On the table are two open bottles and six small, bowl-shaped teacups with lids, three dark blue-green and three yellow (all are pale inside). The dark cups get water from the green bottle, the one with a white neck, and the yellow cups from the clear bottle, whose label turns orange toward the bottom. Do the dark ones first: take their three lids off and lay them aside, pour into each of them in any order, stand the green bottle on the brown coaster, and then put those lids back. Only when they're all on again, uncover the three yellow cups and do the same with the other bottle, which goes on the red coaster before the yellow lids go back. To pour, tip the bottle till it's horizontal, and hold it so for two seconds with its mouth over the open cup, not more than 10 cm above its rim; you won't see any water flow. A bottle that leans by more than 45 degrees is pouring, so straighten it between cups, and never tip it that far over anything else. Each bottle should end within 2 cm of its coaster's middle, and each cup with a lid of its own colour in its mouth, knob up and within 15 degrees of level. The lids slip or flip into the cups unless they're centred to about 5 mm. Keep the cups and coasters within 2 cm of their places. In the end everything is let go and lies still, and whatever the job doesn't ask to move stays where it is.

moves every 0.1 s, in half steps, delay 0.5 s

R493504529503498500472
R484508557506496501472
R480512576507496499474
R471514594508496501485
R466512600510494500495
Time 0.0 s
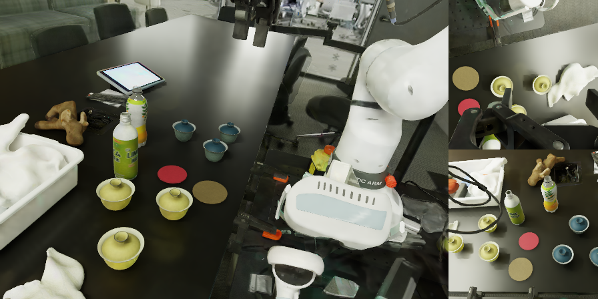C531 R515528379497596473455475414089e637466385

R463510606510494500500
R468506583507494499500
R468506583508494501500
R467506589510494500500
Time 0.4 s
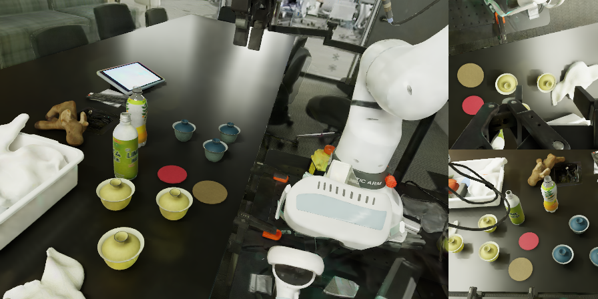C531 R514530385497597475456476413063e635465386

R464508602511492501500
R470504584510494500500
R470506587510494500500
R467506592510494500500
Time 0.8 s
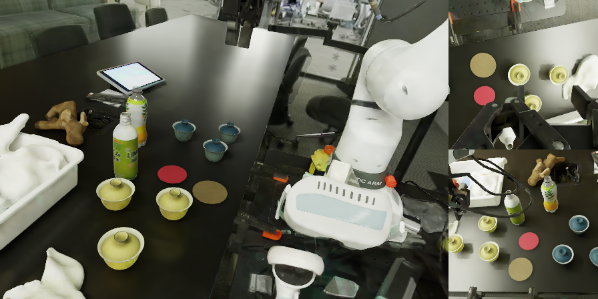C531 R511532397498597478457479412060e630462386

R466508603511494501500
R472506585508494501500
R471508588510494500500
R470508592510494500500
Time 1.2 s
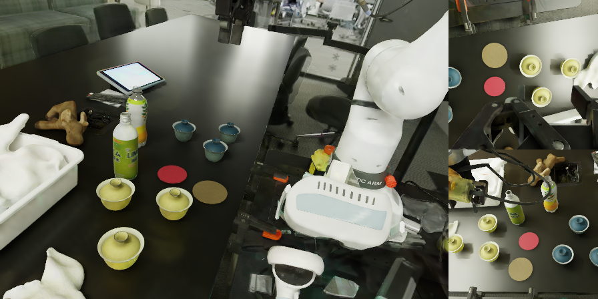C531 R508534409498598481459482410060e624458387

R466508603512492498500
R470506587510494500500
R470506589510494500500
R469508595510494500500
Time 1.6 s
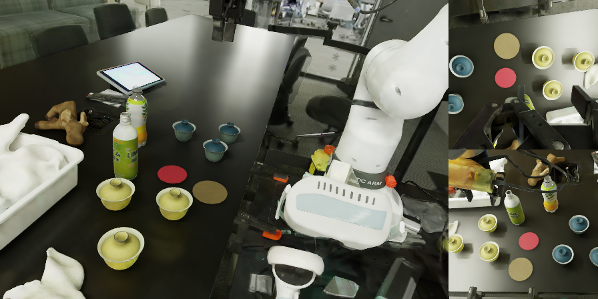C531 R504535420498599485461485409060e618456389

R468508606512492498500
R474506588510494500500
R471508591510494500500
R470508592510492500500
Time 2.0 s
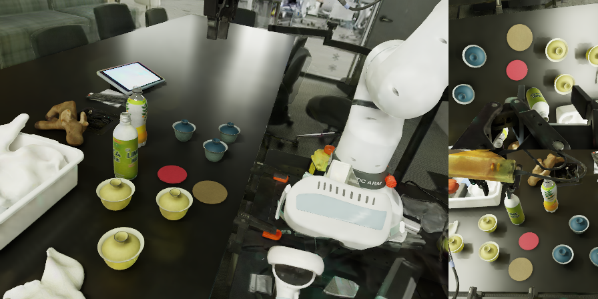C531 R501537431499599488463489408060e611453391

R472506595512492498500
R473506590510494500500
R475506580510494500500
R479504569510494500500
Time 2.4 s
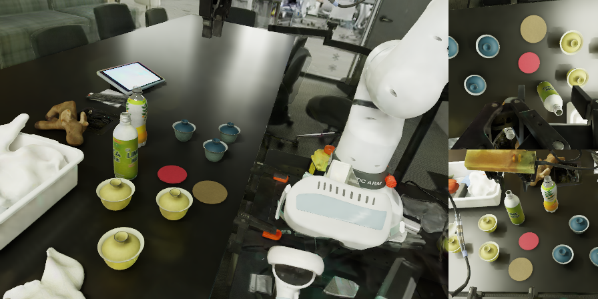C531 R498539442499600492465492407060e604452394

R483502561509496498500
R486500553507496499500
R487498547507496499500
R489498543506496501500
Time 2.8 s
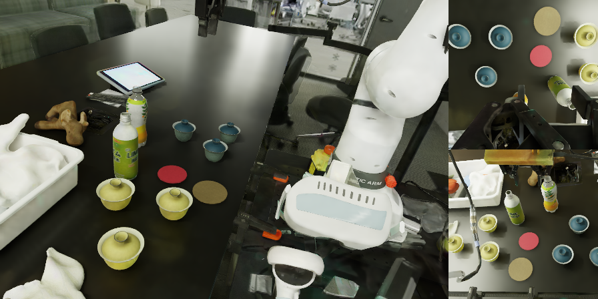C531 R495540452500600495467495406060e598451396

R490498542506496501500
R490498542506496501500
R492498540507496502500
R492498535506496501500
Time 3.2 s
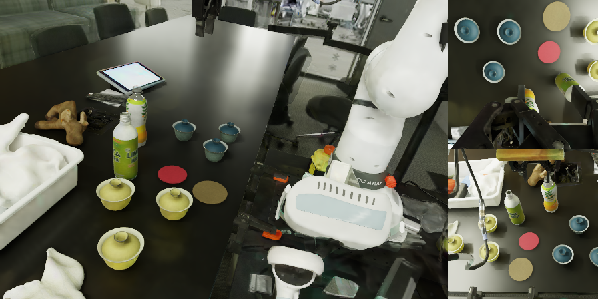C531 R493542458500600497468497405060e593450398

R494496528506496501500
R496496524506498501500
R497494521506498501500
R497494521506498501500
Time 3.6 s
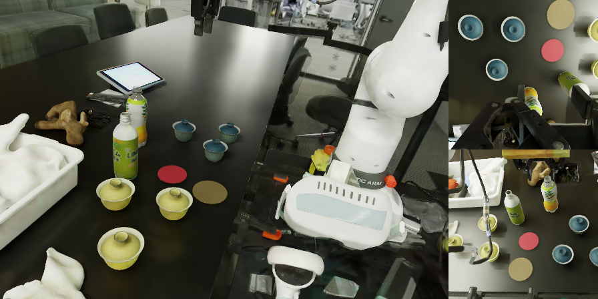C531 R492542462500600497469497405060e591450399

R497494521506498501500
R497496518
R497498513
R499500506
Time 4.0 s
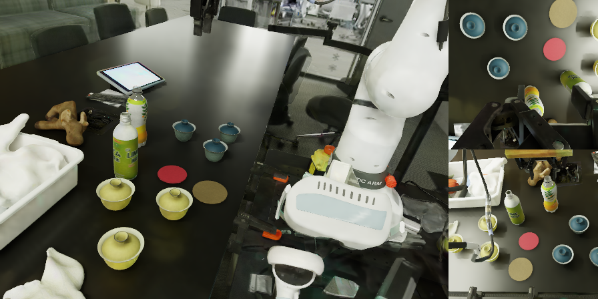C531 R492542463500600497469498405060e590450400

hold
hold
hold
hold
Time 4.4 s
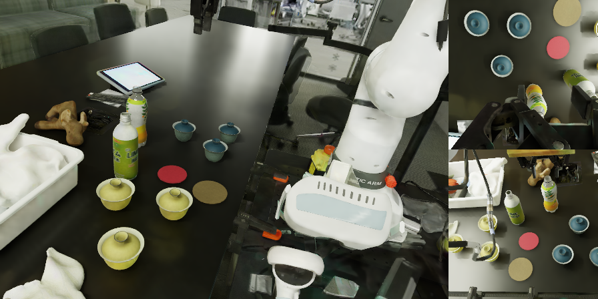C531 R491541465500600500470500405060e590450400

R510528500500492500500
R518558500500484500500
R523570499500482500500
R532586497500478500500
R534592498500476500500
R537596495498474501500
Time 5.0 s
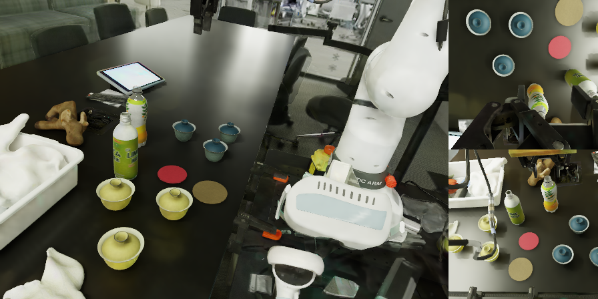C531 R491542466500600500470500405060e589450400

R530570496498482501500
R530572496498482501500
R530574496498478501500
R535586495498476501500
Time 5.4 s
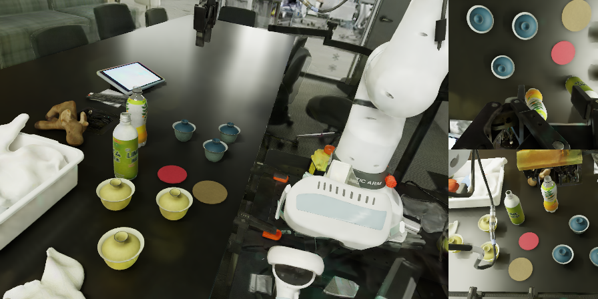C531 R493551467500600501480501402060e588450401

R528568493498482501500
R528572493498482501500
R528576493498480501500
R532588495498476501500
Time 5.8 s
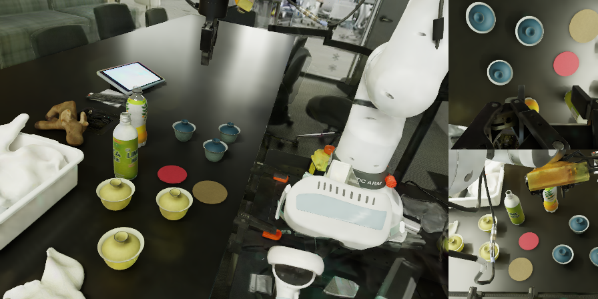C531 R497562467501600500491500400060e586450402

R526570491498482501500
R526574491498482501500
R525576493497480503500
R529586492498478504500
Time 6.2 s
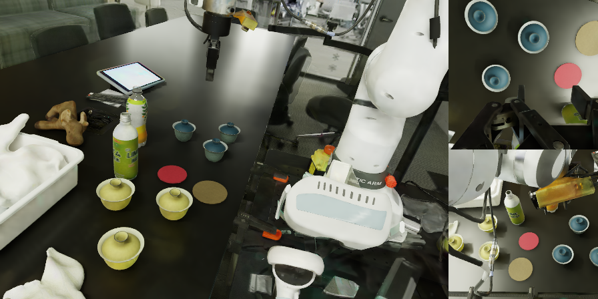C531 R501573468501600500502500400060e584451404

R522568489497486503500
R522572489497484503500
R520576489495482504500
R524588491495478504500
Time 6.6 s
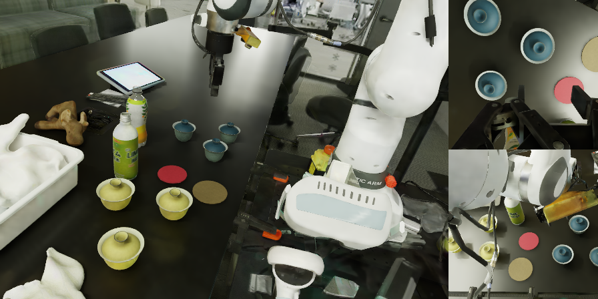C531 R505584468502600501514501401060e579451406

R522570492497486503500
R521574494498486501500
R519576495498486501500
R516580494497486503500
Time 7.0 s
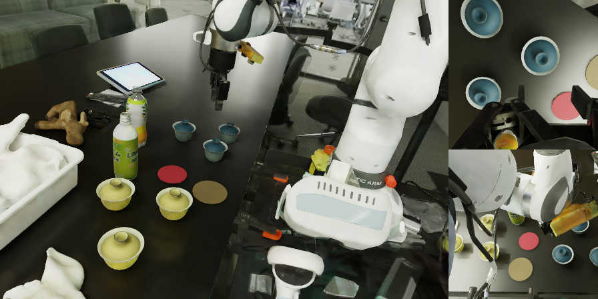C531 R508595468502600501525501403060e573453408

R515570493498488501500
R512562495498494501500
R507552496
R503542497
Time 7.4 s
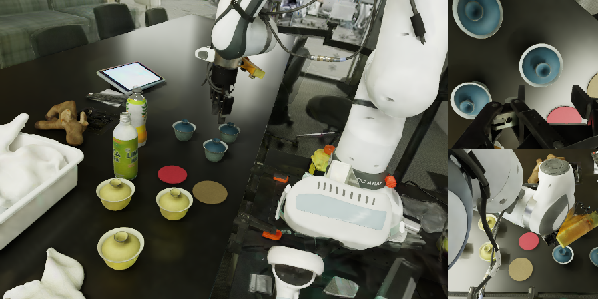C531 R511606468501600501535500406060e565456411

R500536500
R498530501
R498520501
R498516501
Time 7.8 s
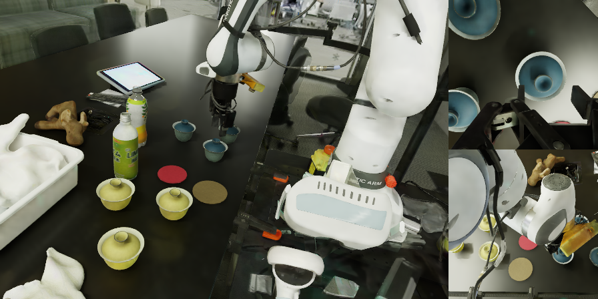C531 R513616468501600500542500409060e557460415

R497516500
R497516500
R497518500
R499516498
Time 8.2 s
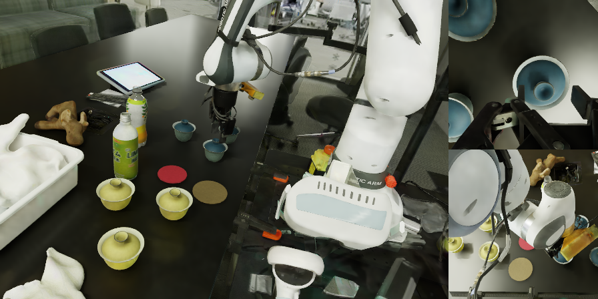C531 R514621468501600500543499410060e552462417

R500510500
R500506500
hold
hold
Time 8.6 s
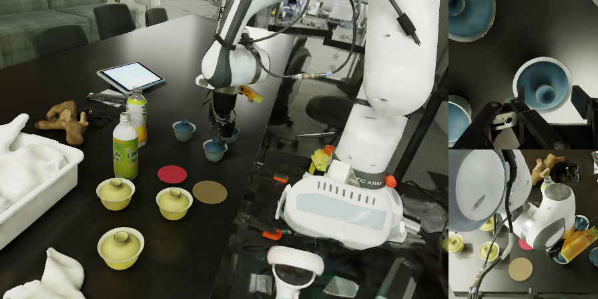C531 R513624468501600500543499410060e551464419

hold
hold
hold
hold
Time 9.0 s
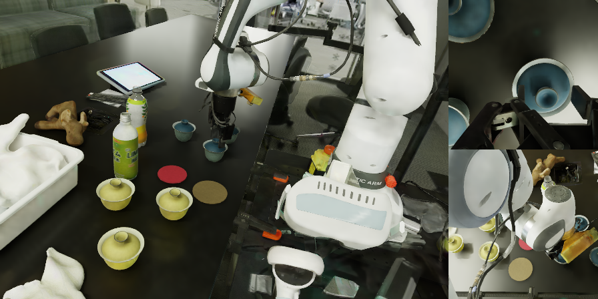C531 R514626468502600500543499410060e549465420

hold
hold
R502498499500500500460
R502498499500500500460
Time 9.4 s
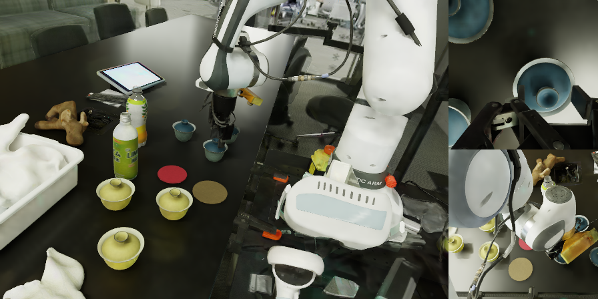C531 R513626468501600500541499409060e549465420

R502498499500500500460
R502498499500500500460
R502498499500500500464
R502500496500500500473
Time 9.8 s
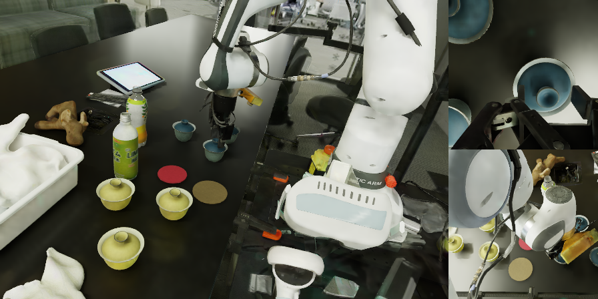C531 R513626468500600500541500409059e549465420

R502500496500500500473
R502500496500500500473
hold
hold
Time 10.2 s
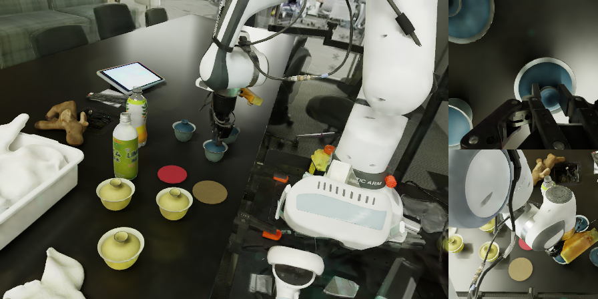C531 R513625468500600500541500409028e549465420

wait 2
R487470497500498500490
R473440496500494500490
R445440493500490500490
R420446488497490500490
R406462486497490500490
R427478493497492497490
R432508496498492494490
R432534499499490493490
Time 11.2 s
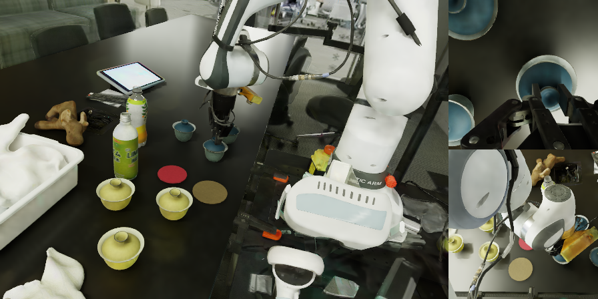C531 R511623468500600501543501410028e550464419

R429550501499490493490
R444548504499492493490
R462554508499494493490
R476554512501498494490
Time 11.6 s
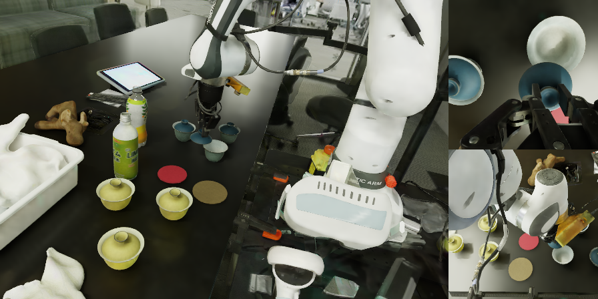C531 R500618466497600500548502412028e551463415

R482554512
R483548514500498497490
R484542515
R484536515
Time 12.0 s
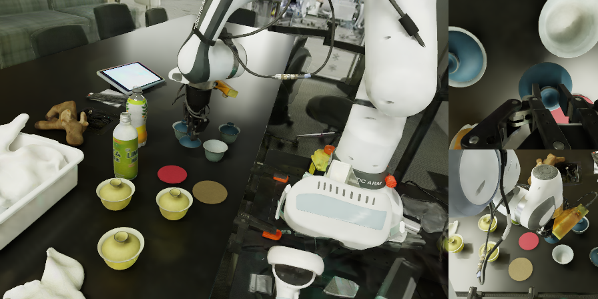C531 R492622464498600500552501415027e545467417

R486530517
R487528516
R486520514
R487520513
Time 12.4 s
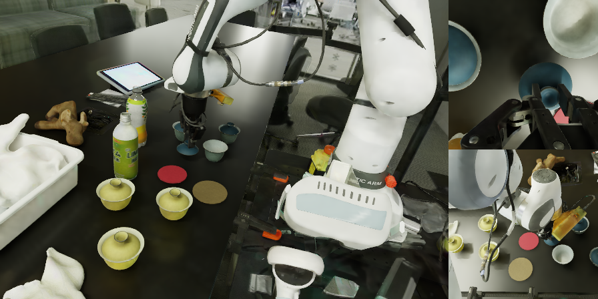C531 R491629463500600499554500416027e540471419

R487522513
R487520513
R487516513
R487512513
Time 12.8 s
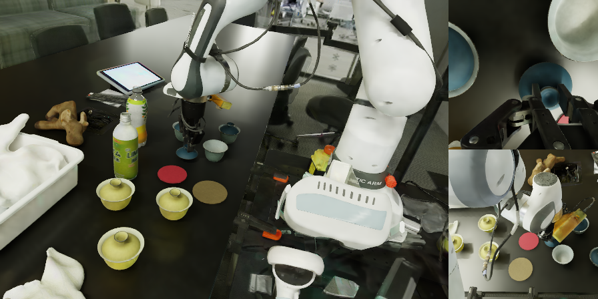C531 R491633464500600499554499416027e538474421

R487508513
R489506512
R490506510
R495504507
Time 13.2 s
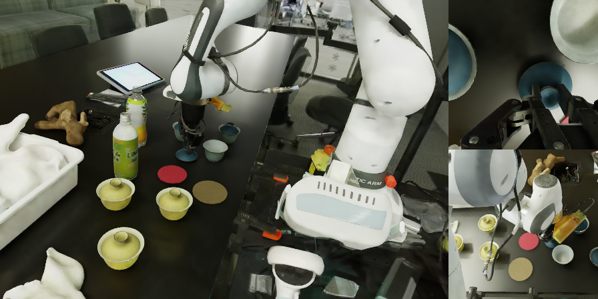C531 R491635464500600499554499416027e537475421

R497504503
hold
hold
hold
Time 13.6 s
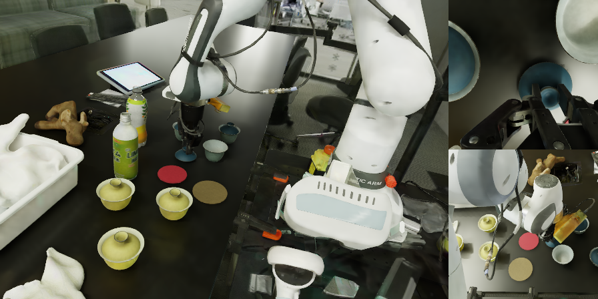C531 R490635465500600500554500416027e536476422

hold
hold
hold
hold
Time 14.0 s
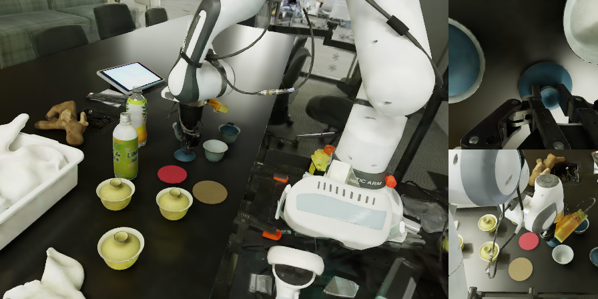C531 R489636466500600500554500416027e535477423

hold
hold
R502498499500500500533
R502498499500500500533
R502498499500500500533
R502498499500500500524
R502498499500500500514
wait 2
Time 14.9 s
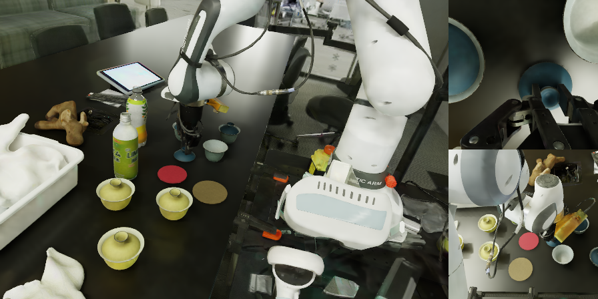C531 R489636466500600500554500416032e535477423

hold
hold
hold
hold
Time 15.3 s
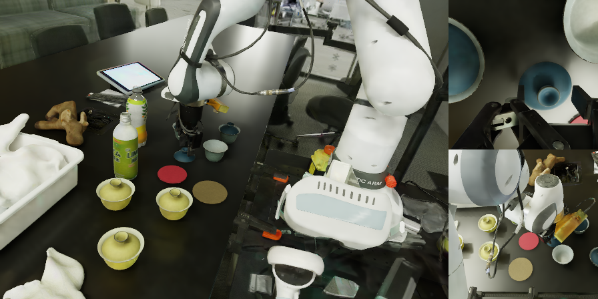C531 R489636466500600500554500416061e535477422

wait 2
R503458500500506500500
R503418500500510500500
R529392523500520500500
R554380541499528498500
R574410553499528498500
R585444560499526496500
R585476560499524496500
R565496542499518496500
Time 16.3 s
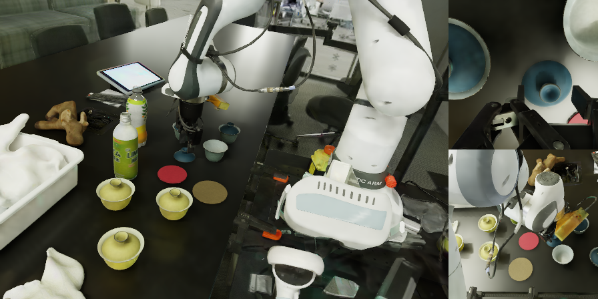C531 R489632467499600500552501415061e538474421

R561504546499518496500
R560502551499518496500
R565502560499520496500
R553502552499516496500
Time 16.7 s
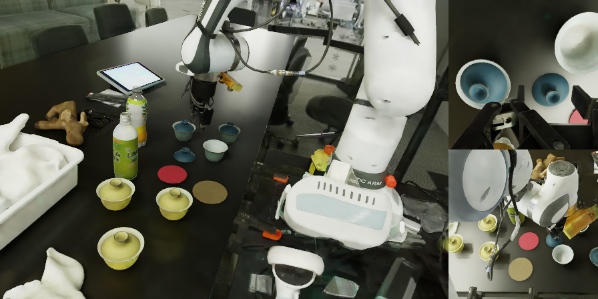C531 R497618476497600500540501409061e547466419

R554504554497518497500
R555504558499518498500
R556506562499518498500
R548506559499514498500
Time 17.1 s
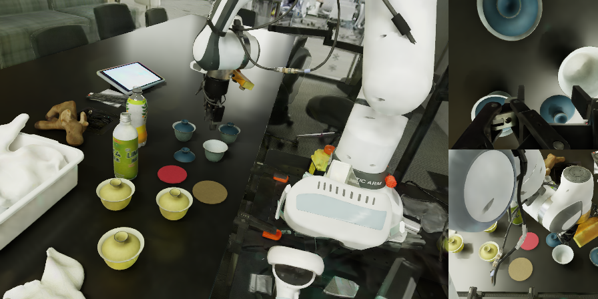C531 R507618483499600500532501405061e550465422

R537516552497510497500
R528522544497506497500
R522528539
R516532536
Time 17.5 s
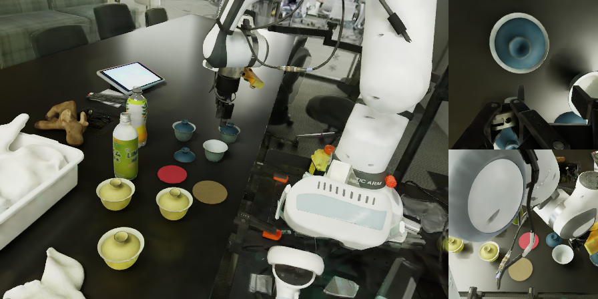C531 R516618491499600501522501403061e553465425

R514530533
R506530526
R499532521
R494532518
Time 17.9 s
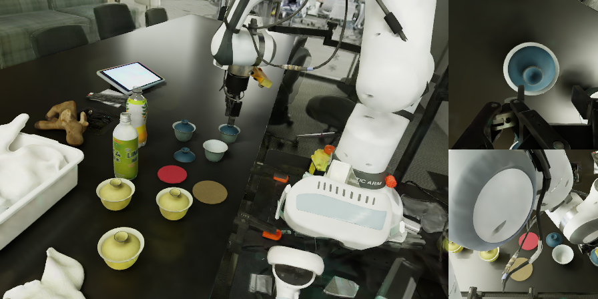C531 R523618497499600501517501401061e554466428

R493534516
R493532516
R494526518
R494522521
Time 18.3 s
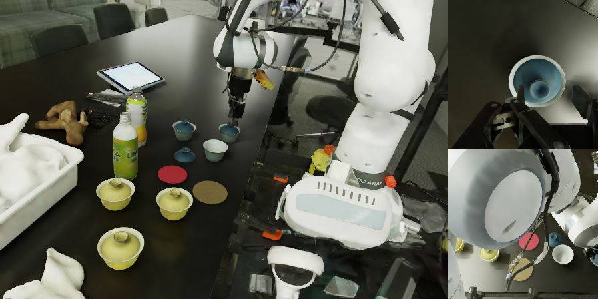C531 R526620499499600500516500401061e553467430

R494518521
R494516521
R494514521
R495514519
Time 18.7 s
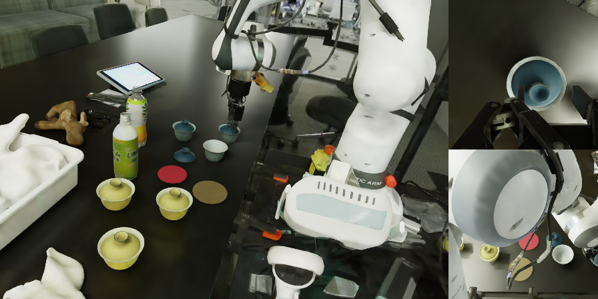C531 R526623499500600499516499401061e552469431

R497514518
R497512513
R498508507
R498502504
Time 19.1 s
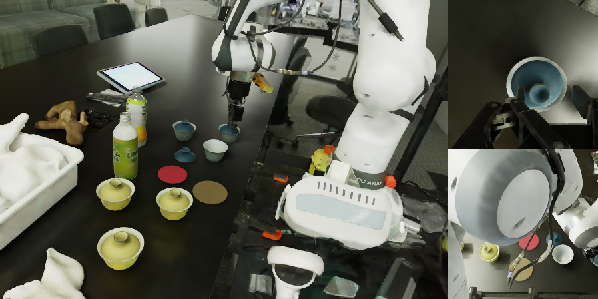C531 R526624499500600499516499401061e552469432

hold
R499496498
R500496497
R502496496
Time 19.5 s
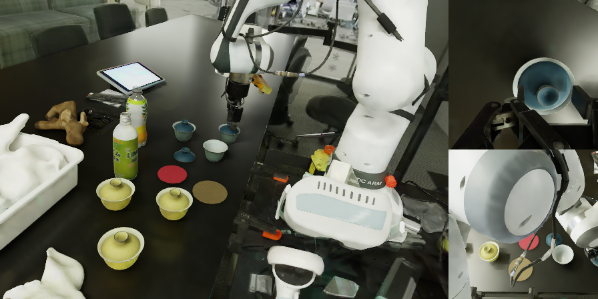C531 R525625501500600500516500401061e551471433

R502496496
R502496496
R502496496
R502496496
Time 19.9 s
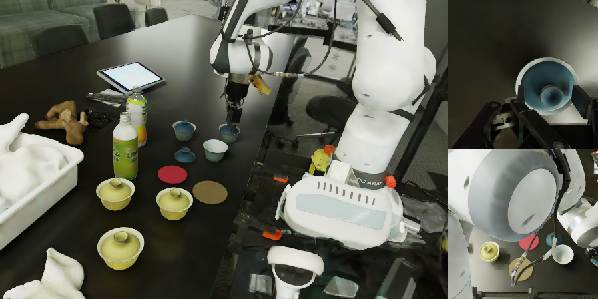C531 R525626502500600500517500401061e550472434

R502496496
R502496496500502500460
R502496496500502500460
R502496496500502500460
R502496496500502500460
R502496496500502500463
R503500495500502500473
R503502497500502500473
R500500500500500500473
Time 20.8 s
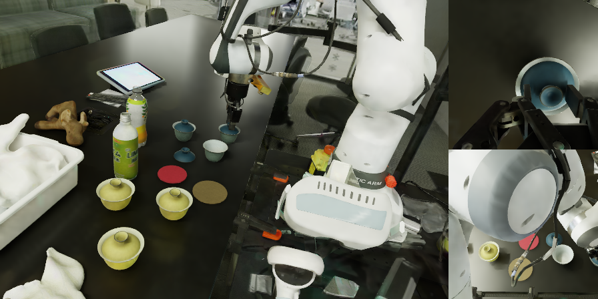C531 R525626502500600500516500401042e550472434

hold
hold
hold
hold
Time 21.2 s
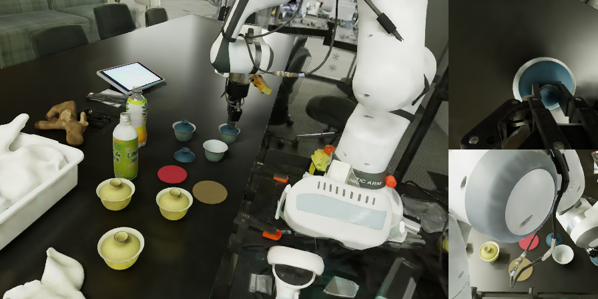C531 R525625501500600500516500401028e551471433

R485470510
R471442516500498500490
R446442529500494500490
R428454536497492497490
R416474540496490495490
R437494534496492495490
R441522535496492493490
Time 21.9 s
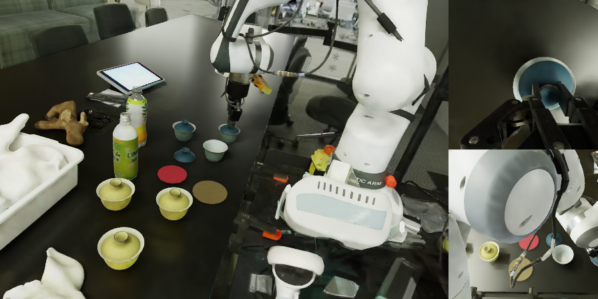C531 R524624502499600500516501401028e551471433

R442548540496492493490
R436564542497492490490
R448558535497494490490
R463566528496494493490
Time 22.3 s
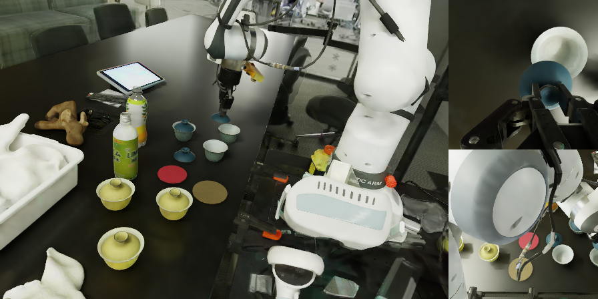C531 R514616506496600501519502402028e551469431

R478568521496496493490
R487568516496496493490
R491560515498496494490
R491554515
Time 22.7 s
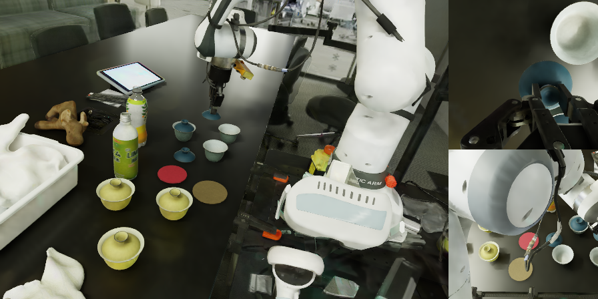C531 R506618510496600501522502402028e547473433

R491548515
R493542516
R494540515
R495534512
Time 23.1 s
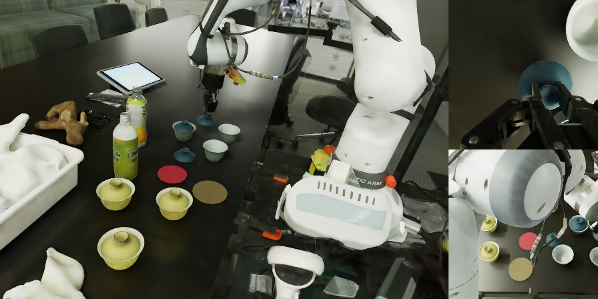C531 R503625511498600500524501403028e543479437

R495534512
R493534511
R493534511
R493530511
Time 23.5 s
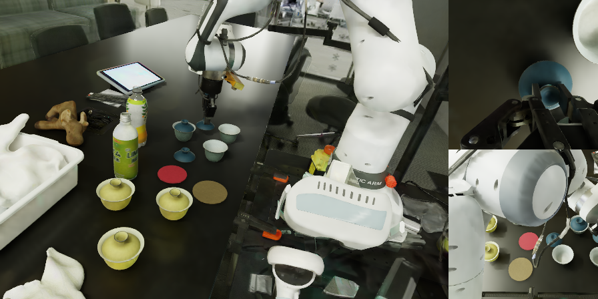C531 R502630512499600500524500403028e541483439

R495526512
R495522512
R493518511
R493518511
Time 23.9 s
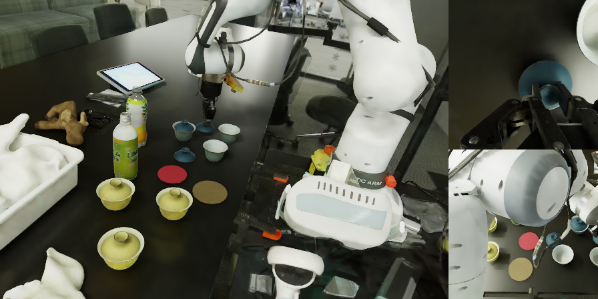C531 R502632512500600500524500403028e540484440

R493518511
R495518509
R498514507
R498508504
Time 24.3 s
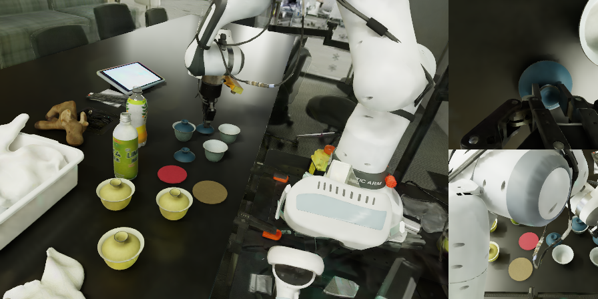C531 R502633512500600500524500403028e540485440

hold
hold
R502494499
R502496499
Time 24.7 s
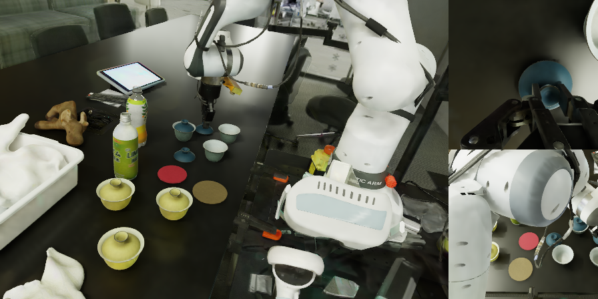C531 R502635513500600500524500403028e540486441

R503496497
R503496497
R503496497
R503496497
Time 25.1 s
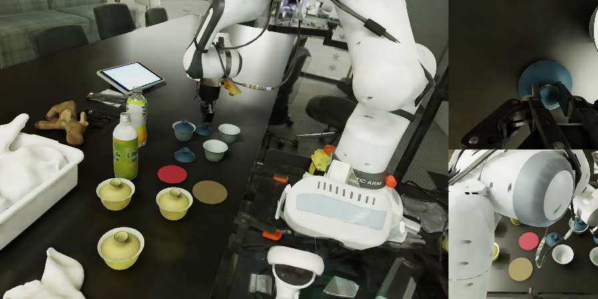C531 R501636514500600500524500403028e539488442

R503496497
R503496497
R503496497500500500533
R503496497500500500533
R503496497500500500533
R502496496500500500524
R502498496500500500514
R503498495
R502500496
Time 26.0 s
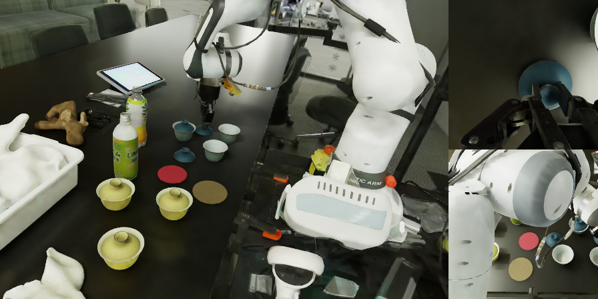C531 R501636514500600500525500403032e539488442

hold
hold
hold
hold
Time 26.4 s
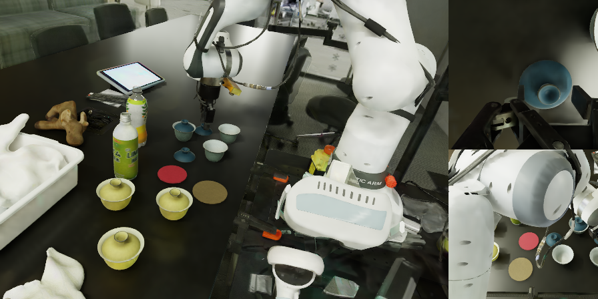C531 R501636514500600500525500403061e539487442

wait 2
R500462500500498500500
R499422498500494500500
R477396472500488500500
R459384443496482498500
R446414418495480497500
R442450408495482497500
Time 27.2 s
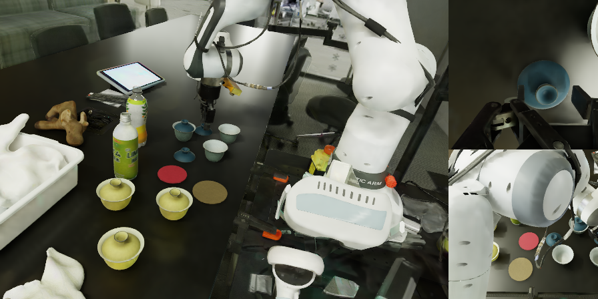C531 R502635513500600500525500403061e540486441

R449482413496486495500
R463500430496492495500
R473514448498496494500
R478518464
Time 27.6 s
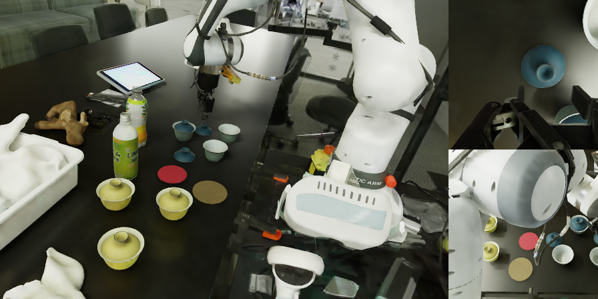C531 R497623512498600502532502405061e543480437

R480518472
R481520480
R483520486
R486524493
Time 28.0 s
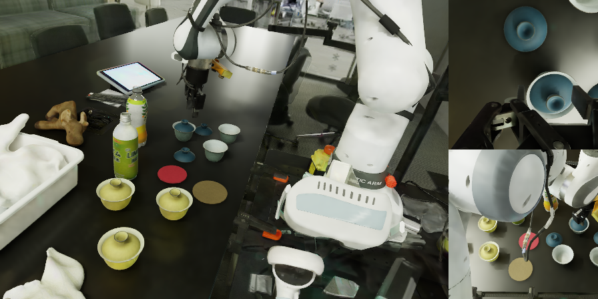C531 R488618500498600500541501409061e543475431

R490530500
R493534504
R494536505
R492534506
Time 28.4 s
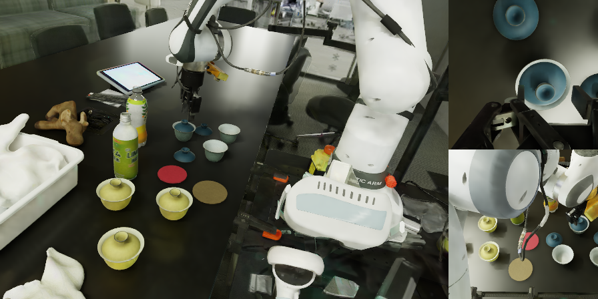C531 R485620494499600499542500409061e541475429

R491528508
R491520508
R489516509
R489514509
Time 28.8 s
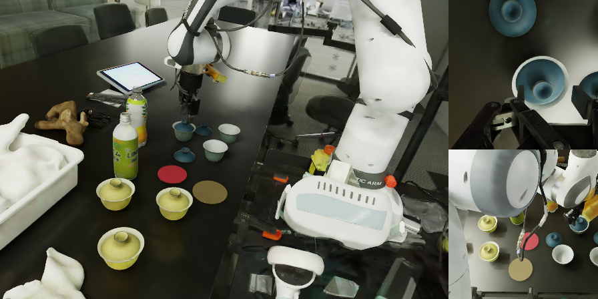C531 R485621493499600499543500410061e541476429

R489514509
R489514509
R489512506
R491508505
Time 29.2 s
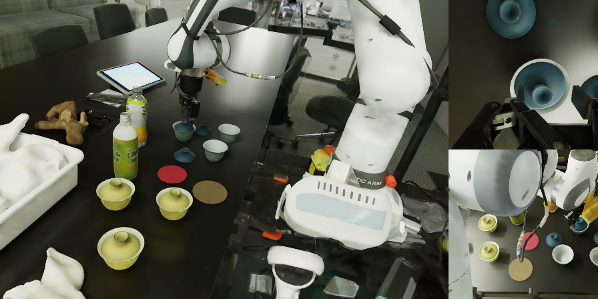C531 R485623493500600500543500410061e540477430

R495504504
hold
R504496502
R504496499
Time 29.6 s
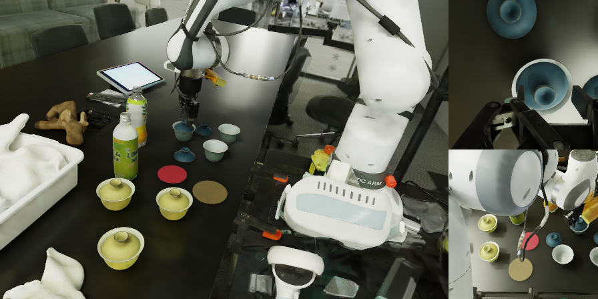C531 R485625494500600500541500409061e539478430

R503496497
R502496496
R502496496
R502496496
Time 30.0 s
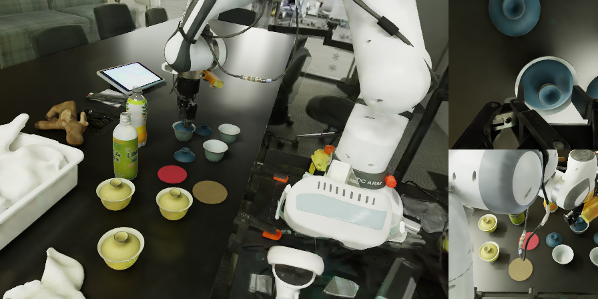C531 R483626494500600500541500409061e538479430

R502496496
R502496496
R502496496498498501460
R502496496498498501460
R502496496498498501460
R502496496498498501460
R502496496498498501463
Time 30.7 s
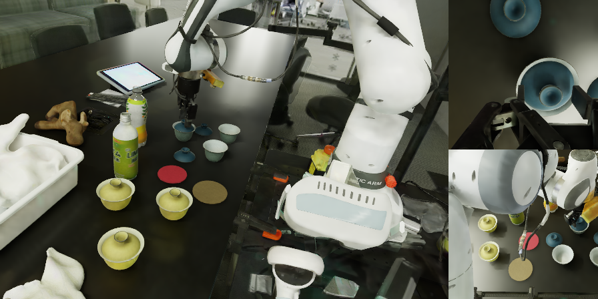C531 R484626495500600501541500409061e538479430

R505498496499498498473
R505502496499498498473
R503500497499498498473
hold
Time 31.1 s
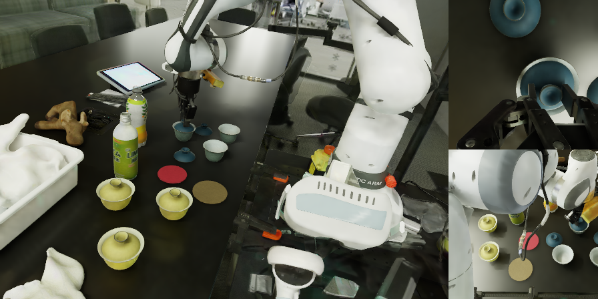C531 R483626495500600500540500409032e538479430

hold
hold
hold
R495470507
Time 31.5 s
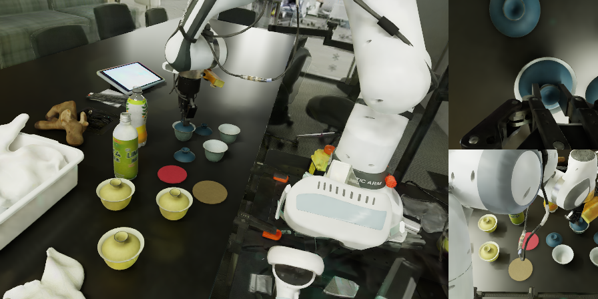C531 R484625494500600500541500409028e538479430

R488442517
R471442544500502500490
R458454568
R452474583
R448500592503504497490
R445520600502504496490
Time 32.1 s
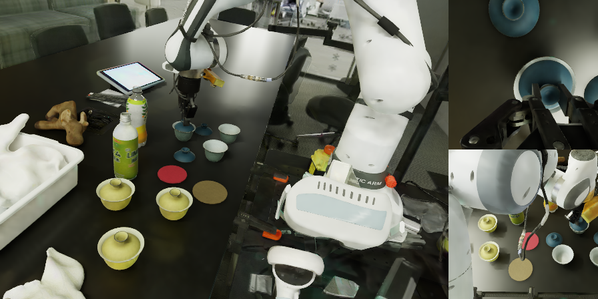C531 R484624494500600500541500409028e538478430

R443534601503504495490
R444560595503504495490
R449578586503504495490
R454586574503504495490
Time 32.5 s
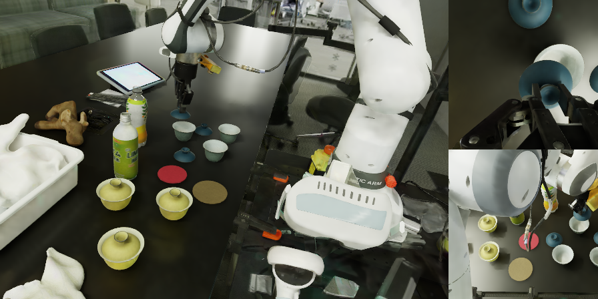C531 R478615500498600499541500409028e540478430

R465586555502504496490
R472580538
R479568528
R484554521
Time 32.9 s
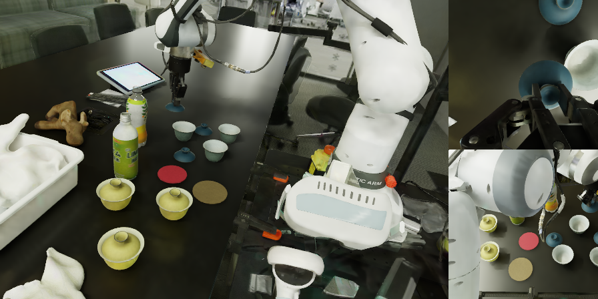C531 R472616511498600499540500408028e536485435

R484544518503506500490
R486540517503506500490
R487538516503506500490
R487538516
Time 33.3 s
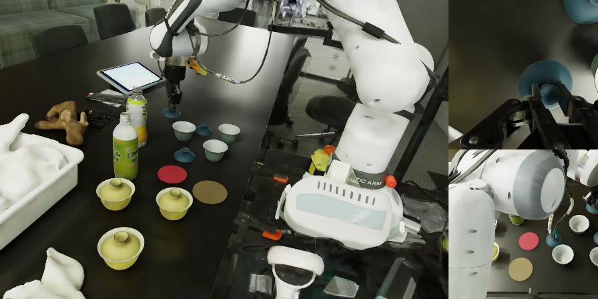C531 R469625516500600499540499409028e532495440

R488540517
R488540517
R487536519
R487530519504504502490
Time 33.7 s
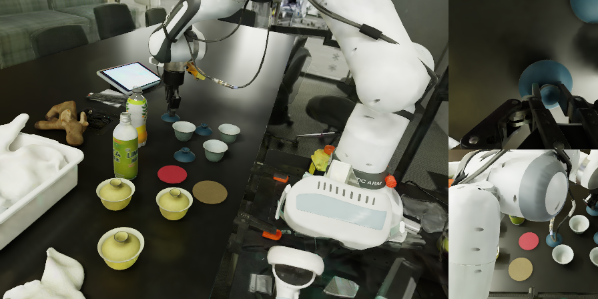C531 R468630517500600498540498408028e531499441

R486526517504504502490
R486522517504504502490
R487522516504504502490
R487522516504504502490
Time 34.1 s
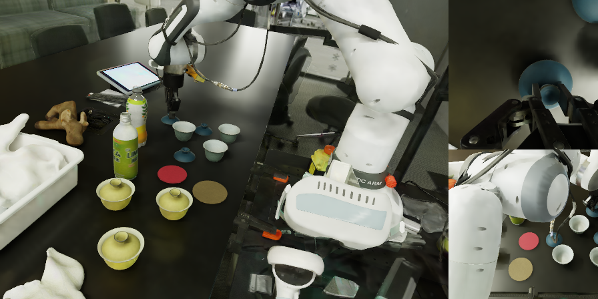C531 R468632517501600498540498408028e530500442

R491522515
R493516514
R498510510
R498502504
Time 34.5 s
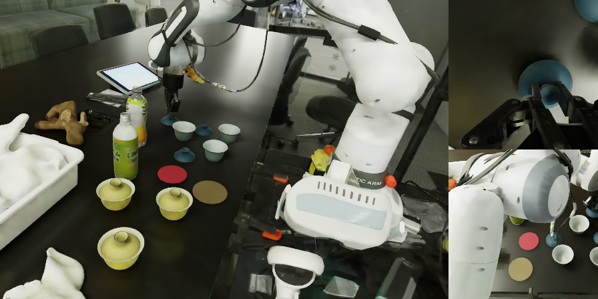C531 R468633517501600498540498408028e530501442

R498496501
R499494498
R502494499
R503496497
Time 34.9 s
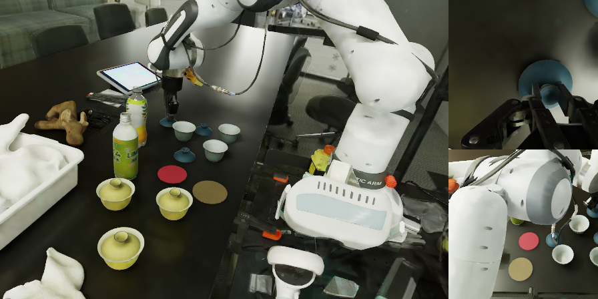C531 R467636519500600499538499408028e530504443

R505496496
R505496496
R505498496
R505498496
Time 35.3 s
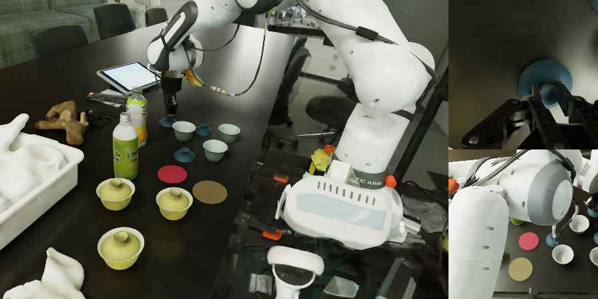C531 R466636519500600500538500408028e530505444

R505498496
R505498496500500500533
R505498496500500500533
R505498496500500500533
R505496496500500500524
R503496497500500500514
R502496499
hold
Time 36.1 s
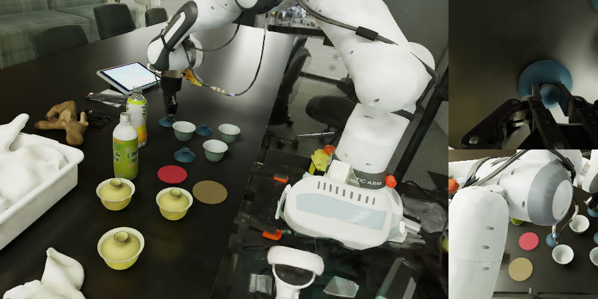C531 R466636519500600500538500408032e530505444

hold
hold
hold
hold
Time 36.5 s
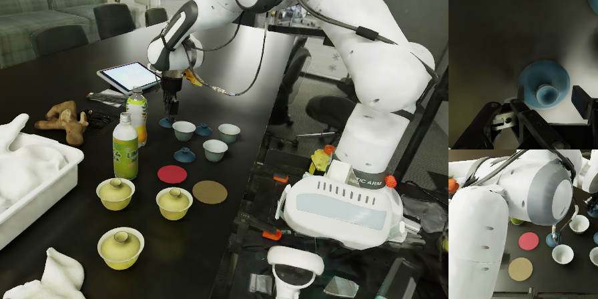C531 R466636519500600500538500408061e530504444

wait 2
R499462498
R499424498
R502380499506494498528
R506350495511488494528
R513336487517480486526
R516334482522474482515
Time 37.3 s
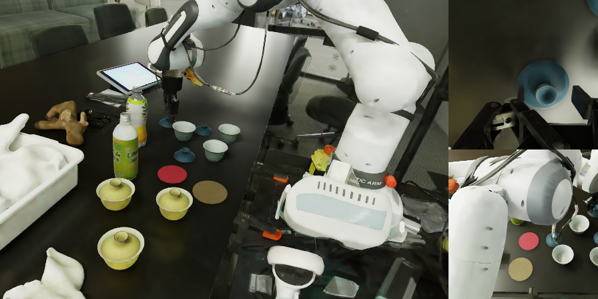C531 R467635519500600500538500408061e530503443

R517338476526472481506
R519344476526472481500
R519356454526472481500
R519368432527472483500
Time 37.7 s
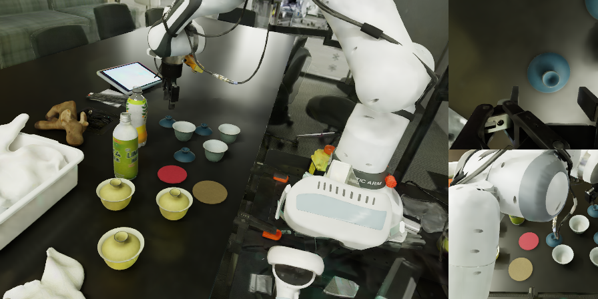C531 R465620522499600506542506410078e532495440

R518408408524474485500
R513444393521478488500
R512472392520480489500
R512488423515488493500
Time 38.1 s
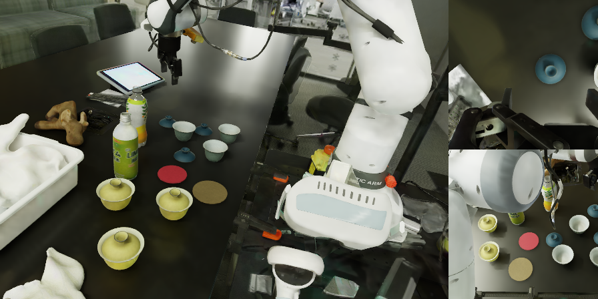C531 R464596521504598521557515420089e536481430

R510494430515488496500
R507492432517486496500
R505490424520484496500
R502490439516490497500
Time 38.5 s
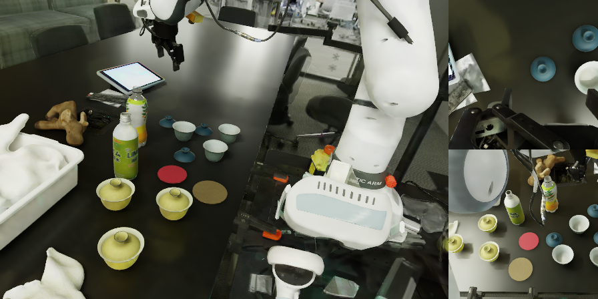C531 R464581509507593535570520432089e542469418

R500488433516488497500
R500486433517488496500
R499486426519484495500
R500486443516490497500
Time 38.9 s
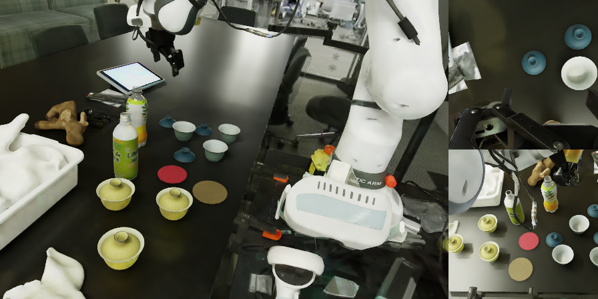C531 R465582497508590543577522440089e545465412

R500484440516490497500
R503482441519490495500
R503480431521488494500
R504480448518492493500
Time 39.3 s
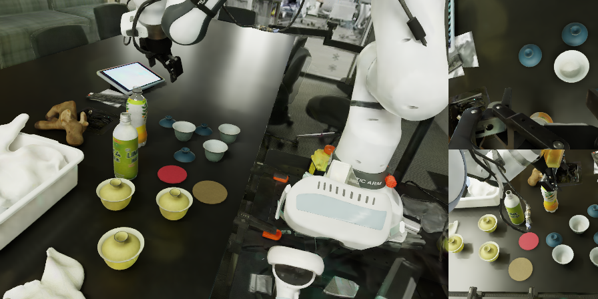C531 R464582484506586551583524450089e548462407

R503478443519492495500
R501476442521490494500
R501476432525488493500
R501476448519492495500
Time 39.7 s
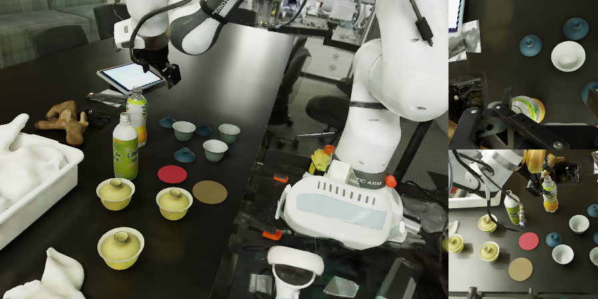C531 R463583472502582557588526460089e551460403

R498476444522492495500
R498476444522492495500
R495476434526488494500
R496476451520492496500
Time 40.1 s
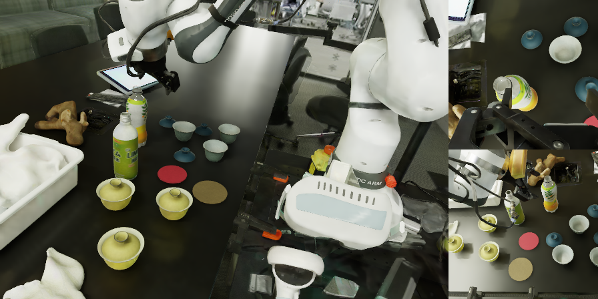C531 R463583461499577564592525470089e553459399

R492476447522492498500
R493474444523490497500
R492474434525488495500
R492476449522492498500
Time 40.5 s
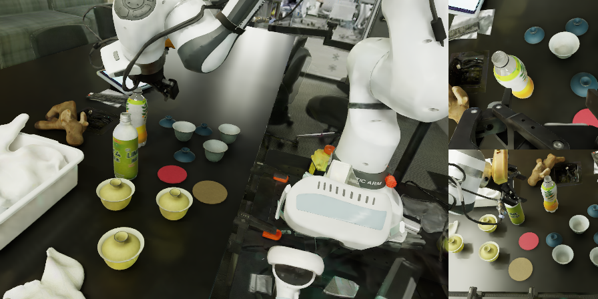C531 R463583449496572569595524480089e554458396

R491476445523492497500
R488478445524490498500
R487480433526488497500
R487482449522492498500
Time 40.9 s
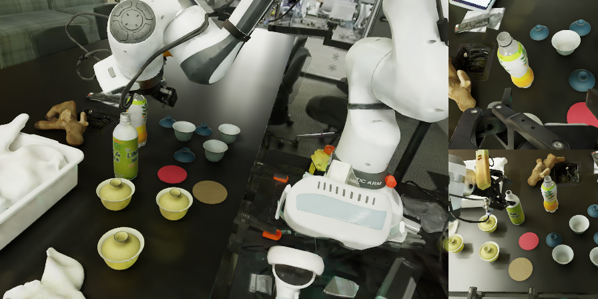C531 R462582438492566574597522491089e555458392

R484496446523490497500
R480508444526488497500
R476516437529486497500
R473542455530486496500
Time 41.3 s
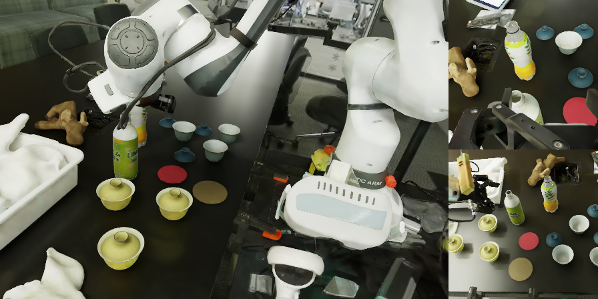C531 R462581426487560579598519501089e555458389

R468564477530486496500
R463580499530486496500
R463562512526492500500
R463562518524492501500
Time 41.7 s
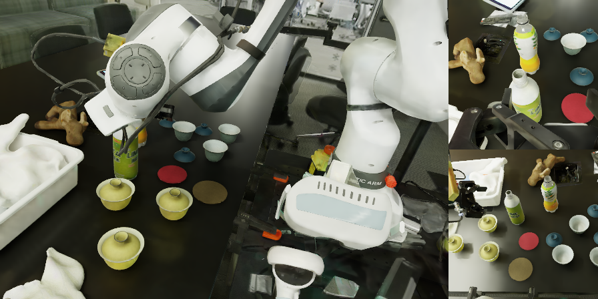C531 R462582415481555582598516512089e553459384

R461556519524490501500
R461554519523490502500
R464550519523492502500
R464536516518494503500
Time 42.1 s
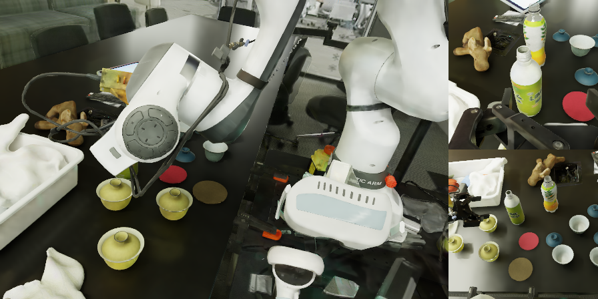C531 R462592410475547585597509524089e547464378

R464526516517496504500
R463518515516496507500
R466512515516498507500
R467510514515498506500
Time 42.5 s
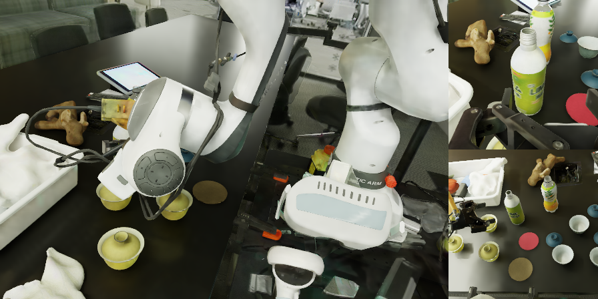C531 R461602411470542586595504531089e539471374

R467510514514498507500
R467508514514498507500
R467508514515498509500
R469506513514500507500
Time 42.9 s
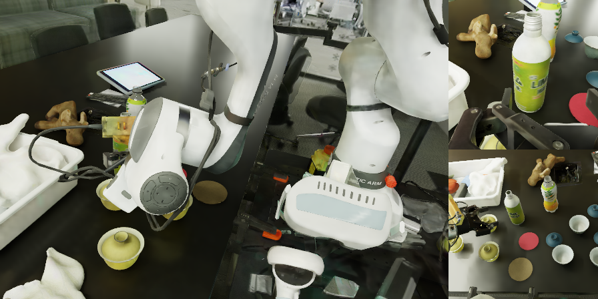C531 R461608413467539586593501536089e534475372

R470500511512500508500
R469494510510502510500
R469490510510502510500
R472488510510502510500
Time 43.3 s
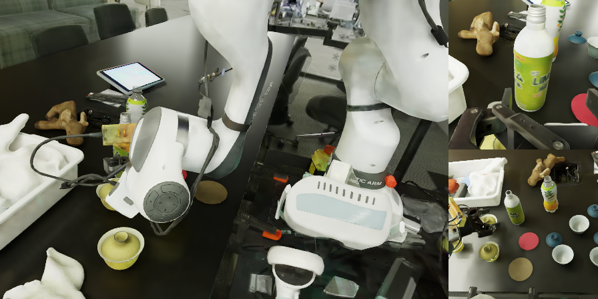C531 R460611413465537586592499538089e532478371

R472488510510502510500
R477492506509502508500
R485498504505500506500
R491500502
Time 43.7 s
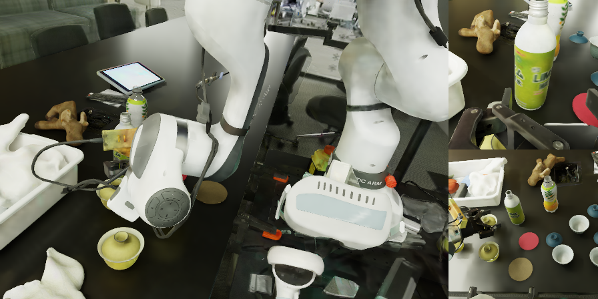C531 R460613414464536586592498539089e531480370

hold
hold
R503496500
R503496500
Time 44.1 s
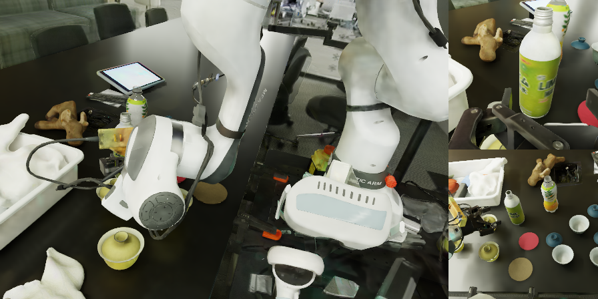C531 R457611414464532588592500538089e530481369

R503496500
R503498500
R503498500
R503498500
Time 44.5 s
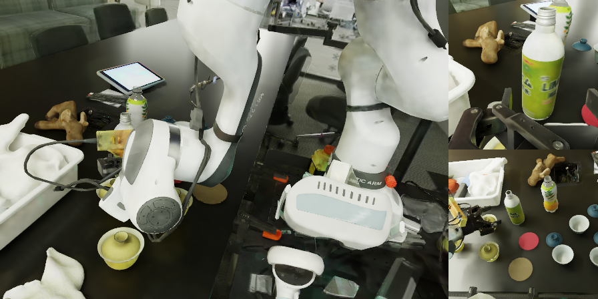C531 R456612415463530588592501538089e529483368

R503498500
R503498500
R495506522
R486514545
R479522566
R477534573
R475542567495502497500
R479540543495502497500
R477538532
R478536523
R478534523
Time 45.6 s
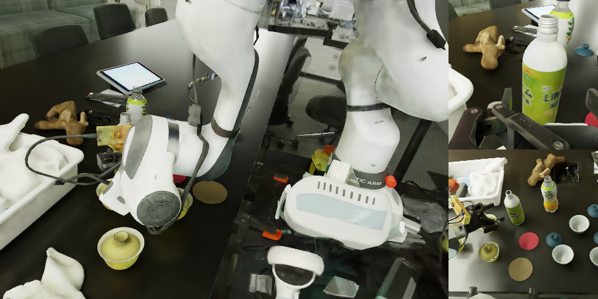C531 R454611420462529588592501539089e528483369

R479534525
R482534522
R481532521
R482532520
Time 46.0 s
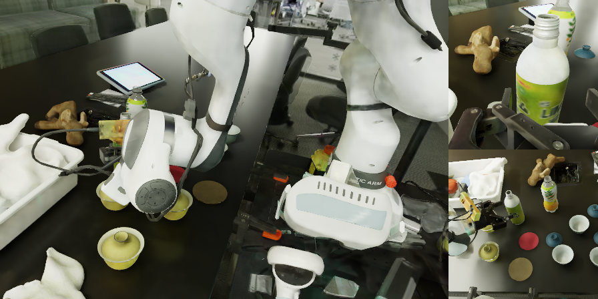C531 R452613428463529588592500538089e526485372

R481532518
R483532517
R485530513
R486528509
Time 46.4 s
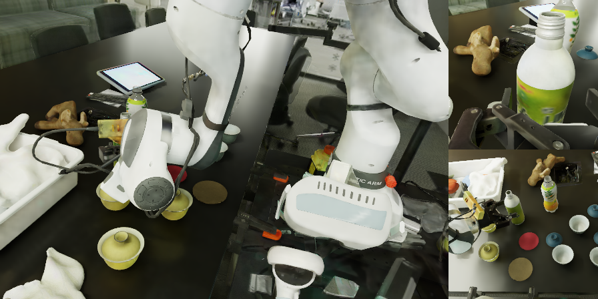C531 R451614431463529588592500538089e525486373

R489526506
R490524503
R493520504
R495514504
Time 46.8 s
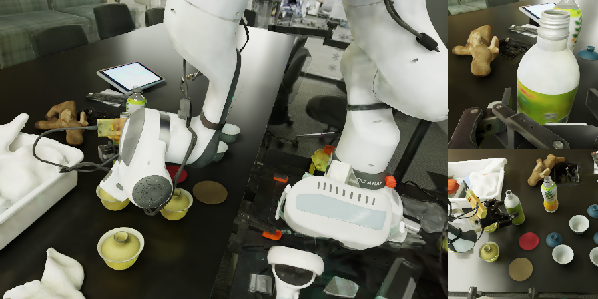C531 R450615433463529588592500538089e524487374

R497508503
hold
hold
hold
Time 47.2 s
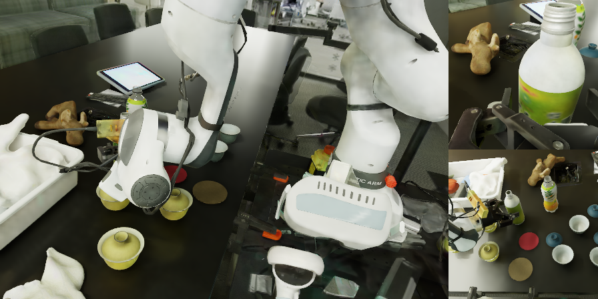C531 R449617434463530588592500538089e523488374

R502498499
R503498497
R503498497
R503498497
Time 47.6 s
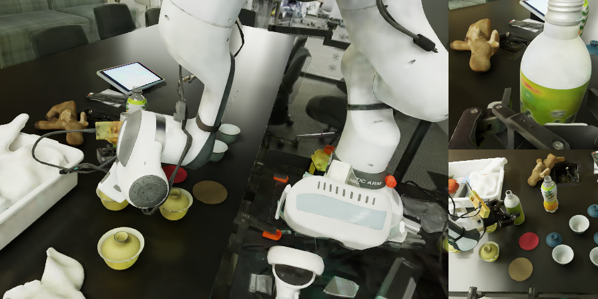C531 R448619435464531588592500538089e522490375

R503498497
R503498497
R502498499
R502498499500500500460
R503498497500500500460
R502498499500500500460
R502498499500500500460
R502498499500500500460
R502498499500500500460
R502498499500500500460
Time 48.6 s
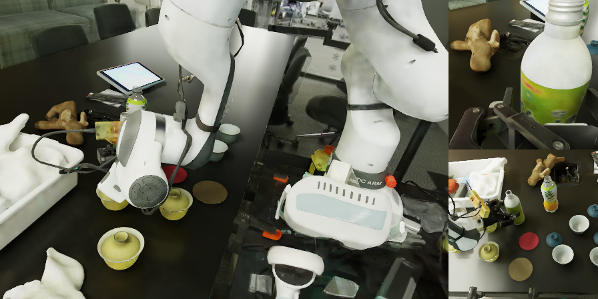C531 R448619435464531588592500538081e522490375

R502498499500500500460
hold
hold
hold
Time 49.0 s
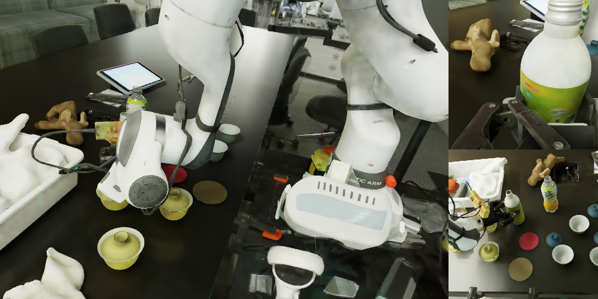C531 R448619435464531588592500538064e522490375

hold
R502460499
R503420500
R504378502
R507344502499500496490
R526358528495506494490
R546386550491514492490
R562422566490518490490
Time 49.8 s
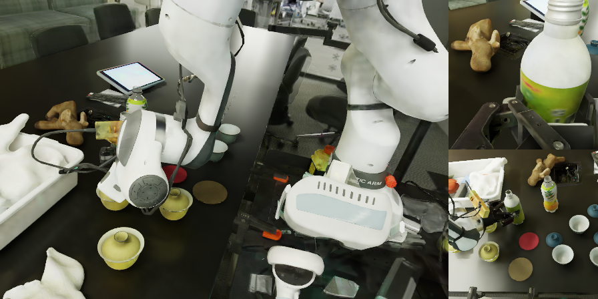C531 R448618434463531588592501538064e523488375

R570460579485526489490
R570484585483532488490
R563498583484534490490
R557502582482538491490
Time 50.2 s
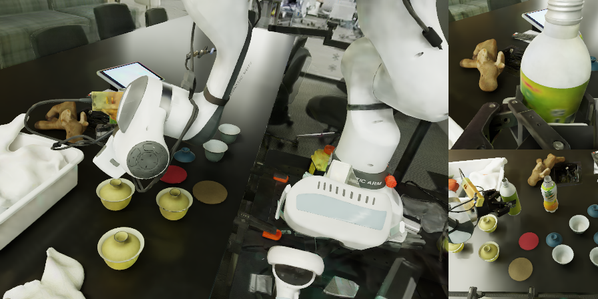C531 R447600435463532587592503538064e531476379

R554502582482540494490
R542502567485534494490
R537500570483536496490
R535500575481540495490
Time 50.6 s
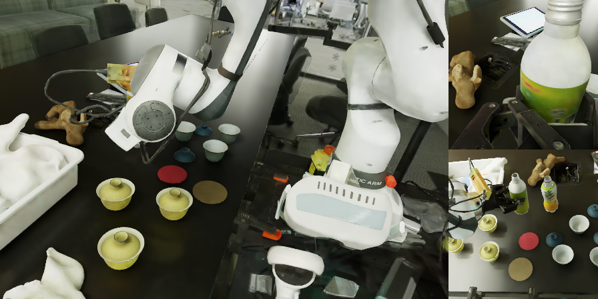C531 R456592446474538589596502527064e539468386

R524500563483532496490
R524500571480534498490
R528502575479536499490
R524502563480530501490
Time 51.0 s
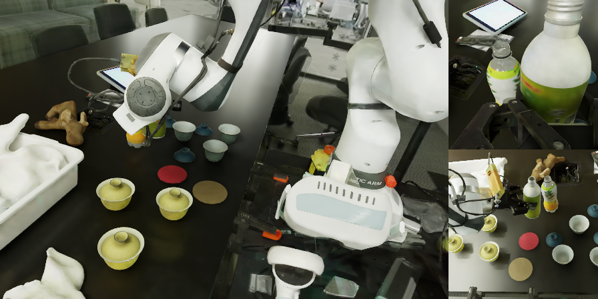C531 R466593457491545589600502509064e540467390

R523504569473528502490
R527508571465528505490
R527510568457524507490
R525510565452518511490
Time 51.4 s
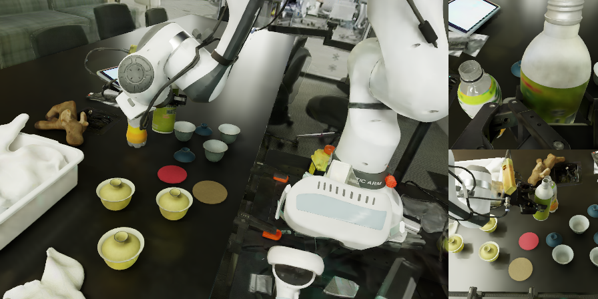C531 R472593466507551586600501491064e540466395

R513510541449510513490
R504512517447504515490
R494516489446500516490
R489518470446500516490
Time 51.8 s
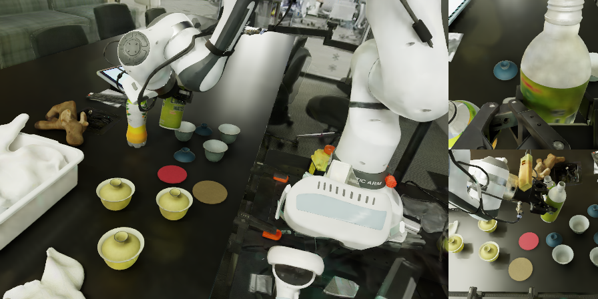C531 R477595475518562576597501476064e541466400

R486520465446498516490
R486520465446498516490
R486522470447496518490
R487524475448496519490
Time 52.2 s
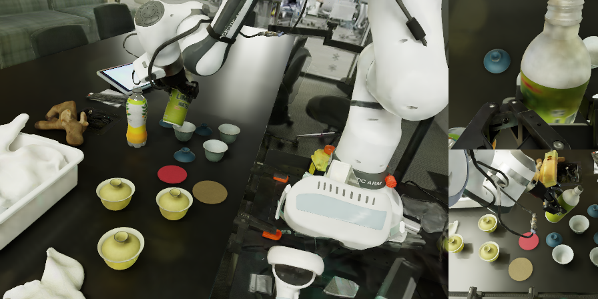C531 R480597482518580557595501469064e545464407

R486526480448496519490
R488526482448498519490
R486530486448498519490
R485532491450498518490
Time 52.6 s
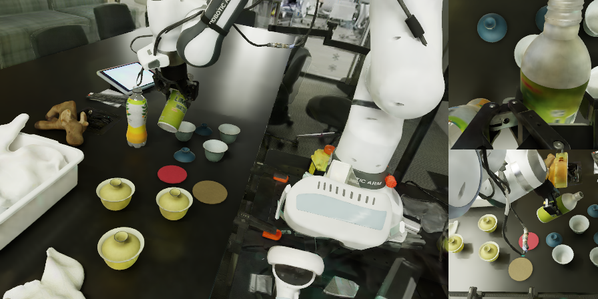C531 R479601476512594533595499468064e549463412

R485530497462496513490
R479528499465496511490
R475528497465496511490
R473528496463498512490
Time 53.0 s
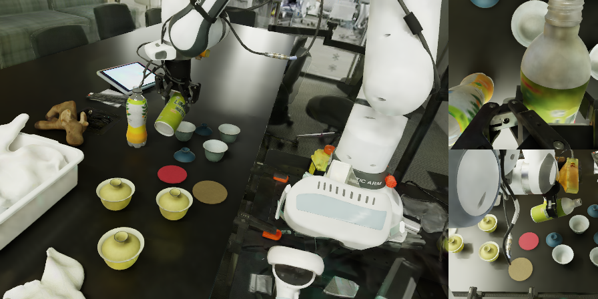C531 R478604472503600508595499469064e551463417

R476524502469498510490
R477524503469498510490
R477524503466498512490
R476522502469498513490
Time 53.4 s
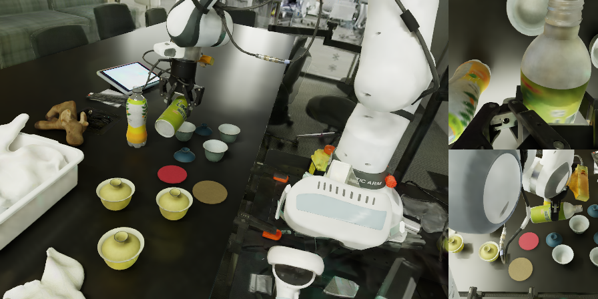C531 R479607470497599490595500469064e552465423

R475518505478498511490
R477512506484498508490
R476508502488498507490
R474504500489498506490
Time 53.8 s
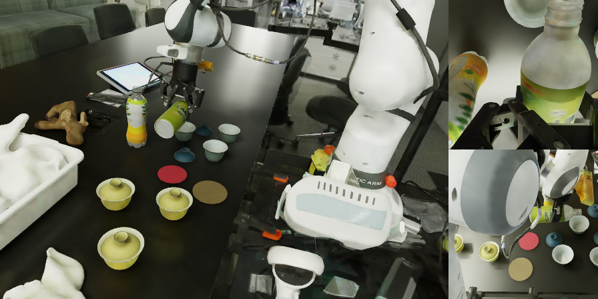C531 R479609469494597477595499469064e551467428

R477504501489500506490
R483506504494500505490
R489506506
R495506504
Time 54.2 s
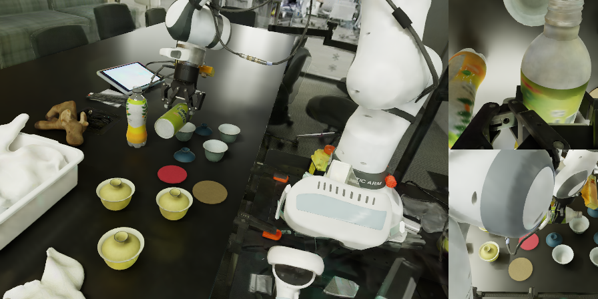C531 R479611470492595470595498469064e551470432

hold
hold
R502496496
R503496497
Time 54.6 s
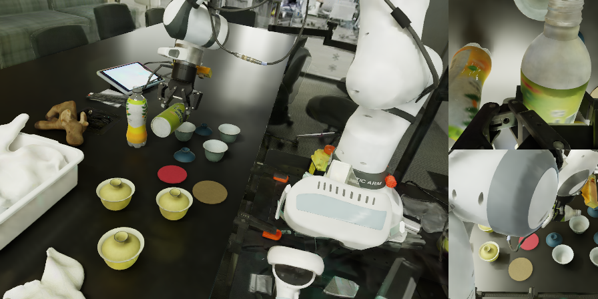C531 R476611470490594466595500470064e550471433

R504496499
R504496499
R504496499
R504496499
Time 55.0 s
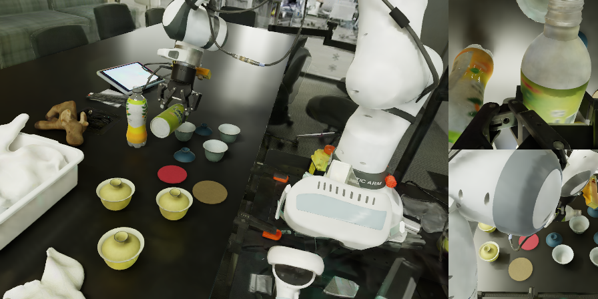C531 R476612470489593466595500470064e550472434

R504496499
R504496499
R504496499
R504496499
R504498499
R504500499
R504500499
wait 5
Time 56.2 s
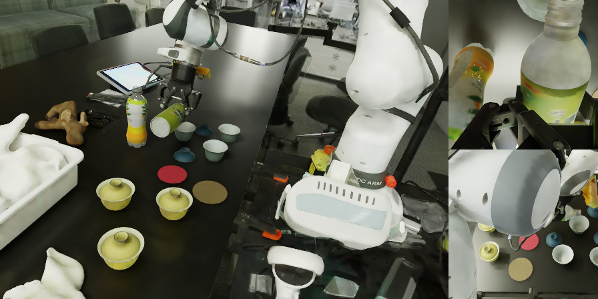C531 R476612470489593466595500470064e550471433

hold
R498494501512500495490
R500486503526500491490
R501478507541500487490
R502472506551498484490
R502466506556498483490
R505466509557498484490
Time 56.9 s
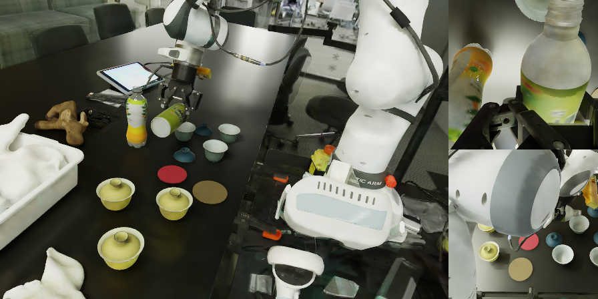C531 R476611470489593466595500470064e550471433

R507466515557498484490
R509468521555500486490
R509470526555500486490
R506470529557498487490
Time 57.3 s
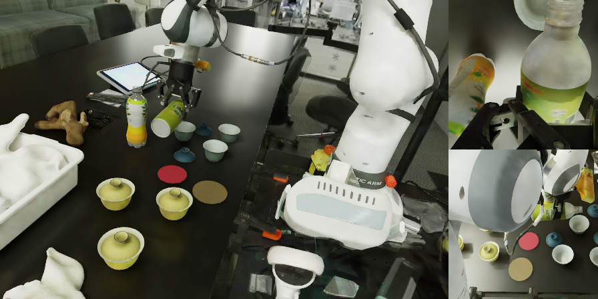C531 R476609471495598483595499469064e550468427

R503472532555498488490
R501474533555498488490
R502474534554498487490
R506474539554498484490
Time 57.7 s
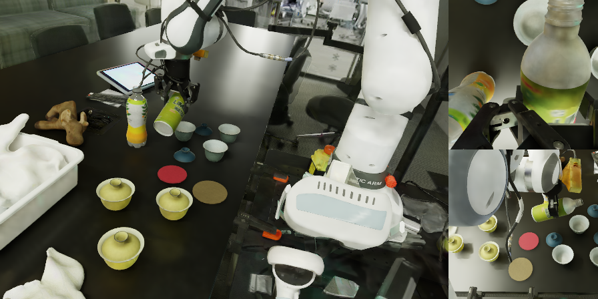C531 R478604473506599510595498469064e550464418

R513474544556502483490
R518476550556504483490
R536482553549514483490
R551488556544520484490
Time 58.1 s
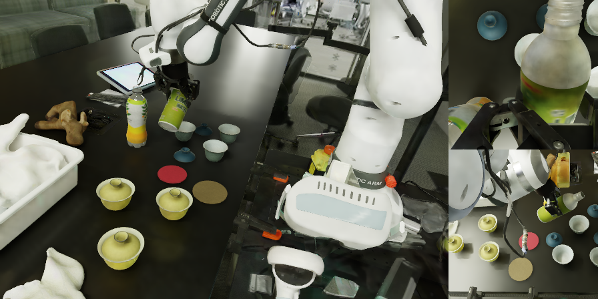C531 R479600478513592537595499469064e549463412

R546494553534520488490
R552496551526522491490
R558496546522526492490
R564494543519528492490
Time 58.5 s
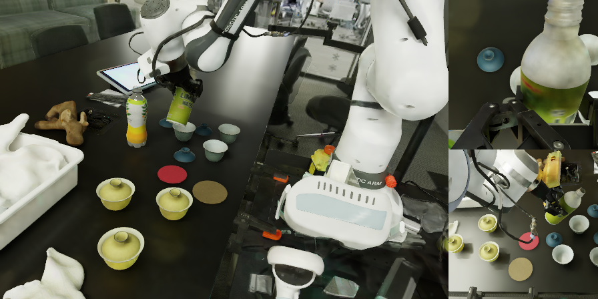C531 R484596482521579558594499467064e547463408

R573498536510532497490
R578502529503536500490
R572504524500532503490
R566506518490532510490
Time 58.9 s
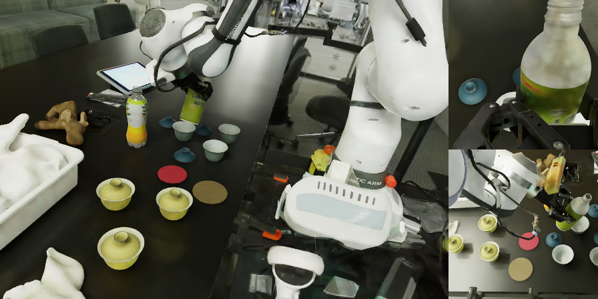C531 R495595488534569564589499455064e545464407

R563508510483534517490
R537510498473526527490
R511512491467516535490
R485514484465506542490
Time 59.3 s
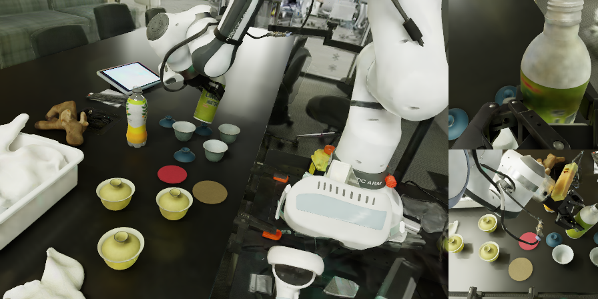C531 R507594493545566560580499440064e545464408

R471514477463500543490
R464518475463496543490
R463520474463494543490
R464522478464494545490
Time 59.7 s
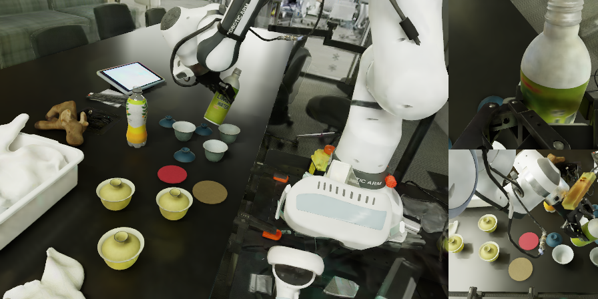C531 R517597494550574546568499427064e549463411

R466524481466494544490
R469524484466494544490
R470524488467494542490
R472526492467494542490
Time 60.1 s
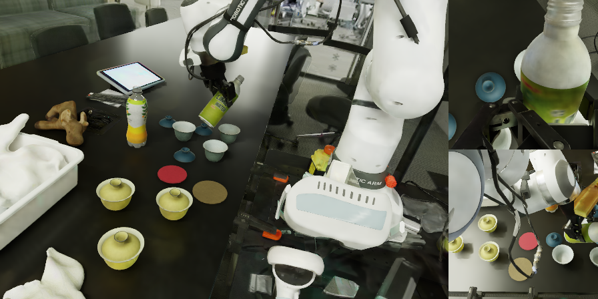C531 R514600491534590528565499424064e555460414

R475526497470494543490
R480522504481494531490
R484526508483494527490
R484528508483494524490
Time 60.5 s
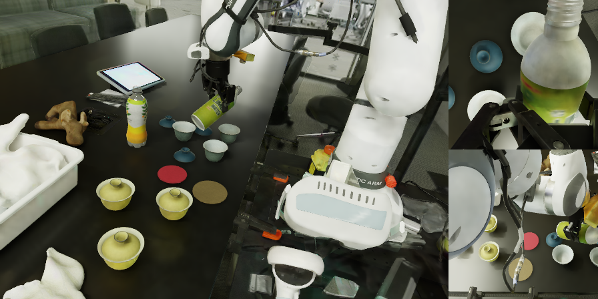C531 R511604486513599508565498424064e559459417

R481532505482494525490
R484526508486494517490
R482526510484494518490
R478524511481494521490
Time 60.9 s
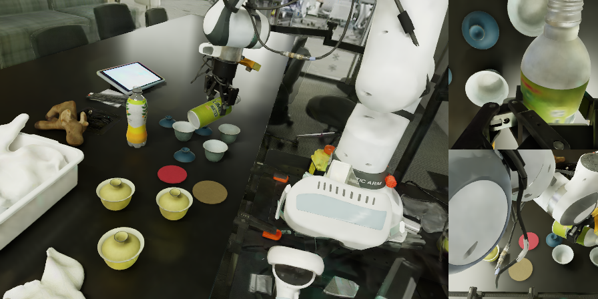C531 R509606484493599492565498424064e561459421

R478524511481494521490
R481520515487494516490
R481518515492494509490
R479514512497494505490
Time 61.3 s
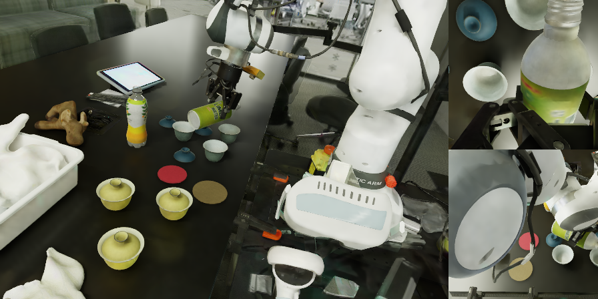C531 R509608483483597485565500424064e562461424

R478510508498494504490
R478510508498496504490
R482510510498496504490
R488510510
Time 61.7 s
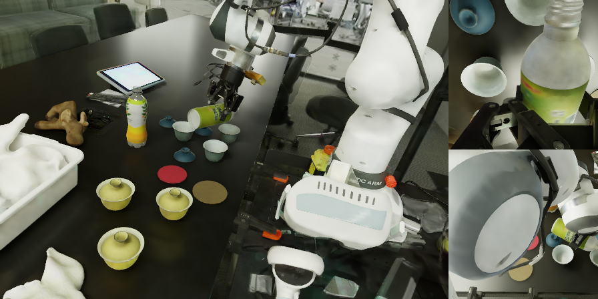C531 R509610483475594478566500425064e562462427

R494508508
R497506505
hold
hold
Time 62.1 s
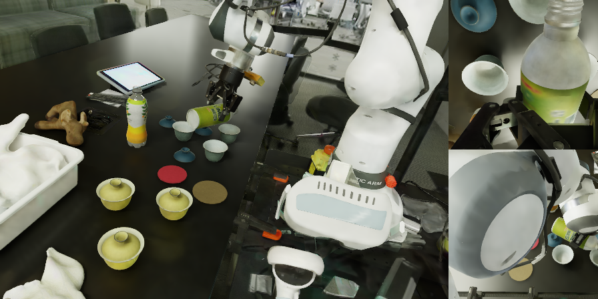C531 R507610483474594477566500425064e562463428

R500496497
R500496497
R503496497
R503496497
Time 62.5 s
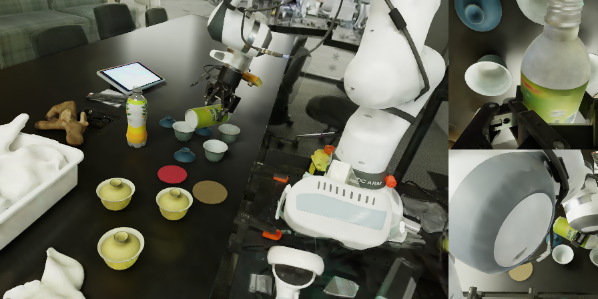C531 R506612485473593476567500426064e561464430

R503496497
R503496497
R503496497
R503496497
R503496497
R503496497
R503496497
R503498497
R503498497
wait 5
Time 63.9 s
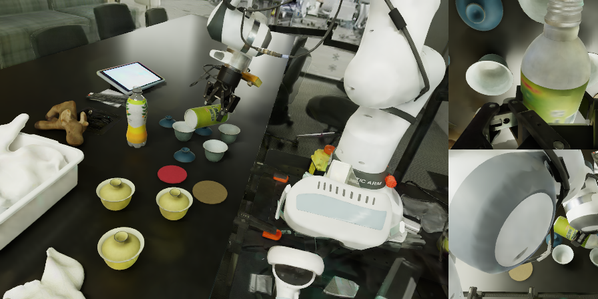C531 R506612485473593476567500426064e561464430

R501492502508500488490
R503486503518500478490
R504476505530500467490
R502472506538500461490
R502468506542500460490
R505466509542500460490
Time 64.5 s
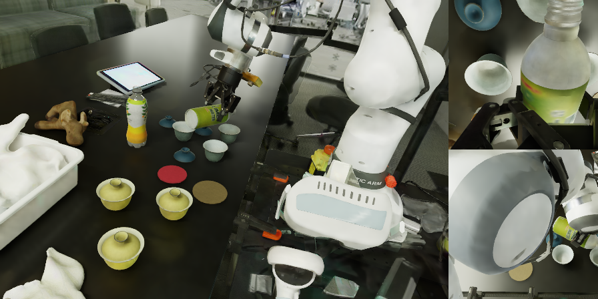C531 R506612484473593476567500426064e561464430

R509468514544500462490
R511468520544500462490
R511470522543500464490
R512472524542500463490
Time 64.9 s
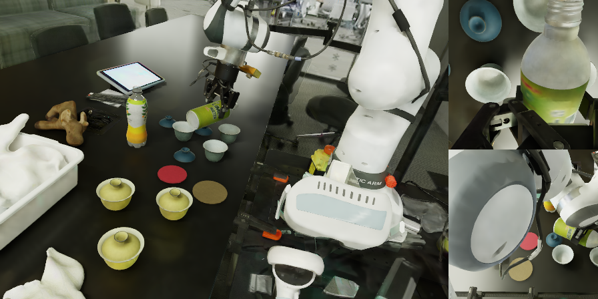C531 R508609485488598486568497426064e560462425

R515472524541500461490
R516470529542500460490
R512468537542498460490
R510468541544498462490
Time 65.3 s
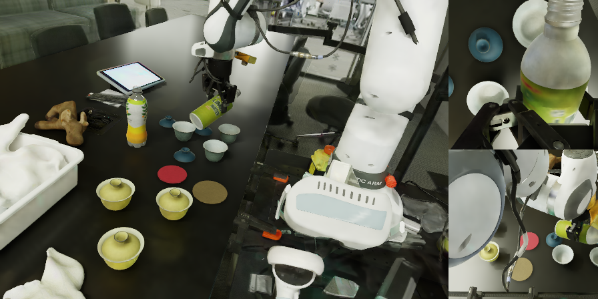C531 R510604487510599506567497426064e560459418

R506472539545498460490
R502476534547496459490
R487484500540496464490
R469490469536496468490
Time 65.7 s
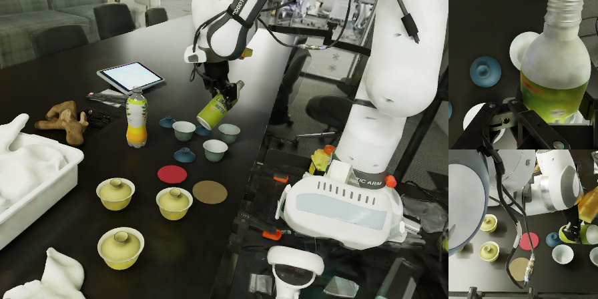C531 R515600488530593523567497426064e558459414

R459494453531494475490
R449496441523494484490
R445498436518494493490
R445500433512496498490
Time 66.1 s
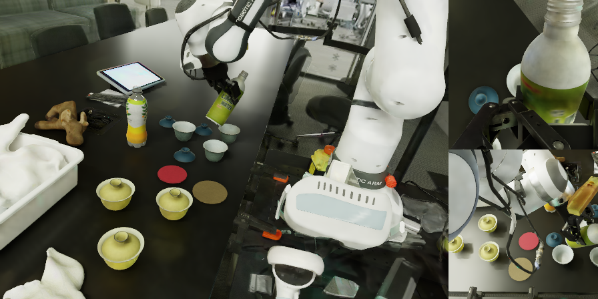C531 R520595490547580538566497425064e556459412

R455500451508498501490
R453504443502498506490
R450504435496500511490
R444506422491500518490
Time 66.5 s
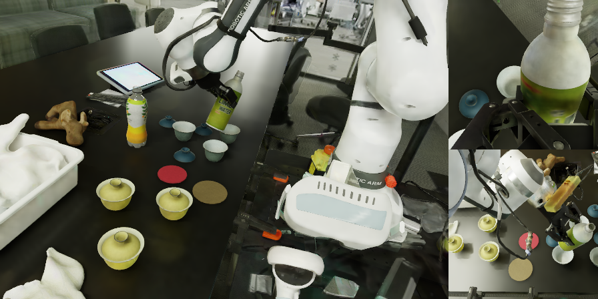C531 R517594480556569546566497425064e551461407

R452502438493498516490
R451506447486498524490
R452514451478498533490
R452522457469498541490
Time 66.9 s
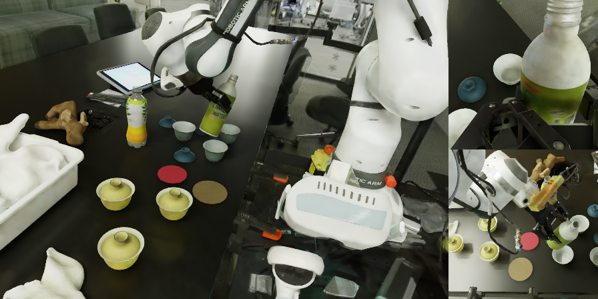C531 R513595471555569548567498426064e550461405

R457524463464496545490
R462522472463496546490
R464522475463496546490
R465524477463496546490
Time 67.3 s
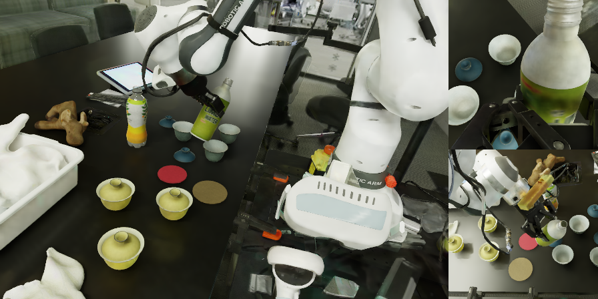C531 R507596462550575543567498425064e552459403

R465526479466496546490
R466526481466496546490
R469528484467496545490
R471526487467496545490
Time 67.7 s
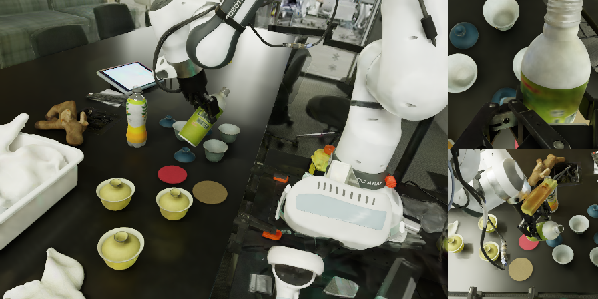C531 R502599456534590528566498425064e558457405

R472526492471496544490
R477520501483494532490
R479520506487494529490
R481522508488494526490
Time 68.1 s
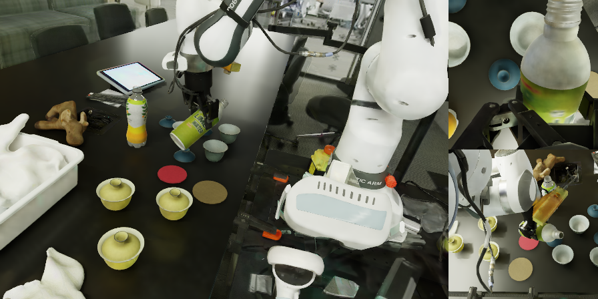C531 R499604452514599508566497425064e562456407

R481528508488496526490
R485526513494496518490
R486528514491496518490
R483528511488496520490
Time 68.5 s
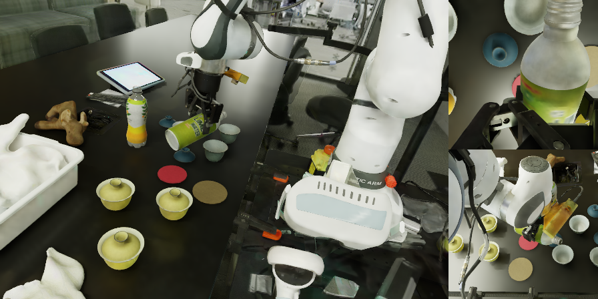C531 R497606449494599490566496425064e563456408

R482526512488496517490
R483522514492496512490
R480518514497496505490
R479514509
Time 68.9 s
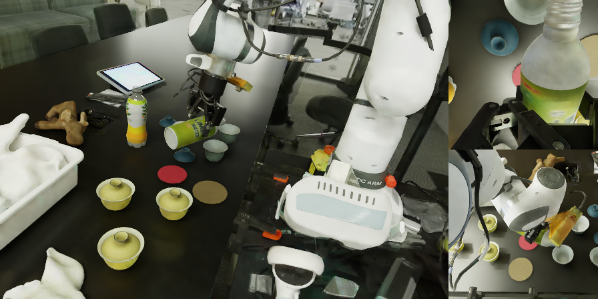C531 R496608448482597481566498425064e562456410

R479512506
R479512506
R484512508
R486512509
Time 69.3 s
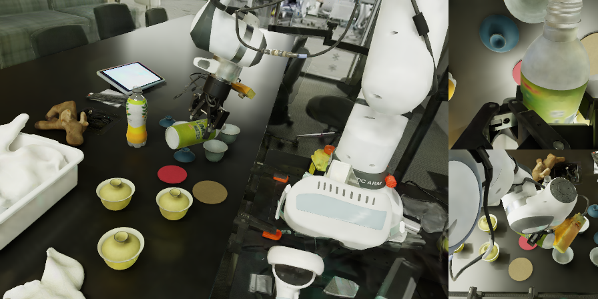C531 R497610449474594476566499425064e561457412

R491510508
R497508505
R500502503
R500498500
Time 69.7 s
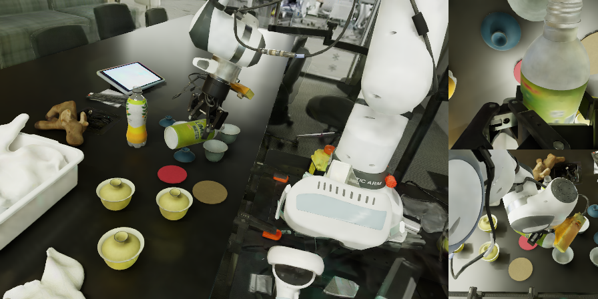C531 R495610449474593476567500426064e560458413

R502496499
R500496497
R500496497
R500496497
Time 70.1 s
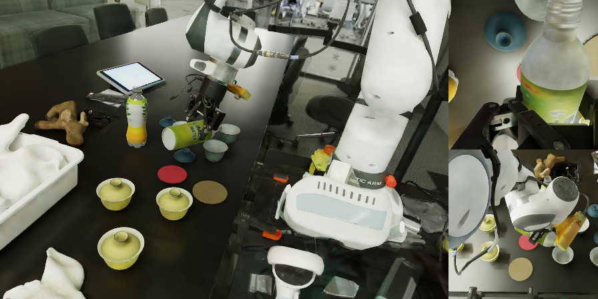C531 R494612450474593476568500426064e558459414

R502496499
R502496499
R502496499
R502496499
R502496499
R502496499
R502496499
R503496497
R503498497
R503500497
R503500497
R503500497
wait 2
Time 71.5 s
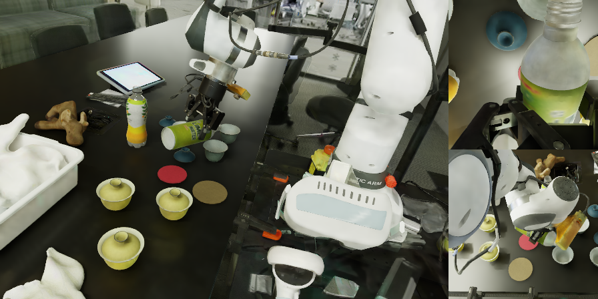C531 R494612450474593476568500426064e558459414

hold
hold
hold
R501494502508500491490
R503486503518500480490
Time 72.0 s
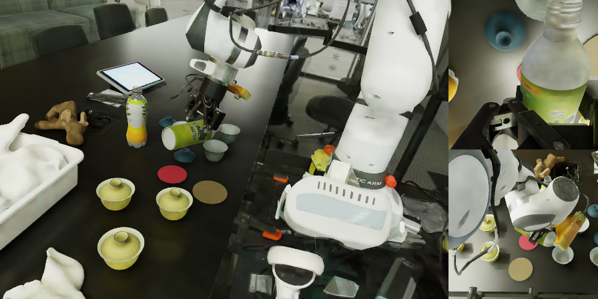C531 R494611450474593476568500426064e558459414

R505478506527500470490
R505472506536500465490
R505470506540500464490
R506468511543502464490
R507470515542502466490
R510470518540502467490
R514472520538502464490
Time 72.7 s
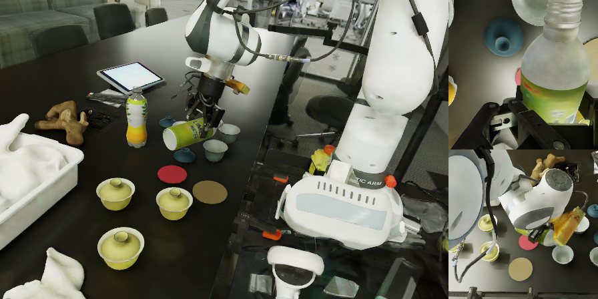C531 R495610450484597481568497427064e559458412

R512470527539502463490
R508468532541500461490
R506470536542500463490
R506472539542500463490
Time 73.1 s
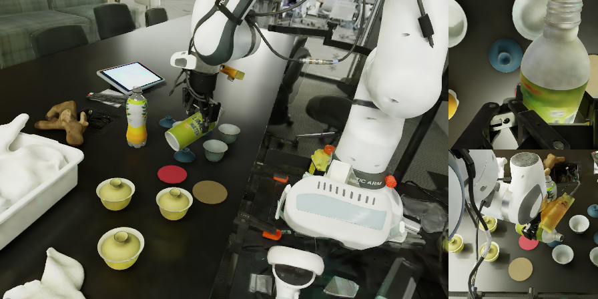C531 R497605451503600501568498427064e562456408

R506476542542498463490
R506482539542498460490
R504488536542498460490
R502492519545496460490
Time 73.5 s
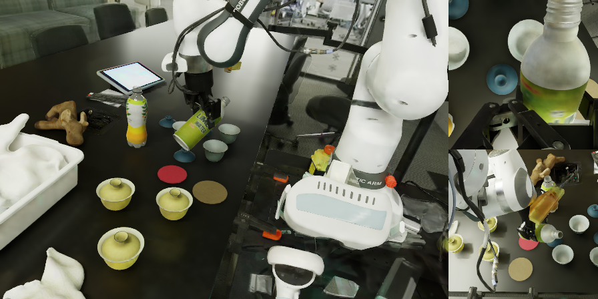C531 R501601452523596517567497426064e563455406

R501494504545492460490
R501496479544486462490
R500496462545482463490
R497496443541474469490
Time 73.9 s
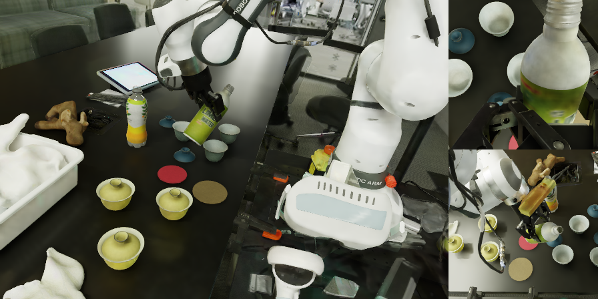C531 R507596456540585533566497425064e560456404

R493498431538468474490
R487500443530472483490
R489502439528470487490
R492502437527466488490
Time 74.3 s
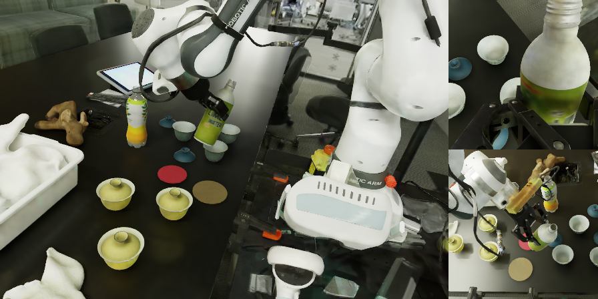C531 R511593454555568548568497426064e553459400

R493502441525468490490
R492520437525468490490
R492540437527470488490
R489552442528472490490
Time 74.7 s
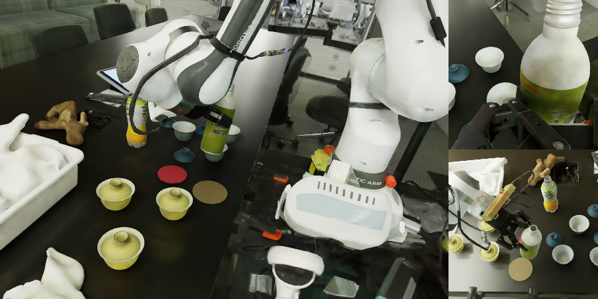C531 R513592442557553563575497434064e548461394

R487574462522478492490
R480584482519484495490
R476586499516490497490
R471578506512494498490
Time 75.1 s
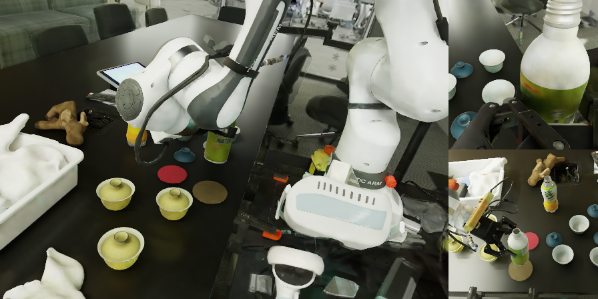C531 R515592431551543575583498444064e546463388

R470574504508494501490
R468566503505494503490
R471560503504492505490
R473556502502492506490
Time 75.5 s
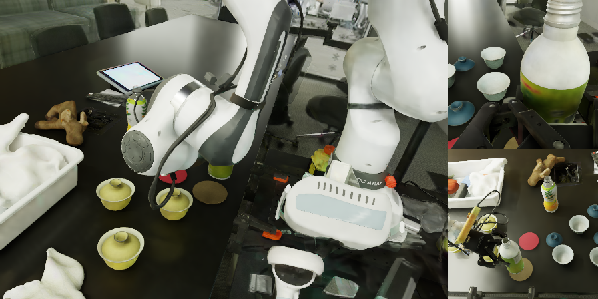C531 R517600425546534582587498451064e539469382

R474552503501492504490
R476548502501492504490
R476548502501494504490
R477548503501494504490
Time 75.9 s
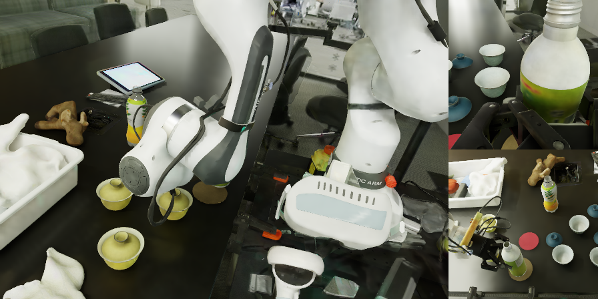C531 R517607425547530583587498451064e532476379

R477546503499494506490
R478542505499494506490
R480536504499494506490
R478532505501494504490
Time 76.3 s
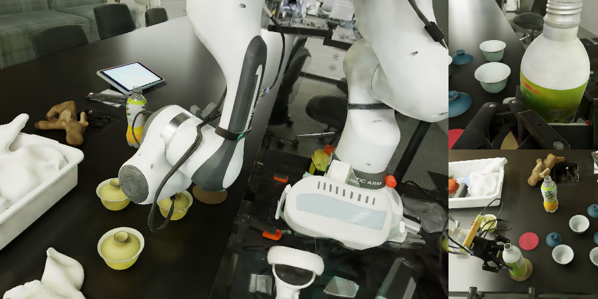C531 R516610425547530583587498451064e529479378

R478530505501494504490
R478530505501494504490
R484526506501494504490
R490518503
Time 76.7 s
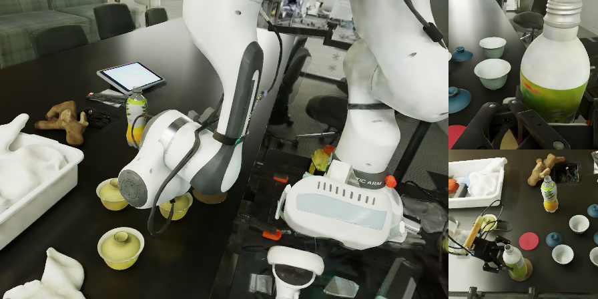C531 R516612425547530583587498451064e528480378

R496510501
hold
hold
R499494498
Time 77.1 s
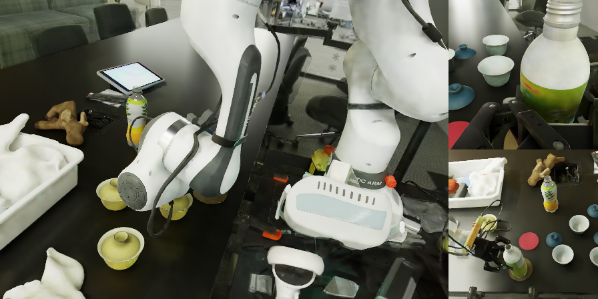C531 R514614425545531584588499453064e527482378

R500494500
R502494499
R502494499
R502494499
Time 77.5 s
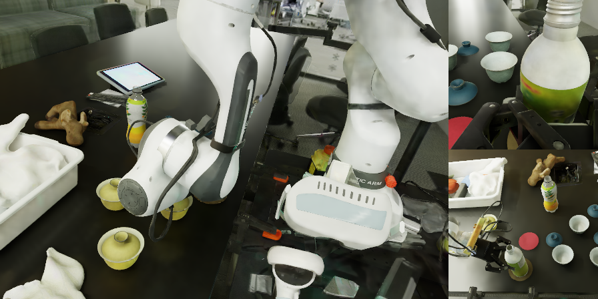C531 R513617425544531584589500454064e525484377

R502494499
R502494499
R502494499
R503494500500500500525
R503496500500500500525
R504496499500500500525
R506498501500500500518
R503498500500500500508
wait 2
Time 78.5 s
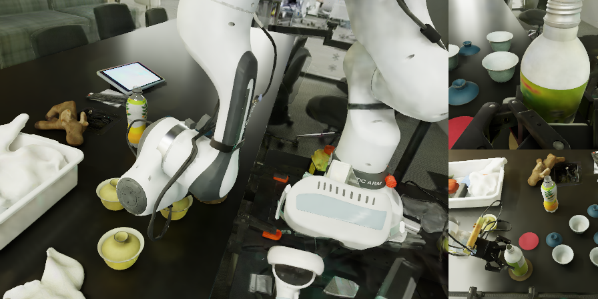C531 R513617425544531584589500454068e526483377

hold
hold
hold
hold
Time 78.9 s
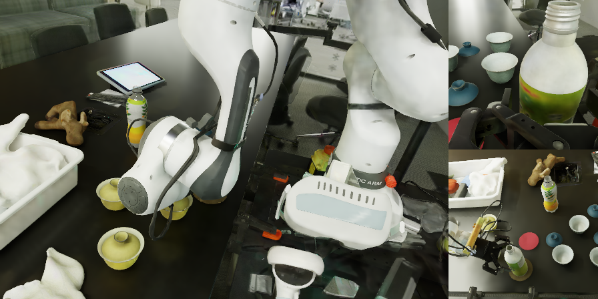C531 R513616425544531584589500454089e526483377

hold
R494496487
R487488475
R475470451
R467452431
R469414427499504498500
R474382433496506498500
R483364454484512508500
R490354472473518517500
R491368518463522525500
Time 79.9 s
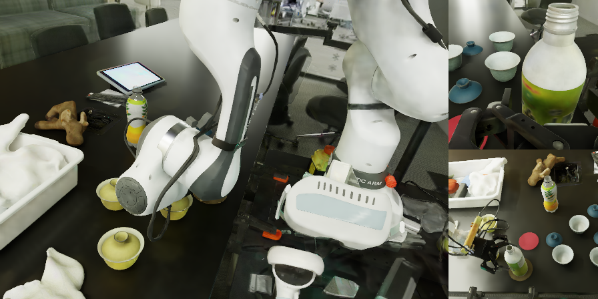C531 R511615423542532585589501455089e528481376

R493384558458522527500
R493426586459522526472
R493466596459520526472
R494492585465516521474
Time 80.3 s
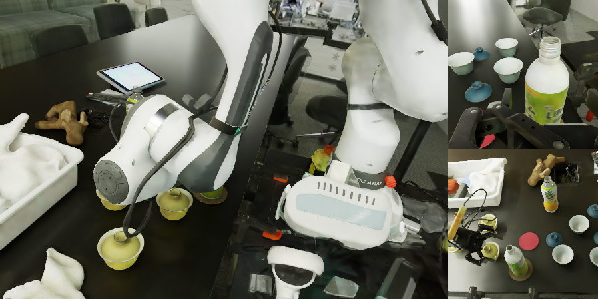C531 R505601414541536584589504454089e535473377

R491506580468512521485
R484508578470512520500
R480506573472510520500
R478504580471510521500
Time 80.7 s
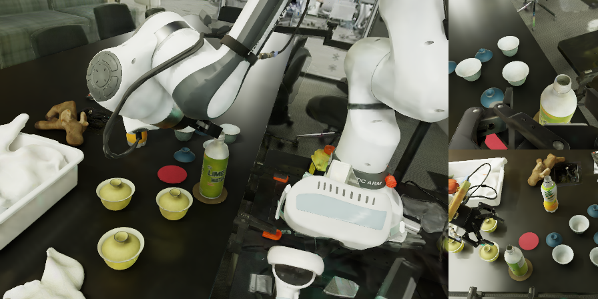C531 R501584421542555572583509445081e552459387

R475502583469510523500
R477502579471510521500
R477508579471512521500
R475514580469512523500
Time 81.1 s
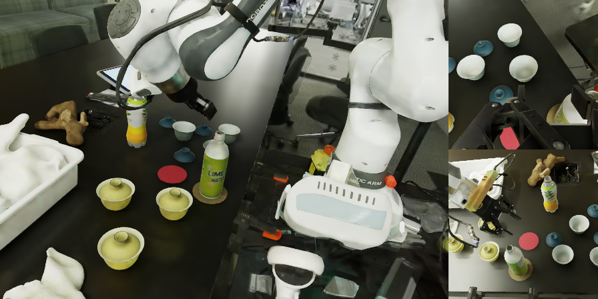C531 R499584435539570560578510438060e561455395

R473518574471512521500
R472536573471512521500
R469554567471512521500
R469564559472510520500
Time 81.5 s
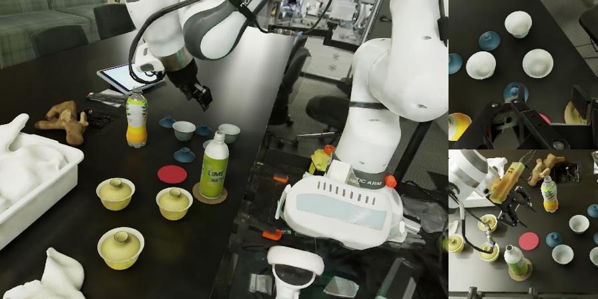C531 R495584448533581548573510433060e564454399

R474584547474512519500
R477598535474512519500
R480600526476510517500
R484608518474510519500
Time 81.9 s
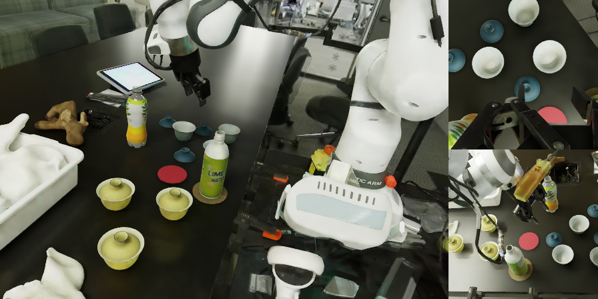C531 R493587458525591534567509427060e565454403

R487610513472510520500
R489606509475510520500
R492608509480508516500
R492608509485506513500
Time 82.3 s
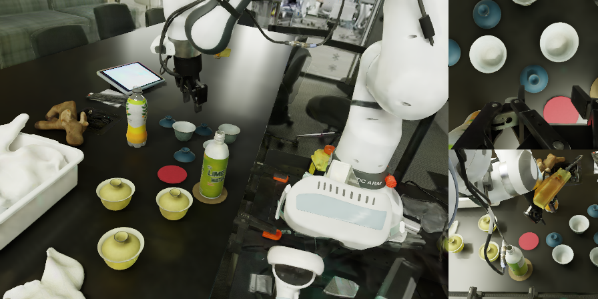C531 R490596463515597520562507421060e560457407

R491606505488504510500
R488586505491502508500
R487576506494500505500
R484566508495500504500
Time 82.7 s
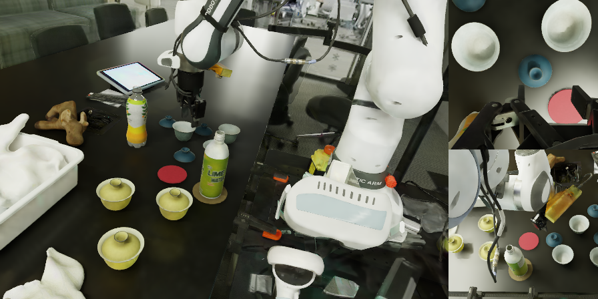C531 R490610464506600507556503417060e552461412

R482560510
R484556508
R485552510
R486542509
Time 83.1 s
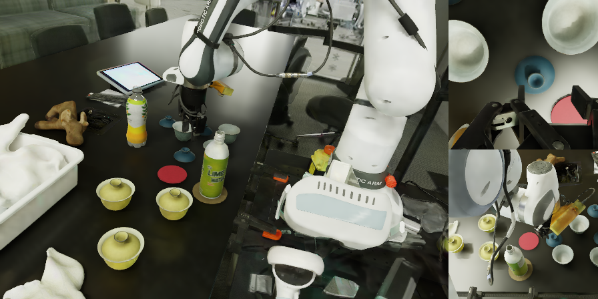C531 R491622464502600502554501416060e545467418

R486538509
R486536509
R485538507
R487540506
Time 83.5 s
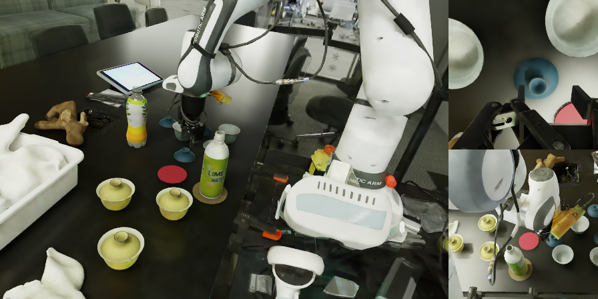C531 R490628464501600502554501416060e542471420

R487538506
R488534507
R488528507
R488524507
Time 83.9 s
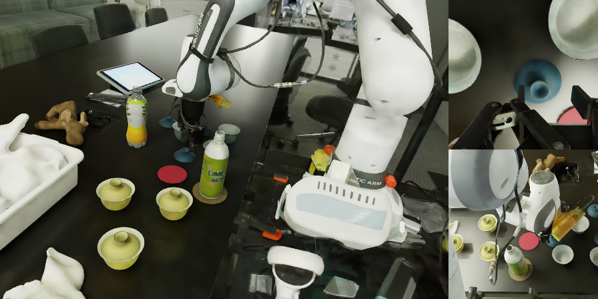C531 R490631464501600502554501416060e540473422

R488522507
R488520505
R491520505
R494514505
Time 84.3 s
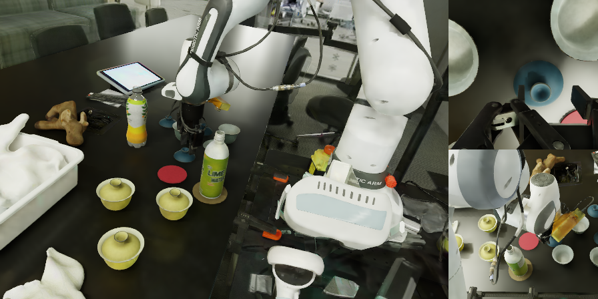C531 R490633464501600502554501416060e538474423

R497508503
hold
hold
R500496497
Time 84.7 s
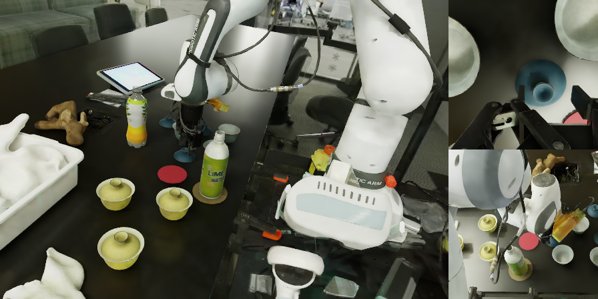C531 R489635464500600501554501416060e538475424

R500496497
R502496499
R502496499
R502496499
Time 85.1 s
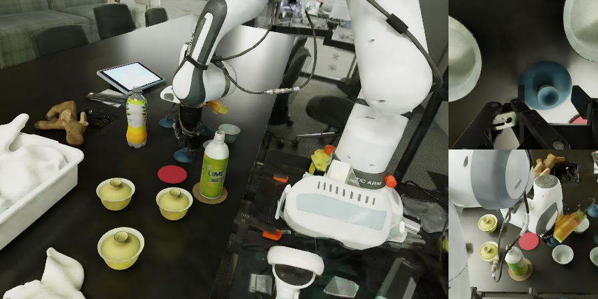C531 R489637465500600500554500416060e537477425

R502496499
R502496499
R502496499
R502496499500500500460
R502496499500500500460
R502496499500500500460
R502496499500500500460
R503496497499500498464
R503498497499500498473
R503498497499500498473
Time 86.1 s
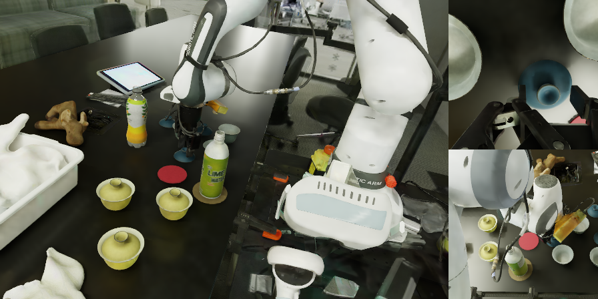C531 R488637465500600500554500416052e537477425

R505498496499500498473
R505498496
R503498497
R503498497
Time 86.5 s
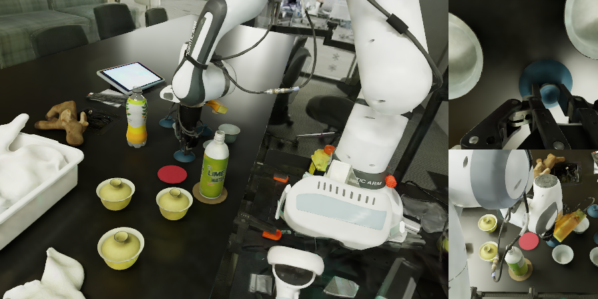C531 R488636465500600500554500416028e537477425

hold
R502466499
R502432499500502500490
R510394502500508500490
R520368502500512500490
R548386502502516499490
R574412502502516499490
R588444500503514497490
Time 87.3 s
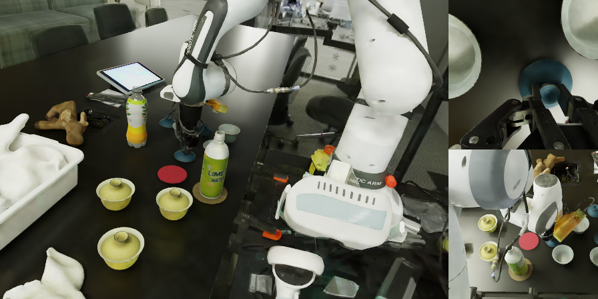C531 R488635465500600500554500416028e538475424

R598478503503512497490
R595498505503512497490
R584508511504510499490
R555506517506506501490
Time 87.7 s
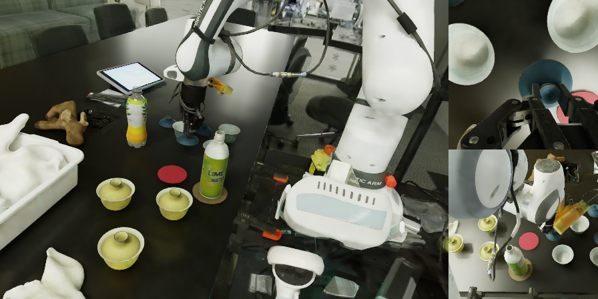C531 R491619466499600499549499413028e547466419

R536516519507502502490
R524522519505500503490
R518526519505498503490
R512526518505500503490
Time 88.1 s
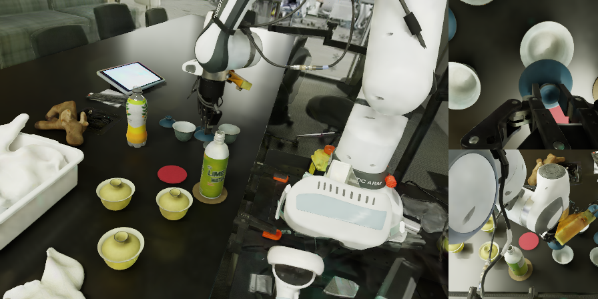C531 R504615465501600497543497410028e556460416

R502530519505500503490
R494532518505500503490
R491536518505498503490
R491534518505498503490
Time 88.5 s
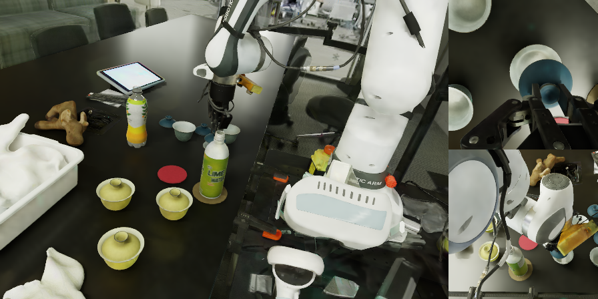C531 R512617465502600497541497409028e558460417

R491534520
R491534520
R489530522
R489524522
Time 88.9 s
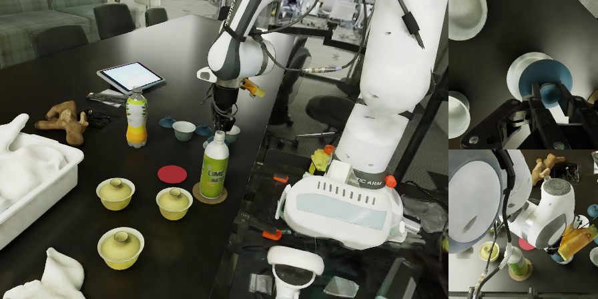C531 R514619465501600498540497409028e557460418

R488520523
R485516523
R485514523
R485514523
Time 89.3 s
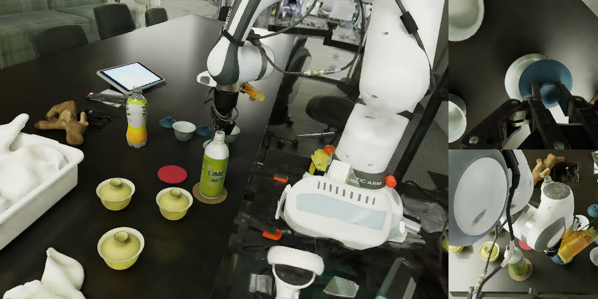C531 R514621465501600498541497409028e555461419

R488514520
R493512514
R496508508
R497504503
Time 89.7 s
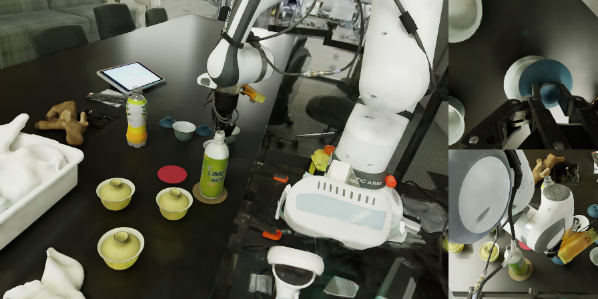C531 R514622465501600498541498409027e555462420

hold
R499496498
R500494497
R502496499
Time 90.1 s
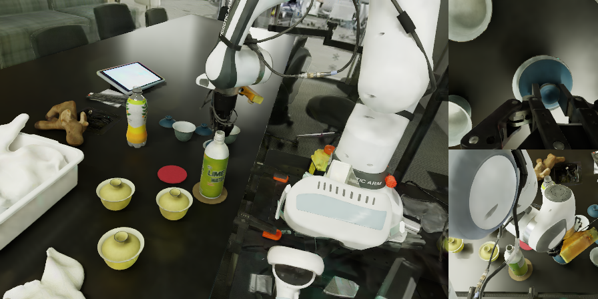C531 R513624467500600500541500409027e553464422

R503496497
R502496499
R503496497
R502496499
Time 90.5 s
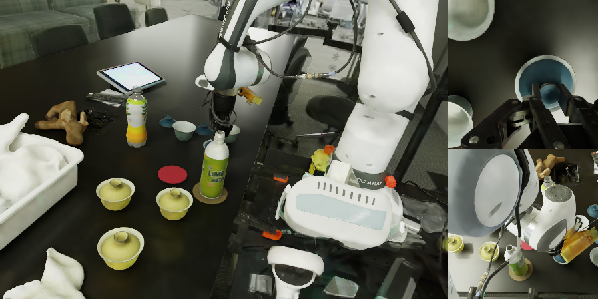C531 R513625468500600500541500409027e552464422

R503496497
R503496497500500500533
R503496497500500500533
R503496497500500500533
R503496497500500500524
R503498497499500498514
R503498497
R503500497
R503500497
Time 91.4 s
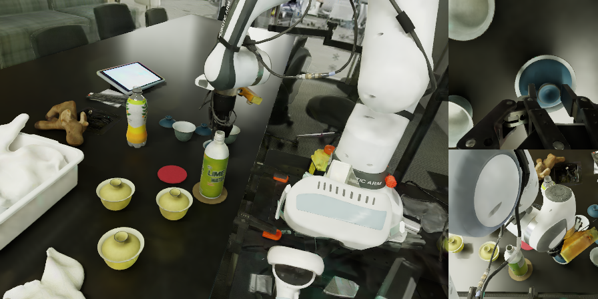C531 R512625468500600500541500409041e552464422

hold
hold
hold
hold
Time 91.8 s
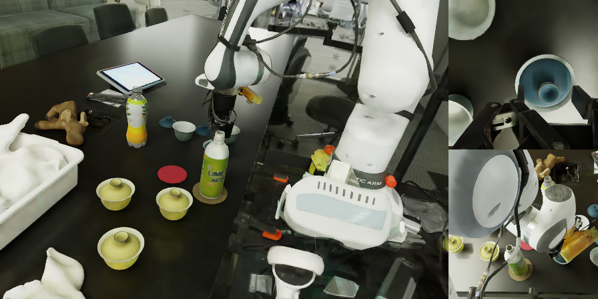C531 R513624468500600500541500409061e553464422

hold
R494474515500502500500
R488452533
R481454562500506500500
R475464583501508502500
R472482595502510499500
R480500576502508499500
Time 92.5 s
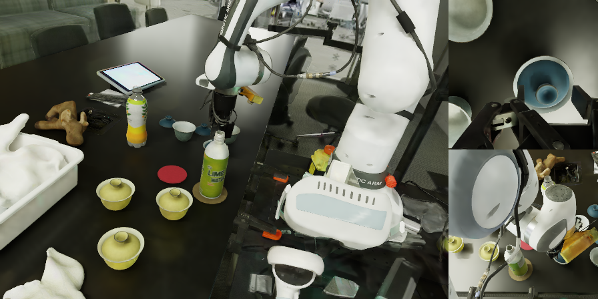C531 R513624468500600499541499409061e553464422

R481512581500508497500
R479522587500508497500
R474526601500510497500
R479528585500508497500
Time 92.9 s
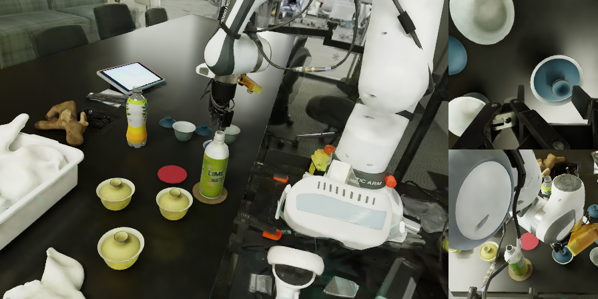C531 R511617475499600499539500408061e556462421

R477530589500508497500
R475532593499508496500
R472530601500508497500
R476530584500508497500
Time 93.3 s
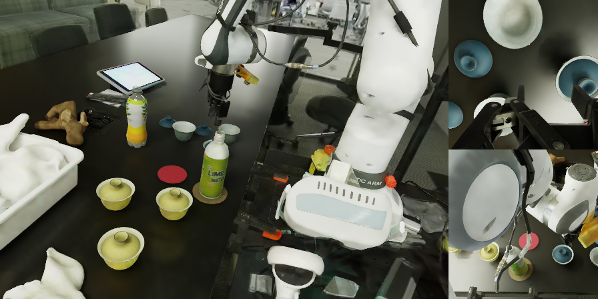C531 R508614485499600500535500406061e555463423

R477552579499508498500
R479570572499508498500
R477582570499510498500
R477578557497510500500
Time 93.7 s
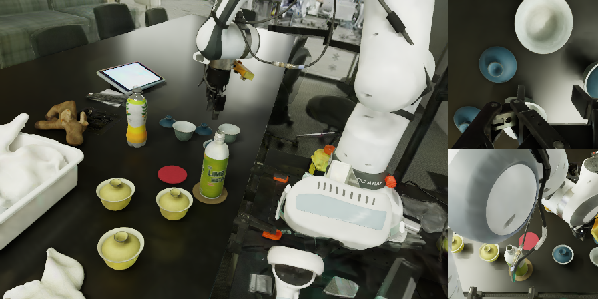C531 R506615497499600500532500405061e552467428

R478578539497508500500
R479574525497508503500
R480570514497506503500
R480564511498506504500
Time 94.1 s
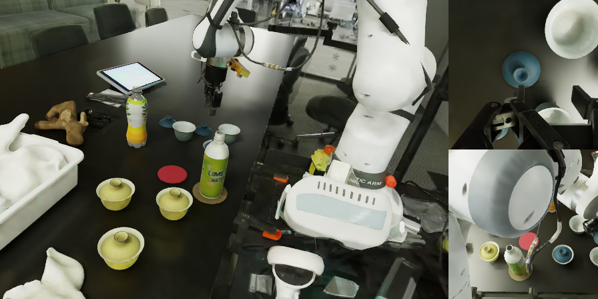C531 R504617507500600501529501404061e549472433

R483558511498506504500
R485548513501506504500
R485546513501506504500
R485544513502506506500
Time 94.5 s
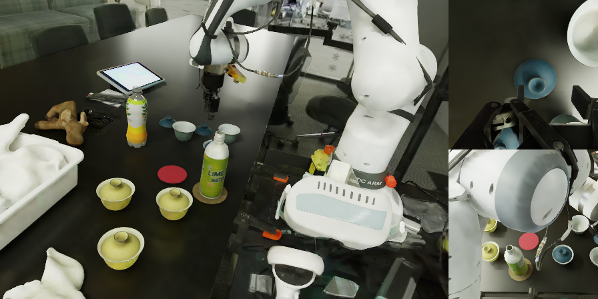C531 R504625512502600500527500404061e545479438

R483546511502506506500
R485548513502504506500
R485546513502504506500
R485542513502504506500
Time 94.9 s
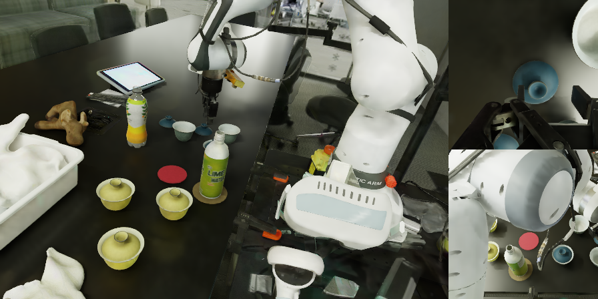C531 R504629512503600499527498404061e543482440

R485536513502504506500
R486532511502504506500
R486530511502504506500
R486530511502504506500
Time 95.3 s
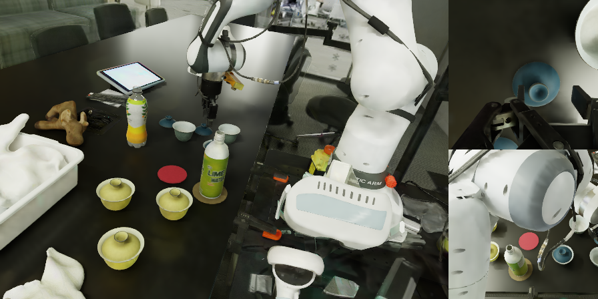C531 R503631512503600499527498404061e543483441

R489528509501504504500
R492522506
R495512504
R497502503
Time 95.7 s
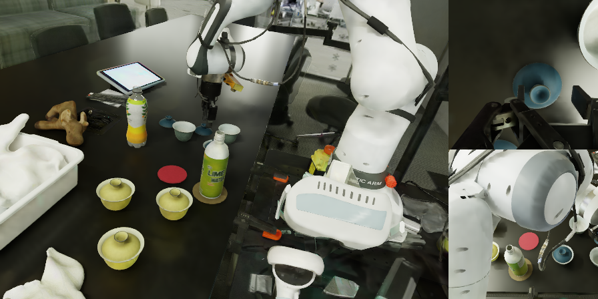C531 R503633512503600499527498404061e542485442

R497494500
R499492498
R500494497
R503494495
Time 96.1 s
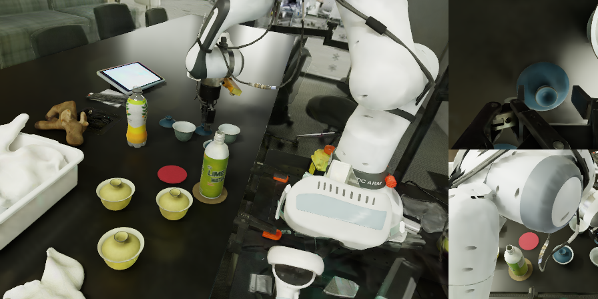C531 R502636513501600499525499403061e542487444

R503494495
R503494495
R503494495
R503494495
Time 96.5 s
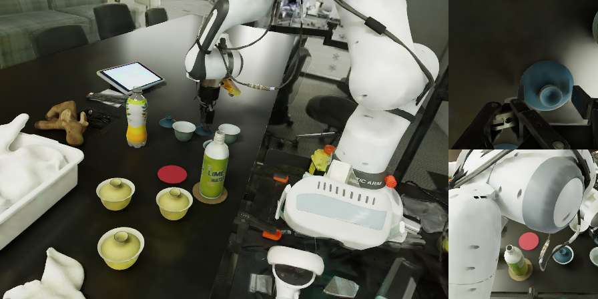C531 R501637514500600500525500403061e541488444

R503494495
R503496495500500500460
R505496493500500500460
R505498493500500500460
R503498495500500500460
R502500499500500500463
R500500500500500500473
R498502501500500500473
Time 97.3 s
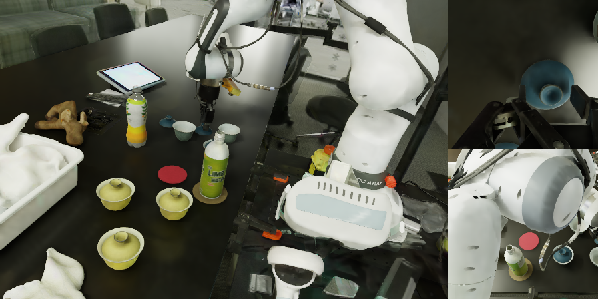C531 R501636514500600500525500403053e542488444

R498502501500500500473
hold
hold
hold
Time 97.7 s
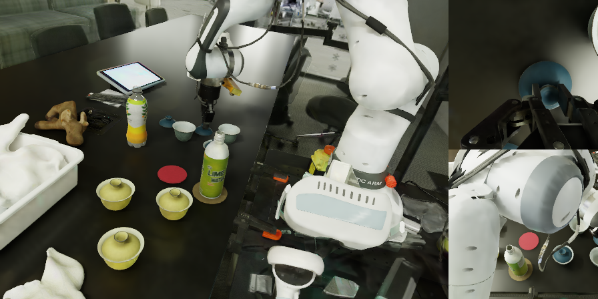C531 R502636513500600500525500403027e542487444

hold
R498466501
R498430501
R507392496500504500490
R523364487499508498490
R554382468499510496490
R578410454499510496490
R592444445498508494490
R602474442498508494490
R598492446501506494490
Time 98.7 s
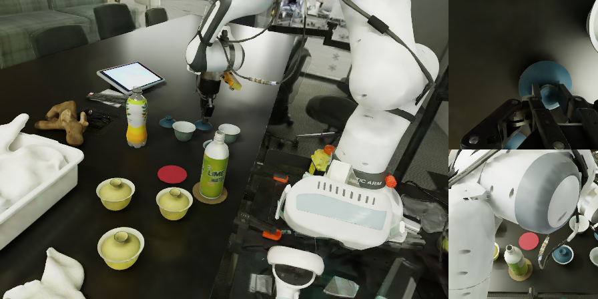C531 R500628515498600500524501403027e544483442

R590500455502506496490
R566500470
R552508481
R539514491
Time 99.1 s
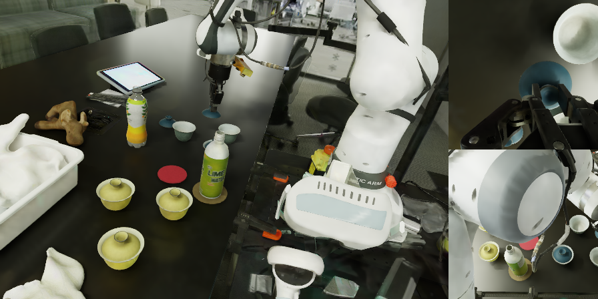C531 R509616510498600499519500402027e551472435

R533520496
R526518497
R515518503
R508520506
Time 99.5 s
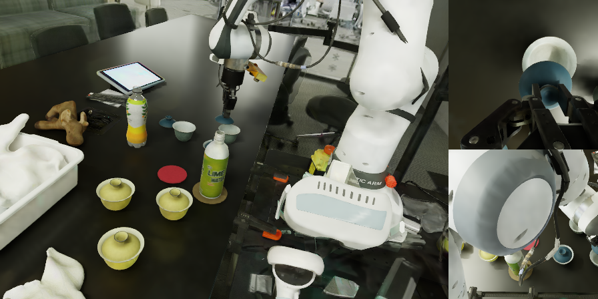C531 R520616503500600498515498401027e555467432

R502522509
R502524512
R500528513
R500530513
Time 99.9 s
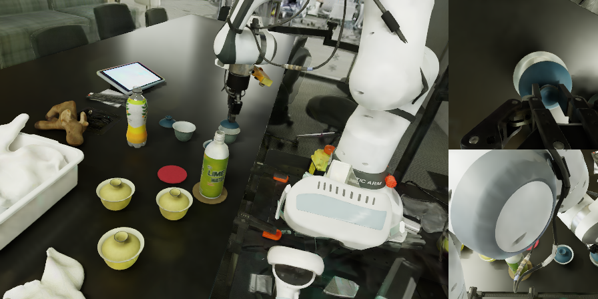C531 R525619501500600498515498401027e556467432

R501526514
R500520516
R498514517
R498510517
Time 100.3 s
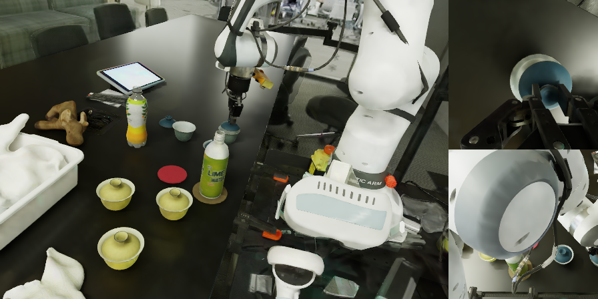C531 R525621500500600498515498401027e556468433

R497508518
R497508515
R497508513
R496506508
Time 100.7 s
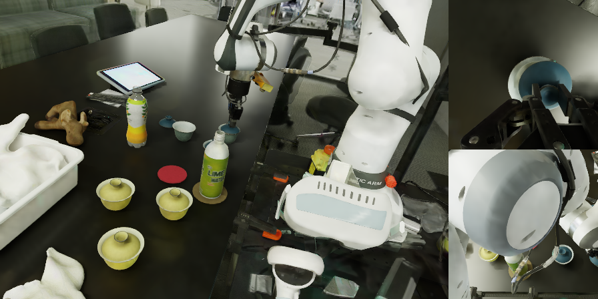C531 R526623500500600498515498401027e555469434

R498504504
hold
hold
hold
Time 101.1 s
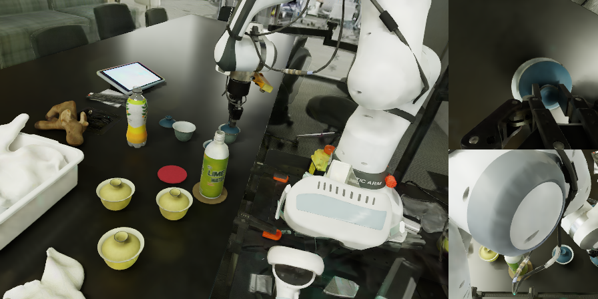C531 R526624501500600499516499401027e555469435

hold
hold
hold
hold
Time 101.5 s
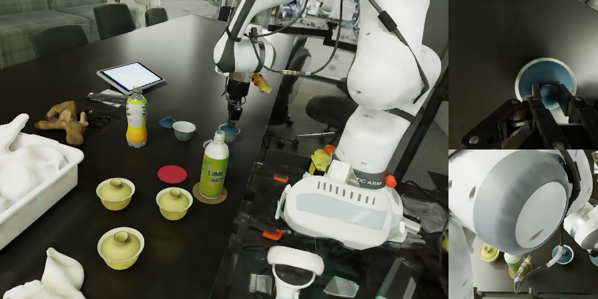C531 R525624502500600500516500401027e555470436

hold
hold
R500496497500500500534
R500496497500500500534
R500496497500500500533
R500496497500500500524
R500496497500500500514
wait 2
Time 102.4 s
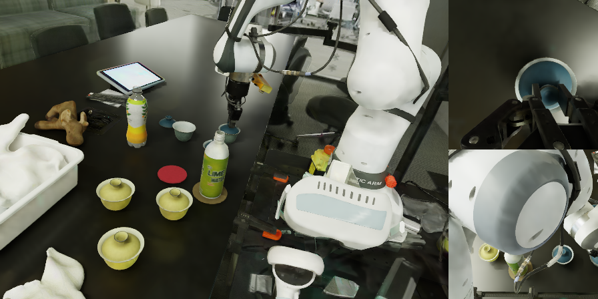C531 R525625502500600500516500401032e555470436

hold
hold
hold
R502500496
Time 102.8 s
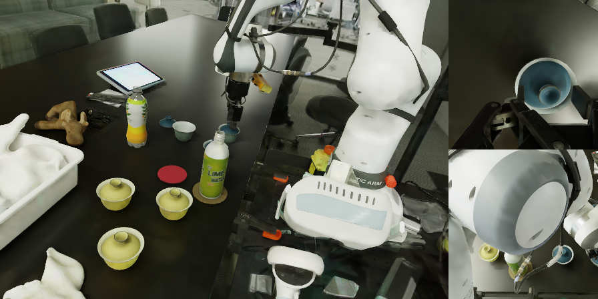C531 R525624502500600500516500401061e555470436

R502500496
hold
R483476504
R465452511500496500500
R437454518499494498500
R419464525499492498500
R409482531499492496500
R431498526498494494500
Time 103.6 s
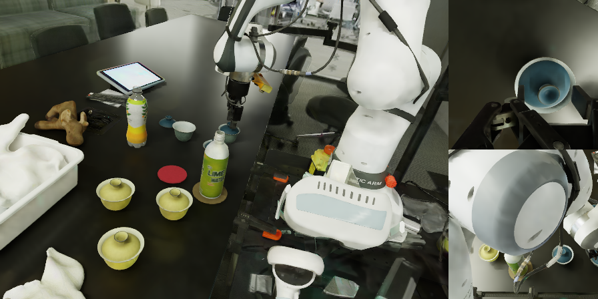C531 R525624502500600500516500401061e555470435

R429510530499494493500
R425520535498494491500
R414524540498492491500
R428524536498494491500
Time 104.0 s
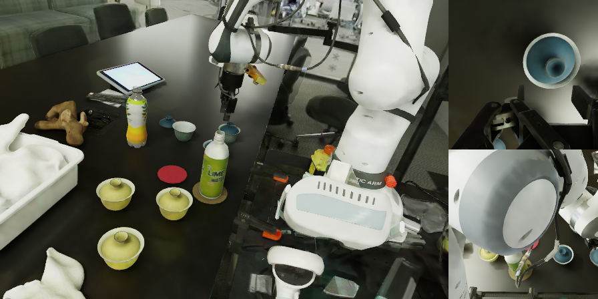C531 R516617503497600500520501402061e555468433

R424526537499494493500
R421526539499494493500
R411524542499492493500
R427522537499494493500
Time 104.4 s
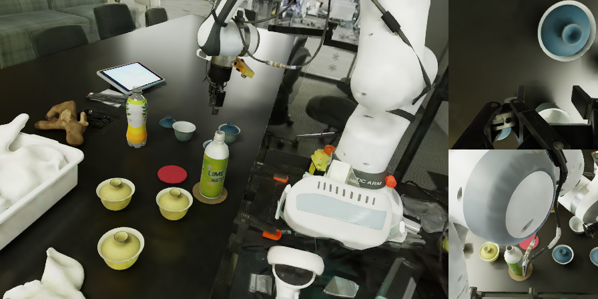C531 R505615506497600500524501403061e552470433

R422524538499494493500
R420526538498494491500
R409528541498492491500
R427528537499494493500
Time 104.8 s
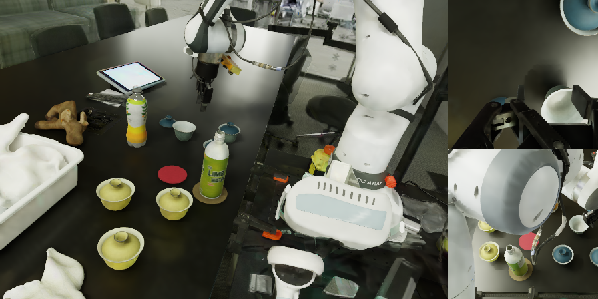C531 R494615509497600500528501404061e547474435

R428548536501494492500
R433566535501494492500
R434576533501492492500
R444572530501494492500
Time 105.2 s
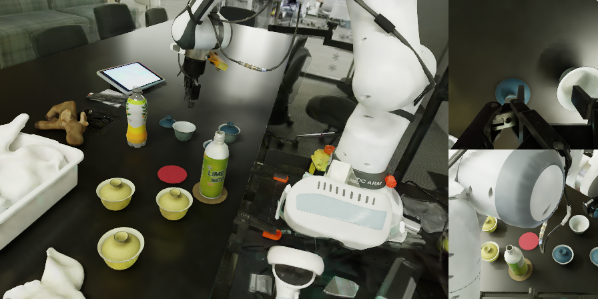C531 R483615513497600500532501405061e543480437

R463574525501496492500
R480570519501498492500
R490566516499500493500
R493560514499500493500
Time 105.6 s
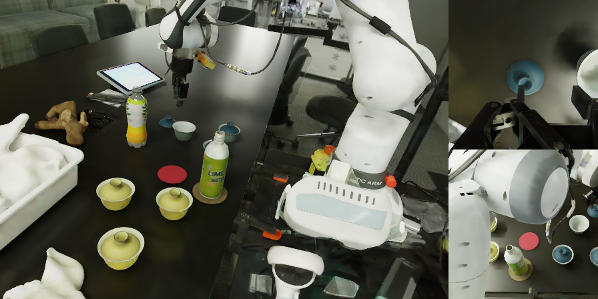C531 R472617516497600500536501407061e538487440

R495554512501500494500
R495542512
R496540511
R495538512
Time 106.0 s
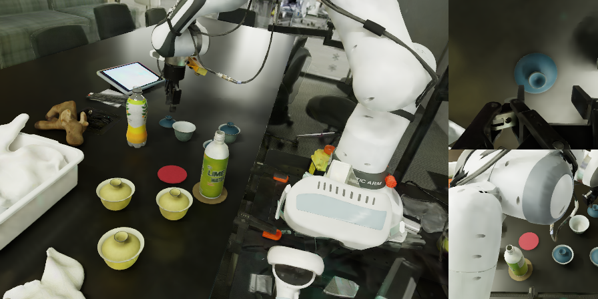C531 R467625518497600500538501408061e534495443

R496540511
R496542511
R496542511
R495536512
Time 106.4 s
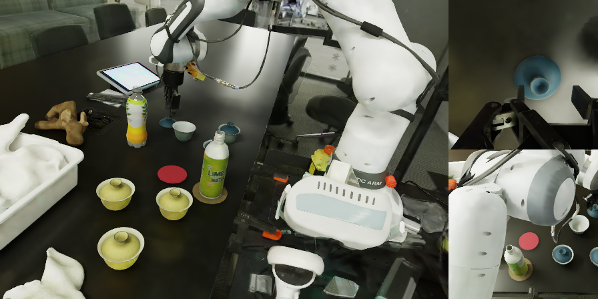C531 R467630518498600499539500408061e533499444

R495532512
R495528512
R495524512
R495524512
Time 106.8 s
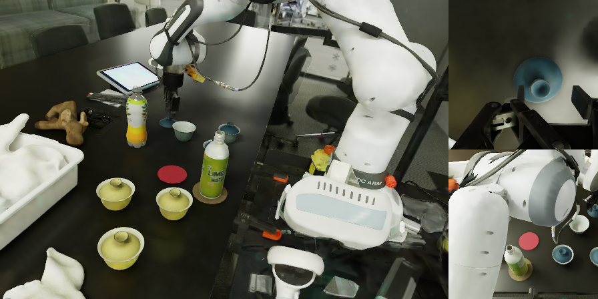C531 R467632518499600499539499408061e532500444

R495524512
R496524511
R498518507
R498510507
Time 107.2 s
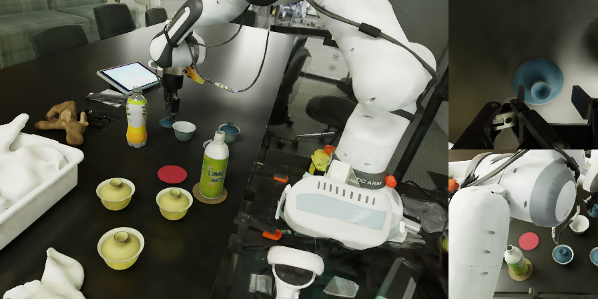C531 R467633518499600499539499408061e532501445

R498502504
R498496501
R499494498
R502494496
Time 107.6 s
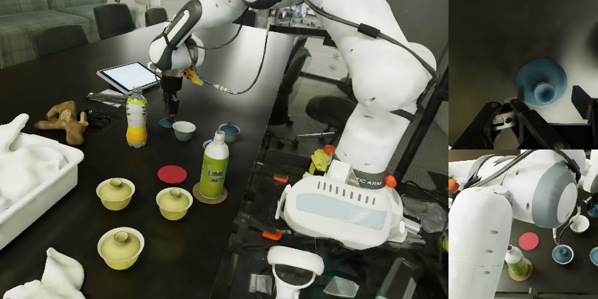C531 R467636519500600499539499408061e532503445

R503496495
R505496496
R505496496
R505496496
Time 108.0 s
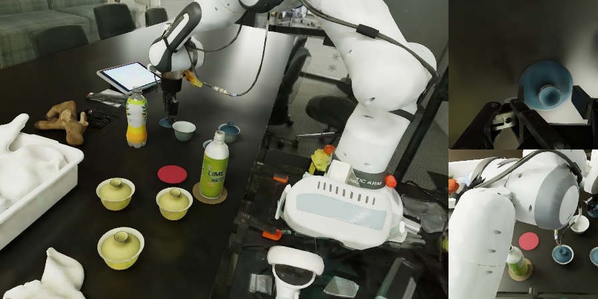C531 R466637520500600500538500408061e531505446

R505496496
R505496496
R505496496499500498460
R505496496499500498460
R505496496499500498460
R505496496499500498460
R505498496499500498463
R505498496499500498473
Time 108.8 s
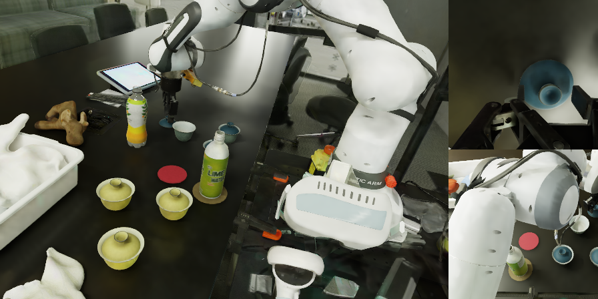C531 R466637520500600500538500408060e531505446

R503500497499500498473
R502500499500500500473
hold
hold
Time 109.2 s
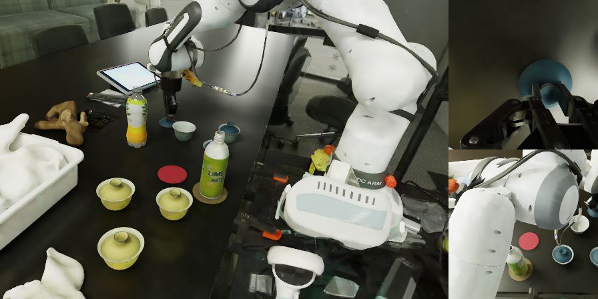C531 R466636520500600500538500408028e532505446

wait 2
R500462500
R500424500
R508386488500498500490
R520362474
R539388447499496498490
R554424424
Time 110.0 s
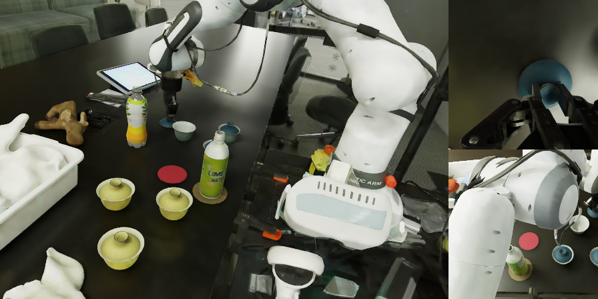C531 R466636519500600500538500408027e532503446

R564458408
R550484428
R545498432
R545504435504496502490
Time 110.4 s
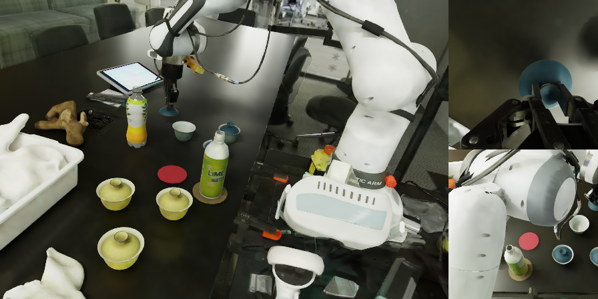C531 R466622519499600500539501408027e535495443

R546506434504496502490
R535502448505496503490
R527508460505498503490
R519514469505498503490
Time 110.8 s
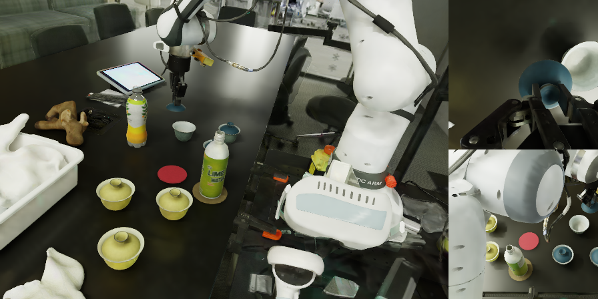C531 R474614508501600498540497408027e540482437

R514520476505498503490
R507520484505498503490
R499520493507498505490
R494518502507500505490
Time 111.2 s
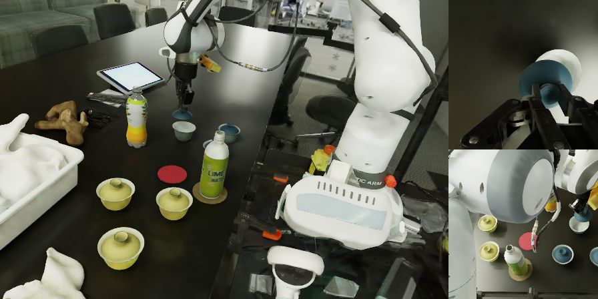C531 R481616498502600497541497409027e543477433

R491518508507500505490
R488520510505500503490
R485516513504500505490
R483520514504500505490
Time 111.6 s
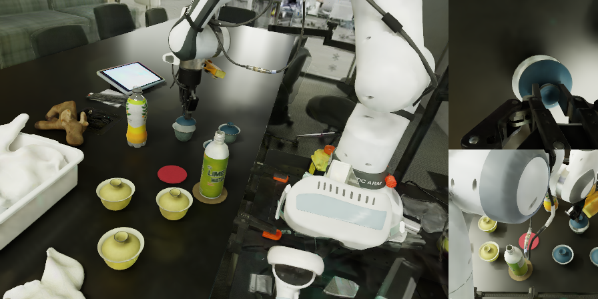C531 R485619493502600497541497409027e543475432

R481524515504500505490
R483526517505500503490
R481524518505500503490
R481520518504500505490
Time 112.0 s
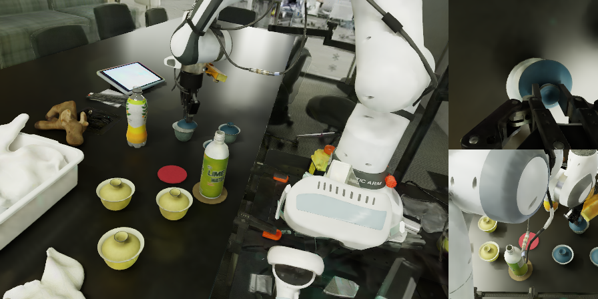C531 R486621492502600498542497409027e543475432

R481516518504500505490
R480514519504500505490
R480512519504500505490
R481512518
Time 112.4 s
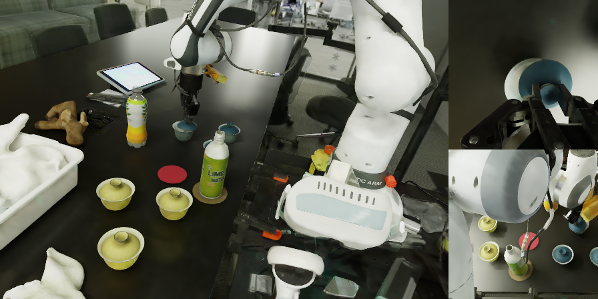C531 R486622491502600498542497409027e543475432

R485510513
R489508509
R494504505
R496500501
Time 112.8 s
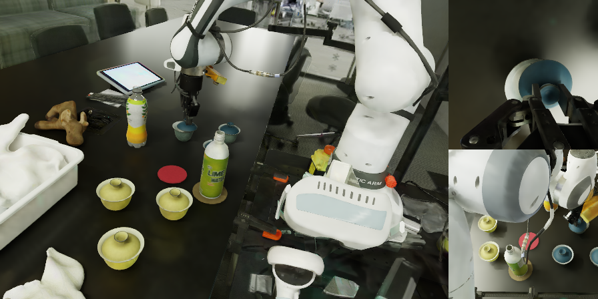C531 R486623492502600498542498409027e543476432

hold
R500496497
R502496496
R503496497
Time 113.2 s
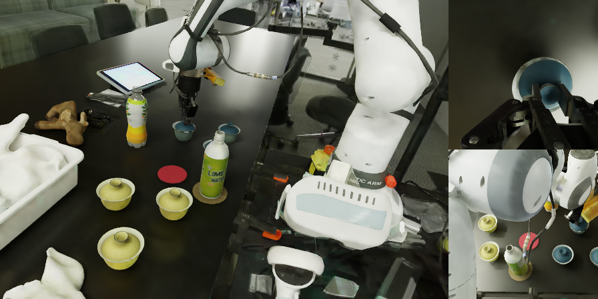C531 R484624494501600500542499409027e541478433

R503496497
R503496497
R503496497
R503498497
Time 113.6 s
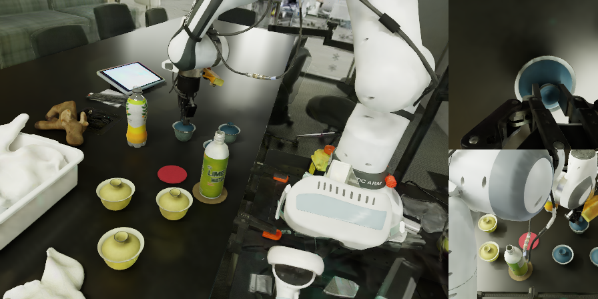C531 R483624494500600500541500409027e541478433

R503498497
R503496497500500500533
R503496497500500500533
R503498497500500500533
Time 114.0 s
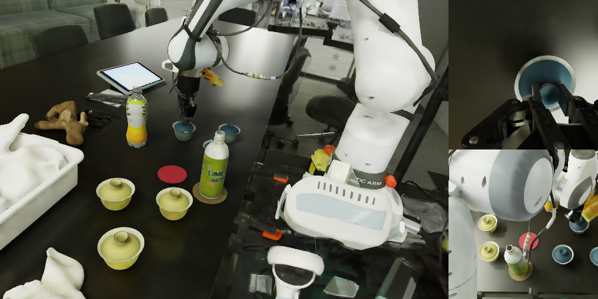C531 R483624494500600500542500409027e541478433

R503498497500500500524
R503498497500500500514
R503498497
R503498497
R503498497
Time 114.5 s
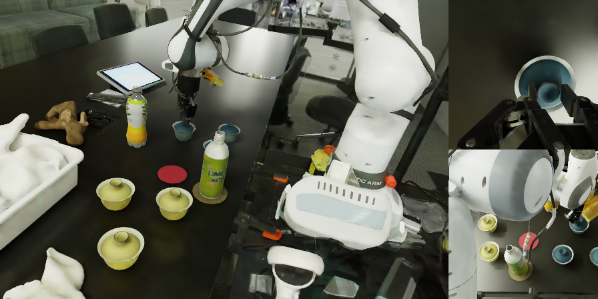C531 R483624494500600500542500409041e541478433

hold
hold
hold
hold
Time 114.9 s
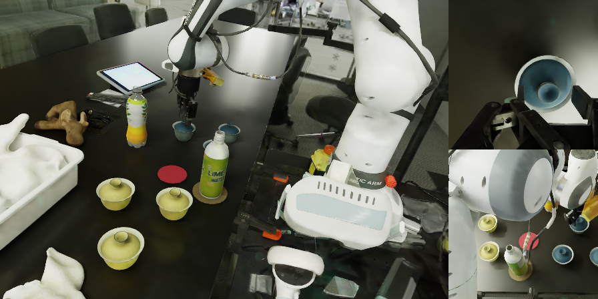C531 R483624494500600500542500409061e541478433

hold
R499476486500496500500
R496452470500492500500
R493454441500486500500
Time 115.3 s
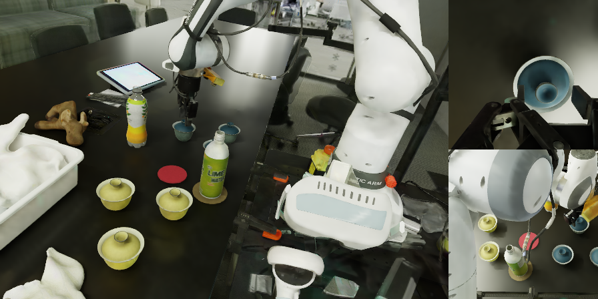C531 R484624494500600499542499409061e542477433

R493464415502482499500
R496478397500478497500
R501490422502482496500
R500496428505482496500
R498498432506482498500
R495500421506478498500
R495498440504484499500
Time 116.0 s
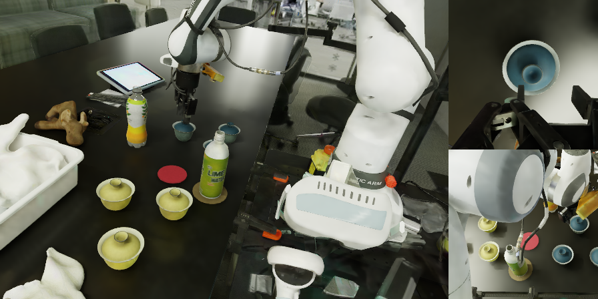C531 R482619486498600499547499412061e544473429

R495498434506484501500
R495496431506482501500
R497496420506480501500
R496496439506484501500
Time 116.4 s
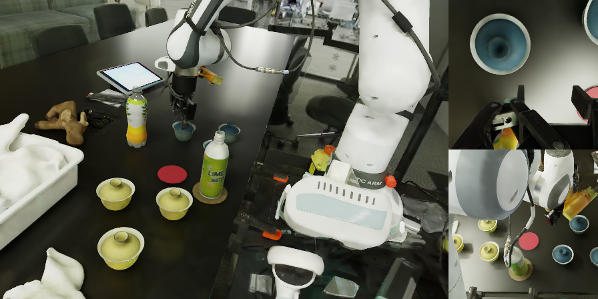C531 R481618473500600498555498416061e545470424

R498496434506484501500
R498496432506482501500
R499496420506480501500
R499496439506486501500
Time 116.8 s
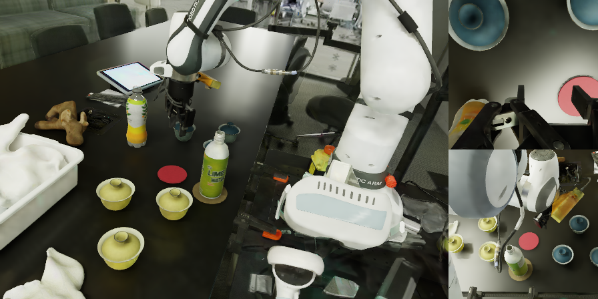C531 R480618462500600497562498422061e546468421

R501494435506486501500
R503494431506484501500
R505496418506482501500
R502496436506488501500
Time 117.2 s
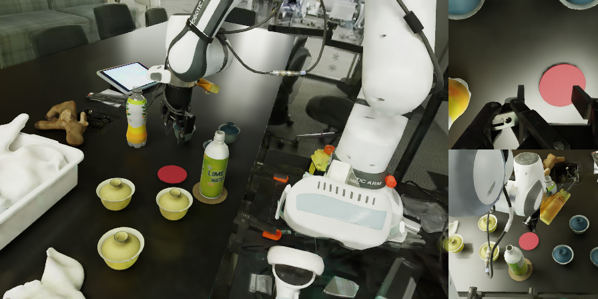C531 R480618451500600497569498428061e547466417

R504496432506488501500
R507494430504486502500
R509494420504482502500
R506494438504488502500
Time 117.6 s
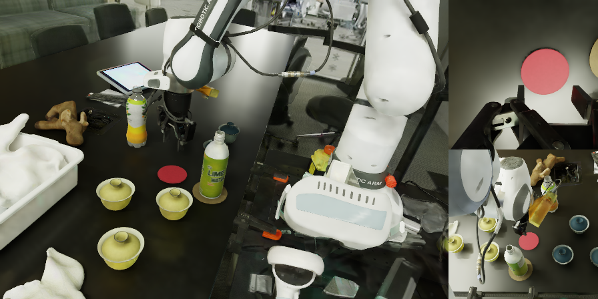C531 R481618440501600498576498435061e548464413

R508494434505486503500
R510494430505486503500
R512496417505482503500
R508496437504488502500
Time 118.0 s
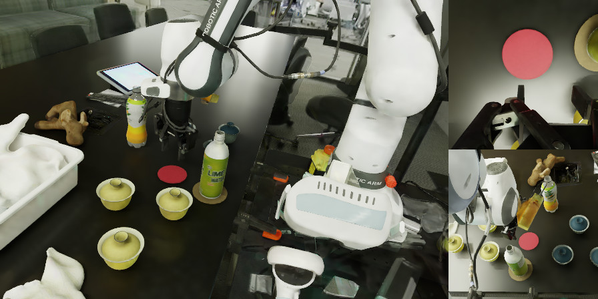C531 R483618428501600498581498441061e549462409

R508496434504488502500
R508496434503486503500
R508496431503486503500
R506496438503488503500
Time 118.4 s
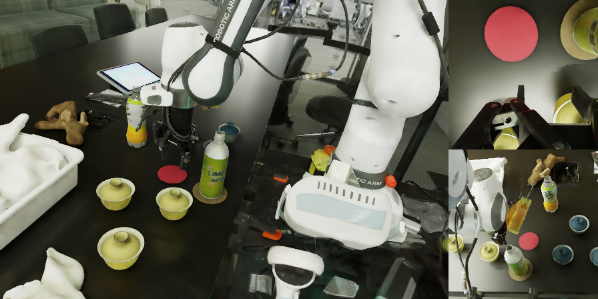C531 R485618418501600498586498449061e550461406

R502500446504492505500
R500506456504496505500
R498508463
R497510468
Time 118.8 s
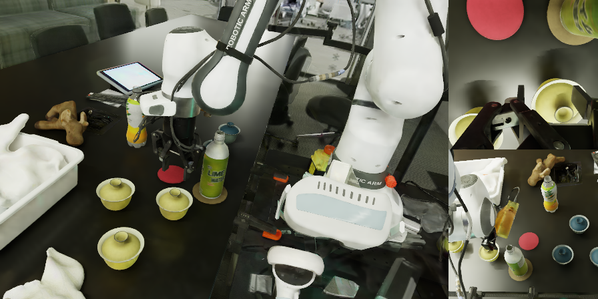C531 R488618407502600498590498456061e551460402

R495510475
R490514485
R488518492
R486524496
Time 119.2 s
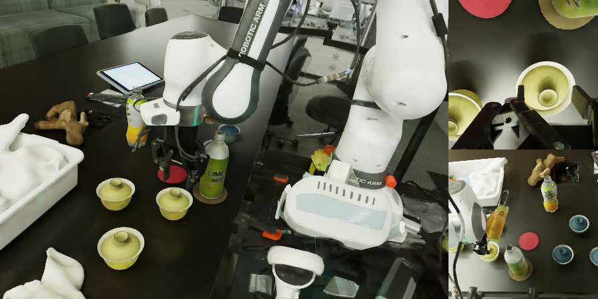C531 R490619399501600498592498462061e552459400

R486530499
R486528499
R486524499
R485518497
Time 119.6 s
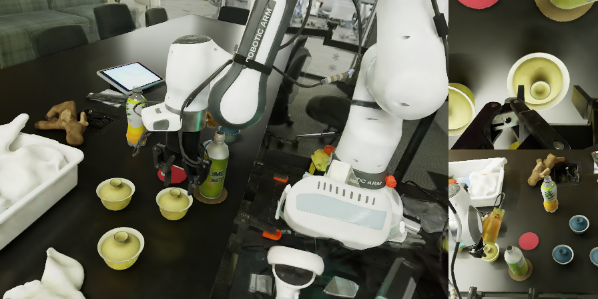C531 R491620395501600499592499462061e552459399

R482514497
R482512497
R482512497
R483512498
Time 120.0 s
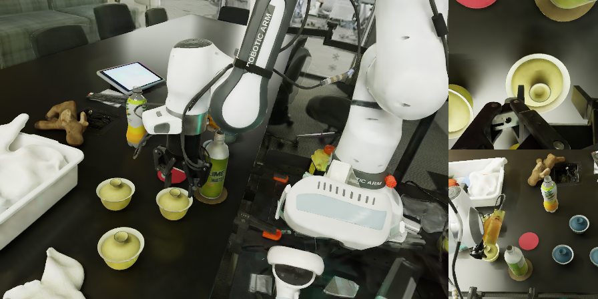C531 R491621395501600499592499462061e550460399

R486510499
R490506500
R494504499
R498500501
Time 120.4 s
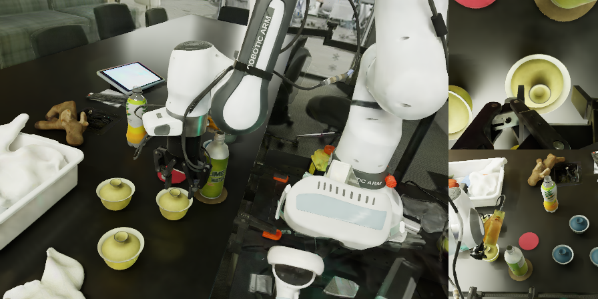C531 R491622395500600499592499462061e549461399

hold
R503496500
R503496500
R503496500
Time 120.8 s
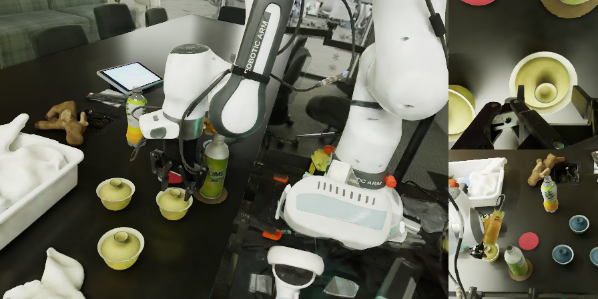C531 R489624395500600500592500461061e547462399

R503496500
R503496500
R503496500
R503496500
R503496500500500500460
R503496500500500500460
R503496500500500500460
R503496500500500500460
R503496500500500500463
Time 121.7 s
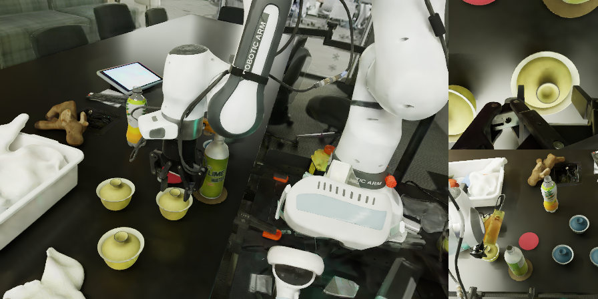C531 R489624395500600500592500461061e546462399

R503498500500500500473
R503498500500500500473
R503498500500500500473
hold
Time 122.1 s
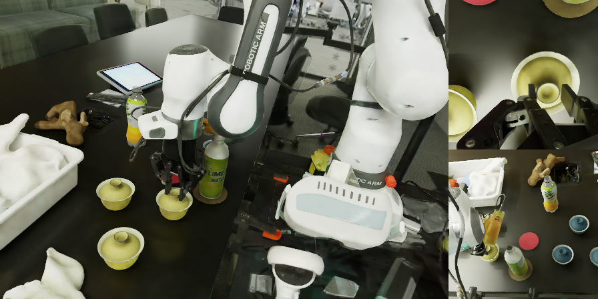C531 R489624395500600500592500461032e547462399

hold
hold
hold
R503476482500496500490
R508450465500490500490
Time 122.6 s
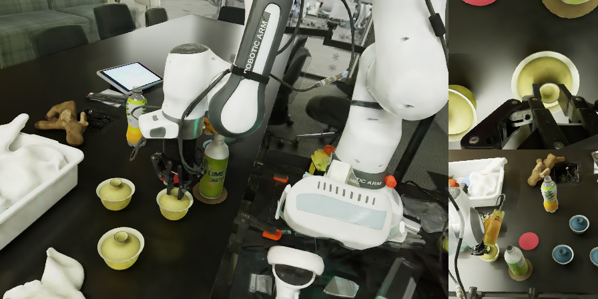C531 R489623395500600500592500461028e547462399

R515452439500484497490
R522460423500480497490
R526474412500478497490
R524488431500484497490
R524510431502484496490
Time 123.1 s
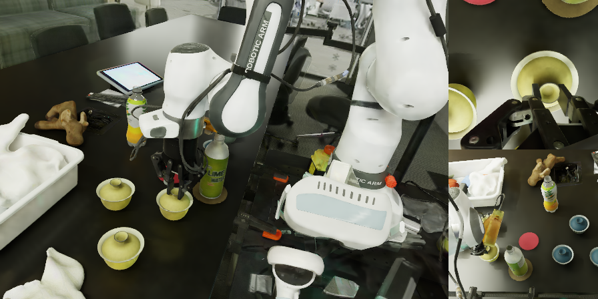C531 R489622394499600500592501462028e548461398

R521526431502482496490
R517538426502480496490
R511536441500484497490
R503550459499490498490
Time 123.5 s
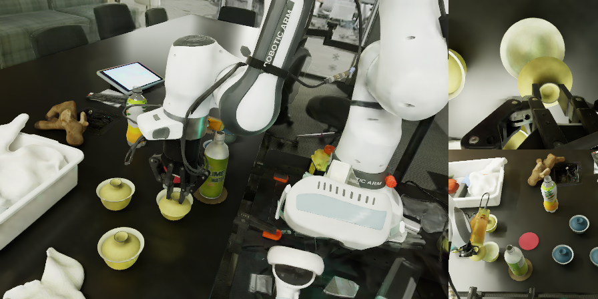C531 R491617383498600499596502472028e554458395

R491560476499492498490
R487564485
R484562487499496498490
R483558488
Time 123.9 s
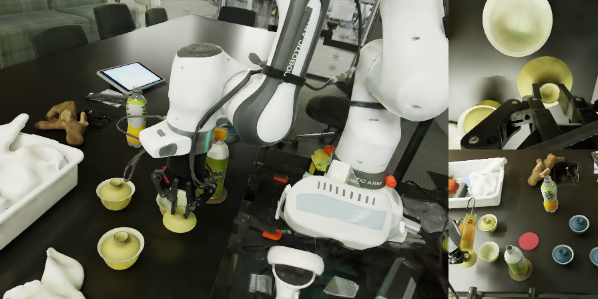C531 R495618373500600500598501482028e553458392

R482552491
R484546493
R482542494
R484534493
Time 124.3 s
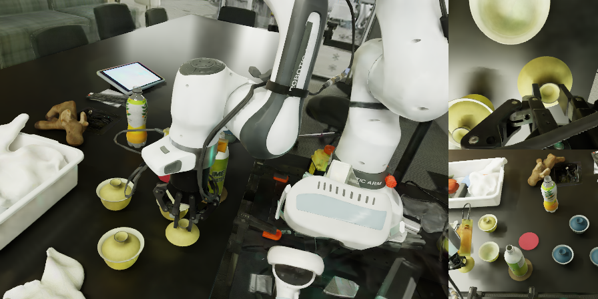C531 R497623369500600500599500487028e549461390

R483534496
R485534494
R486532496
R486530496
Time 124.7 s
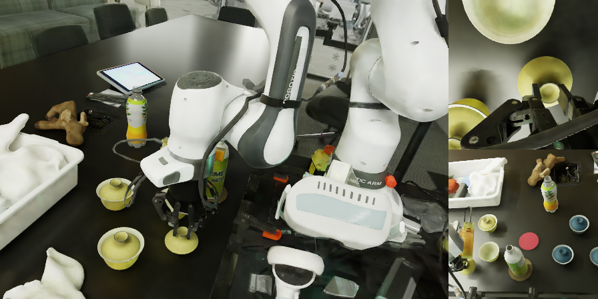C531 R497628369501600500599499487028e543464389

R486524496
R485522497
R485518497
R485518497
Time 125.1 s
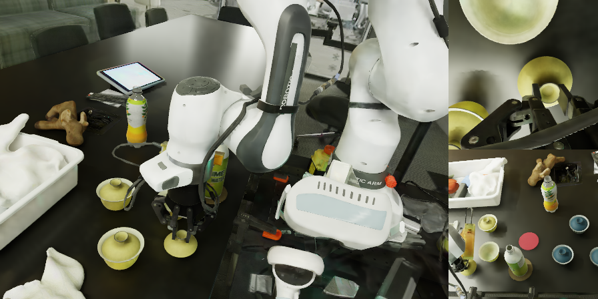C531 R497631369501600500599499487028e541466388

R489516496
R492514496
R496508498
hold
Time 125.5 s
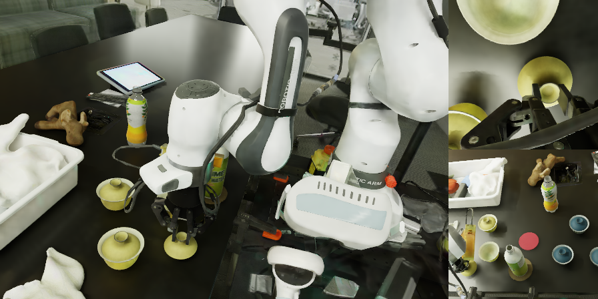C531 R497632368501600500599499487028e540467387

hold
R500496500
R501496502
R503496500
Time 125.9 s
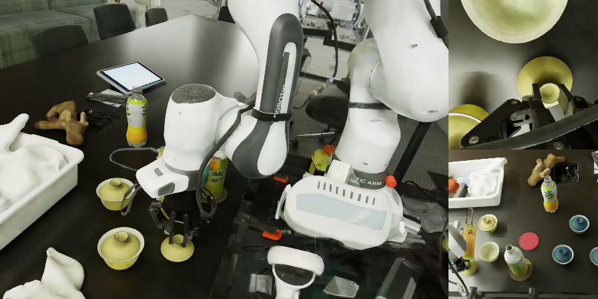C531 R495634368500600500599500487028e538469387

R503496500
R503496500
R503496500
R503496500
R503496500
R503496500500500500533
R503496500500500500533
R503496500500500500533
R503496500500500500523
R503496500500500500514
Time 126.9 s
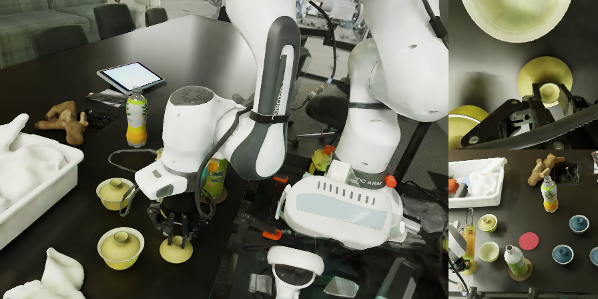C531 R495635368500600500599499487028e537469386

hold
hold
hold
hold
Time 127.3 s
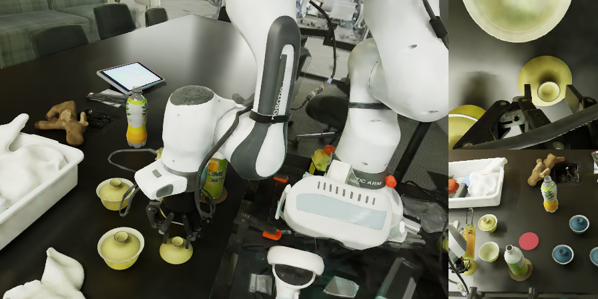C531 R495635368500600500599500487052e537469386

hold
hold
hold
hold
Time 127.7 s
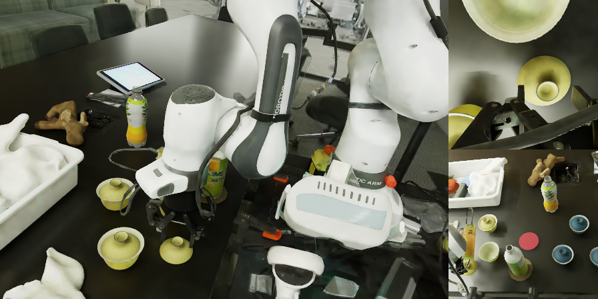C531 R495634368500600500599500487061e538469387

R500468500
R499436498
R478408492500498500500
R457392491
R436412488
R422442481503496497500
R421472477502494496500
R421498469499494493500
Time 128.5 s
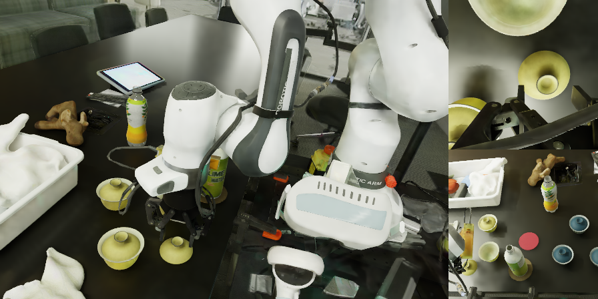C531 R494631366500600499599500488061e540467388

R423512470498496491500
R428520469496496493500
R439526473496498493500
R451532475496498493500
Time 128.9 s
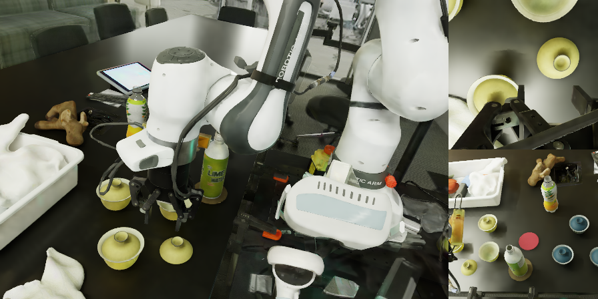C531 R485617364497600501599503488061e549461390

R461534478498498491500
R467534478498498491500
R472532482499498493500
R477528485498498494500
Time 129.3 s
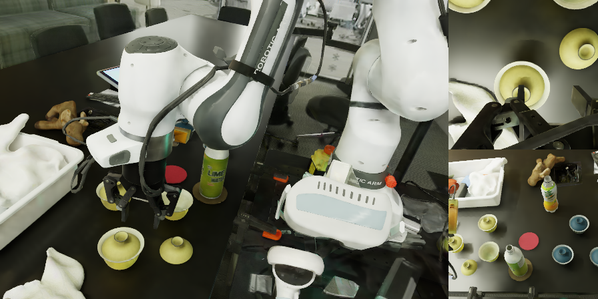C531 R475615361497600501599503489061e546463390

R484530490499498493500
R488532495499498493500
R491536495501498494500
R492536496
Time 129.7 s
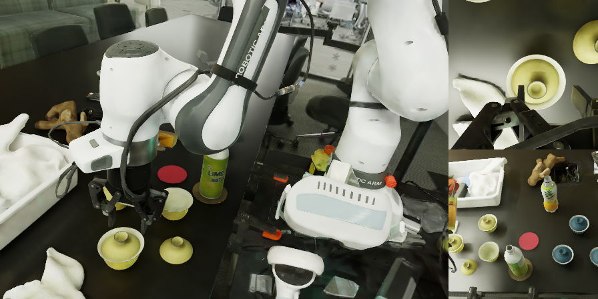C531 R470617358497600501599503489061e541466389

R490530498
R489524496
R487520497
R487516497
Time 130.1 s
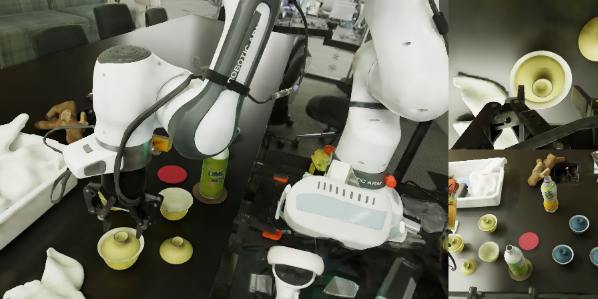C531 R469619357498600500599502489061e539467389

R489516499
R489516499
R490516498
R493514498
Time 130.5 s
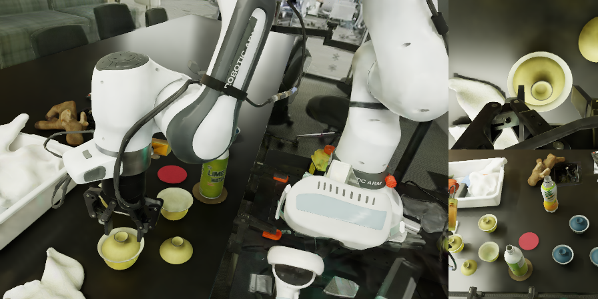C531 R469621357499600500599501489061e538469389

R497508500
hold
hold
R501494502
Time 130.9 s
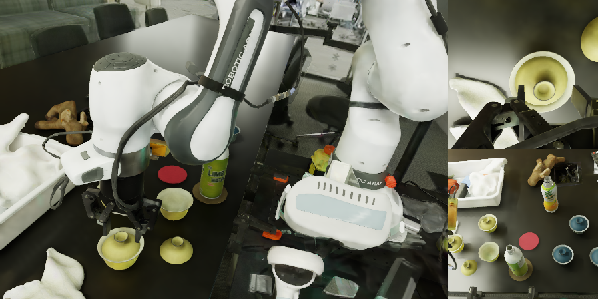C531 R468622357499600500599501489061e537469388

R504494502
R504494502
R504496502
R503494500
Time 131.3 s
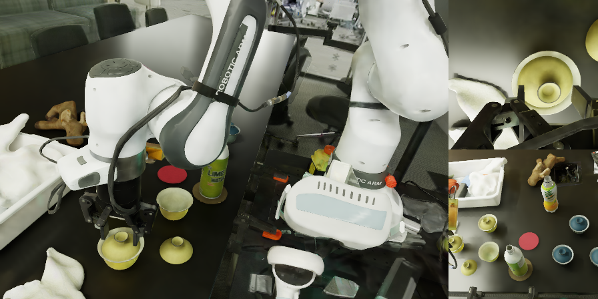C531 R467624357500600500600500490061e535471388

R503494500
R503494500
R503494500
R503496500
R503496500
R504498499
R504500499
R504500499
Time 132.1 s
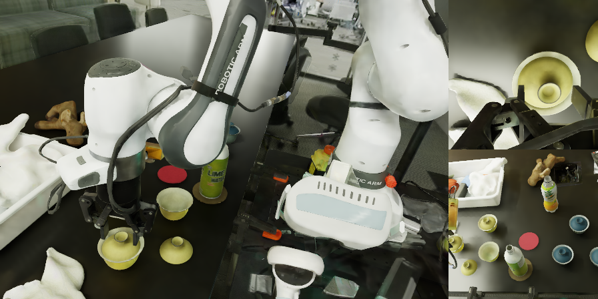C531 R467624357500600500600500490061e535471388

R504500499
hold
hold
hold
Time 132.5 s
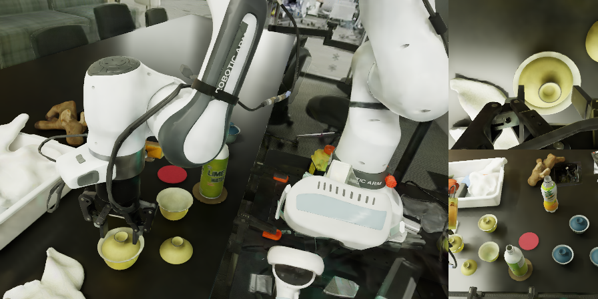C531 R467623357500600501600500490061e535471388

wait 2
R500500500498500501460
R500502500498500501460
R500502500498500501460
R497502500498500501460
R497500500498500501463
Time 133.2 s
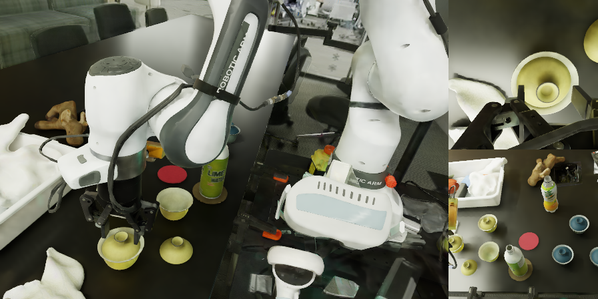C531 R468623357500600501600500491061e536470388

R497500500498500501473
R497500500498500501473
R497500500498500501473
hold
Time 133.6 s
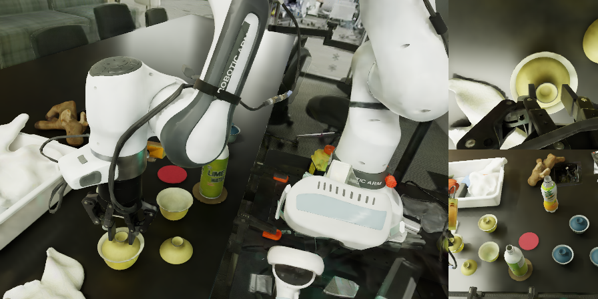C531 R468623357500600501600500491033e536470388

hold
hold
hold
R510476484499496498490
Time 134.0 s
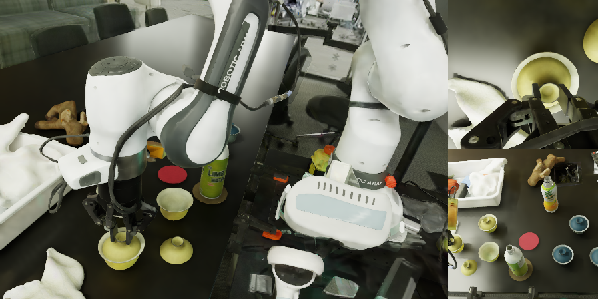C531 R468623357500600501600500491028e536470388

R520448471499492498490
R539450450500488500490
R554460440503484497490
R568476434505482496490
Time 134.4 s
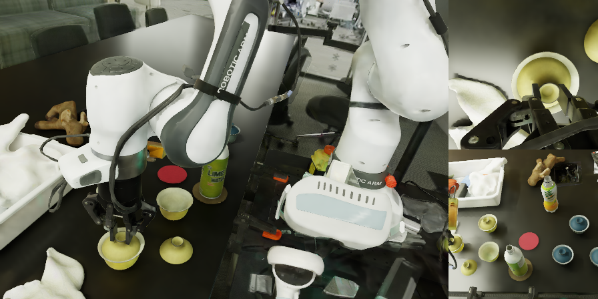C531 R468623357500600500600500490028e536470388

R558488450506486495490
R553506451506486498490
R550522451506486498490
R551532445507486499490
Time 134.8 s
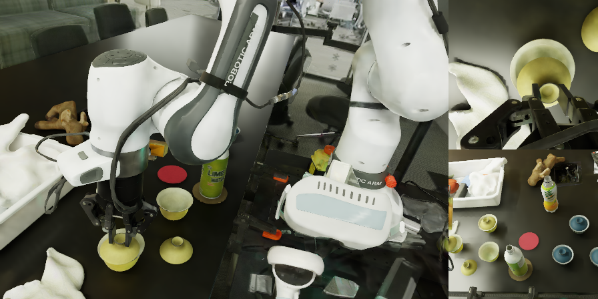C531 R470619351499600498600501495028e538468388

R536528455506490501490
R520544468504492502490
R504554483503494503490
R496562493
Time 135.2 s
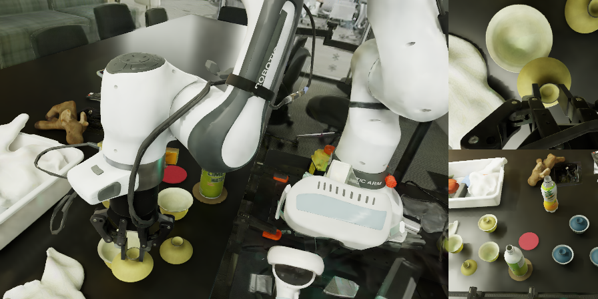C531 R478618342500600497600500504028e542466385

R495560494504498502490
R494556492
R490546490
R484540490
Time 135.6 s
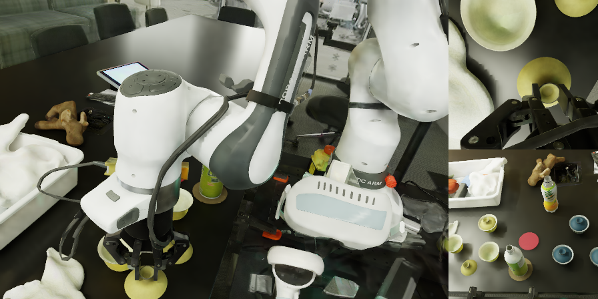C531 R485620336501600499599499510028e541467382

R482538491
R482532491
R484532493
R484532493
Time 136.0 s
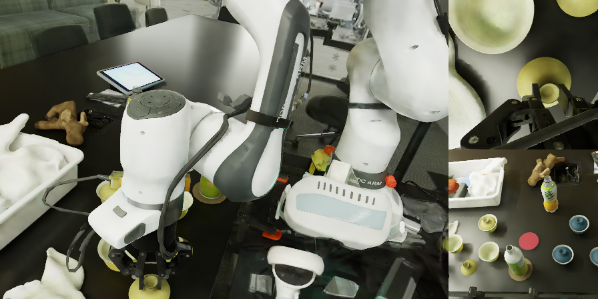C531 R487627336501600499599499512028e538470380

R484532493
R484528493
R484522493
R485520494
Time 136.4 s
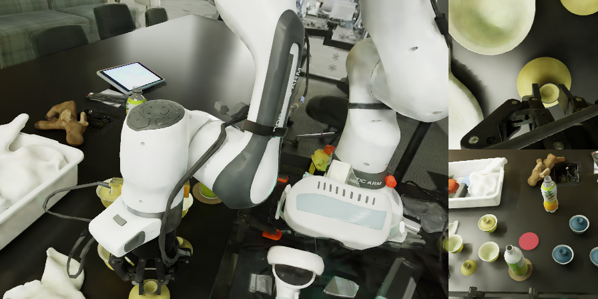C531 R487630336501600499599499512028e536472379

R485516494
R489516493
R493512495
R496508498
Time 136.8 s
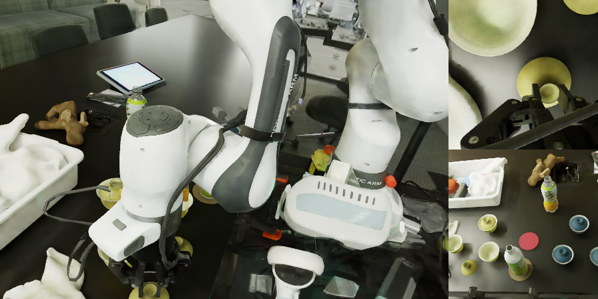C531 R487632335501600499599499512028e534473378

hold
hold
R501496502
R501496502
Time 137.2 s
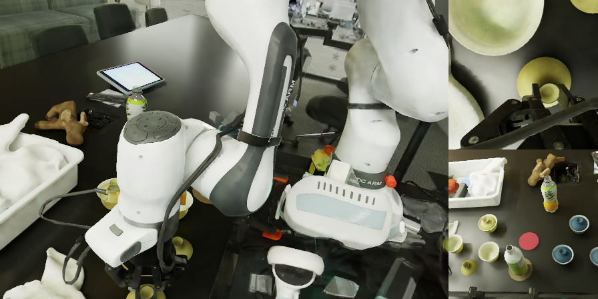C531 R485634335500600500599500512028e533475377

R503496500
R503496500
R503496500
R503496500
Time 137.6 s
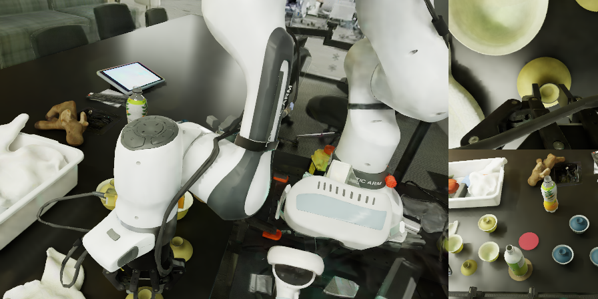C531 R485635334500600500599500512028e532476376

R503496500
R503496500
R503496500500500500533
R503496500500500500533
R503496500500500500533
R503496500500500500523
R503496500499500498514
R504498502
R504498502
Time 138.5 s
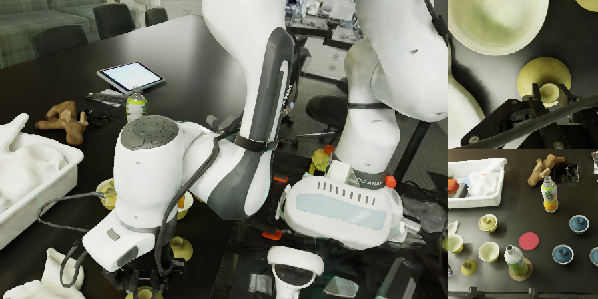C531 R484635335500600500599500512033e532476376

R504500505
R501500504
R501500504
hold
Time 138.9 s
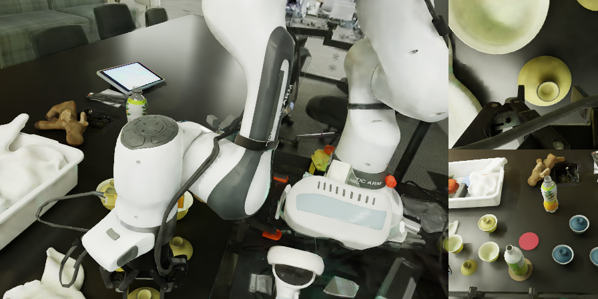C531 R484634334500600500599500512061e533476376

hold
hold
R498462501500502500500
R498424501500506500500
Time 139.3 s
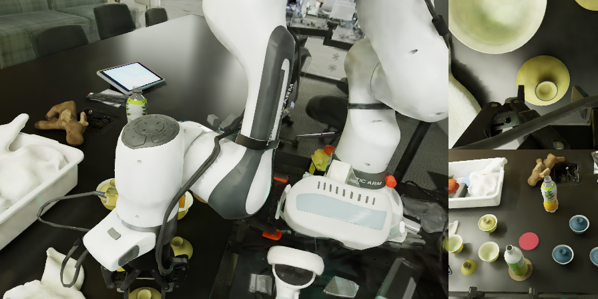C531 R485634334500600500599500512061e533475377

R484400534500514500500
R472390567503522500500
R465418593504524499500
R464450602504522499500
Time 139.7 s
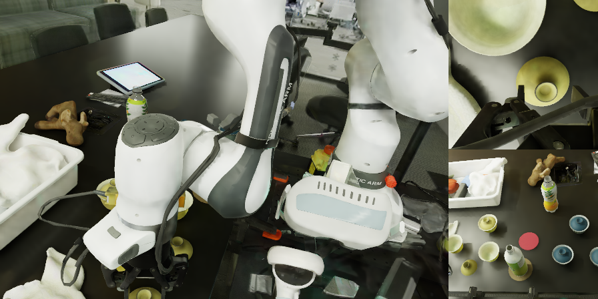C531 R485634334500600500599500511061e533475378

R468480596503522497500
R481498562500514497500
R477504560500514497500
R471504563500516497500
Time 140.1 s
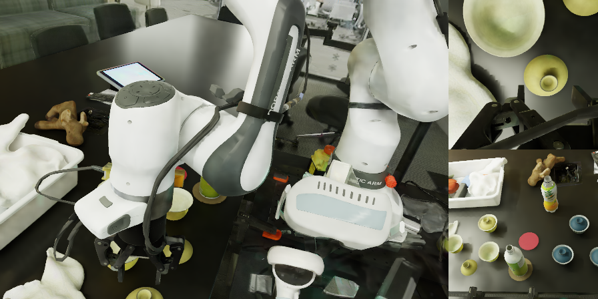C531 R481622338500600499600501503061e539469382

R461504576500520497500
R467502558500514497500
R460502561500514497500
R455502562500516497500
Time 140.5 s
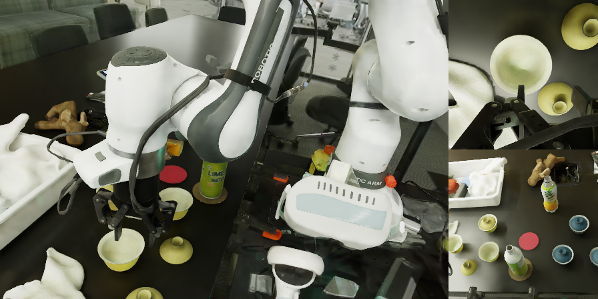C531 R476617352499600500600501493061e543465388

R450502572500518497500
R458506555500514497500
R456508560500514497500
R455512562500516497500
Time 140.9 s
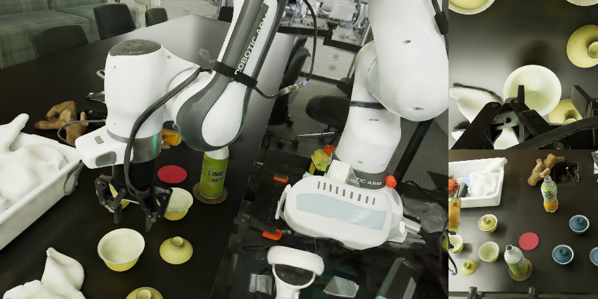C531 R472617362499600500599501485061e542465391

R447514572499518496500
R456516554499514496500
R453518559499516496500
R453518559499516496500
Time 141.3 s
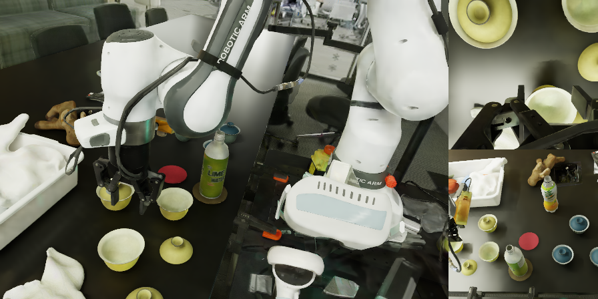C531 R467616373499600500597501477061e542465395

R451518561499516496500
R455518555499514496500
R458524547499510496500
R465530536499506496500
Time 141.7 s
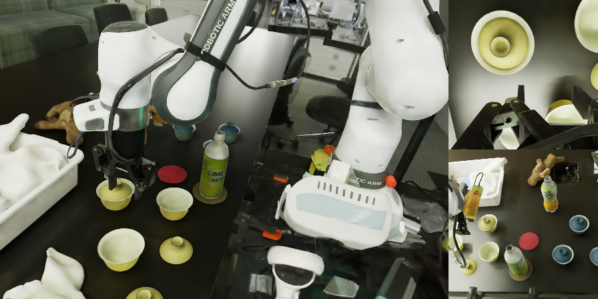C531 R462615383499600500595501469061e541466398

R469532528
R471532524
R474528519
R477530513
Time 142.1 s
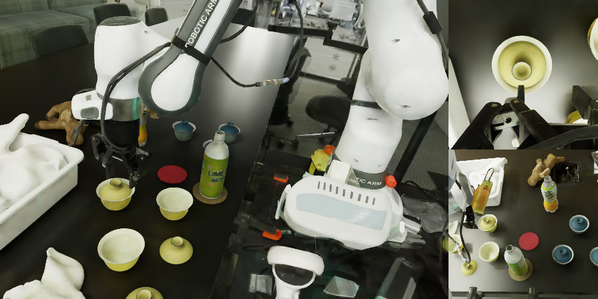C531 R458616392499600500592501461061e539467400

R482532507
R485534504
R484536503
R484532503
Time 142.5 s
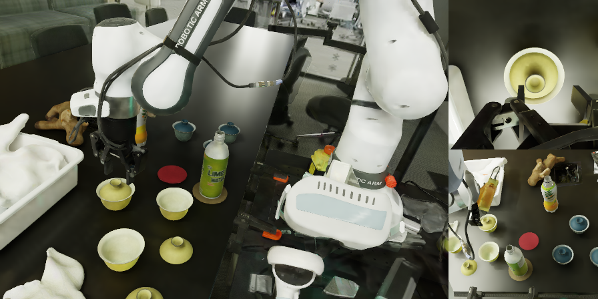C531 R455617396499600500592501460061e537469402

R483528504
R481522502
R481520502
R481518502
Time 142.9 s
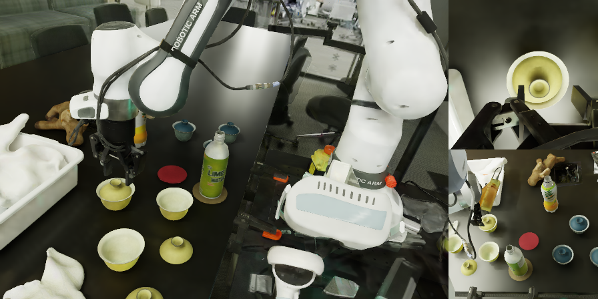C531 R455620397500600500591500459061e535471403

R483518504
R486516501
R490514500
R493508498
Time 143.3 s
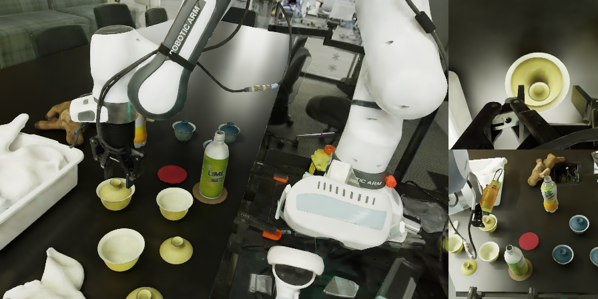C531 R455621397501600500591499459061e534472403

R497502497
hold
R502494499
R503494500
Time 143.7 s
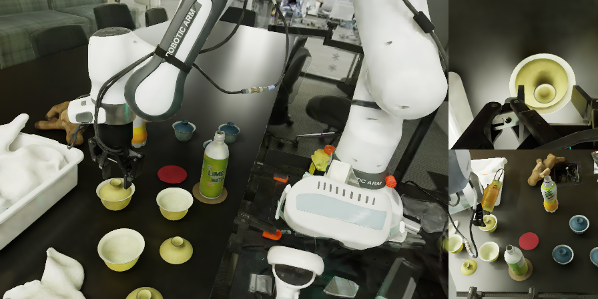C531 R453623398501600500591499459061e533473403

R503496500
R503496500
R503496500
R503496500
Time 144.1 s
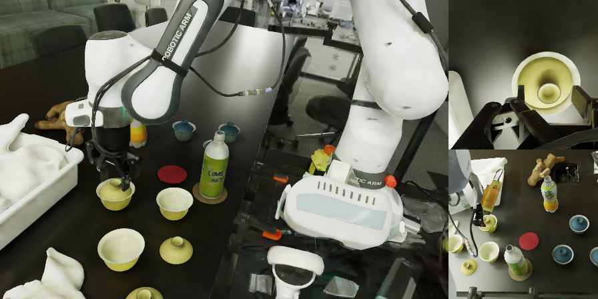C531 R452624398501600500592499460061e532474403

R503496500
R503496500
R503496500498500501460
R503496500498500501460
R503496500500500500460
R506498501500500500460
R506498501500500500463
R506500501500500500472
R503500500500500500473
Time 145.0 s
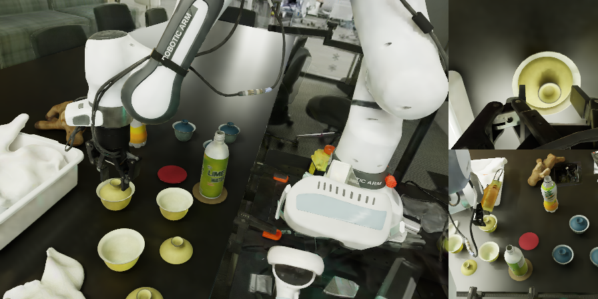C531 R452624398501600500592499460053e532474403

R503500500500500500473
hold
hold
hold
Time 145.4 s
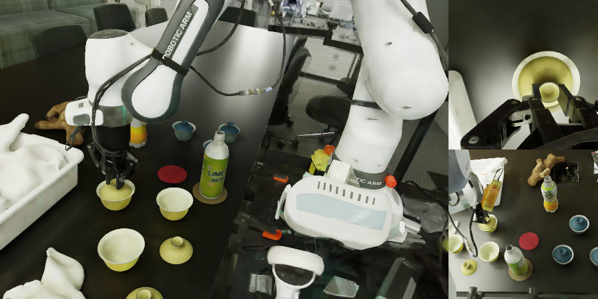C531 R452623398501600500592499460028e532474403

hold
R498474517498504501490
R497450534498506501490
R498450561500510500490
R502462581500514500490
R506478593500514497490
R509494568499510496490
R508516563498510494490
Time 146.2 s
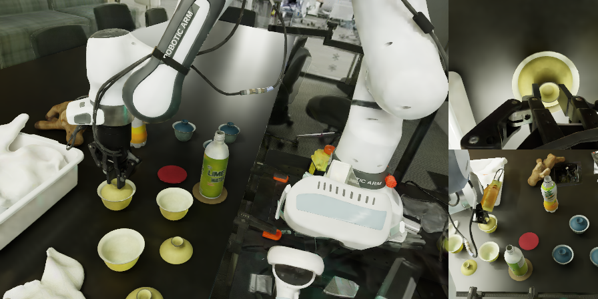C531 R453622398500600500591500459028e533473403

R504532561498512494490
R501544564498514494490
R497542547499510496490
R488554530499506496490
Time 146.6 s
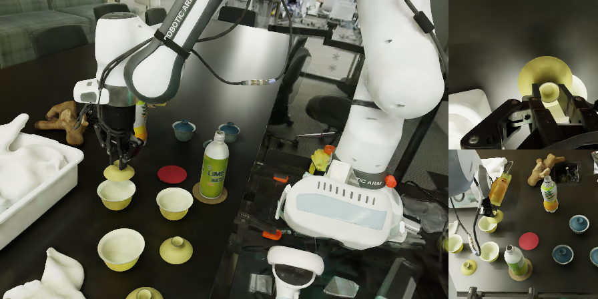C531 R451617410498600500588502452028e536471406

R480558514499504498490
R477562506
R477558506
R477554506
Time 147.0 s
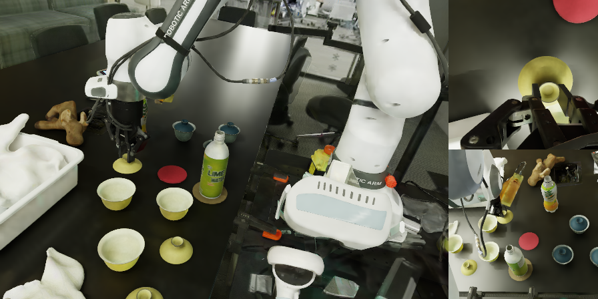C531 R454619420499600500584501446028e536471409

R478546505
R477540503
R478538502
R478532502
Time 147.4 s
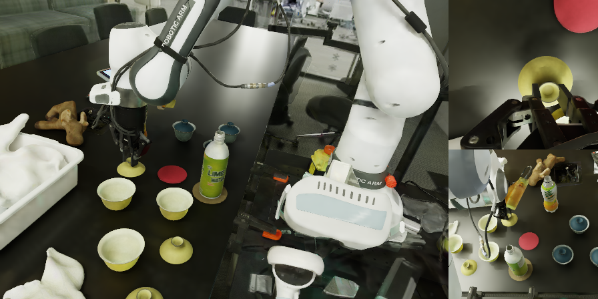C531 R455624423500600500583500445028e533474411

R480532504
R480532504
R480530504
R481528502
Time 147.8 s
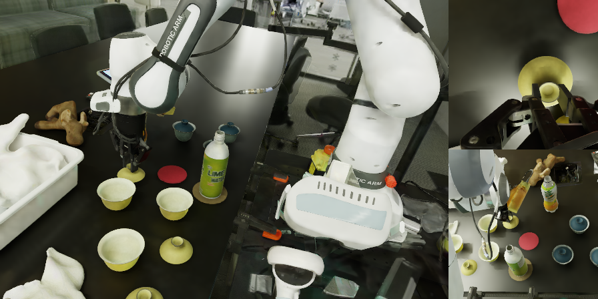C531 R455629423500600499583499444028e531477412

R481524502
R481520502
R481518502
R481518502
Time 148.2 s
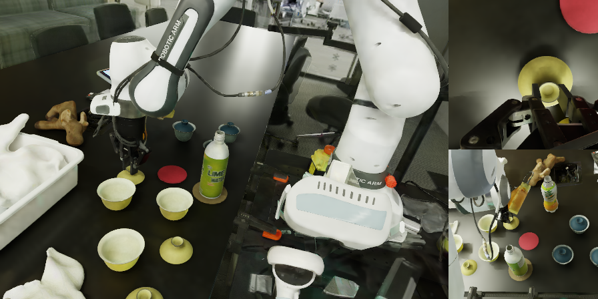C531 R455631423500600499583499444028e530479413

R484516503
R488514502
R493508501
R497502503
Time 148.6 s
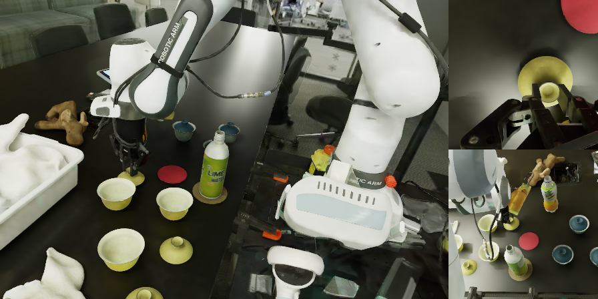C531 R454632423500600499583499444028e529480413

hold
R501496502
R503496500
R504496499
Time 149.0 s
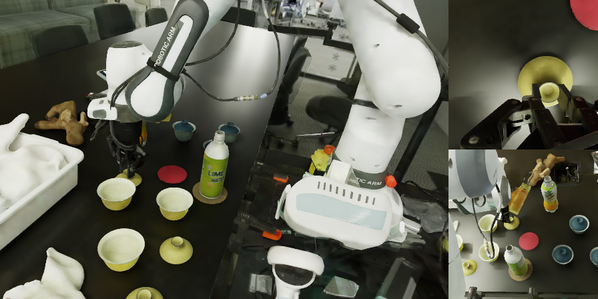C531 R452634423500600499583499444028e527482413

R504496499
R504496499
R504496499
R504496499
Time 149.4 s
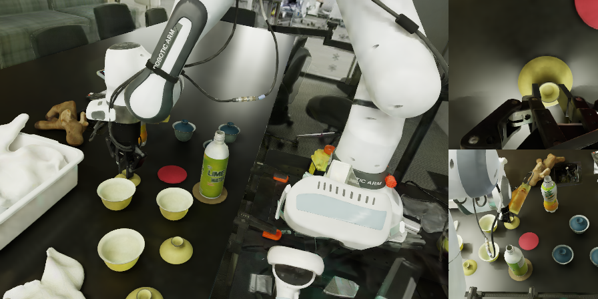C531 R452635424500600500583500444028e527482413

R504496499
R504496499500502500533
R504496499500502500533
R504496499500502500533
R504496499500500500523
R504496499500500500514
R504498499
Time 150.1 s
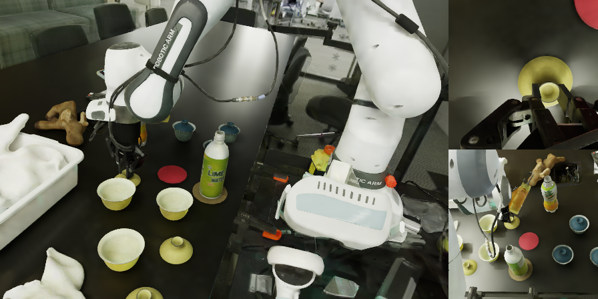C531 R452635424500600500583500444028e527482413

hold
hold
hold
hold
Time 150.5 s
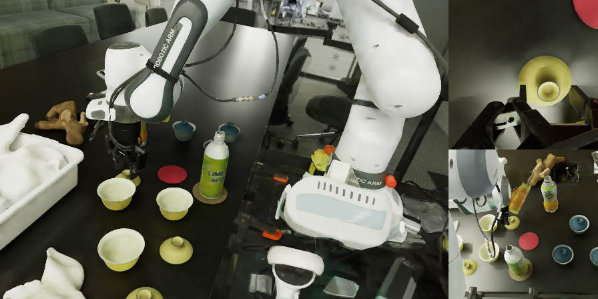C531 R452634424500600500583500444059e527482413

hold
hold
hold
R498460501
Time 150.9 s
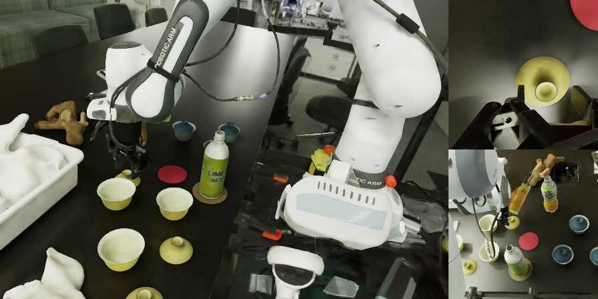C531 R452634423500600500583500444061e527481413

R498420501
R501398502510494497500
R508388501519488492500
R515402506530480489528
R516422510538476487528
R518442522543472486526
R515456531545472486515
R513468544545472486506
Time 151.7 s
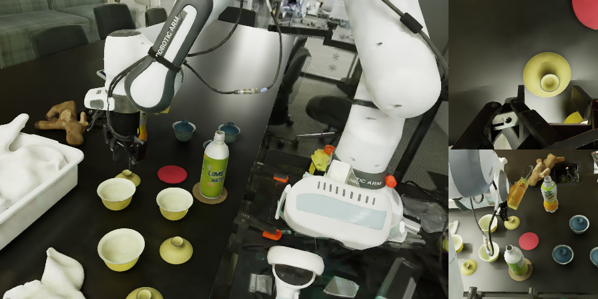C531 R450626425498600503583503445061e531477411

R509472552547474488500
R507478559547474488500
R504482561548474486500
R501488564550474488500
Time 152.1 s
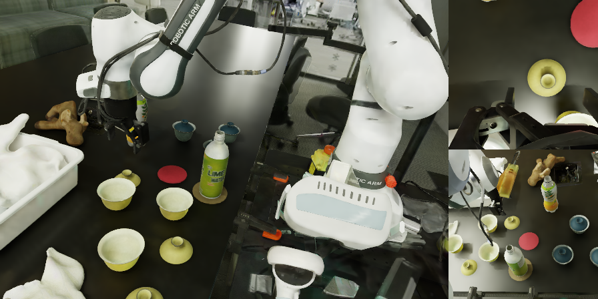C531 R451614426500598521590509458086e536471403

R498494564550472488500
R495502563550472488500
R495506563550474488500
R494506565551474489500
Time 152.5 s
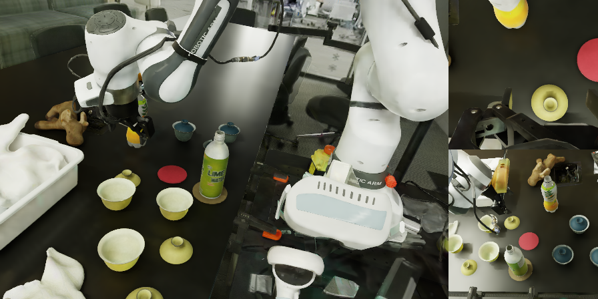C531 R452610433500590543596513475089e536470398

R491504562549474491500
R488502549538482492500
R487500541533484493500
R486496540532486495500
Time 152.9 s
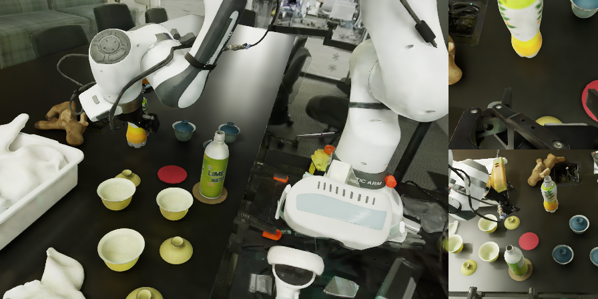C531 R452608441495578562599512493089e535471394

R485496538530488496500
R485498535527488496500
R486498527523492497500
R486498527523492497500
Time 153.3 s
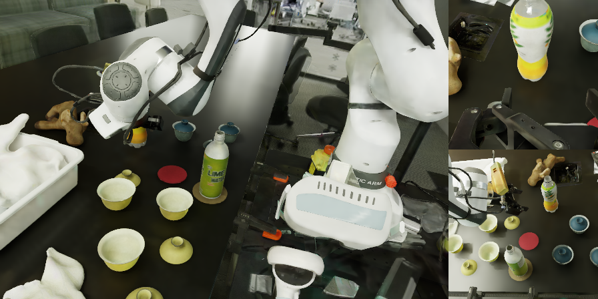C531 R453609448489565575599508508089e532474390

R484496528524492498500
R484496528524490498500
R485498525522492498500
R487498519517496499500
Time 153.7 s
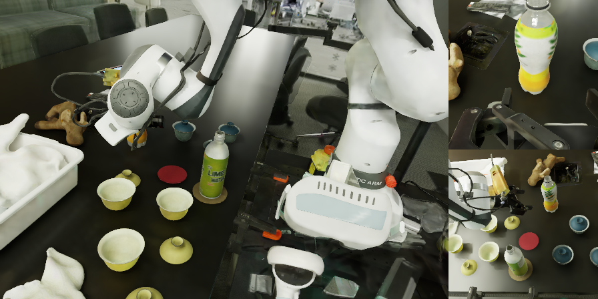C531 R453608452485557581599504516089e530476388

R486498514513498500500
R485496513511500501500
R483494511510500502500
R485494513510500502500
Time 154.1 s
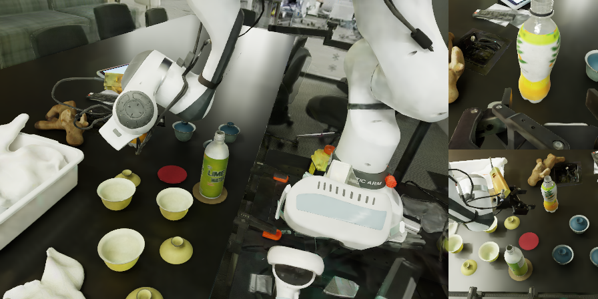C531 R452608454482551584598501521089e529477387

R485498510508500501500
R488502505
R491502502
R496502501
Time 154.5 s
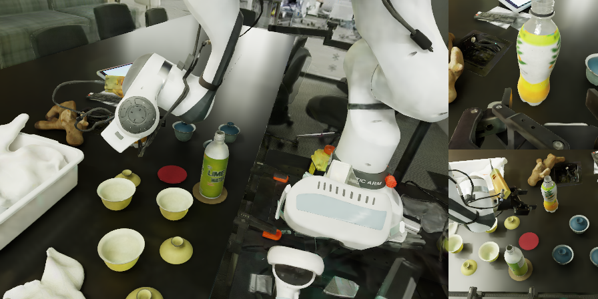C531 R453609455481549585598500522089e528478386

hold
hold
R504498499
R504498499
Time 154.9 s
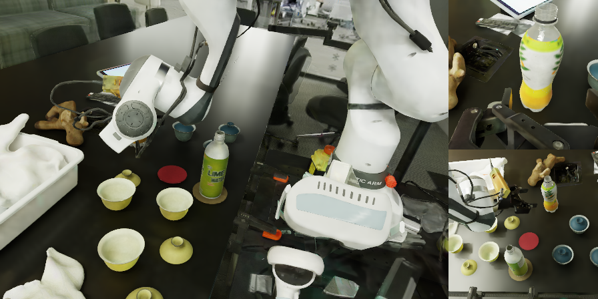C531 R451608456481546587598500522089e527479385

R504498499
R504498499
R504498499
R504498499
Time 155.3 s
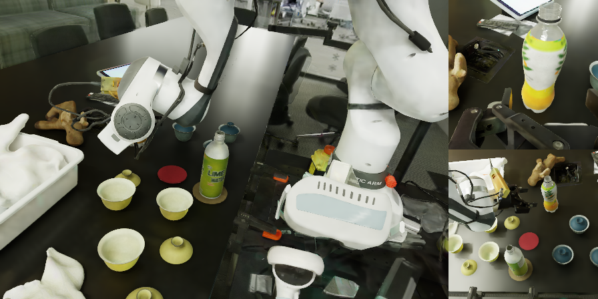C531 R450608456480545587598500522089e526480385

R504498499
R501510523
R496520545
R489534566
R483544574
R475552570
R474546547496496501500
R474542537496494501500
R473538527496494501500
R475534526496494501500
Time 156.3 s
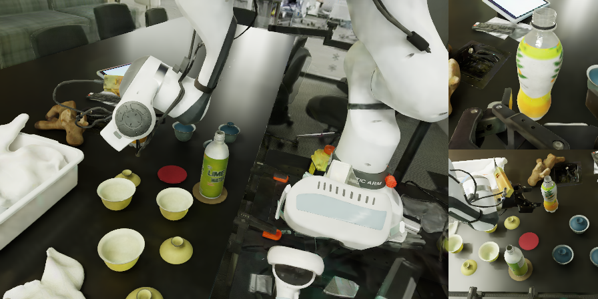C531 R451608462482544588598499520089e525481387

R478532526496494501500
R481532524496494501500
R482530522496494501500
R482530520494494499500
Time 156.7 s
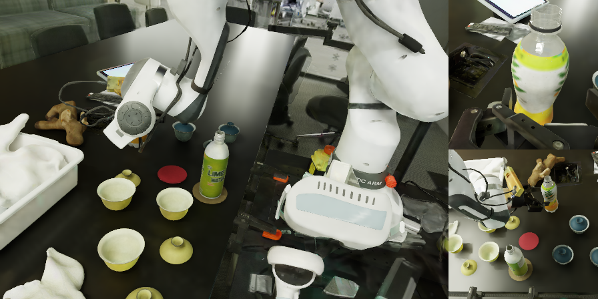C531 R450612470483544588598499519089e522486390

R482530520494494499500
R481528518496494498500
R483526514496494498500
R485524510496494498500
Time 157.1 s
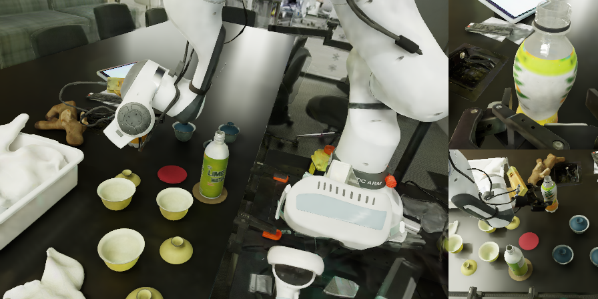C531 R449614473483544588598500519089e520488391

R485522504496494498500
R487520503494494499500
R487520503494494499500
R491516505
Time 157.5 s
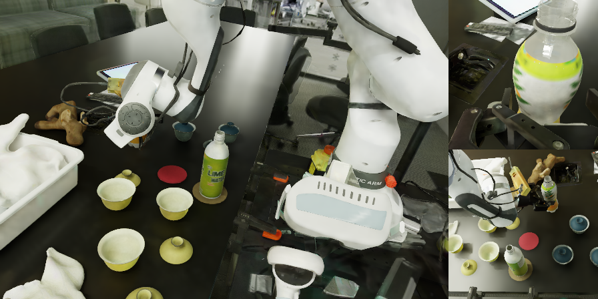C531 R448615476483544588598500519089e519489392

R494512505
R497506503
hold
hold
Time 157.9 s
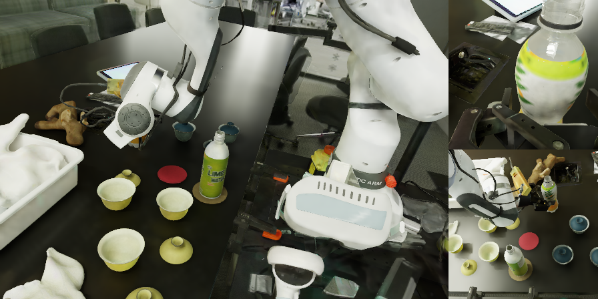C531 R447617476482545588598500520089e519490392

hold
hold
hold
hold
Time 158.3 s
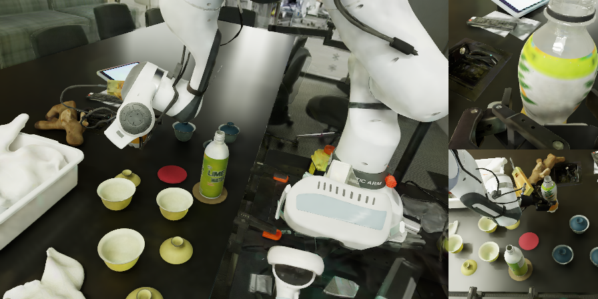C531 R446619477481546587598500522089e518491394

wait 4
R500498497502500499460
R500498497502500499460
R502498499502500499460
R502498499502500499460
R503498500502502499460
R504498502502502499460
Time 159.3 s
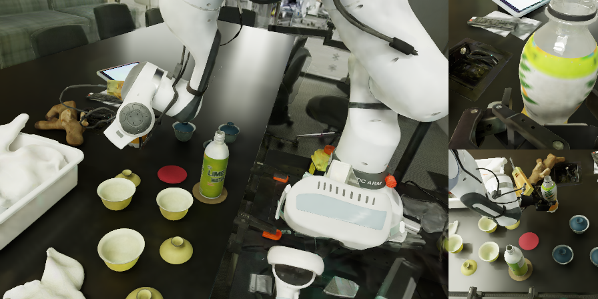C531 R446619477480546587598500522087e518492394

R504498502502502499460
R504498502502502499460
R504498502
R504498502
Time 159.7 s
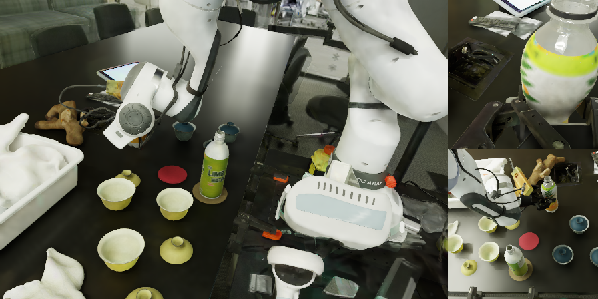C531 R446619476480546587597500522059e518492393

R503498500
hold
R503460500
R502420499
R502376490497500500490
R506344482493500501490
R516364453490500500490
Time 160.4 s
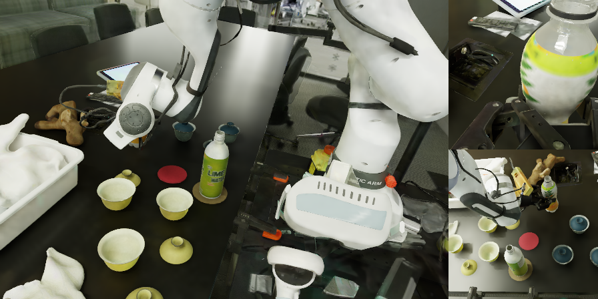C531 R446618476480546587598500522059e518491393

R526396427486500499490
R530432408485500497490
R527462423489500496490
R523478421490500498490
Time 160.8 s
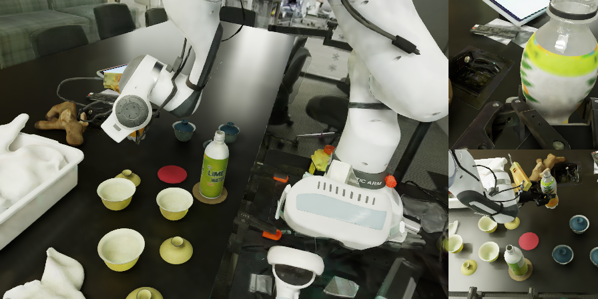C531 R445610477481545587598499522059e521487393

R521488418490500498490
R517490411487500497490
R513488427490500498490
R513484425492500499490
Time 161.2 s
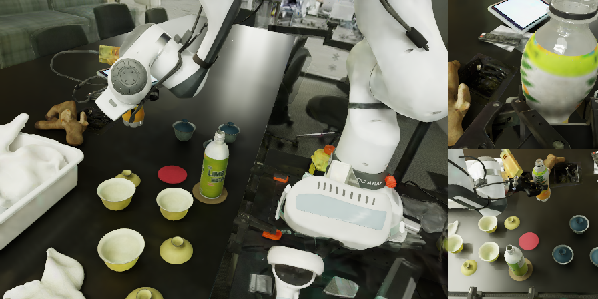C531 R445596468481550585598500522059e531474393

R513484422490500500490
R514484413489500499490
R511484429492500499490
R512482426489500499490
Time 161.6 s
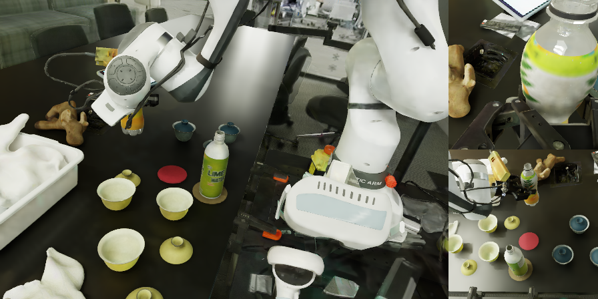C531 R448596455482554582598499522059e535471390

R511484421489500499490
R511484413486500499490
R508482431490500500490
R509484428489500499490
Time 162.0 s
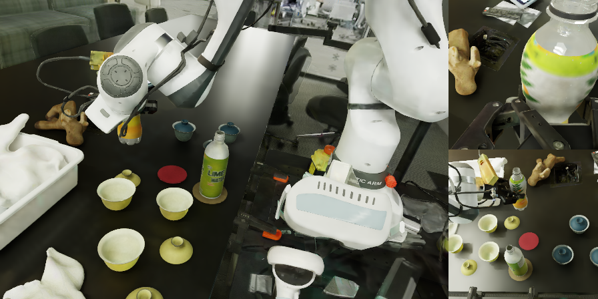C531 R449596443483558580598499522059e537469388

R509484423489500499490
R510486414486500499490
R507484430487500500490
R507484427486498499490
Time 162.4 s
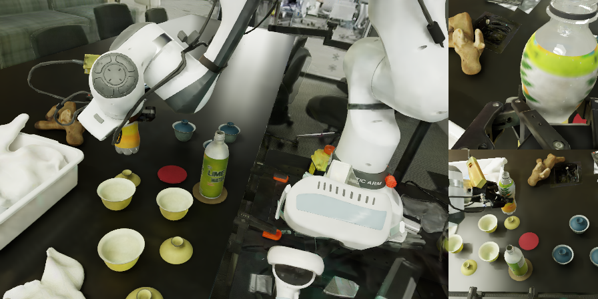C531 R450596431484562577598499521059e540467386

R508486424483500498490
R510486414480500498490
R507486430483500498490
R504486427479498499490
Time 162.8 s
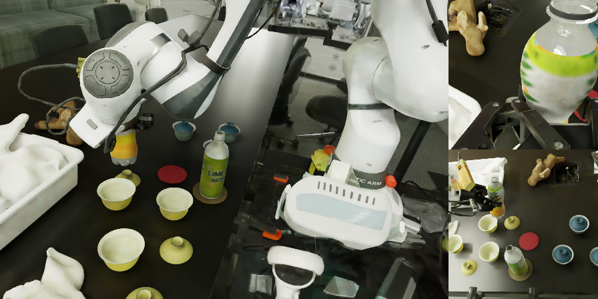C531 R452597419485567573598499521059e542466384

R505490424475498497490
R506492412469500497490
R499492429473498499490
R496494426466498499490
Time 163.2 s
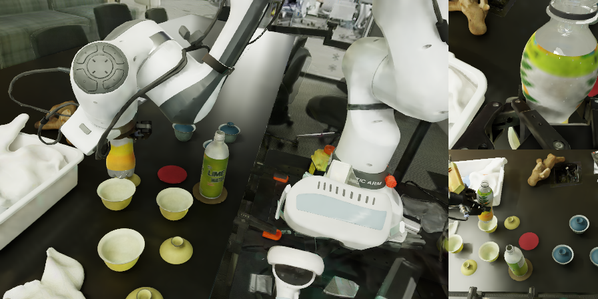C531 R453597407486572568598499521059e543465383

R495500421456498497490
R496504429447498495490
R494504443442498496490
R494504458441498497490
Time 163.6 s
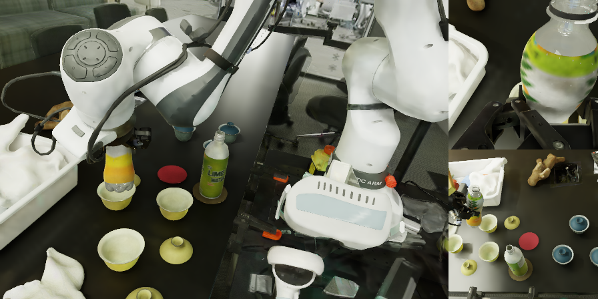C531 R456597395490579560598497520059e545464383

R493506467441500497490
R492506471442500499490
R490506472443500500490
R488506473443500500490
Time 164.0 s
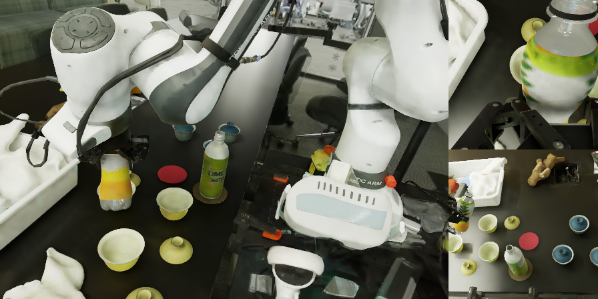C531 R458600383495590543598496521059e546463384

R487508477446500500490
R482512484446500500490
R476516489449502501490
R473516496463502502490
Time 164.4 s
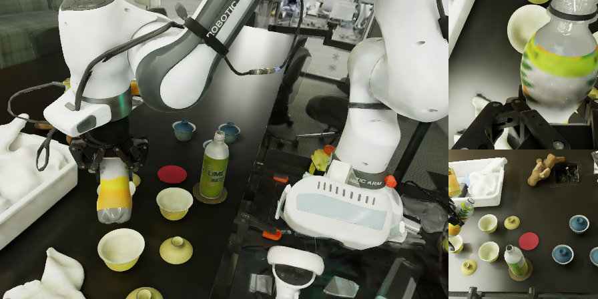C531 R460603377502599515598495521059e546462388

R472516500467502501490
R470512498467502501490
R471510496466502499490
R467510501462502498490
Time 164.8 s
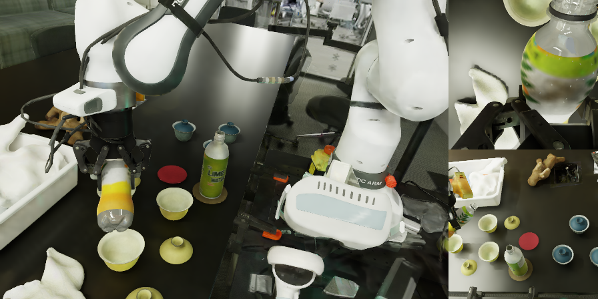C531 R462605371508599486597496522059e545463394

R468512505461502496490
R465508508470502498490
R465506511481502502490
R465500508491502505490
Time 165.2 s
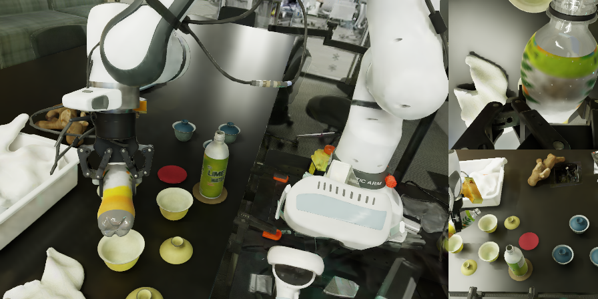C531 R463608370510595469597497522059e542465399

R470494504495502504490
R471492506497502505490
R474492509498504504490
R476494512
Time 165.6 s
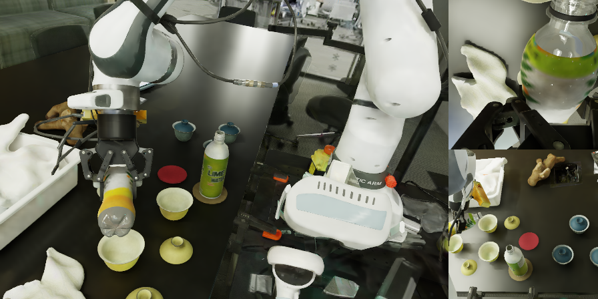C531 R463610369513588454597497523059e538468404

R485498510
R492502506
hold
hold
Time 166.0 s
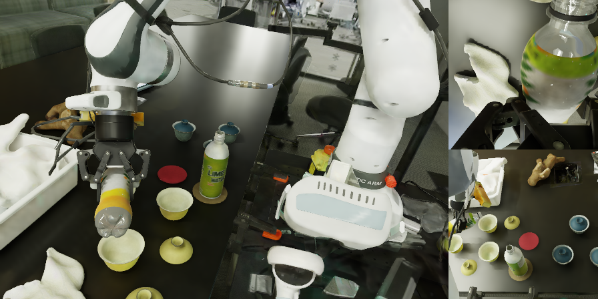C531 R461610369513587452597498523059e537470405

hold
hold
hold
hold
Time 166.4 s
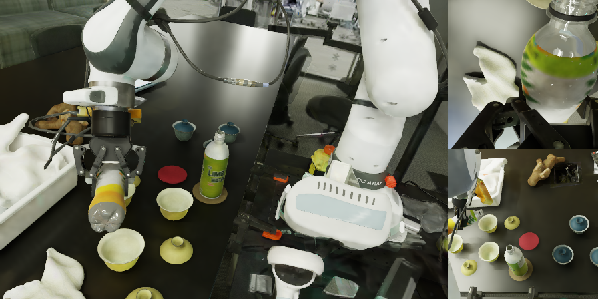C531 R459609371511587451598500521059e537470406

hold
hold
hold
hold
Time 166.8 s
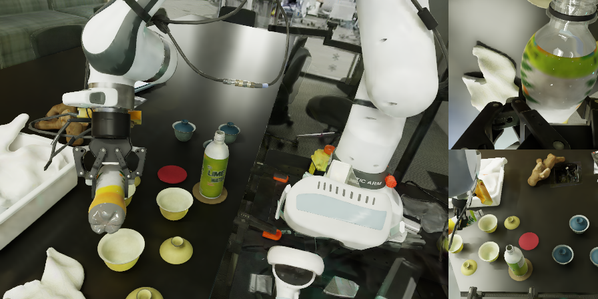C531 R459610370511586451598500521059e537470406

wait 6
R500492503514500504490
R501486504526500507490
R499480508542500510490
R505476512553500511490
R509472514560502513490
R510470518561502515490
R509470526560502516490
R505472532558504517490
R501472536555504517490
R499474537555504517490
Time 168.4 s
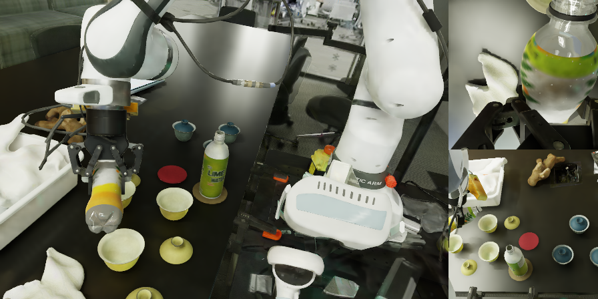C531 R457608371509594466597499523059e539467401

R496476537555502517490
R499476537555502517490
R499476540554502515490
R496474542554502515490
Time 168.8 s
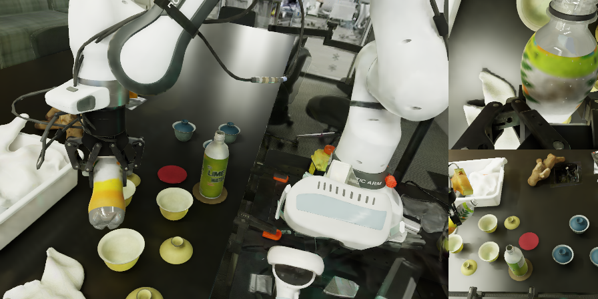C531 R457603374504600495597498523059e544463393

R493474539555502517490
R489474534555502517490
R501476494555500517490
R510480456555500517490
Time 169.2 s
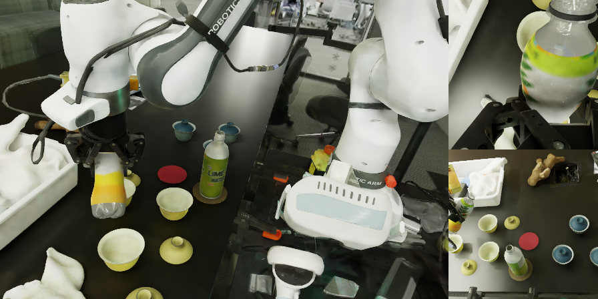C531 R456600379496597522597498523059e547462388

R505490452540500514490
R505500434526498512490
R505504431516498510490
R509504426514500507490
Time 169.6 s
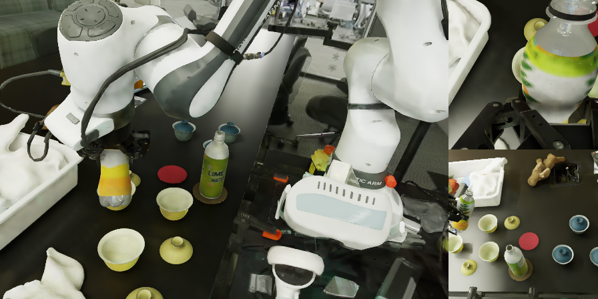C531 R458597385491588547598498522059e548462384

R506502441511500507490
R510506430505500506490
R516510422498500504490
R523510411494502502490
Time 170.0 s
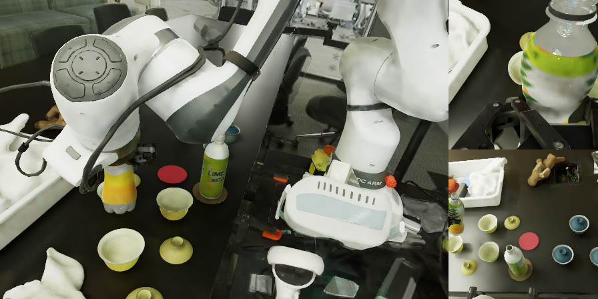C531 R462594377488578562598498521059e549463377

R518510428
R518510424489504499490
R519514419483504498490
R522516410476502496490
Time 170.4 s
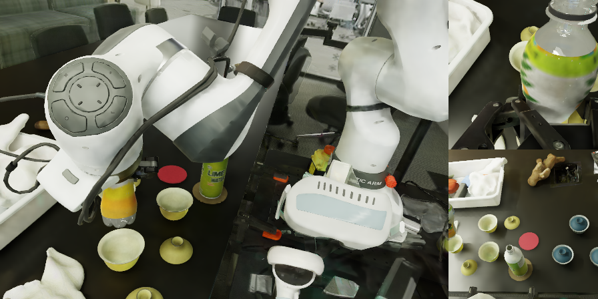C531 R464594367486576564597499523059e549464374

R519522412465500495490
R514524419455498493490
R509524436448498491490
R508520452446498490490
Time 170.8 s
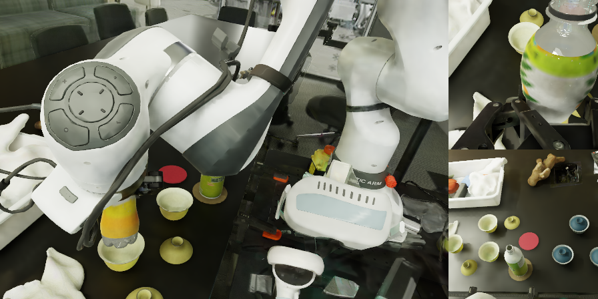C531 R468594356487579560597499522059e549464372

R508520462446498490490
R513518466444498492490
R515520465445498493490
R516520466445498493490
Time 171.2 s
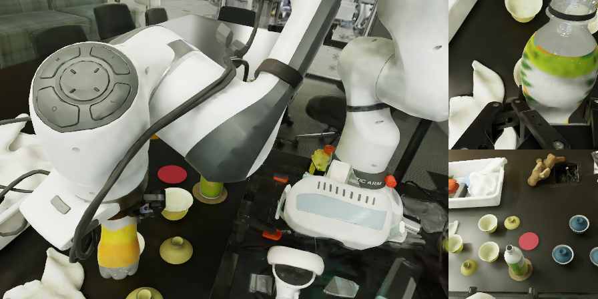C531 R471597343491588547598499521059e550464372

R516520469445498493490
R514522473445498493490
R511522478447498495490
R508522481451498497490
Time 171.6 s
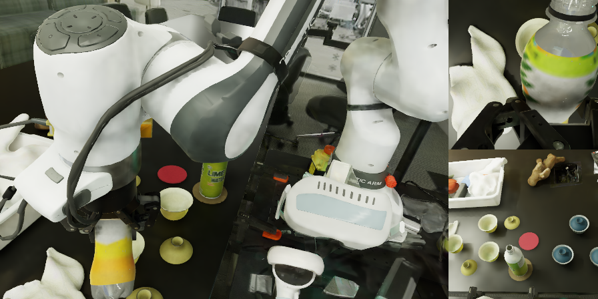C531 R471600337498598521598498521059e549463377

R503520485465498498490
R500524487467500498490
R499526483467500498490
R499526483466500497490
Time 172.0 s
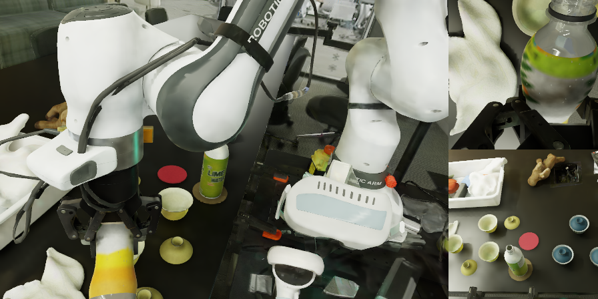C531 R473603332505600492598497521059e548462382

R497528490465500498490
R495528491463500496490
R494524492473500499490
R492518491483500498490
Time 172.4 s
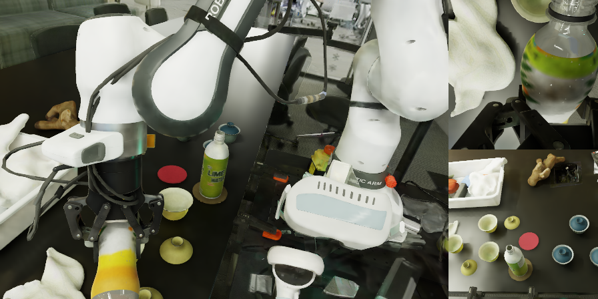C531 R474605331508596472598498521059e545463387

R491510486490500500490
R490504482
R492500484
R493500488
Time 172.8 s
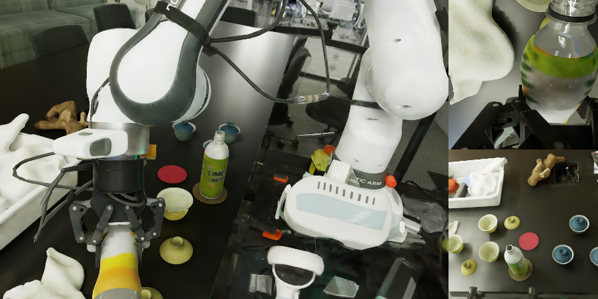C531 R475608330511589456598499522059e541465393

R494502492
R493506498
R496506501
R497504500
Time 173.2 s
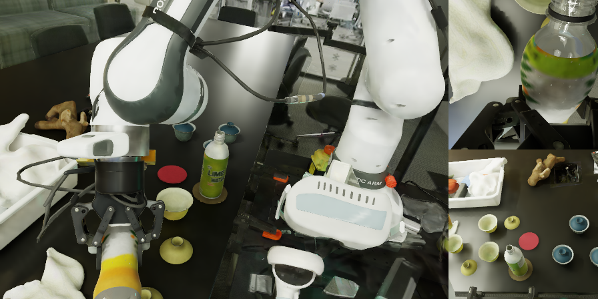C531 R475609330512587452598499522059e539467396

R500502500
hold
hold
hold
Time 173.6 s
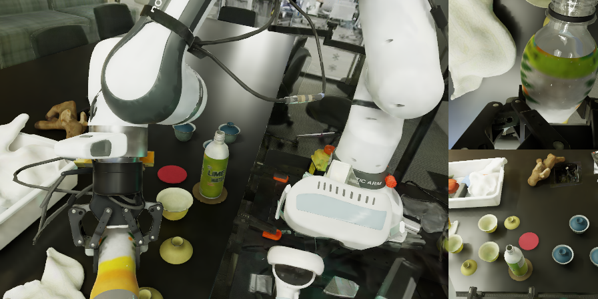C531 R474609329512586451598500522059e538468396

hold
hold
hold
hold
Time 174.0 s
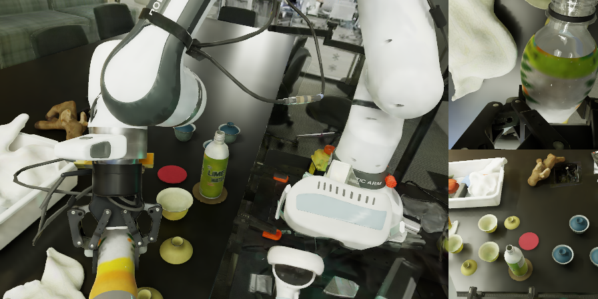C531 R474610329511586451598500522059e538468396

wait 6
R500492503515500503490
R499486506528500506490
R499480508543500509490
R502472509553500511490
R503468513557502513490
R504466520558502514490
R503468532558504514490
R505470540559504511490
R502472547559504511490
R497472549559504511490
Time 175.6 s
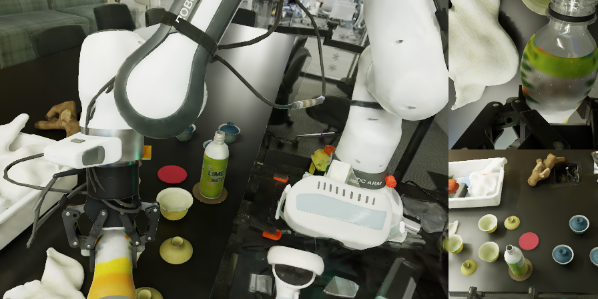C531 R473608329508594467597499523059e541466389

R491472552559504511490
R486474553560504513490
R482474554560504513490
R479476556560504516490
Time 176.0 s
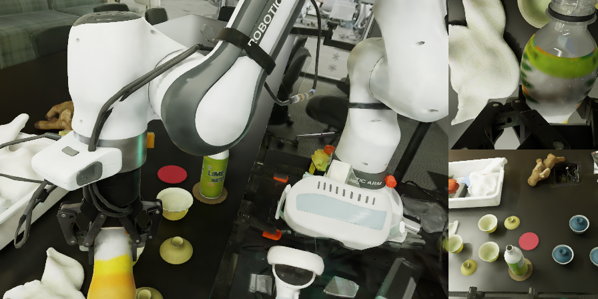C531 R473604331501600493597501523059e548462381

R478478562560504516490
R476484566561504517490
R486490581555508514490
R494494593548510515490
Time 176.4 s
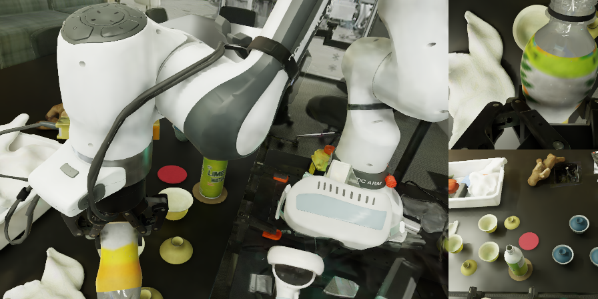C531 R474600336496598520597499523059e551461377

R500494601543510514490
R508494605534510511490
R521494607529510510490
R529492608523510509490
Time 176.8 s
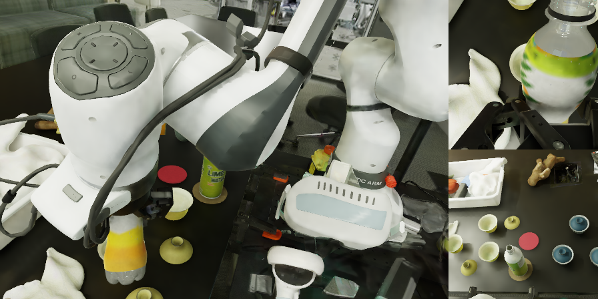C531 R474596344491589545597498523059e552462374

R523486588518508509490
R529482585512508508490
R534480589505510509490
R540482599501510507490
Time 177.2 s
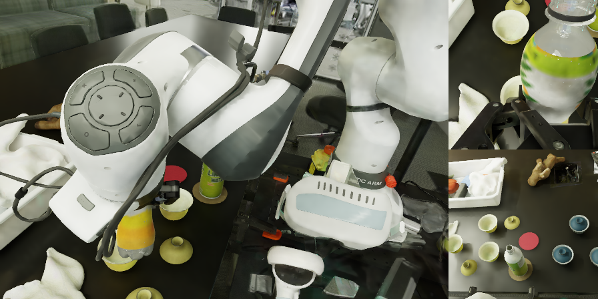C531 R476596356491580560598497518059e551463373

R531484586499508508490
R536492579485508507490
R541498572471508506490
R537502545458506506490
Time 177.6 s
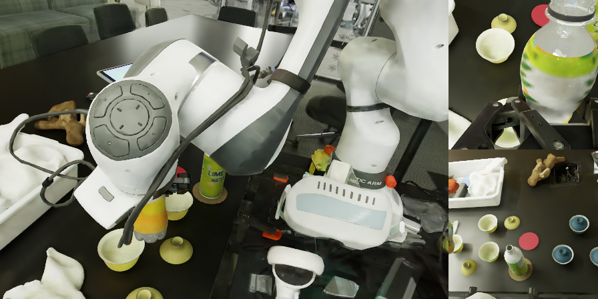C531 R481597367495576564599496512059e553461375

R532504520450506502490
R522502492447502502490
R515504477449500501490
R510510471449498501490
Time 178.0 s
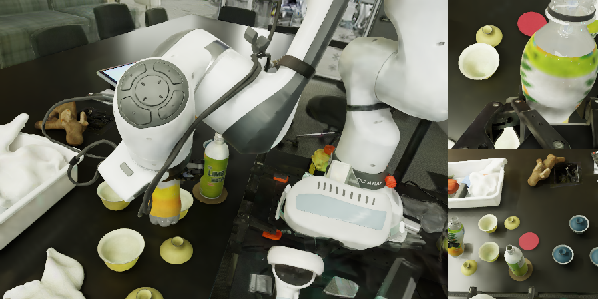C531 R486597377498579561600497507059e558458380

R508514472448498499490
R507518476448500499490
R506520482449500501490
R504520486449498501490
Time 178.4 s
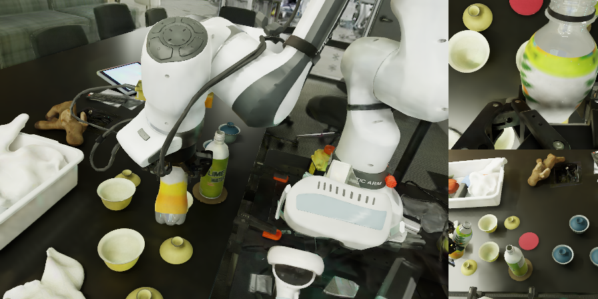C531 R489599378499592540600499504059e565454387

R504522489452498501490
R501524492452498501490
R499526493454498501490
R496524501467496501490
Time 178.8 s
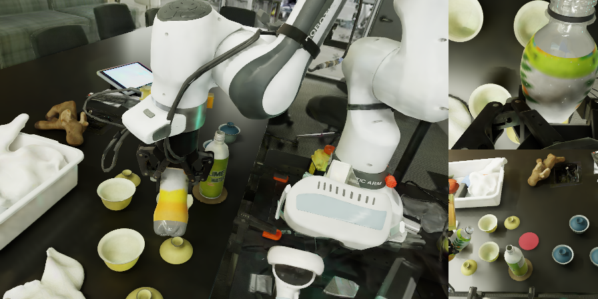C531 R490601372501599512600499503059e568453390

R494526502472496500490
R495524497470496498490
R494522492468496495490
R491524492464496494490
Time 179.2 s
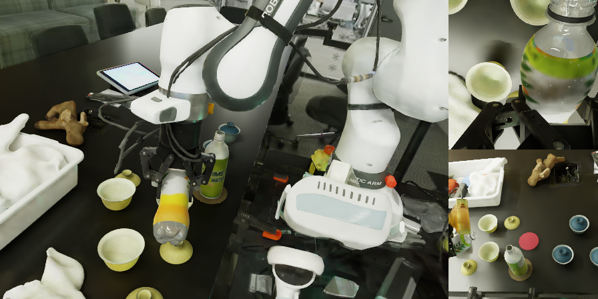C531 R491603368501599483600499503059e567453390

R489524493462496495490
R488520495471496496490
R489516499482496497490
R490510498489498496490
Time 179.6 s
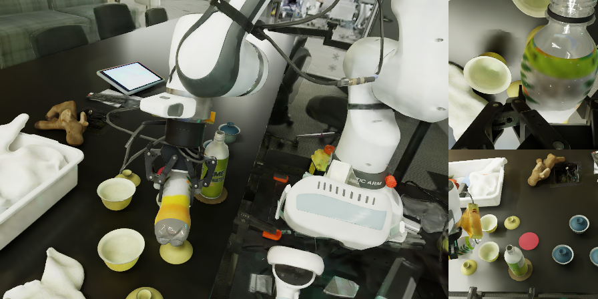C531 R492606368499595467600502503059e564454390

R492506494493498498490
R494504492495498497490
R495504494495498497490
R497504497
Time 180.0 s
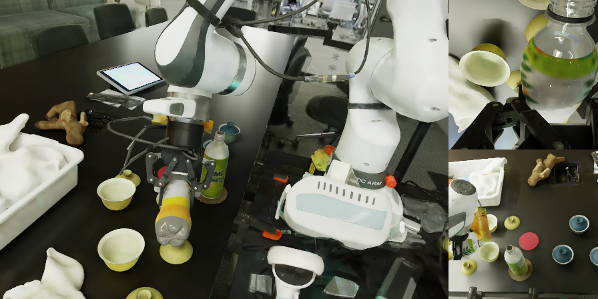C531 R492608368501588453600501503059e559456391

R498506501
R498504504
R500502503
hold
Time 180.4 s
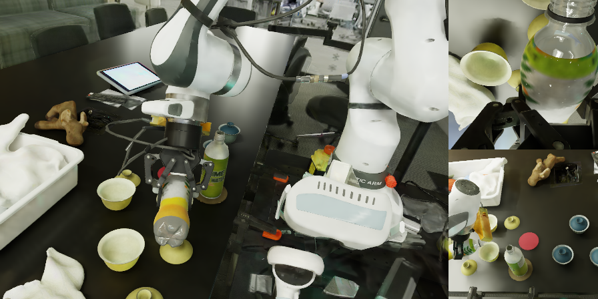C531 R491609367501587451600501504059e557457391

hold
hold
hold
hold
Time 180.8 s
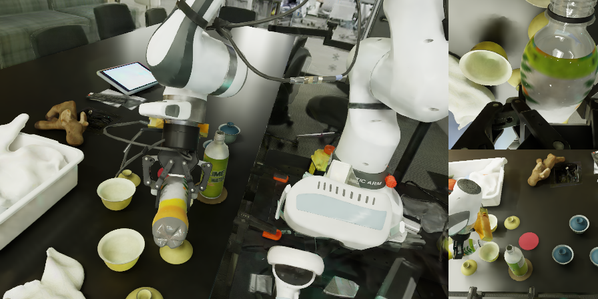C531 R491610367502586450600500504059e556457391

hold
hold
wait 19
R500494503514500501490
R501488504527500501490
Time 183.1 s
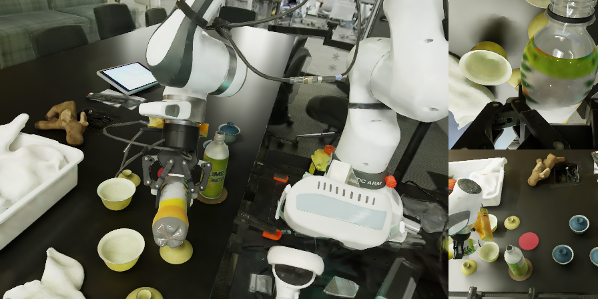C531 R491609367502586450600500504059e556457391

R499482506541502503490
R498476504551502505490
R498472507555502507490
R497470513553504508490
R497472518552504509490
R495474525552504509490
R493474529550506511490
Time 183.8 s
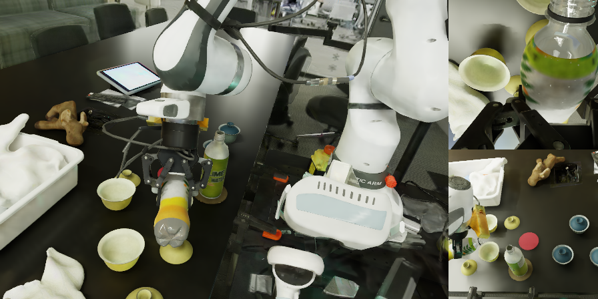C531 R491608368504592461600498506059e559456390

R492476528549506509490
R496476529549506506490
R493476529549504503490
R487476531551504502490
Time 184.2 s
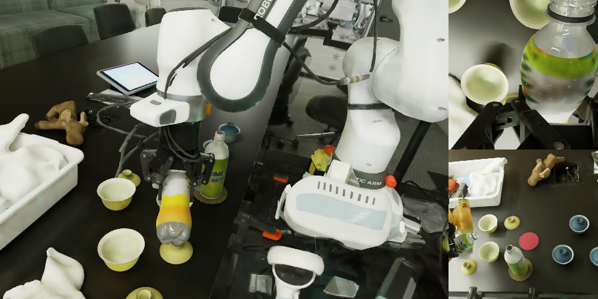C531 R492604370504599490600497507059e566453390

R483476532552502504490
R479478541552502504490
R477484547554502502490
R475492562551504502490
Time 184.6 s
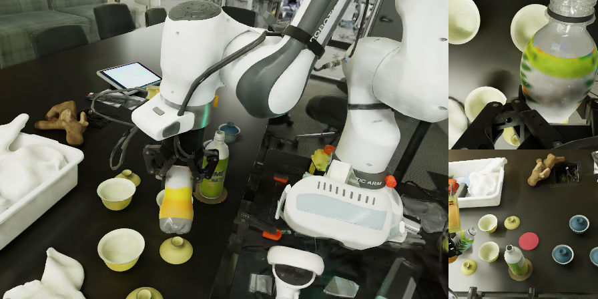C531 R493601376499599517600500506059e570452391

R472498573550506501490
R473506558537506498490
R473510561533508496490
R472510570532512497490
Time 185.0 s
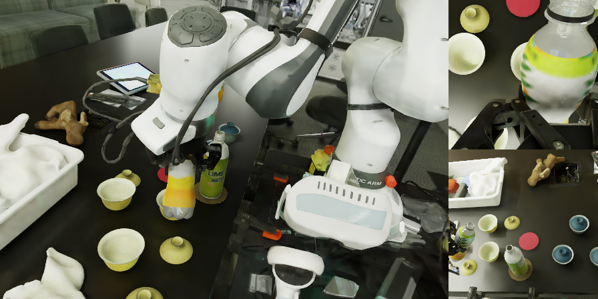C531 R493596383497590543600501505059e570452389

R469510582532514497490
R470512589529518497490
R470514592525522495490
R469516595525524495490
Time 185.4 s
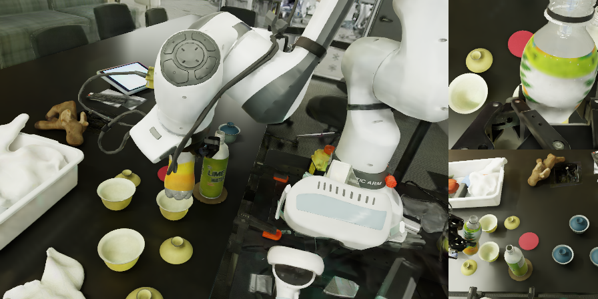C531 R491593394497578563600501503059e566454387

R473516571519518495490
R475518570516520494490
R476518574518522493490
R474516586519524495490
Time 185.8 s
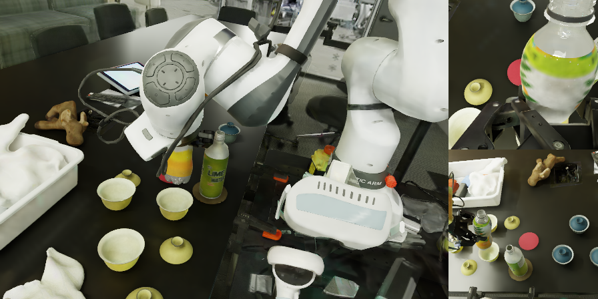C531 R489592406502568574600501496059e561456386

R478518567516518494490
R479534569515516493490
R482544572516516492490
R482554582519516492490
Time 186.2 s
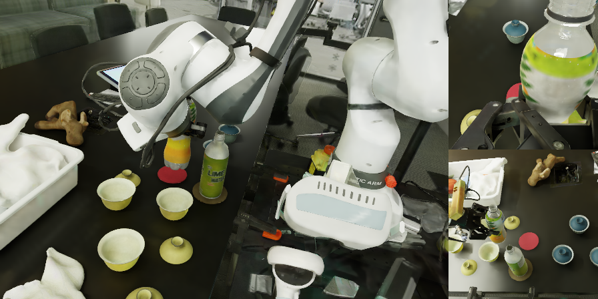C531 R487591419510561579599501486059e554458386

R482548564516512492490
R483568545512508493490
R485580525511504494490
R487588516509502495490
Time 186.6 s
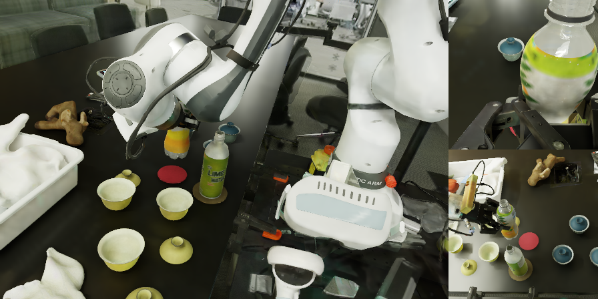C531 R486591430519555581597501477059e548462387

R487584513509502495490
R488578510505502496490
R487572506
R485564504
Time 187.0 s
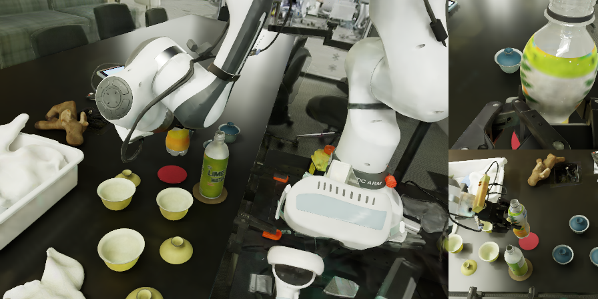C531 R485597439525549583596501471059e540467387

R487558503
R488554502
R488552502
R491552502
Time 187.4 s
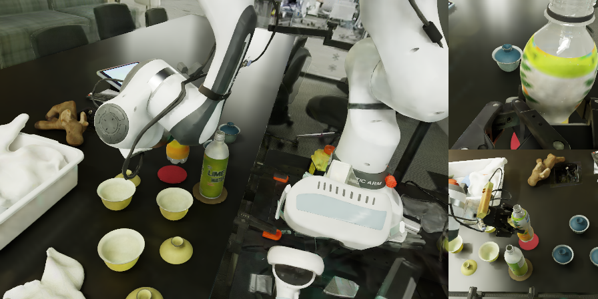C531 R485605441527545585595501470059e533473385

R491552502
R491550502
R493544504
R493538504
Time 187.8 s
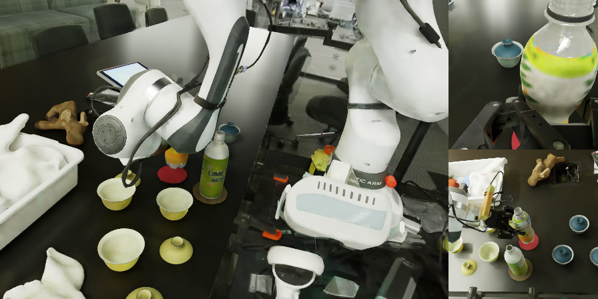C531 R485609441527545585595501470059e530477384

R494534502
R494532502
R494532502
R494528502
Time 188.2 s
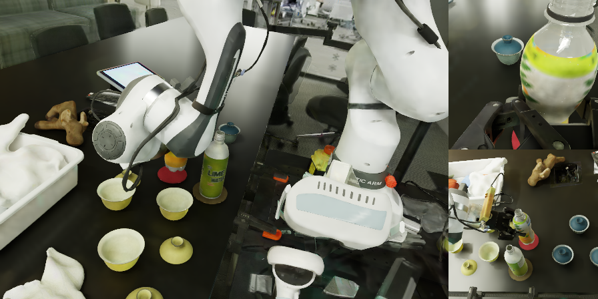C531 R484612441527544585595501470059e528478384

R496522501
R497512500
R499504498
R500498497
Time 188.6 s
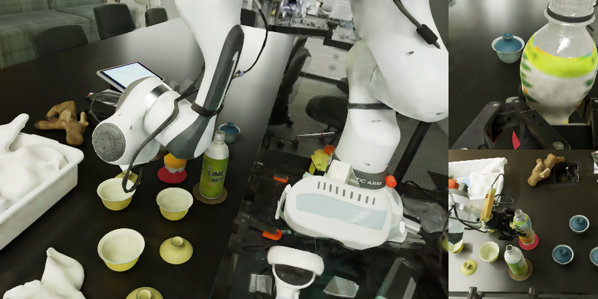C531 R484613441527545585595501470059e527479384

R500494497
R502494499
R502494499
R504494499
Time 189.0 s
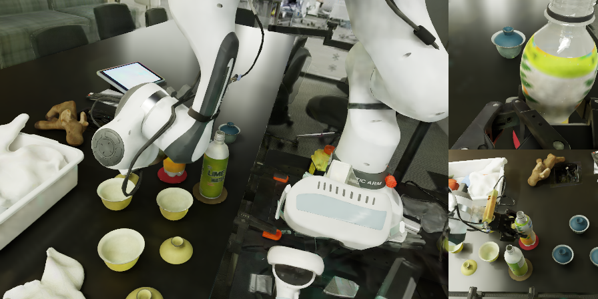C531 R484617441527545585595500470059e525482384

R504494499
R504494499
R504494499
R504494499
R504494499
R504496499
R506496501
R506498501
R504498499
hold
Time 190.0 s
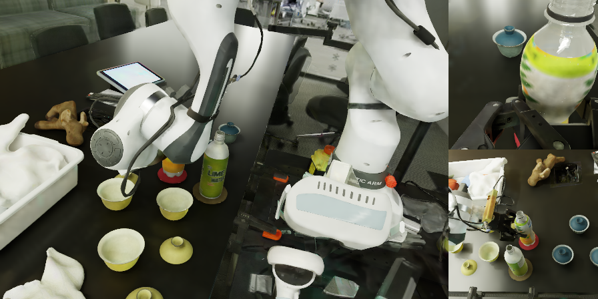C531 R483617441527546585595500470059e525482384

hold
hold
hold
R498500501500500500530
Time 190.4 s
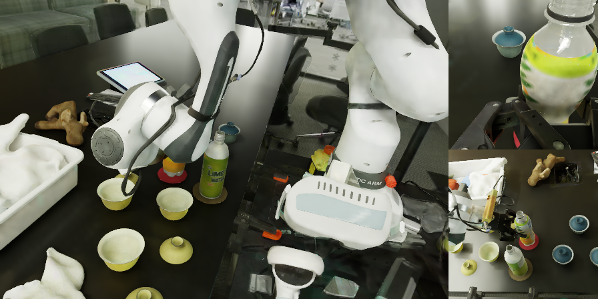C531 R483616441527546585595500470059e525482384

R498500501500500500530
R498500501500500500530
R498500501502500499522
R501502502502500499512
hold
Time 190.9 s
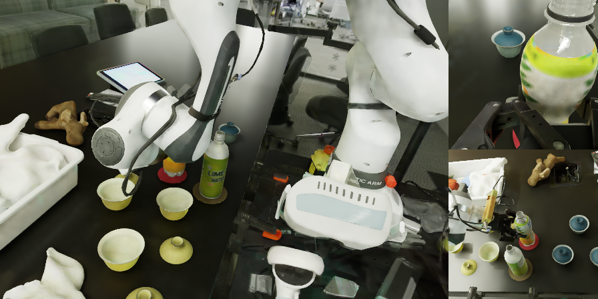C531 R484616441527546585595500470059e526481384

hold
hold
hold
hold
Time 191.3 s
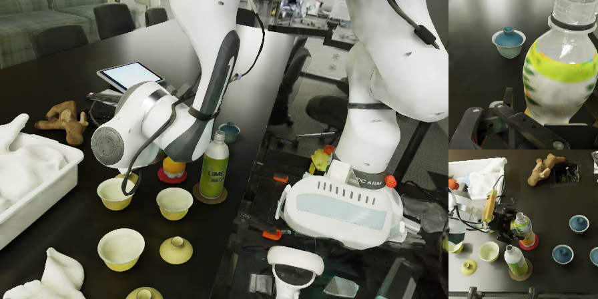C531 R483616441527546585595500470088e526481384

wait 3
R494494487
R488482473
R481462448
R473442426
R461422421494500502500
R451408421487500503500
R446426443470498504500
R446448466458498506500
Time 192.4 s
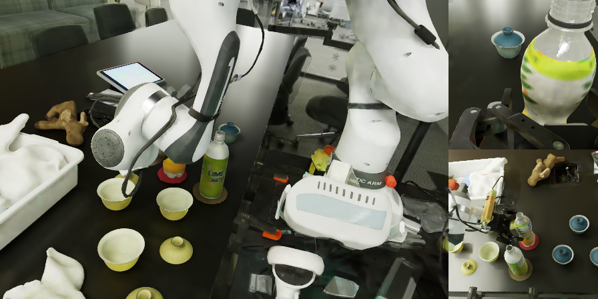C531 R483615440527545585595500470089e526481384

R449472482447496508500
R448490491441494510500
R450500492438494509500
R453504490436492511500
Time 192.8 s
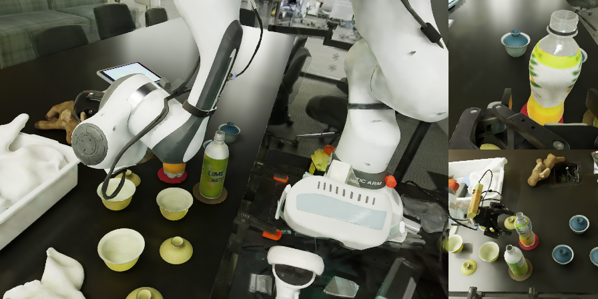C531 R477607430524546585596501473089e529478382

R453510484438492512500
R452514480439490514500
R457522479439490514500
R457528479439490514500
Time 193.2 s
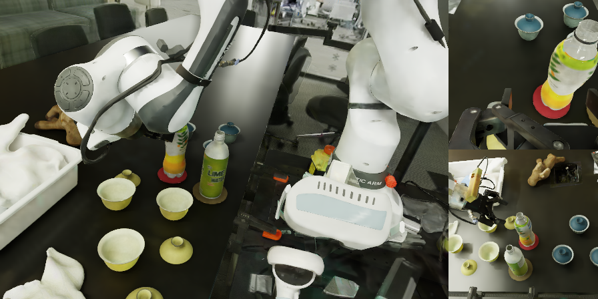C531 R468602427520564574597498476089e535471387

R464536481439490514472
R466540484442490514472
R470548486443488516474
R473556486443488516485
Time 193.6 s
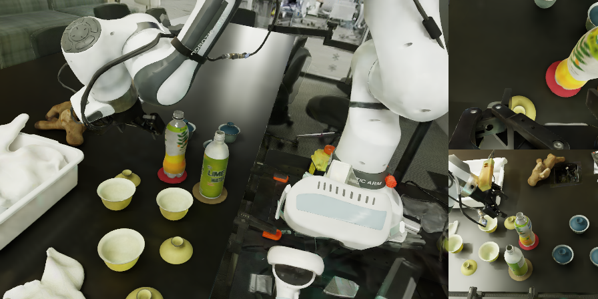C531 R460604427514583554598496480089e538468395

R477572488450492515500
R479582494462494513500
R479578494473496512500
R480572491482498510500
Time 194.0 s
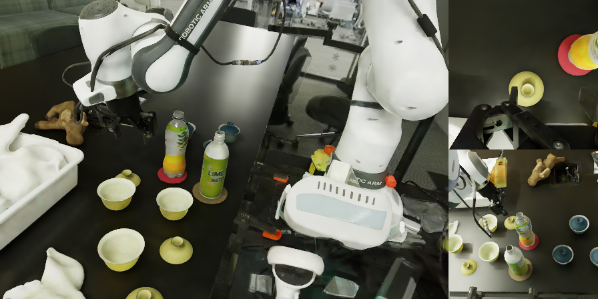C531 R456609426509596528599495486070e538468402

R475560492489500509500
R472548494492500509500
R472538497495500509500
R472532500496500508500
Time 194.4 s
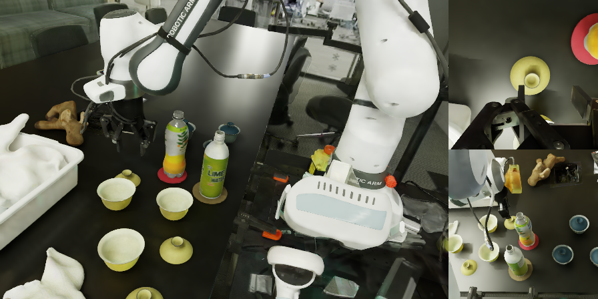C531 R455619425505600506600496491060e536472411

R474522503496500508500
R473518504498500507500
R474518506499500508500
R475520507499502508500
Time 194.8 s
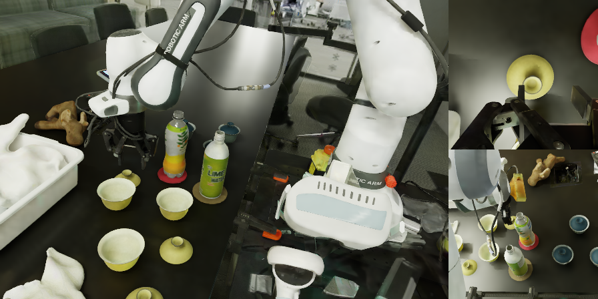C531 R456628424504600501600496492060e532477415

R477522506499502508500
R478522508499500508500
R478516508501500507500
R478510511501500507500
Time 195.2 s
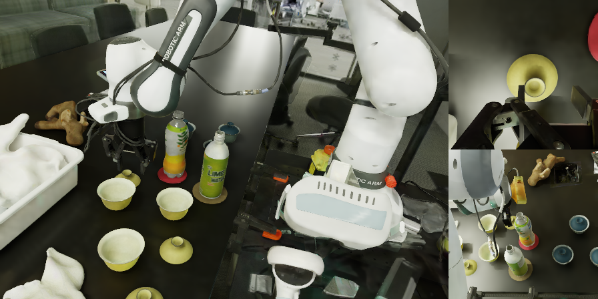C531 R456632423504600500600496492060e530480415

R478504511501500507500
R476502512501500507500
R479502512501500507500
R479502512501500507500
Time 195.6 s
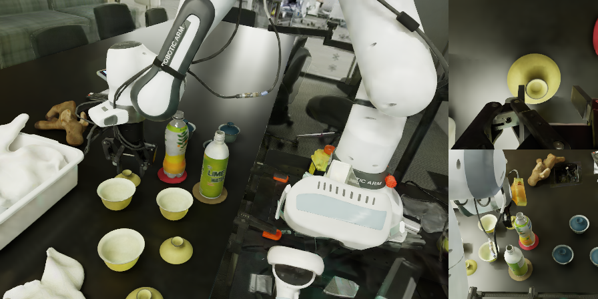C531 R455634423503600500600497492060e529481416

R484504508
R488504505
R494502499
R497500497
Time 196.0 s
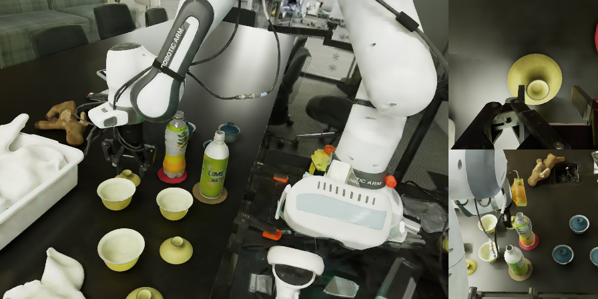C531 R455635423503600500600497492060e528482416

R499498496
hold
hold
hold
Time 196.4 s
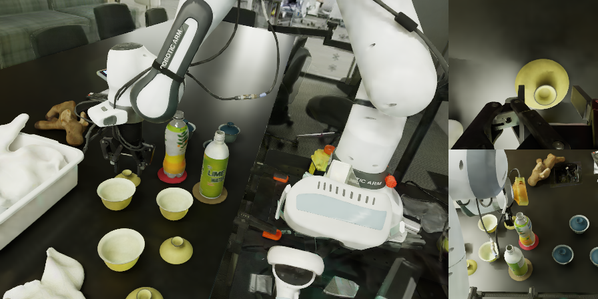C531 R453635424500600500600500493060e528482416

hold
hold
hold
hold
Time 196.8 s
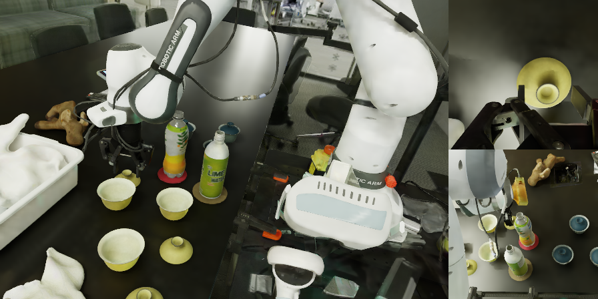C531 R452635424500600500600500492060e527483416

hold
R503498500500500500460
R503498500500500500460
R503498500500500500460
R503498500500500500460
R503498500500500500464
R503498500500500500473
R503498500500500500473
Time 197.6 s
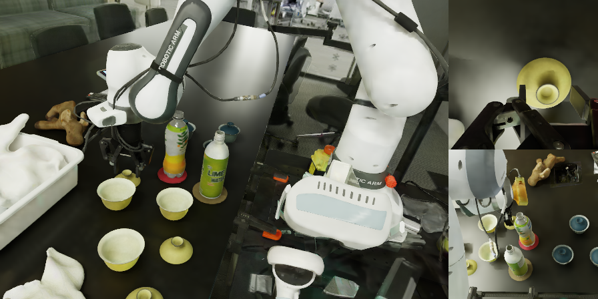C531 R452635424500600500600500492052e527483416

R503498500500500500473
hold
hold
hold
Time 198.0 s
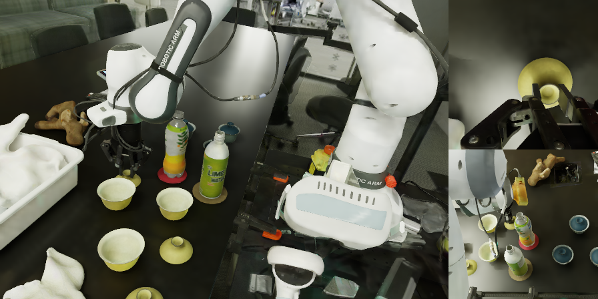C531 R452635424500600500600500492028e527483416

hold
R502464499500504500490
R502430499500508500490
R501394489500520500490
R507368476500530497490
R512386446499534496490
R518414421499534496490
R519448409501532494490
R518480400499530493490
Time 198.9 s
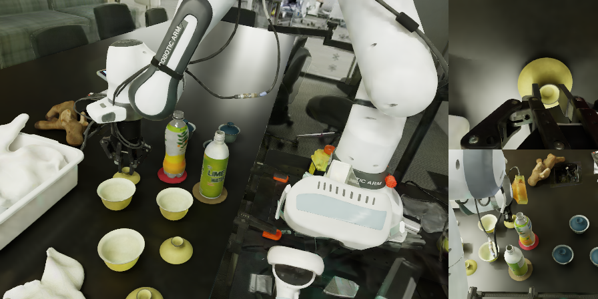C531 R451631424499600500600501491028e529480415

R515498405499530493490
R511504416501528494490
R507504445501522494490
R504510461500516497490
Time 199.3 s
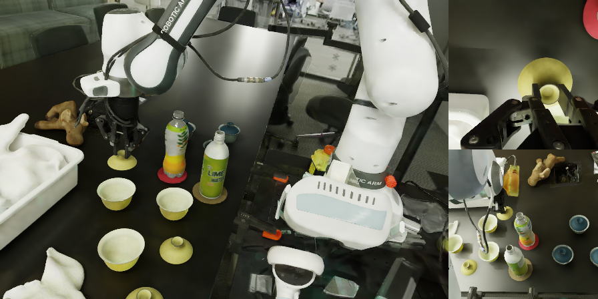C531 R451616418497600500597502477028e536471410

R501516473500512497490
R501522476502510499490
R498522478502508499490
R494528484
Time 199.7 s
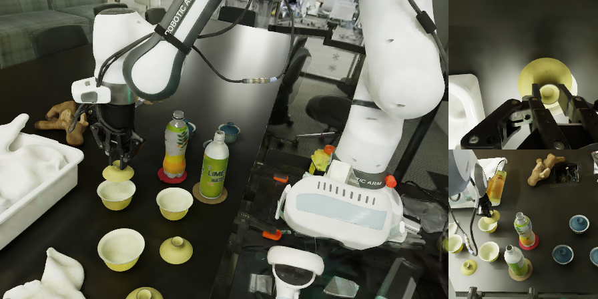C531 R452615404499600499594501465028e538469405

R490530490
R489532496
R489532499
R487532497
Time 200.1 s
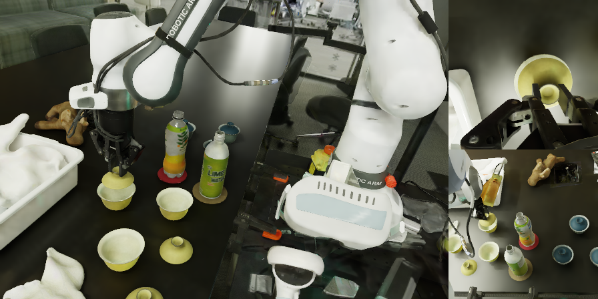C531 R454616400500600499592500461028e537469403

R486532496
R486526496
R485520497
R483516498
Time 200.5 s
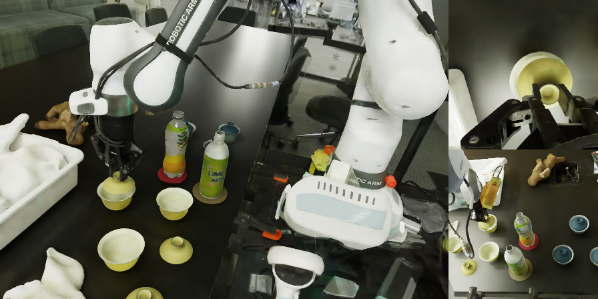C531 R454618398501600499592499461028e536470402

R483512498
R482512497
R485512497
R486510499
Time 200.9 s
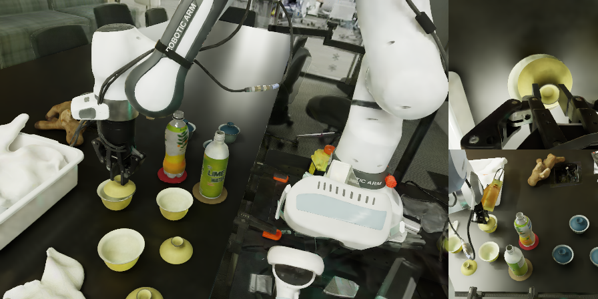C531 R455621398501600499592499460028e535471403

R491508502
R495504504
hold
hold
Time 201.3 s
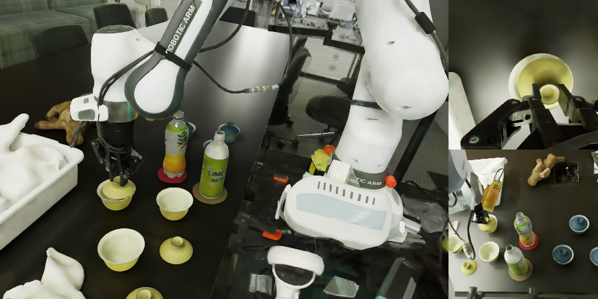C531 R454621398500600499591499459028e534472402

R502496499
R502496499
R502496499
R502496499
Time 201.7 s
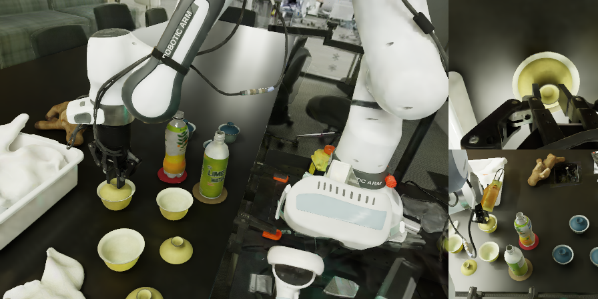C531 R453623398500600500591500459028e532473402

R502496499
R502496499
R502496499
R502496499
R503496500500500500533
R503496500500500500533
R503496500500500500533
R503496500500500500523
R504498499500500500514
R504500499
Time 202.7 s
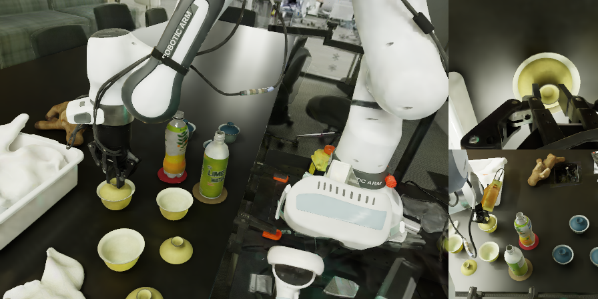C531 R452623398500600500591500459028e532474402

R504500499
R504500499
R504500499
R506500501
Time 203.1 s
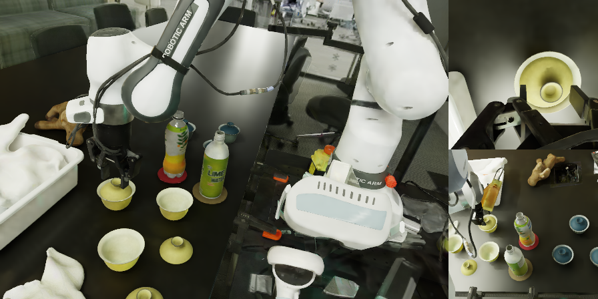C531 R452623398500600500591500459059e532473402

R504500499
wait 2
R510480484500496500500
R517460468500492500500
R530462442500486500500
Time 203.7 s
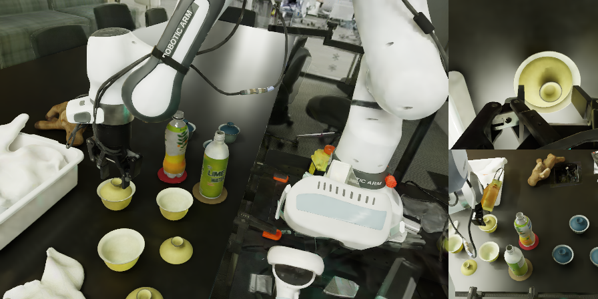C531 R452623398500600500591500459061e533473402

R541470427502482499500
R551484417500480497500
R541494440500486497500
R537498441502486499500
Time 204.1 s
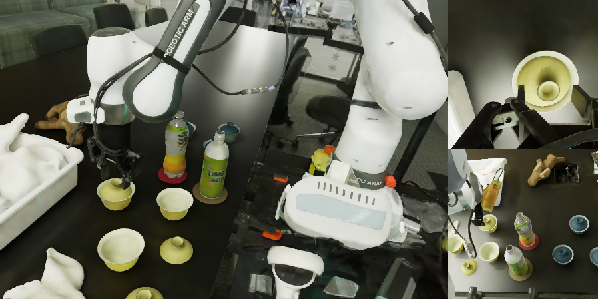C531 R453622397500600500591500460061e533472402

R536498440502484499500
R537500428501482502500
R527498442500486503500
R529498437500486503500
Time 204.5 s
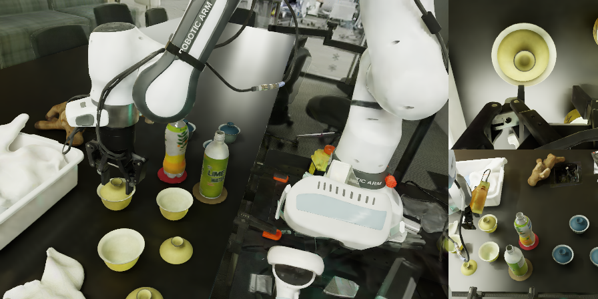C531 R458618386500600499595500467061e537469399

R530498436500484503500
R534498425500482503500
R524498441498486501500
R526496437498486501500
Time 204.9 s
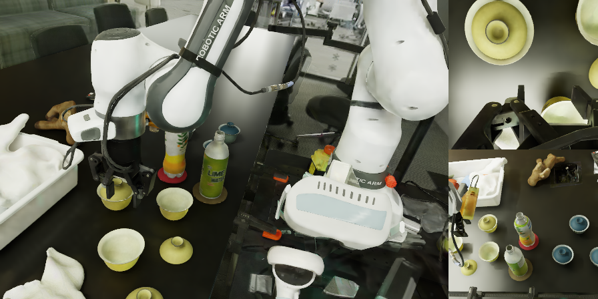C531 R464618376501600500597499475061e539467395

R528496436500484503500
R532498425500482503500
R526498440500486503500
R526498434500486503500
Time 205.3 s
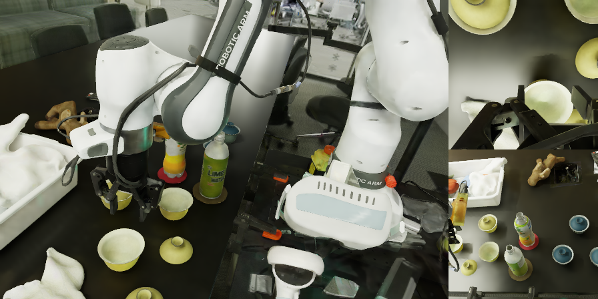C531 R469618366501600500599499484061e541466392

R526500434500484503500
R530502423500482503500
R523502440498486501500
R521520441498486501500
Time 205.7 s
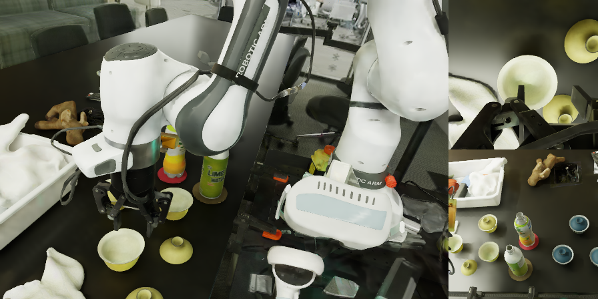C531 R475618356501600500600499492061e542465389

R518538446498486501500
R515552446498484501500
R510552456497488500500
R500558469497492500500
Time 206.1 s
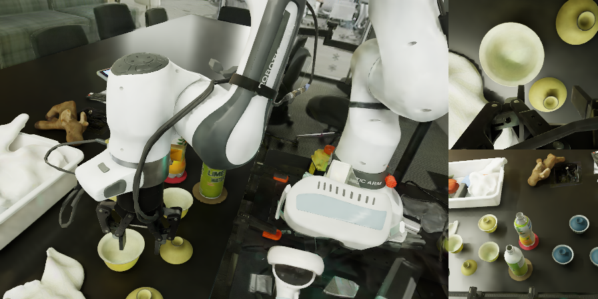C531 R480618346501600501600499500061e543465385

R488558482
R480556488
R478554489
R480548488
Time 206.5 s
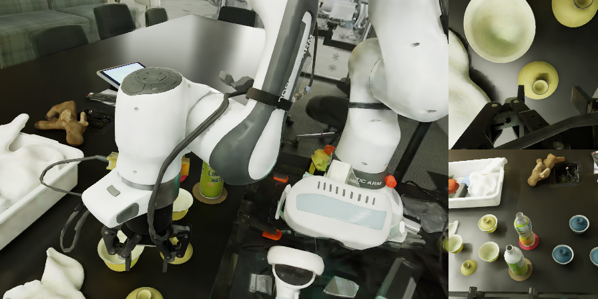C531 R485620338501600501600499509061e542466382

R480538488
R480534488
R478534489
R478536489
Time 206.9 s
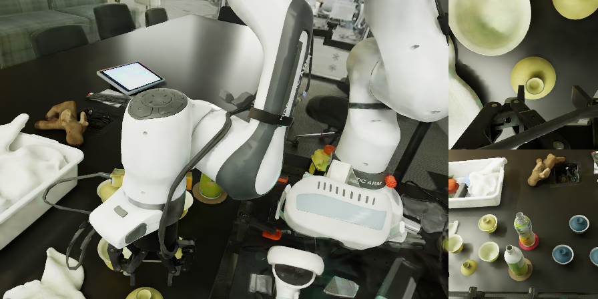C531 R487626337501600501599499511061e539469380

R478538489
R480534491
R480528491
R480524491
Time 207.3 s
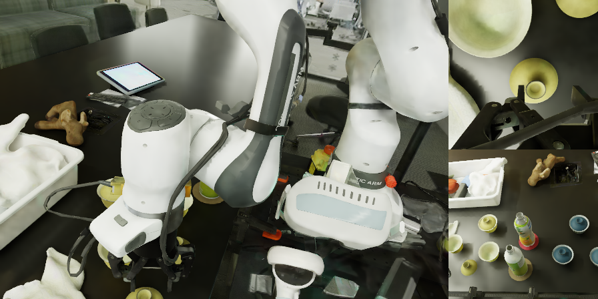C531 R487630336501600500599499511061e536472379

R478520492
R480518491
R484516493
R489514496
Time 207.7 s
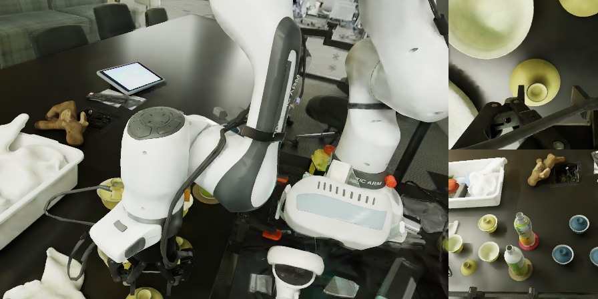C531 R487632336501600500599499511061e534473378

R495508497
hold
hold
R501496502
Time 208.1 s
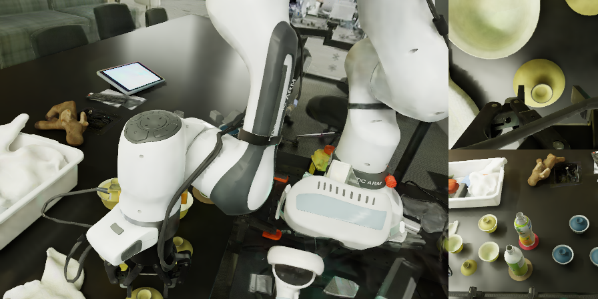C531 R485634336501600500599499511061e533475377

R501496502
R503496503
R503496503
R503496503
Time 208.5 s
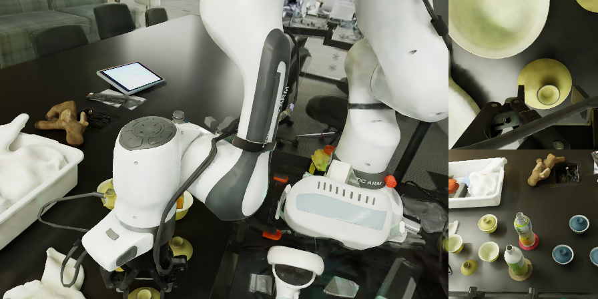C531 R484636335501600500599499511061e532476377

R503496503
R503496503
R503496503
R503496503500498500460
R503496503500498500460
R503496503500498500460
R503496503500500500460
R503496503500500500463
R501496502500500500472
R501498502500500500472
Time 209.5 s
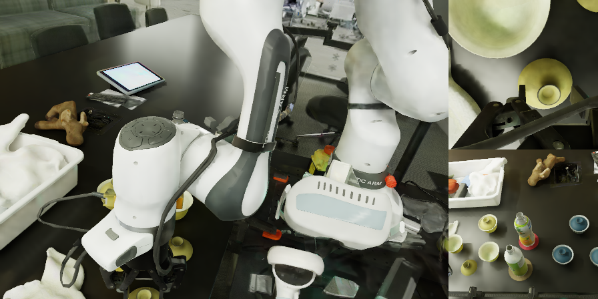C531 R484636335501600500599499511053e532476377

R500500500500500500472
hold
hold
hold
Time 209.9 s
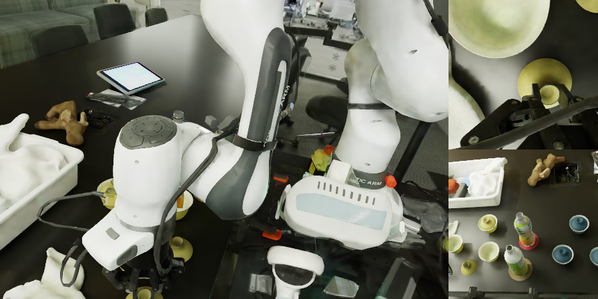C531 R484635335500600500599500511028e532476377

hold
R500464500500502500490
R500430500500504500490
R495392509500512500490
R493368524500518497490
R481388549502520496490
R472418570502518496490
R470450577503516495490
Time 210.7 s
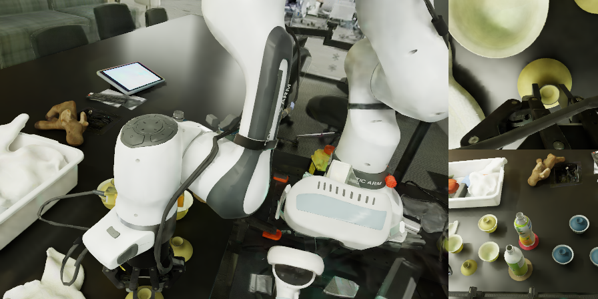C531 R484634335500600500599500511028e533475377

R467482576502516493490
R466500569499514493490
R464508560498512491490
R473508540498508491490
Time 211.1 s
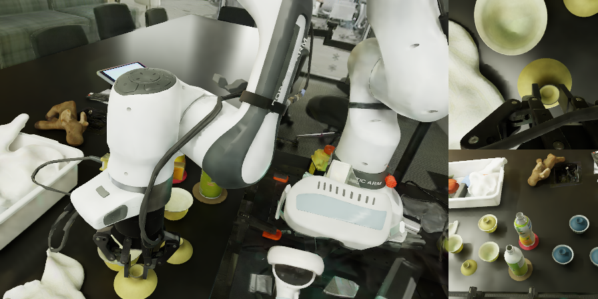C531 R479618338498600499600503503028e541467382

R473518527499506493490
R477528516498502494490
R478534511496502493490
R478534508496500493490
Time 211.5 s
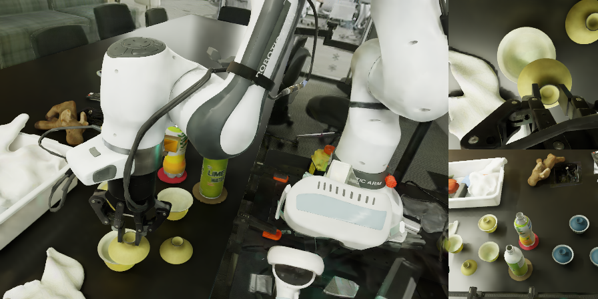C531 R474613350497600501600503494028e545464387

R480534501498500494490
R483534496
R485534491
R487534490
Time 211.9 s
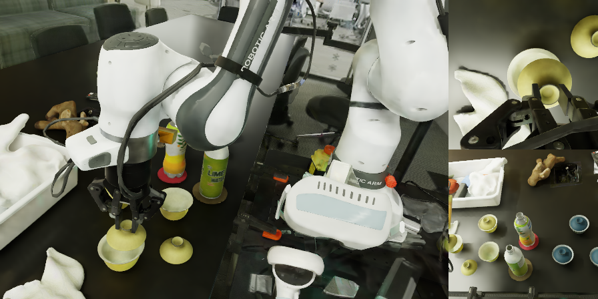C531 R471614356497600501599503490028e544464389

R484534490
R484534490
R484530490
R484526487
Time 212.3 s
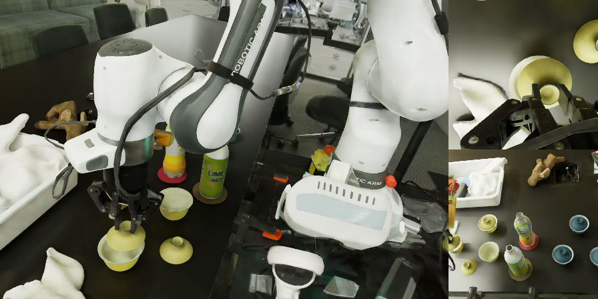C531 R470617358499600501599501489028e541466389

R484520487
R484516487
R485516489
R485516489
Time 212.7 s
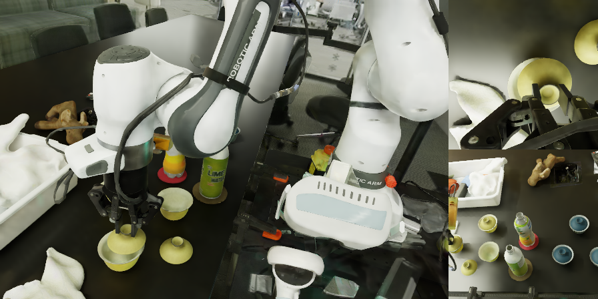C531 R470620359500600501599500489028e539467389

R487514490
R492512494
R495508497
hold
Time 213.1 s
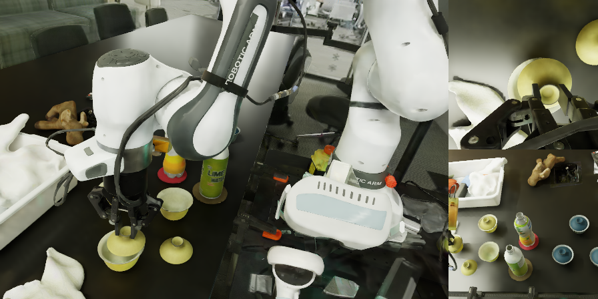C531 R470621358500600501599500489028e538468389

hold
R501496502
R503496503
R503496503
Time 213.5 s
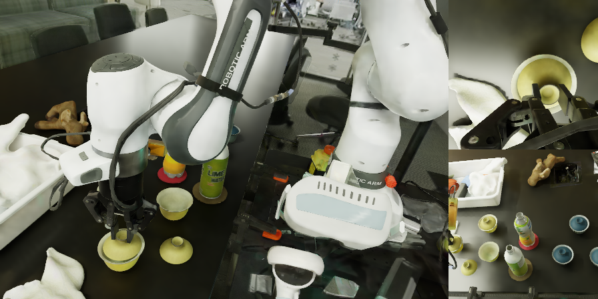C531 R468622357500600500599500490028e536470389

R503496503
R504496502
R503496500
R503496500
R503496500
R503496500500500500533
R503496500500500500533
R503496500500500500533
R504496502500500500523
R504498502500500500513
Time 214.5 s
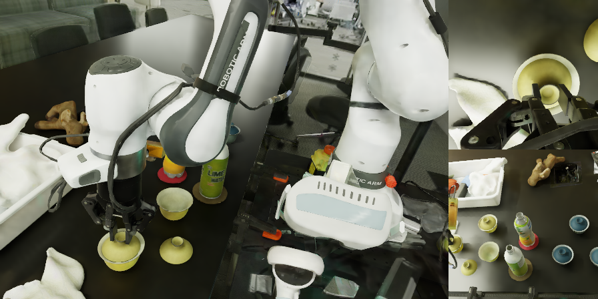C531 R468623357500600500600500490028e536470389

R506498501
R504500502
hold
hold
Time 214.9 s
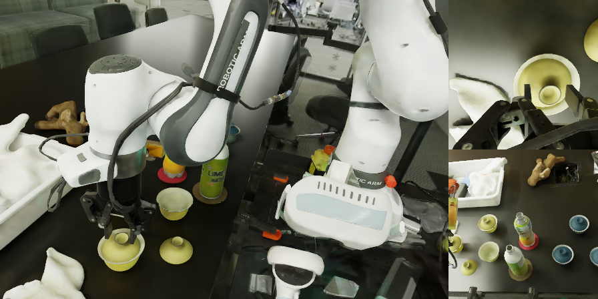C531 R468623357500600500600500490052e536470389

hold
hold
hold
hold
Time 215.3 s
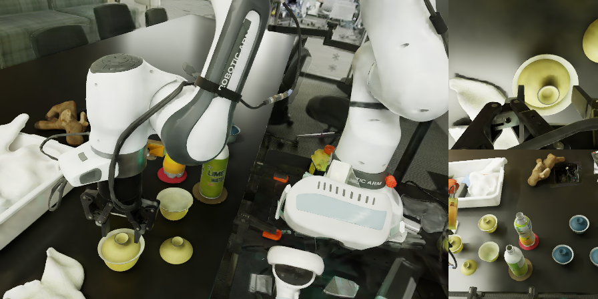C531 R468622357500600500600500490061e536469389

R512480505
R526460510
R552462522
R577470530499504498500
R588480534
R593494535
R596502535
R588504531497504500500
R575524529
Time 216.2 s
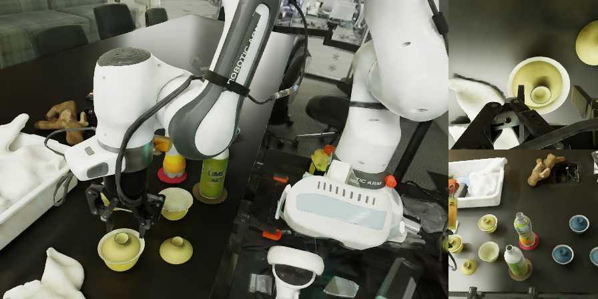C531 R471619359500600501600501491061e540467389

R559538524498506501500
R543548521
R527544511
R513546500
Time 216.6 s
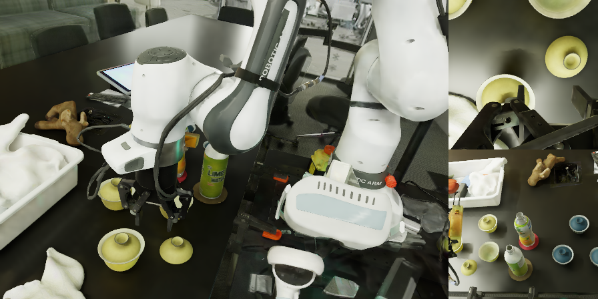C531 R484619364500600501599500490061e546462391

R502546493
R495546491
R494544492
R489540493
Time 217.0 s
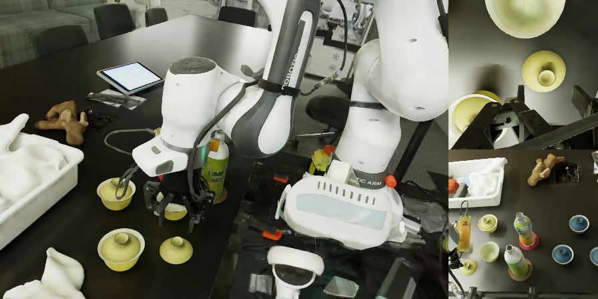C531 R494623369500600500599500489061e547462391

R486538493
R485538494
R485538494
R485536494
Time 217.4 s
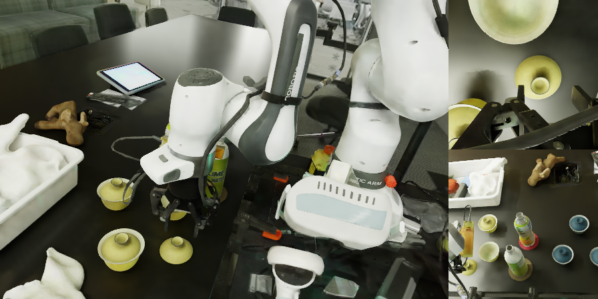C531 R497628369500600500599500489061e544464390

R485530494
R485524494
R485520494
R485518494
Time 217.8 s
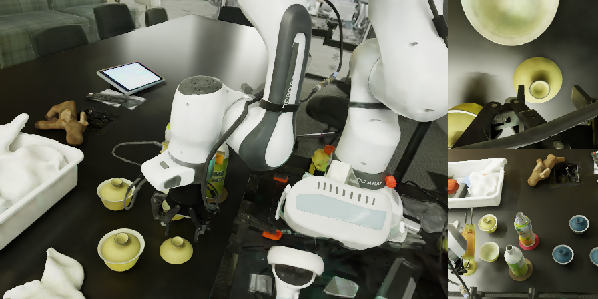C531 R497631369500600500599500489061e541466389

R488516495
R492512496
R496508498
hold
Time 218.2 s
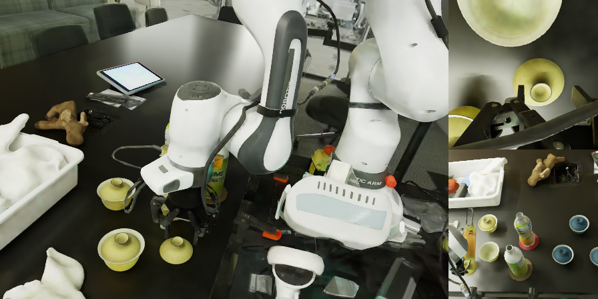C531 R497633369500600500599500488061e539468388

hold
R503496500
R503496500
R503496500
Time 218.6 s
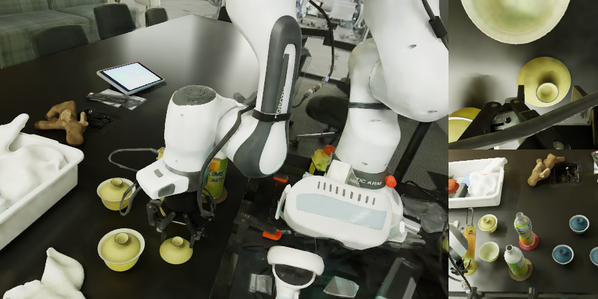C531 R495635368500600500599500487061e537469387

R503496500
R503496500
R503496500
R504496502
R504496502
R504496502500500500460
R503496500500500500460
R503496500500500500460
R501496502500500500460
R501496502500500500464
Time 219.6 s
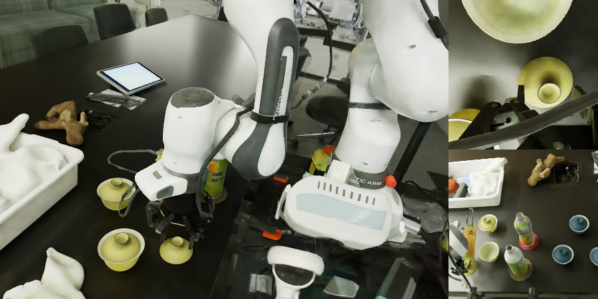C531 R495635368500600500599500487061e536470387

R501496502500500500473
R500498500500500500473
R500498500500500500473
hold
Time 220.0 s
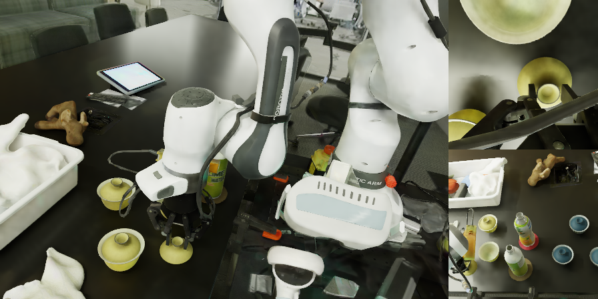C531 R495635368500600500599500487032e536470387

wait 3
R500466500500504500490
R500430500500506500490
R499394514502516499490
R498368533502524499490
R496386565503524497490
R499416587503522497490
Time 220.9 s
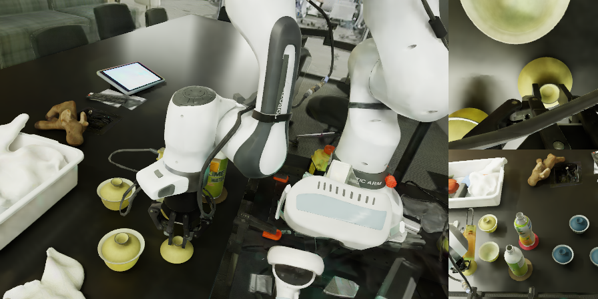C531 R495635368500600500599500487028e538469387

R501448595502520496490
R499480594499518496490
R496498586499518496490
R494506578498516494490
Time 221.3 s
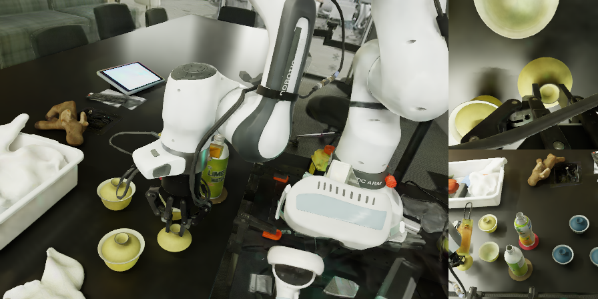C531 R493622368499600499598501479028e547462391

R493508555498510494490
R493518542496506495490
R493526532496504495490
R492532528
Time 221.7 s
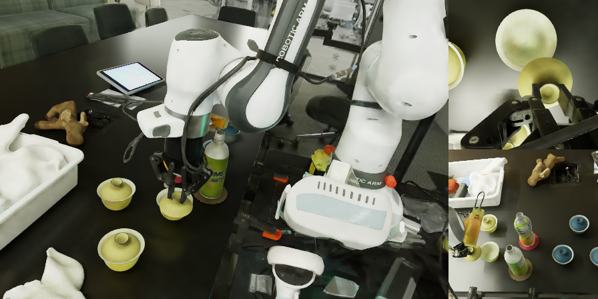C531 R491613383498600501595502467028e558456395

R489532522
R485534513
R481534505
R481536502
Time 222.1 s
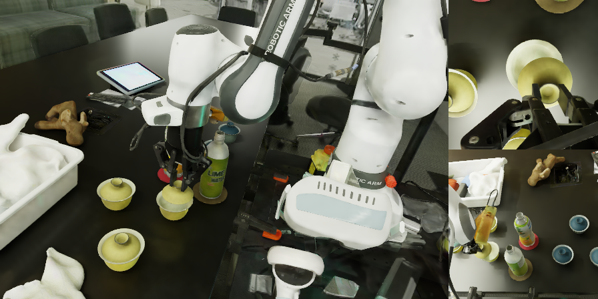C531 R491614392498600501592502461028e558456397

R481536502
R481536502
R482536500
R480532498
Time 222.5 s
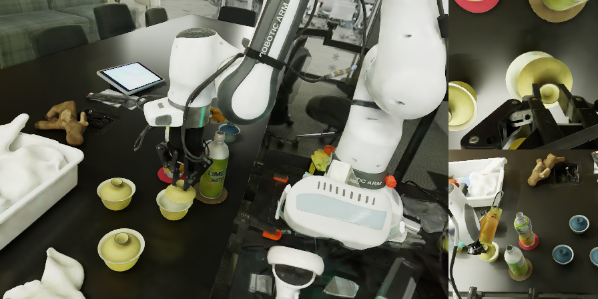C531 R492616395500600501591500460028e556457398

R481526495
R481520495
R482516494
R483516496
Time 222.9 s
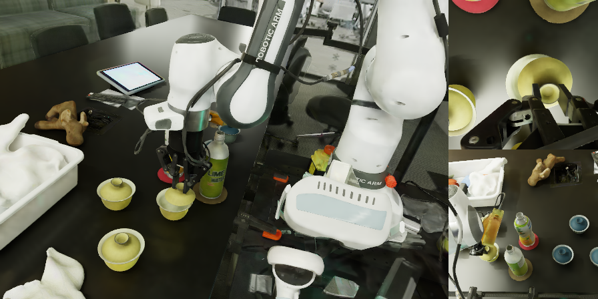C531 R492619396500600500592500460028e553459399

R486514496
R490512498
R494508499
hold
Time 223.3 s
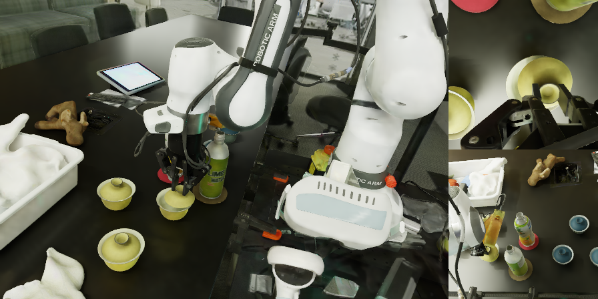C531 R492620396500600500592500460028e551460400

hold
R503496500
R503496500
R503496500
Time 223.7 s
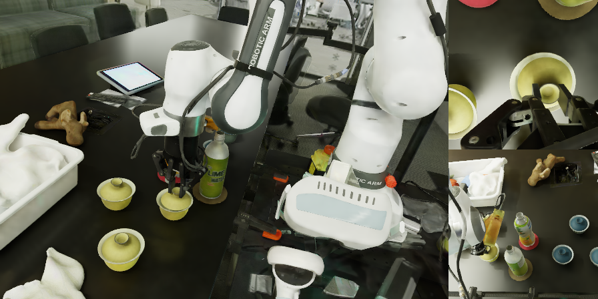C531 R490622395500600500592500461028e549461400

R503496500
R503496500
R503496500
R503496500
R503496500
R503496500501500502533
R503496500501500502533
R503496500500500500533
R504496499500502500523
R503496500500502500514
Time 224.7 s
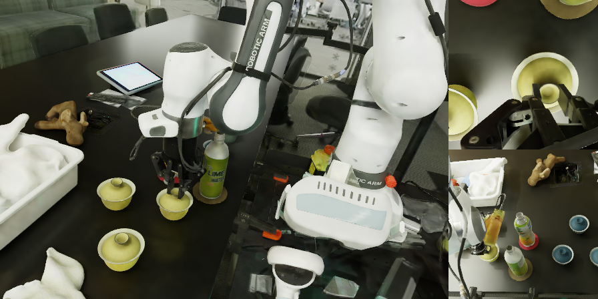C531 R489623395500600499592499461028e548462401

hold
hold
hold
hold
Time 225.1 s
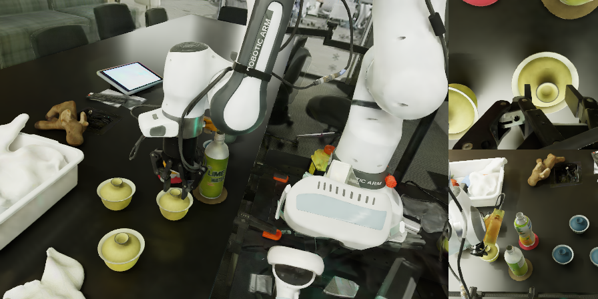C531 R489623395500600500592500461052e548461400

hold
hold
hold
hold
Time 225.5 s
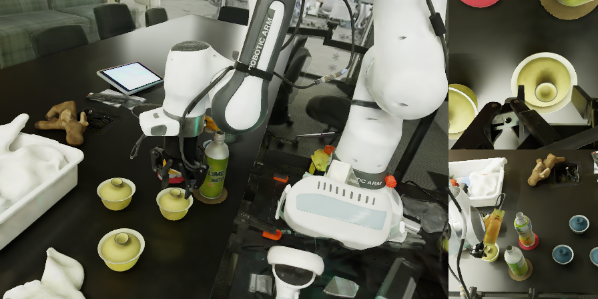C531 R490622395500600500592500461061e549461400

R500462500
R500424500
R500392503512500493500
R500374510524496488500
R500372513539498484500
R495378512547498482500
R489388509550498479500
R485394507552500478500
R479398509552500478500
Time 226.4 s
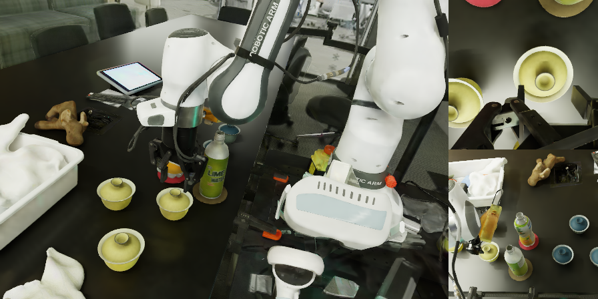C531 R489614395501600501592499460061e556458398

R476402509552500478500
R475402510552500478500
R474404509552500478500
R471412506549500478500
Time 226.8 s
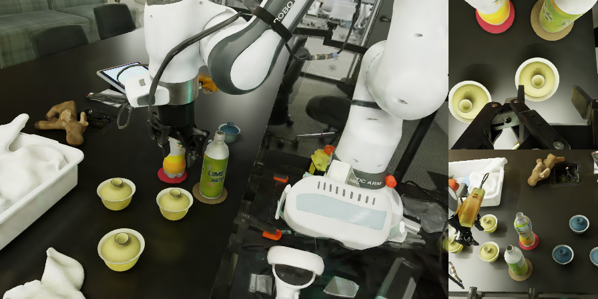C531 R490596396510597523592500461061e569453393

R468420503546500478500
R470452498533502483500
R473482499518502488500
R479502499509502492500
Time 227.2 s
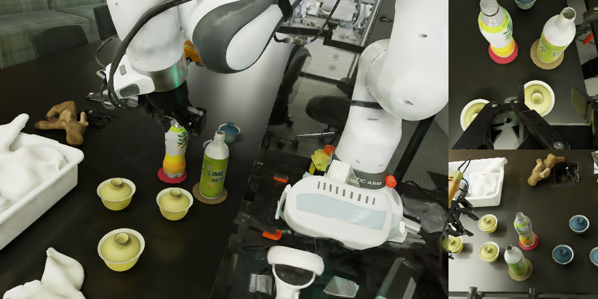C531 R489580398520586548592501461061e570452390

R483506501505500493500
R486504501503500495500
R486502501
R487502500
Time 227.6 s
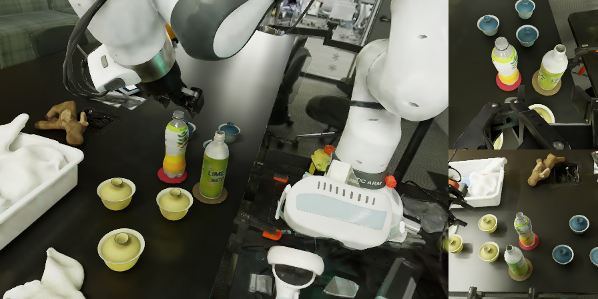C531 R487568398526572564592502461061e566454389

R490504498
R496504498
hold
hold
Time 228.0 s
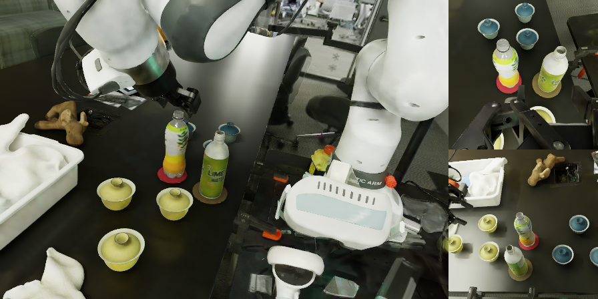C531 R486568398527571565592501461061e563455389

hold
R503496500
R501496502
R501496502
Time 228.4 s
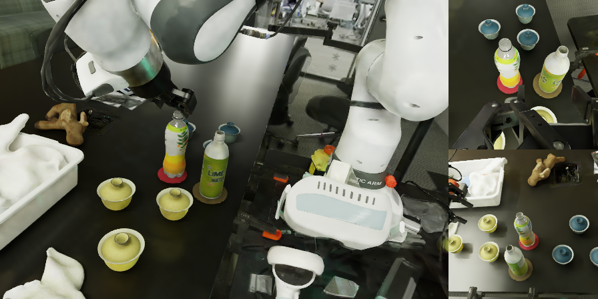C531 R485569398529570566592500461061e560456389

R501496502
R503496503
R503496503
R501498502
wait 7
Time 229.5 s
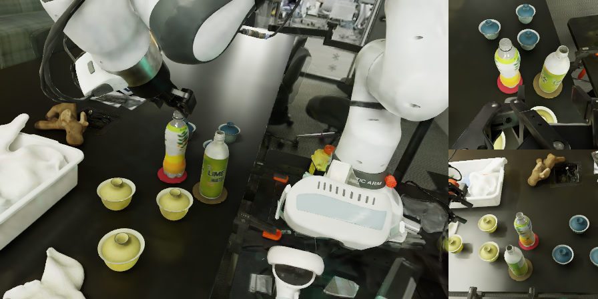C531 R485568398528570566592500461061e560456389

hold
hold
hold
hold
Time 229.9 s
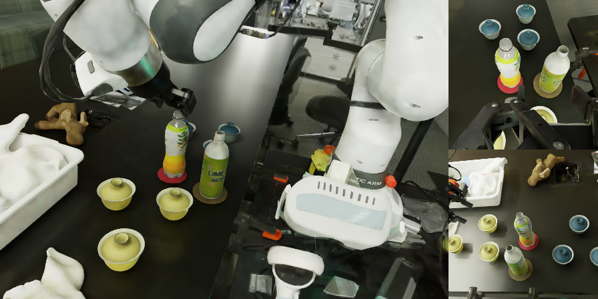C531 R485568398528570566592500461061e560456389

hold
hold
hold
hold
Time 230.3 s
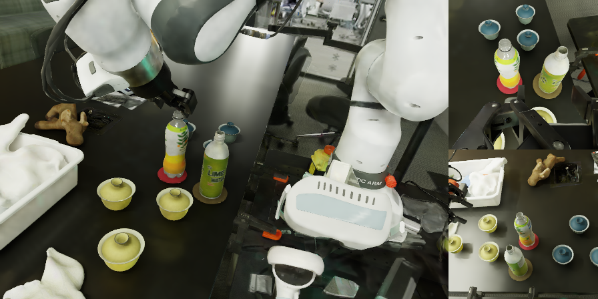C531 R485568398529570566592500461061e560456389

done
